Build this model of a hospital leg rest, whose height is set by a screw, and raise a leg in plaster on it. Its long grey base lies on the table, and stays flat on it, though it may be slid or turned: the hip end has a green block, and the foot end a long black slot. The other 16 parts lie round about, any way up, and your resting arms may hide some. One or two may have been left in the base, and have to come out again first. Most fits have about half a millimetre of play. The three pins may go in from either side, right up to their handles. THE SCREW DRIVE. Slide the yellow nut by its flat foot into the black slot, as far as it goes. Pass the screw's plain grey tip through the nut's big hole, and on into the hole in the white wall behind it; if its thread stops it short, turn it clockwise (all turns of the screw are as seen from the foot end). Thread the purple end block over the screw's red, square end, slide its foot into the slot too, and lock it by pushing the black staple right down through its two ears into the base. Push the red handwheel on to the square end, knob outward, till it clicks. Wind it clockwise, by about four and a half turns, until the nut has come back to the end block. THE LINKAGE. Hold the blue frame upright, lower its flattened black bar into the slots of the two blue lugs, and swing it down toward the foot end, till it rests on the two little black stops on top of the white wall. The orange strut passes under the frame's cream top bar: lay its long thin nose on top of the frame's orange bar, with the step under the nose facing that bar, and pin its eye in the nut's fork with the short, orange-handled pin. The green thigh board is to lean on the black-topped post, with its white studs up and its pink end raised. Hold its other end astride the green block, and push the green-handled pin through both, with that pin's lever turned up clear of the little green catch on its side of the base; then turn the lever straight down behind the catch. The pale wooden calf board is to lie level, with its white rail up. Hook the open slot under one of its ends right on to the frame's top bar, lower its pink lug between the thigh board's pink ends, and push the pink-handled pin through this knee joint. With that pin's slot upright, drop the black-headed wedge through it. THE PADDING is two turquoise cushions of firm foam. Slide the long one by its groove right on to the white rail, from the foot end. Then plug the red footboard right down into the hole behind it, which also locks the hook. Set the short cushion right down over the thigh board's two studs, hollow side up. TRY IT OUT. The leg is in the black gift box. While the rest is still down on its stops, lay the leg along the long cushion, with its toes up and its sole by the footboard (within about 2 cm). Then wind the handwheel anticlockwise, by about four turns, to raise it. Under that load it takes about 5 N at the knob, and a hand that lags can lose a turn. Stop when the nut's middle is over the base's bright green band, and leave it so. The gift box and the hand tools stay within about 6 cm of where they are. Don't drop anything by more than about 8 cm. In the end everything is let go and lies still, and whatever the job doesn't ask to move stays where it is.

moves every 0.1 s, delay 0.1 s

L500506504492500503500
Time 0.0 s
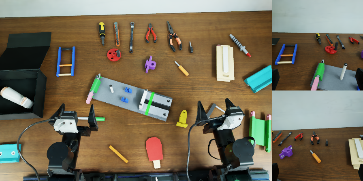C569 R561679309486508599599510513095 L447683307506511599600496495094

L500512507485501505500
L499513510480501507500
L500503511482503509500
L500503511482504509460
L500504512482504510460
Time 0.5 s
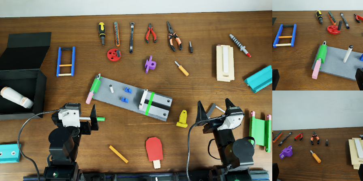C569 R561679309486508599599510513095 L447692309505538592600499494084

L499504513482505509471
L499504514482505509489
L500504514482506508494
L499504515482506508500
L499504516483507507500
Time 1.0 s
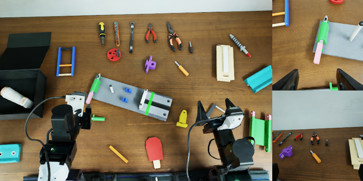C569 R561679309486508599599510513095 L447700312505567574599506488045

L499504517483507506500
L499506516482507505500
L500504517482507504500
L500504517484507504500
L500503517487507503500
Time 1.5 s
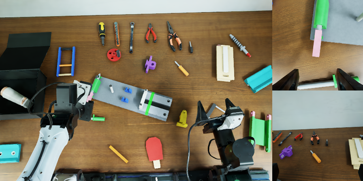C569 R561679309486508599599510513095 L447707315505588547598506479045

L500502515490507502500
L500498512495505501500
L500498511495505500500
L500498510494504500500
L500501512493504500500
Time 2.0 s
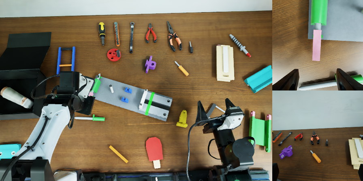C569 R561679309486508599599510513095 L446710317504595530596504472045

L501502512493505500500
L501501511494504499500
L501498510497503499500
L501496508
L501495507
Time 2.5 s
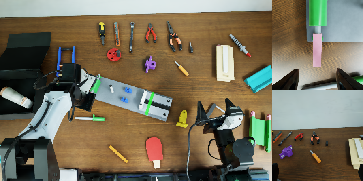C569 R561679309486508599599510513095 L446711319505598522595502469045

L501495506
L501495506
L500497505
L500499503
hold
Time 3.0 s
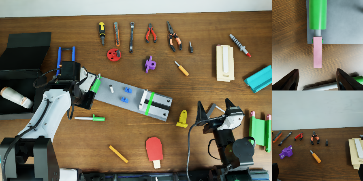C569 R561679309486508599599510513095 L447711320506597522595502468045

hold
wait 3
L501507502
L502514503501501500500
L502514503
L503516498
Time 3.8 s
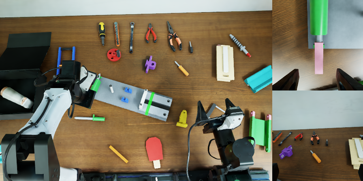C569 R561679309486508599599510513095 L447712323506597524595502468045

L503519494
L503520493
L503519492497501500500
L503517493
L502517492
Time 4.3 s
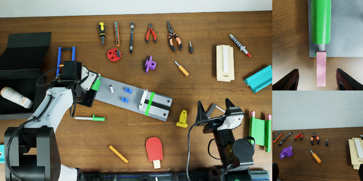C569 R561679309486508599599510513095 L447716325506597525595502468045

L503518492
L503516491
L503513491
L503510491
L502509491
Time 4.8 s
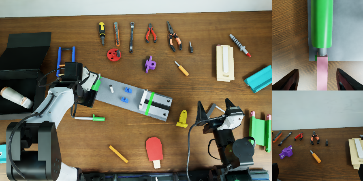C569 R561679309486508599599510513095 L447718325506597524595502468045

L502509491
L503509491
L503507493
L502504496
L501502498
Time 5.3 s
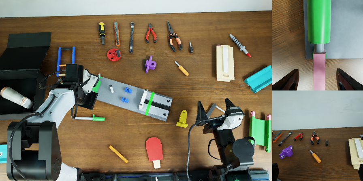C569 R561679309486508599599510513095 L447720323506597523595502467045

hold
hold
hold
L500500500500500500460
L500500500500500500460
L500500500500500500479
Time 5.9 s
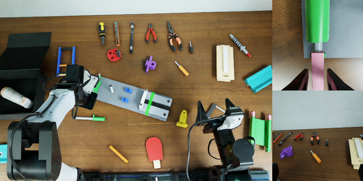C569 R561679309486508599599510513095 L447720323506597522594502467017

L500500500500500500490
L500500500500500500490
L500500500500500500490
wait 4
L498500495500500500508
L497500490
L495500485
L493500480
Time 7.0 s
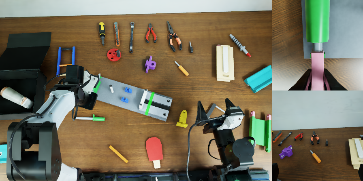C569 R561679309486508599599510513095 L447721323506597524594502467012

L493499477
L493499478
L493499479498501500500
L493498479
L493498478
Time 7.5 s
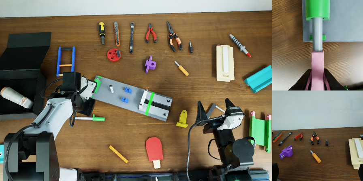C569 R561679309486508599599510513094 L445721317506597525595502468012

L493498478
L493498479
L493498480499500501500
L493497481
L493497481
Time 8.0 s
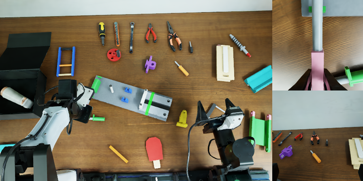C569 R561679309486508599599510513094 L443721310506597523595502468012

L494497487
L495497488
L495497489
L495497488
L495497488
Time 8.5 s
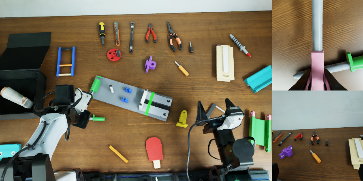C569 R561679309486508599599510513094 L441721305505597523595503468012

L495496489
L495495491
L495495493
L496495496
L497495498
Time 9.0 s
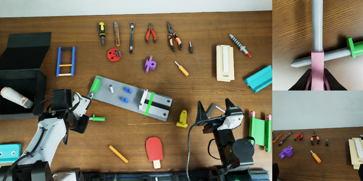C569 R561679309486508599599510513094 L440721301505598521595502467012

L498495499
L498495499
L498495499
L498495499
L498496500
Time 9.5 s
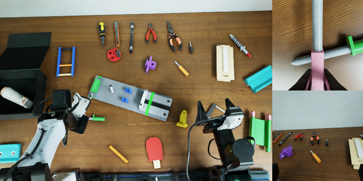C569 R561679309486508599599510513094 L440721300505598522594502467012

L499498500
hold
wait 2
L512494495499507500500
L525488490498514500500
L525487493499514500500
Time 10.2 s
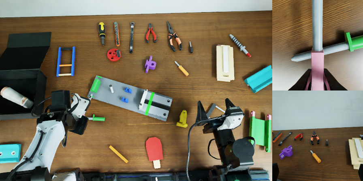C569 R561679309486508599599510513094 L442720298506598520594501465012

L529486496501517500500
L533485496501520500500
L537487495501523500500
L538489497502523500500
L536494498502522500500
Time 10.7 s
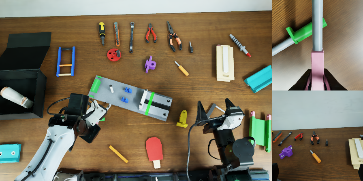C569 R561679309486508599599510513094 L454717291511599513580499441012

L532496499502519500500
L527498500502516500500
L522500500501513500500
L519501502501511500500
L516501503501509500500
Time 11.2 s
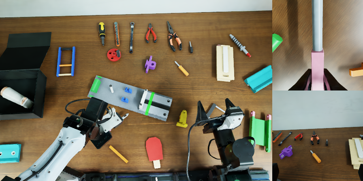C569 R561679309486508599599510513094 L465718287513599509564498423012

L515501504501507500500
L514501505501506500500
L513501505502506500500
L513500505502506499500
L513500505502506500500
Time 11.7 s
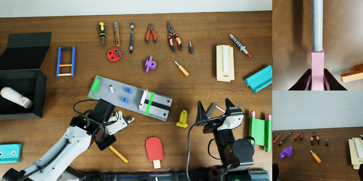C569 R561679309486508599599510513094 L469719286513599507557498418012

L510500505501504500500
L508499506
L506498507
L506498508
L507498508
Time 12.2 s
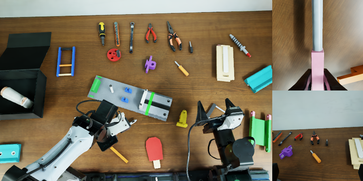C569 R561679309486508599599510513094 L470720285513599506554498416012

L506497507
L504497506
L502498504
L500499502
hold
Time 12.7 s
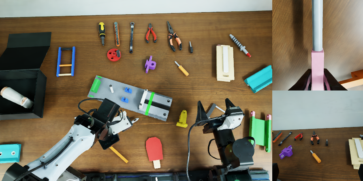C569 R561679309486508599599510513094 L472719287514599507553498415012

hold
L499504501
L499507501
L498510499
L496512496499500501500
L495514494
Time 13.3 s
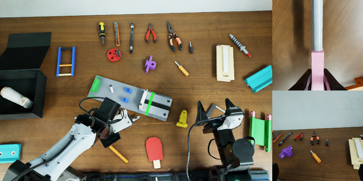C569 R561679309486508599599510513094 L473720290515598509553500415012

L493516491498500502500
L491516489497500502500
L491513488497500502500
L491511489497500502500
L492509489497500502500
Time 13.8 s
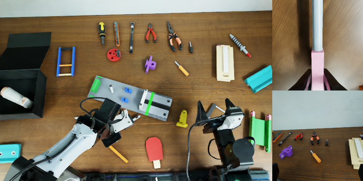C569 R561679309486508599599510513094 L473722290516598511553501415012

L492509490497499502500
L492508489497499502500
L492508489497499502500
L494506492497500502500
L497503496
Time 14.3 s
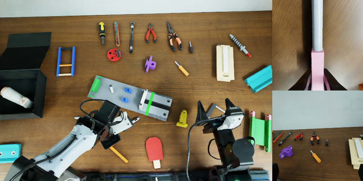C569 R561679309486508599599510513094 L472724288515598509553500415012

L498502498
L498502498
L498501498
L498501499
hold
R496506497493499503500 L499500500500500500534
R492513495485498507500 L500500500500500500534
R489511493481499510500 L500500500500500500518
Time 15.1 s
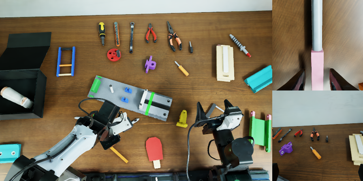C569 R560685308484519597598512514094 L472724288515599508552499415045

R489501493483500511500
R490501493482502510483
R491503494481503510483
R491505494481504508491 L499489499
R491505494481505507500 L497478498
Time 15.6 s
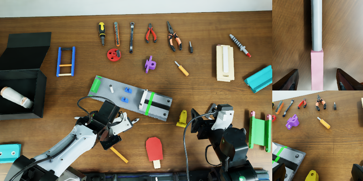C569 R555691304479545587596525510078 L472724287515599508552499415045

R490506494480506505500 L498467501
R490506495480507504500 L503458512506500497500
R489507496480508502500 L506467516507500496500
R489508496481508500500 L507479515507500496500
R488509496481509498500 L506488511505500497500
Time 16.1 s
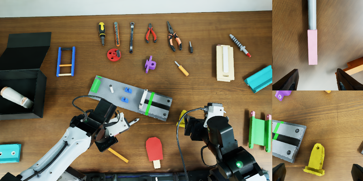C569 R550700299481573566596528498078 L469716284513599505553497415046

R488509496482509496500 L505489510505500498500
R489508498485509494500 L505489510505500498500
R490506499489509493500 L506489510505500498500
R491504501492508493500 L505490508504500498500
R494498504497507496500 L503494505
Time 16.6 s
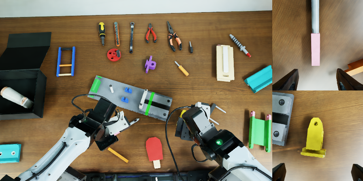C569 R545709295494591540598513485078 L470714287514599508553499415046

R495496505499506497500 L502497502
R495496504499505496500
R494498504499504495500
R494499504499503495500
R494498504499503495500
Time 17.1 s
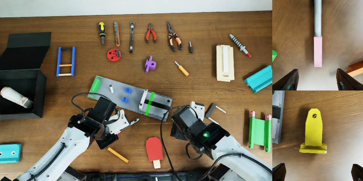C569 R543711294501594534598506481078 L470713287515598509553500415046

R494498504499503495500
R494497505500503496500
R496495506502502498500
R497494506503502499500
R497493506503501500500
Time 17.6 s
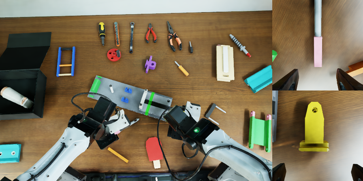C569 R542713293507595529598500479078 L470713287515598509553500415046

R497493506503501500500
R497493506503501500500
R497493506503501500500
R498494505
R499497503
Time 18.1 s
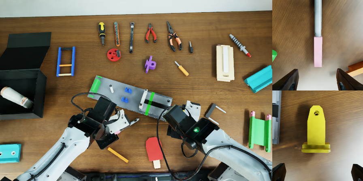C569 R541712294507595531597500478078 L470713287515598509553500415046

R500498501
hold
hold
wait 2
R500509504
R500516508
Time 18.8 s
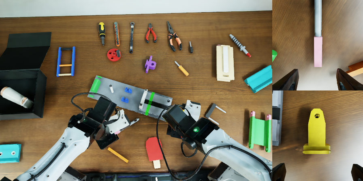C569 R541711295507594532597500477078 L470713287515598509553500415046

R502516506
R508519501
R509521500498499498500
R509522499498499498500
R509521497497499498500
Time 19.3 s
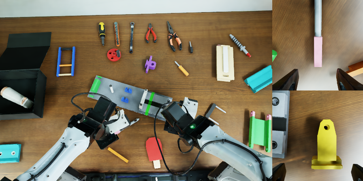C569 R539715299505594535597503476078 L470713287515598509553500415046

R509516495497499498500
R509516495497499498500
R508516496497498498500
R508518496497498498500
R509518495497498498500
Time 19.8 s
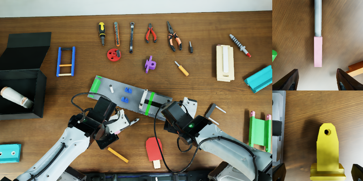C569 R540719301506593535597503476078 L470713287515598509553500415046

R509515494497499498500
R508512493496499498500
R507510493497499498500
R507509494497499499500
R507509494497499499500
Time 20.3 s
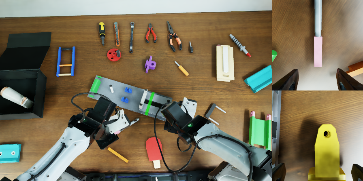C569 R540720301506594535597502476078 L470713287515598509553500415046

R507509494497499499500
R505507494497498499500
R502505495
R500502498
hold
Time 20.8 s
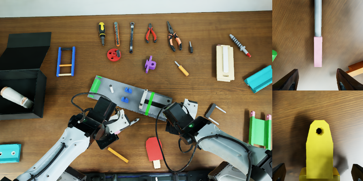C569 R542722299507594533597501477078 L470713287515598509553500415046

hold
hold
R500500500500500500460
R500500500500501500460
R500500500501501500460
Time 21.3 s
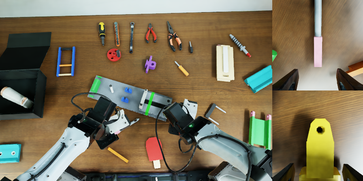C569 R542722299507594532597501478048 L470713287515598509553500415046

R501500500501500500460
R501500500500501500460
R501500500500501500460
hold
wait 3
R500482500501499500490 L505479506498502497519
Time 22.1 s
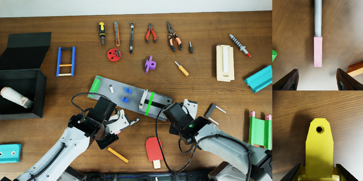C569 R542722299507594532597501478040 L470713287515598509553500415046

R500464501502497499490 L510458513496504495519
R494462508507493501490 L516451521497505492509
R483465522514489504490 L518457522497506490500
R485474520514486502490 L517465516495507490500
R489481514510488500490 L513478510496506492500
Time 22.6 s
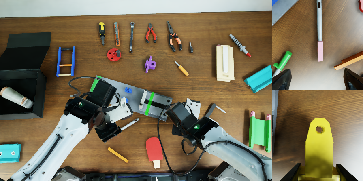C569 R542715299505593536598502483040 L474695293520598503549493413064

R490483512510487498490 L515478512497507491500
R490485512511486498490 L516475514495507490500
R490484512512485497490 L519469520495508488500
R494488507509488497490 L515479514497506490500
R494488507509488496490 L517480515497508488500
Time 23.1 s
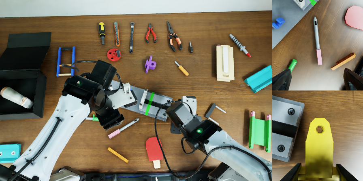C569 R539712303500589546600503495040 L479685299527596498543486411064

R493487508511487496490 L518478516495509487500
R492485510513485496490 L523473524496510485500
R494488507509488496490 L518482516497508488500
R494488507510488495490 L519483517498509486500
R492486509512487495490 L521481520496510484500
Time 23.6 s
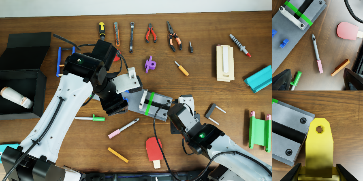C569 R537709305495584555600500508040 L485675307538592492533479408064

R492485509513487495490 L522481524497510483500
R491484510515486493490 L525483526498511481500
R490483511516484492490 L528483528498512479500
R492485508513487492490 L523488523499510482500
R492484509515487491490 L524494525500510480500
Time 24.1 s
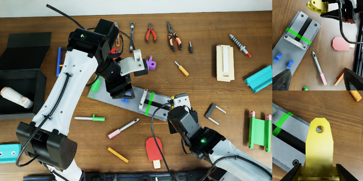C569 R534706309489573567597493524040 L494668318553583484516471406064

R490482511517486491490 L526496527501511478500
R490481512518486490490 L528507530500511477500
R491482511518487489490 L527519528498511477500
R492485508515489489490 L522521523498509480500
R492485508516489488490 L514511516499506485500
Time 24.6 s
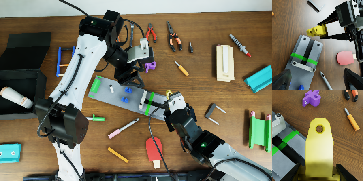C569 R531701313483560578592482534040 L503672327565572476500468405064

R490484511518489487490 L508501509501503489500
R488484512520489485490 L504495506502501491500
R488486511520490483490 L502497505501501493500
R489487511520492482490 L501498505500500494500
R489486511520494481490 L501499505500500495500
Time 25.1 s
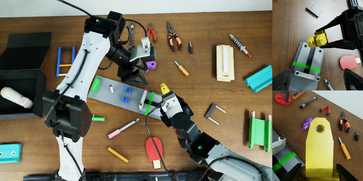C569 R526694319478538590586463536040 L505674329569567473493469405064

R489488511519496481490 L501500504499500496500
R490489509517497482490 L501502502
R492492507513498484490 L501502501
R494496503508498488490
R494495503507499490490
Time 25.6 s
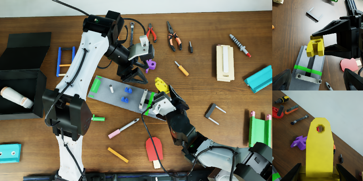C569 R523690324479520596577443529040 L506673330572564473492469405064

R492493503508499492490
R491492504508500493490
R491492504508500492490
R491490505508500493490
R491489505508499494490
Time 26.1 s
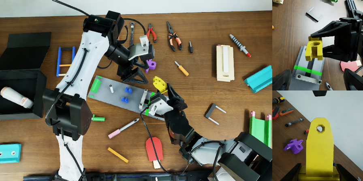C569 R522689325481513597572434523040 L506673330572564473492469405064

R491490504506499496490
R491491503504499498490
R491491503503499499490
R491490502503499500490
R491490502503499501490
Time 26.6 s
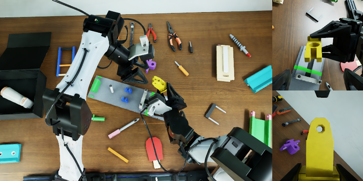C569 R522689326482510598568430520040 L506673330572564473492469405064

R491490502503499501490
R493491503
R495493502
R497496501
R499498500
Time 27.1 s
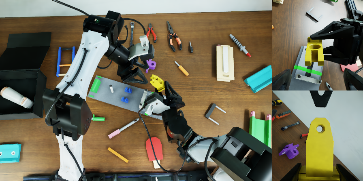C569 R520687326481508598569430519040 L506673330572564473492469405064

hold
hold
L506507499
L511511497
L510512494
L510511489497500502500
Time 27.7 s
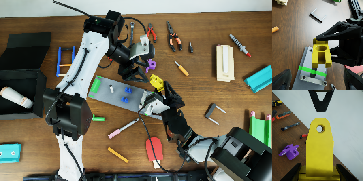C569 R520687326481508598569430519040 L507676332573564475492471405064

L511508489
L511507488
L510504488
L507500489
L506498489
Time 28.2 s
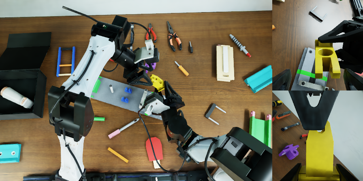C569 R520687326481508598569430519040 L510681332572564474493469405064

L506497489
L507498488
L508497488
L505494489
L503491490
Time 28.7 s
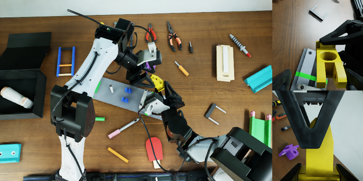C569 R520687326481508598569430519040 L512683331572564473493468406064

L502490491
L502490491
L502490491
L502490491
L502491493
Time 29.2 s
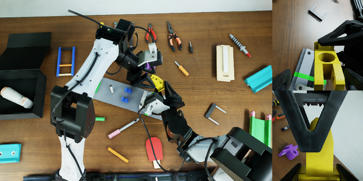C569 R520687326481508598569430519040 L513683330572564473493468406064

L501494495
L500499498
L500502499
L500502500
hold
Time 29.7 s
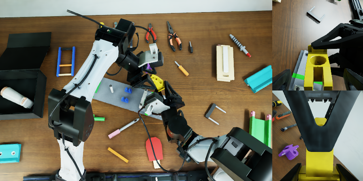C569 R520687326481508598569430519040 L513681328572564474493469405064

hold
hold
L500501500500501500460
L500501500500501500460
L500500500500501500460
L500500500500501500473
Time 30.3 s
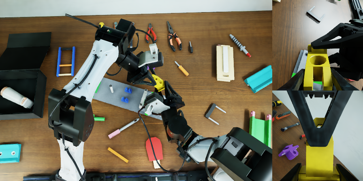C569 R520687326481508598569430519040 L513681328572564473493469405028

L500500501500500500473
L501500502501500500473
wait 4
R500501500500500500530
R500501500500500500530
R500500500500500500526
hold
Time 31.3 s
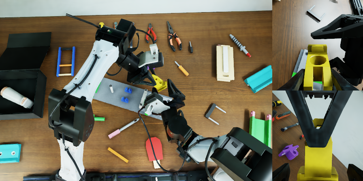C569 R520687326481508598569430519068 L513681328571565474493470405028

hold
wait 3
R502500489
R504500478
R508502468
R513505466498502499500
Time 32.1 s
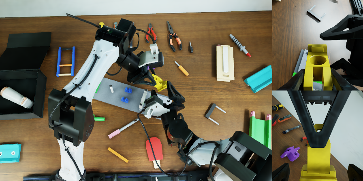C569 R519685322479506598569431519069 L513681329571565474493470405028

R526502475493503499500
R539497483489504500500
R545486488489504506500
R531487493493502509500
R526490493492502509500
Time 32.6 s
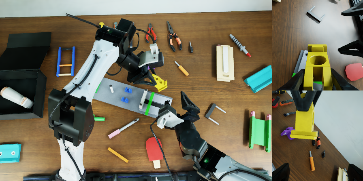C569 R531682313483517597567430524069 L513681328571565474492470405028

R527493493487502507500
R531484493488504510500
R529472494490507515500 L507501495501503506490
R529476493488508515500 L514501491502506513490
R521484495489507512500 L515502490503507514490
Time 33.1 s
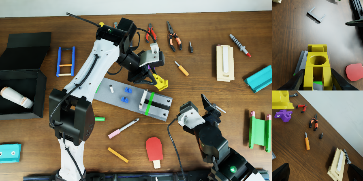C569 R548679308492536593573439531069 L515679328569567472491470405028

R521483495490509514500 L517507488506508518490
R525485493487511513500 L516511489508508522490
R530484492487515515500 L518517488510509525490
R528482493489516516500 L519522487512510526490
R525487494488516516500 L517530488514509526490
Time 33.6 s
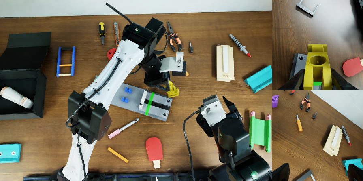C569 R560673305503549587584452525069 L525680322551580469483474405028

R524491495488517516500 L515536491515508526490
R513494498492511512500 L506527497512504519490
R510495498493510512500 L504529499513504517490
R513496496492511511500 L506532498514504517490
R514495497493512511500 L504535499513504517490
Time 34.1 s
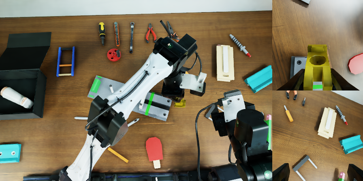C569 R570669302512561579593466512069 L534689316529593477477484404028

R513494498494512511500 L506543492512505518490
R513495497494512511500 L505548493512505518490
R514495498494513511500 L503547494513504518490
R516495497493515513500 L501545495513503517490
R517494497493516513500 L499541497513503516490
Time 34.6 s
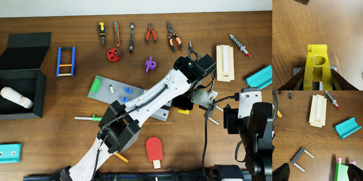C569 R578666300519568570597477496069 L542703312514598489470494405028

R512495498495513512500 L494532500511502513490
R511496499497512512500 L485522505508500511490
R512496498496513512500 L479513508506499508490
R512496498496512511500 L478508510505499507490
R507498500497508509500 L482502508505499505490
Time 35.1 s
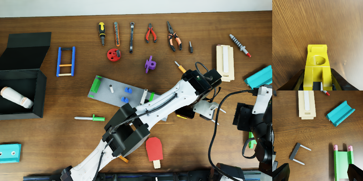C569 R585663299524575562597488478069 L542713310504600495467497406028

R505499500498507508500 L486496509505499503490
R505498499498507508500 L488494508505500503490
R506498499498508508500 L489493507505500503490
R506498499498508508500 L490493507505500502490
R506499499498508508500 L490493508505500502490
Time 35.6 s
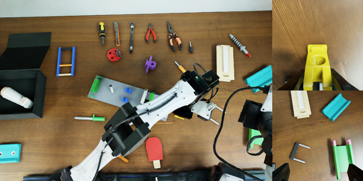C569 R588662298524578558595494469069 L541714310503600495467496405028

R506499500498507507500 L491493507505500502490
R503500500498505506500 L494493505504500501490
R501500501499503505500 L498493503
R500501501499502504500 L501495501
R500501501499501503500 L502498500
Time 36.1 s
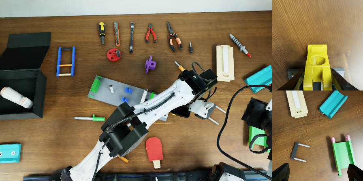C569 R590661298524580555593498463069 L538712312501600500468500405028

R499501501499501503500
R500501501499501503500
hold
hold
hold
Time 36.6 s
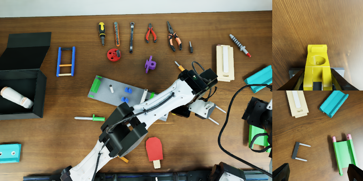C569 R590661298523581554593500462069 L538712312501600500468500405028

hold
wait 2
L498500501
L495500502
L492500503
L491500503
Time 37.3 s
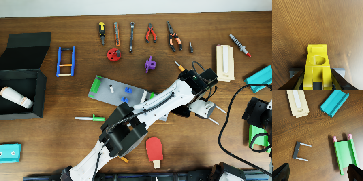C569 R590661298522581554592500462069 L538712313501600500468500405028

L492499502
L495498501
L496498500
L497498500
L497498500
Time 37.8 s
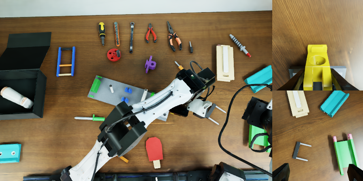C569 R590661298522581554592500462069 L537713313501600500467500405028

L497498500
L498499500
hold
hold
hold
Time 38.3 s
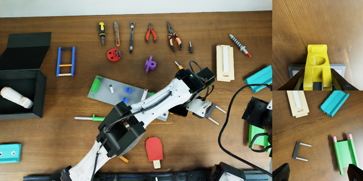C569 R590661298522581554592500462069 L536712313501600500468500405028

L498500501
L497500502
L496500502
L495499502
L495499501
L495499501
L495500502
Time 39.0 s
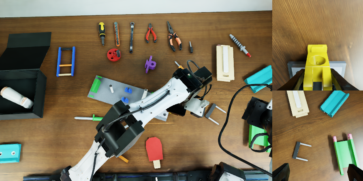C569 R590661298522581554592500462069 L534712314501600500468500405028

L495500501
L497500501
hold
hold
hold
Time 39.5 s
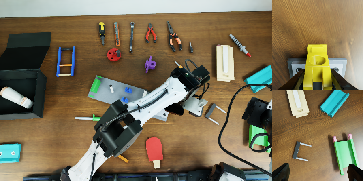C569 R590661298522581554592500462069 L533712314501600500468500405028

L493500502500500501508
L487500504
L481500506
L480500506
L480500506
L481500505
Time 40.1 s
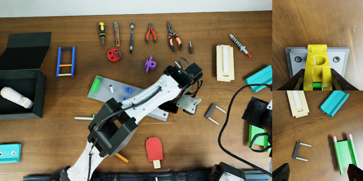C569 R590661298522581554592500462069 L526712317501600500469500405028

L481500505
L481500505
L481500506
L481500506
L481500506
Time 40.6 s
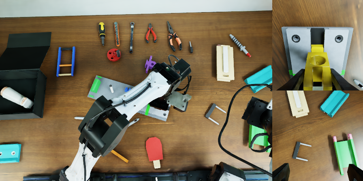C569 R590661298522581554592500462069 L518712319501600500469500405028

L481500505
L483500505
L485500504
L488500503
L493500502
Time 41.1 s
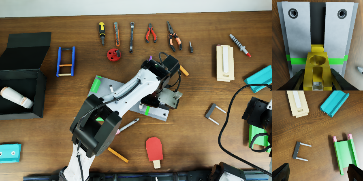C569 R590661298522581554592500462069 L511712322501600500469500405028

L494500502
L493500502
L491500502
L491500502
L493500502
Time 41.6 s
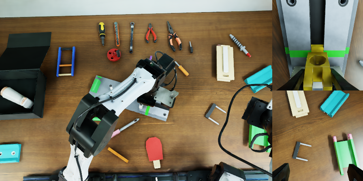C569 R590661298522581554592500462069 L508712323501600500468500405028

L495500501
L495500501
L496500501
L496500501
L496500501
L496500501
L496500501
L496500501
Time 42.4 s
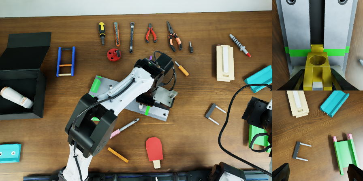C569 R590661298522581554592500462069 L508712323502600499467500405028

L497500502
L497500502
L497500502
L498500502
L498500502
L498500502
L498500502
L498500502
L498500502
L498500502
R505507511499498501500 L498500501501499501514
R510515523498495502500 L499500501501500500512
R513522532497492503500 L503501497499501499506
R511528533496488504500 L508503493498502498500
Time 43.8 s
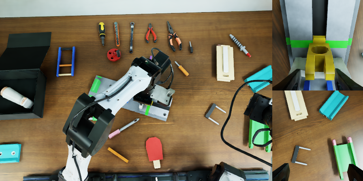C569 R593663303522581554592501462069 L505711324500600501469501405040

R510530533496486504500 L509503493498501498500
R508531531497485504500 L509503493498501498500
R507532531498484505464 L509503493498501498500
R507532531498483505464 L509503493498501498500
R506532531499483505483 L507503495
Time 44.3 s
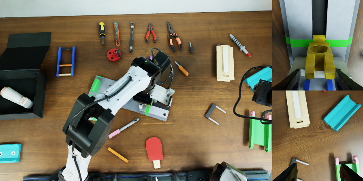C569 R601672317511584554596504473042 L505711324500600501469501405040

R506529533500482505500 L506494495
R507524534502482504500 L505484495
R509520536504482504500 L505475497
R510517537506483503500 L507465501500499497500
R510517538506483504500 L507460502501499496500
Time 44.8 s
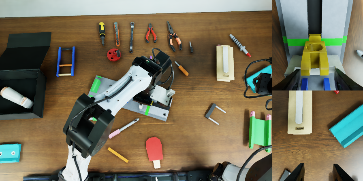C569 R607685330496585552599511490034 L504709323498600499468498405040

R509518537506482504500 L508457504502498495500
R509519537507482504500 L506453506503497495500
R509519537508482504500 L504450507504495494500
R509519537508483504500 L502448508504493494500
R504512526507487503500 L503461506503494495500
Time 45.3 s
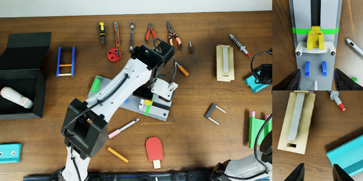C569 R613694345482582554598517508034 L505694323499600500469499405040

R504512526508487503500 L501462508504493494500
R506512530509486503500 L497460508504491494500
R510518535509484503500 L494452510505489494500
R504516523507488503500 L497463509504491494500
R503516522507488504500 L498468509506491492500
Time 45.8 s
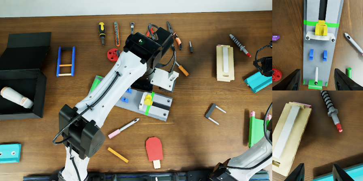C569 R619702357470577557595519524034 L503677326504600506478507403040

R505514528509487504500 L496472507507491492500
R509519534510485505500 L494465508510490490500
R508526532509485506500 L493462507511490489500
R508526533511484506500 L493466507511490489500
R508523534512485505500 L493474506510490490500
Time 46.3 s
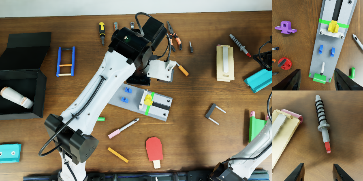C569 R624709369460571558591521537034 L501667328512598518488519403040

R502514523510488504500 L491477507510489489500
R497506511507492503500 L488475508511487488500
R495499503505495502500 L483469511508483488500
R495498502505496501500 L480465513505480489500
R495501501503497502500 L486474512502484492500
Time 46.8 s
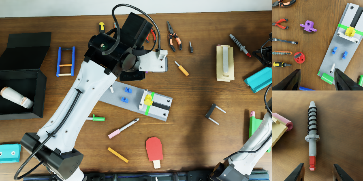C569 R627713375453566559586520546034 L497656332522591536506535407040

R495502500502497502500 L486477514502483491500
R496502500502498502500 L484481517501481491500
R498503500 L480488520500478490500
R498505499 L479497522498477491500
R499505499 L484510518491480496500
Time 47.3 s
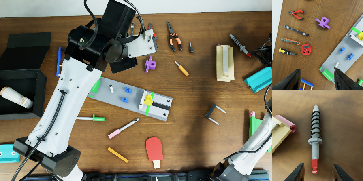C569 R626712376451563560585519549034 L488647338521587545534536413040

R500506499 L488517516485483500500
R500506498 L493525514488487500500
R500505499 L496526515495490498500
R500502499 L495523509499492498500
L494518502499494498500
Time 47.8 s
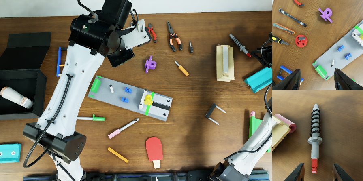C569 R626713376450563559585520549034 L486655342516592537546526415040

L493508500501495498500
L493504500501495498500
L494504500501496498500
L495506501501496499500
L495507501500496499500
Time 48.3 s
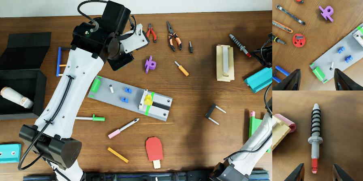C569 R626714376450563559585520549034 L485660342516591538549526417040

L494506502500496499500
L495503502501497499500
L495499501501497499500
L496497500
L496496501
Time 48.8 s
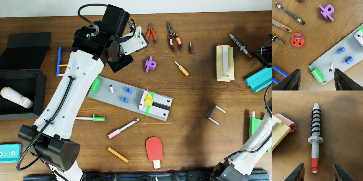C569 R626714376450563559585520549034 L485663343516591538551526418040

L496497501
L496498501
L497498501
L498498501
hold
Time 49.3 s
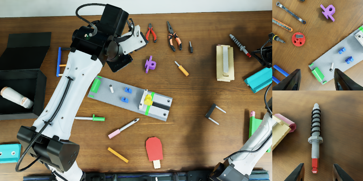C569 R626714376450563559585520549034 L484662343516591539552526419040

hold
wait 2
R497503502
R494505504
R492505505
R493501504
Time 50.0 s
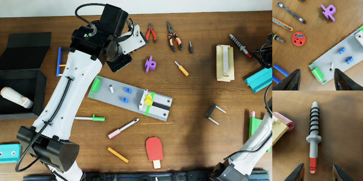C569 R626715376451563560585520549034 L484662343515591539553526419040

R491500505
R489501507
R487501508
R487501508
R489500505
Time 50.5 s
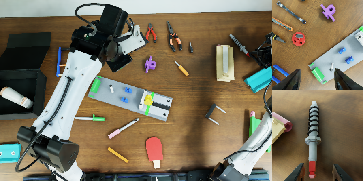C569 R625717377451563560585519549034 L484662343515591539553526419040

R492498504
R494497503
R495496503
R494496503
R495495504
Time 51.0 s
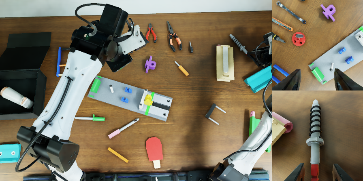C569 R623718377451564560585520548034 L484662343515591539553526419040

R495495503
R497495503
R499495502
R501495501
R501495501
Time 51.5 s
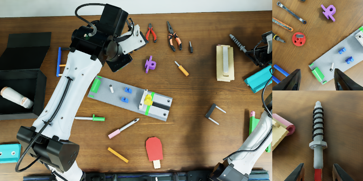C569 R622718378450564559585521549034 L484662343516591539553526419040

R501496501
R501496501
R501496501
R501496501
R501496501
R501496501
R501496501
R499499504
R496501506
R494504508
R493506507
R493508505498500502500
R495510504
R496512505
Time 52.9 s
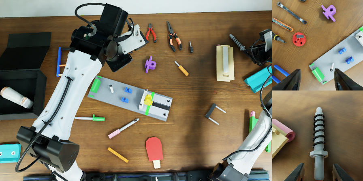C569 R620718381451563560585519549034 L484662343516591539553526419040

R495515505
R496516504
R497517502
R499517501
R500518500
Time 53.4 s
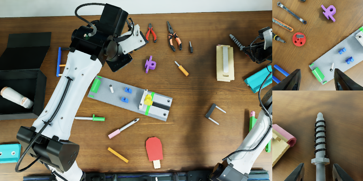C569 R619717382451563560585519549034 L484662343516591539553526419040

R500518500
R500518500
R499517499
R499513498
R499506499
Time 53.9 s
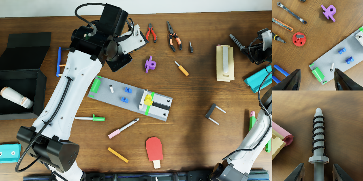C569 R619720382450563559585521549034 L484662343516591539553526419040

hold
hold
hold
R500500500500500500466
R500500500500500500466
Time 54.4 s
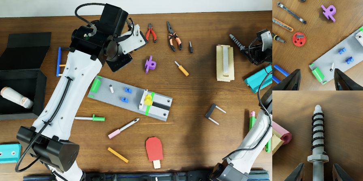C569 R619721382450564559585521549023 L484662343516591539553526419040

R499500500500500500488
R499500500500500500488
R499500500500500500488
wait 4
R497481497
R496462495499499501490
R483446484497497503490
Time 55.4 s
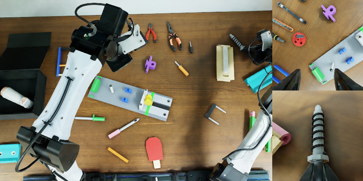C569 R618721382450564558585523548012 L484662343516591539553526419040

R475432478498494502490
R472430478501492501490
R471438478503491501490
R470452476502491502490
R477467480502493503490
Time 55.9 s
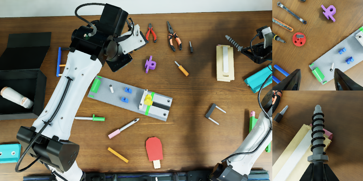C569 R608706372442566547580535549012 L484662343516591539553526419040

R476471480502492503490
R472469477501492504490
R468466473501491505490
R474465481504492503490
R474468481504492504490
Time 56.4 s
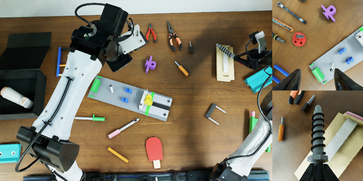C569 R597702362433566535573546551012 L484662343516591539553526419040

R471472476503492505490
R467475471501491507490
R473475479503493505490
R474476480504493505490
R471478476503492506490
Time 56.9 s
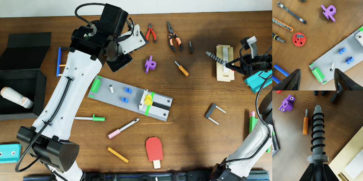C569 R586699351426562524564555554012 L484662343516591539553526419040

R466479471501491508490
R474480479503493506490
R474483480504493506490
R472485477503493507490
R467487472501492508490
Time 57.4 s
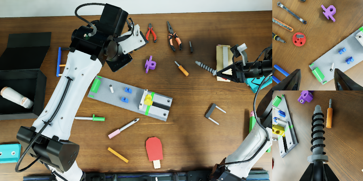C569 R576699342419558513554564555012 L484662343516591539553526419040

R474486479502493506490
R475488479502494506490
R473490477502493507490
R468493473501492508490
R475492480502494507490
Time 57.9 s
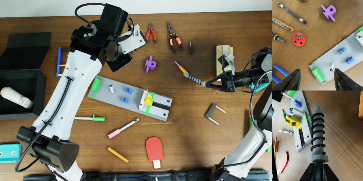C569 R564701331414551500543572554012 L484662343516591539553526419040

R476494481502494507490
R476497479502493507490
R471501475500492508490
R477499481502494506490
R479504483501494506490
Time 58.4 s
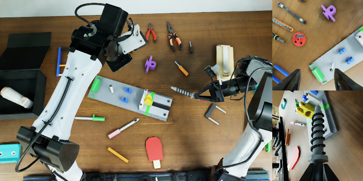C569 R554705321411544487531579552012 L484662343516591539553526419040

R479510483501494507490
R478514482500493507490
R481514485499495507490
R485513489499496506490
R488510492500497505490
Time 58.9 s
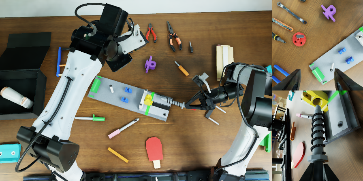C569 R546710314410538477522583552012 L484662343516591539553526419040

R489509493500498504490
R490508494500498504490
R493505495500499504490
R492502498501500504490
R492500501501501503490
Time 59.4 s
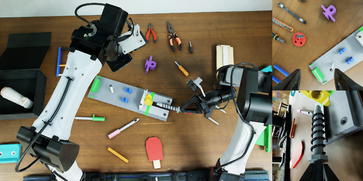C569 R542715311411536473518584551012 L484662343516591539553526419040

R490498502501501503490
R490498502
R491497502
R494497501499502502490
R497497501499502502490
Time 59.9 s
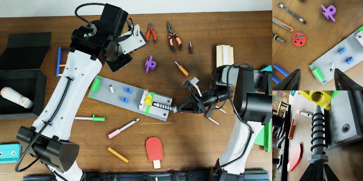C569 R539715312411536473517583553012 L484662343516591539553526419040

R498496501
R498496501
R499496501
R499496501
R499497500
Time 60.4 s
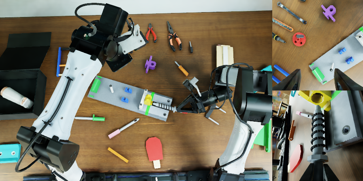C569 R539715312410535473517583553012 L484662343516591539553526419040

R499497500
R500498499
hold
hold
hold
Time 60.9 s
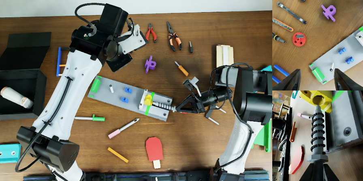C569 R538715312410534474516584552012 L484662343516591539553526419040

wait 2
R497499502
R494499503
R493499504
R491500505501501500490
R491500507
R491499507
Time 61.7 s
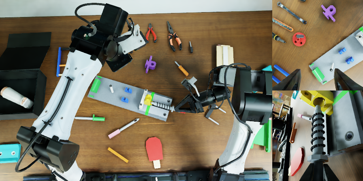C569 R536715312410534474516584553012 L484662343516591539553526419040

R493498505
R496498505
R498498504
R498498504
R498498504
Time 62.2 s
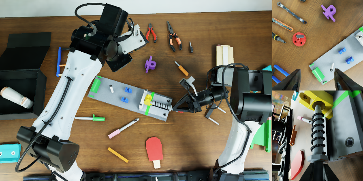C569 R535715313409533474516584551012 L484662343516591539553526419040

R498498504
R499498503
R499498503
R500498503
R500498502
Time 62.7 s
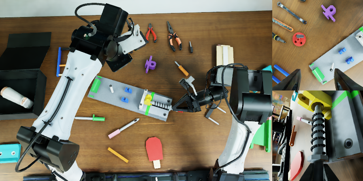C569 R534715313409533474517584551012 L484662343516591539553526419040

R500498502
R500499502
hold
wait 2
R497500502
R494500503
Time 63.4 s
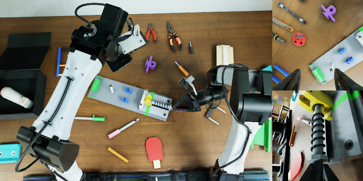C569 R534715314409534475517584552012 L484662343516591539553526419040

R492499504
R495498503
R498498502
R500499502
hold
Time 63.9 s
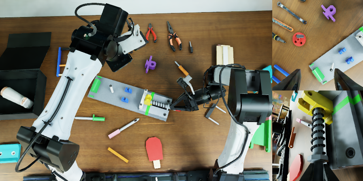C569 R532715314409534474516584552012 L484662343516591539553526419040

hold
R499499502
R498499503501501501490
R498499502
hold
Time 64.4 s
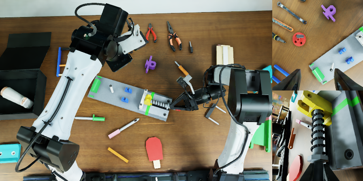C569 R532715315409534475517583553012 L484662343516591539553526419040

hold
hold
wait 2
R499501499
R498501499
R498501498
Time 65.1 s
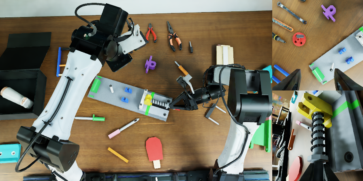C569 R532715315409533476516583553012 L484662343516591539553526419040

hold
hold
R500500498
R500500498
hold
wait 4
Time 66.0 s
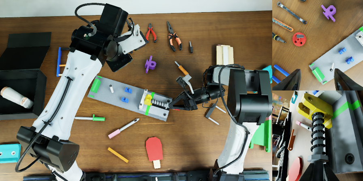C569 R531715315409533476516583553012 L484662343516591539553526419040

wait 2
R499501500
R498501500
R496501501
R495501501
R495500502
R495499502
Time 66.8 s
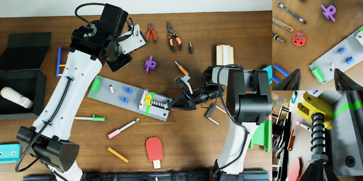C569 R530715315409533475516583553012 L484662343516591539553526419040

R496499502
R498499501
hold
hold
hold
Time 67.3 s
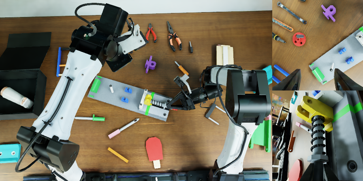C569 R529715315409533475517584552012 L484662343516591539553526419040

R497500502
R495500502
R493499502
R493499502
R496499502
R498499501
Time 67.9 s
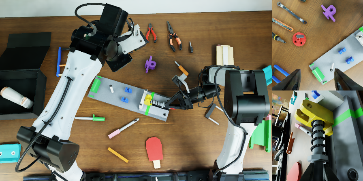C569 R527715316409534476517583553012 L484662343516591539553526419040

hold
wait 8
R499499500500500500514
R500499500500500500511
R500499500500500500508
R503501500
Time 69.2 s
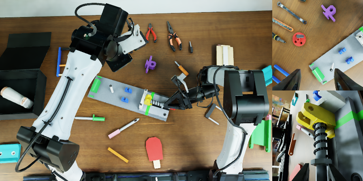C569 R526714316409533475516584552023 L484662343516591539553526419040

R506501501
R509500501
R510500502
R508502503503500499500
R507503503503500499500
R506503502
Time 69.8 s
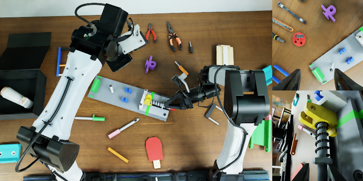C569 R527713316409532475516585551022 L484662343516591539553526419040

R506503502503499499500
R506503502503499499500
R505504502
R503504500
R502504499
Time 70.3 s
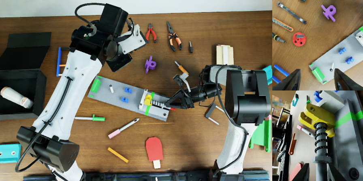C569 R528713317408533476516583553022 L484662343516591539553526419040

R501503498
R501503499
R500503499
R500502499
R500502499
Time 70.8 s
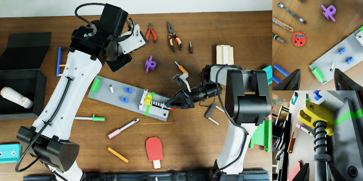C569 R528714317409534476516583554022 L484662343516591539553526419040

R500502499
R500502499
R500502499
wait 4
R513495504
R526489507500500499500
R527481516507498496540
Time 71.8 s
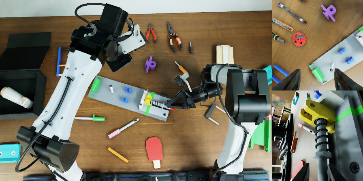C569 R532712317409532475517586548022 L484662343516591539553526419040

R520476520513494493540
R511470521515491490540
R507464521516491488532
R505458521517491487520
R502455520516492487505
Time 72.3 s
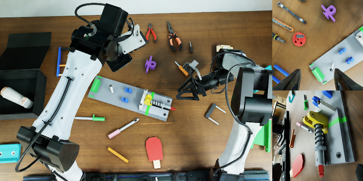C569 R539702327414544474522577560092 L484662343516591539553526419040

R500456519514493487500
R499457518513494487500
R498457519516494487500
R497456520520495487500
R492456519522494487500
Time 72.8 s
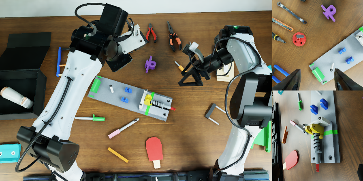C569 R539688337424561478526560575092 L484662343516591539553526419040

R488457518522494488500
R479470516518493490500
R472484514515492491500
R469502512509492492500
R470517512504493492500
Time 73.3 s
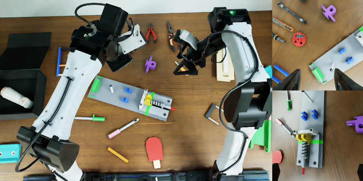C569 R531678344434574486522537590092 L484662343516591539553526419040

R474532514499495490500
R477538515497496489500
R479537517498497487500
R480534519499497486500
R482532521505499485500
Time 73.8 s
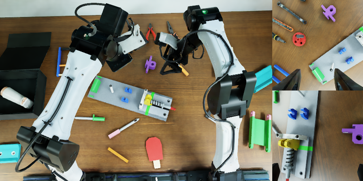C569 R522692350444581480519536591092 L484662343516591539553526419040

R484533521510500485500
R490521514509501489500
R494520508507503490500
R495519510509504490500
R495515510510504490500
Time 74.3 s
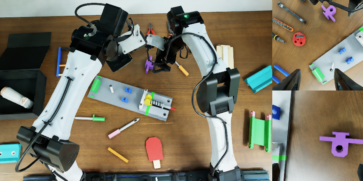C569 R517705358456589489522522595092 L484662343516591539553526419040

R494501505509503493500
R495493506509503495500
R496488507510503496500
R495487508511503496500
R494488505510503497500
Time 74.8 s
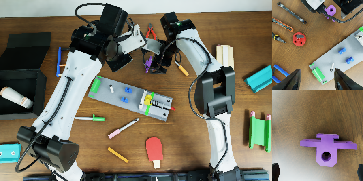C569 R517713362464593498526512596092 L484662343516591539553526419040

R493488504509503497500
R494487504508503497500
R494487505508503497500
R495485504508502498500
R495483502506502499500
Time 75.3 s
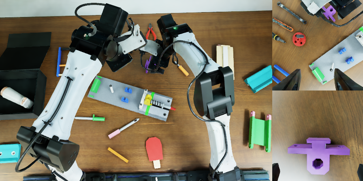C569 R516716364468595506528503596092 L484662343516591539553526419040

R495481500505502500500
R495479501505501501500
R495479500505501501500
R494479500505501501500
R494482501504501501500
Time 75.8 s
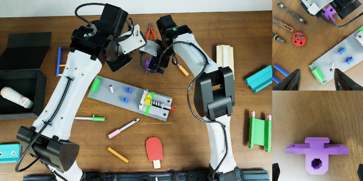C569 R516715364469595508528501596092 L484662343516591539553526419040

R496489500
hold
R501503500
R501503500
R501502500
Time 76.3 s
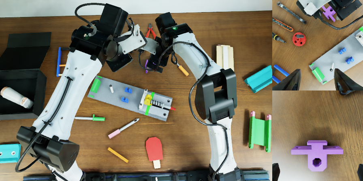C569 R514711364468594511529498596092 L484662343516591539553526419040

R501502500
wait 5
R499506500
R498509500
R497511499
R498509499
R497511498
R496513498
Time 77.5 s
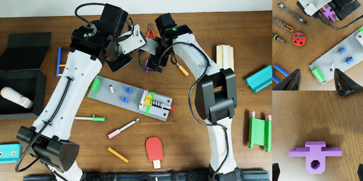C569 R514712365468594513529497596092 L484662343516591539553526419040

R496516497497499499500
R496516497497499499500
R496516498497499499500
R496515498497500499500
R497516498497500499500
R497516498497500499500
R497515498497500499500
R497516497497499499500
R498513498497500499500
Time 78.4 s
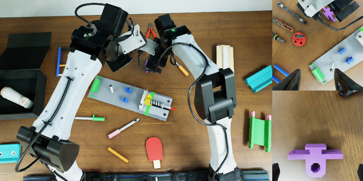C569 R513714365468594512529497596092 L484662343516591539553526419040

R498507500
hold
R499496502
R499495502
R499496502
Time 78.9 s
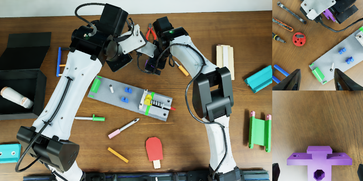C569 R513717364469595510529500596092 L484662343516591539553526419040

R500497501
R500498500
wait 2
R499504499
R498508500
R498508500
R498511500
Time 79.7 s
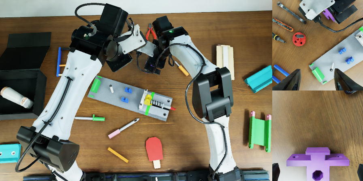C569 R512717365469594511529499596092 L484662343516591539553526419040

R498514501
R498515500
R498516499
R497516499
R498517499
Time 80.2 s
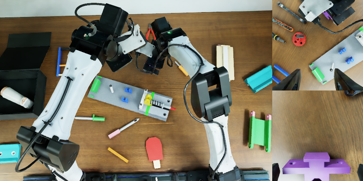C569 R511719366468594511529498596092 L484662343516591539553526419040

R499515498
R501513498
R501510498
R501509498
R501509498
R501509498
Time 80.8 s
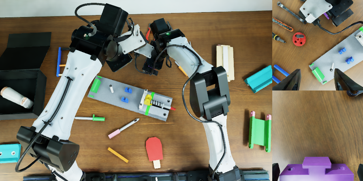C569 R510720366468594511529498596092 L484662343516591539553526419040

R502509497
R502508496
R501505497
R501502499
hold
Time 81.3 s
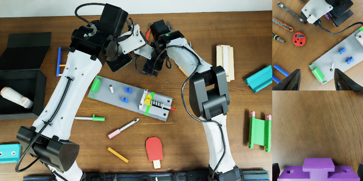C569 R511723365469594510529499596092 L484662343516591539553526419040

hold
R500500500499500500460
R500500500500500500460
R500499500500500500460
R500500500500500500460
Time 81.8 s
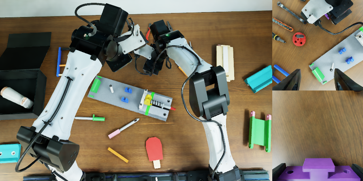C569 R511723365469594510529499596076 L484662343516591539553526419040

R500499500500500500460
hold
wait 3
R501485499499501501490 L510508492505502501511
R501470497498502501490 L520516485511504502511
R500464500499502502490 L520516478510504504505
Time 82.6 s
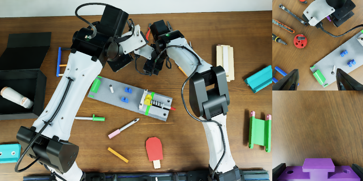C569 R511722364470595508529502596076 L485665344516589542552529419048

R499465503499507506490 L521510474512504503500
R500469500498511509490 L521508477516503502500
R501472497496512509490 L517510478514502502500
R503471492494513509490 L518513476513502502500
R505468492493515510490 L519515478515501500500
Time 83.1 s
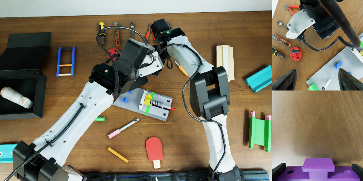C569 R511720361468595501537511592076 L497672335519581556543544421050

R504467493494514510490 L517514478513501500500
R504467492494514510490 L516514477513500499500
R504468491494515510490 L518514478515500497500
R503469491494514510490 L518513478513500497500
R503469491493514510490 L517516477512500497500
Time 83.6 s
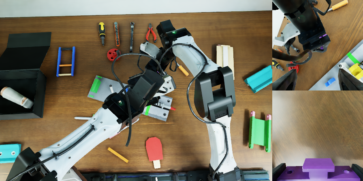C569 R514718356462592495552525582076 L509680327526568569540557429050

R503469491493515510490 L519515478514499495500
R503469492493514510490 L517515478513499495500
R503469491493514509490 L516518477511498494500
R503469491493515509490 L517521479511498493500
R504470491493514509490 L518526478509498494500
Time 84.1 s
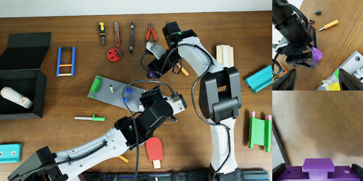C569 R515716352455589491563539568076 L520685319536549579545565439050

R504469490491516510490 L506524485504497499500
R505469488489518511490 L497514493502496502500
R505468486487519511490 L494504498501496500500
R505468486487520511490 L496502498
R504468486487520511490 L497503497
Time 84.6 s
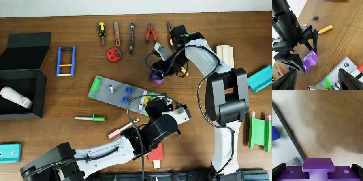C569 R518713346446583485572555542076 L524691315536543583547568444050

R504468486486520511490 L498503497
R504468486486520511490 L498502497
R504469487486520511490 L499501498
R504470486485520511490
R504470486485519511490
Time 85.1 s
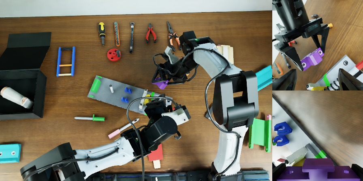C569 R521710339437575482575565512076 L523692314535543583548568444050

R504470487485519510490
R504470488486519510490
R504470488485519510490
R504471487485519511490
R502474493491514509490
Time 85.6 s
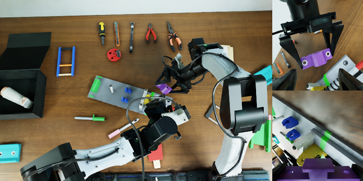C569 R524707332428566480569569478076 L523692314535543583548568444050

R502475494492512508490
R502475496493511508490
R503476495493512508490
R502477497497509507490
R501477498497508507490
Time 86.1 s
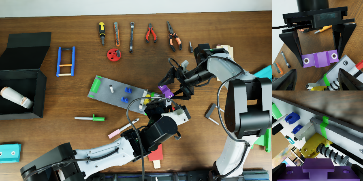C569 R525706328422559481561566456076 L523692314535543583548568444050

R501477498498508507490
R503478497496509507490
R503478496496510507490
R502479499499507506490
R501480501501505505490
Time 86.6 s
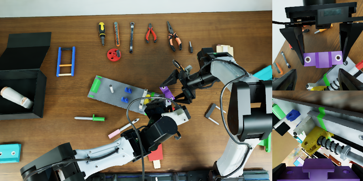C569 R527704325418554483553563443076 L523692314535543583548568444050

R500481503503503505490
R500482503504502504490
R501482503505502504490
R501482503505502504490
R500485502504502503490
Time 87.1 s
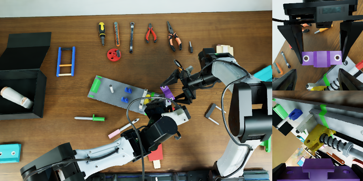C569 R527702326416553484551564442076 L523692314535543583548568444050

R500491501502501502490
R500497500
hold
hold
hold
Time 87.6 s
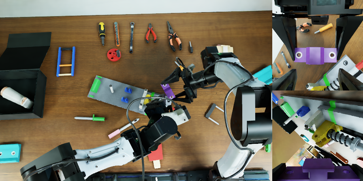C569 R527699326415551487549566443076 L523692314535543583548568444050

L501500503
L502501506
L502502508
L503503509
L503505511498502501500
L504506512498502502500
L505504510
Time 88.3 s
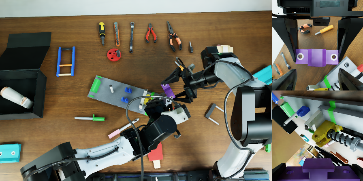C569 R527699326415551487549566443076 L523692316536543583549567444050

L506502507
L506499506
L506499507
L505499507
L505499507
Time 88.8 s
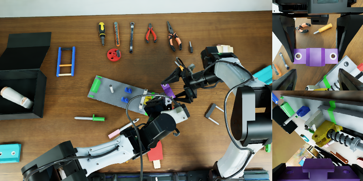C569 R527699326415551487549566443076 L524693316537544582548567443050

L504499505
L503499503
L502500502
hold
hold
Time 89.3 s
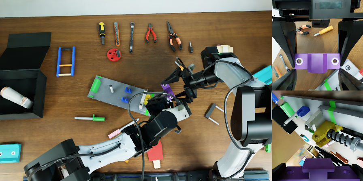C569 R527699326415551487549566443076 L525692318537544582547567443050

hold
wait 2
L501503505
L503505509
L505506511
L506504510
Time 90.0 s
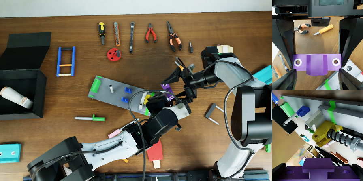C569 R527699326415551487549566443076 L525694319536545582547567443050

L506502509
L504500505
L503501505
L504501505
L504502507
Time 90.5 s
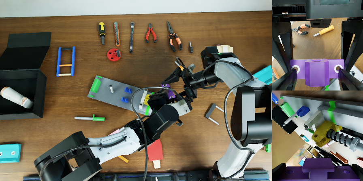C569 R527699326415551487549566443076 L526696323536545582547567442050

L504502506
L503500504
L503499502
L502498501
L502498500
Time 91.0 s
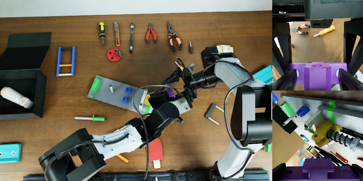C569 R527699326415551487549566443076 L527697324536545582547567443050

L501498500
L501498500
hold
hold
hold
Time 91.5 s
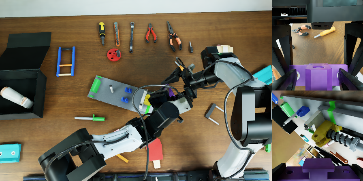C569 R527699326415551487549566443076 L527696325536544582547567443050

hold
L500501500500499500460
L500500500500499500460
L500501500500499500471
L500500500500499500473
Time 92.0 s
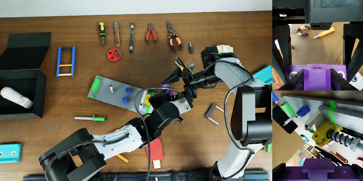C569 R527699326415551487549566443076 L528696324537544582547567442028

L499500500500499501473
L499500500500499501473
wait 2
L499500501
L498500501
L498500501
L498500501
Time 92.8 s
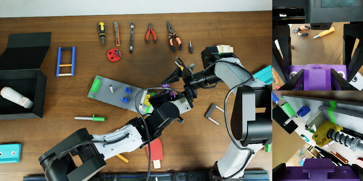C569 R527699326415551487548567443076 L528696325536545582547567442028

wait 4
R500501500500500500516
R500501500500500500516
R500501500500500500514
L502500499
L504500498
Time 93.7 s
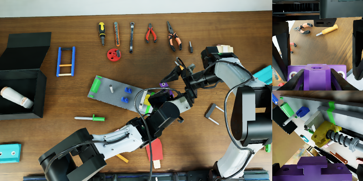C569 R527699326415551487549566443090 L526696325534544583548568444028

L504500498
L504500498
L504500498
R508494501 L503500499
R518489503 L502500499
R525484507 L502500499
R528482513505499500500
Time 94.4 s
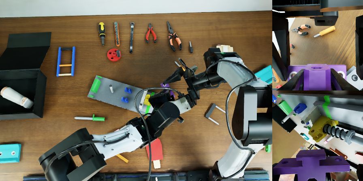C569 R530697325415550485548564440090 L527696325536545582547567443028

R525488522513496495500 L511500503496505504490
R524495530520493491500 L521500505492511508490
R523497534522492488500 L531499505489516510490
R525498533521492487500 L533499505488518510490
R526499533520492485500 L532501503487520509490
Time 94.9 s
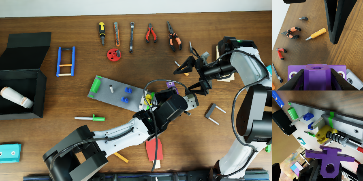C569 R539691334419558492555571455090 L533697326538557573535564432028

R526500533520492484500 L531503501486521508490
R527500533519492484500 L528505498485521508490
R527500534519492483500 L526506495485521507490
R528500535519492483500 L523509490484522505490
R528499535519491482500 L519511488483522504490
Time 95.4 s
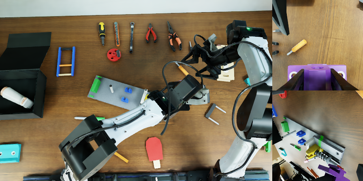C569 R548688346431572503571568480090 L543699327542576549510550414028

R521501525513494487500 L515513484482521503490
R514503516507496491500 L512515481481521502490
R509505509503498495500 L508516476481521500490
R506504508502499497500 L505518474480521498490
R505502507 L501519472480519497490
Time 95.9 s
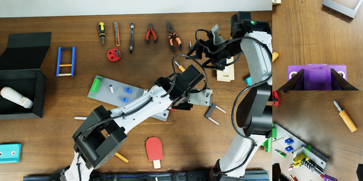C569 R553688351440579508579561493090 L546705321544588518488526404028

R504502507 L500517473481517496490
R504502505 L500512477485514496490
R502501503 L500510482488511496490
R501500502 L499508486491509496490
L498509488492508496490
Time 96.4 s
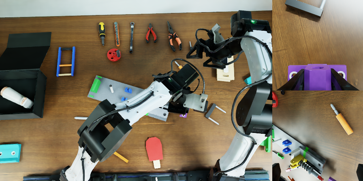C569 R554689353441580508580560494090 L545712313546588493474506404028

L497508490494506497490
L495510492495505499490
L493513493496504500490
L491515494496503500490
L490517494496503500490
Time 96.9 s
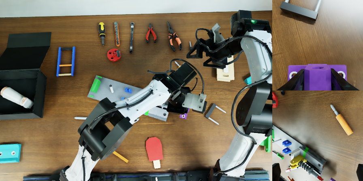C569 R554689353441580509580559494090 L545712313549587489471504405028

L490517494496503501490
L492515493497503501490
L494513492497503501490
L494512492497503501490
L494511492497503501490
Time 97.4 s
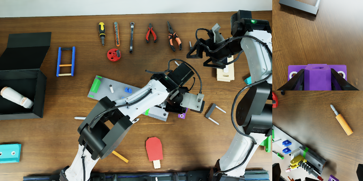C569 R554689353441580509580559494090 L544714313549586488470504405028

L494511492497503501490
L495510494497502500490
L497506496
L499503498
hold
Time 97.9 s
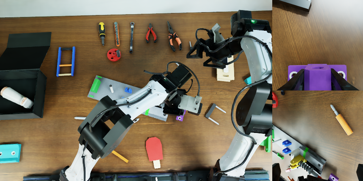C569 R554689353441580509580559494090 L543717311548586485468501405028

hold
hold
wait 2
L497502501
L495503501
L493504502
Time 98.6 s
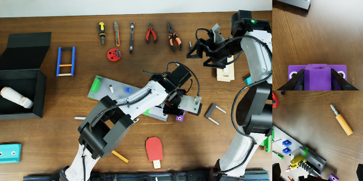C569 R554689353441580509580559494090 L543717311548586484468501405028

L493503502
L496501502
L498498501
L500497501
L500497501
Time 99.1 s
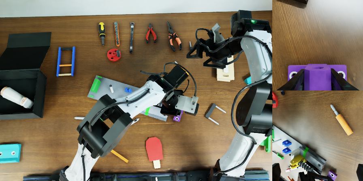C569 R554689353441580509580559494090 L540719312548586484468500405028

L500497501
L500497501
L500497501
L500497501
L500497501
L500497500
L500497500
L500497500
L500497500
L499497500
L498497501
L498497501
L498497501
L498497501
L499497501
L499497501
L499497501
L499497501
L500497501
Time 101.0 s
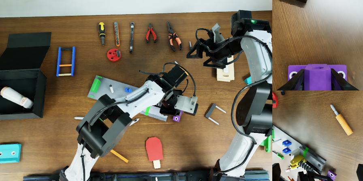C569 R554689353441580509580559494090 L540719312548586484468500405028

L500497501
L500497501
L500498501
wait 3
L498500501
L496500502
L494500502
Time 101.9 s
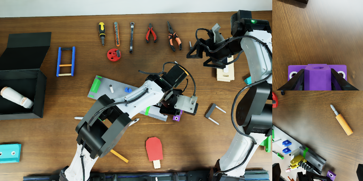C569 R554689353441580509580559494090 L540718312549586484468501405028

L493500501
L493501500
L493501500
L495501500
L497501499
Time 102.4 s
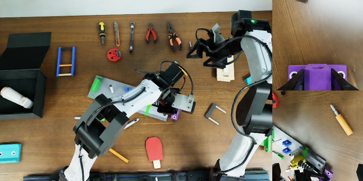C569 R554689353441580509580559494090 L537718313549586485469501405028

L499501498
L499501498
L499501498
L499501498
L500501498
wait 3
L497497501
L494495503
L496494504
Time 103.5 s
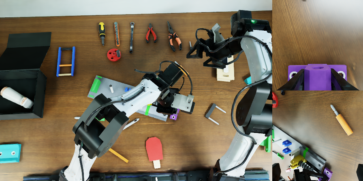C569 R554689353441580509580560494090 L537718313548586485468501405028

L499496504
L501497502
L502497501
L502497501
L502497501
L502497501
L502497501
L502497501
L502497501
L502497501
L502498501
L501498502
L501499502
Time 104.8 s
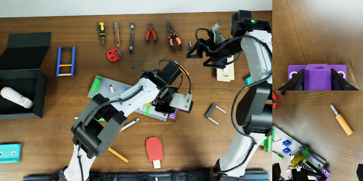C569 R554689353441580509580560494090 L536717314548586485468501405028

L501499502
L501499502
L501499502
L501499502
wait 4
L499501500
L497501500
L497501499
L497501499
L497501499
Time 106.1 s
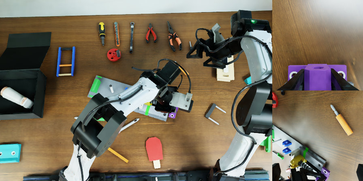C569 R554689353441580509580560494090 L535717314549586485468501405028

L497501498
L497502498
L498501498
L497502497
L498502498
L498503498
L498503498
L498503498
L498502498
hold
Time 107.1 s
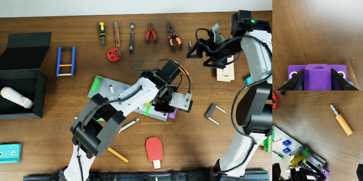C569 R554689353441580509580560494090 L535717314549586485468501405028

hold
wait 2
L499500501
L498500502
L496500502
L496500502
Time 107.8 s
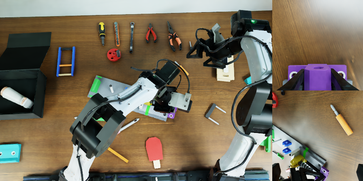C569 R554689353441580509580560494090 L534717314548586485468501405028

L496500502
L495500502
L496500502
L498500501
hold
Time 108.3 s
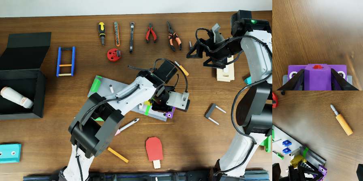C569 R554689353441580509580560494090 L533717315549586484468501405028

L500500500
L497500501501500501509
L494500502
L492500503
L490500504
L493500504
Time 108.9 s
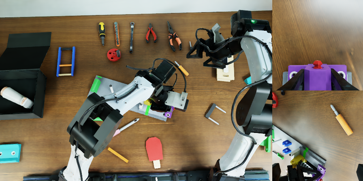C569 R554689353441580509580560494090 L531717315549586485468501405028

L494500504
L493500503
L495500503
L497500502
hold
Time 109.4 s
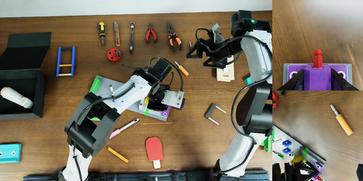C569 R554689353441580509580560494090 L528717316548586485469501405028

hold
hold
R504506491499496493500 L499500501500500500534
R508512482497491486500 L500500500500500500534
R513518474496486481500 L500500500500500500518
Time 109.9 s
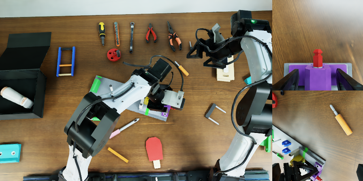C569 R555690352444582508582557494090 L528716316549586485468502405061

R512520469496482478500
R512521468496479477500 L500502499
R514518467496478477500 L500502499
R515515468496476477500 L494490501
R517513468496476478500 L487478503
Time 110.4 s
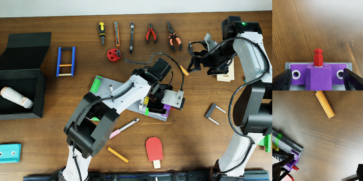C569 R558698344462592492592538507090 L528716316548586485468501405062

R517511469497475479500 L483467510503496501500
R517509469496475479500 L484458519507493500500
R517506470496474480500 L484457524510488503500
R516505471496474481500 L482459528511484506500
R514501478498480486500 L487473524509486506500
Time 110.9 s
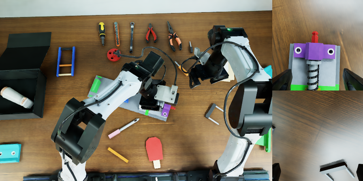C569 R561705333488597477593519531090 L520705317546588489474502403062

R515500479497480486500 L485474525509483506500
R515501478497478485500 L481472526509480507500
R512499482498482488500 L485475523508483506500
R512500482497480487500 L484469526510481505500
R515501482497479486500 L482468526510479505500
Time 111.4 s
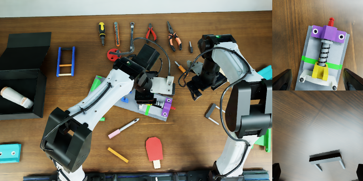C569 R563709326506595469586510549090 L513695323540592504491508401062

R512499485498482488500 L485474523509483504500
R512498486498482489500 L484473524509483504500
R512498487498482489500 L485474523509483504500
R512498486498482489500 L484474523509482503500
R510496490499485492500 L489478519508486502500
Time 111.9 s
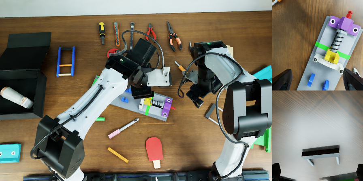C569 R566712320523591467576505564090 L507687328533593517508516402062

R510495492499487492500 L490480517507487502500
R510494492499488493500 L491482516507488502500
R508495492499488493500 L491482516507489502500
R508495492500489494500 L491481516507490501500
R507494494500490494500 L492481515506490501500
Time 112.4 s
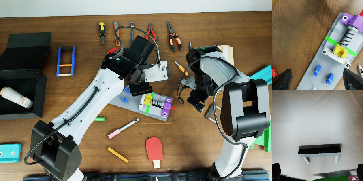C569 R567714318532589467569502573090 L504683330529592526518521404062

R507493493500490494500 L492482514506491501500
R507494494500490494500 L493483514506491500500
R507494493499490494500 L493483514506491500500
R506493495500492495500 L495485513506492500500
R506492497501493496500 L497487511505494500500
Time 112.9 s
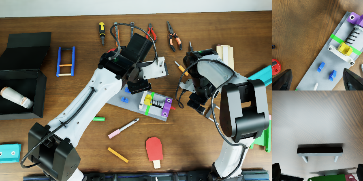C569 R568715316538587468563501577090 L502680332526592530525523406062

R505492497501494497500 L498488510504495500500
R505492497501495497500 L498489510504496500500
R504492497501495497500 L499489510504496500500
R503493499501496498500 L498490510504496500500
R502496499 L499493508503497500500
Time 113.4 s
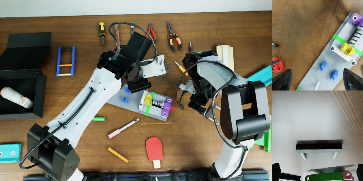C569 R569714315540586470561500579090 L501678333526591532527525407062

R502499499 L499497505502498501500
R501500498 L500499503
hold
hold
L501502500
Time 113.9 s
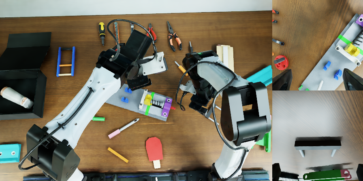C569 R569713315542586470559499581090 L501677335525590535529528408062

L501502500
L501502499
L501502500
L501502500
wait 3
R502504499
R504509497501501502500
R506511497
R506509496500500503500
R506508497
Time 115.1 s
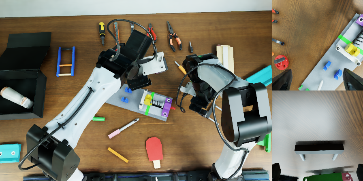C569 R570716314541587472559498581090 L501677335525590535529528408062

R506508498500501503500
R506508498500501503500
R506508498500501503500
R504506498500501503500
R503504499
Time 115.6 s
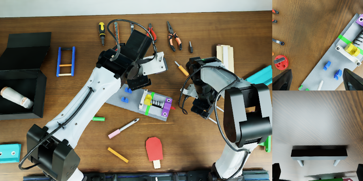C569 R572719313540587472558499581090 L501677335524590535529528408062

R502502500
R502501501
R501501501
R501502501
hold
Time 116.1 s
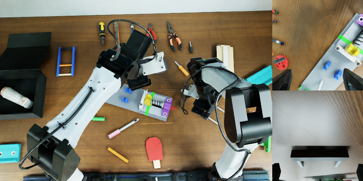C569 R572719313539588472559500581090 L501677335524591535529527408062

hold
hold
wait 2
R502503499
R503506498
R503506497
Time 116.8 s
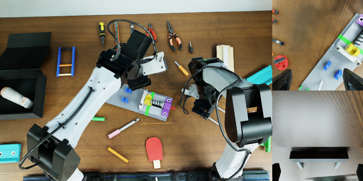C569 R572720313537588472559501580090 L501677335524590535529528408062

R503506497
R503507497
R504507497
R503505497
R502504497
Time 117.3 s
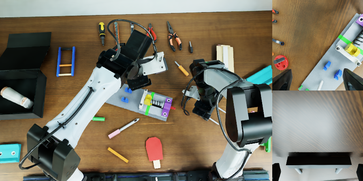C569 R573722312537589472560500580090 L501677335524590535529528408062

R501503498
R501503498
R501502498
R501502498
R501502499
R501502499
R501502499
R501502499
R501502499
R501502499
R501502499
hold
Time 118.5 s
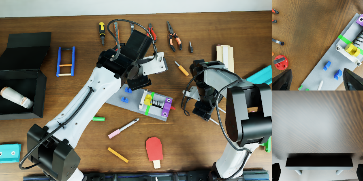C569 R574722312537588472559501580090 L501677335524590535529528408062

hold
R500500500500499500460
R500500500500499500460
R500500500501500500460
R500500500501500500460
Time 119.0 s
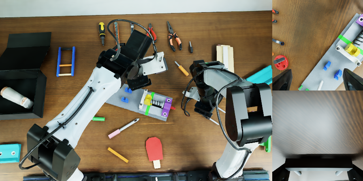C569 R574723311538588472559501581069 L501677335524590535529528408062

R500500500500500501460
R500500500500500501460
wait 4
R498480500501501501490
R497461499501501502490
R489450503506503509490
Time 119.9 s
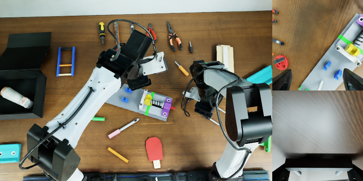C569 R574721310538587469559503581069 L501677335524590535529528408062

R480447515514505516490
R474455515516506521490
R471464511515505524490
R469471507513504525490
R468473507513504525490
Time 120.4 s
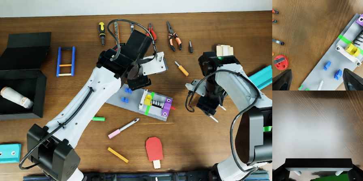C569 R568705311517597481563505578069 L501677335524590535529528408062

R467475505513503526490
R467478504513502526490
R467481501513501526490
R466482501513500526490
R466482500513498526490
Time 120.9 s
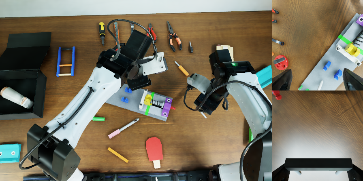C569 R559700313490599497563509577069 L501677335524590535529528408062

R466482500513497526490
R466483499513496525490
R466483499513495525490
R467484499513494525490
R467485498513493525490
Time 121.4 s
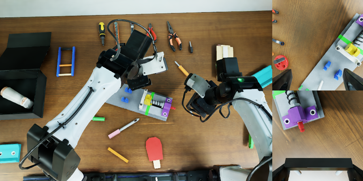C569 R549697314463592515557510581069 L501677335524590535529528408062

R467486497513492525490
R467486497513491524490
R468488496513489524490
R468489496513488523490
R469493494512487522490
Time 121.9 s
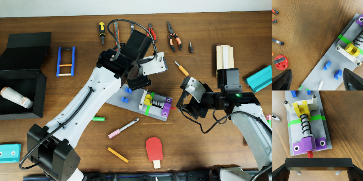C569 R539697315438574527546506588069 L501677335524590535529528408062

R471494494511487521490
R478494493506490516490
R483499492503491513490
R485502494502492511490
R487504495501493509490
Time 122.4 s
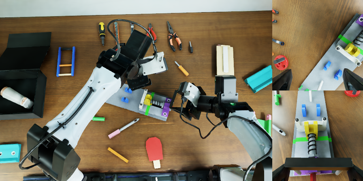C569 R533698316424557530536499593069 L501677335524590535529528408062

R489502495500495508490
R491501495500496506490
R493502495499497505490
R494503496498497504490
R494504497498497504490
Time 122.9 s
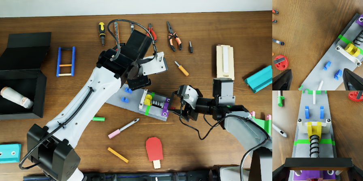C569 R531702315420553529533499594069 L501677335524590535529528408062

R495502498498498503490
R495500497498498503490
R495497497499498503490
R495496498499498503490
R495496498499498503490
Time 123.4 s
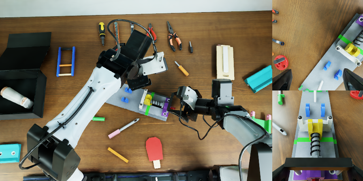C569 R531704315420553528532499595069 L501677335524590535529528408062

R495496498499498503490
R495496498499498503490
R496497499
R497497500
R498498501
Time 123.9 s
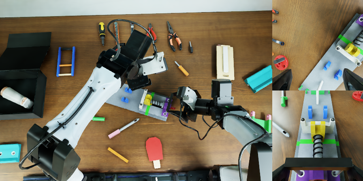C569 R530703314418551526531500595069 L501677335524590535529528408062

R499498502
R500498502
R500498502
R500498502
R500498502
R500498502
R500498502
R500498502
R501498502
hold
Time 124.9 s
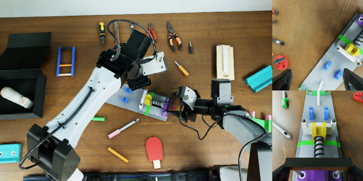C569 R530703314418550526530501595069 L501677335524590535529528408062

hold
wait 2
R500503500
R500507499
R499510499
R499510497
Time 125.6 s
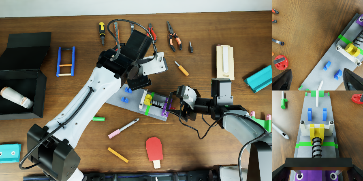C569 R530702315418550527530499595069 L501677335524590535529528408062

R500510494
R500509493497500500490
R500509494
R500509493
R500509493
R500508493
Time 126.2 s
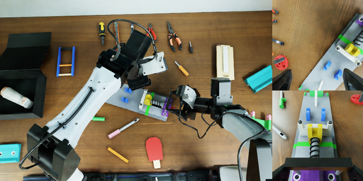C569 R529703316417550527530498595069 L501677335524590535529528408062

R500505496
R500502498
hold
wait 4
R500502500
R500504500
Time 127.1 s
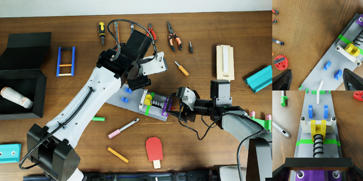C569 R530705314418550526530500595069 L501677335524590535529528408062

R500505500
R501506500
R501505500
R501506500
R501505500
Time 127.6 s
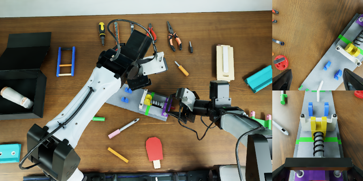C569 R530707314418550526530501595069 L501677335524590535529528408062

R501505500
R501503500
R501502501
hold
hold
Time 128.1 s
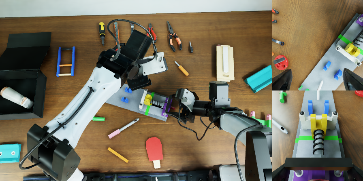C569 R530708314418550526530501595069 L501677335524590535529528408062

hold
hold
R501503500500500499508
R500505500
R500507500
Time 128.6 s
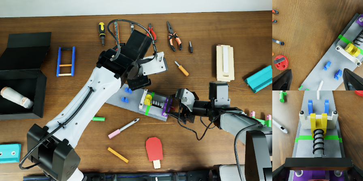C569 R530709314418550526530501595069 L501677335524590535529528408062

R500508500
R499508500
R499508500
R499506499
R499503499
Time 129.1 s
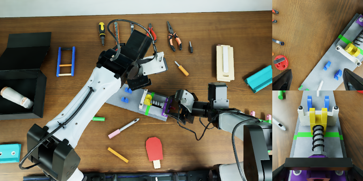C569 R530712314418550526530501595069 L501677335524590535529528408062

R499503499
R499502499
R499502499
R499503499
R499502499
R499502499
R499502499
R500502499
R500502500
R499502500
R500502500
R500501500500500499524 L487496504499492498500
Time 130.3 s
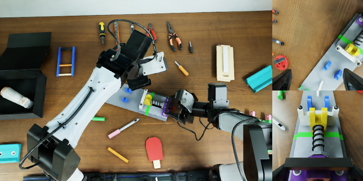C569 R529712314417550526531501595069 L501677335524590535529528408062

R500500499500500500524 L473492508498484497500
R502499500500501501513 L462488511497477495500
R502497501 L458484511497474494500
R502496503 L460479511499473493500
R502496503 L461474512501472492500
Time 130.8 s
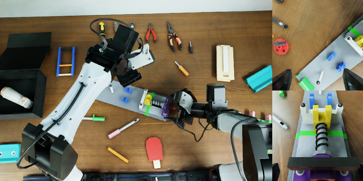C569 R529713313418551525530501595092 L489678338519592534548522415062

R514489500 L462469513502472491500
R527482496 L461465514504472491500
R524464502504499500500 L463464514505473492500
R514445516512496500500 L464466513504473492500
R506448522516496500500 L475469510505480494500
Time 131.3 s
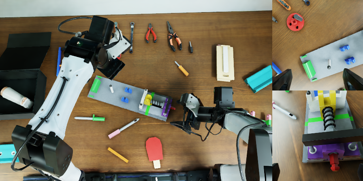C569 R535711308419555520532514594092 L473675343512593535575515436062

R498453524512496499500 L478473509505482494500
R490456523506497498500 L479476508504483495500
R485452527504497496500 L475475509503482495500
R489461522503499497500 L480477508504486496500
R487466525501501495500 L481481509503486496500
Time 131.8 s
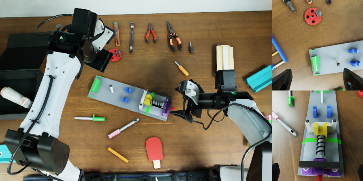C569 R532696315420557517526507596092 L463669345509592539588511454062

R483469526499502494500 L479485509502485496500
R478467532498503493500 L475483511502482496500
R486475526497504494500 L480486509502485496500
R485480527497506494500 L481486509502485496500
R481482530497507493500 L478485509502485496500
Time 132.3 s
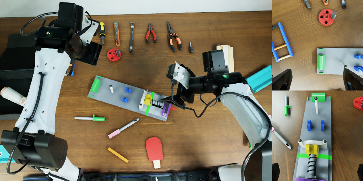C569 R523686324425565515526508596092 L455667348505591540595507471062

R475480534497507492500 L474484511502483496500
R483483528497507494500 L480486509502486497500
R483487530498510494500 L489488506502491498500
R481489532498511493500 L496490504502495499500
R474489536499512493500 L497491503503496499500
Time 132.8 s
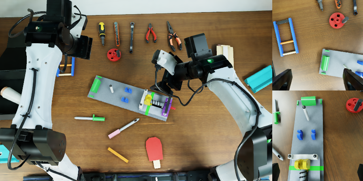C569 R513683333432572515531509595092 L449665350503591540599504483062

R482490529499511495500 L497491503503497500500
R483493530500513495500 L497492502502497500500
R481495533500514495500 L497491502502497500500
R475496537501515495500 L497491502502498500500
R482496530501513496500 L498494501
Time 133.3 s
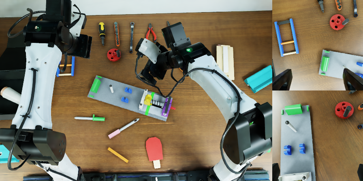C569 R502683344440578521542508591092 L448663350502591542599504485062

R484499531502514497500 L498498500
R481499536503516498500
R476502539504517498500
R482501530503514499500
R485505530503514500500
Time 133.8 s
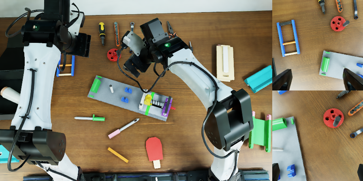C569 R492689353448581529554505584092 L448662350502591542599504487062

R484506534504516500500
R479510537505517500500
R484508528504514500500
R487510526504513501500
R487511529505514502500
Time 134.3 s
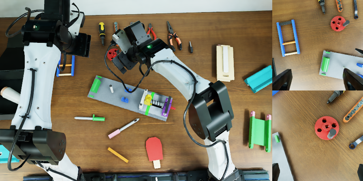C569 R483698362455581538567502575092 L448662351502591542599504487062

R485515531505515502500
R489514524503512501500
R493513520503510501500
R495507520504509502500
R496504519505508503500
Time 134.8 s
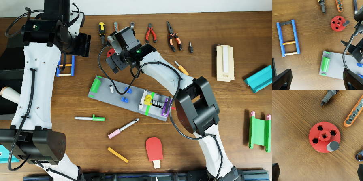C569 R478708368460580544574501567092 L448662351502591542599504487062

R496503516504506502500
R497503513503505502500
R498503512503504501500
R498502513503504501500
R498501512503504501500
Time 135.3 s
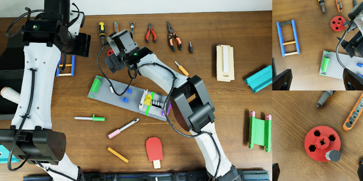C569 R476712370461579547577500564092 L448662351502591542599504487062

R498500512503504501500
R497498512503504502500
R497495512503503502500
R498493512503503502500
R499490512503503502500
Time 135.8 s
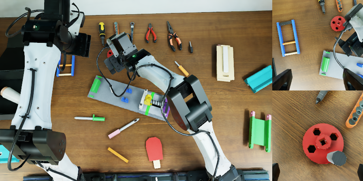C569 R476716371462579547578500562092 L448662351502591542599504487062

R499489512504502502500
R499488512504502502500
R499489511503502502500
R500492509503502501500
R501495506
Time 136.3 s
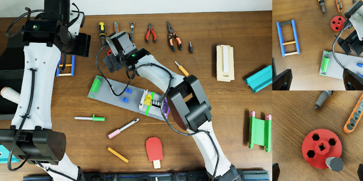C569 R475714372461578550579500561093 L448662351502591542599504487062

R503499503
R502500502
R502500502
R501500502
hold
hold
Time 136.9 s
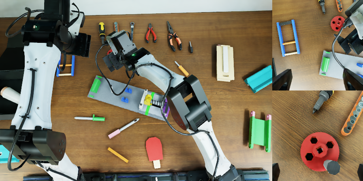C569 R475714373462577551580499561093 L448662351502591542599504487062

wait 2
R498506505
R496512509
R497513507
R498514506498501500500
R498510507
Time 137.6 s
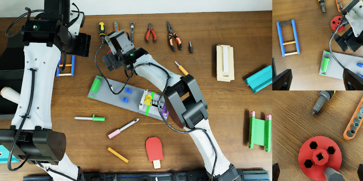C569 R473717375462577551580499561093 L448662351502591542599504487062

R498507508
R500508506
R502508502
R502508502
R501508502
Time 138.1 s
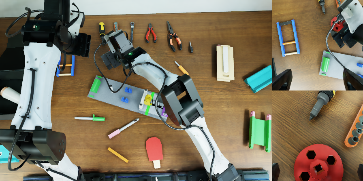C569 R472720379462576552580500560093 L448662351502591542599504487062

R500508503
R501510502
R502507501
R503505500
R502503499
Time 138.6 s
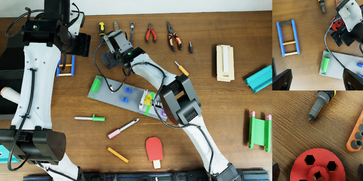C569 R471722380462577552580500560093 L448662351502591542599504487062

R502502499
R502503498
R502503498
R502503498
R501502499
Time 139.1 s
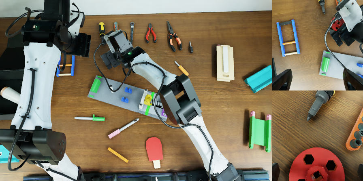C569 R471722380462577551580500560093 L448662351502591542599504487062

hold
R500501499500500499460
R500501499500500499460
R500501499500500500460
R499500499500500500460
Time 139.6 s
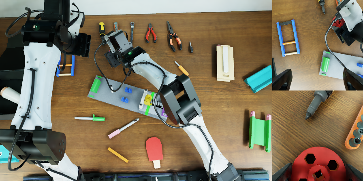C569 R472722380463577551580500559061 L448662351502591542599504487062

R500500499500500500460
R500500499500500500460
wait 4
R502481498
R504462497500499499490
R520449488499493498490
R533438483501488499490
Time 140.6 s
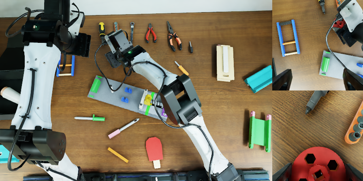C569 R474722377465582546580500560061 L448662351502591542599504487062

R540438482503486500490
R539445483505485501490
R535459480504484501490
R521474482503485501490
R520479481503485501490
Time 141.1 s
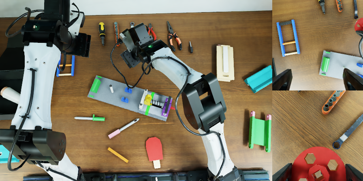C569 R491710371462583541573500568061 L448662351502591542599504487062

R524479480504485502490
R531476478504485503490
R524472486505487503490
R523475485506487504490
R524480481506487504490
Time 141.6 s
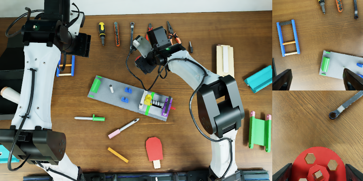C569 R504710363458584534564502577061 L448662351502591542599504487062

R528486475504486504490
R521483483505488504490
R522485485506489505490
R523488482507489505490
R525492478506488505490
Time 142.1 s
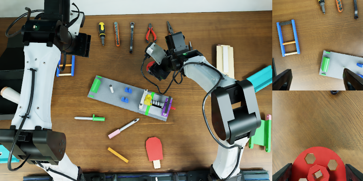C569 R516712356453583529557503582061 L448662351502591542599504487062

R521491483506490505490
R515492487507491505490
R510494489507492505490
R508495490506493504490
R507494491505493504490
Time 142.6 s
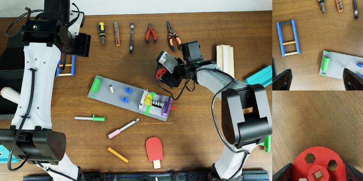C569 R526716349449581527552504586061 L448662351502591542599504487062

R505491493506494504490
R503490495506495504490
R502489495506495503490
R502489496505495503490
R503488497505496503490
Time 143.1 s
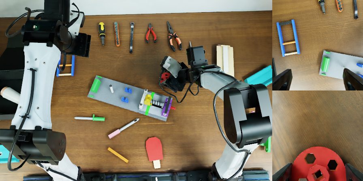C569 R529720347447581526549504587061 L448662351502591542599504487062

R503489497506496503490
R501488497505496503490
R499486498505496503490
R497484500505497503490
R497485499505497503490
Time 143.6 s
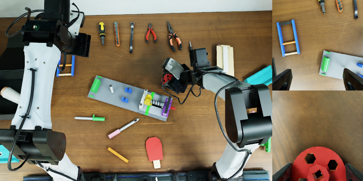C569 R531721346446580526548504588061 L448662351502591542599504487062

R497485499505497503490
R497485499505497503490
R498486501504498502490
R499492501502498501490
R499498500
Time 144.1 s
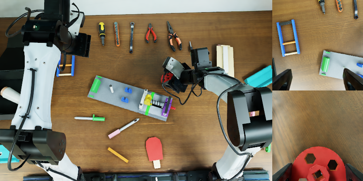C569 R530717346444578528546501589061 L448662351502591542599504487062

hold
hold
hold
hold
hold
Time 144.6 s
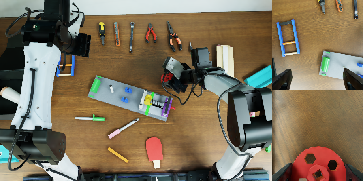C569 R530717346443578528545501589061 L448662351502591542599504487062

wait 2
R500504502
R500507502
R499510502
R499513502
R500517499
R500520498
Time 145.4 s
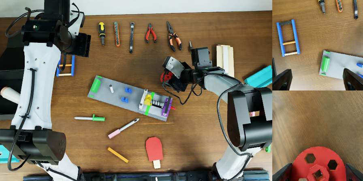C569 R530717347443577529545500589061 L448662351502591542599504487062

R500520496
R500518495
R500516494
R500515494
R501515494
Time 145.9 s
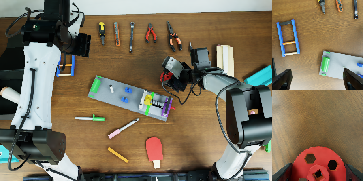C569 R530718348443577530545499589061 L448662351502591542599504487062

R501515494
R501513493
R501508495
R500503498
hold
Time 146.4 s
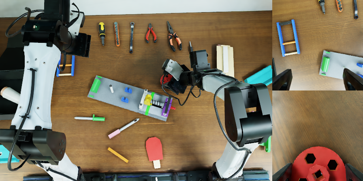C569 R530722346443578528545501589061 L448662351502591542599504487062

hold
R501500500500500500533
R500500500500500500533
R500500500500500500526
hold
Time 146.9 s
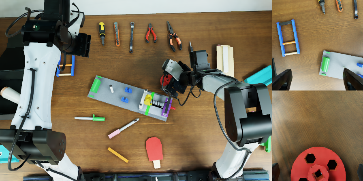C569 R530722346443578528545501589092 L448662351502591542599504487062

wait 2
R507491496
R513482493
R518474491
R519462494504499501500
R511467498506498501500
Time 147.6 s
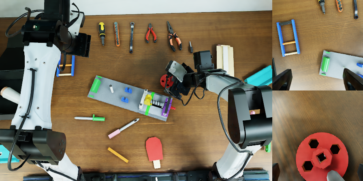C569 R535719343445580525547505588092 L448662351502591542599504487062

R504475501506498501500
R499485500504498501500
R499487499503498501500
R499487499503498501500
R499487499503498501500
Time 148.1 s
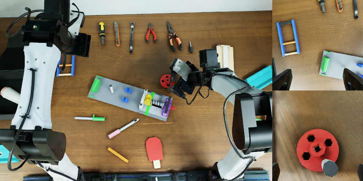C569 R536716343445579527547503588092 L448662351502591542599504487062

R499489501503499501500
R499493501
R500497500
hold
hold
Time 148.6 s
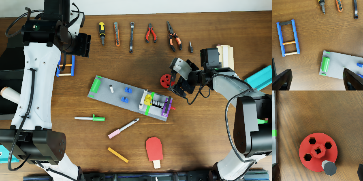C569 R536713343443578528545501589092 L448662351502591542599504487062

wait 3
R494496511494500494500
R487492522489501488500
R483487540490502483500
R481493542490503480500
R487502535489504477500
R490505531490505475500
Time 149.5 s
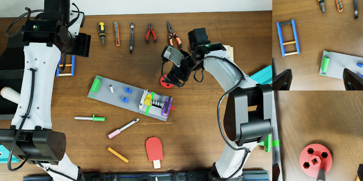C569 R531707349456589512544510589092 L448662351502591542599504487062

R493508525492505474500
R494509520493505473500
R498513512494504473500
R500516507496503472500
R503519500497502472500
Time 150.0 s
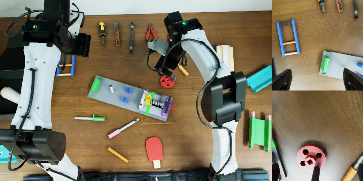C569 R526705354485599497548510587092 L448662351502591542599504487062

R504519497498501474500
R504518498499501478500
R505516500501500482500
R504515500502500484500
R504514498501500486500
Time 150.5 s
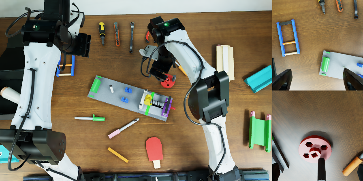C569 R526708350510599493548501588092 L448662351502591542599504487062

R503515496500500486500
R503517495499499487500
R504518494499499486500
R503518495499500488500
R503518496498500491500
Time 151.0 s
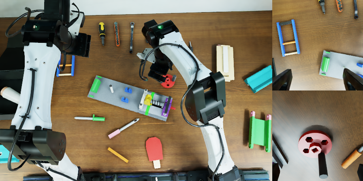C569 R527708348519598494546496589092 L448662351502591542599504487062

R503518498498501493500
R503518498498501493500
R503518499498500493500
R503518499498500494500
R501515499498500495500
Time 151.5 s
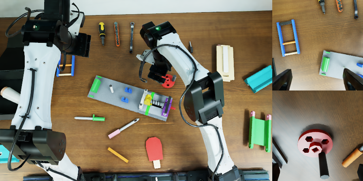C569 R527711348524597493546495589092 L448662351502591542599504487062

R500507500
hold
R499498502
R499497502
R499497502
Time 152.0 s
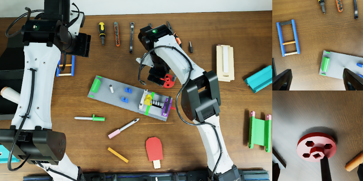C569 R528713347527596491546495589092 L448662351502591542599504487062

R499497502
R499497502
R499498502
R499498501
hold
hold
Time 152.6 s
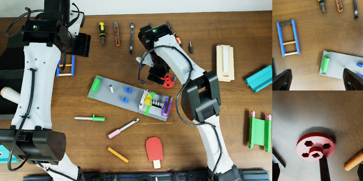C569 R527713348527596492546494588092 L448662351502591542599504487062

hold
R503508498497500499500
R506514497495500498500
R506516497495500498500
R507517497495500497500
R508515497495500497500
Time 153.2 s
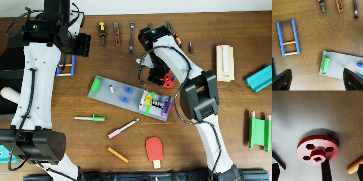C569 R528715347528595489546496589092 L448662351502591542599504487062

R508514498495500497500
R508513499496499498500
R507509500497499499500
R507508501
R508511501
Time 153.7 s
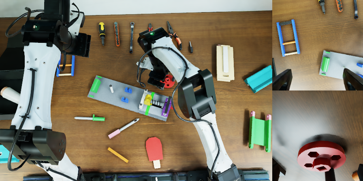C569 R529719346531594485546499589092 L448662351502591542599504487062

R508513500
R509514498
R509513496497499498500
R509510497
R508508498
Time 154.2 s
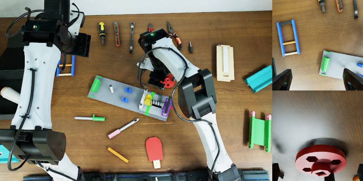C569 R529721346531594485546499589092 L448662351502591542599504487062

R508508498
R508508498
R508508498
R507507498
R504505499
R502503499
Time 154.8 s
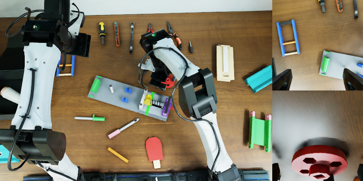C569 R531722345532593483545500589092 L448662351502591542599504487062

hold
hold
R500500500500501500460
R500500500501501501460
R499500500501501501460
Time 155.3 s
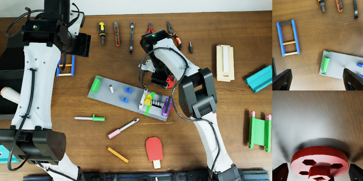C569 R531723345532593483545501589066 L448662351502591542599504487062

R500500500500501500460
R500500500500501500460
R499500500500501500460
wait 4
R500481500500500502490
R500461499
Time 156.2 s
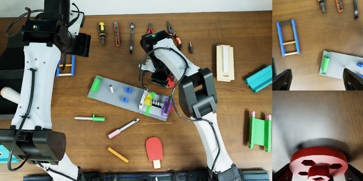C569 R531723345532593483545501589061 L448662351502591542599504487062

R501448494501501511490
R500443493503501520490
R501444487503500526490
R500445485504498529490
R497454482505496530490
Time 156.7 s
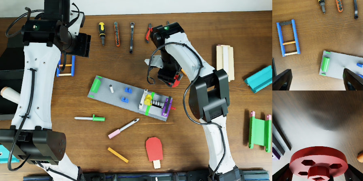C569 R535709342519596480548509587061 L448662351502591542599504487062

R496463478504495530490
R496469477506494530490
R495471477507494531490
R495472477510493530490
R494474478511493530490
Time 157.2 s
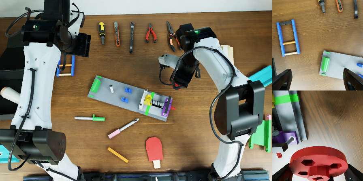C569 R539702335485598486544519588061 L448662351502591542599504487062

R494477477513492529490
R494479478514492529490
R494481477516492528490
R494482478518492527490
R494484478519492525490
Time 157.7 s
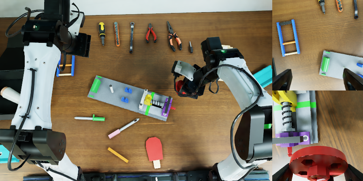C569 R541701327456590500536518592061 L448662351502591542599504487062

R494486479520492525490
R494489479522493524490
R495491479523493523490
R494493478523493521490
R495495479524492520490
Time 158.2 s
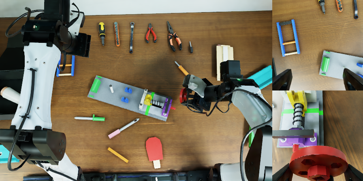C569 R544704320435573519531503595061 L448662351502591542599504487062

R495499479525492519490
R496502479526493518490
R495505479526493517490
R495506480524494515490
R494504483518494512490
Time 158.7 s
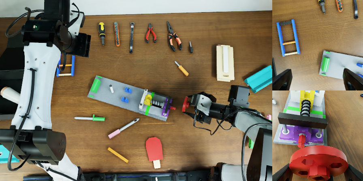C569 R546711314423552537530478593061 L448662351502591542599504487062

R493505484512494510490
R493503489512495508490
R494503490510496507490
R494502490508496507490
R494498492506496506490
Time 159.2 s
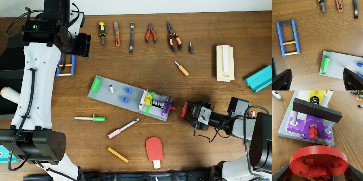C569 R546718311419540542530467589061 L448662351502591542599504487062

R492494495504497505490
R489493496503497504490
R487493497502497504490
R485494496499497504490
R486495496498498504490
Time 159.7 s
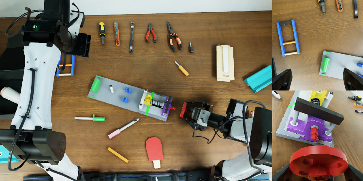C569 R545718311418536544529461587061 L448662351502591542599504487062

R490496495497498503490
R493497495497499503490
R495497495498499503490
R494496495499498502490
R494497495499498502490
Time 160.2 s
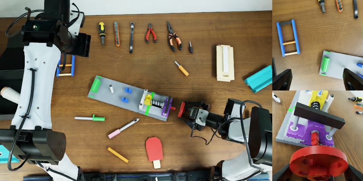C569 R543718311417535543530463588061 L448662351502591542599504487062

R495496496
R496496496
R497495498
R497495498
R498496500
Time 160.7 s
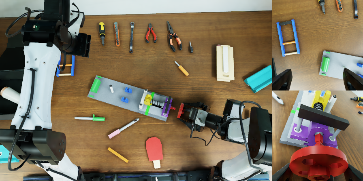C569 R542718310417535542529464589061 L448662351502591542599504487062

R499497500
hold
hold
hold
hold
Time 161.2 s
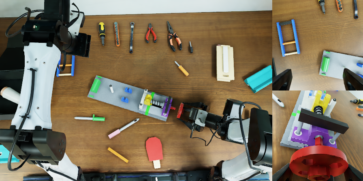C569 R542717310416534542529464589061 L448662351502591542599504487062

hold
R498500501
R495499502
R492500503
R494501502
R498504501497502500490
R501505501497502499490
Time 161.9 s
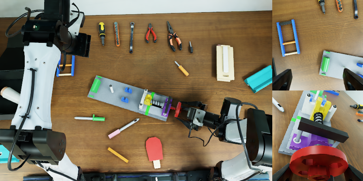C569 R539715311415532541528462588061 L448662351502591542599504487062

R501505501498502499490
R501505501
R501506501
R501506500
R501505500
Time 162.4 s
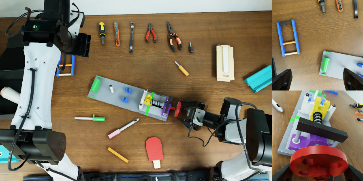C569 R539716311415533542529463588061 L448662351502591542599504487062

R501503500
hold
hold
hold
hold
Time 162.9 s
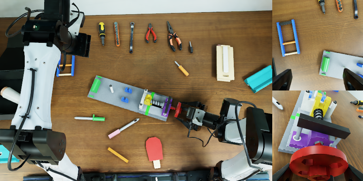C569 R539717311416534542529464589061 L448662351502591542599504487062

R498499501
R496499502
R494500501
R494502500
R494502500497501501490
R492501501497500501490
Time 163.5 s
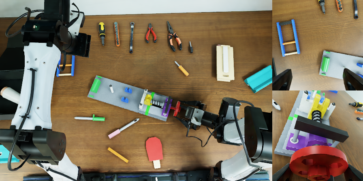C569 R538716312416533543529461587061 L448662351502591542599504487062

R495501500497500501490
R497500500
hold
hold
hold
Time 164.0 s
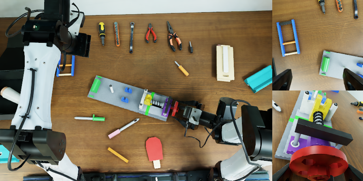C569 R537717312416534542529463588061 L448662351502591542599504487062

R497499501
R494499502
R493499502
R493500502
R493500502498500502490
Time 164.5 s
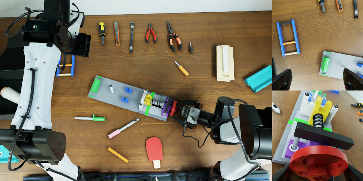C569 R535717313416534542529462588061 L448662351502591542599504487062

R491499501
R492499500
R496499500
R497499500
R497499500
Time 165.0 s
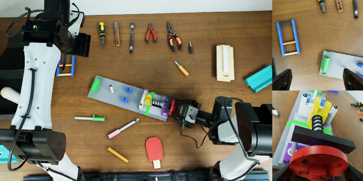C569 R534717313416533542530464588061 L448662351502591542599504487062

R497498500
R497498500
R497498500
R497498500
R497498500
R497498500
R497498500
R497498500
R497498500
R498499500501499500516
R500500500500500500516
R500500500500500500514
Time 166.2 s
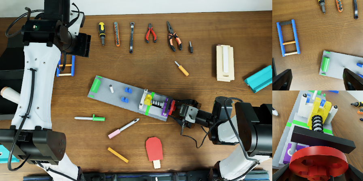C569 R533717313415533541529464589075 L448662351502591542599504487062

R503500501
R503500501
R503500501
R515496496
R526492490
R531483491503501498500
R526477494508499497500
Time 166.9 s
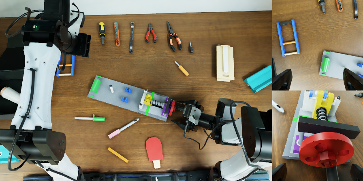C569 R538718309416538540533477592075 L448662351502591542599504487062

R518477502513498496500
R512479507509498493500
R509482506499500490500
R511482509495502487500
R513483512493503484500
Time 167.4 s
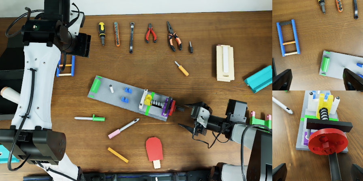C569 R543712305418544537533484593075 L448662351502591542599504487062

R512486510490501484478
R512488509489500483478
R513488510490499482489
R513488509490498482500
R511491508495499486500
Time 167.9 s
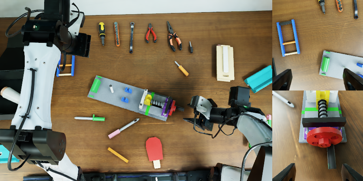C569 R545706306427564524532501595054 L448662351502591542599504487062

R509496508500499491500
R505500503500500495500
R503499503501499497500
R502498503
R502497503
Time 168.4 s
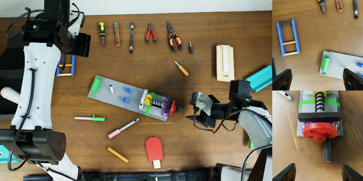C569 R547706308432571521532501595054 L448662351502591542599504487062

R501497503
R501498502
hold
hold
hold
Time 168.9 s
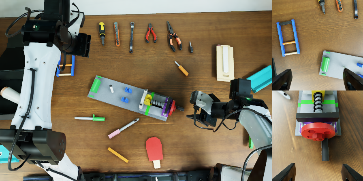C569 R548705308433571522531500595054 L448662351502591542599504487062

R499510504
R498519508
R496527508
R496530504497501500500
R496524496495502501500
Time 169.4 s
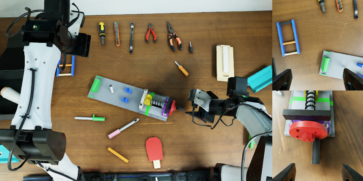C569 R547710313433571523529496596054 L448662351502591542599504487062

R494521494494502501500
R492518495495502501500
R494516494495502501500
R494516491494503501500
R493514493495503501500
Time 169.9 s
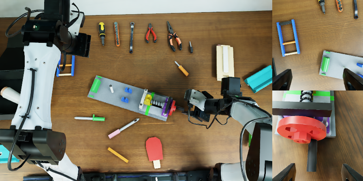C569 R546715315433571523528496596054 L448662351502591542599504487062

R492514492495503501500
R495512491495503501500
R496512491494503501500
R495512492495503501500
R493513492495502501500
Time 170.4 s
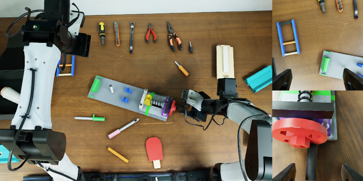C569 R543718316434571523529496596054 L448662351502591542599504487062

R494512492495502501500
R497511491495503501500
R499508491495503501500
R499507490495503501500
R499507491495502501500
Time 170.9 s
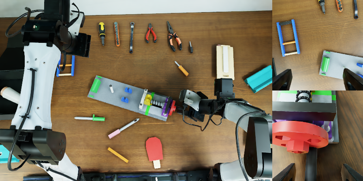C569 R542719316433571523529496596054 L448662351502591542599504487062

R499507491496502501500
R499505493497502501500
R499503495
hold
hold
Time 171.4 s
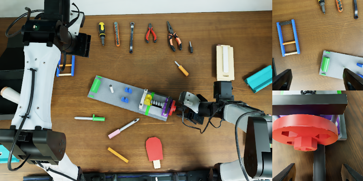C569 R542721314433571521531500595054 L448662351502591542599504487062

hold
R500499501500499500460
R500499501500499500460
R500499501501499500467
R500499501500499500484
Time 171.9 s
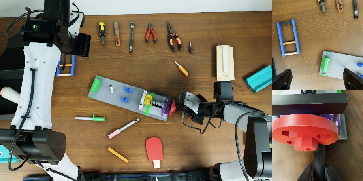C569 R542721314433571521531501595014 L448662351502591542599504487062

R500499501500499500488
R500499501501499500488
R500498502501499500488
R500499502
R500498503
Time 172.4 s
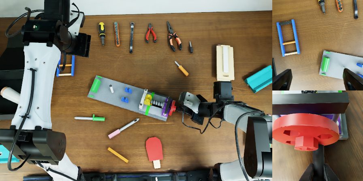C569 R542721313433571521531501595012 L448662351502591542599504487062

R500498503
R500498502
hold
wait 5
R498504493
R496508486
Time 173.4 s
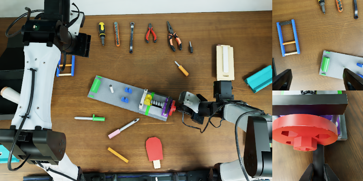C569 R542721314433571521530501595012 L448662351502591542599504487062

R493505478
R492501470
R493491474
R495485478
R497481485
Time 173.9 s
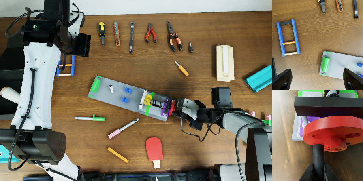C569 R539720307433571521529499596012 L448662351502591542599504487062

R499479492
R502480501
R503479508
R505483514
R507485520
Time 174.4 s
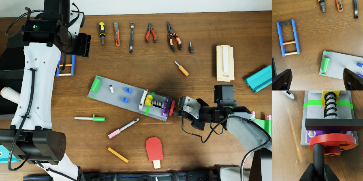C569 R539711307434572520530500595012 L448662351502591542599504487062

R507493523
R508499526
R507507523
R507513520
R505519514
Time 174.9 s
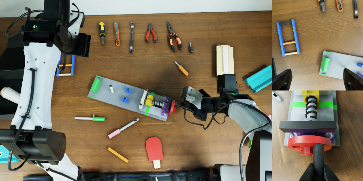C569 R542711315433572519530502595012 L448662351502591542599504487062

R503522509
R500523499
R498523492
R496520485
R496518480
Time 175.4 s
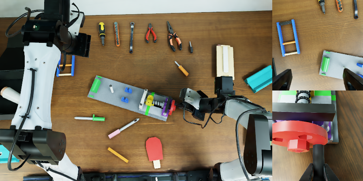C569 R542719316432571521529500596012 L448662351502591542599504487062

R494512474497502499490
R492507469496502498490
R493496471497502498490
R494488475
R496482482
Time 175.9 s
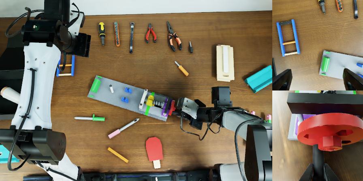C569 R539721308433571520529500596012 L448662351502591542599504487062

R497479487
R500479496
R503478505
R504482512
R506483517
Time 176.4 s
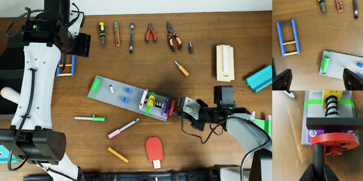C569 R539712306434572520530500595012 L448662351502591542599504487062

R507490521
R507495525502500502490
R508503525502500502490
R507510522
R506517517
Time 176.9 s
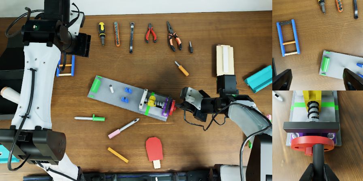C569 R542711314434573519530503595012 L448662351502591542599504487062

R504521512
R501522503
R499523496
R497521489
R496520483
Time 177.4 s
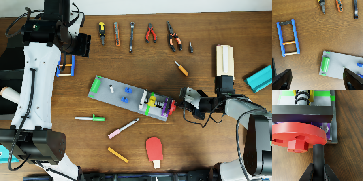C569 R542719316433571520529501596012 L448662351502591542599504487062

R494514477
R493510472497502499490
R492501469497502499490
R493492472498502499490
R495484479
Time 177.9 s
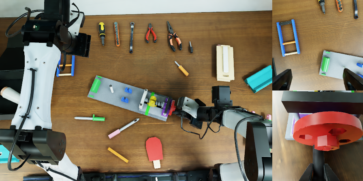C569 R540721308432571521529500596012 L448662351502591542599504487062

R496480484
R499479493
R502478500
R504480509
R505481515
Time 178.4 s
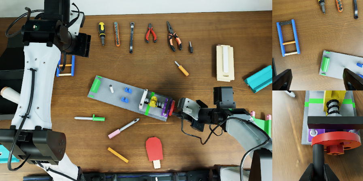C569 R539713306434572521530500595012 L448662351502591542599504487062

R506487520
R507492523
R508500524
R507506524
R506514519
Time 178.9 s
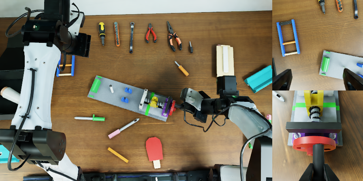C569 R541710313434572519530503595012 L448662351502591542599504487062

R505519516
R503522507
R500523501
R498521492
R496520487
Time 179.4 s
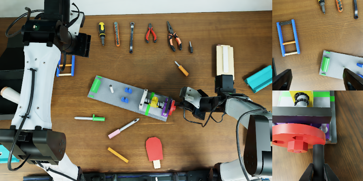C569 R542718316433572519529502596012 L448662351502591542599504487062

R495515481
R494513475
R492508468496501498490
R492498468496501499490
R494487476
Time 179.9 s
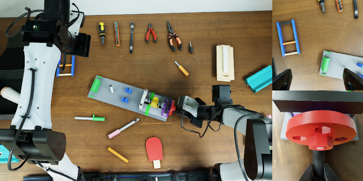C569 R540722309432571520529500596012 L448662351502591542599504487062

R495482480
R498479489
R500478496
R503479506
R505479512
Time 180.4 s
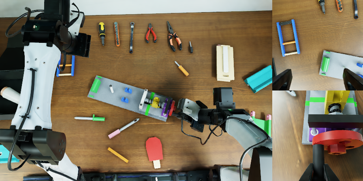C569 R539714305433572520529501596012 L448662351502591542599504487062

R506484518
R507489522
R507497524
R508502525
R505503517
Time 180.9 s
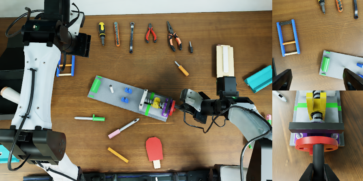C569 R541710312434573519530503595012 L448662351502591542599504487062

R504506513
R504509511503501501490
R504511511
R503508507
R502507503
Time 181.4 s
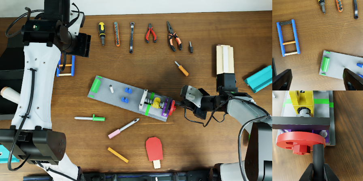C569 R542714316433572519530503595012 L448662351502591542599504487062

R501506501
R501508500
R500510499
R499511497
R500508497
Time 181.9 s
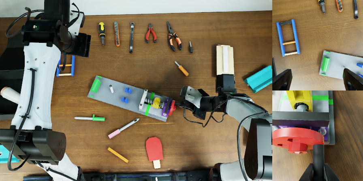C569 R542716317433572520529501596012 L448662351502591542599504487062

R500506498
R501505498
R501505498
R501504498
R500504498
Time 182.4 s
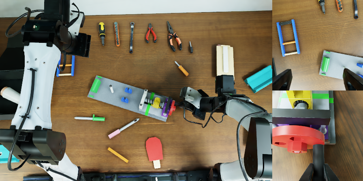C569 R542717316433572520529500596012 L448662351502591542599504487062

R500503498
R500502498
R500502498
R500501498
hold
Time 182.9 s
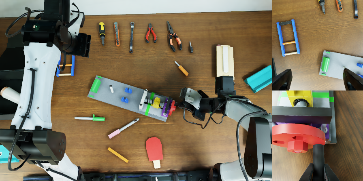C569 R542718316433571521530500595012 L448662351502591542599504487062

hold
hold
R500508496
R499516493
R497518486
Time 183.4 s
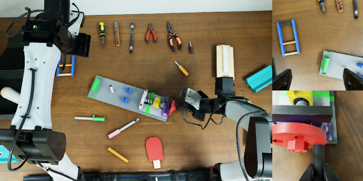C569 R542719316433571521530501595012 L448662351502591542599504487062

R495515481
R495507477499501497490
R494501474498501496490
R495492476499501496490
R497487481500501496490
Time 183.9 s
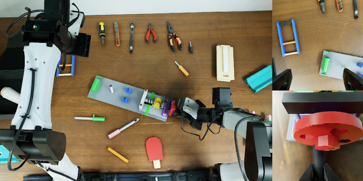C569 R539722308431569521531502595012 L448662351502591542599504487062

R499480488500500496490
R500477493501500496490
R502477503501500496490
R504477509501499497490
R506481516
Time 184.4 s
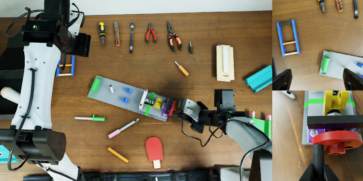C569 R539713305432570522533502594012 L448662351502591542599504487062

R508483522502499498490
R508490526503498498490
R510495530505498498490
R510504527505498498490
R509510523504498497490
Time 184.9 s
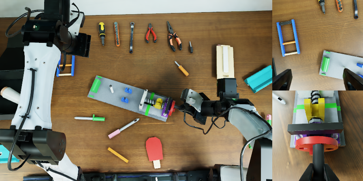C569 R541711312432571520533505594012 L448662351502591542599504487062

R506508516504497497490
R504510510504497497490
R503510508504498497490
R503512505503498497490
R502509503503498498490
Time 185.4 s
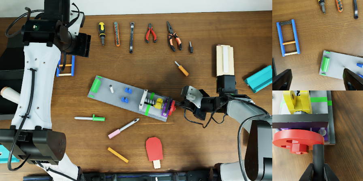C569 R542715316432571520533504594012 L448662351502591542599504487062

R502507501503498498490
R501506499503499498490
R500507497502499498490
R500508495502499498490
R500508494
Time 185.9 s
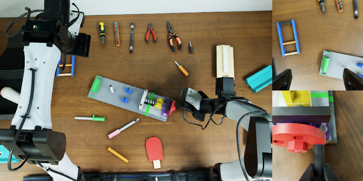C569 R542718316432570522532502595012 L448662351502591542599504487062

R500507495
R501504496
R501503497
R501503498
R501503498
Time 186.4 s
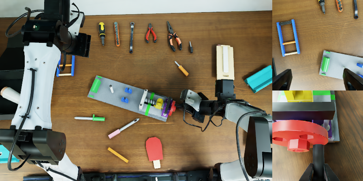C569 R542719315432570522532501595012 L448662351502591542599504487062

R501503498
R501503498
R501503498
R501503498
R501502498
R501502499
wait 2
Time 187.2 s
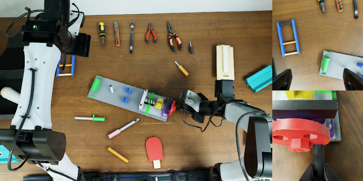C569 R542720315433571522532501595012 L448662351502591542599504487062

hold
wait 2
R500500500500500500533 L493513504502498499532
R500499500500500500533 L485525507504497498532
R499499500500500501523 L481533504503496498516
R498497501 L480531502503497498500
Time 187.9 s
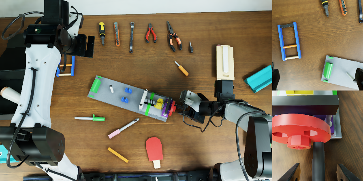C569 R543720314434572522532501595044 L445669354501589545599504490094

R497497501 L482526503505498498500
R497496501 L484524502506498498500
R497497501 L483526502505499498500
R497497501 L483528503505499498500
R497497501 L484526503505499498500
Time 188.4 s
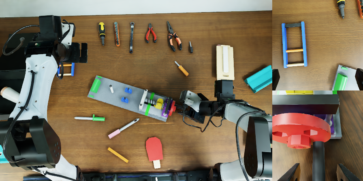C569 R543720314434572522532501595044 L436683357499586551600503497094

R504492499 L484529503505499499500
R510487497 L484532504505500499500
R514483498 L484534503503500499500
R517476505507500500500 L484539503502500498500
R518473509508500499500 L484543504501500498500
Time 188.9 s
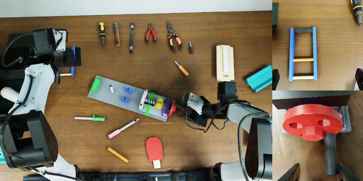C569 R544719310432571517532508594044 L427694361497580560600503502094

R518474510509499499500 L486544502500500498500
R513479512509499499500 L492533500
R508485512508499499500 L494527499499501499500
R505488510507499499500 L494523501501501499500
R504489510506500499500 L493524501
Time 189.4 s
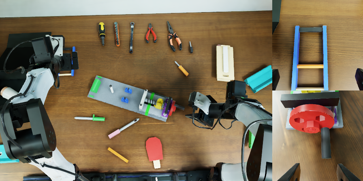C569 R548715310432571519532506595044 L421705364496577563600502504094

R504489510505500499500 L495526498499501499500
R504489510505500499500 L497522498
R504491508504500499500 L498519498
R502495505 L498518498
R501498502 L498518498499502499500
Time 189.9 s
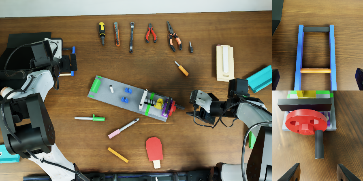C569 R549712312432570522532501595044 L419710365495576565600502505094

L498517498
L499517498499501499500
L500514497
L501512496
L501511496
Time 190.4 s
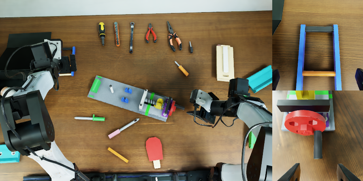C569 R550712312432570522532501595044 L417712366495575566600502506094

L501510496
L501510496
L502510496
L502509497
L501505499
hold
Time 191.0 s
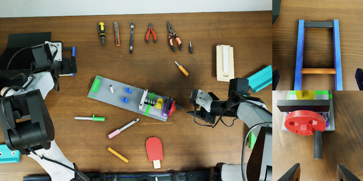C569 R550712312432570522532501595044 L418715365496576565600501505094

hold
hold
hold
L501506506
L501511511
L502511511
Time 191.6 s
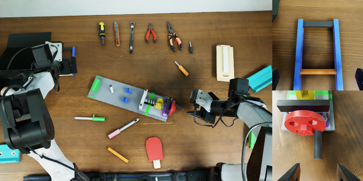C569 R550712312432570522532501595044 L418718365497577564600501504094

L501505514
L500496519504500501500
L499494521504500501500
L501496518503500501500
L502494515503500501500
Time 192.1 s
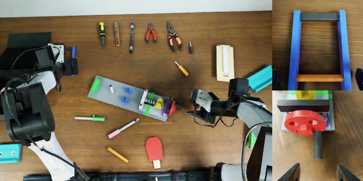C569 R550712312432570522532501595044 L417723367497578563600500505094

L502494515503500501500
L502494516503500501500
L502496517503500501500
L503498515
L503498512
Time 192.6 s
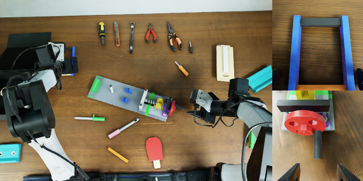C569 R550712312432570522532501595044 L417724369497577564600501504094

L503497509
L503498507
L503498507
L503498507
L504498507
L503498505
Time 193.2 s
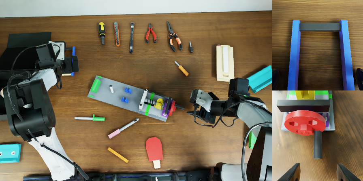C569 R550712312432570522532501595044 L417724371497576565600501504094

L501497503
L499498502
L498498501
L498498501
L499498500
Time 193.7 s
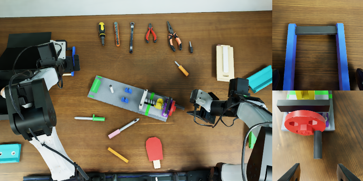C569 R550712312432570522532501595044 L418724372497576565600501503094

L499498500
hold
L500498501
L500498501
L500498501
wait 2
L500499500500500500460
L500499500500500500460
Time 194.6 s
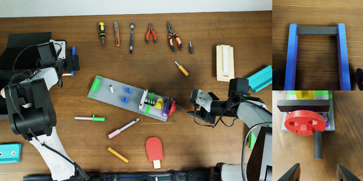C569 R550712312432570522532501595044 L418724372497576565600501504084

L500499500500500500460
L501499500501501500460
L501499500501501500460
L501499500500500500460
hold
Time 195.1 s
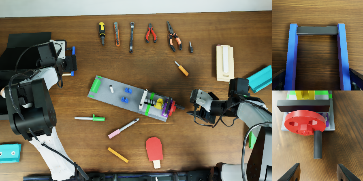C569 R550712312432570522532501595044 L417724372496576564600501504072

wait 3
L501480499500500499490
L502461498
L507440495499499495490
L511422498502498492490
L518414499503496487490
L526416496502494482490
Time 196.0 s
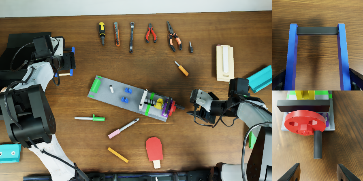C569 R550712312432570522532501595044 L420712367500583555600496506072

L531430491499493479490
L533441489497492478490
L534450488495492477490
L534453487495491477490
L534456487494491478490
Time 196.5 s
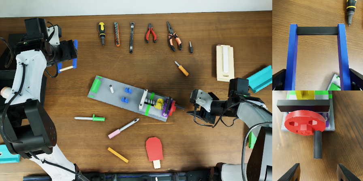C569 R550712312432570522532501595044 L431691360516588546595474518072

L534457486494490478490
L534460486493490478490
L534464484491490479490
L534467484490490479490
L534471484490490480490
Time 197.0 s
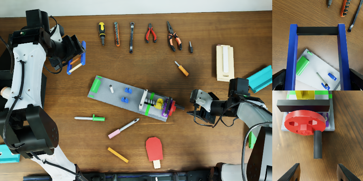C569 R550712312432570522532501595044 L444680352532589533583457536072

L534476483488489480490
L534479482486489480490
L534481483486489481490
L534484483485490481490
L534488482483490482490
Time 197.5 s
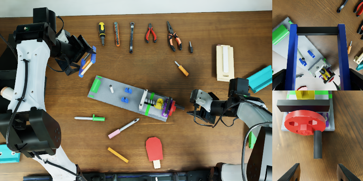C569 R550712312432570522532501595044 L456675344547586520567450555072

L534490482482490483490
L533494483481490483490
L533498482480490484490
L533505480478490484490
L533512477475490485490
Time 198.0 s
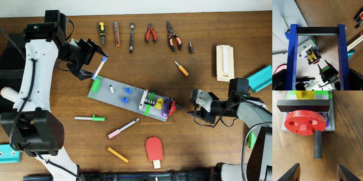C569 R550712312432570522532501595044 L468673338560580508552454572072

L533518475473490486490
L533521476473490487490
L530527477474491488490
L526529481477492489490
L521529484479493491490
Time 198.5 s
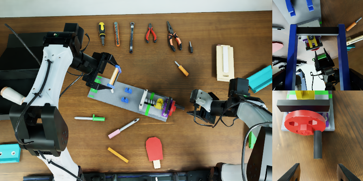C569 R550712312432570522532501595044 L480680329569572492539472588072

L514520489484495493490
L510518491488496494490
L508517493491497495490
L508519492491498495490
L508518492492498495490
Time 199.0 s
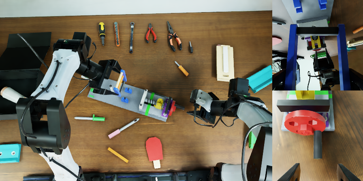C569 R550712312432570522532501595044 L484688326572568486534482592072

L506516493493498496490
L505513493493498496490
L505513494494499496490
L505514494494499496490
L505515494494499496490
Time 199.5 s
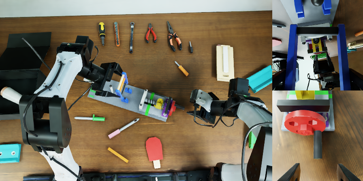C569 R550712312432570522532501595044 L485692326573567485533484593072

L504513494495499496490
L504510494495499496490
L503507494495499497490
L503506494495499497490
L503506494495499497490
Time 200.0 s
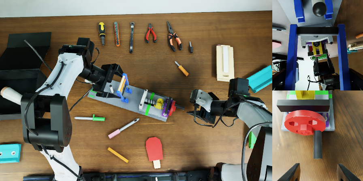C569 R550712312432570522532501595044 L485694326573567485533484593072

L503506494495500497490
L503505496496500497490
L502502498498500498490
L501500498
hold
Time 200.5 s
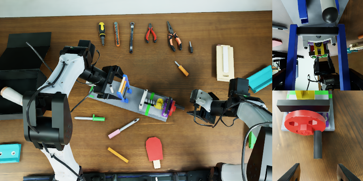C569 R550712312432570522532501595044 L486696325575564483532487594072

hold
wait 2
L500502501
L500504501
L500506500
L500507500
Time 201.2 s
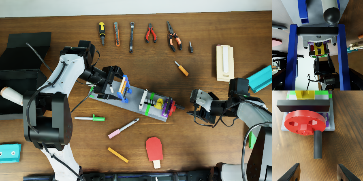C569 R550712312432570522532501595044 L486696325575564483532487594072

L501508500
L501509500
L500507500
L500505500
L500503500
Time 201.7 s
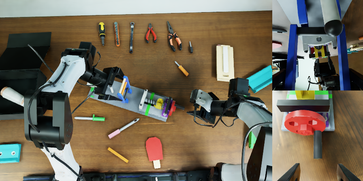C569 R550712312432570522532501595044 L486698325575564483533487594072

L500503500
L500503500
L500502500
L499502500
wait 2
L500501503
L501501505
L502500508
L503498510
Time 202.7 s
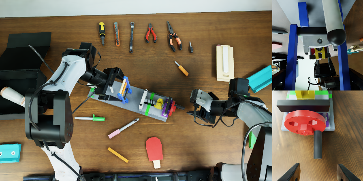C569 R550712312432570522532501595044 L486699325575564482532488594072

L503498510
L502498507
L502497506
L502495506
L502495506
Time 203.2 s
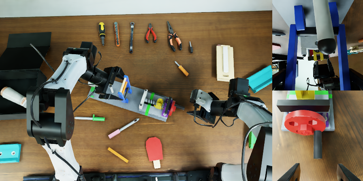C569 R550712312432570522532501595044 L487700326575564482532488594072

L502495506
L502496507500500501490
L502498507498500501490
L502499508497500501490
L502500507497500501490
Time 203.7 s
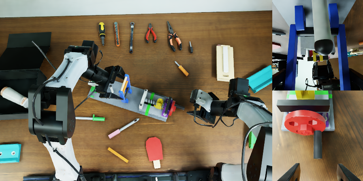C569 R550712312432570522532501595044 L487700327573565479532494594072

L501503506498500501490
L501505504498500501490
L500504503
L500504502
L500505501500501500490
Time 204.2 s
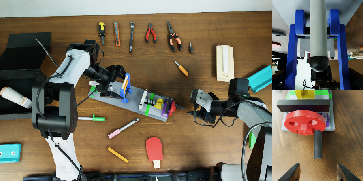C569 R550712312432570522532501595044 L487702328573565477532498595072

L499505500499501500490
L499505500
L500502500
hold
hold
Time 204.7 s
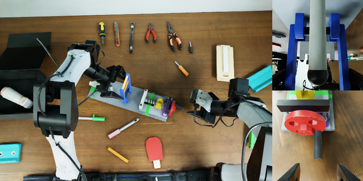C569 R550712312432570522532501595044 L487704328572565476532500595072

L503501499503501508490
L507501497506501516490
L510502495508500523490
L511503494508499526490
L511504494508498525490
L511505495508498525490
L510506495509498525490
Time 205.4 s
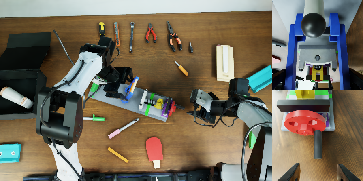C569 R550712312432570522532501595044 L492704326550585482534500594072

L509507495509498524490
L509508495509498524490
L508508495508498524490
L505506497506498517490
L504506498505498515490
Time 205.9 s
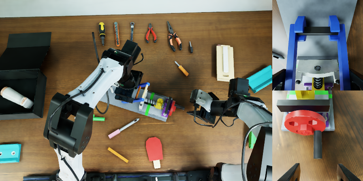C569 R550712312432570522532501595044 L496707325519598493534500594072

L504506498505498515490
L504506498505498515490
L504506498505499516490
L504507499505499516490
L504507499506499516490
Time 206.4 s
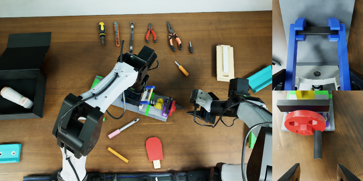C569 R550712312432570522532501595044 L498709324500600500533500594072

L502505500504499511490
L501502500502499506490
hold
hold
hold
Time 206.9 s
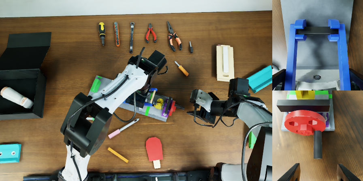C569 R550712312432570522532501595044 L499711324489599503533500594072

hold
L500500500500500500523
L500499500500500500523
L500499500500500500520
L497500501
L495500502
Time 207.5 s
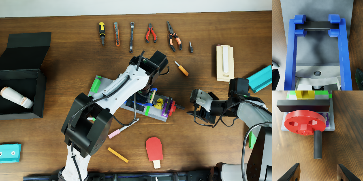C569 R550712312432570522532501595044 L500711323490599503533501594094

L495500501
L497486501
L499471499
L501456499500501499500
L500448499500501497500
L495440490497505494500
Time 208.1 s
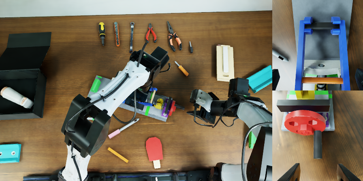C569 R550712312432570522532501595044 L499702322487599499533505594094

L490434481493509491500
L485438471493513486500
L482444468496516480500
L480460462495517478500
L478476456492517480500
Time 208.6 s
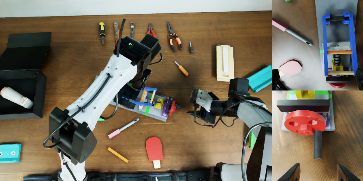C569 R550712312432570522532501595044 L492679312500600491545508589094

L483489462491515485500
L485499462490514485460
L483504460489513484460
L484503464490511485475
L486506466489509484494
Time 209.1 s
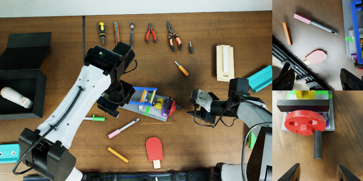C569 R550712312432570522532501595044 L484679299513597477556512582054

L486512463486507484500
L488512468488505487500
L490515470492504485500
L490519470496502483500
L488524469497500481500
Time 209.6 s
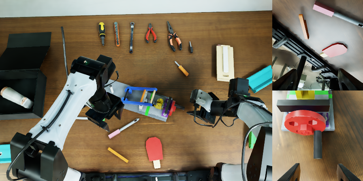C569 R550712312432570522532501595044 L478686288525589461561516577050

L493515477499500485500
L495518480500500486500
L496525481502498486500
L493531478501496486500
L495523481501497489500
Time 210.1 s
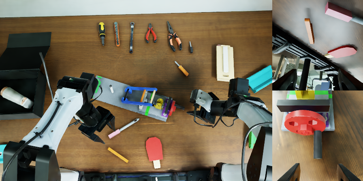C569 R550712312432570522532501595044 L473697281540582460560509580050

L498519485502498490500
L500518490503499492500
L500517490502499493500
L500515490501499494500
L501513491501499495500
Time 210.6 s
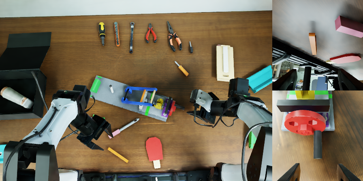C569 R550712312432570522532501595044 L471706277548580463557504582050

L501511491500499495500
L501510492500499496500
L500510492499499496500
L501510492499499496500
L501510491499499496500
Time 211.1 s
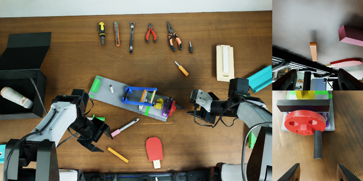C569 R550712312432570522532501595044 L470711276551579465556501583050

L501507492499499496500
L501504493500500496500
L501502494500500497500
L502502494
L502502494
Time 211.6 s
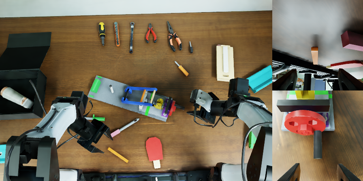C569 R550712312432570522532501595044 L470712276552578465555501583050

L502501494
L501500495
L501500498
hold
hold
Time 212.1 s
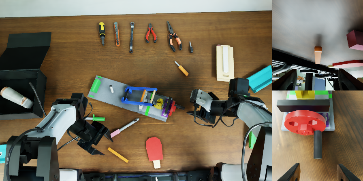C569 R550712312432570522532501595044 L471713274553577464555501583050

hold
hold
hold
hold
hold
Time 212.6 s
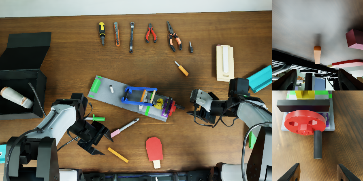C569 R550712312432570522532501595044 L471712274553577464555500583050

hold
L504506497
L508512494
L508510493
L509508492498500500500
L509508493
L509508492
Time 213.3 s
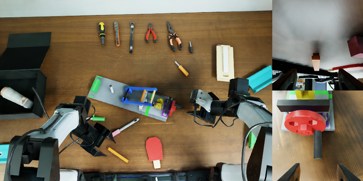C569 R550712312432570522532501595044 L473717273554578467556497583050

L508507493497499500500
L505504495497499500500
L505504495497499500500
L506506495497499501500
L506507494496499501500
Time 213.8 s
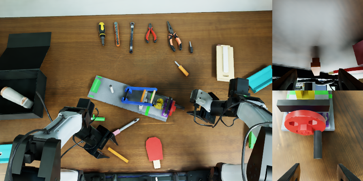C569 R550712312432570522532501595044 L475719272554577467556496583050

L506506493496499501500
L504505494496499501500
L503503494495499501500
L502502496496499501500
L502502496496499501500
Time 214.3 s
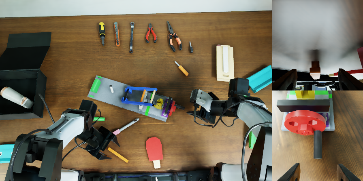C569 R550712312432570522532501595044 L476721271554577467556496583050

L501502496496499501500
L501502496496500501500
L501501497
hold
hold
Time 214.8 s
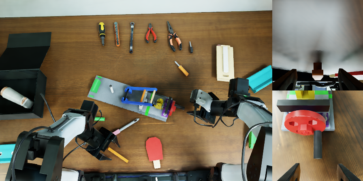C569 R550712312432570522532501595044 L476721270554577465556498583050

hold
L500500500500500500460
L500500501500500500460
L500499501500500500472
L500499501500500500491
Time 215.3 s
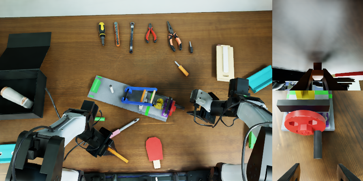C569 R550712312432570522532501595044 L477721270554577465556499583010

L500499501501500500492
L500500501501500500492
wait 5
L500480501
L500461501
L503444512503501502492
L506439522506502503492
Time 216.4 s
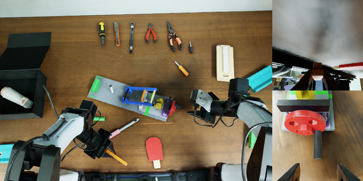C569 R550712312432570522532501595044 L476713268553576461556503583010

L508439529506503506492
L507441532506503509492
L509445539507502513492
L509450542506501516492
L510458547508498518492
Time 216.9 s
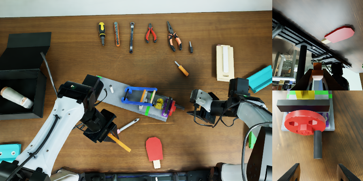C569 R550712312432570522532501595044 L481685279545582464560502580010

L510464551511495518492
L509475550513492517492
L507484546512490516492
L505490542511490515492
L505498543509489516492
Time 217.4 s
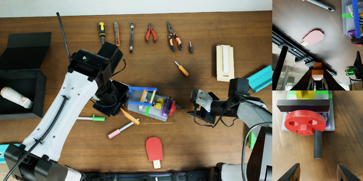C569 R550712312432570522532501595044 L489671298533592479556499583010

L506505545507488516492
L506510545506487516492
L505519542505487516492
L504525539506488515492
L503528536505489514492
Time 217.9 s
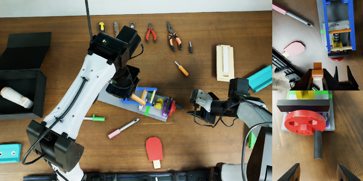C569 R550712312432570522532501595044 L494674313520597488544502590010

L500522529505491511492
L498521522505493508492
L498519517505495506492
L497522512503497506492
L496525507501497506492
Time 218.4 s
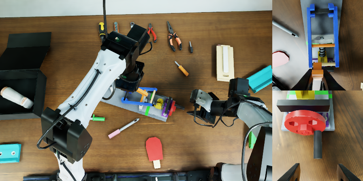C569 R550712312432570522532501595044 L496681322513599495536500593010

L495524507501498506492
L495521505500498506492
L495519505500499506492
L496519505500499505492
L495520505500499505492
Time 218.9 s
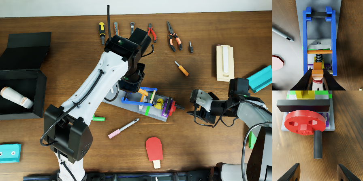C569 R550712312432570522532501595044 L497686323512599497534499594010

L495520504500499505492
L495517504500499505492
L495514503500499505492
L495512502500500505492
L495511502499500505492
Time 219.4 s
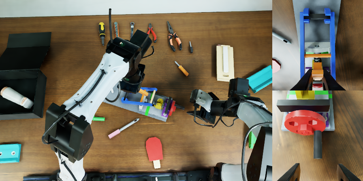C569 R550712312432570522532501595044 L497689324511599498533498595010

L495510502499500504492
L495510503500500504492
L495507502500500504492
L496505502
L498503501
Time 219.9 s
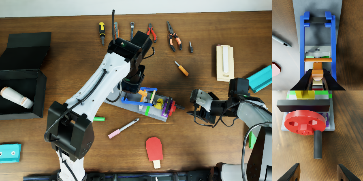C569 R550712312432570522532501595044 L496691324508600498533500595010

hold
hold
hold
hold
L505504498500499499492
L509508496499497498492
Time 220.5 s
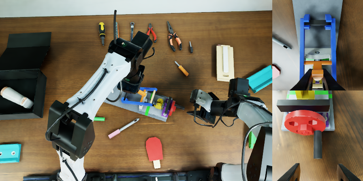C569 R550712312432570522532501595044 L496692325507600498533500595010

L513512494499495497492
L514512494499494497492
L514511493498494496492
L513509493498494496492
L511507494498495496492
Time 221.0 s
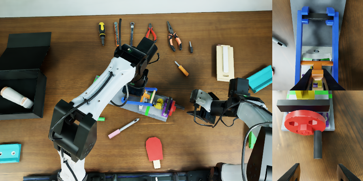C569 R550712312432570522532501595044 L500697323508600499528499596010

L509504495498497497492
L508503496498497497492
L509504496498497496492
L510506495498497496492
L510506494498497496492
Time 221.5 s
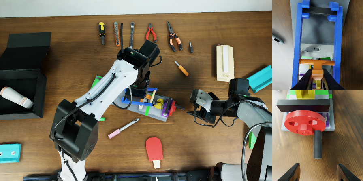C569 R550712312432570522532501595044 L502699323509600499524499597010

L509504495498497497492
L507502496498498497492
L505501497498499497492
L504501498498499497492
L504501498498500497492
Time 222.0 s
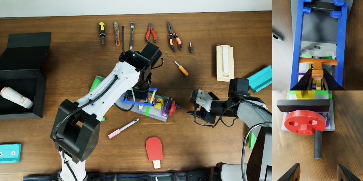C569 R550712312432570522532501595044 L504700322510600499522499597010

L504500498
L503500498
L502500499
hold
hold
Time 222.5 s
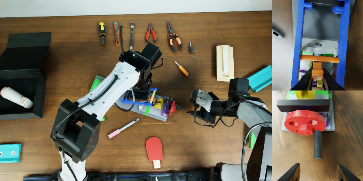C569 R550712312432570522532501595044 L505701321512599497522500597010

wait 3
L502500500
L504501499
L506501498
L508501497
L507500497
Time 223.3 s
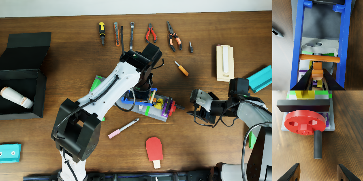C569 R550712312432570522532501595044 L506701321513599497522500598010

L505499499
L503498500
L503498501
L503497501
L503498501
L502497501
L502497501
L502497501
L502497501
L502497501
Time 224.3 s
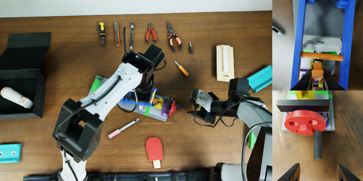C569 R550712312432570522532501595044 L507702320512599497522501598010

L502497501
L501497501
L501498501
L501498500
L500499498
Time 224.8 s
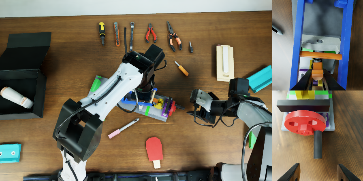C569 R550712312432570522532501595044 L507701321512599497522500598010

L499499496
L499499494
L498499491
L498499491
L498499492
L498499492
L498499492
L498499492
L498499492
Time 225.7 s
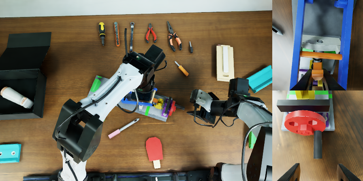C569 R550712312432570522532501595044 L507702320512599498522500598010

L500498494500502499492
L500498496499504500492
L502499498498506500492
L504500500498508500492
L505500503498509500492
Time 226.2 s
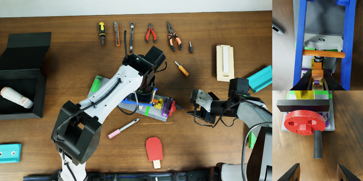C569 R550712312432570522532501595044 L507701319512599499523498597010

L506501506498509500492
L505505506498507501492
L505507505498505501492
L503506504498503501492
L503505504498503501492
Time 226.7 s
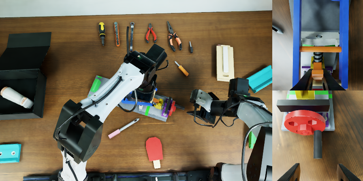C569 R550712312432570522532501595044 L508700320512599497529499596010

L503505504
L503505504
L502505503
L500503502
L499501502
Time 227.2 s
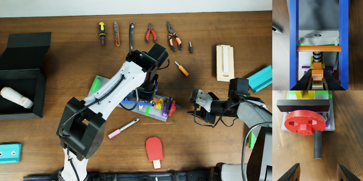C569 R550712312432570522532501595044 L509701320512599495532501595010

L498500502
L498501502
L498501502
L498501502
L499500502
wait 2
L499503501498499493492
L499505500496499487492
L498507497494500485492
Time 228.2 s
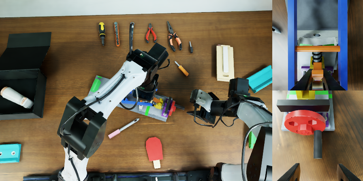C569 R550712312432570522532501595044 L510702321514599494532501595010

L498506496495500484492
L500505495496500485492
L500505495496500486492
L501506495495501486492
L502506495496501486492
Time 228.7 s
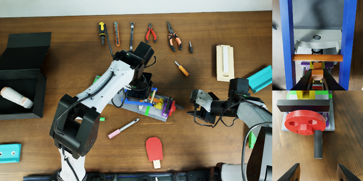C569 R550712312432570522532501595044 L509704321532594488532502595010

L502505495497501490492
L502503495498500494492
L501501496499500497492
L501501496
L501501496
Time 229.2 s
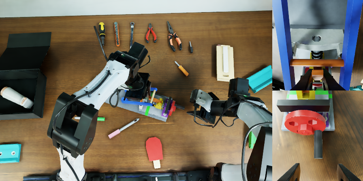C569 R550712312432570522532501595044 L509705321540590485532501595010

L501501496
L500501496
L499500497
L498500498
L497500498
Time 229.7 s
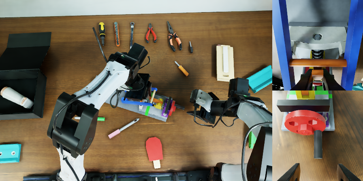C569 R550712312432570522532501595044 L510705320543589484533501595010

L497500498
L497499499
L498499499
hold
L498500500
L498500500500499501492
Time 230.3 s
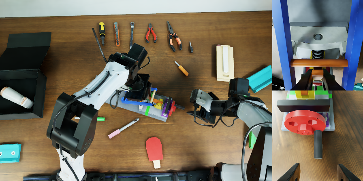C569 R550712312432570522532501595044 L510705320543589484533501595010

hold
hold
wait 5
L499499500500500500517
L500499500500500500517
L500499500500500499513
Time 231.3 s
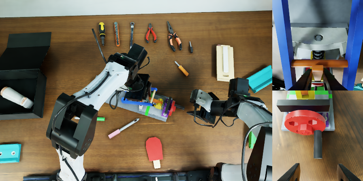C569 R550712312432570522532501595044 L509706320542589485532501595019

L502498500
L502495500
L501491501
L501491502
L503492503
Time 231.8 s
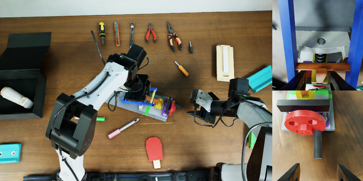C569 R550712312432570522532501595044 L508706320541590484532502595025

L504493503501501497500
L505493503501501497500
L505493503501501497500
L505493503501501497500
L505493503501501497500
L505494504502501497500
L504496503
L502498502
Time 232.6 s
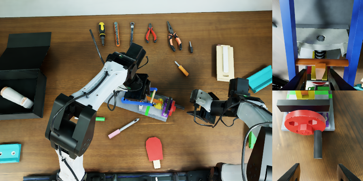C569 R550712312432570522532501595044 L508705320542589484532502595025

L502498502
L501499501
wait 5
R500496511494502496506 L494489501
R500493522488504492506 L488477503
R501490534486506487500 L484467509503501501500
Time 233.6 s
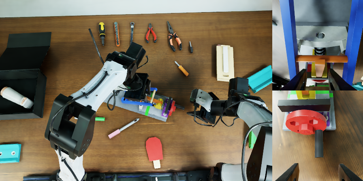C569 R550711313433572519532504595048 L507703320542589484532502595025

R502491538485508485500 L484463514508503501500
R503495537485511483500 L484467517513506503500
R504497538485512482500 L482471518517508506500
R504499537486514481500 L480474520520509509500
R505501538488515480500 L478475520521509510500
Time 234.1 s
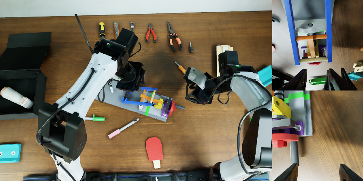C569 R549706327448585508541517590049 L502687325542591493537490593025

R505503537489516480500 L477475521521509512500
R505505537490516479500 L475474522521509513500
R505507538492517479500 L475474523521509514500
R505508538494517478500 L474473523521508515500
R506510536496517479500 L475475521519507515500
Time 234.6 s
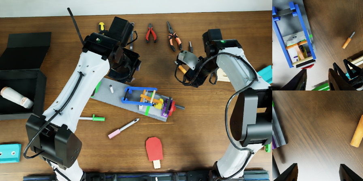C569 R548707343473596500561517578049 L495674333533593517550468581025

R506510532498516481500 L477478519517506514500
R506509526498514484500 L479482516514505513500
R506506517499510488500 L483491511509503511500
R504505516501508490500 L485492510507502510500
R503504515501507491500 L486493509506501509500
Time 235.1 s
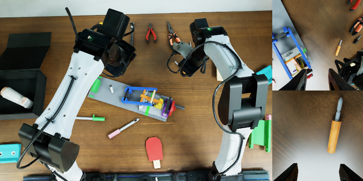C569 R549710351488599500573509568049 L490667338525592529558461572025

R501505515501506491500 L487492510507501508500
R501506513500505492500 L488494509506501508500
R501506511500505492500 L489493508506500507500
R501505512501504493500 L489492509506500507500
R500504512501504493500 L489492508506500507500
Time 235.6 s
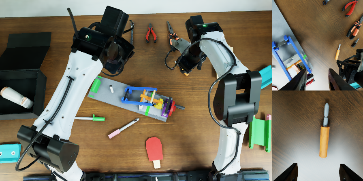C569 R549711355495600500578504563049 L488664340521591535562460567025

R500504510501504493500 L490493508506500506500
R500504508501503495500 L491496506504500505500
R501503505500502496500 L492497506503499504500
R501503505500501497500 L493498506502499504500
R500503505501500497500 L494499505502499504500
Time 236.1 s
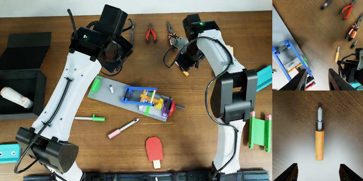C569 R549711357499600500580501560049 L487662341519590538564459565025

R500503504501500497500 L494501505502499504500
R500503502 L494503504501498504500
R499501502 L495503503500499503500
L497503502
L499502502
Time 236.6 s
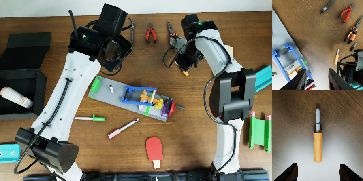C569 R549712358501600500580499560049 L486662342517590540565460565025

L500502501
L500503501
L501504500
L501504500
L501504501
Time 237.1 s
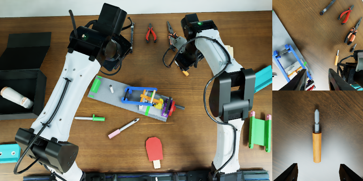C569 R549712358502600500580499560049 L485661342516590540565460565025

L501504501
L501503501
hold
hold
hold
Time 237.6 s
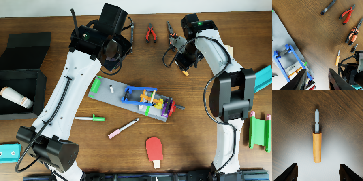C569 R549712358502600500580498560049 L485662342516591539565461565025

hold
R500509500
R501516500499500502500
R501517499
R503522494496500501500
R504523493496500501500
R504522493497500502500
R504520493497500502500
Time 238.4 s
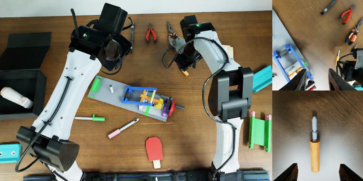C569 R549716360501600502580498560049 L485662342516591539565461565025

R503516492496500502500
R503515493496499502500
R503516493497499501500
R503517494
R503517493497499501500
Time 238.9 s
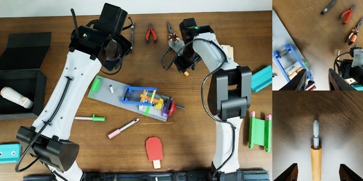C569 R548719360501600501580499560049 L485662342516591539565461565025

R504514493497499501500
R504512492497499501500
R504510493497499501500
R504509493497499501500
R504508493497499501500
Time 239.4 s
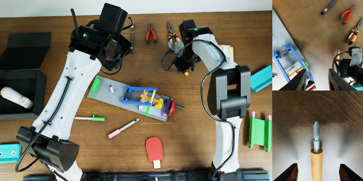C569 R548721360501600501580499560049 L485662342516591539565461565025

R503508493497499501500
R503507495
R503504497
R502502499
hold
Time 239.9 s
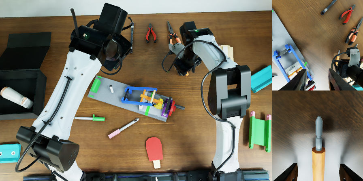C569 R549723358500600499579501561049 L485662342516591539565461565025

hold
hold
R500500500500500500460
R500500500500501500460
R500500500500500500471
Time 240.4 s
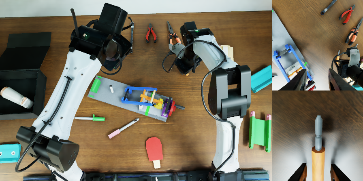C569 R549723358500600498579501561021 L485662342516591539565461565025

R500500500500500500487
R500500500500501500488
R500500500500501500488
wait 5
R500481499
R500463498
R495442495502504501490
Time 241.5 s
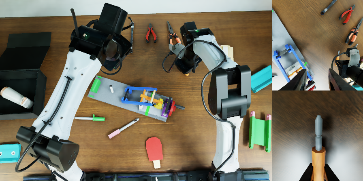C569 R549723356500600496579503561012 L485662342516591539565461565025

R490425499508508502490
R484417490511514503490
R484430497513511503490
R478432488511513504490
R476443472507517504490
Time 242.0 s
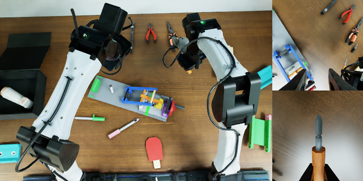C569 R547704352499600497586502552012 L485662342516591539565461565025

R472443462507522505490
R471448459507523506490
R473455460506523506490
R479467465504521505490
R479476464503521505490
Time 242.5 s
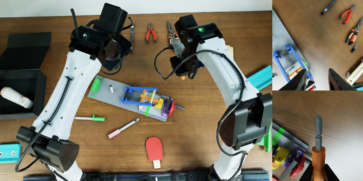C569 R537688338494600503595504531012 L485662342516591539565461565025

R479479461503521506490
R479479465504519507490
R478481465504519507490
R477487464503519508490
R477491463502519508490
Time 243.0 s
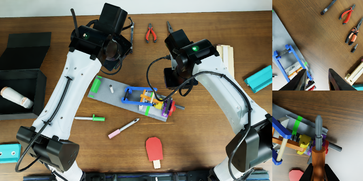C569 R529686324490599505599509509012 L485662342516591539565461565025

R478495463502519508490
R479499463502518508490
R479502462501518508490
R486499473500514506490
R488503476500513506490
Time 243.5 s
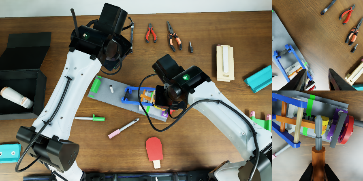C569 R520689309484598507598516490012 L485662342516591539565461565025

R486509477501512507490
R484515470500512507490
R489507477500509505490
R491511481500509504490
R491515485501508505490
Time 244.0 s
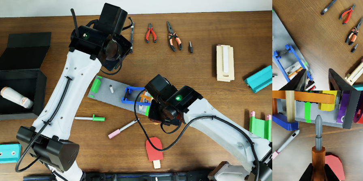C569 R515698300479598506595522477012 L485662342516591539565461565025

R492519483500507504490
R495513486500506503490
R495508491501504503490
R496507495502503503490
R496507496502502503490
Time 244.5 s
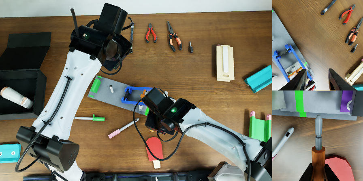C569 R513708295477597507592524470012 L485662342516591539565461565025

R497505497
R498502497
R499499501
R500498504
R500497507
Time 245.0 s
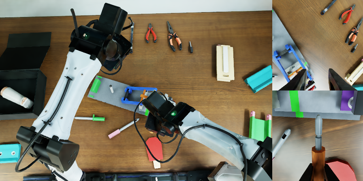C569 R513710294476597507591526468012 L485662342516591539565461565025

R501497509
R501495509
R499494508503498501490
R497493506503498501490
R497493506503498501490
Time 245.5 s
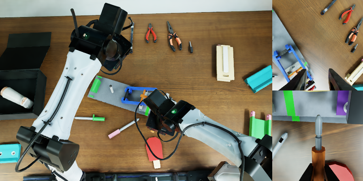C569 R514712295476597506591524467012 L485662342516591539565461565025

R496492506503498501490
R496492506503498501490
R496492506503499502490
R497493505503499501490
R498494504
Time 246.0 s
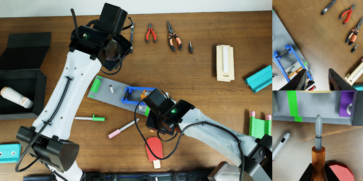C569 R513711296476597507591525468012 L485662342516591539565461565025

R498495503
R499497501
hold
hold
hold
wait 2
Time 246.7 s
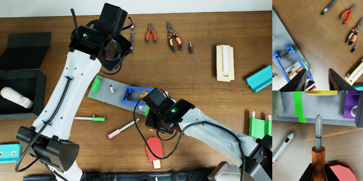C569 R513710297475596508591526469012 L485662342516591539565461565025

hold
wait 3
R502500503
R502500506
R502500508501500500490
R501500507
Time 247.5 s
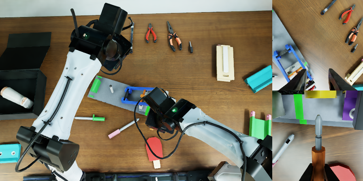C569 R513710297475596509591527468012 L485662342516591539565461565025

R500500505
R499500504
R499500504
R499500503
R499500503
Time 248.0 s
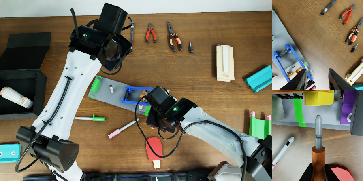C569 R514709298475596509591527469012 L485662342516591539565461565025

R499501502
R499502502
R500503500
R500503500
hold
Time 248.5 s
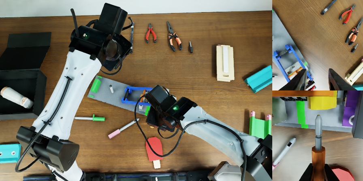C569 R513709299475596509591527469012 L485662342516591539565461565025

hold
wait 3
R500500502
R501500503
R502500505
R501499506
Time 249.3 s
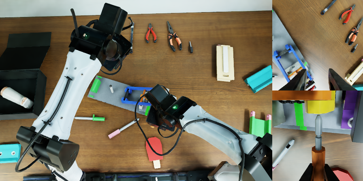C569 R514710300475596509591526469012 L485662342516591539565461565025

R501499506
R501499505
R502499505
R502500505
R501500503
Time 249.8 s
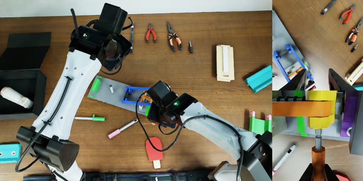C569 R515710303475596510591527469012 L485662342516591539565461565025

hold
hold
hold
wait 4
R501499502500500500509
R502499506
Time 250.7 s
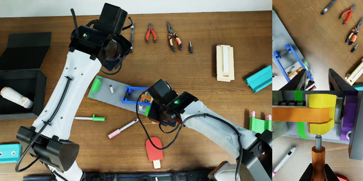C569 R515710303475596510591527469012 L485662342516591539565461565025

R503500509
R503500509
R503500508
R503500508
R504500511
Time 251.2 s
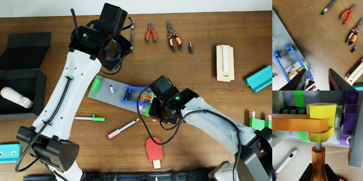C569 R515709305474596507591527469013 L485662342516591539565461565025

R504501512503500498500
R504501510503500498500
R502500506503500498500
R502500506503500498500
R502500505503500498500
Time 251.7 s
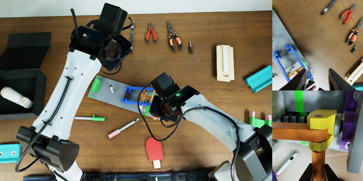C569 R516709307474596508591527469013 L485662342516591539565461565025

R502500505503500499500
R501500504
R501500504
R501500503
R502500502
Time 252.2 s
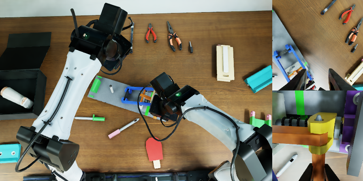C569 R516710308475596509591527469013 L485662342516591539565461565025

hold
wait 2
R501500500500500500516
R500500500500500500516
R500501496498500500509
R498501493497500501500
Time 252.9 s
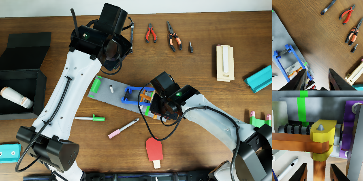C569 R517709310476596512591527470028 L485662342516591539565461565025

R497501493497500501500
R497501492496499502500
R500487490496499502500
R503472489496499502500
R505460489500496501540
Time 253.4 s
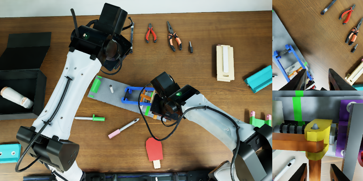C569 R518709308478597510592524469028 L485662342516591539565461565025

R505453491505492502540
R509456486507487499536
R513460482508484496518
R518463482509482494509
R519465482510481494500
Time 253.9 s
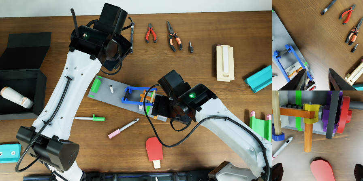C569 R524694302481598511596521480084 L485662342516591539565461565025

R524468484509483493500
R527471485508484492500
R531475487507488492500
R534479489507490492500
R539483492506495492500
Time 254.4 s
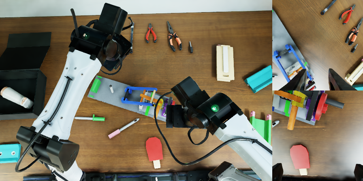C569 R535683295488598516599512500085 L485662342516591539565461565025

R541487493504498492500
R542492494502502492500
R543497494501504492500
R543501494499507492500
R544506493497509492500
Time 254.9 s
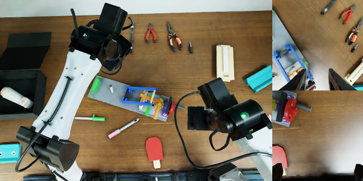C569 R553678294498597523600503496085 L485662342516591539565461565025

R544511492494511492500
R543514492493512493500
R542515493493513494500
R541517494492514495500
R539519497492514495500
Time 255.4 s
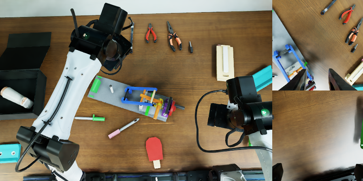C569 R571680294512598518596493474085 L485662342516591539565461565025

R538521499491513496500
R537522499490512497500
R537522499490511498500
R536524499489510499500
R535524499489509500500
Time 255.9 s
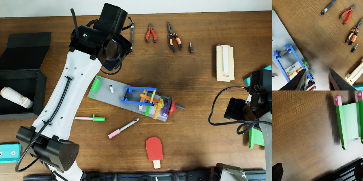C569 R589686296519598507588486455085 L485662342516591539565461565025

R533525500488507501500
R533523502489505501500
R533522506489502501500
R534520509489500501500
R531520509488497502500
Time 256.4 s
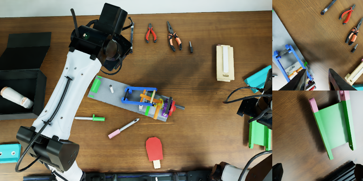C569 R604697297518598489583478448085 L485662342516591539565461565025

R526518508488496502500
R521515507490495502500
R516512507490493502500
R513511505491492502500
R510510504491492503500
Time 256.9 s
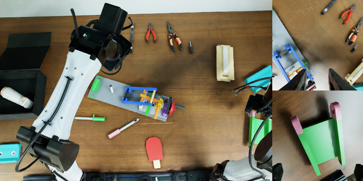C569 R614705301517595474586473457085 L485662342516591539565461565025

R508509502492494503500
R506507502493495503500
R503507500491493504500
R502507500490491504500
R502508500489490504500
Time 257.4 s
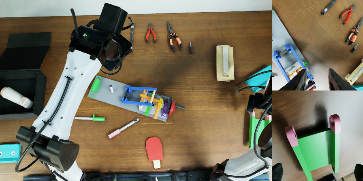C569 R617708302517593468590472466085 L485662342516591539565461565025

R501507500490491504500
R500504500493494503500
R498502500496496502500
R497501500498498502500
R496501500
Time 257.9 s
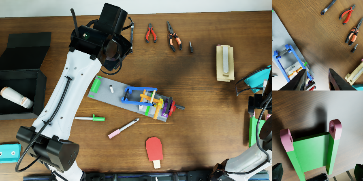C569 R618710302517591462593472475085 L485662342516591539565461565025

R496501500
R496501500
R496501501
R497501501
R497501501
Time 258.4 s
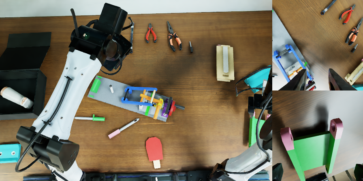C569 R618710302517590461593472477085 L485662342516591539565461565025

R498501500
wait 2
R500490499501500508509
R502479498502500516509
R505487501505499516500
R506500502506500513500
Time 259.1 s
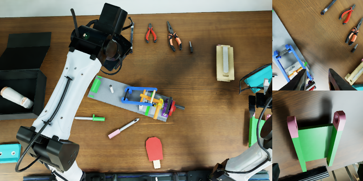C569 R618705302507592461596483476093 L485662342516591539565461565025

R501510500504499512500
R500511500504499511500
R502510500504499509500
R503509500505500508500
R503507501504500506500
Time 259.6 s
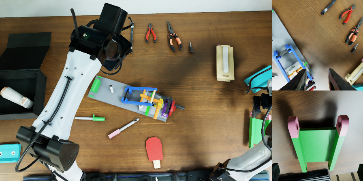C569 R618708301495593463597496478093 L485662342516591539565461565025

R502505501503500504500
R502503502502500502500
R503502502
R504501502
R504501501
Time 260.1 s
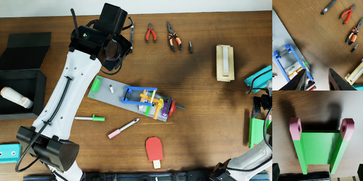C569 R618709301492593464598500478093 L485662342516591539565461565025

R503501500
R502501500
hold
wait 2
R500508497
R500515496501500500500
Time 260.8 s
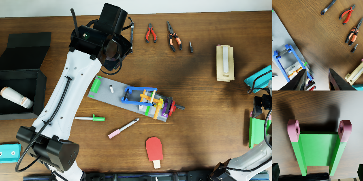C569 R619709301492594466597500478093 L485662342516591539565461565025

R497515493
R493516488497500502500
R493516489498500502500
R493516488497500502500
R493514488497500502500
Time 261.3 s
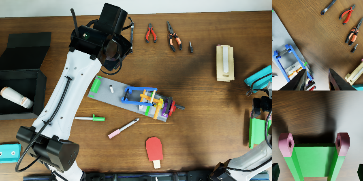C569 R620714301494595469597499477093 L485662342516591539565461565025

R494510490497500502500
R493509490497500502500
R494510490497500502500
R493512489497500502500
R494512490497500502500
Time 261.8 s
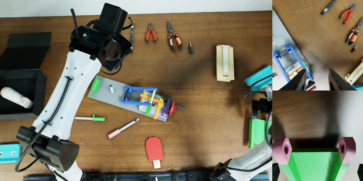C569 R620717300494595469597499477093 L485662342516591539565461565025

R493509490497500502500
R494506491497500502500
R494505491497500502500
R494504492497500502500
R494504492497500502500
R494504492497500502500
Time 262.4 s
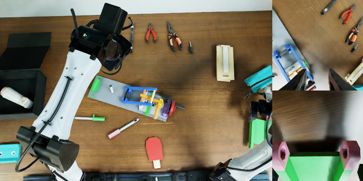C569 R620719299493595469597499477093 L485662342516591539565461565025

R495504494
R497502496
R499501498
hold
hold
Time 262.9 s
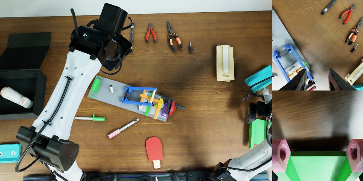C569 R619720298492594467597500477093 L485662342516591539565461565025

R500500500500500500460
R500500500500500500460
R500500500500500500460
R500500500500500500460
R500500500500500500460
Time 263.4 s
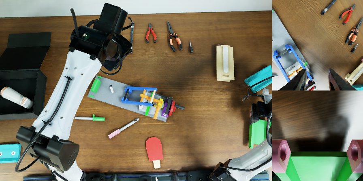C569 R619720298492594467597500477072 L485662342516591539565461565025

R500500500500500500460
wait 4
R497481501502499500490 L502486497497501497540
R493462502503499500490 L504472494493502493540
R483456509510497499490 L507465498497503490540
R480456522520496495490 L508468500501503488530
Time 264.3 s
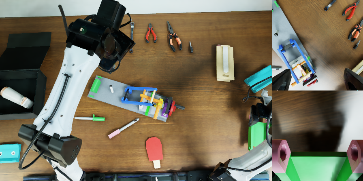C569 R616717295489593464597503477072 L485657340518592534565463567070

R475463524521495496490 L508477498501503490519
R467471519519494499490 L507479496504504490505
R463475518519493501490 L507480497507504489500
R467477517518494501490 L505481495508504490500
R466475518519494502490 L503472486505505489500
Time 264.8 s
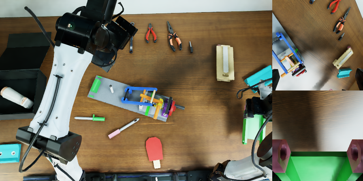C569 R606705302494599485599504485072 L487649341531587537560452563094

R464475518520493503490 L503464483503506488500
R467477516517493503490 L503466485502505490500
R465476517519492504490 L505462485503506488500
R463476518520491504490 L505465482502507486500
R467479514517493504490 L504473486501507488500
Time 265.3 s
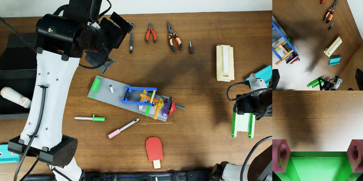C569 R594699307492600506600508497072 L487637335544582538556442560094

R465477515517492505490 L502484482499507485500
R462477516518491506490 L500491478499507482500
R467480513515492506490 L499495478498506485500
R465478513516491507490 L499501479496505487500
R462478514518490508490 L500509486494505488500
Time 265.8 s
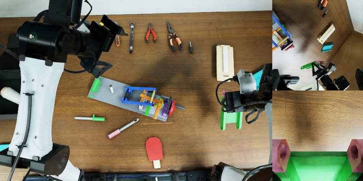C569 R582693312486596524599512511072 L486635330558574533548436560094

R467480511515491507490 L499511491495504491500
R464479511516490508490 L500512494490503492500
R460478514517489509490 L501510494486502493500
R466481509513491508490 L501508496488502495500
R465480509514490509490 L501514505487501493500
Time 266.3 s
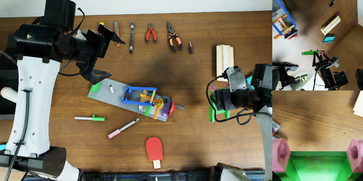C569 R569688318474588541595514529072 L484642327566573519542444571094

R461479511516488510490 L499518505485500491500
R467482507512490508490 L499512504489500492500
R464481506512489510490 L500518506488500491500
R461480510515487510490 L500524507485499489500
R453478511517484512490 L498535510484498486500
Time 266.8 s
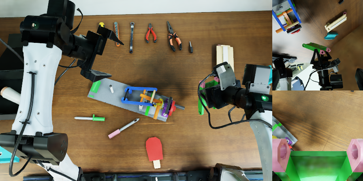C569 R558684323462577551588514545072 L482648330571569509536452580094

R451478509517483513490 L498541513484498484500
R451479508516482514490 L500538515487498483500
R451480507515481514490 L501535516489498482500
R450482506514480514490 L501533517489497481500
R450487505512480513490 L501533518489497480500
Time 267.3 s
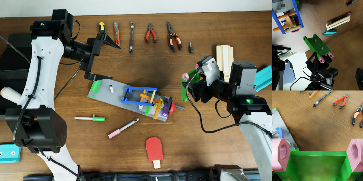C569 R543679330443559557575510565072 L480664336581558501526463589094

R450490504510480513490 L501533520489496480500
R451490504510479513490 L502532521489496479500
R452490504510479512490 L502531521489495479500
R453491503510479512490 L501530522489495478500
R453491503510478512490 L501518514492496484500
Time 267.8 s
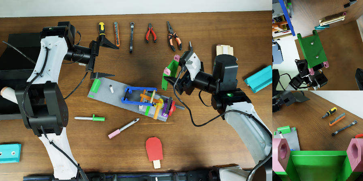C569 R526677337423539551556502583072 L480679346592539499513473595094

R453491503510478511490 L501506508497498489500
R452489504511477511490 L502493505502499493500
R452482508513477511490 L502491504503499495500
R455479508513478510490 L501493504502499496500
R460481506511481509490 L501494503502499497500
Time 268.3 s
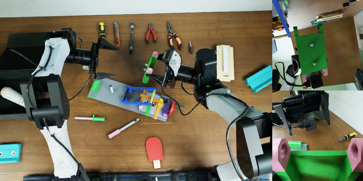C569 R509679342408521533532492594072 L480684348595531499509477597094

R466482503509483508490 L501495503
R477483500506488505490 L500497502
R481483500505490504490 L500498501
R481482502506491505490
R480483503507491505490
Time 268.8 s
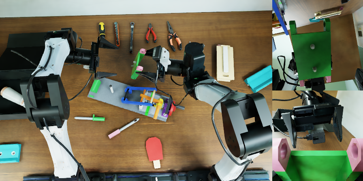C569 R500678344403513520518484597072 L480683348596528500508476597094

R482487501504491504490
R484486501504492503490
R485484501505493503490
R485484501505493503490
R485485501506493504490
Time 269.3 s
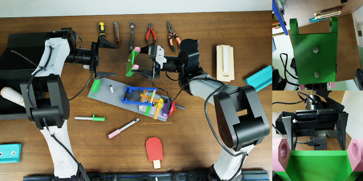C569 R495677346401509513511481597072 L480683348596528500507476597094

R487486501505494503490
R490487499503496502490
R492486499502497502490
R493486499502497502490
R493486499502497502490
R493486499502497502490
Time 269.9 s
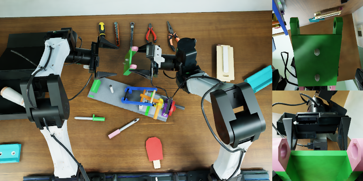C569 R493677346401507510509478597072 L480683348596528500507476597094

R494488499
R497493499
R499496500
R500497501
R500498501
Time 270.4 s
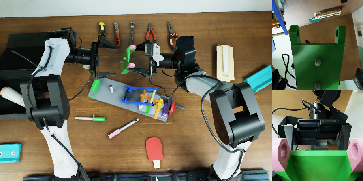C569 R492674346400506508506477597072 L480683348596528500507476597094

hold
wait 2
L503500500
L506501500
L508501498
L510501495497501500500
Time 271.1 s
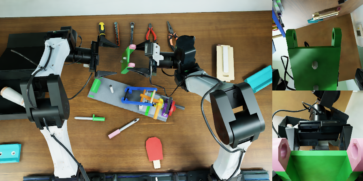C569 R492674346400506508506477597072 L480683350596528502506473596094

L511501493496501500500
L514501492497501500500
L512501492497501500500
L509500492496501500500
L506500493497501500500
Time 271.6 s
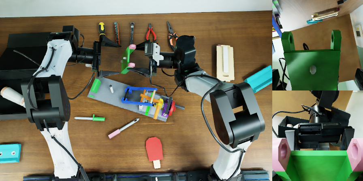C569 R492674346400506508506477597072 L482683350596529502506473596094

L505501493
L505500493
L505500493
L505500494
L504500496
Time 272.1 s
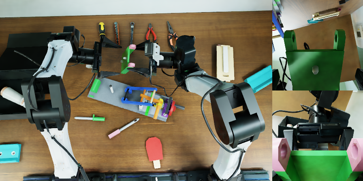C569 R492674346400506508506477597072 L483683349596529501507475597094

L501500498
hold
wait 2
L504502500
L508503500
L508502500
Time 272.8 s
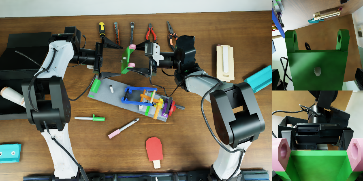C569 R492674346400506508506477597072 L484684349596529501507474596094

L509501499497500500500
L508501500
L508502499
L508502499
L509502499
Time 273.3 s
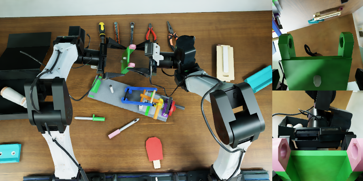C569 R492674346400506508506477597072 L487685349596529501508473596094

L509502500
L506501499
L503501499
hold
hold
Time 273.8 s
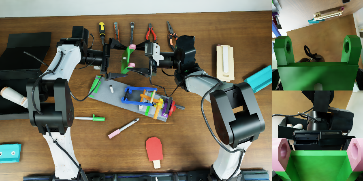C569 R492674346400506508506477597072 L490685349596529500507475597094

hold
hold
L500500500500500500460
L500500500500500500460
L500500500500500500460
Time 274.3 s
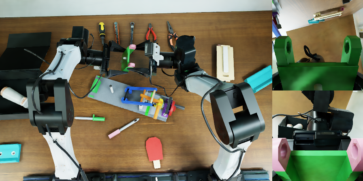C569 R492674346400506508506477597072 L490685349596529500507475597073

L500500500500500500460
L500500500500500500460
L500500500500500500460
hold
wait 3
R500500500500500500522
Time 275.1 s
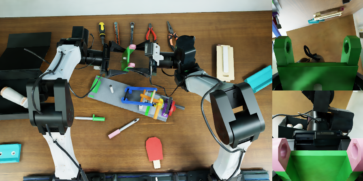C569 R492674346400506508506477597072 L490685349596529500507475597072

R500500500500500500522
R500500500500500500519
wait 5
R510500499
R521500499
R529499497
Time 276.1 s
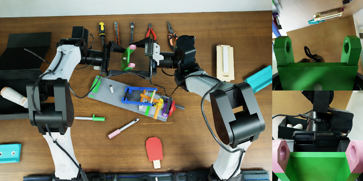C569 R493674346400505508507476597092 L490686349596529500507476597072

R534499494499500499500
R523499489 L490499495501499507490
R511495487502497500500 L479500490502498515490
R504496487502497500500 L469501486503499522490
R502498488 L463505486506500525490
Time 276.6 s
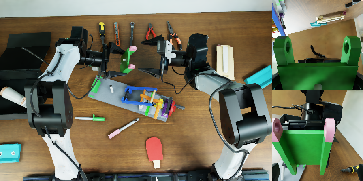C569 R502674348401506511509477597092 L487684345593538500509479597072

R502498489 L459513489506502527490
R502497489 L459517489506504528490
R494499486495503497500 L459520489505507529490
R487503483489509495500 L458520490506509529490
R480504483488513492500 L457523490505511528490
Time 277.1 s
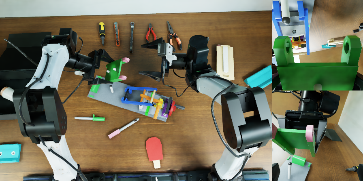C569 R502674344401508510508481598092 L475689338578562496517484597072

R477505485487515490500 L455525490504512527490
R479507489487517487500 L455528489502514527490
R481509491487518485500 L455530489501515526490
R481509492489517483500 L466523493501512519490
R481509493490517482500 L476516497500508513490
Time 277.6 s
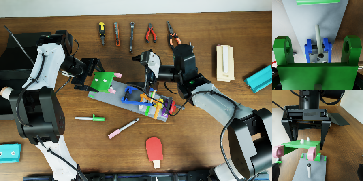C569 R492676333406528519519498598092 L463697333556582488535489593072

R481505495493516481500 L484511499499505508490
R480497498497515481500 L488509500498503505490
R487490506501512488500 L490507501498502504490
R488490507503511489500 L491507501498502503490
R490494504501510488500 L492507502499501502490
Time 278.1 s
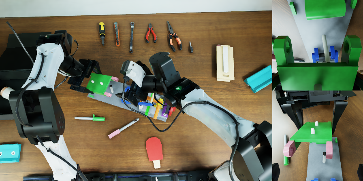C569 R485681326419554524531504595092 L460698332550586487540491591072

R486494500501508488500 L495507501
R489491505502507493500 L497504500
R491493507503507494500
R492498505501506493500
R489499502501505493500
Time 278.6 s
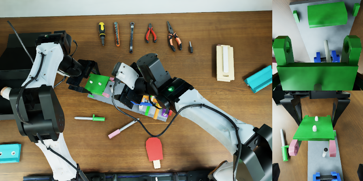C569 R482681323429565528536499593092 L458700332548586485541493591072

R488499503501505493500
R489502503500505493500
R489505503500505492500
R491505505500504495500
R492503507500504497500
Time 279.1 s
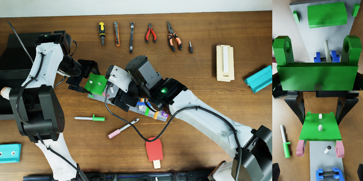C569 R480680321437571529537495593092 L458700332548586485541493591072

R494503508500504498500
R494503507500503499500
R494503506
R493503505
R495502504
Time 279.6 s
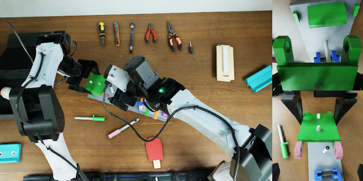C569 R479680322438572531539494592092 L458700332548586485541493591072

R497501503
R498499502
hold
hold
hold
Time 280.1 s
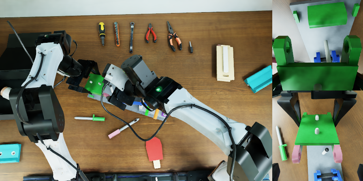C569 R478680323439572531540494591092 L458700332548586485541493591072

hold
R497502501
R495504502
R494505502
R494504503
R493502503501500502500
R492502504
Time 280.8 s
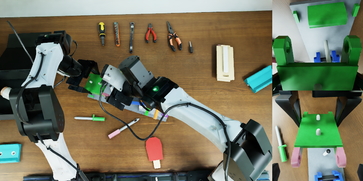C569 R476683323439573531540494592092 L458700332548586485541493591072

R495502502
R498502501
hold
R499498501
R499498501
R499498501
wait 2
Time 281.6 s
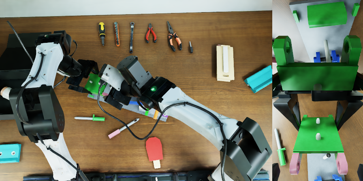C569 R475683324438572531540494592092 L458700332548586485541493591072

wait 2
R496504502
R493508504
R490513504
R490516504
R490515504
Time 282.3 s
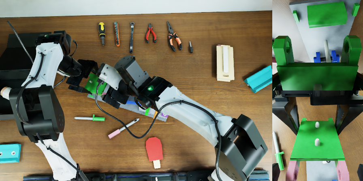C569 R472685325437571532540494592092 L458700332548586485541493591072

R490514505
R491512505
R492511504
R494509503
R496507502
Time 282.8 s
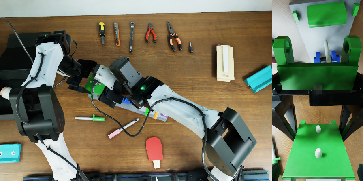C569 R468690327437571531539494592092 L458700332548586485541493591072

R497506502
R496506502500500499500
R495508502
R494509502
R497507501
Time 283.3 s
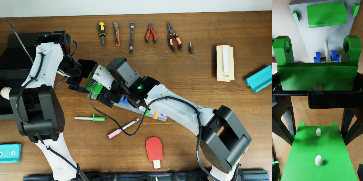C569 R466693328437571531539494592092 L458700332548586485541493591072

R499505501
R500502500
hold
R500502500
R500502500
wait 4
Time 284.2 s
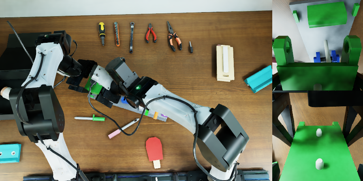C569 R466694328438572531539494592092 L458700332548586485541493591072

hold
R500500500500500500460
R500500500500500500460
R500500500500499500460
R500500500500499500460
R500500500500500500460
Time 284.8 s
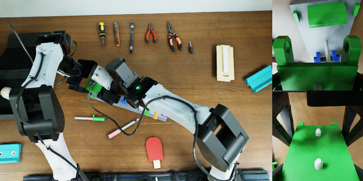C569 R466694328438572531539494592072 L458700332548586485541493591072

hold
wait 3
L500500500500500500523
L500500500500500500523
L500500500500500500520
hold
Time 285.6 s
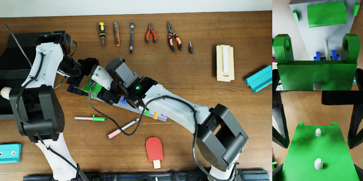C569 R466694328438572531539494592072 L458700332549586485541493591093

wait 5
L495491502
L489482503
L485474506
L483473507
R512489501498504498490 L492490497500500506500
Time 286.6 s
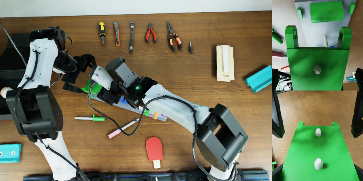C569 R466694329438572531539494592072 L455694333549586485539494592094

R524480502495508496490 L500506486499497511500
R528471505495511496490 L503514478497495514500
R530456510498513499490 L506510471496493516500
R532449513499515500490 L507508470498492518500
R532454511498515500490 L505508472498491517500
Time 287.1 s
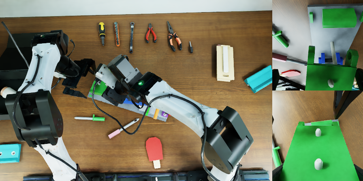C569 R474691327448581528546499589072 L455697328541590485534500594094

R533458511497515499490 L504511470499490518460
R535461509496516498490 L503514470500489518460
R533464509497515498490 L503512470500490518479
R537457516500518498490 L500515466499488519500
R536457512500517498490 L501515470503489518500
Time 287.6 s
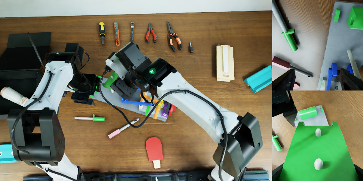C569 R486679328460587528560502580072 L460704318525596489524505597054

R532462508500515498490 L501513471504489517500
R523471507501511500490 L498507480503491513500
R520476506500510500490 L497506483503492511500
R520479503499509499490 L497507485504493510500
R519480504500508499490 L499506483505495510500
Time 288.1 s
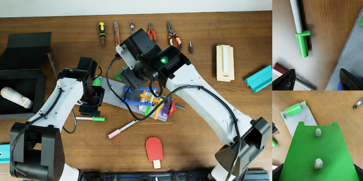C569 R495668330468590531572502569072 L462709309511599494513504599053

R517484505500508499490 L498505486505496509500
R516489504499507499490 L497504488504496508500
R515491504499506499490 L496503489503496507500
R514493504499506499490 L497503490503497507500
R513494504499506499490 L498503490504498506500
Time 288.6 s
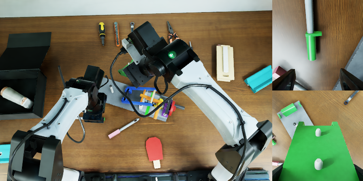C569 R499663331471590532576501565072 L463712306505600498508502600053

R513494504499505499490 L498503490504498506500
R511496504499505498490 L497502491503498506500
R509499504499504499490 L496500494503499505500
R506502503499503499490 L495499496502499504500
R506505503498502499490 L495499496502500503500
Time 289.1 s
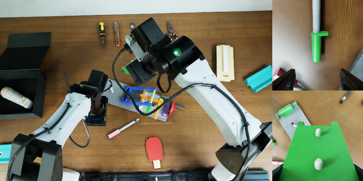C569 R501660331472590533578501563072 L464713304503600500506500600053

R506505503498502498490 L496499497502500503500
R506505503498502498490 L496499497502500503500
R504504502 L497499497502500503500
R502503502 L498499498
hold
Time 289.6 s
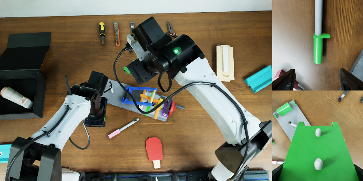C569 R502661331474591532579501562072 L463713303500600501506498600053

hold
hold
hold
hold
L500508501
L499516501
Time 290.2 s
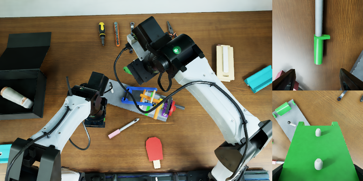C569 R503661332474591532579501561072 L463713303500600503506497600053

L498515499
L498517497496501500500
L497517498496500500500
L497518498496500500500
L498516497496501500500
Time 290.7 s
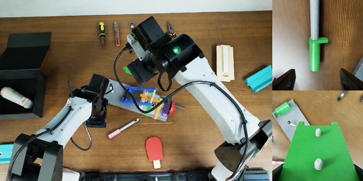C569 R503661332474591532579501561072 L463717304500600504505496600053

L498512497496501500500
L498512497497501500500
L498513498497501500500
L498514497496501500500
L498514496496501500500
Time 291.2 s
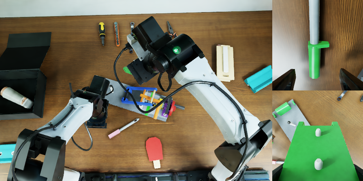C569 R503661332474591532579501561072 L463721304500600504505496600053

L498510497497501500500
L498508497497501500500
L498506497497501500500
L498506497497501500500
L498506497497501500500
L498506497497501500500
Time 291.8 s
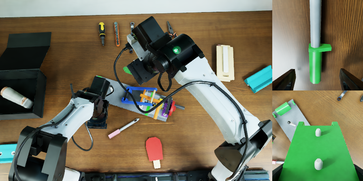C569 R503661332474591532579501561072 L463722304500600504505496600053

L498505498
L499503499
hold
hold
hold
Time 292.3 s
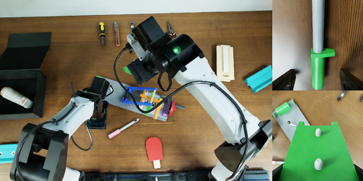C569 R503661332474591532579501561072 L462724304499600502506498600053

L501500500500500499460
L501500500500500499460
L501500500500500500468
L500500499500500500486
L500500500500500500488
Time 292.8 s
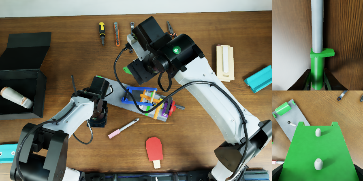C569 R503661332474591532579501561072 L462724304500600502507498600014

L500500499500500500488
L500500499500500500488
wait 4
R489510500502494502490 L500485499
R478520499505489504490 L499470498
R479525496503487502490 L500465502503501499490
R479527487502484501490 L501456512512504497490
R471522488505481504490 L498452509516508496490
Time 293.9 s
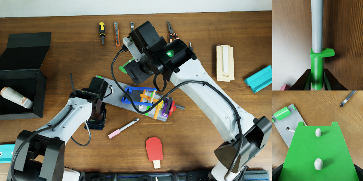C569 R498668335471589535576500565072 L461719300499600498507502600014

R474521486504481503490 L497456506514508497490
R473522484505480503490 L495456502515510498490
R469523486507479504490 L493457497515512499490
R474521485505481503490 L494461498514511499490
R474524484504480503490 L493461496514511500490
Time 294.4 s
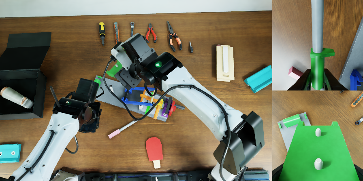C569 R487679335458583536561497579072 L459701299504598519518480596014

R471528487506480503490 L492460493514512501490
R474530485504481502490 L493462496514510501490
R474535483503481500490 L496472501510507501490
R476534484503482500490 L499483504505505501490
R477531485503483500490 L500487506504503500490
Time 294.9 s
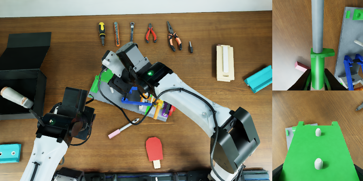C569 R478685335448577536548492587072 L457693295506596529528471592013

R484526484501487500490 L500487506504501500490
R486523485501488500490 L500487505503501500490
R487521486501489500490 L500487505503500500490
R488521486501490500490 L500489506503500500490
R490522485500491499490 L500493504
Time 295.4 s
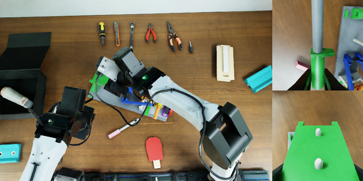C569 R472691335443574534539488591072 L457691296506595530529470591013

R492521485499492499490 L499497501
R494520486499493499490
R495521485498494499490
R496521485498494499490
R496518485498494499490
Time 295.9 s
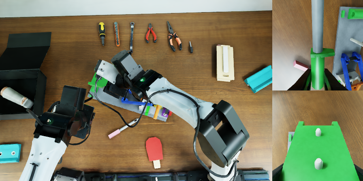C569 R471694335442574534536487592072 L457690296506595530529469591013

R497515486498494499490
R496512486498495499490
R496512487498495499490
R497511487498495499490
R496511487498495499490
R497509489499496500490
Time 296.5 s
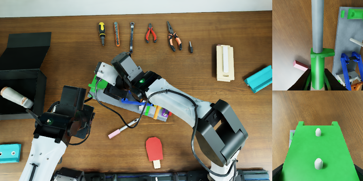C569 R471697334442575532535487593072 L457690296506595531529469590013

R498506493499497500490
R500503496
hold
hold
hold
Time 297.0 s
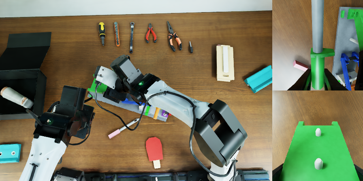C569 R470699331441575529531488594072 L456690296506595531529469590013

R501503500
R501505500
R500507500
R499507500
R500508500
R500509499
R499506500
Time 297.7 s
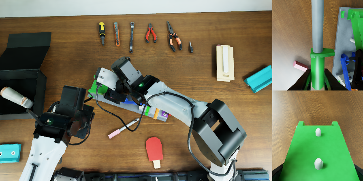C569 R470701331441575529531488594072 L456690296506595531529469590013

R499503500
hold
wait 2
R500501503
R501501505
R503501507
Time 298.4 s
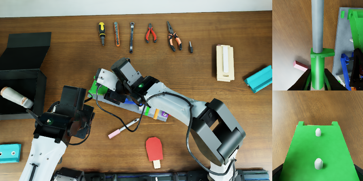C569 R470702331441575529531488594072 L456690296506595531529469590013

R503500509
R504500510
R504500511
R503500510
R503500510
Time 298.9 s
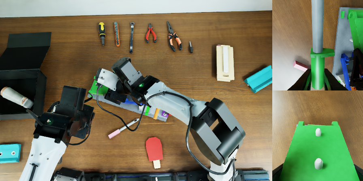C569 R470703331440575528530488595072 L456690296506595531529469590013

R503500510
R503500510
R502500510
R502500510
R503501509498503500490
R504502507496502500490
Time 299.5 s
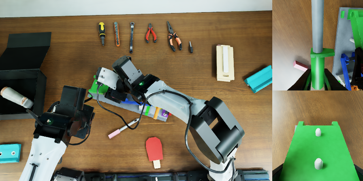C569 R470703332440575528530489595072 L456690296506595531529469590013

R503501506495502501490
R501499506495502503490
R501500505495502503490
R500501504495502503490
R500502502495502502490
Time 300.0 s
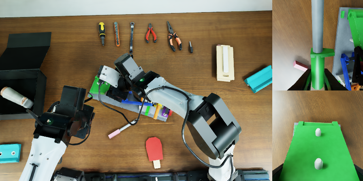C569 R471705333439576522529496595072 L456690296506595531529469590013

R499503500496502502490
R498500500497502502490
R498499500498502502490
R498499500498502502490
hold
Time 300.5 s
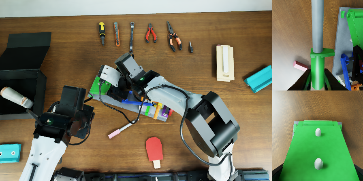C569 R471707334439576521531499595072 L456690296506595531529469590014

hold
hold
hold
hold
hold
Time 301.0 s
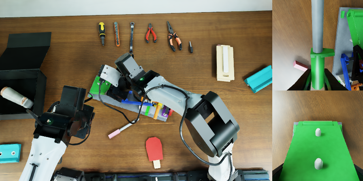C569 R471707334438576521532500595072 L456690296506595531529469590014

L498502500499508502490
L495505500497515504490
L494507500495522506490
L495509500494527506490
L496510500494529504490
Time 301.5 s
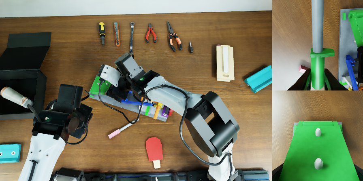C569 R471707334438576520532501595072 L453691296504596527540473587014

L497510500495530503490
L498511500495531502490
L498511500495532502490
L498512500495532501490
L498513500495532500490
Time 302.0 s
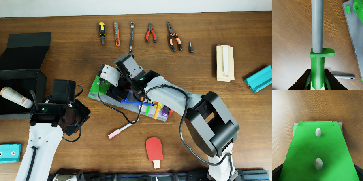C569 R471707334438576520532501595072 L449695297505598520568482571014

L498514500495532499490
L498515500496532498490
L499516500497532497490
L499518499497532496490
L499521499497532495490
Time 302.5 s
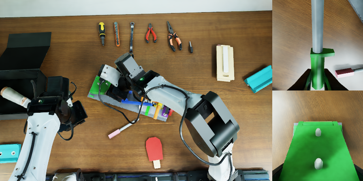C569 R471707334438576520532501595072 L445700296509599510589488544014

L499523499497532495490
L499525498498532494490
L500527496498532493490
L500530494498532492490
L501531492497531491490
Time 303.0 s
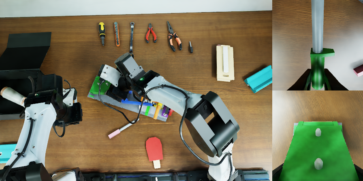C569 R471707334438576520532501595072 L441707299514599504598486511014

L501531492498530490490
L502529492499528490490
L505523491499523491490
L507520492500519491490
L507518494500516491490
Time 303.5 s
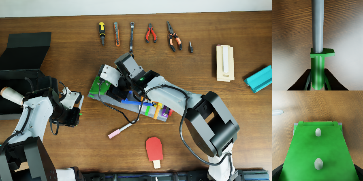C569 R471707334438576520532501595072 L437715299520598498595480478014

L508516493499512492490
L511512495498508493490
L512509499499505494490
L513508502499503494490
L512507505499502495490
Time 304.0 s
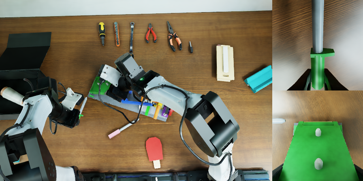C569 R471707334438576520532501595072 L437718299523597495593477470014

L512505506500502495490
L511503506501501495490
L510502505501501495490
L510503504500501496490
L509503503500501496490
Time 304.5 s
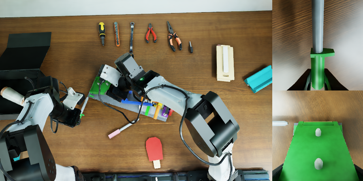C569 R471707334438576520532501595072 L438719300523597495592476469014

L509503502500501496490
L509503502500500496490
L508503502500500496490
L505502501
L503501500
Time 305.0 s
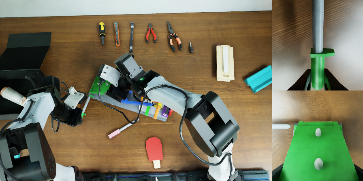C569 R471707334438576520532501595072 L440720300526596494591473468014

hold
hold
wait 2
L501500502
L502499505
L502499508
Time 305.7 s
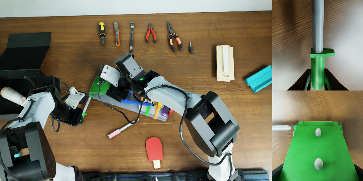C569 R471707334438576520532501595072 L441720301527596494591472468014

L501498508
L500498505
L500499503
hold
hold
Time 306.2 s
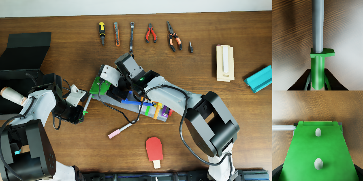C569 R471707334438576520532501595072 L441720303527596494591473468014

hold
L500499501
L500499501
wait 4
L501500502
L502500504
L503500506
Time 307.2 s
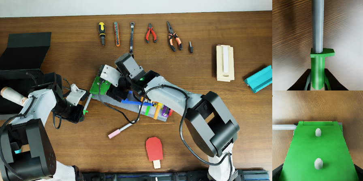C569 R471707334438576520532501595072 L441719304527596495591473468014

L503500507
L503500507
L503500507
L503499508
L503499508
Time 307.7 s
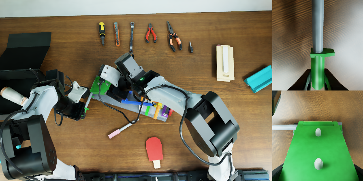C569 R471707334438576520532501595072 L442720306527596494591473469014

L502499506
L502499503
hold
hold
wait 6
L502499505501501500509
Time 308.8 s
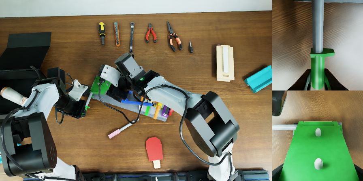C569 R471707334438576520532501595072 L443720308527596494591473469014

L504499510
L505500513
L506499517
L506498521503500499500
L507496525505500498500
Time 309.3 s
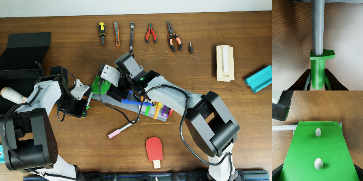C569 R471707334438576520532501595072 L443720308525596490591473470014

L508495527507500498500
L507497520504500498500
L506499515
L506500514
L505500511
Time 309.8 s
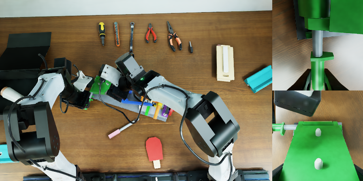C569 R471707334438576520532501595072 L446719318526596495591474468014

L504500508
L503500506
L503500506
L503501506
L503501506
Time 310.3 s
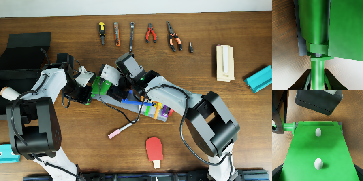C569 R471707334438576520532501595072 L447719322526596496591474468014

L503501504
L503501503
L502501503
L502501503
L502501503
L502501503
L502501503
L502501503
L502501502
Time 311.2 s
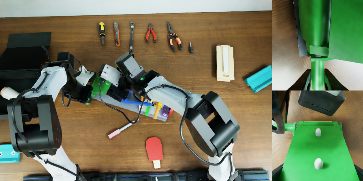C569 R471707334438576520532501595072 L447719322526596494591473468014

L502501502
L502501502
L502501502
L502501502
L502500502
R500500500500500500522 L502501502
R500500500500500500522 L502501502
R500500500500500500519 L502501502
L500500497
L500500497
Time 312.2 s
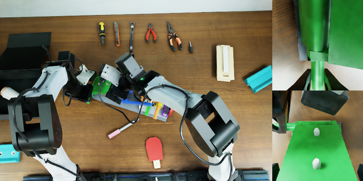C569 R471707334438576521533500595092 L448719324526596495591474468014

L500500497
R508490496 L501500500
R517480493 L501499503499500501500
R520468491 L501499503
R520461493500500501500 L501499503
R514460495499500500500 L501499503
R510460497499501500500 L501499503
R507455503500503500500 L501499503
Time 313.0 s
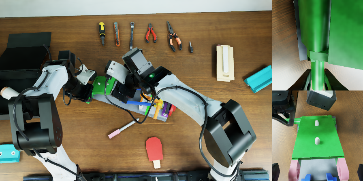C569 R479695331441578520535502594092 L448719324526596494591474468014

R508450506501505501500 L501499502
R512449509501507501500 L501499502
R516452511501509500500 L501499502
R520456511500512498500 L501499502
R522458511499513498500 L501499502
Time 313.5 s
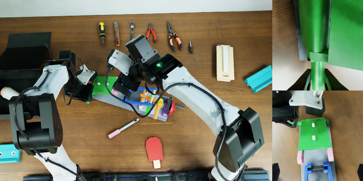C569 R484679332445580522541504591092 L448719324525597493591474469014

R526461512499516497500 L501499502
R530463513499518497500 L501499502
R534470514498520496500 L501499502
R538476515498522496500 L501499502
R540487515498523495500 L501499502
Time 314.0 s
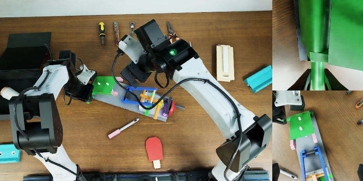C569 R495667335455585528559505581092 L448719324525597493591474469014

R541495514497523495500 L501499502
R539505512498522495500 L501499502
R537513511498521495500 L501499502
R533524507498518495500 L501499502
R529534506497516495500 L501499502
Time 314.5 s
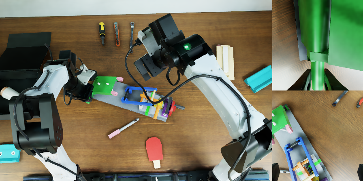C569 R509668340469588535578504562092 L448719324525597493591474469014

R524537503497513495500 L501499502
R519534501497510496500 L501499502
R515527500498508497500 L501499502
R511515499499506498500 L501499502
R509513499500505498500 L501499502
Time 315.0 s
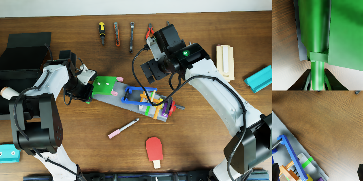C569 R516681342477591535586502551092 L448719324525597493591474469014

R508512500500504499500 L501499502
R508514499499503499500 L501499502
R507513498499503498500 L501499502
R507512498 L501499502
R506512498 L501499502
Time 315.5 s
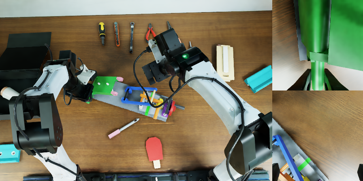C569 R517686342479591536588501548093 L448719324525597493591474469014

R506512498 L501499502
R506511499 L501499502
R506508499 L501499502
R505506498 L501499502
R505504498 L501499502
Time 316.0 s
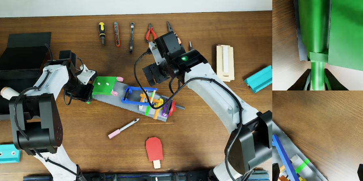C569 R517688342479591536588501548093 L448719324525597493591474469014

R505504498 L501499502
R504504498 L501499502
R504504498 L501499502
R504502499 L501499502
R503500500 L501499502
L501499502
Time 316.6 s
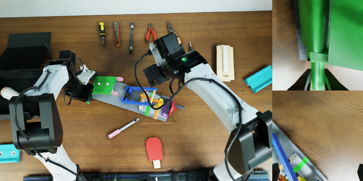C569 R518689342480591536588500547093 L448719324525597493591474469014

L501499502
L501499502
L501499502
L501499502
L501499502503500507500
L500499502505501515500
L500499502507500522500
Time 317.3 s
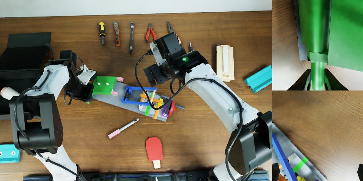C569 R519689342481591536588500547093 L448719324521598493592478468014

L499499501510499524500
L499499501508499516519
L499498501506499508519
L496499493501498504510
L500499492
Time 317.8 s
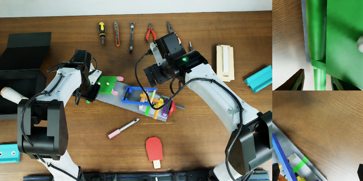C569 R519689342481591536588500547093 L448719326498600502594502466031

L500499492
L500500492
L500500492
L500500492
L499500491497499493500
L499500490495499486500
L499500490493499480500
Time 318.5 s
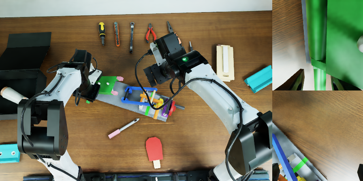C569 R519689342481591536588500547093 L448719326501600502594500467032

L497500491491500478500
L494501491491501478500
L493501492491501479500
L492501491491502479500
L492502490491502479500
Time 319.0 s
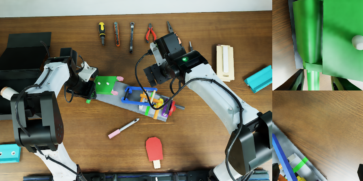C569 R519689342481591536588500547093 L450719327535594492588465470032

L492502490492502479500
L492501490492502478500
L493502490492503478500
L493503489492503478500
L494504489495502485500
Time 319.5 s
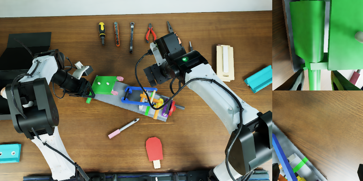C569 R519689342481591536588500547093 L450718327558579484575439474032

L495505489497502492500
L494504487497502497500
L494502487497502499500
L494502487496501499500
L494502487496501499500
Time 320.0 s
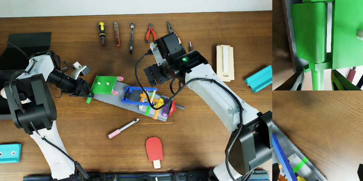C569 R519689342481591536588500547093 L449719327566574483569433473032

L495502487495500500500
L497503489496500500500
L498503491497500501500
L497504494
L497503496
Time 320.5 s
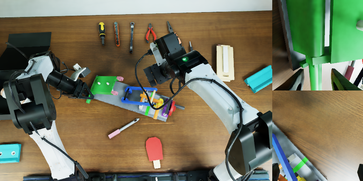C569 R519689342481591536588500547093 L449719325567572480567430475032

L497502498
L498501498
L498501499
hold
L498500501
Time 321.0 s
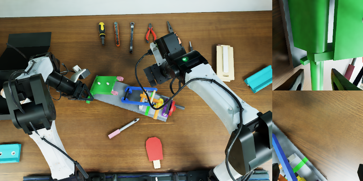C569 R519689342481591536588500547093 L449720324566572479568431475032

L499499502
L499499502
L500499502
L500499502
L500499501
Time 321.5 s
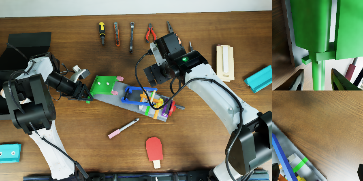C569 R519689342481591536588500547093 L448720324566572479568431475032

hold
hold
L500498501500500500468
L500498501500500500469
L500499501500500500488
L500499501500500500488
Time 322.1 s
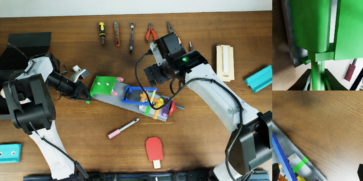C569 R519689342481591536588500547093 L448720324566572479568431475013

L500499501500500500488
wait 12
L501500501502501507490
L502500502504501514490
L501500500506501520490
L501500499507500523490
L501500499507500524490
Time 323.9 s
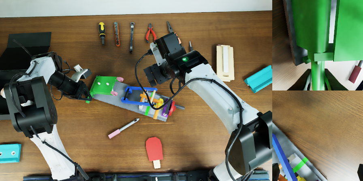C569 R519689342481591536588500547093 L448720324556581481576441472014

L501501499507499524490
L500501498507499524490
L500501498507499523490
L500501498507499523490
L500501498508499524490
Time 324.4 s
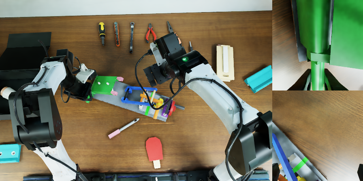C569 R519689342481591536588500547093 L448719324526596491590473467014

L500501498508499524490
L499501498508499524490
L500501498506499517520
L500501498504499510520
L500501497502500505515
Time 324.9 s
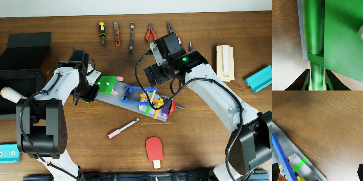C569 R519689342481591536588500547093 L448719325503600499594497466024

L497501495501499504500
L497501495501500503500
L498501495
L499501495
L499502496
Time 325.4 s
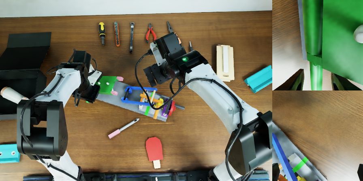C569 R519689342481591536588500547093 L448719325500600500594500467032

L499501496497500494500
L499501497495500486500
L500500498493500480500
L502500501492501475500
L507501505493503473500
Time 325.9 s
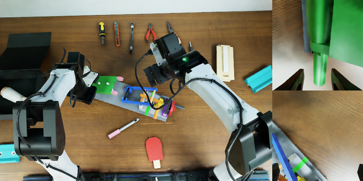C569 R519689342481591536588500547093 L446719322509600496595490469032

L510502505493503472500
L510501505494503471500
L509500507495503470500
L509500508496502470500
L509500509496502470500
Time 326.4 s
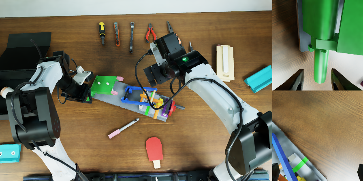C569 R519689342481591536588500547093 L446719322540590483586456473032

L509499509496502470500
L507499509497501470500
L506500510501500478500
L505500510504500485500
L505498509504500490500
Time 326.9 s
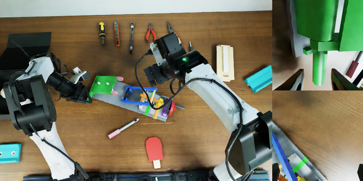C569 R519689342481591536588500547093 L448720322561575476572434476032

L504499508502500492500
L503500507501499494500
L502502506501499494500
L501502504500499495500
L500501503500499497500
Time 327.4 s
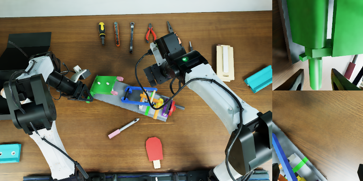C569 R519689342481591536588500547093 L448719323565573477568431475032

L500500502
hold
hold
hold
L499500500500500501468
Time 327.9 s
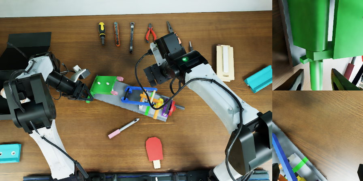C569 R519689342481591536588500547093 L449720324567571478567430475032

L500500500500500500468
L500500500500500500487
L500500500500500500488
L500500500500500500488
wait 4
L501500500503500507490
L501501500505501514490
L500500498507500520490
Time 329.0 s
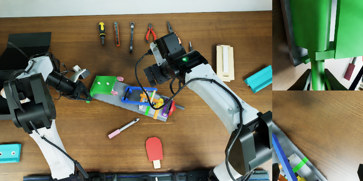C569 R519689342481591536588500547093 L448720324565573479568431475014

L499500498507500524490
L499500498507500525490
L499500498507500525490
L499500498507500526490
L499500498507499526490
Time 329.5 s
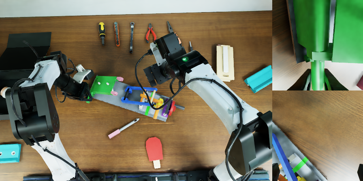C569 R519689342481591536588500547093 L448720324543589487584455469014

L499500499508499526490
L498500499508499525490
L498500499508499525490
L498500499508499525490
L499500499506499518490
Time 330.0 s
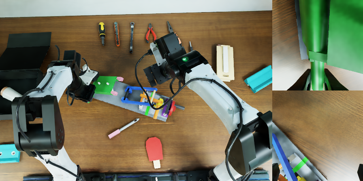C569 R519689342481591536588500547093 L448720324513599496593486466014

L499500499504499511490
L500501499503499506490
L500501499503500505490
L500501499502500504490
L500501499502500504490
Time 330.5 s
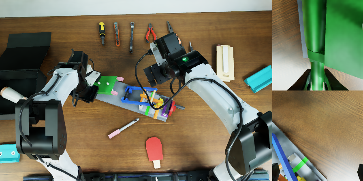C569 R519689342481591536588500547093 L447719324503600499594497466014

L500500499502500503490
hold
hold
hold
hold
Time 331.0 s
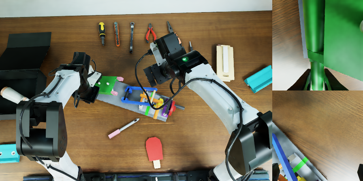C569 R519689342481591536588500547093 L447720324500600501594500466014

hold
R514504504499504500500 L500500499500500500534
R528508508499507500500 L500499499500500500534
R539512511499510500500 L500499500500500500524
R527509507499506500500 L499498501
R526506506500506500500 L499498500
R529506508500506500500 L499498501
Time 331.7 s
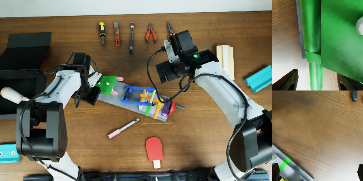C569 R530693345485592537593500537093 L448720324500600501594500465047

R536509509499508500500 L499498501
R526506507500505500500 L499498501
R525508507499504500500 L499498501
R528511507499505500500 L499499501
R535514510498506500500 L499498501
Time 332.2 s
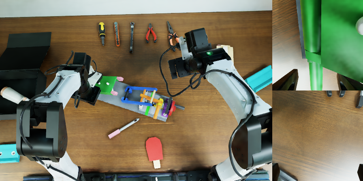C569 R543694349490592538597500525093 L448720324500600501594500465047

R526514506498504499500
R524517506497504499500 L500493501
R527518508497504500500 L500487501
R535521510496506500500 L500481502
R527517508497504500500 L500483506
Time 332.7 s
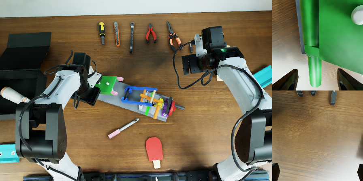C569 R557698353494592538599500514093 L448718323500600500594500465047

R525513510498504500500 L500482508
R527511513499504500500 L500482506
R533512516499505500500 L500479506
R525507515501503500500 L501483507
R525506517501503500500 L501489507
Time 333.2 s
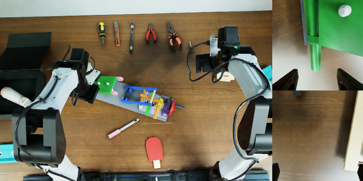C569 R571704355499594534600500502093 L448712323500600500594500465047

R528506518501504501500 L500495505
R532509519500504501500 L500497504
R526508515500503501500 L500497504
R521506514501502500500 L500497504
R517505513501501500500 L500497504
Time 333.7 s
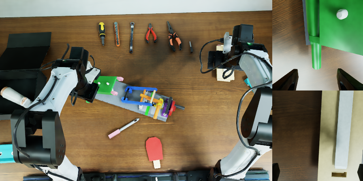C569 R585707359502594533600501492093 L448710324500600502594501465047

R516505513501500500500 L500498503
R515505513501500500500
R512504512501500501500
R509503511
R508503510501499501500
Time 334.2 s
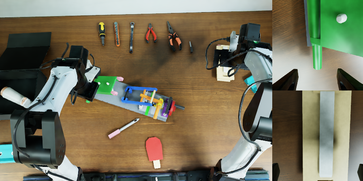C569 R591709361503594533599501489093 L448709325500600502594501465047

R507503510
R507503510500499500500
R507503509
R505503507
R502503505
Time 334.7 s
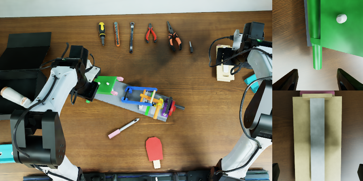C569 R593709363503594534599501487093 L448709325500600502594501465047

R500503505
R500503505
R500503505
R499503504
R499502503
R499501502
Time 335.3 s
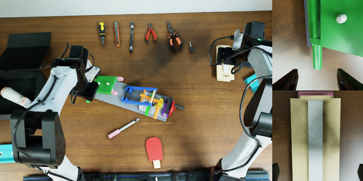C569 R594710364503594533599501488093 L448709325500600502594501465047

hold
hold
hold
hold
R499508503
R499514506
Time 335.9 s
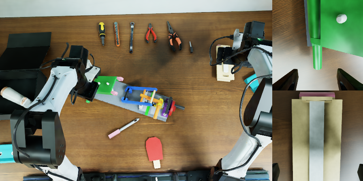C569 R594710364502594533599501489093 L448709325500600502594501465047

R499514506
R498513507
R499509508501501499500
R499509508
R498509507
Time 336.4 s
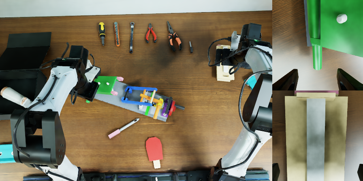C569 R594716365502595532599501489093 L448709325500600502594501465047

R498504506
R498504506
R498504507
R498506507
R497507506
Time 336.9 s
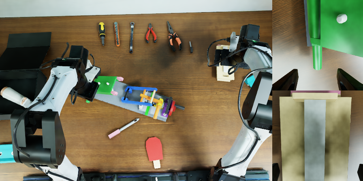C569 R594719367502595531599501489093 L448709325500600502594501465047

R497504505
R497501504
R497499504
R497499504
R497499504
R497499504
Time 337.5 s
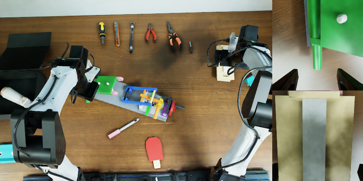C569 R594720367502595531599501489093 L448709325500600502594501465047

R497499503
hold
hold
hold
hold
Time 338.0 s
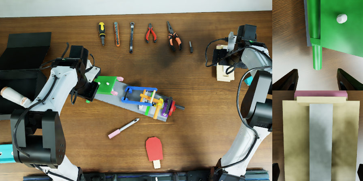C569 R593720368502595532599501489093 L448709325500600502594501465047

R501500500500500499460
R501500500500500499460
R500500499500500500460
R499501499500500500460
R499501499500500500460
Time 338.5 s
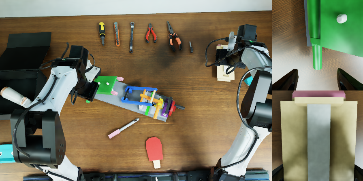C569 R594720368503594533599500488072 L448709325500600502594501465047

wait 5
R499501498
R499501498
R499501498
R499501498
R499501498
R499501498
R499501498
R499501498
R499501498
R497482497500499501490 L499490486505496499500
R495463496500498501490 L497481473510491499500
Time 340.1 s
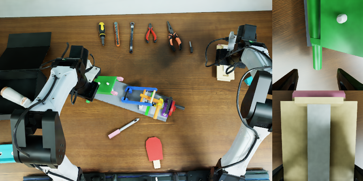C569 R594720368504594533599500488072 L448709324500600502594501466047

R487451496501495500490 L497475466512489498500
R481442501506492499490 L497473472515489498500
R478437508510490498490 L497479474513489498500
R485444510511492498490 L497490479507492498500
R483449506510490498490 L496490480507492498500
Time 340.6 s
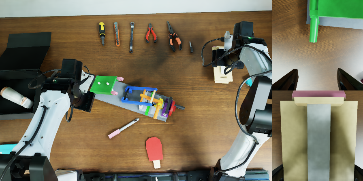C569 R586711362501596527600501494072 L447700313501599517597503476047

R478453502509488499490 L496490477508492498500
R471452497508486499490 L496486473510491498500
R476458497507488499490 L497488480508492498500
R475462495507487499490 L497490478507492498500
R473466492506486500490 L496492474506492497500
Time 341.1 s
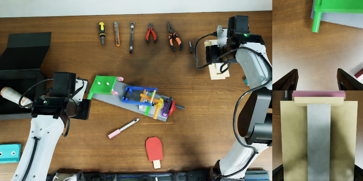C569 R576699361499594533600499506072 L447693306501595530599503486047

R467465488506484500490 L496489471508491497500
R474467493506487500490 L497492479507493497500
R473467493507486500490 L498499487503495498500
R470468491506485500490 L498506492499497499500
R464468488506483500490 L498509493
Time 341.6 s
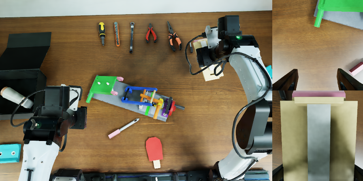C569 R564693357494593535598498521072 L446688300502592539600501494047

R472470492506486501490 L498508493
R472471491507485501490 L499508493
R470473489506484500490 L499508493
R462472486506482500490 L499505495
R459471486507481501490 L499502497
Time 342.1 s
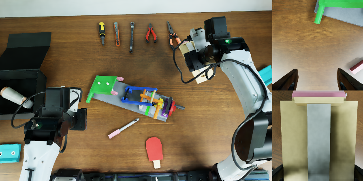C569 R551688352488592536592496539072 L446689298501593537600501495047

R460472486507480501490
R462474486507481501490
R462476485507481501490
R461477485507480502490
R462478486507481502490
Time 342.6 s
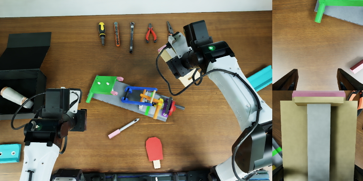C569 R534683346480591536581494559072 L445690298501593538600501495047

R461479487507481502490
R460480487507480502490
R461480488508481503490
R460481489508481504490
R460483488508481503490
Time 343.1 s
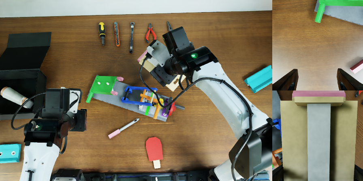C569 R518682340472590534565492576072 L445690298501593538600501495047

R461485487507481503490
R460490487507481503490
R460494488506481503490
R459498487506481503490
R472499492504486502490
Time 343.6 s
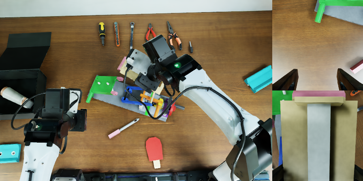C569 R501681334462586533547487588072 L445690298501593538600501495047

R473507492503486501490
R472510493503487501490
R469512491503486501490
R474510491502487501490
R481509495502490501490
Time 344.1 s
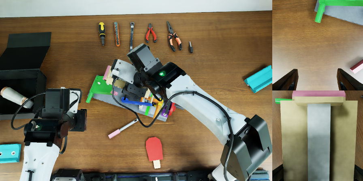C569 R489686328456585529531484594072 L445690298501593538600501495047

R486509498502492501490
R488509498501493501490
R490508498501493501490
R492504499501494501490
R495502500501495501490
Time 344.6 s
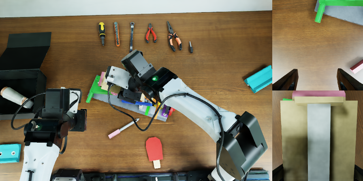C569 R485690327454584528526483595072 L445690298501593538600501495047

R498503501501496502490
R499504501501496502490
R501504501500497501490
R501499502501497502490
R499496504502497502490
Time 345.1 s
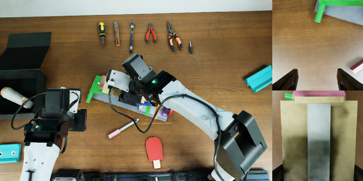C569 R486694326454585527525483595072 L445690298501593538600501495047

R499494504502497502490
R498491505502497503490
R499491505502498503490
R498491505502498503490
R499490505501498503490
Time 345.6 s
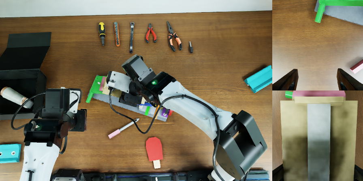C569 R486695325454585527524483596072 L445690298501593538600501495047

R498490505501498502490
R498491505
R498491505
R498492504
R499494503
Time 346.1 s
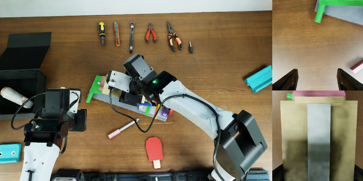C569 R485694326452584526522483596072 L445690298501593538600501495047

R500496502
R500498501
hold
hold
hold
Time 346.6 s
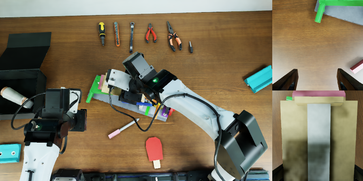C569 R485692326452584526522482596072 L445690298501593538600501495047

hold
R502501499
R505501499
R507502498
R509503497
R510504494
R510504492
R510503492
R510503493
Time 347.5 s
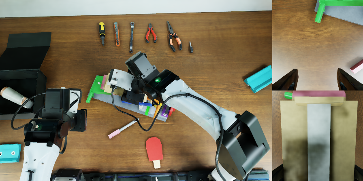C569 R488693326453584526523483596072 L445690298501593538600501495047

R508503494
R506503494
R504503494
R504503494
R504502495
R504502495
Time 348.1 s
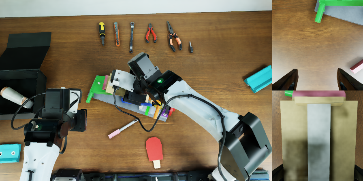C569 R489693326453584526523483596072 L445690298501593538600501495047

R503502496
R501501498
hold
hold
hold
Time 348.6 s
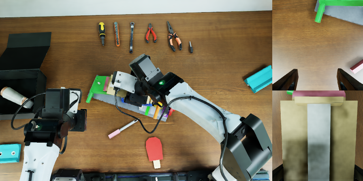C569 R490694325452584526522483596072 L445690298501593538600501495047

R499501498
R499501496
R498500494
R498500493
R497501492
R496502491
R496501493
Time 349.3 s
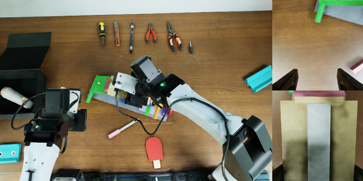C569 R490693324452583527522482596072 L445690298501593538600501495047

R497501496
R497501496
R497501496
R497501496
R497501496
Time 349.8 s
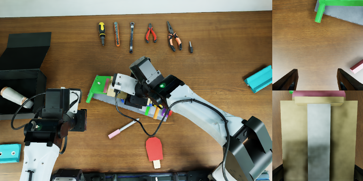C569 R490693323452584527522481596072 L445690298501593538600501495047

R498501497496502500490
R499501499494503501490
R500501500492503502490
R500500502490504503490
R500501503489504504490
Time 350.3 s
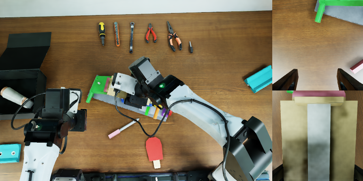C569 R491693324454584528525482595072 L445690298501593538600501495047

R499503504488504504490
R500506503488503504490
R501507504488503504490
R500506503490502503490
R501507504491501502490
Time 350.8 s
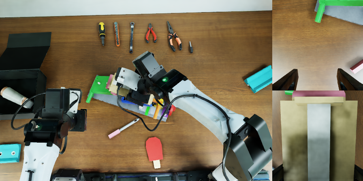C569 R492692325452585523530491595072 L445690298501593538600501495047

R503507505492501502490
R504507506492502502490
R503507505493501502490
R502507504494501501490
R501507504495501500490
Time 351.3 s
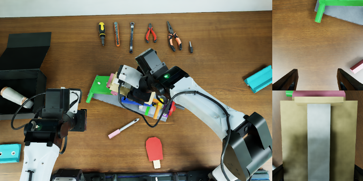C569 R493692326450584520532497595072 L445690298501593538600501495047

R502507504496501500490
R502507504496501499490
R502507504496501499490
R501507503497500500490
R501505502
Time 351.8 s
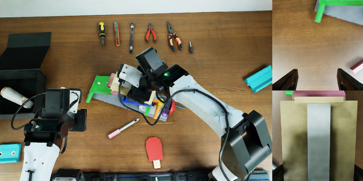C569 R493694326450585517533500595072 L445690298501593538600501495047

R500502501
hold
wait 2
R504501500501499499490
R507502498
R510503497500499498490
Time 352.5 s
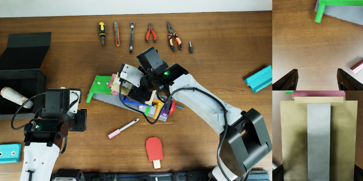C569 R494694326450585516533502594072 L445690298501593538600501495047

R512505496
R513505495501499497490
R513505495501499497490
R516506494501499496490
R518506494501500496490
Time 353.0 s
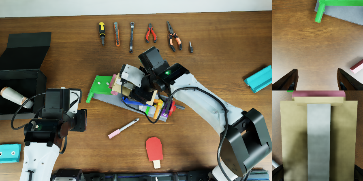C569 R495694326450585514532503595072 L445690298501593538600501495047

R517507494501501496490
R516507495501501496490
R516507495500501495490
R516507495500502495490
R515507496500502495490
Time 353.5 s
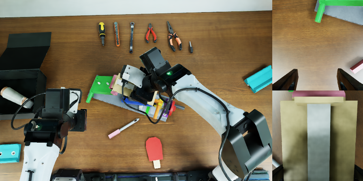C569 R495694325449585514531502595072 L445690298501593538600501495047

R515507496501502495490
R515506497500502495490
R513506497499502496490
R504502499
hold
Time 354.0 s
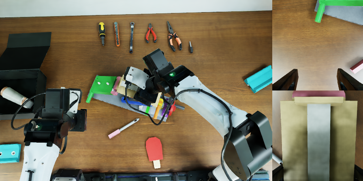C569 R499696324452587515532502595072 L445690298501593538600501495047

hold
R499503499497498496490
R498506498493496492490
R497505501494496493490
R497503501496497496490
R497502500498497498490
R497502500498497499490
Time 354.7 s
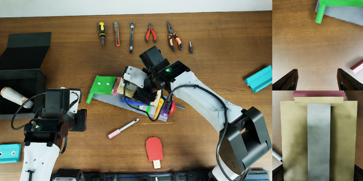C569 R499697325457590511531504595072 L445690298501593538600501495047

R497501500498497499490
R496501499498497499490
R496501499499497500490
R497501499
R498501500
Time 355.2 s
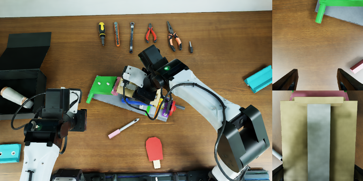C569 R499697325458590509531505595072 L445690298501593538600501495047

R498501499
R498501499
R498501499
R498501500
hold
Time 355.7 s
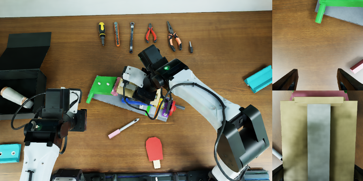C569 R499697325458590509530504595072 L445690298501593538600501495047

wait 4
R499501501499502500490
R499501502499504500490
R500501504499507500490
R500501505498509500490
R501502504498509500490
R501502504498509500490
R501502504498509499490
R501502504498509499490
R501502504498509500490
R501502504498508500490
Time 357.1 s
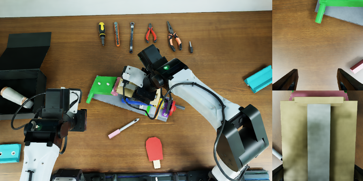C569 R498697325459591509531505595072 L445690298501593538600501495047

R501502503498507500490
R501502502498506500490
R501502501498505500490
R501502501498504500490
R501502501498504500490
R501502500498504500490
R500502500498504500490
R500502500498504500490
R501502500498504500490
R501502501498504500490
R501502501498504500490
R500502500498504500490
R501503498501502497490
R502504497503499494490
R503507498502499490490
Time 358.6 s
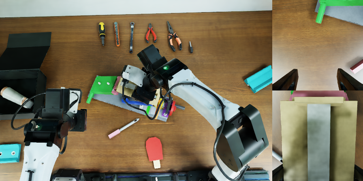C569 R498697325460591510533504594072 L445690298501593538600501495047

R503508499500499487490
R503506500500498490490
R502504501501498494490
R503502499501498496490
R503502499501498497490
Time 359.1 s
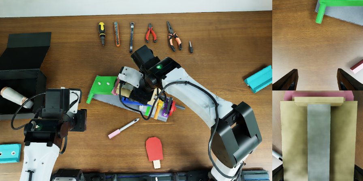C569 R498698325468594509534503594072 L445690298501593538600501495047

R503502500501498497490
R503502499501498497490
R503502500501498497490
R503501500501498498490
R502501501
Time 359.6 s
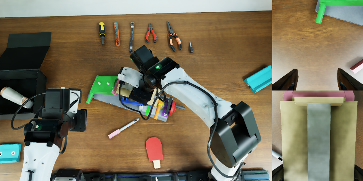C569 R498699325469595509534502594072 L445690298501593538600501495047

R502501500
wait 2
R501500500501499500519 L507506498497507501500
R500500500500500500519 L515512495495514503500
R500501499500500500517 L520518492492519504500
R498495500 L522521490491522505500
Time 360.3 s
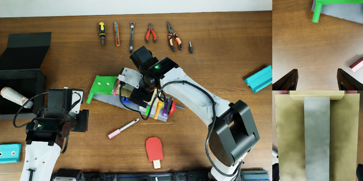C569 R499701325472596508534502594089 L448691297503593535599501489047

R497490500502500503500 L521521490491523505500
R496490500502500503500 L521521490491523505500
R500480500502500504500 L520521490492524505500
R504470499502500503500 L520521490492524505500
R506460499502500504500 L521520492493524505500
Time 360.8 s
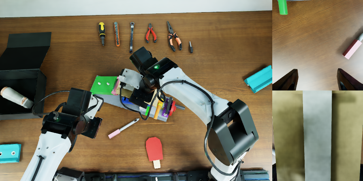C569 R500702323474596506534504594089 L456699293506597522592503461047

R503448504505500506500 L521519492493524505500
R499435511508501508500 L519518492493523505500
R497430511509501508500 L517517493494521505500
R496437511509501508500 L514515494495518504500
R498438511508502507500 L513514495496516503500
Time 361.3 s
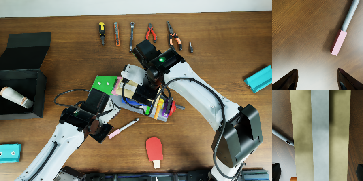C569 R503690322476597504536505593090 L464705291506599511577503436047

R501438512508504506500 L513514495496516503500
R501437514508505506500 L513514494495517504500
R505441516508508505500 L513515493495517504500
R508445518508510504500 L514514494496517504500
R509452520507512503500 L514513495496517503500
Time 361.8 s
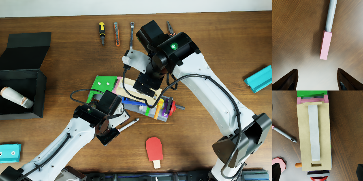C569 R505669325473596511540501592090 L469710288503600504563501422047

R514458523507515502500 L509509497497512503500
R518460526508518502500 L506505500499508501500
R516470522507516502500 L504501503501505500500
R518486524507518502500 L504500503501503500500
R521500525507520502500 L504500503
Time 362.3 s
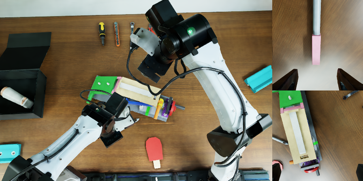C569 R510656333475595522556495583090 L471713287501600500555499416047

R521516523507519502500 L504500503
R522521513506517502500 L503500503
R519516506506514502500 L502499503
R514503502506510503500 L502499503
R510500502506507503500 L501499503
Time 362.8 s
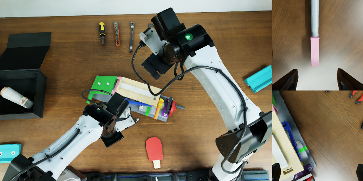C569 R516669341481594529571492570090 L472713287501600500553499415047

R507500502506505503500 L501498503
R506499501505504503500 L501498502
R506498501505504503500
R505494502505503503500
R505491501506503503500
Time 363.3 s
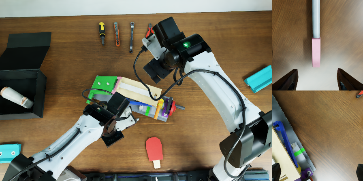C569 R518677341483594530573492567090 L472713288501600500553500415047

R504489502506503503500
R504489502506503503500
R504489503506502503500
R504489502505502503500
R504486502505502503500
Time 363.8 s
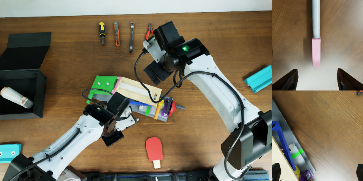C569 R518681341483593531574491566090 L472713288501600500553500415047

R503483502506502503500
R502482502506502503500
R502482502505502503500
R502481502506502503500
R501481502506501503500
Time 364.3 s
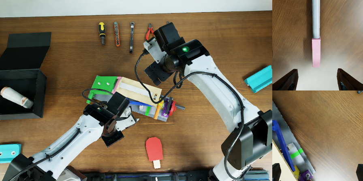C569 R519682341483593531575491566090 L472713288501600500553500415047

R501484502505501503500
R501491501502501502500
R501498501
hold
hold
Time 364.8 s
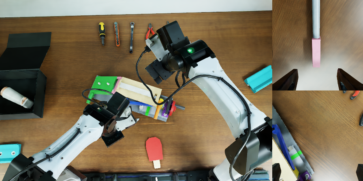C569 R519677341481591536576490564090 L472713288501600500553500415047

hold
L500509500
L499516500
L498517498
L493521491497500503500
L492522491497500503500
L492522490497500503500
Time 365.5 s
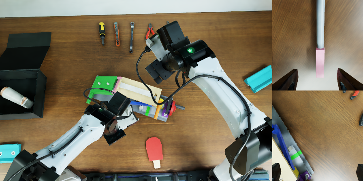C569 R519677341481591536576490564090 L474716290503600504553502415047

L492520490497500503500
L492515490497500503500
L493515490497500503500
L493516491497500503500
L493518490497500503500
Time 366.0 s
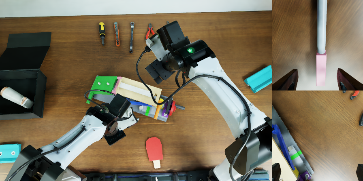C569 R519677341481591536576490564090 L474719290502600504553502415047

L492517490497500503500
L492514490497500502500
L493511490497500502500
L493509490496500502500
L493509490497499502500
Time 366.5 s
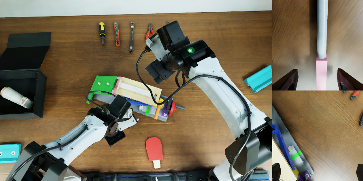C569 R519677342481591536576490564090 L474722290502600504553503415047

L493509490497499502500
L493508490497499502500
L495506493497500502500
L497504496
L498503497
L498501498
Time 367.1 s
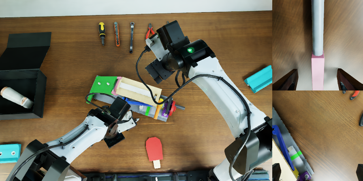C569 R519677342481591536576490564090 L472724288500600502553501415047

hold
hold
L500500500500500500460
L500500500500500500460
L500500500500500500475
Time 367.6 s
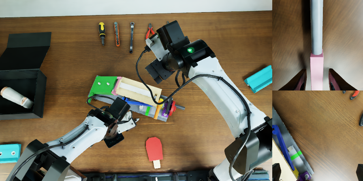C569 R519677342481591536576490564090 L472724288500600501553501415019

L500500500500500500489
L500500500500500500489
L500500500500500500489
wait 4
R494505494501494503500 L499485500
R489510487501489506500 L499470500500499500490
R489513482500488506500 L501465504502499498490
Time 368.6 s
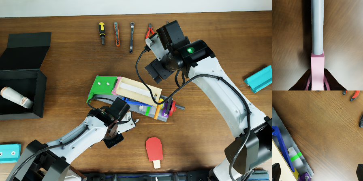C569 R518678342480591537575491565090 L471723286498600499552500415012

R488510476500485507500 L504457516508494495490
R485504476503483510500 L500453517510490494490
R485503476503483510500 L498456516509488494490
R483506472502481510500 L494457518511485493490
R481509470503478511500 L490458517511481493490
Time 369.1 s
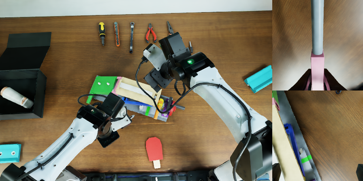C569 R514684337466588533565496576090 L468709287500600502559502420012

R480512467504476512500 L487458517512479492490
R479512465504475513500 L487459518513478492490
R478511465505475513500 L486463516512477492490
R478510464505475514500 L486466515512477492490
R483505471504481510500 L485468515512477492490
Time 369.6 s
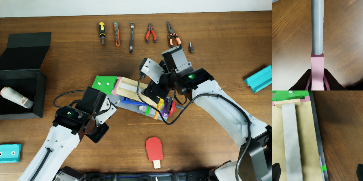C569 R508691329447580527545500589090 L461697290504599515579506440012

R489500477502486506500 L484469515512477492490
R492495484502491504500 L484472514512477493490
R494495487502493504500 L484474513512478493490
R495495488502495503500 L484478513512478493490
R496496488502495503500 L485481514512480493490
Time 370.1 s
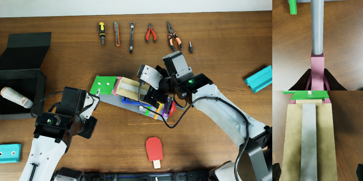C569 R505692325439576522535501594090 L451690293503596528595506470012

R497496491502497502500 L490484512511485494490
R498498494 L493491508508488495490
R499500497 L495497506507491495490
L495502504505492496490
L496503503504493496490
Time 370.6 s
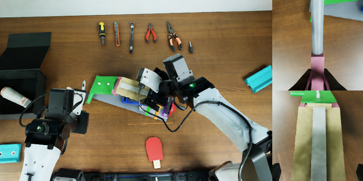C569 R505691322437575521532500595090 L447688297501593538599504485012

L497502503504493496490
L496502503505493496490
L497501503505494496490
L500499502504496497490
L502497502503498497490
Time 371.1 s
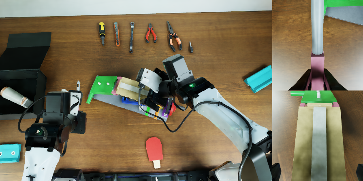C569 R505691322437575521532500595090 L445691297500591541600503494012

L502496502502499497490
L502496502502500498490
L503496502502500498490
L503496502502500498490
L502497502
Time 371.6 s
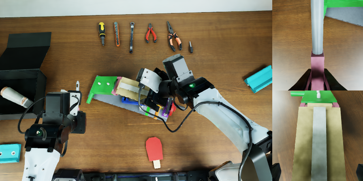C569 R504691322437575521532500595090 L445691297501591542600502495012

L501497501
L500498501
L500498501
hold
hold
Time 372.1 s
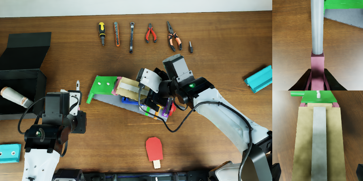C569 R505691322437575521532500595090 L446690297502591542600500495012

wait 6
R497504501 L511506493494504500490
R493508502 L522514486487509500490
R495508502 L518513487488507500490
R495513502497500499500 L519514487487508501490
R493518503496501498500 L524516484485510502490
R491521503496501498500 L528518481483512503490
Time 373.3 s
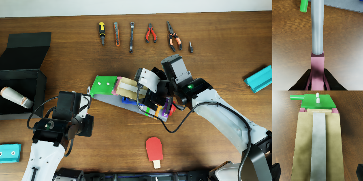C569 R502691323436573523531498595090 L453695293505596528599499485012

R492521503496501498500 L525517482484511504490
R495518503497501499500 L518512487488508504490
R494519503496501498500 L515509490490507504490
R494521502496501498500 L513508492492506504490
R494520502496501498500 L510507492493505503490
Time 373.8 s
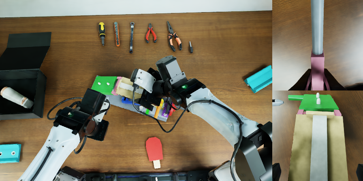C569 R499695324436573523531498595090 L462701288505599510595498470012

R497515500496501498500 L506504498495502503490
R499513497496501498500 L504501503497501502490
R499512497497501499500 L503500506
R499512496497501499500 L503500506
R500510497497501498500 L502500504
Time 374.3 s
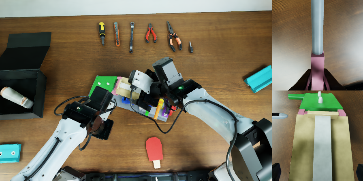C569 R497697324436574522531498595090 L465702289503600505595499468012

R499508496497501498500
R499507494497501499500
R499506494497501499500
R500506496 L499501499
R500504497
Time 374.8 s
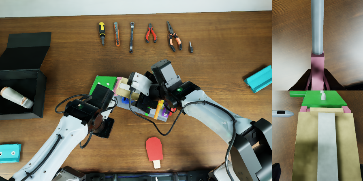C569 R497698322437575522532499595090 L465702289503600504595499468012

R500503497
R500503497
R500503497
R500503497
R500503497
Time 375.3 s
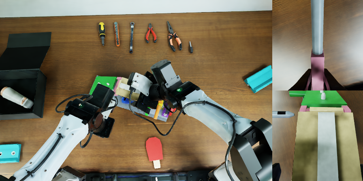C569 R497699322437575522532499595090 L465702290503600504595499468012

R500502498
R499502498
R499502498
R499502498
R499502498
R499502498
R500502498
R500502498
R500502498
R500502498
R500502499
R500502499
R500501499 L501501502501501500490
R499501499 L502501504
L502501503
L501501502
hold
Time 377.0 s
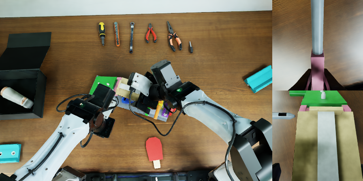C569 R497699322437575522532500595090 L465703290502600503594499467012

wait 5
L500500504
L499499506501500501490
L499499505
L499499504
L499500502
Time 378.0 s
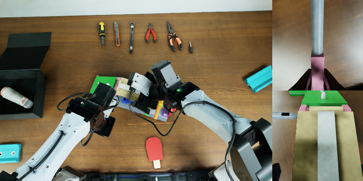C569 R497699322437575522532500595090 L465703291501600504594500466012

hold
hold
L500499502
L501499503
L501499503
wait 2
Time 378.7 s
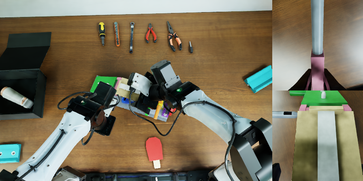C569 R497699322437575521532500595090 L466702292501600504594501466012

hold
L500500502
L501500504500500499490
L502500505
L502500505
L502500505
L503500506
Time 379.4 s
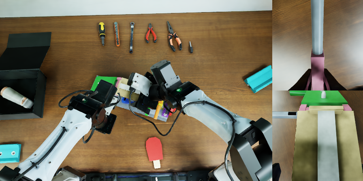C569 R497699322437575521532500595090 L466703293501600505594501466012

L503500505
L502500502
hold
hold
L501499502
L501498505
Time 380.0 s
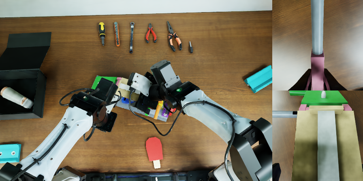C569 R497699322438575521532500595090 L466703295501600505594501466012

L502498507
L502498508
L503498510
L504499511
L505499512
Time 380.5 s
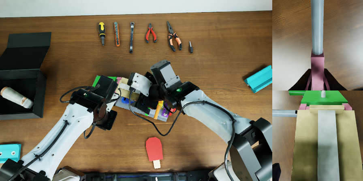C569 R497699322438575522532500595090 L467702296500600503594501465012

L505499513
L503498510
L503498509501498499490
L503498509
L504498510
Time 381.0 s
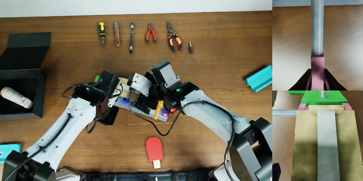C569 R497699322438575521532500595090 L468702300501600504594501465012

L503498509
L502498507
L502498506
L502498505
L501498505
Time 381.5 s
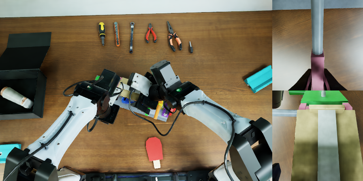C569 R497699322438576521533500595090 L468702301501600503594501465012

L501498505
L501498504
L501498504
L501499504
hold
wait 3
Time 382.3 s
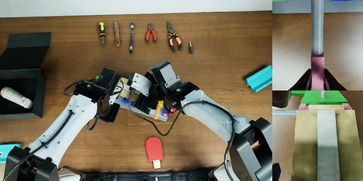C569 R497699322438575521532500595090 L469702302502600504594500466012

hold
L501499504500500500509
L503499508
L504499511
L504501510
L504501510
L505501512
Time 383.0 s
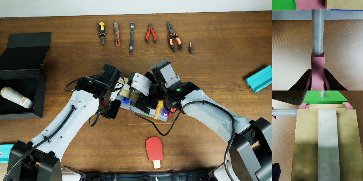C569 R497699322438575522533500594090 L470702305502600504594500466012

L506500515
L507500518502500500500
L508500521503500499500
L508499522504500499500
L503502507
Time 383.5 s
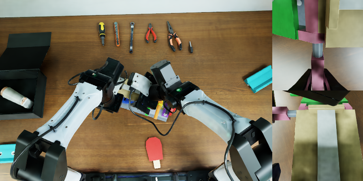C569 R497699322437575521532501595091 L472702311502600505594500467012

L502502506
L503502506
L503502506
L502502503
L501502502
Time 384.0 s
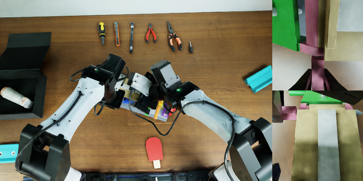C569 R497699322438575521533500595091 L473702314502600504595500467012

L501501501
L501501501
L501501501
L501501501
L501501501
L501501501
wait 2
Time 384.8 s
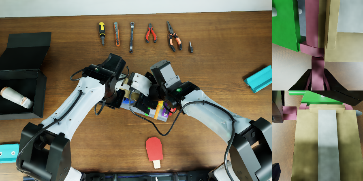C569 R497699322438575521533500595091 L473702314501600504594500467012

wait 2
L502500504
L503500507
L504500509
L504500509
L504500509
L502500503
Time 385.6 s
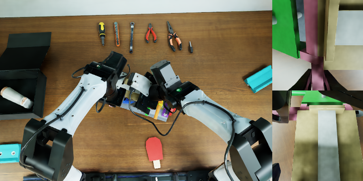C569 R497699322438575521532500595091 L474702316501600503594500467012

L502500503
L502500503
L502500503
L502500503
L502500503
L501500503
L501500503
L501500503
L501500503
L501500503
L502500503
R503500503 L501500501501500500534
R505499507 L500500499500500500534
R512491504 L496502490496500501518
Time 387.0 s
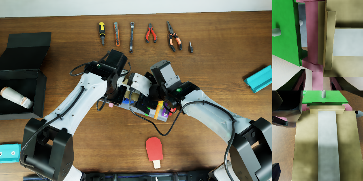C569 R497699322437575521532500595091 L474702318500600507594502467045

R519482502 L498502490496500500500
R524473504501503500500 L499502489496500500500
R525468508502505500500 L499503489496500500500
R523468523503511500500 L499492489496500500500
R521468537505516499500 L499481488496500500500
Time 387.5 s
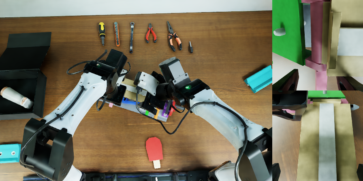C569 R503694319437576516530505595091 L474701319500600507594502467046

R523472551508520497500 L499477489496500500500
R531477557506525495500 L490477485499498499500
R537482560505529494500 L482477480502496498500
R538487560505530493500 L479477477503496497500
R541494558503530492460 L469482471504493497500
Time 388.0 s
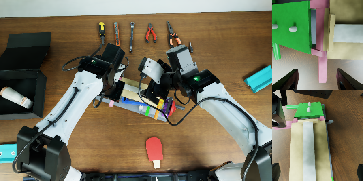C569 R505682328436572526540503591091 L472691320502599512595502469046

R543499557502531492460 L463493465503492498500
R545499558502531492478 L459497462503491498500
R548502559503533492500 L460500465505490498500
R552504560504534493500 L460503466506490498500
R551506555504532493500 L467508468504492498500
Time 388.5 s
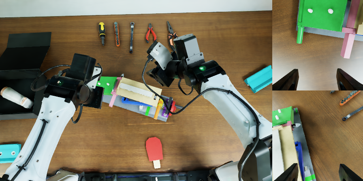C569 R512680340444573539559503580048 L457684312503596527599501485046

R553509555504533493500 L469513468503492499500
R555512555505533494500 L469517469504491499500
R554513551504532494500 L473519470502491499500
R558520546503532494500 L476520471502491499500
R559527544502532495500 L477523472502491499500
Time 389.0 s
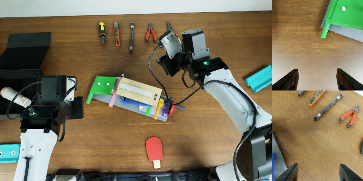C569 R522682353454571553576501565048 L442683305497591541600501503046

R561533540501532495500 L478524471502491500500
R563542535499532494500 L488521477499496499500
R563544532499532494500 L498519482496500499500
R565544531500533495500 L504518486494502498500
R557536524499528495500 L505518486494503498500
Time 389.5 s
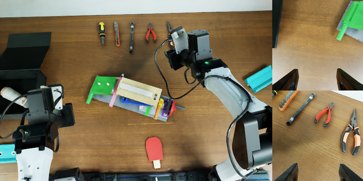C569 R531690364464567565588501548048 L434685301491587548599502515046

R558537521499528495500 L505518486494503498500
R559537522501528495500 L505518486494502498500
R563542522500530495500 L504513489495502498500
R559540517498528495500 L503508492497501499500
R556535514499526495500 L502504495
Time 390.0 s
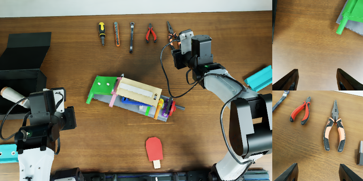C569 R541703370475566571595502531048 L435689299493589545599501513046

R554529513500525495500 L501503497
R553528512500524495500
R552528510499523495500
R549525509499522494500
R547522508500521494500
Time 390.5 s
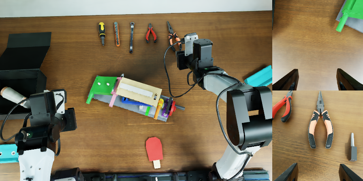C569 R546709373481565574597503522048 L436689298494590544599501513046

R546520508500520494500
R546520507499520494500
R547520507499520495500
R546519507500520495500
R544517506500519495500
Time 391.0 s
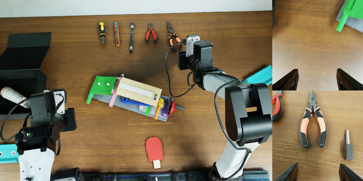C569 R548711374484564575598504518048 L436689298494590544599501513046

R542516504499518494500
R540514504499517494500
R540513504499517494500
R540513504499517494500
R540513504499517494500
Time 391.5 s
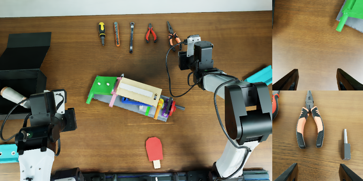C569 R550713375485564575599504516048 L436689298494590544599501513046

R535510503499515494500
R526505502500512494500
R517501502501508495500
R512500501501506496500
R508501500500504497500
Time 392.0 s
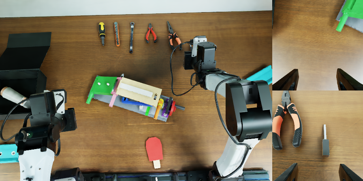C569 R557715376496565576600501505048 L436689298494590544599501513046

R505501500
R502501500
hold
hold
hold
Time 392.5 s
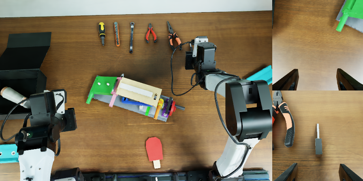C569 R559716376500565576600498502048 L436690298494590544599501513046

hold
R500505507499499501500
R500509513
R499506514
R497499518501498502500
R496494520502498503500
R497495520502498503500
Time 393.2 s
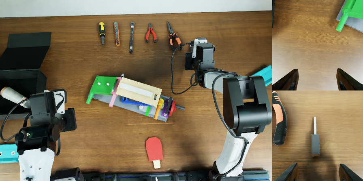C569 R560721378501568574600498501048 L436690298494590544599501513046

R497497516501498503500
R496496512501498502500
R495494512502498502500
R495494513503498502500
R495496515502498502500
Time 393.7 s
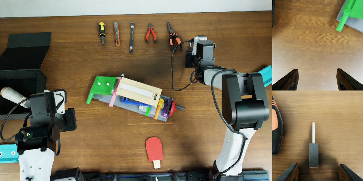C569 R561723381500568573600499501048 L436690298494590544599501513046

R495497514502498501500
R496497511
R496497508
R496497506
R496497506
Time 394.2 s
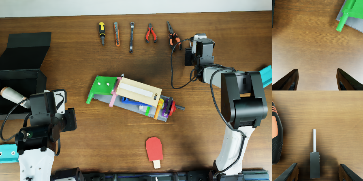C569 R560723383499567574600500501048 L436690298494590544599501513046

R497497506
R497497506
R497497505
R497497503
R498497502
R499497501
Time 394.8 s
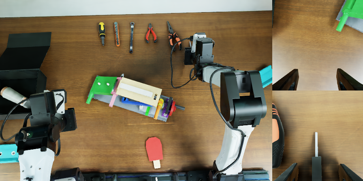C569 R560723384498567574600500502048 L436690298494590544599501513046

R499497501
R500498501
R500498501
R500498501
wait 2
R500499500500500500460
R500499500500500500460
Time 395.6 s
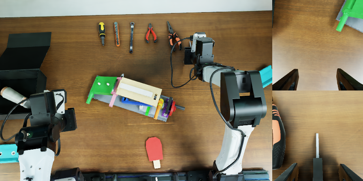C569 R559723384498567574600501502027 L436690298494590544599501513046

R500499500500500500473
R500498501501500500490
R500498501501500500491
R500498500501500500491
hold
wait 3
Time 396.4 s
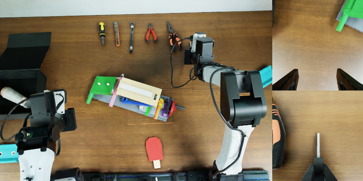C569 R559723384498567574600501502009 L436690298494590544599501513046

hold
hold
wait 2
R499481498499499499491
R497462496499498498491
R489449494499493492491
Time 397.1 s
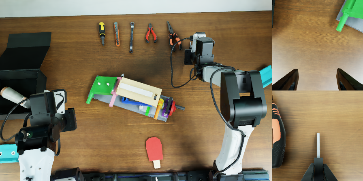C569 R560722382498570571600500503009 L436690298494590544599501513046

R481441497502489488491
R474445498502484484491
R470453496502482481491
R473460494501482480491
R475463492501482480491
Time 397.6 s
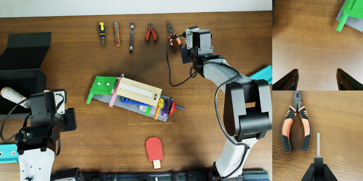C569 R552709378496574567597486521009 L436690298494590544599501513046

R476463493501482480491
R476462494502482480491
R476463494502481480491
R476465493502481480491
R477466493502481480491
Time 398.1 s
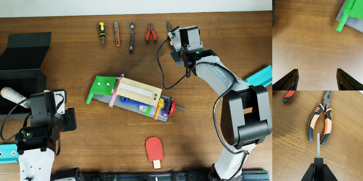C569 R542702372498579561583467546009 L436690298494590544599501513046

R476467492502481481491
R477467492503481481491
R477467492503481482491
R477468492502481482491
R477468492502480482491
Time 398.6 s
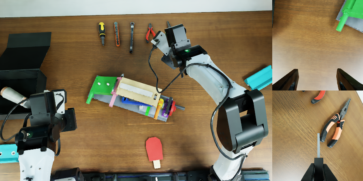C569 R532697367501582557558453567009 L436690298494590544599501513046

R477469492502480482491
R477471491502480482491
R477474491502480482491
R477476490502480482491
R478478490501480482491
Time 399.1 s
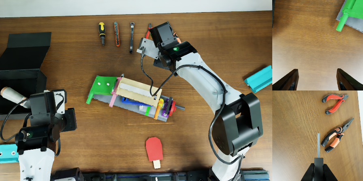C569 R523690362503583556526446580009 L436690298494590544599501513046

R478481490501480481491
R478483491500480481491
R478488491499480481491
R478492491499480481491
R478496491499480480491
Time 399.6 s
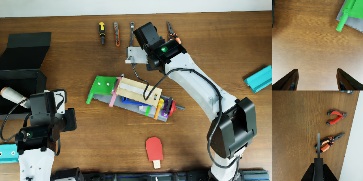C569 R514683356505583556493445583009 L436690298494590544599501513046

R478497490498479480491
R478496490498479480491
R478496490499480480491
R478497490499480480491
R478498490499479480491
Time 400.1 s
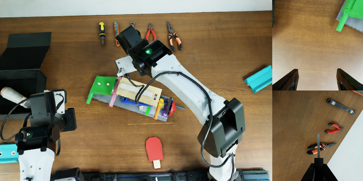C569 R505680351508583555459453578009 L436690298494590544599501513046

R478498491499479480491
R478498490499479480491
R478499490499479480491
R478501489499479480491
R478502490499480479491
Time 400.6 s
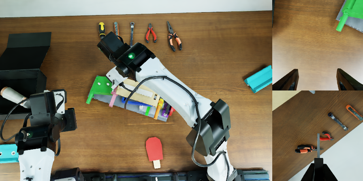C569 R495678346511583555428469562009 L436690298494590544599501513046

R480503490500481480491
R481504492500482482491
R486504493500485484491
R489505496500488486491
R492507496501491488491
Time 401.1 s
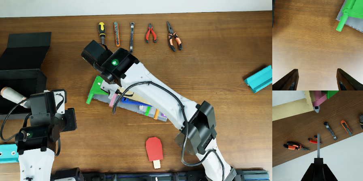C569 R488678342514581556412484544009 L436690298494590544599501513046

R493508496501492489491
R493509496500493490491
R493510496500493490491
R493510496500493490491
R495508497500494492491
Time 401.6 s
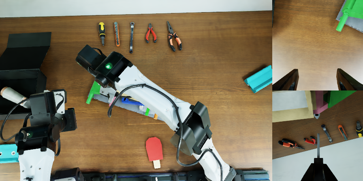C569 R486680341515580557407491537009 L436690298494590544599501513046

R496505498500496494491
R498504499501498495491
R498504499501499495491
R499505499501499496491
R499505499501499496491
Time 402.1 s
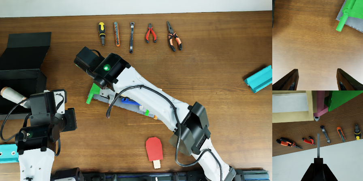C569 R485680340516580558406494533009 L436690298494590544599501513046

R499505499500500497491
R500505500
R500503500
hold
R500496500
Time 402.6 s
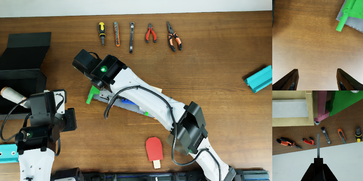C569 R484682340518579558406497533009 L436690298494590544599501513046

R500497500
R500498500
hold
hold
R502502499500500502491
R503505499501500504491
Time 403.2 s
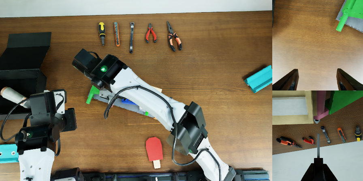C569 R484682340518579558406497533009 L436690298494590544599501513046

R505505498500500504491
R507498498500500505491
R506493499501500508491
R507492499501500508491
R507492498500500506491
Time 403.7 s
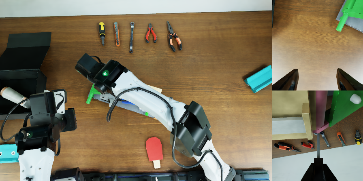C569 R484687340514579559406493532009 L436690298494590544599501513046

R506492500500500504491
R505492501500500503491
R505491501500500503491
R505491501500500503491
R504492501
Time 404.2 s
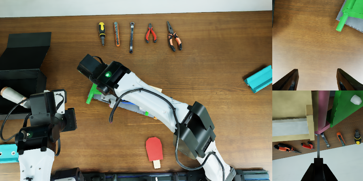C569 R485687340513580559406492533009 L436690298494590544599501513046

R502494500
hold
hold
R500502500
hold
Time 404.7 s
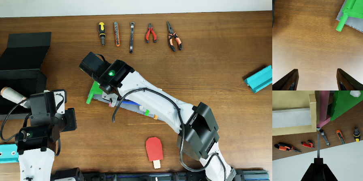C569 R486685340512580559406489533009 L436690298494590544599501513046

hold
R500504501
R499507501
R500509501
R500507501
R501505500
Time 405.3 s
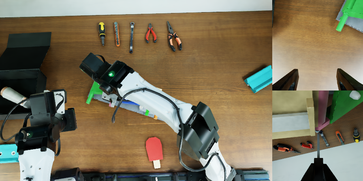C569 R485686340511580560406489532009 L436690298494590544599501513046

R500504500
R501503500
R500502501
R500502501
R500502501
hold
R500502501
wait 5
R499504500
R499506500
R499508501
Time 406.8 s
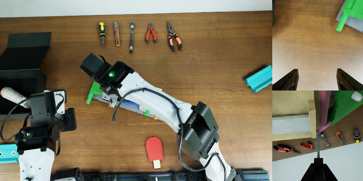C569 R485687340511580560406489532009 L436690298494590544599501513046

R500511500
R501513499
R501514498
R501513498
R502511498
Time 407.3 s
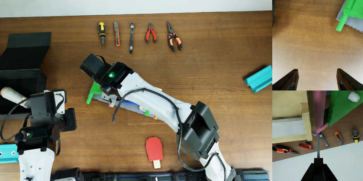C569 R485688341510579560406488532009 L436690298494590544599501513046

R502510498
R501509498
R501509498
R501509499
R501508498
R502508498
R502508498
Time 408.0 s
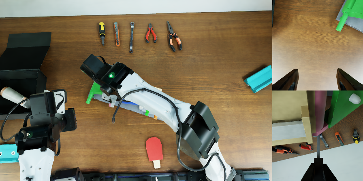C569 R485688341510579560406487532009 L436690298494590544599501513046

R502507498
R502506498
R502506498
R501505499
R502504499
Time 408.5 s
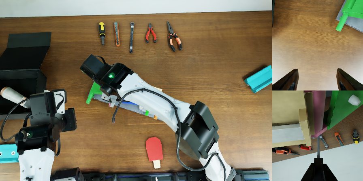C569 R484689341510579560406487532009 L436690298494590544599501513046

R502502499
R502500499
R502500499
R502500499
R502499500
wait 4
R502496499
R503492498
R504488498
R505484498
R506481498500500499491
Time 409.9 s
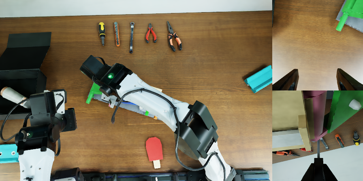C569 R484690340510580559406488533009 L436690298494590544599501513046

R507478498
R507480499
R507482501
R506483501
R505484501
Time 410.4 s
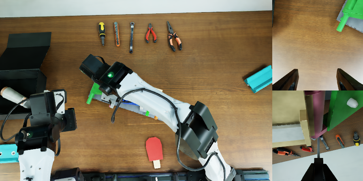C569 R485688339511581558406489533009 L436690298494590544599501513046

R504485501
R500486503502500502491
R499486503
R493485506503500506491
R491485505504500506491
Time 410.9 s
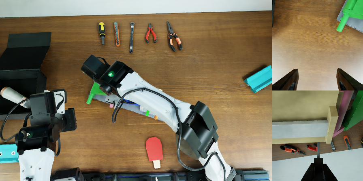C569 R489688338517581556406497533009 L436690298494590544599501513046

R492487504503500506491
R494489503503500505491
R495491501502500504491
R497493500
R498494500
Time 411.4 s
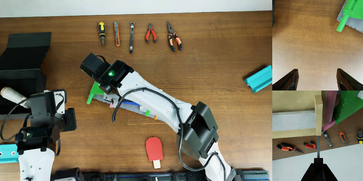C569 R487686339514580558406492533009 L436690298494590544599501513046

R499497500
hold
hold
hold
hold
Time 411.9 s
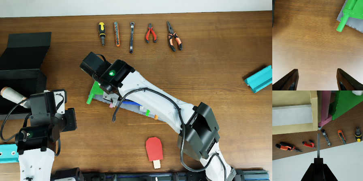C569 R486685339512580559406490533009 L436690298494590544599501513046

R501504498502500504491
R502506498504500508491
R508510493503501509491
R510514492502501508491
R510516493500501504491
R509516495
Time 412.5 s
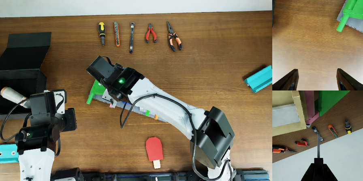C569 R485684339500575566409473531009 L436690298494590544599501513046

R507514496497501498491
R506512497497501498491
R506511498498501498491
R506511498498501498491
R505509498
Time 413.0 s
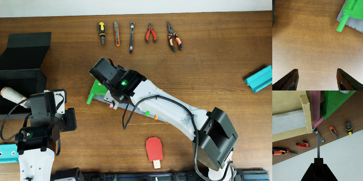C569 R487686338500576565409474531009 L436690298494590544599501513046

R502505499
R501503499
R500502500
hold
hold
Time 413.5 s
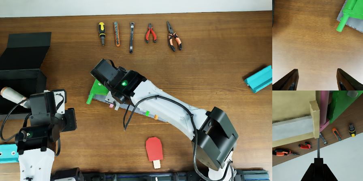C569 R487687338501576565409474532009 L436690298494590544599501513046

hold
R500503500
R500505500
R500506500
R500507500
R499507500
R500508500
R499509500
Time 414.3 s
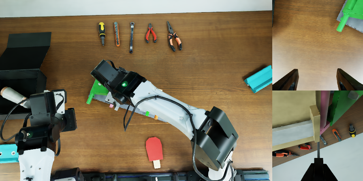C569 R487688338501576565409473532009 L436690298494590544599501513046

R499510500
R500509499
R500509499
R501509499
R501509499
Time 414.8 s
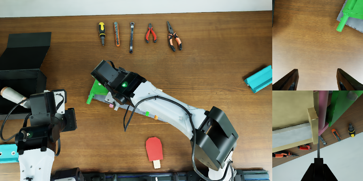C569 R487689339500576565409473532009 L436690298494590544599501513046

R501509498
R501509498
R501508498
R500508498
R501508498
R501508498
R501507499
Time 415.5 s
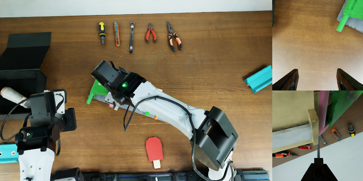C569 R487689339500575566409473532009 L436690298494590544599501513046

R500507499
R500507499
R500507499
R500506499
R500506499
R500506499
R500506499
R500505500
R500505500
hold
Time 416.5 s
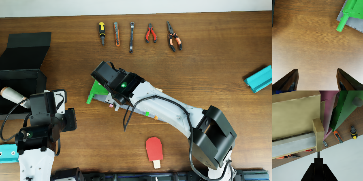C569 R487692339502576565409475532009 L436690298494590544599501513046

R501490499
R501490500
R500493500
R498496501
R498497501
R498500501
R497503502
R498504502
R498503502
R498503501
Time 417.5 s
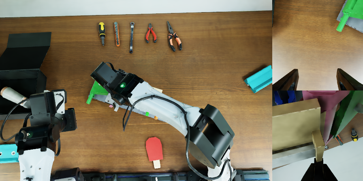C569 R487693339501577564409475532009 L436690298494590544599501513046

R498502501
R498503502
R498502502
R498502502
R498502501
R499502501
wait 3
L507502513498505495500
L514505526496511489500
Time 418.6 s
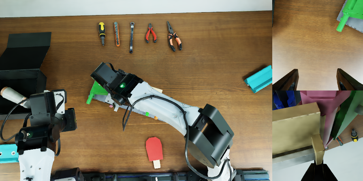C569 R486694339501576564409474532009 L436690298494590543599501513046

L514502527498511489500
L518498532501513487500
L521494537503515485500
L518493533503513487500
L520496533502514485500
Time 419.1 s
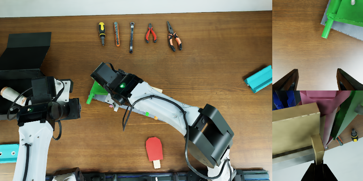C569 R486694339501576565409474532009 L441695308513593535599486501046

L521495537504516483500
L517494533504513486500
L520495533505514484500
L522493538506515482500
L518494532506513485500
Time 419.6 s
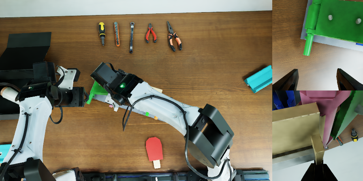C569 R486694339501576565409474532009 L447697319534589530594468487046

L519495533506513483500
L521493537507514481500
L517493532507511484500
L518495530507511483500
L518492530508511483500
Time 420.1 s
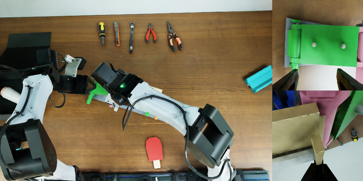C569 R486694339501576565409474532009 L453699331554580524583451475046

L517493532507511483500
L513493522506508488500
L512492518506507489500
L512491517506507489500
L511494517505506489500
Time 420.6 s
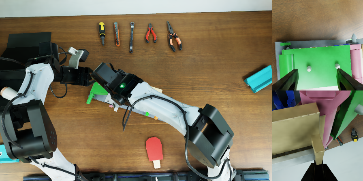C569 R486694339501576565409474532009 L457700340567570523573441465046

L511495514505506490500
L509494513505505491500
L509493513505505492500
L509494513504504492500
L509495512503504492500
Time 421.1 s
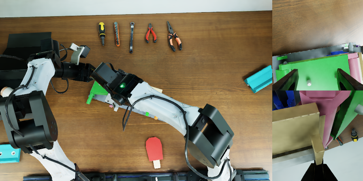C569 R486694339501576565409474532009 L459700344574564522567437461046

L508495510503504493500
L507494507503504495500
L507494505503503496500
L506494504503503497500
L506494504503502497500
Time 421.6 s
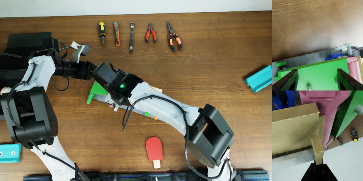C569 R486694339501576565409474532009 L460701346576561521564434460046

L506494504503502497500
L505496503502502497500
L503497502
L501499502
hold
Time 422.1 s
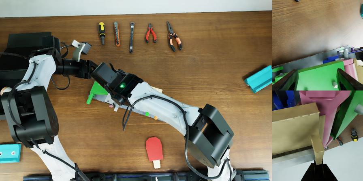C569 R486694339501576565409474532009 L461699347578559521561434457046

hold
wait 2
R499500500498500496491
R498500500497500492491
R496499501497500489491
R496499501497500488491
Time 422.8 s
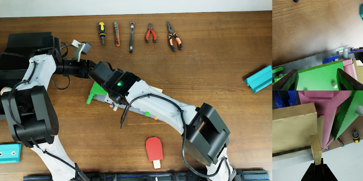C569 R486694339505578563408479533009 L461699347579558520561433457046

R496498501497500488491
R496498501497500489491
R496498501497500489491
R496498501496500489491
R497498501498500493491
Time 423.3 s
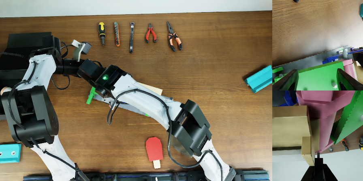C569 R485694340519579558406498534009 L461699347579558520561433457046

R497497501
R498497500
R498497500
R498497500
R499497500
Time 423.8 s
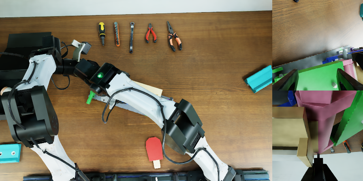C569 R484694340523579557406503534009 L461699347579558520561433457046

R498497500
R499497500
R499497500
R499497500
R499497500
R499497500
R499497500
R499499500500500500533
R500501500500500500533
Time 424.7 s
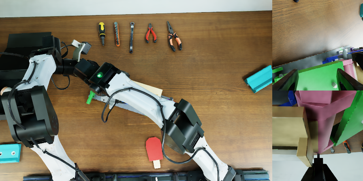C569 R484694340524579557406503534014 L461699347579558520561433457046

R500500500500500500522
R501497499
R501496499
R501496500
R498484491
R495473483
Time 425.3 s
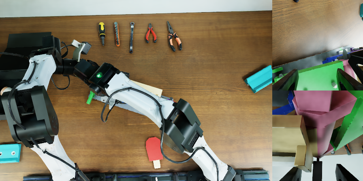C569 R484695340525579556406505534041 L461699347579558520561433457046

R501469485502506505540
R510473491503512510540
R528480499503519512531
R539479501503523515513
R546476505503525516506
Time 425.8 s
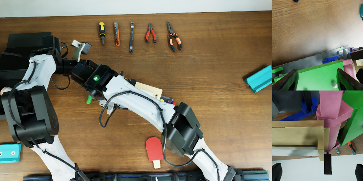C569 R487692334528581552410504542089 L461699347579558520561433457046

R546475506504527517500
R543479505505527517500
R546482504504527515500
R544484503504527515500
R541484503505527515500
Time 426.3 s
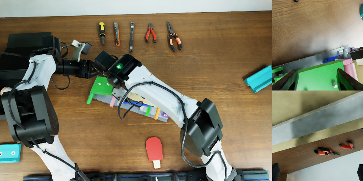C569 R504689335532585543428492569092 L461699347579558520561433457046

R539484503505527515500
R539485503505527514500
R539486502505527514500
R539487501506527513500
R538487501506527513500
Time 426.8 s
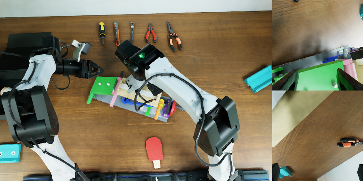C569 R521688337534588533460482590092 L461699347579558520561433457046

R537488501506528513500
R536489501506528512500
R536490500506528512500
R536490499506528511500
R536490499506528511500
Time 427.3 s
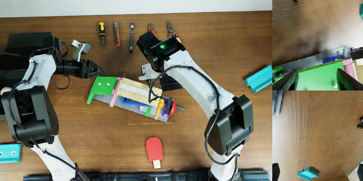C569 R533688339535590525492476597092 L461699347579558520561433457046

R536490499506528511500
R535491498506527510500
R535492498506527509500
R534493498506527509500
R534493498507528509500
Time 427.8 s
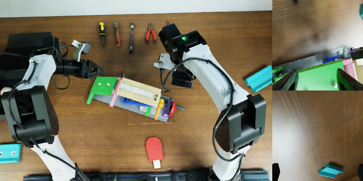C569 R547689340534593516527474593092 L461699347579558520561433457046

R534493498507528509500
R533493498507528508500
R532493499507528508500
R532494499507528508500
R532496498507528508500
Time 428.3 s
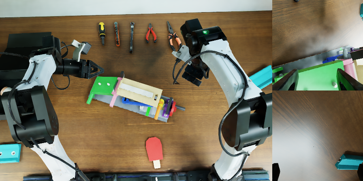C569 R561691342531595508562474574092 L461699347579558520561433457046

R532498499507528507500
R531499499507528507500
R531501500506528506500
R531503500505528506500
R531505501505528506500
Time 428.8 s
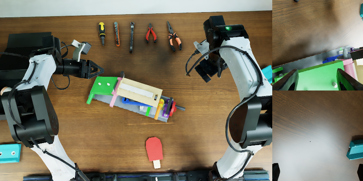C569 R573692342527596503584475549092 L461699347579558520561433457046

R531507502505528506500
R531506504506528505500
R531505506506528505500
R531504508507529505500
R532504508507529505500
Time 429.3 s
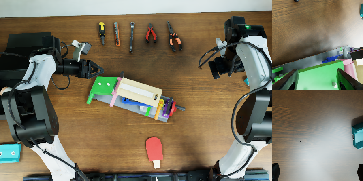C569 R586696342521598497596479517092 L461699347579558520561433457046

R532504508507529505500
R532505508507528504500
R532505508507528504500
R533505508507528504500
R534505508507529504500
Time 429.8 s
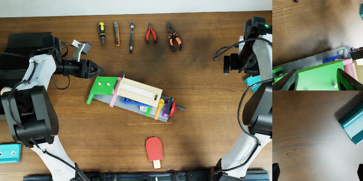C569 R599700343515599494597484481092 L461699347579558520561433457046

R534506507506529504500
R534507507506529503500
R534507506505529503500
R535507505505529504500
R536507505505529504500
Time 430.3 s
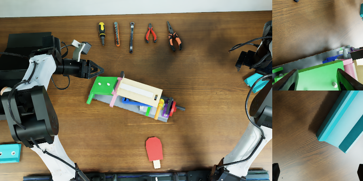C569 R613706346509599494584489448092 L461699347579558520561433457046

R533507504504527504500
R529505504504524503500
R524503504504520502500
R515499503504514501500
R513498502503512501500
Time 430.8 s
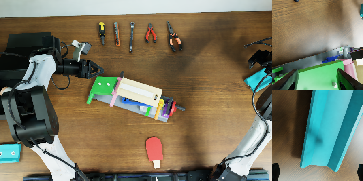C569 R625710347503600495564494424092 L461699347579558520561433457046

R513498502503511501500
R515500502503511501500
R515500500502510501500
R514499500502509501500
R513498501502508501500
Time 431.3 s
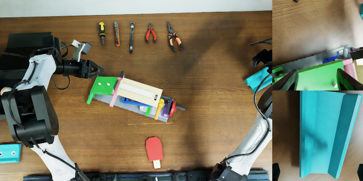C569 R629712348501600496556496417092 L461699347579558520561433457046

R513498501502508501500
R511498500502507500500
R509498499502506500500
R507496499502504500500
R506496500502503500500
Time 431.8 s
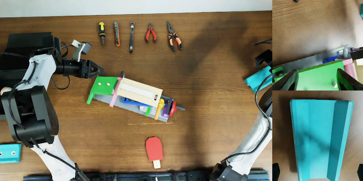C569 R631713348500600496551496414092 L461699347579558520561433457046

R506496500502503499500
R506496500
R505496499
R503496499
R502496500
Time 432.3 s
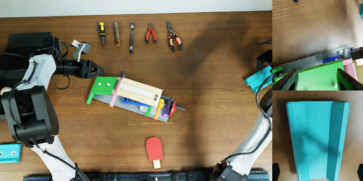C569 R632712348499600496549497413092 L461699347579558520561433457046

R500497501
R500497501
R500497501
R500497501
R500497501
R500497500
R500497500
R499497500
R499497500
R499497499
R499506500
R500513500501499501500
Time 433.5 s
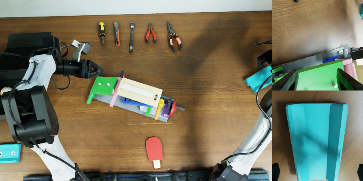C569 R632713348500600497549498413092 L461699347579558520561433457046

R499513499
R499514498
R500513499
R500513499
R500513498
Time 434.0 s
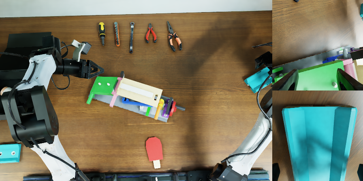C569 R632717349500600498549498413092 L461699347579558520561433457046

R500513498
R500514497
R500515497
R500514497
R500512497
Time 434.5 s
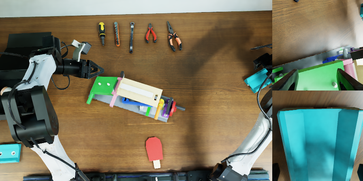C569 R632720349501600499549499413092 L461699347579558520561433457046

R499510496
R499510496
R500509497
R500508497
R500507497
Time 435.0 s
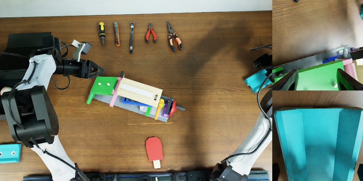C569 R632721349500600499549499413092 L461699347579558520561433457046

R500507497
R500507498
R499507498
R499507499
R499507499
R499506499
R499505499
R499503499
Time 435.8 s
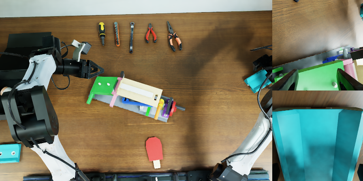C569 R632722348500600498549498413092 L461699347579558520561433457046

hold
hold
R500500500500499500460
R500500500500499500460
R500500500500499500460
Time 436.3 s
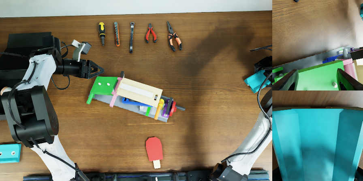C569 R632723348499600498550498413068 L461699347579558520561433457046

R500500500500500500460
R500500500500500500460
R500500500500500500460
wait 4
R496481498500498500490
R492462496500496500490
R481457494501490499490
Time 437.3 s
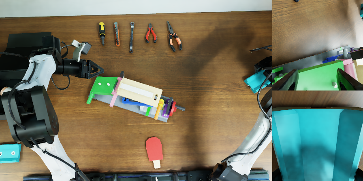C569 R631722347498600496551497414068 L461699347579558520561433457046

R473455496505484498490
R472457499506483497490
R468459500507480497490
R465465497506478497490
R471470495505481498490
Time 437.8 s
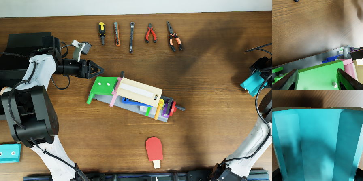C569 R621714342497600493565497424068 L461699347579558520561433457046

R469468496505480498490
R467468495505478498490
R472471497505481498490
R470470497506479498490
R468470494506478498490
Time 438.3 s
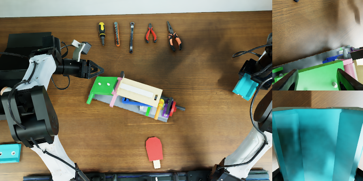C569 R607708338498600493583498444068 L461699347579558520561433457046

R474473495505482498490
R471472496506480498490
R467474493505478499490
R474477495505482499490
R472476495505480499490
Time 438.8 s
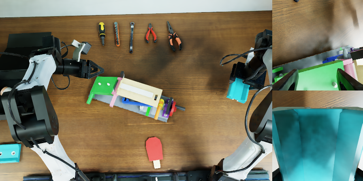C569 R595703334499600494595499468068 L461699347579558520561433457046

R469476491504478499490
R462476489504474499490
R460474489505472499490
R462476488504472500490
R463478486504472500490
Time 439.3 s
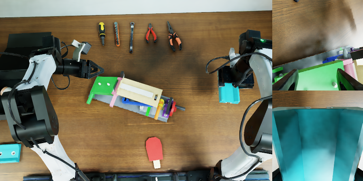C569 R581699330500600495600500498068 L461699347579558520561433457046

R463480486503472500490
R463480486503472500490
R463481487503472500490
R464482486503472500490
R465482485503472500490
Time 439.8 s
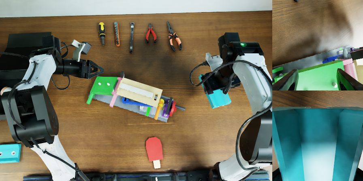C569 R568696325501600495595501530068 L461699347579558520561433457046

R466483485503472501490
R467483486504472501490
R467484486503472501490
R466485485503472501490
R466486485503472501490
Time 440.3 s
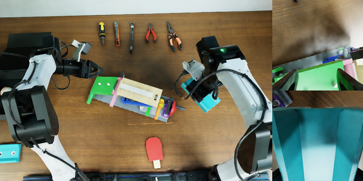C569 R554693320502600496578501562068 L461699347579558520561433457046

R467486484503472501490
R468485484502472501490
R470486485502473501490
R473486488503476502490
R478485492504481502490
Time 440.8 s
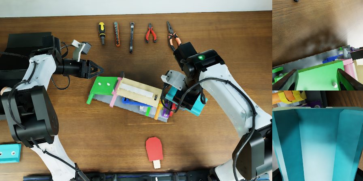C569 R541692315503600495551502586068 L461699347579558520561433457046

R482487494504485502490
R483488496504488502490
R485488497504490502490
R488491499504493502490
R490493501504495502490
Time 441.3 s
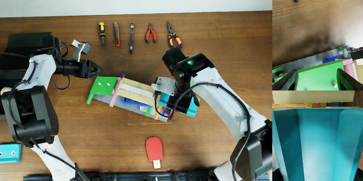C569 R535693312504600495535503594068 L461699347579558520561433457046

R492496502503497502490
R491498502503498502490
R492500501502498501490
R493500499
R495500498
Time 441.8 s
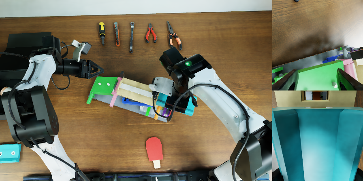C569 R533693313503600498533501594068 L461699347579558520561433457046

R497499499
R497498499
R497498499
R497498499
R497498499
R498498500
hold
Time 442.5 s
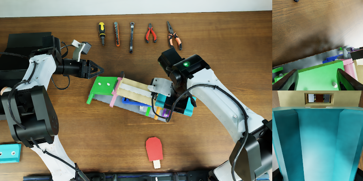C569 R532693312503600498532501595068 L461699347579558520561433457046

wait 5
R497500501
R495502502502501501490
R495503502
R495504501501501500490
R496506500501502499490
R496507500
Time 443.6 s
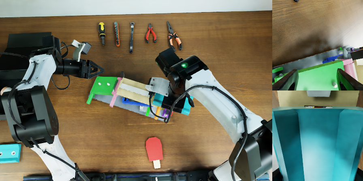C569 R529693314501600501531498595068 L461699347579558520561433457046

R500506499
R502506498
R503506498
R503506498
R502505499
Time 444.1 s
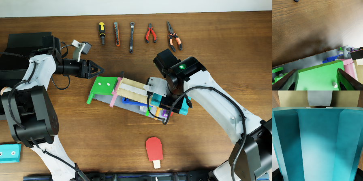C569 R528693314500600502532498595068 L461699347579558520561433457046

R502505499
R502505499
R502504499
R501502500
hold
hold
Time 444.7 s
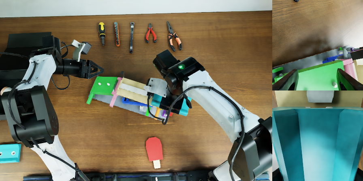C569 R529695313502600501533499594068 L461699347579558520561433457046

hold
R499500501
R498500501
R498500501
R498500501
R498500501
R498500501
R498500501
R498500501
R498500501
R499500501
R499500501
hold
R498500501
R497500501
R496499501
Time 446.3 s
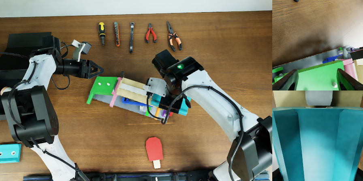C569 R528695314502600501533498594068 L461699347579558520561433457046

R495500501
R495500501
R495500501
R495500501
R495500501
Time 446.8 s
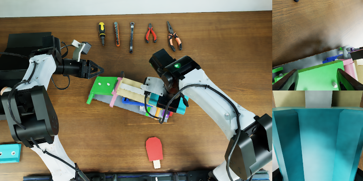C569 R526695315502600501532498595068 L461699347579558520561433457046

R497500500
hold
hold
hold
R496500500500501500509
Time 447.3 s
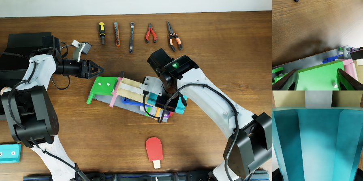C569 R525695315502600501532498595068 L461699347579558520561433457046

R491500502
R489500503
R490500503
R492500502
R492500502
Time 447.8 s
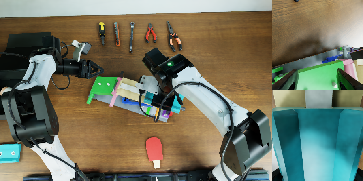C569 R522695316503600502533498594068 L461699347579558520561433457046

R492500502499500501500
R492500502
R494500501
R495500500
R497500500
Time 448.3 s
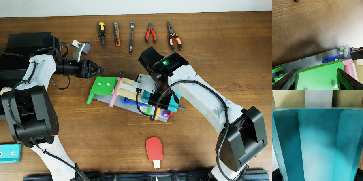C569 R520695317503600501533498595068 L461699347579558520561433457046

R497500500
R497500500
R497500500
R497500500
R498500500
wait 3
R493500501
R488500503
R484500504
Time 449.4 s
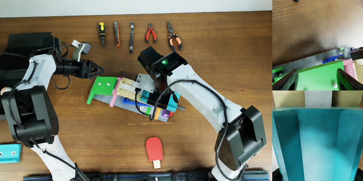C569 R518695317502600501533498594068 L461699347579558520561433457046

R484500504
R485500504
R486500504
R486499504
R486499504
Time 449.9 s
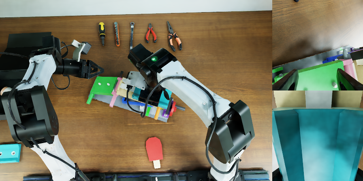C569 R511695320501600501533499595068 L461699347579558520561433457046

R487499504
R487499504
R488499504
R488499503
R489499503
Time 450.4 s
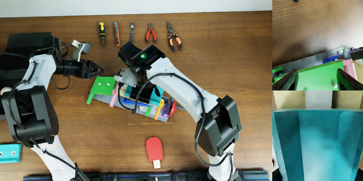C569 R504695322500600501533499595068 L461699347579558520561433457046

R491498503
R493498502
R498498501
R498498501
R497498501500501497500
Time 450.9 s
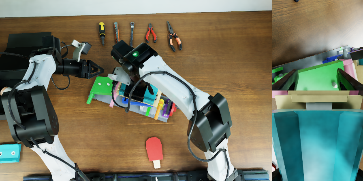C569 R499695324500600501533499594068 L461699347579558520561433457046

R496498502
R496498502
R498498502
R498498502
R498498502
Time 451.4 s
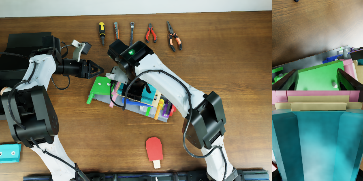C569 R498695324503600499534500594068 L461699347579558520561433457046

R498498501
R498498501
R498498501
R498498501
R498498501
R498498501
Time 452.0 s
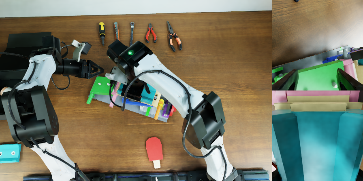C569 R498695324504600500534499594068 L461699347579558520561433457046

R498498501
R499498501
R499499501
R499499501
R499499501
R499499501
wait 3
R499499500500500500526
R499500500500500500526
R506501496498500497513
R510503497498500496500
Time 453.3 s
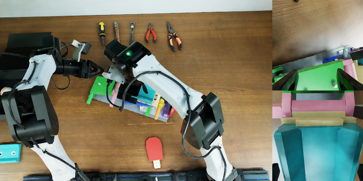C569 R495694325500600502533498594093 L461699347579558520561433457046

R510503498498500497500
R509503499498500497500
R508489499
R505474499
R507467504503505502500
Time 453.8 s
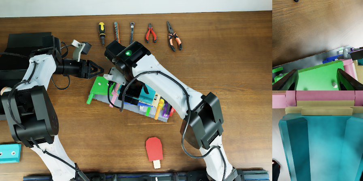C569 R497693323504600498533500594093 L461699347579558520561433457046

R511466506506509505500
R525474500507516505500
R535474494508521507500
R538479486509523508500
R538486481508524508500
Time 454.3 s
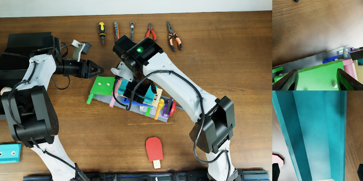C569 R504687322501600502547498588093 L461699347579558520561433457046

R535497475506523507500
R532504473505522506500
R528508471504521506500
R525509470503520506500
R522511469502519506500
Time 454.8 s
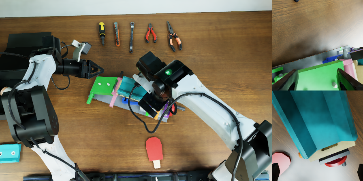C569 R516689312494599509568497573093 L461699347579558520561433457046

R519513469502518506500
R516515468501517506500
R512516466500516505500
R507517464499515505500
R505518464499515505500
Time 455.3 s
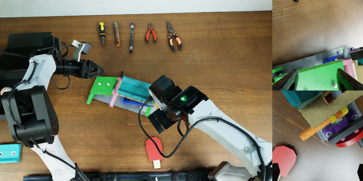C569 R524697299492599511582500557093 L461699347579558520561433457046

R502519464498515505500
R500519465497515504500
R496519465496516503500
R493519465495516502500
R494512477497513502500
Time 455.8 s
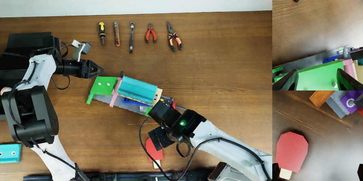C569 R524706284492599507590504544093 L461699347579558520561433457046

R492509481497514501500
R489509482497513500500
R489511480496513499500
R493509486497511499500
R493506490498510499500
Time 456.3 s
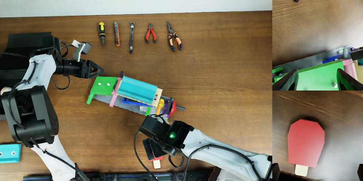C569 R519711275494600502595505530093 L461699347579558520561433457046

R492504492498509499500
R490503493499508499500
R488499496499508500500
R486497497500507501500
R486497497500507501500
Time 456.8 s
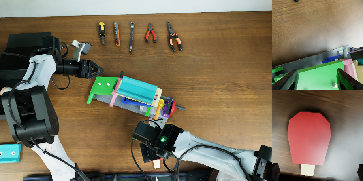C569 R517713272498600499598502521093 L461699347579558520561433457046

R488497496500506500500
R489497497500505500500
R491496499501504501500
R494496500501502502500
R496495500
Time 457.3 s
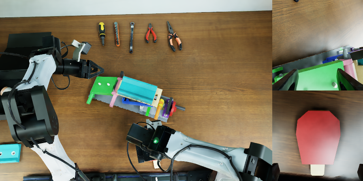C569 R514714271500600498599501515093 L461699347579558520561433457046

R496495501
R496495501
R496495501
R496496501
R497496501
R498497501
R498497501
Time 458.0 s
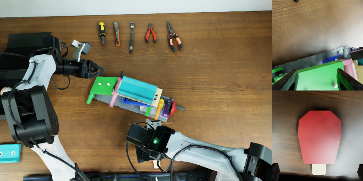C569 R514713271499600499599501515093 L461699347579558520561433457046

R498497500
R499498500
hold
hold
hold
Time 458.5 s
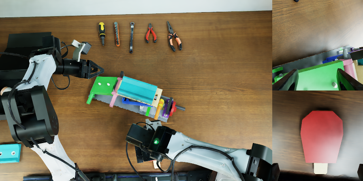C569 R513713271498600499599502515093 L461699347579558520561433457046

hold
R501509501
R502516501
R504517499
R511522497499501495500
R511524497498501494500
R512525497498500494500
R512524496498500494500
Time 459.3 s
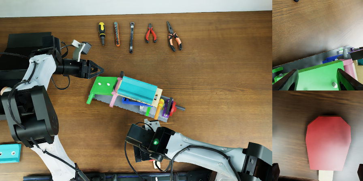C569 R511716272495600501599505515093 L461699347579558520561433457046

R512519496499500494500
R512519497499500495500
R511519497499500495500
R512521497499500494500
R512520497499500494500
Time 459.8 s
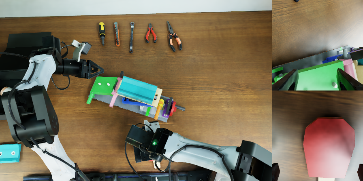C569 R511719272495600500599505515093 L461699347579558520561433457046

R512517497499500495500
R512515497499500495500
R512513497499500495500
R512513497499500495500
R512513497499500495500
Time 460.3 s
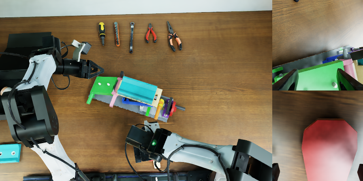C569 R511721272495600500599505515093 L461699347579558520561433457046

R512513497499500495500
R510510498499500495500
R505505500
R502502500
hold
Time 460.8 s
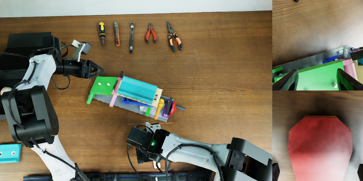C569 R514724271499600499599501515093 L461699347579558520561433457046

hold
R501500500500500500460
R501500500500500500460
R501500500500500500460
R500500500500500500460
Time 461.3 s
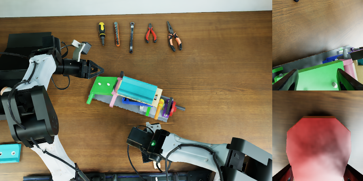C569 R514724271500600500599500515058 L461699347579558520561433457046

R500500500500500500460
R500500500500500500460
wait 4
R501485501499500501490
R502470502499500502490
R498462504499500505490
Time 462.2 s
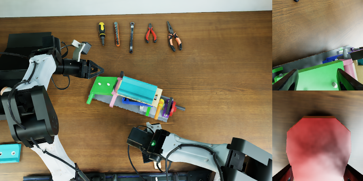C569 R516723270503600498599498514057 L461699347579558520561433457046

R489455516499500516490
R491454521497500522490
R495462517497498519490
R494462516498495522490
R496460518499494525490
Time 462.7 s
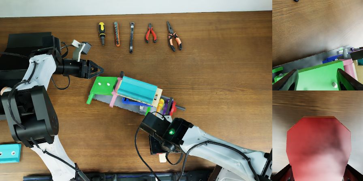C569 R519710276489599497599511508057 L461699347579558520561433457046

R495465514500494521490
R496465513504492522490
R497464515505491523490
R499463518508492524490 L509490494499500504500
R498466515510491522490 L519481488498501508500
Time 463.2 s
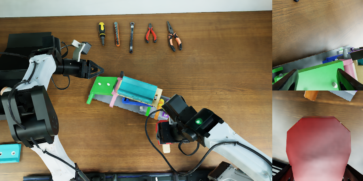C569 R523700284466594500594534509057 L461699347579559520561433457046

R497470511510490520490 L526472483497501511500
R498474511511490519490 L527466481498500513500
R499477511512490518490 L524467482498499514500
R499478510513490516490 L522471483498498514500
R499479509514490515490 L522472485500497515495
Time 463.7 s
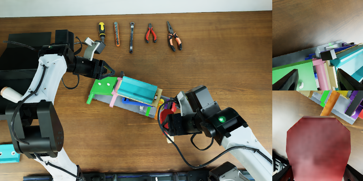C569 R525692291448585509585550518057 L473690340572568513566439456046

R499479509515490515490 L522468487503496515495
R499480509515490514490 L522465488504496514495
R499481508516490513490 L522465489505495513495
R499482508517490512490 L523468489506495513495
R499483508518490512490 L523470488506495513495
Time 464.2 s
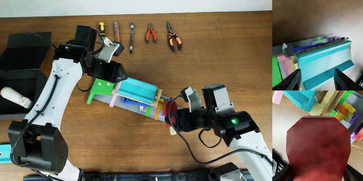C569 R528687298435573522575557532057 L487679331559580512575452454037

R499483508518490511490 L524471487508494511495
R499484507518489510490 L525472487510493510495
R499484507518489509490 L525472487510492509500
R500485507519489509490 L526475489512491507500
R500486506520489508490 L526477490513491506500
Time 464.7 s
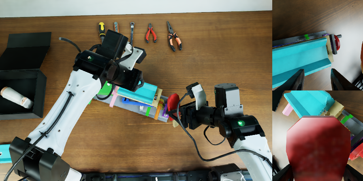C569 R531685303429563531569555547057 L500673322549585516579463451031

R500486505519490507490 L526478489514490505500
R499486505520489507490 L526483487513489503500
R500486506520490506490 L526487487513488501500
R500487505519489506490 L523493486512487500500
R499489504518489505490 L522496487511487499500
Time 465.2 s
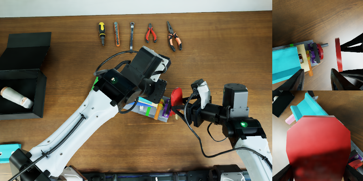C569 R533683308423551539563546563057 L517667314547583531581473448031

R499491504517490505490 L519497489510487497500
R499492502515491504490 L515497492509487497500
R499492500512492504490 L510496494508488497500
R498492499510492503490 L505495498507489497500
R499492502514491503490 L498494502505491498500
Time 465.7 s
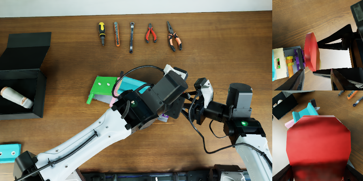C569 R534683311420543542558536574057 L528668307548577542583475451031

R500492505517491503490 L494494504504492499500
R501493504516491503490 L493493505504494499500
R499494499511492503490 L494493504504495499500
R499493499512492503490 L494493503504496499500
R499493501513492502490 L495493503503496499500
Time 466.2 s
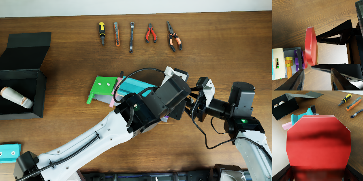C569 R536683314418535544554524581057 L528668308546577545585475454031

R500493502514492502490 L496494502503497499500
R501494502514492502490 L498497502
R500494499511493502490
R498494496506494502490
R497493495505495502490
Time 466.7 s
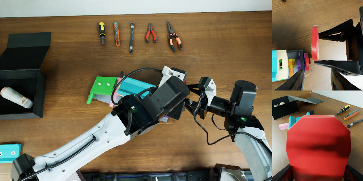C569 R537683317416530545550512586057 L527666308545575549587476456031

R498493496504495503490
R498493496503496503490
R498494496503496502490
R498494497503497502490
R499496498502498501490
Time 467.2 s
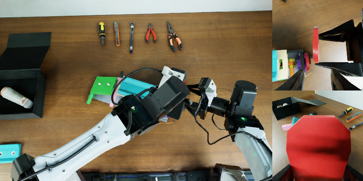C569 R537682316414527543547511588057 L527666308545575549587476456031

R499497499
hold
hold
hold
L501503502
L502506503
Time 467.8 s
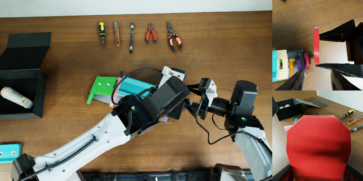C569 R536681315413526542546510588057 L527666308545575549587476456031

L502508504499499500500
L502510505
L502511506
L502513507498499502500
L502514506497499503500
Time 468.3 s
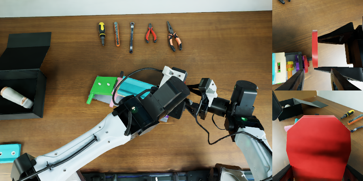C569 R536681315413526542546510588057 L528666309547573550586475456031

L502513505497499503500
L501510504
L501507504
L501507504
L501507504
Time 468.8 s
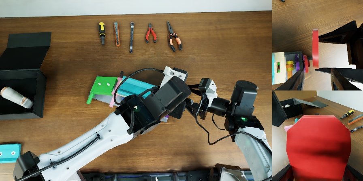C569 R536681315413526542546510588057 L529668309546574549587476456031

L501505503
L500501502
L500498502
L500497502
L501497501
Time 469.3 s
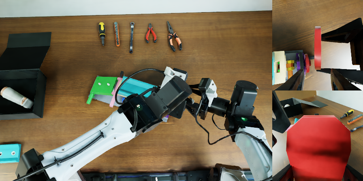C569 R536681315413527542546510588057 L529670310544576548587476457031

L501496501
L501497500
L501498500
hold
hold
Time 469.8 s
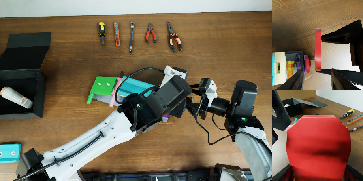C569 R536681315413527542546510588057 L529670310544575548587476458031

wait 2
L503504502
L505508505
L507511507
L507510507
L505509506500501499500
L503506503
L503507503
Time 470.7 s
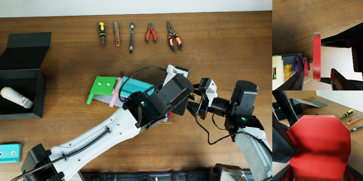C569 R536681316413526542546510588057 L531673313544575548587475458031

L504510502
L504512503
L503512503
L501510502
L500509501
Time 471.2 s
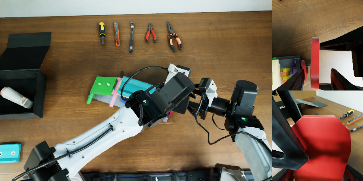C569 R536681316413526542546510588057 L533674314545575548587474458031

L499507500
L499507500
L499507500
L499507500
L499508499
L498508498
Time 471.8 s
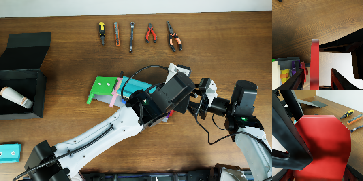C569 R536681316413526542546510588057 L533674314546574549587474458031

L498507498
L499504499
hold
hold
hold
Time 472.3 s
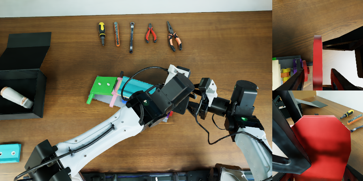C569 R536681316413526542546510588057 L533676314545575548587475457031

L500500500500500500470
L500500500500500500470
L500500500500500500490
L500500500500500500494
L500500500500500500494
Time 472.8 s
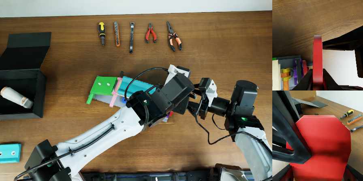C569 R536681316413526542546510588057 L533676314545575548587475457008

L500500500500500500494
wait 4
R500500500500500500517
R500500500500500500517
R500500500500500500514
hold
hold
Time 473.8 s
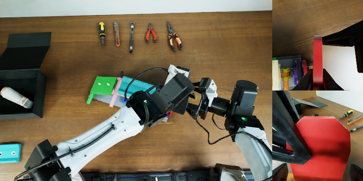C569 R537681316413526542546510588073 L533676314545575548587475457008

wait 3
R509498495
R518496491
R523491490504499500500
R523486490509497499500
R514488493512496498500 L486494499505497504494
R505491498514495498500 L473489499509493509494
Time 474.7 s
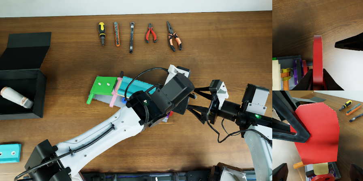C569 R544680311415530543549520585073 L532676314545576548587476457008

R500497499510495499500 L473488500510494508494
R499499499505497500500 L472477502513493507494
R500499500504498500500 L472476500514493508493
R500500500503498501500 L472478499513493509493
L478483500510495506493
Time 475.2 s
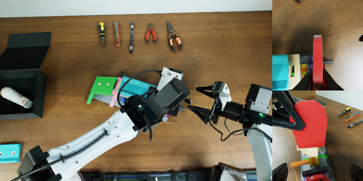C569 R545678311414528542547511588073 L524675314533575557592489462008

L480486501509495505493
L481489500508496505493
L481488500508496505493
L485488499507497504493
L488490500506498502493
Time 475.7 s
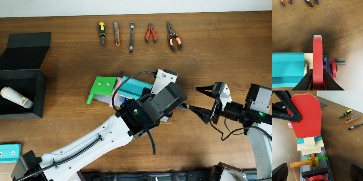C569 R545678311413526542545510589073 L518674315525573564594497466008

L489494500505499501493
L490496500504499501493
L490495501504499500493
L492492502504498499493
L493490501504499499493
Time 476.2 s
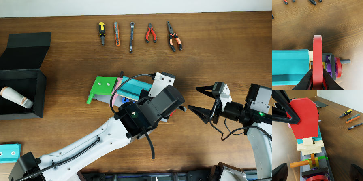C569 R545678311413526542545510589073 L516676314524573564594500465008

L494488502504498499493
L494488502504498499493
L494488502504498499493
L494488502504498499493
L495490502504499499493
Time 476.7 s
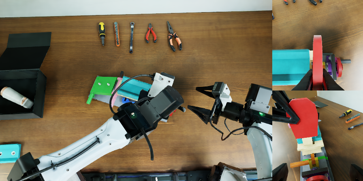C569 R545678311413526542545510589073 L515675314524572565594500466008

L497494502
L498498501
hold
hold
hold
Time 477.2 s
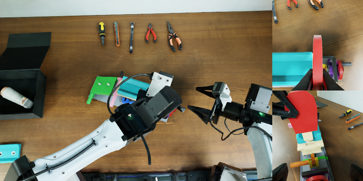C569 R545678311413526542545510589073 L514673314524570567594501466008

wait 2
L499503500
L498506501499499500493
L499506501
L500505501
L500508501
L499508501
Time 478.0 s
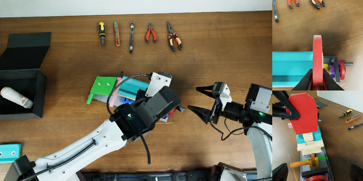C569 R545678311413526542545510589073 L514675315523570568594501467008

L500505500
L501502500
L502501500
L502501500
L502501499
L502501499
L502501499
L502501499
L502501499
L502501499
L502501499
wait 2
L501503500
L501505500
L501507500
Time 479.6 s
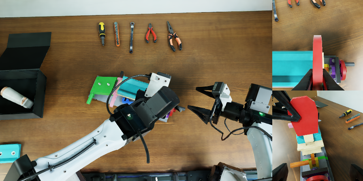C569 R545678311413526542545510589073 L514676315524570568594500467008

L500510499
L500510499
L499511499
L499511499
L499512500
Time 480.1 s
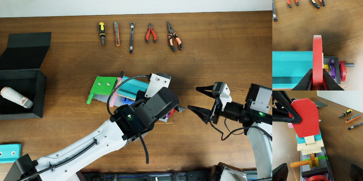C569 R545678311413526542545510589073 L514678315524569568594500467008

L499510500
L499509499
L499508499
L499508499
L499507499
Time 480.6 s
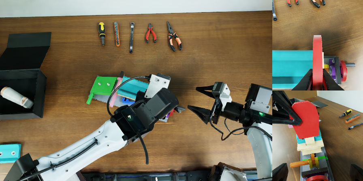C569 R545678311413526542545510589073 L514678315524569568594500467008

L500507499
L500506500
L500504500
L500503500
L500503499
L500503500
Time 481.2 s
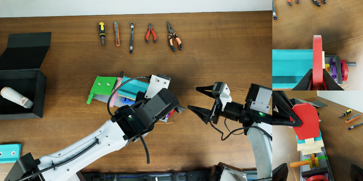C569 R545678311413526542545510589073 L513680315523570567594501467008

hold
L500497500
L500497500
L500497500
L500497500
L500497500
L500497500
L500501500501500500493
L500505500
L500508500
L499509499
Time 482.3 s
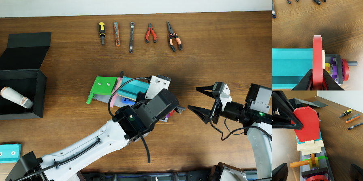C569 R545678311413526542545510588073 L514681315523570567594501467008

L499508499
L500509499499500502493
L500510499
L500510500
L500509499
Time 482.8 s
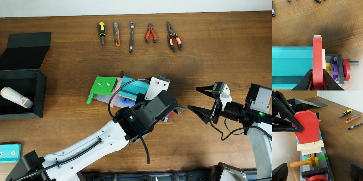C569 R545678311413526542545510588073 L513684315523570567594501467008

L500507499
L500506499
L500506499
L500506499
L500505499
L500503499
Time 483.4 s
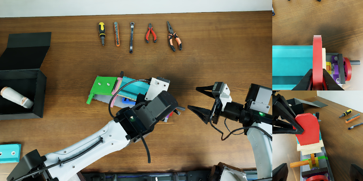C569 R545678311413526542545510588073 L513685315522571567594501467008

L500503499
L500502500
L500502500
L500502500
L500502500
L500502500
L500502500
L500502500
L500502500
L500502500
L500501499500500500534
L500500499500500500534
L500498499500500500522
L500491500
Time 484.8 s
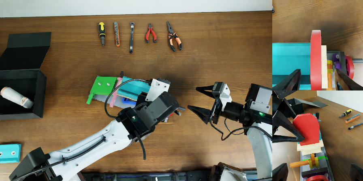C569 R545678311413526542546510588073 L513687315521572566594503467041

L500490500
L500490500
L497480491
L494470481
L483466479503498496540
L474466484504496494540
L475475492504495495533
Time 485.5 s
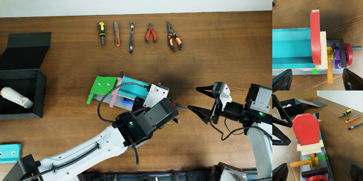C569 R545678311413526542546510588073 L510684308520574564594504465070

L469492493501494498515
L463502494500493500507
L456504492499493500500
L467498496500494499500
L468499495500494498500
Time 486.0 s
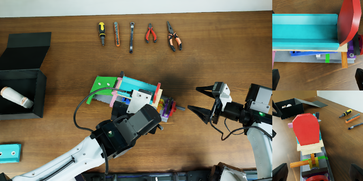C569 R545678311413526542546510588073 L497683303517575564595504471094

L465503493499494499500
L457506490497492499500
L470502493499494498500
L471503493499494498500
L466506492498492499500
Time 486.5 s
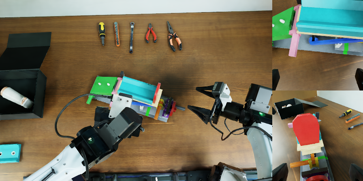C569 R545678311413526542546510588073 L483685300511577563598504478094

L459507490497490499500
L471503493499493498500
L471503493499492498500
L467506491497490498500
L460508489497487499500
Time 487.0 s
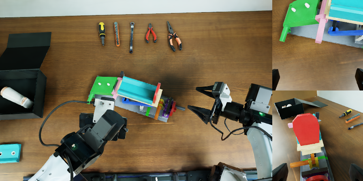C569 R545678311413526542546510588073 L470689296503579561599504490094

L473505493499491498500
L473505492499490498500
L467507491498487498500
L466508490497486499500
L466508490498484499500
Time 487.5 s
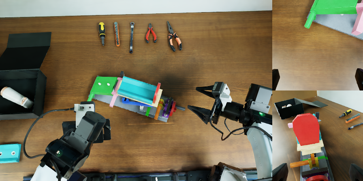C569 R545678311413526542546510588073 L454692292491582557599503511094

L464508489498482498500
L473507491498487499500
L474506492499486498500
L471507491498484498500
L465508489498480498500
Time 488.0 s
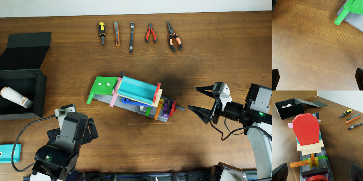C569 R545678311413526542546510588073 L442695289480584551595502532094

L466508489498479498500
L468508489498480498500
L469508489498480498500
L469509490498479498500
L469509491498479498500
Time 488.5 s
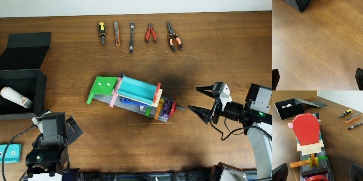C569 R545678311413526542546510588073 L426699284466586537576502565094

L468509492499479498500
L468508491499479498500
L467509491499479497500
L466509490499478497500
L465509490500478497500
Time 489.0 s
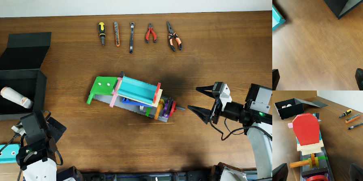C569 R545678311413526542546510588073 L414702280459588523553503584094

L463508490500479497500
L461506491501479497500
L459504492502480497500
L467497498503486500500
L464494500504487501500
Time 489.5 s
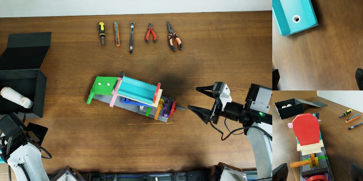C569 R545678311413526542546510588073 L400710274462592505525505597094

L460495499505486501500
L458496498504485500500
L463496498504488500500
L467494500504491502500
L470493501504493502500
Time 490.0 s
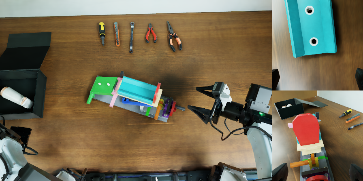C569 R545678311413526542546510588073 L388713271466594498507505600094

L473493501504494503500
L475492502504495503500
L479492502504496503500
L479491503503496503500
L480491503503496503500
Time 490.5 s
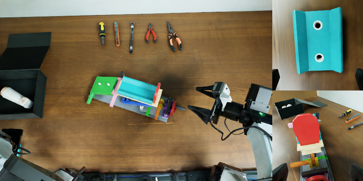C569 R545678311413526542546510588073 L382715270468595496499504600094

L480491503503496503500
L480491502503496504500
L482490502504497504500
L485490503504498504500
L486489504503498504500
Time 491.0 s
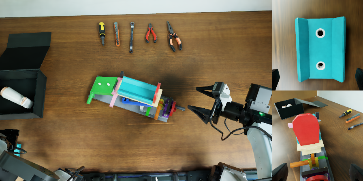C569 R545678311413526542546510588073 L379715269469595495496504600094

L487489505503499504500
L487489504503499504500
L488490504503499504500
L490491503502499504500
L494494502
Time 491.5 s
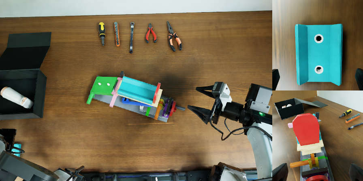C569 R545678311413526542546510588073 L377714270467594496495503600094

L497497501
L498497500
L499498500
L499498500
L499498500
L499498500
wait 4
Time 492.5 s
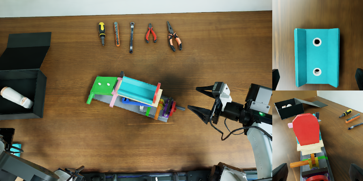C569 R545678311413526542546510588073 L376713270466594497495502600094

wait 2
L498504499
L497506499500500499500
L499510498
L500513498499501497500
L501516498499501496500
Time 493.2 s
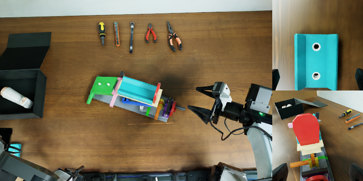C569 R545678311413526542546510588073 L374713270463593498494500600094

L503518497499501495500
L505517498499502495500
L507515499499503495500
L509514499498503495500
L509514498498503495500
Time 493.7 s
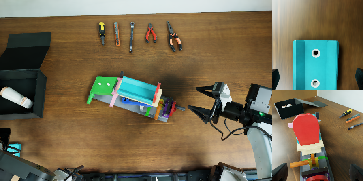C569 R545678311413526542546510588073 L372714270462593498493499600094

L509514498498502495500
L510514498498502494500
L510512498498502495500
L508509498499502496500
L507506498499501497500
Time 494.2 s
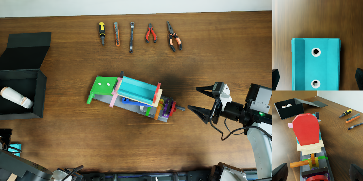C569 R545678311413526542546510588073 L373716270464593498494500600094

L504504499
L503502499
L502501499
hold
hold
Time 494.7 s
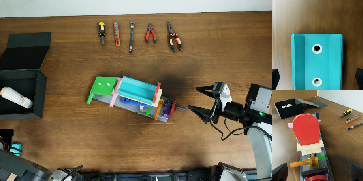C569 R545678311413526542546510588073 L374717270466594497495501600094

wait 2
L499504500
L497509500
L496511500
L496510500
L495508499
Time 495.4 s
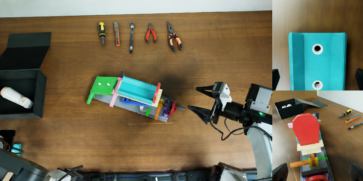C569 R545678311413526542546510588073 L374720270468595497495502600094

L495507499
L495507499
L495508499
L495505499
L497502499
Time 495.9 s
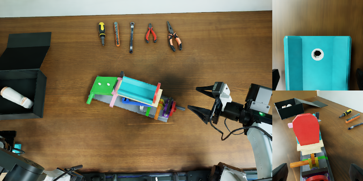C569 R545678311413526542546510588073 L373724270468595497495502600094

L497500500
L496499500
L496499500
L496499500
L497499500
hold
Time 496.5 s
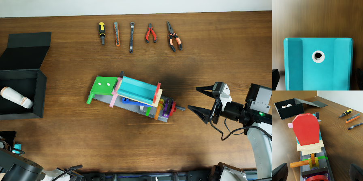C569 R545678311413526542546510588073 L373724270467594497495501600094

hold
L499500500500501500460
L500500500500501500460
L500500501500500500460
L500500500500500500460
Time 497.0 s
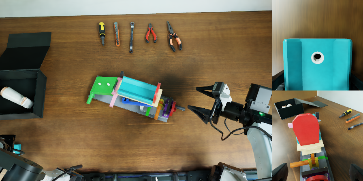C569 R545678311413526542546510588073 L372724269467594497495501600068

L500500500500500500460
L500500500500500500460
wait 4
L502481501
L503462502
L511445514503502499490
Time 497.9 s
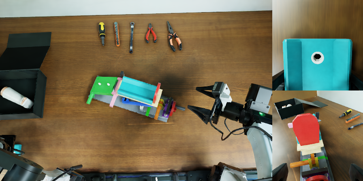C569 R545678311413526542546510588073 L375723268470595496495503600068

L512435528507503502490
L520437540510505502490
L528443543511506500490
L530455539510505498490
L527462536509504498490
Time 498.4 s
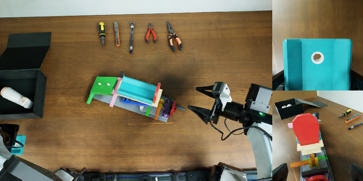C569 R545678311413526542546510588073 L386704277477597501505500600068

L526466534508503497490
L517473525507501499490
L517474526507501499490
L523474526506503497490
L529472531506504496490
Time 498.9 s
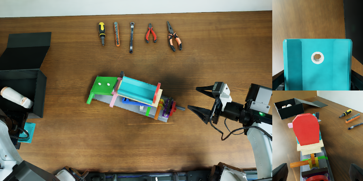C569 R545678311413526542546510588073 L397696287484599506512496599068

L520477525506502498490
L521479525505502497490
L526480526503503496490
L531480531503505494490
L523484524503502496490
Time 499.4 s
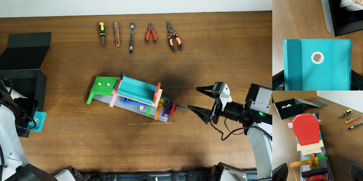C569 R545678311413526542546510588073 L408690296491599509521493597068

L524486524502501495490
L528486525501502494490
L533486530501504494490
L525487523502502495490
L526489523501501495490
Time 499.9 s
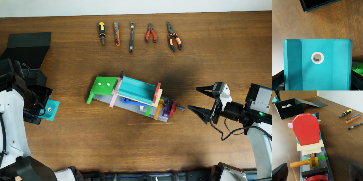C569 R545678311413526542546510588073 L419688305500600509528492596068

L529490525500501494490
L535490530499502494490
L527491522500500495490
L527492522499499495490
L530494524498499494490
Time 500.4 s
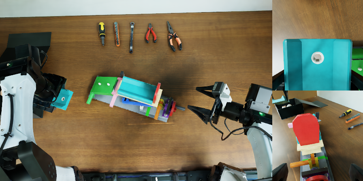C569 R545678311413526542546510588073 L430687314507600506533492594068

L536496529498500493490
L528496521498499495490
L528497520498499495490
L530499523497498495490
L536502527497499494490
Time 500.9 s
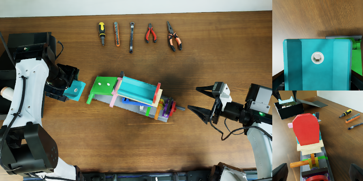C569 R545678311413526542546510588073 L441688323513599501535495593068

L528501519497498495490
L528503518497497496490
L527505520497497496490
L530508521497498496490
L524507516497498497490
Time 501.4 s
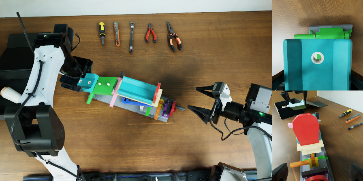C569 R545678311413526542546510588073 L451693332518598495536498593068

L520505513498497497490
L516503512499497498490
L515504511500497498490
L514504510
L512501508500498498490
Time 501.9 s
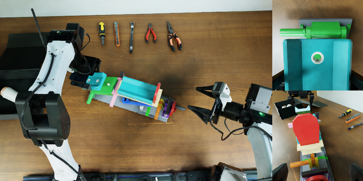C569 R545678311413526542546510588073 L457698335520597491535502594068

L511501505
L511501505
L511501504
L511503502
L510504500
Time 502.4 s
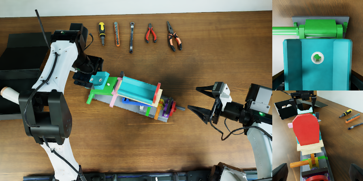C569 R545678311413526542546510588073 L459700336521597491534501594068

L508504498
L507503497
L506502497
L506502497
L506502497
L506502497
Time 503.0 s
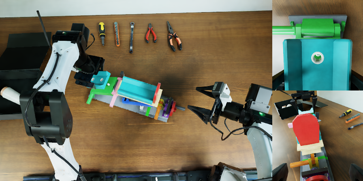C569 R545678311413526542546510588073 L460700337521597492534500594068

L505502498
L502501499
hold
hold
hold
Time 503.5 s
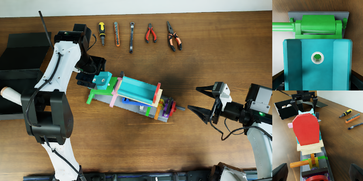C569 R545678311413526542546510588073 L462701336522597491533501594068

hold
L501502500
L503505500
L504507499
L505507499
L503505499
L501503499
L500501500
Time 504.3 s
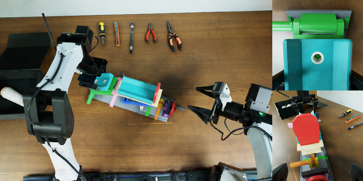C569 R545678311413526542546510588073 L463703336522597491533502594068

hold
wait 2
L501501501
L502503500
L503505499
L504505498
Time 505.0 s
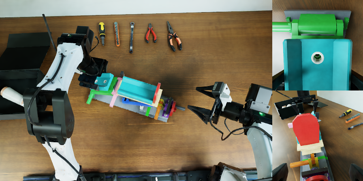C569 R545678311413526542546510588073 L463704336522597491533501594068

L504504498
L504504499
L503505498
L503505499
L503504499
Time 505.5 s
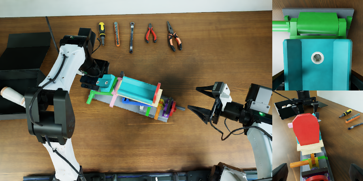C569 R545678311413526542546510588073 L464706336522597491533501594068

L502502499
hold
hold
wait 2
L500500500500500500527
L500500500500500500527
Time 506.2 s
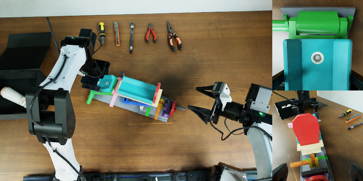C569 R545678311413526542546510588073 L465706335522597491533501594071

L500500500500500500523
hold
hold
hold
L494485502
L490471503
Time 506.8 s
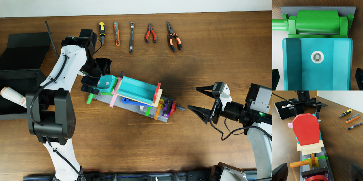C569 R545678311413526542546510588073 L465706335522597490533502594094

L486455506
L483446511505500500500
L472441508507501501500
L463438506509503502500
L449443503514504504500
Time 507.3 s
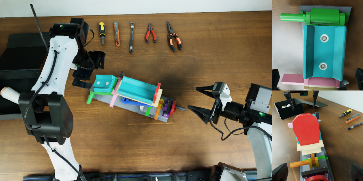C569 R545678311413526542546510588073 L458688334522597487531505595094

L440447501519504506500
L440457496517505508500
L445462493515506509500
L450469493512506509500
L463475494509506508500
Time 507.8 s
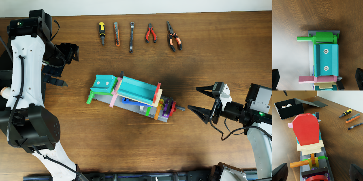C569 R545678311413526542546510588073 L439678334519598501531493595094

L462479494508505508485
L458480493508505509485
L450480492508505510492
L459480493507504509500
L460483494506505509500
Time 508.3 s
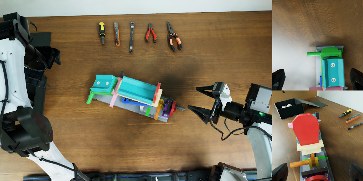C569 R545678311413526542546510588073 L423677331514599504533492594080

L458487494504506509500
L452491493503505509500
L460493494502505508500
L461502494499505507500
L459507495497506506500
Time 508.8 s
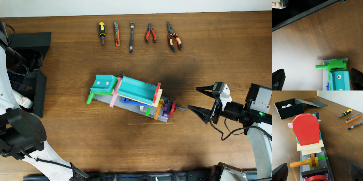C569 R545678311413526542546510588073 L410676329509599506536491593080

L453511494496506506500
L461507494497505505500
L464508493498506506500
L463510494499506507500
L458516493499506507500
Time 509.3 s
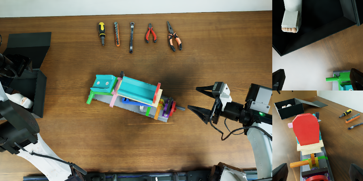C569 R545678311413526542546510588073 L398683328507600501539496592080

L465515492498505506500
L469521490497505505500
L471526491497505505500
L469530490497505504500
L474525488496505503500
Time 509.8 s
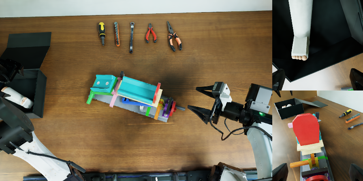C569 R545678311413526542546510588073 L386691327502600503542497591080

L479523489496504503500
L484520492497504504500
L486519493497504503500
L487517492497503502500
L487515492497502502500
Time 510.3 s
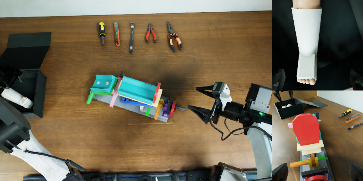C569 R545678311413526542546510588073 L380701326501600501545499589080

L488512492498502503500
L489510493498502503500
L490509492497502502500
L489508493497502502500
L489509493498501503500
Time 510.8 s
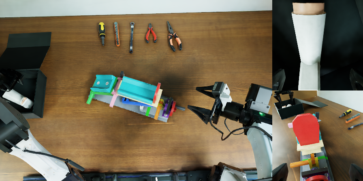C569 R545678311413526542546510588073 L379705326501600501546499589080

L489507493498501503500
L491503492498501502500
L491500494498501502500
L492500494498501502500
L492500495498501502500
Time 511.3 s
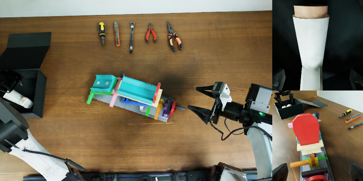C569 R545678311413526542546510588073 L378708325501600501546499589080

L492500495498501503500
L493500496498501502500
L495499497
L497499499
L498497501
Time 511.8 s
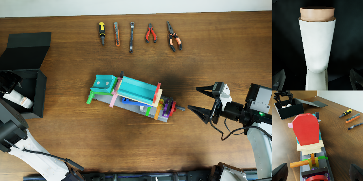C569 R545678311413526542546510588073 L376708324499600498547502588080

L498497502
L499497502
L499497503
L499498502
L500498501
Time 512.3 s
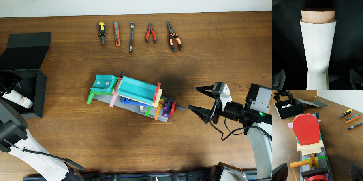C569 R545678311413526542546510588073 L376708324498600499547502588080

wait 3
L501509500
L501517500
L503518498
L506522494498501497500
L506523494498501497500
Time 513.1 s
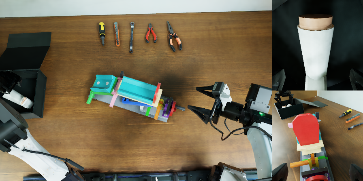C569 R545678311413526542546510588073 L375710325497600501547501588080

L506524493498501497500
L507522493497500496500
L506517493497500497500
L505516494498500497500
L505516495
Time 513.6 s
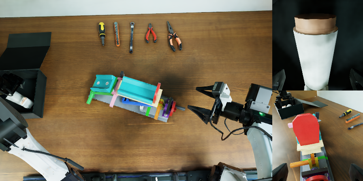C569 R545678311413526542546510588073 L375714325497600500547501588080

L506518494498500497500
L506520494498500497500
L506517494498500497500
L506513494498500497500
L506511494498500497500
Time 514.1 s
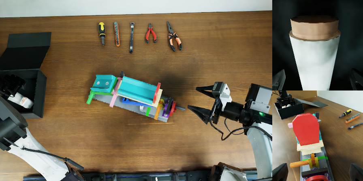C569 R545678311413526542546510588073 L375718325497600500547501588080

L506510494498500497500
L506510494498500497500
L506510494498500497500
L505508495
L503505498
L502502500
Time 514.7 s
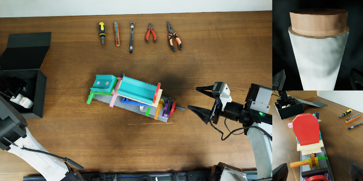C569 R545678311413526542546510588073 L376720323499600498547502588080

hold
hold
L501500500501500500460
L500499500501500500460
L500498500500500500460
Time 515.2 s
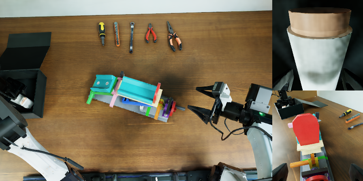C569 R545678311413526542546510588073 L376721323499600498547502588050

L499497501500500501460
L499497501500500501460
L499497501501500501460
L499497501
L500497501
L500497501
L500497501
L500497501
L500497501
L500498501
L500498500
L500498501
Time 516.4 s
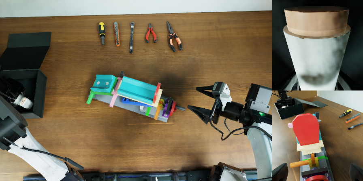C569 R545678311413526542546510588073 L376721323499600498547502588041

L500498500
L500498500
L500498501
L500498501
L499498500
L499479500
L500459500
L499442503
L496432510504500504490
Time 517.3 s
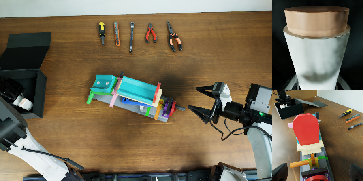C569 R545678311413526542546510588073 L378716321502600495547503588041

L507433510504498504490
L518438508504496503490
L530453508503495502490
L534465509503495503490
L537473507502494502490
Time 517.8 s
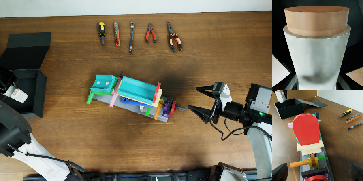C569 R545678311413526542546510588073 L384692322499600498546502589041

L528484502500494500490
L531489499499494499490
L535492498498493499490
L543490498498494499490
L533491499499495500490
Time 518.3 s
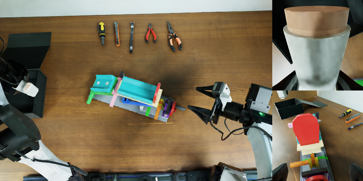C569 R545678311413526542546510588073 L400684324498600500543501590041

L532492498499494500490
L535494497498494500490
L542493497498495500490
L532494498498496500490
L531494497499495500490
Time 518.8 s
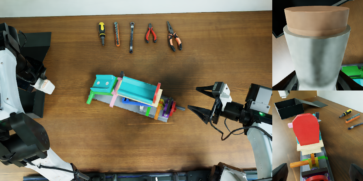C569 R545678311413526542546510588073 L413681325498600501541500591041

L534495497498495500490
L542495497498496500490
L532496498498496500490
L531497497498496500490
L534497496498496500490
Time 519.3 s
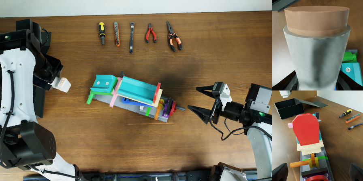C569 R545678311413526542546510588073 L428678325498600502540499592041

L542496496498497501490
L531497496498497501490
L530498497498496501490
L533498498498496501490
L540497498498497501490
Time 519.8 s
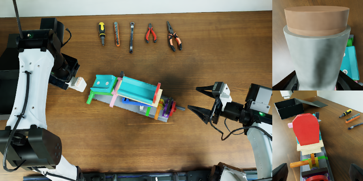C569 R545678311413526542546510588073 L444676324498600501541500591041

L530496500499497501490
L529496502500496501490
L533495504501496501490
L541496504500496502490
L531498504499496502490
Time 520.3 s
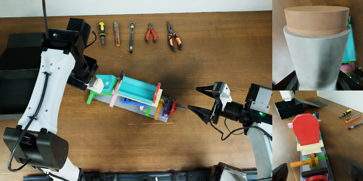C569 R545678311413526542546510588073 L460674323499600502542499591041

L530503505499495502490
L533506505498495502490
L541506505499496502490
L531506505499495502490
L530507505499494502490
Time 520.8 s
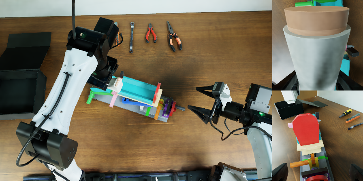C569 R545678311413526542546510588073 L473673323499600503542498591041

L533508506499494502490
L541509506499495503490
L532510504498495503490
L528513505498494503490
L526514505498493503490
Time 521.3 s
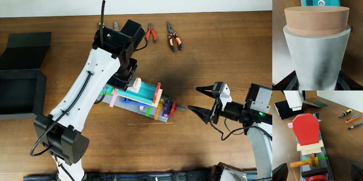C569 R545678311413526542546510588073 L488675323500600503539497592041

L527515505498494503490
L522514504498495504490
L516516503499496503490
L512516503499496503490
L509518502499497504490
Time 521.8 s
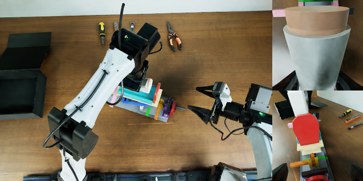C569 R545678311413526542546510588073 L497677323500600503535497594041

L506519502498498504490
L504521501497498505490
L503522501497498505490
L504524501497499505490
L504524500497499505490
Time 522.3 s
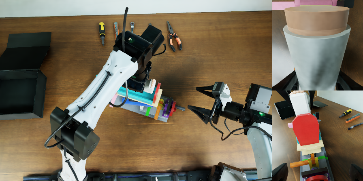C569 R545678311413526542546510588073 L499680323501600504534496594041

L503522500497499505490
L501519500497499505490
L500517501497499505490
L500516501497499505490
L500516502498499505490
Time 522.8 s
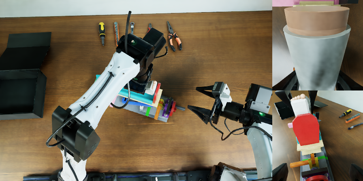C569 R545678311413526542546510588073 L500681323500600503534497594041

L500516502498499505490
L500516501497499505490
L500513501498500504490
L499507501
hold
hold
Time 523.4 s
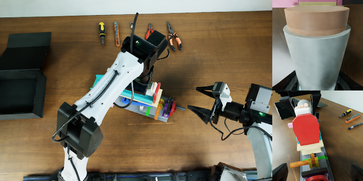C569 R545678311413526542546510588073 L500685323496600501534500594041

hold
hold
L500503500499500499490
L500507500
L500509500
L499509500499499498490
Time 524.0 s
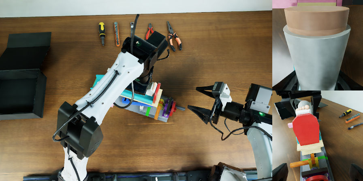C569 R545678311413526542546510588073 L500687323496600501534500594041

L499506500
L498504500499500497490
L499503500499500497490
L500504499499500497490
L500503499499500497490
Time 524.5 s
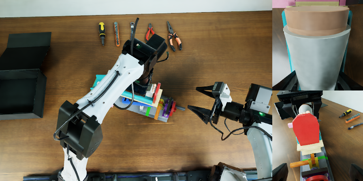C569 R545678311413526542546510588073 L500690323496600501533500594041

L500503499
L500503499
L500503500
L500503500
L500503500
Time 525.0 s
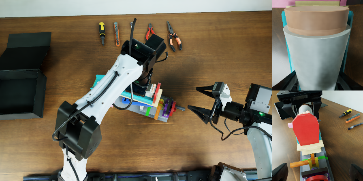C569 R545678311413526542546510588073 L500690323498600501533500594041

L500502499
L500502500
hold
hold
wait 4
R501515498498501492500 L500501500500500500534
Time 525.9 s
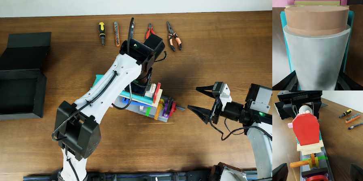C569 R545678311413526542546510588073 L500690323499600501533500594041

R503530497496501484500 L500500500500500500534
R506542496495499477500 L500499500500500500528
R506548495496496472500 L499502499
R507547496497492471480 L499498500
R508544496499489471480 L500496500
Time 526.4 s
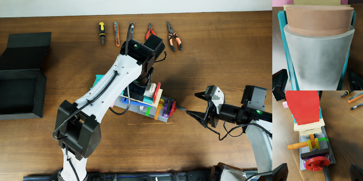C569 R546690309419545538547510588068 L500691323499600500533500594073

R509541498499486471491 L500483501
R509538499500484472500 L501470501503500499500
R508525501502488480500 L502458502505501497500
R507513502503492487500 L501455502506501496500
R504503503503495493500 L493457493508505495500
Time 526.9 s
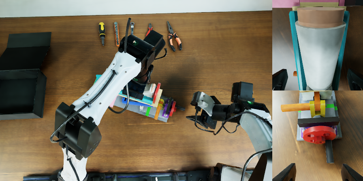C569 R548704307431569523535504593054 L500684323499600500533500594073

R502500503503496495500 L487459485511508494500
R500499503502497497500 L485462481510510494500
R500499503502497498500 L482463477512511494500
R500499502 L480469474512513495500
L479473473510513496500
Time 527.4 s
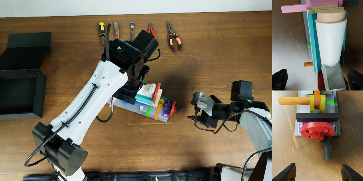C569 R549705307434571523532500595054 L495673315505599509542490590073

L477474473512514496500
L475477472513515496500
L477481474512513497500
L477483474513514497500
L478488475512513498500
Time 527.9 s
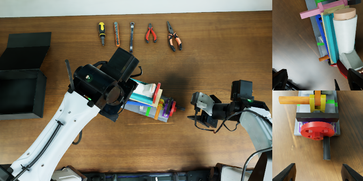C569 R549705307434571522531499595054 L486665304513597521555476580073

L477491475511512499500
L485491485509509499500
L488494488508508499500
L489497489507507499500
L488497487507506499500
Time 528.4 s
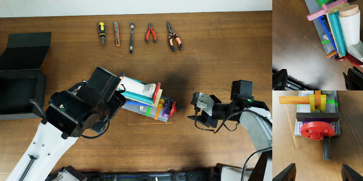C569 R549705307434571522531499595054 L479664295517594529563467570073

L490494489507506499500
L492494491507505499500
L493496493506505499500
L493497493505504499500
L493496493505504499500
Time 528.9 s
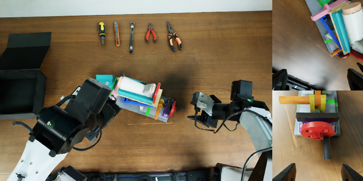C569 R549705307434571522531499595054 L475663291520592533567463564073

L494496493505504499500
L496496495504503499500
L498496497503502499500
L499497499503501499500
L499497499
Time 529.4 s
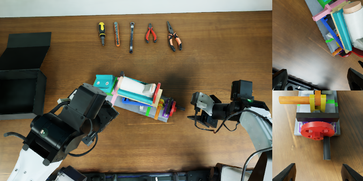C569 R549705307434571522531499595054 L474663289520591535568461562073

L499496499
L499496499
L499497500
hold
hold
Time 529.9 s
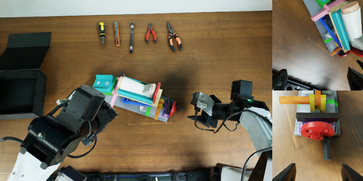C569 R549705307434571522531499595054 L474663289522590537568459560073

hold
hold
R499509505
R498518509
R497525511
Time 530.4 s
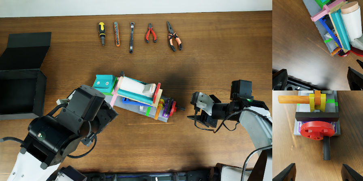C569 R549707309434571523531498595054 L474663289522590537569459560073

R496526507
R496521501496501501500
R495519496495502500500
R493518496496502500500
R495516494496502500500
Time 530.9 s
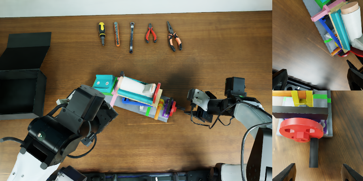C569 R547713315433571524530496595054 L474663289522590537569459560073

R495516493495502500500
R495515494496502500500
R494515494496501499500
R494515492496501499500
R495515493496502499500
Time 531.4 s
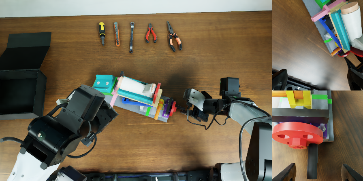C569 R544716315433570523530498595054 L474663289522590537569459560073

R496516493496502499500
R497515492496502499500
R499512492496502499500
R500510491496502499500
R501509492497502499500
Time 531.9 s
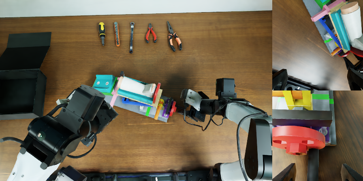C569 R542718316432570523531498595054 L474663289522590537569459560073

R501509492497501498500
R501509492497501498500
R501508492497501498500
R502507494
R501504497
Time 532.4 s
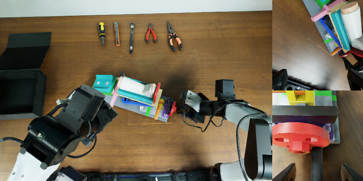C569 R542719314433571522531500595054 L474663289522590537569459560073

R501502499
hold
hold
hold
R500500500500500501460
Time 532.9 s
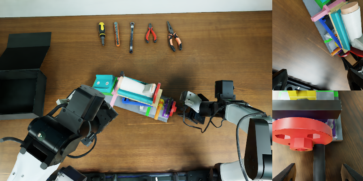C569 R543720314434572522532501595054 L474663289522590537569459560073

R500500500500500501460
R500500500500500501467
R500499500501500500485
R500499500501500500488
R500499500500500500488
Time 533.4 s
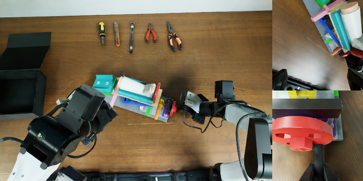C569 R543720314434572522532501595012 L474663289522590537569459560073

R500498500500500500488
hold
R500498501
hold
hold
hold
R500498501
R500498501
R500498502
R500498502
R500498502
R500498502
R500498502
R500498502
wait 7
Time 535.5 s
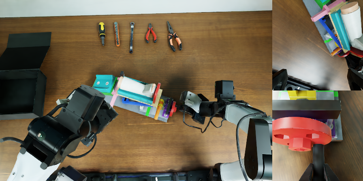C569 R543720314434572522532500595012 L474663289522590537569459560073

R502496506
R505492511
R505485512
R503481509
R501478503
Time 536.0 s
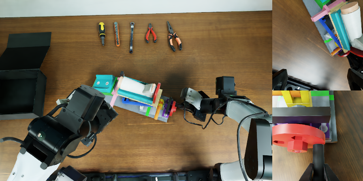C569 R543717315434573520532504595012 L474663289522590537569459560073

R499475498503499500490
R496478491503499500490
R495482487503500500490
R494489484504500501490
R492492480503501502490
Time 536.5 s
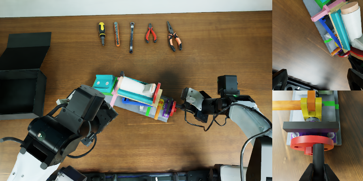C569 R542710311435574519531503595012 L474663289522590537569459560073

R491498479502501503490
R490503478502501503490
R491511481501500503490
R491518480499499504490
R493525484497499504490
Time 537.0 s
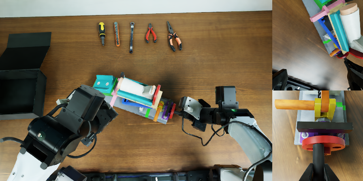C569 R540710305436573524533498595012 L474663289522590537569459560073

R495531486496499503490
R498536493496499501490
R501536503
R505526513
R506520516
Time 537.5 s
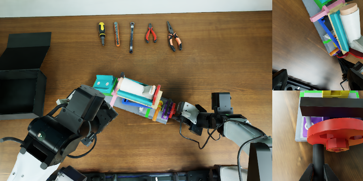C569 R539720304435572522534501594012 L474663289522590537569459560073

R506513519
R507510519
R507505520500497498490
R509500526502498496490
R511492530505499495490
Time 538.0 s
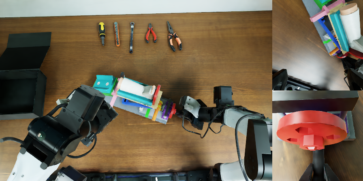C569 R541722310431570518533508594012 L474663289522590537569459560073

R511486530506499495490
R508481524506499496490
R506477520506500497490
R503474513507500498490
R501472507507500498490
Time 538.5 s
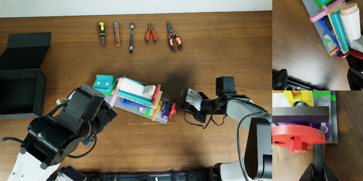C569 R543716313433572517532508595012 L474663289522590537569459560073

R499475499506500499490
R497478494506500499490
R495485489506500499490
R493489484505501501490
R492497482504501502490
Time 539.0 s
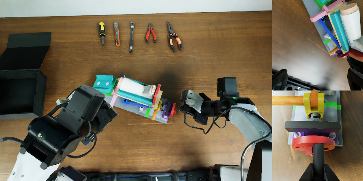C569 R541710309436574518531503595012 L474663289522590537568459560073

R491502481503501503490
R491510481501500504490
R491517480499499504490
R492525483497499504490
R494531485496499503490
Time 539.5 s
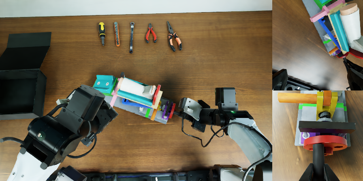C569 R540711305435572525533497594012 L474663289522590537568459560073

R497536491495499501490
R499541496495498499490
R500546503495498498490
R502550510496497495490
R505550519496498492490
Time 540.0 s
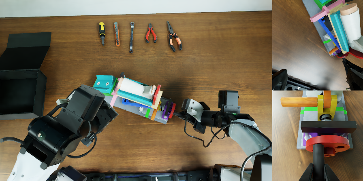C569 R540711304427563524533503594012 L474663289522590537568459560073

R508550527498498488490
R510546534501499484490
R513541542504499482490
R514534546507499481490
R516528549509500480490
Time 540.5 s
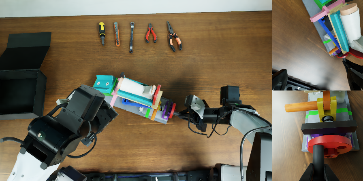C569 R540711305421560514531518593012 L474663289522590537568459560073

R516519549512500480490
R516511549513500480490
R514504543513500480490
R511498536513500481490
R502495503503501490490
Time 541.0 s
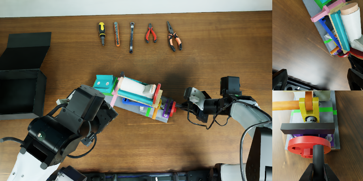C569 R542711314430568519531505595012 L474663289522590537568459560073

R499489492502501494490
R497490486503500496490
R494494479503500498490
R493502475
R492509473
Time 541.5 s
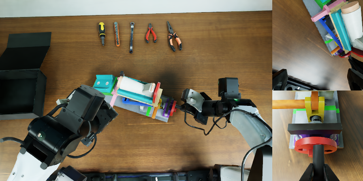C569 R541708309434572521533502594012 L474663289522590537568459560073

R492515478
R492519480
R493525484
R493533484497497501490
R495540486493497501490
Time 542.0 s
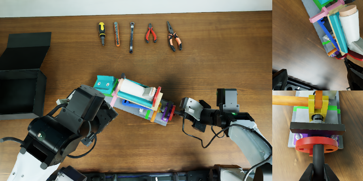C569 R541710306435571529535493594012 L474663289522590537568459560074

R494544486490497501490
R493541483487495504490
R493534487489495505490
R496522498493495504490
R501513510498496502490
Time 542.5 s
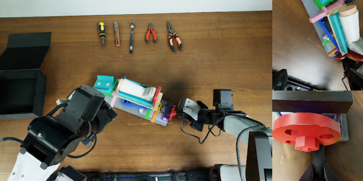C569 R541722308435572524535501594012 L474663289522590537568459560074

R503512512500497498490
R503511512503496496490
R502510512504497495490
R499503502504497494490
R495496492504497494490
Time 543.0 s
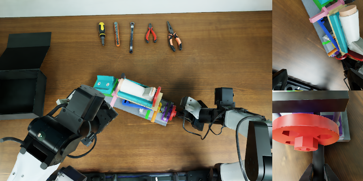C569 R541722308431569520534507594012 L474663289522590537568459560074

R496497492504497494490
R496499493502498498490
R494502491
R493503490498498502490
R494503490498498502490
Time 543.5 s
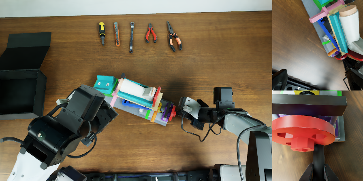C569 R542720309436573524534499594012 L474663289522590537568459560074

R494503490498498503490
R494503491499497503490
R494502493499497503490
R496500495500498502490
R496499497
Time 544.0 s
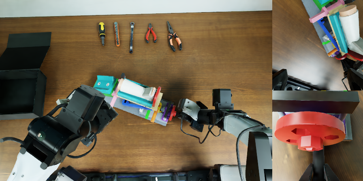C569 R541722306436573522534501594012 L474663289522590537568459560074

R497499498
R498498501
R499498502
R499498502
R499498502
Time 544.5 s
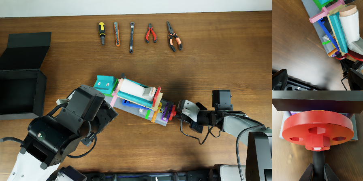C569 R540722305435573521533502594012 L474663289522590537568459560074

R499498502
R499498502
R499498502
R499498502
R499498502
R503501506501503501490
R507503511501506501490
R509499517500505501490
R510495518498504501490
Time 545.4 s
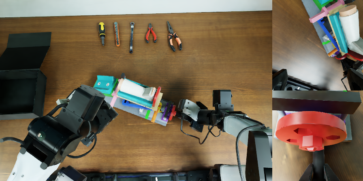C569 R541722307435572524533499594012 L474663289522590537568459560074

R511487519498504500490
R511479521501504498490
R508475514501503498490
R506472508501503498490
R503473500502503498490
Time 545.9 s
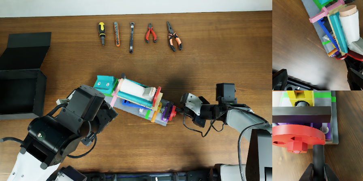C569 R542715310434572522534503594012 L474663289522590537568459560074

R500476494501503498490
R498482489500503498490
R497487485500503498490
R496492483500504499490
R495496482500504500490
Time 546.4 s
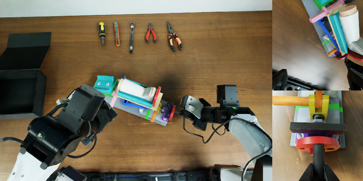C569 R540710305435573522533501594012 L474663289522590537568459560074

R494501482500504501490
R494507483500503501490
R494514484499502502490
R495520485497502502490
R498525491496502501490
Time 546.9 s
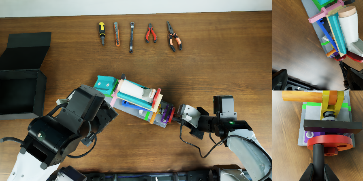C569 R538712299435572526535497594012 L474663289522590537568459560074

R500529495496502500490
R503529503496501499490
R506525510497501498490
R508520515
R509516518
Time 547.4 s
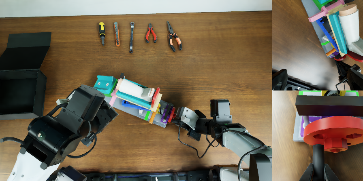C569 R538721300434571526537501593012 L474663289522590537568459560074

R512512522500500497490
R514509530501500493490
R517504535504500491490
R518497538505501490490
R517497537508501489490
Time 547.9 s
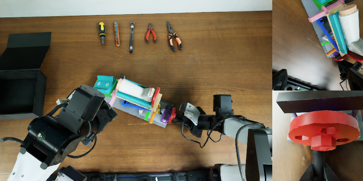C569 R539722302429567519535511593012 L474663289522590537568459560074

R515497531507502490490
R510498519505503493490
R508499515505503493490
R507499512505503493490
R506499509505503493490
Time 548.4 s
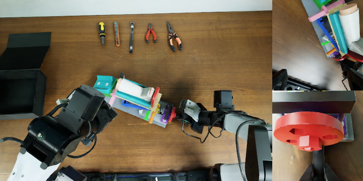C569 R540722305431569520534507594012 L474663289522590537568459560074

R505500507504503494490
R503500503503504495490
R502501500502504496490
R502501500500504496490
R502502500498503497490
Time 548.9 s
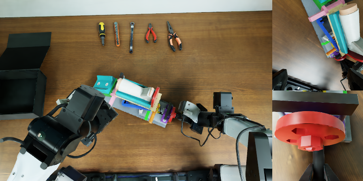C569 R540722305433571524534500594012 L474663289522590537568459560074

R502502500498503498490
R502502500498503498490
R502502500498503498490
R502502500498503498490
R502502500498503498490
R502502500498503498490
R502502500498503498490
R502502500498503498490
R502502500498503498490
R502502500498503498490
R502502500498503498490
R502502500498503498490
R501501500499502499533
R499500500500500500533
R502502500499501499523
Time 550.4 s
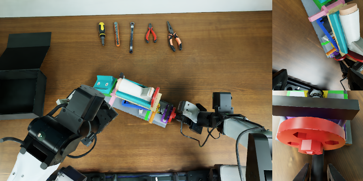C569 R538721305431568523531499595044 L474663289522590537568459560074

R507505501499503496500
R509507502498504495500
R510508502498504494500
R519500499498505494500
R528492496498505493500
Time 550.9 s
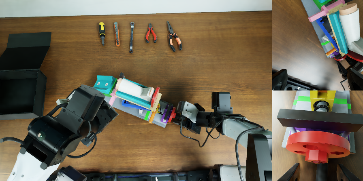C569 R537720304429567522530501595044 L474663289522590537568459560074

R533484498501504494500
R534479504505502494500
R533478503506500494500
R532478501506499494500
R524486503506499494500
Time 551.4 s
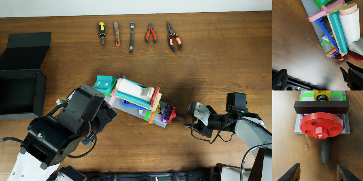C569 R547712300430568521535506594044 L474663289522590537568459560074

R517494506506499494500
R511500504503499494500
R510502502501501495500
R510502503500502495500
R510502502499502495500
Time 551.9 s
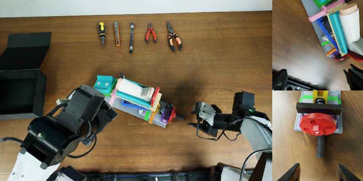C569 R549709301430567524532500595044 L474663289522590537568459560074

R509502502499502495500
R508503501499501496500
R505503500499501497500
R503502500
hold
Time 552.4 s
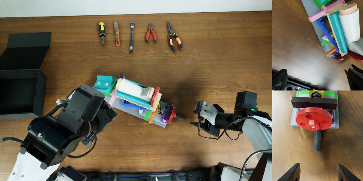C569 R552709301433570525534499594044 L474663289522590537568459560074

hold
hold
hold
R489491498499503500509
R479482495499505499509
R481484495498505500505
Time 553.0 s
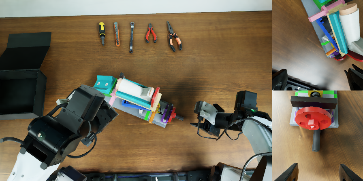C569 R550706301435571527533495594052 L474663289522590537568459560074

R490496493494506501500
R496507493492505502500
R497508493494503501500
R496507493495501501500
R496507493496501501500
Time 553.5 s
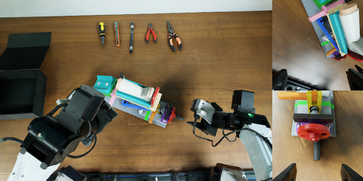C569 R548703301436571528538497592052 L474663289522590537568459560074

R497507494497500501500
R498505496
R499502499
hold
hold
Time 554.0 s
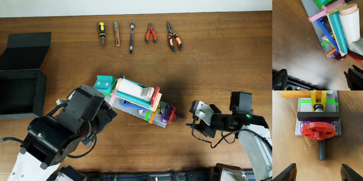C569 R547705300436572527538500592052 L474663289522590537568459560074

hold
R498511502
R497521505
R496528503
R496528502496501501500
R497519501497501500500
R496515501497501500500
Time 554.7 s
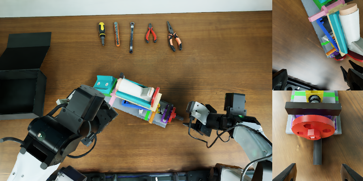C569 R545714302435571527538499593052 L474663289522590537568459560074

R494513502
R496511501
R496510499497502500500
R495508501
R494508501
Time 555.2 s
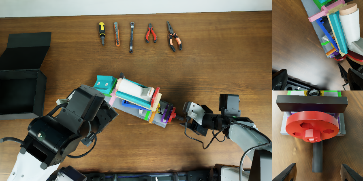C569 R543718304435571528537498593052 L474663289522590537568459560074

R497507500497501500500
R498506500497501500500
R497507502
R495507502
R496507501
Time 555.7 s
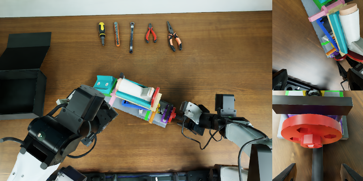C569 R541720305435571527537498593052 L474663289522590537568459560074

R498505499
R500503500
R501503500
R501502500
hold
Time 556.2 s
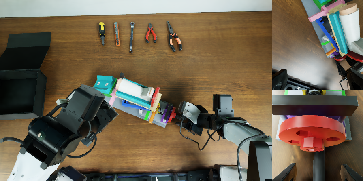C569 R540721305435571527538500593052 L474663289522590537568459560074

hold
R501501500499501500460
R500501500499501500460
R500501500500500500468
R500500500500500500486
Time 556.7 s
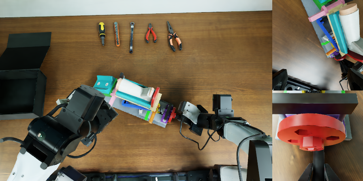C569 R540721305435572527538500592013 L474663289522590537568459560074

R500500500500500500488
R500500500500500500488
R500500500500500500488
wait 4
R503496511504501499490
R507491522508502498490
R508485530511502498490
R510478539515502498490
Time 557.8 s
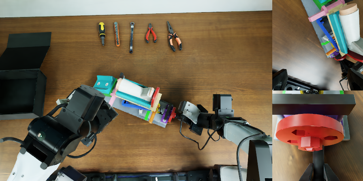C569 R541721305435571528539499592012 L474663289522590537568459560074

R508473539515501499490
R506468538513500500490
R502466532510499501490
R499463527509499503490
R495463519508498505490
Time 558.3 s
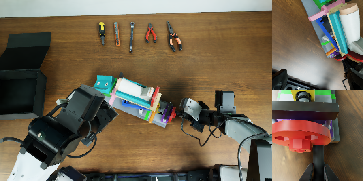C569 R542719308436571528538498592012 L474663289522590537568459560074

R492462511506497507490
R489465501503497507490
R486468492501496509490
R483474484498496509490
R481480476495495509490
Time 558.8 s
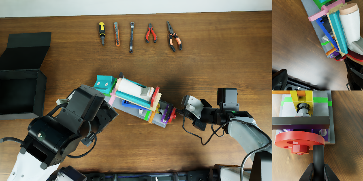C569 R542713308436572528539499592012 L474663289522590537568459560074

R481489468492495508490
R482497463489495507490
R484506461488496505490
R486513460488497503490
R492517467491498500490
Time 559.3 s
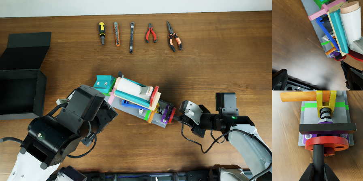C569 R539711299434572522538507592012 L474663289522590537568459560074

R496518472493499499490
R499523474493499498490
R501527475493500496490
R504527482495501495490
R507528487496502494490
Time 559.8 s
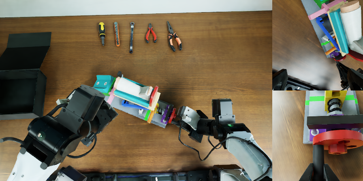C569 R538715297435572524539504592012 L474663289522590537568459560074

R509526494497502493490
R510522499498502493490
R510519501498502493490
R510515499498502494490
R509512497498502495490
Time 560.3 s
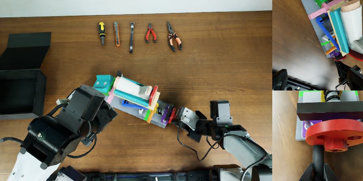C569 R538720298437573526540502592012 L474663289522590537568459560074

R508511495498501495490
R502503498500499499490
R496496501503498502490
R497496501503498502490
R498497500502498502490
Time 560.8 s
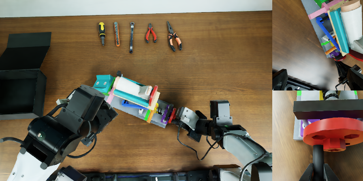C569 R538720299437573527540501592012 L474663289522590537568459560074

R498497500
R498497500
R498497500
R498497500
R498497500
R498497500
R498497501
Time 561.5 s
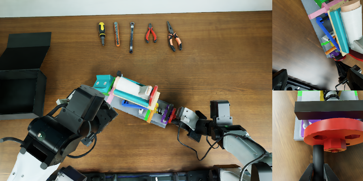C569 R538720298437572527540501592012 L474663289522590537568459560074

R498497501
R498497501
R498498501
R498498501
R498498500
R499498500
R499498501
R499498501
R499498500
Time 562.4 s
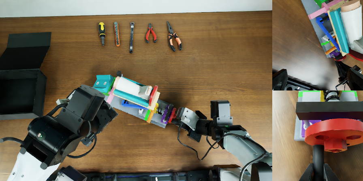C569 R538720299436572527539500592012 L474663289522590537568459560074

R499498500
R499498500
R503503505501501498490
R507509509501503496490
R511509517504504494490
R515507523505505493490
R515500530508504494490
R515494537510503495490
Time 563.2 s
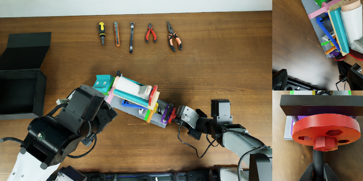C569 R539721302437572530540497592012 L474663289522590537568459560074

R512486540510502497490
R510481540510502498490
R507477534508501499490
R506472532507501501490
R502468527506500502490
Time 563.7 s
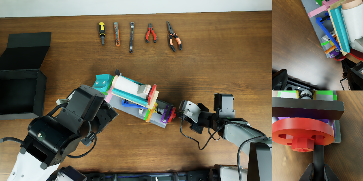C569 R541719307436570531538494592012 L474663289522590537568459560074

R498468520504500504490
R494468511503499505490
R491468503501498506490
R488472493499498506490
R486477485496498507490
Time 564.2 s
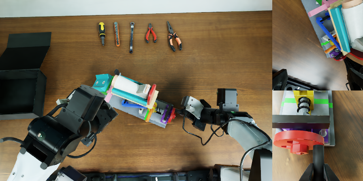C569 R542713308435570528538498593012 L474663289522590537568459560074

R485485476493498506490
R484493470490498505490
R486502467489498503490
R488509465489499501490
R492514469491501500490
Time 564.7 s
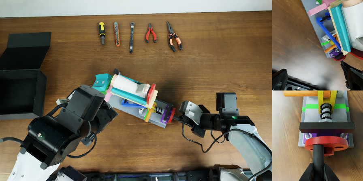C569 R538711299433571522536506593012 L474663289522590537568459560074

R495518471492501499490
R498523475492502497490
R500527477492502496490
R504529483493503495490
R507530489495503494490
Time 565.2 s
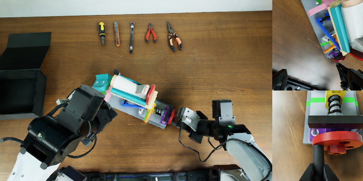C569 R537715296434571524538503592012 L474663289522590537568459560074

R510529498497504493490
R512526507499504492490
R514520517502505492490
R515514525505505493490
R515505531508504494490
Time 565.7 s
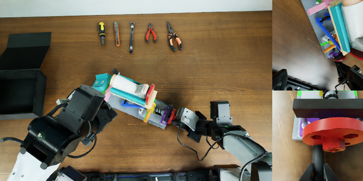C569 R538721299436572527540501592012 L474663289522590537568459560074

R515498536509503495490
R513491537509502496490
R512486538509502497490
R510481535508501498490
R509475537509501498490
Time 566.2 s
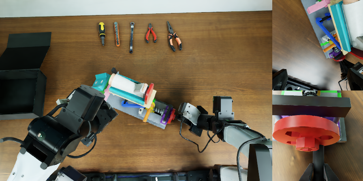C569 R540721305435570529539498592012 L474663289522590537568459560074

R506470534509501499490
R502468527507500501490
R498467519506500502490
R495467511505499504490
R492470501502499504490
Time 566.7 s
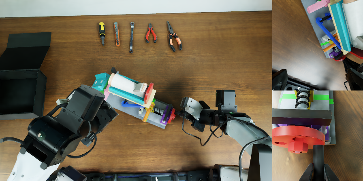C569 R542715307435571528538499592012 L474663289522590537568459560074

R489474493499498505490
R490480495499499505490
R489486491497498505490
R488490487496498504490
R488492484495498504490
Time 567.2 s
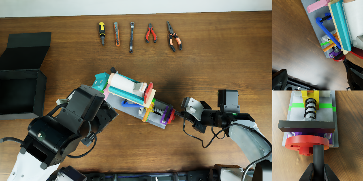C569 R541711305434570526538501593012 L474663289522590537568459560074

R489495485495498504490
R491497489496499504490
R491497491497499503490
R494498495498500502490
R496499498499500501490
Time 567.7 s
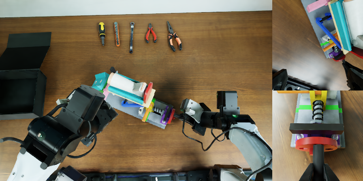C569 R540710302434571525538503593012 L474663289522590537568459560074

R498500500500501500490
R500501502501501499490
R502502504502502498490
R503502505502502498490
R502501503
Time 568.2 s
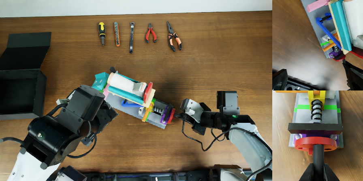C569 R540710303434571526538501593012 L474663289522590537568459560074

R501501502
R501501502
R501501502
R501501502
R501501501
hold
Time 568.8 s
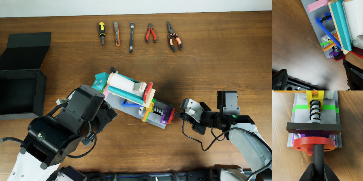C569 R540710303435571527538500593012 L474663289522590537568459560074

hold
hold
hold
hold
R500500499500500500533
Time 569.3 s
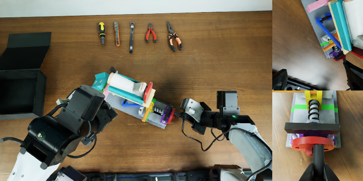C569 R540710304435571527539500592012 L474663289522590537568459560074

R499500499500499500533
R500501498500499500522
R502503499
R503504499
R503504499
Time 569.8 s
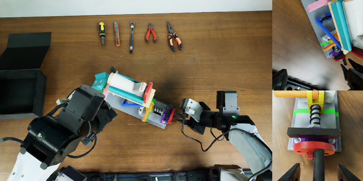C569 R539709304433569527538500593044 L474663289522590537568459560074

R511496496
R519488493
R524478495502500498500
R525469502507498498500
R525468503509497498500
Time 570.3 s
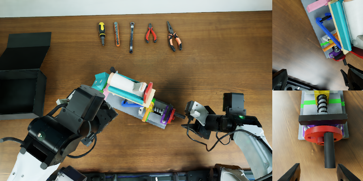C569 R544706298434572523540508591044 L474663289522590537568459560074

R525469502509496498500
R517478504509496498500
R509486508510496497500
R504492506507497498500
R504493504504498498500
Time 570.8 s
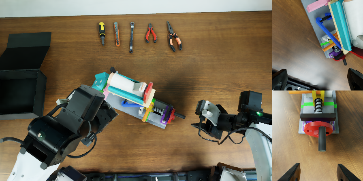C569 R550699298434571525539503592044 L474663289522590537568459560074

R504494504503499499500
R504494505503499499500
R503495504
R502497502
hold
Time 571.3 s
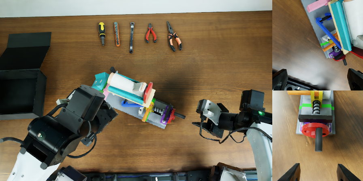C569 R551698299434571527537500593044 L474663289522590537568459560074

hold
hold
hold
hold
hold
hold
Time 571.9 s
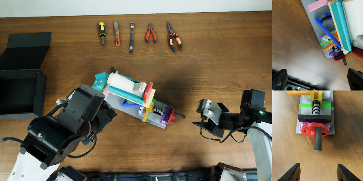C569 R551697299434571527537499593044 L474663289522590537568459560074

hold
hold
hold
hold
hold
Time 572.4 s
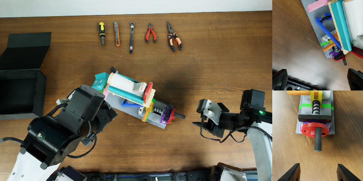C569 R551697299434571527537500593044 L474663289522590537568459560074

hold
hold
hold
hold
hold
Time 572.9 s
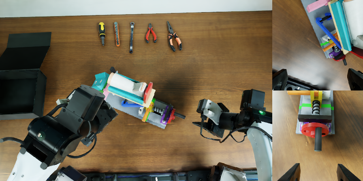C569 R551697299434571527537500593044 L474663289522590537568459560074

done
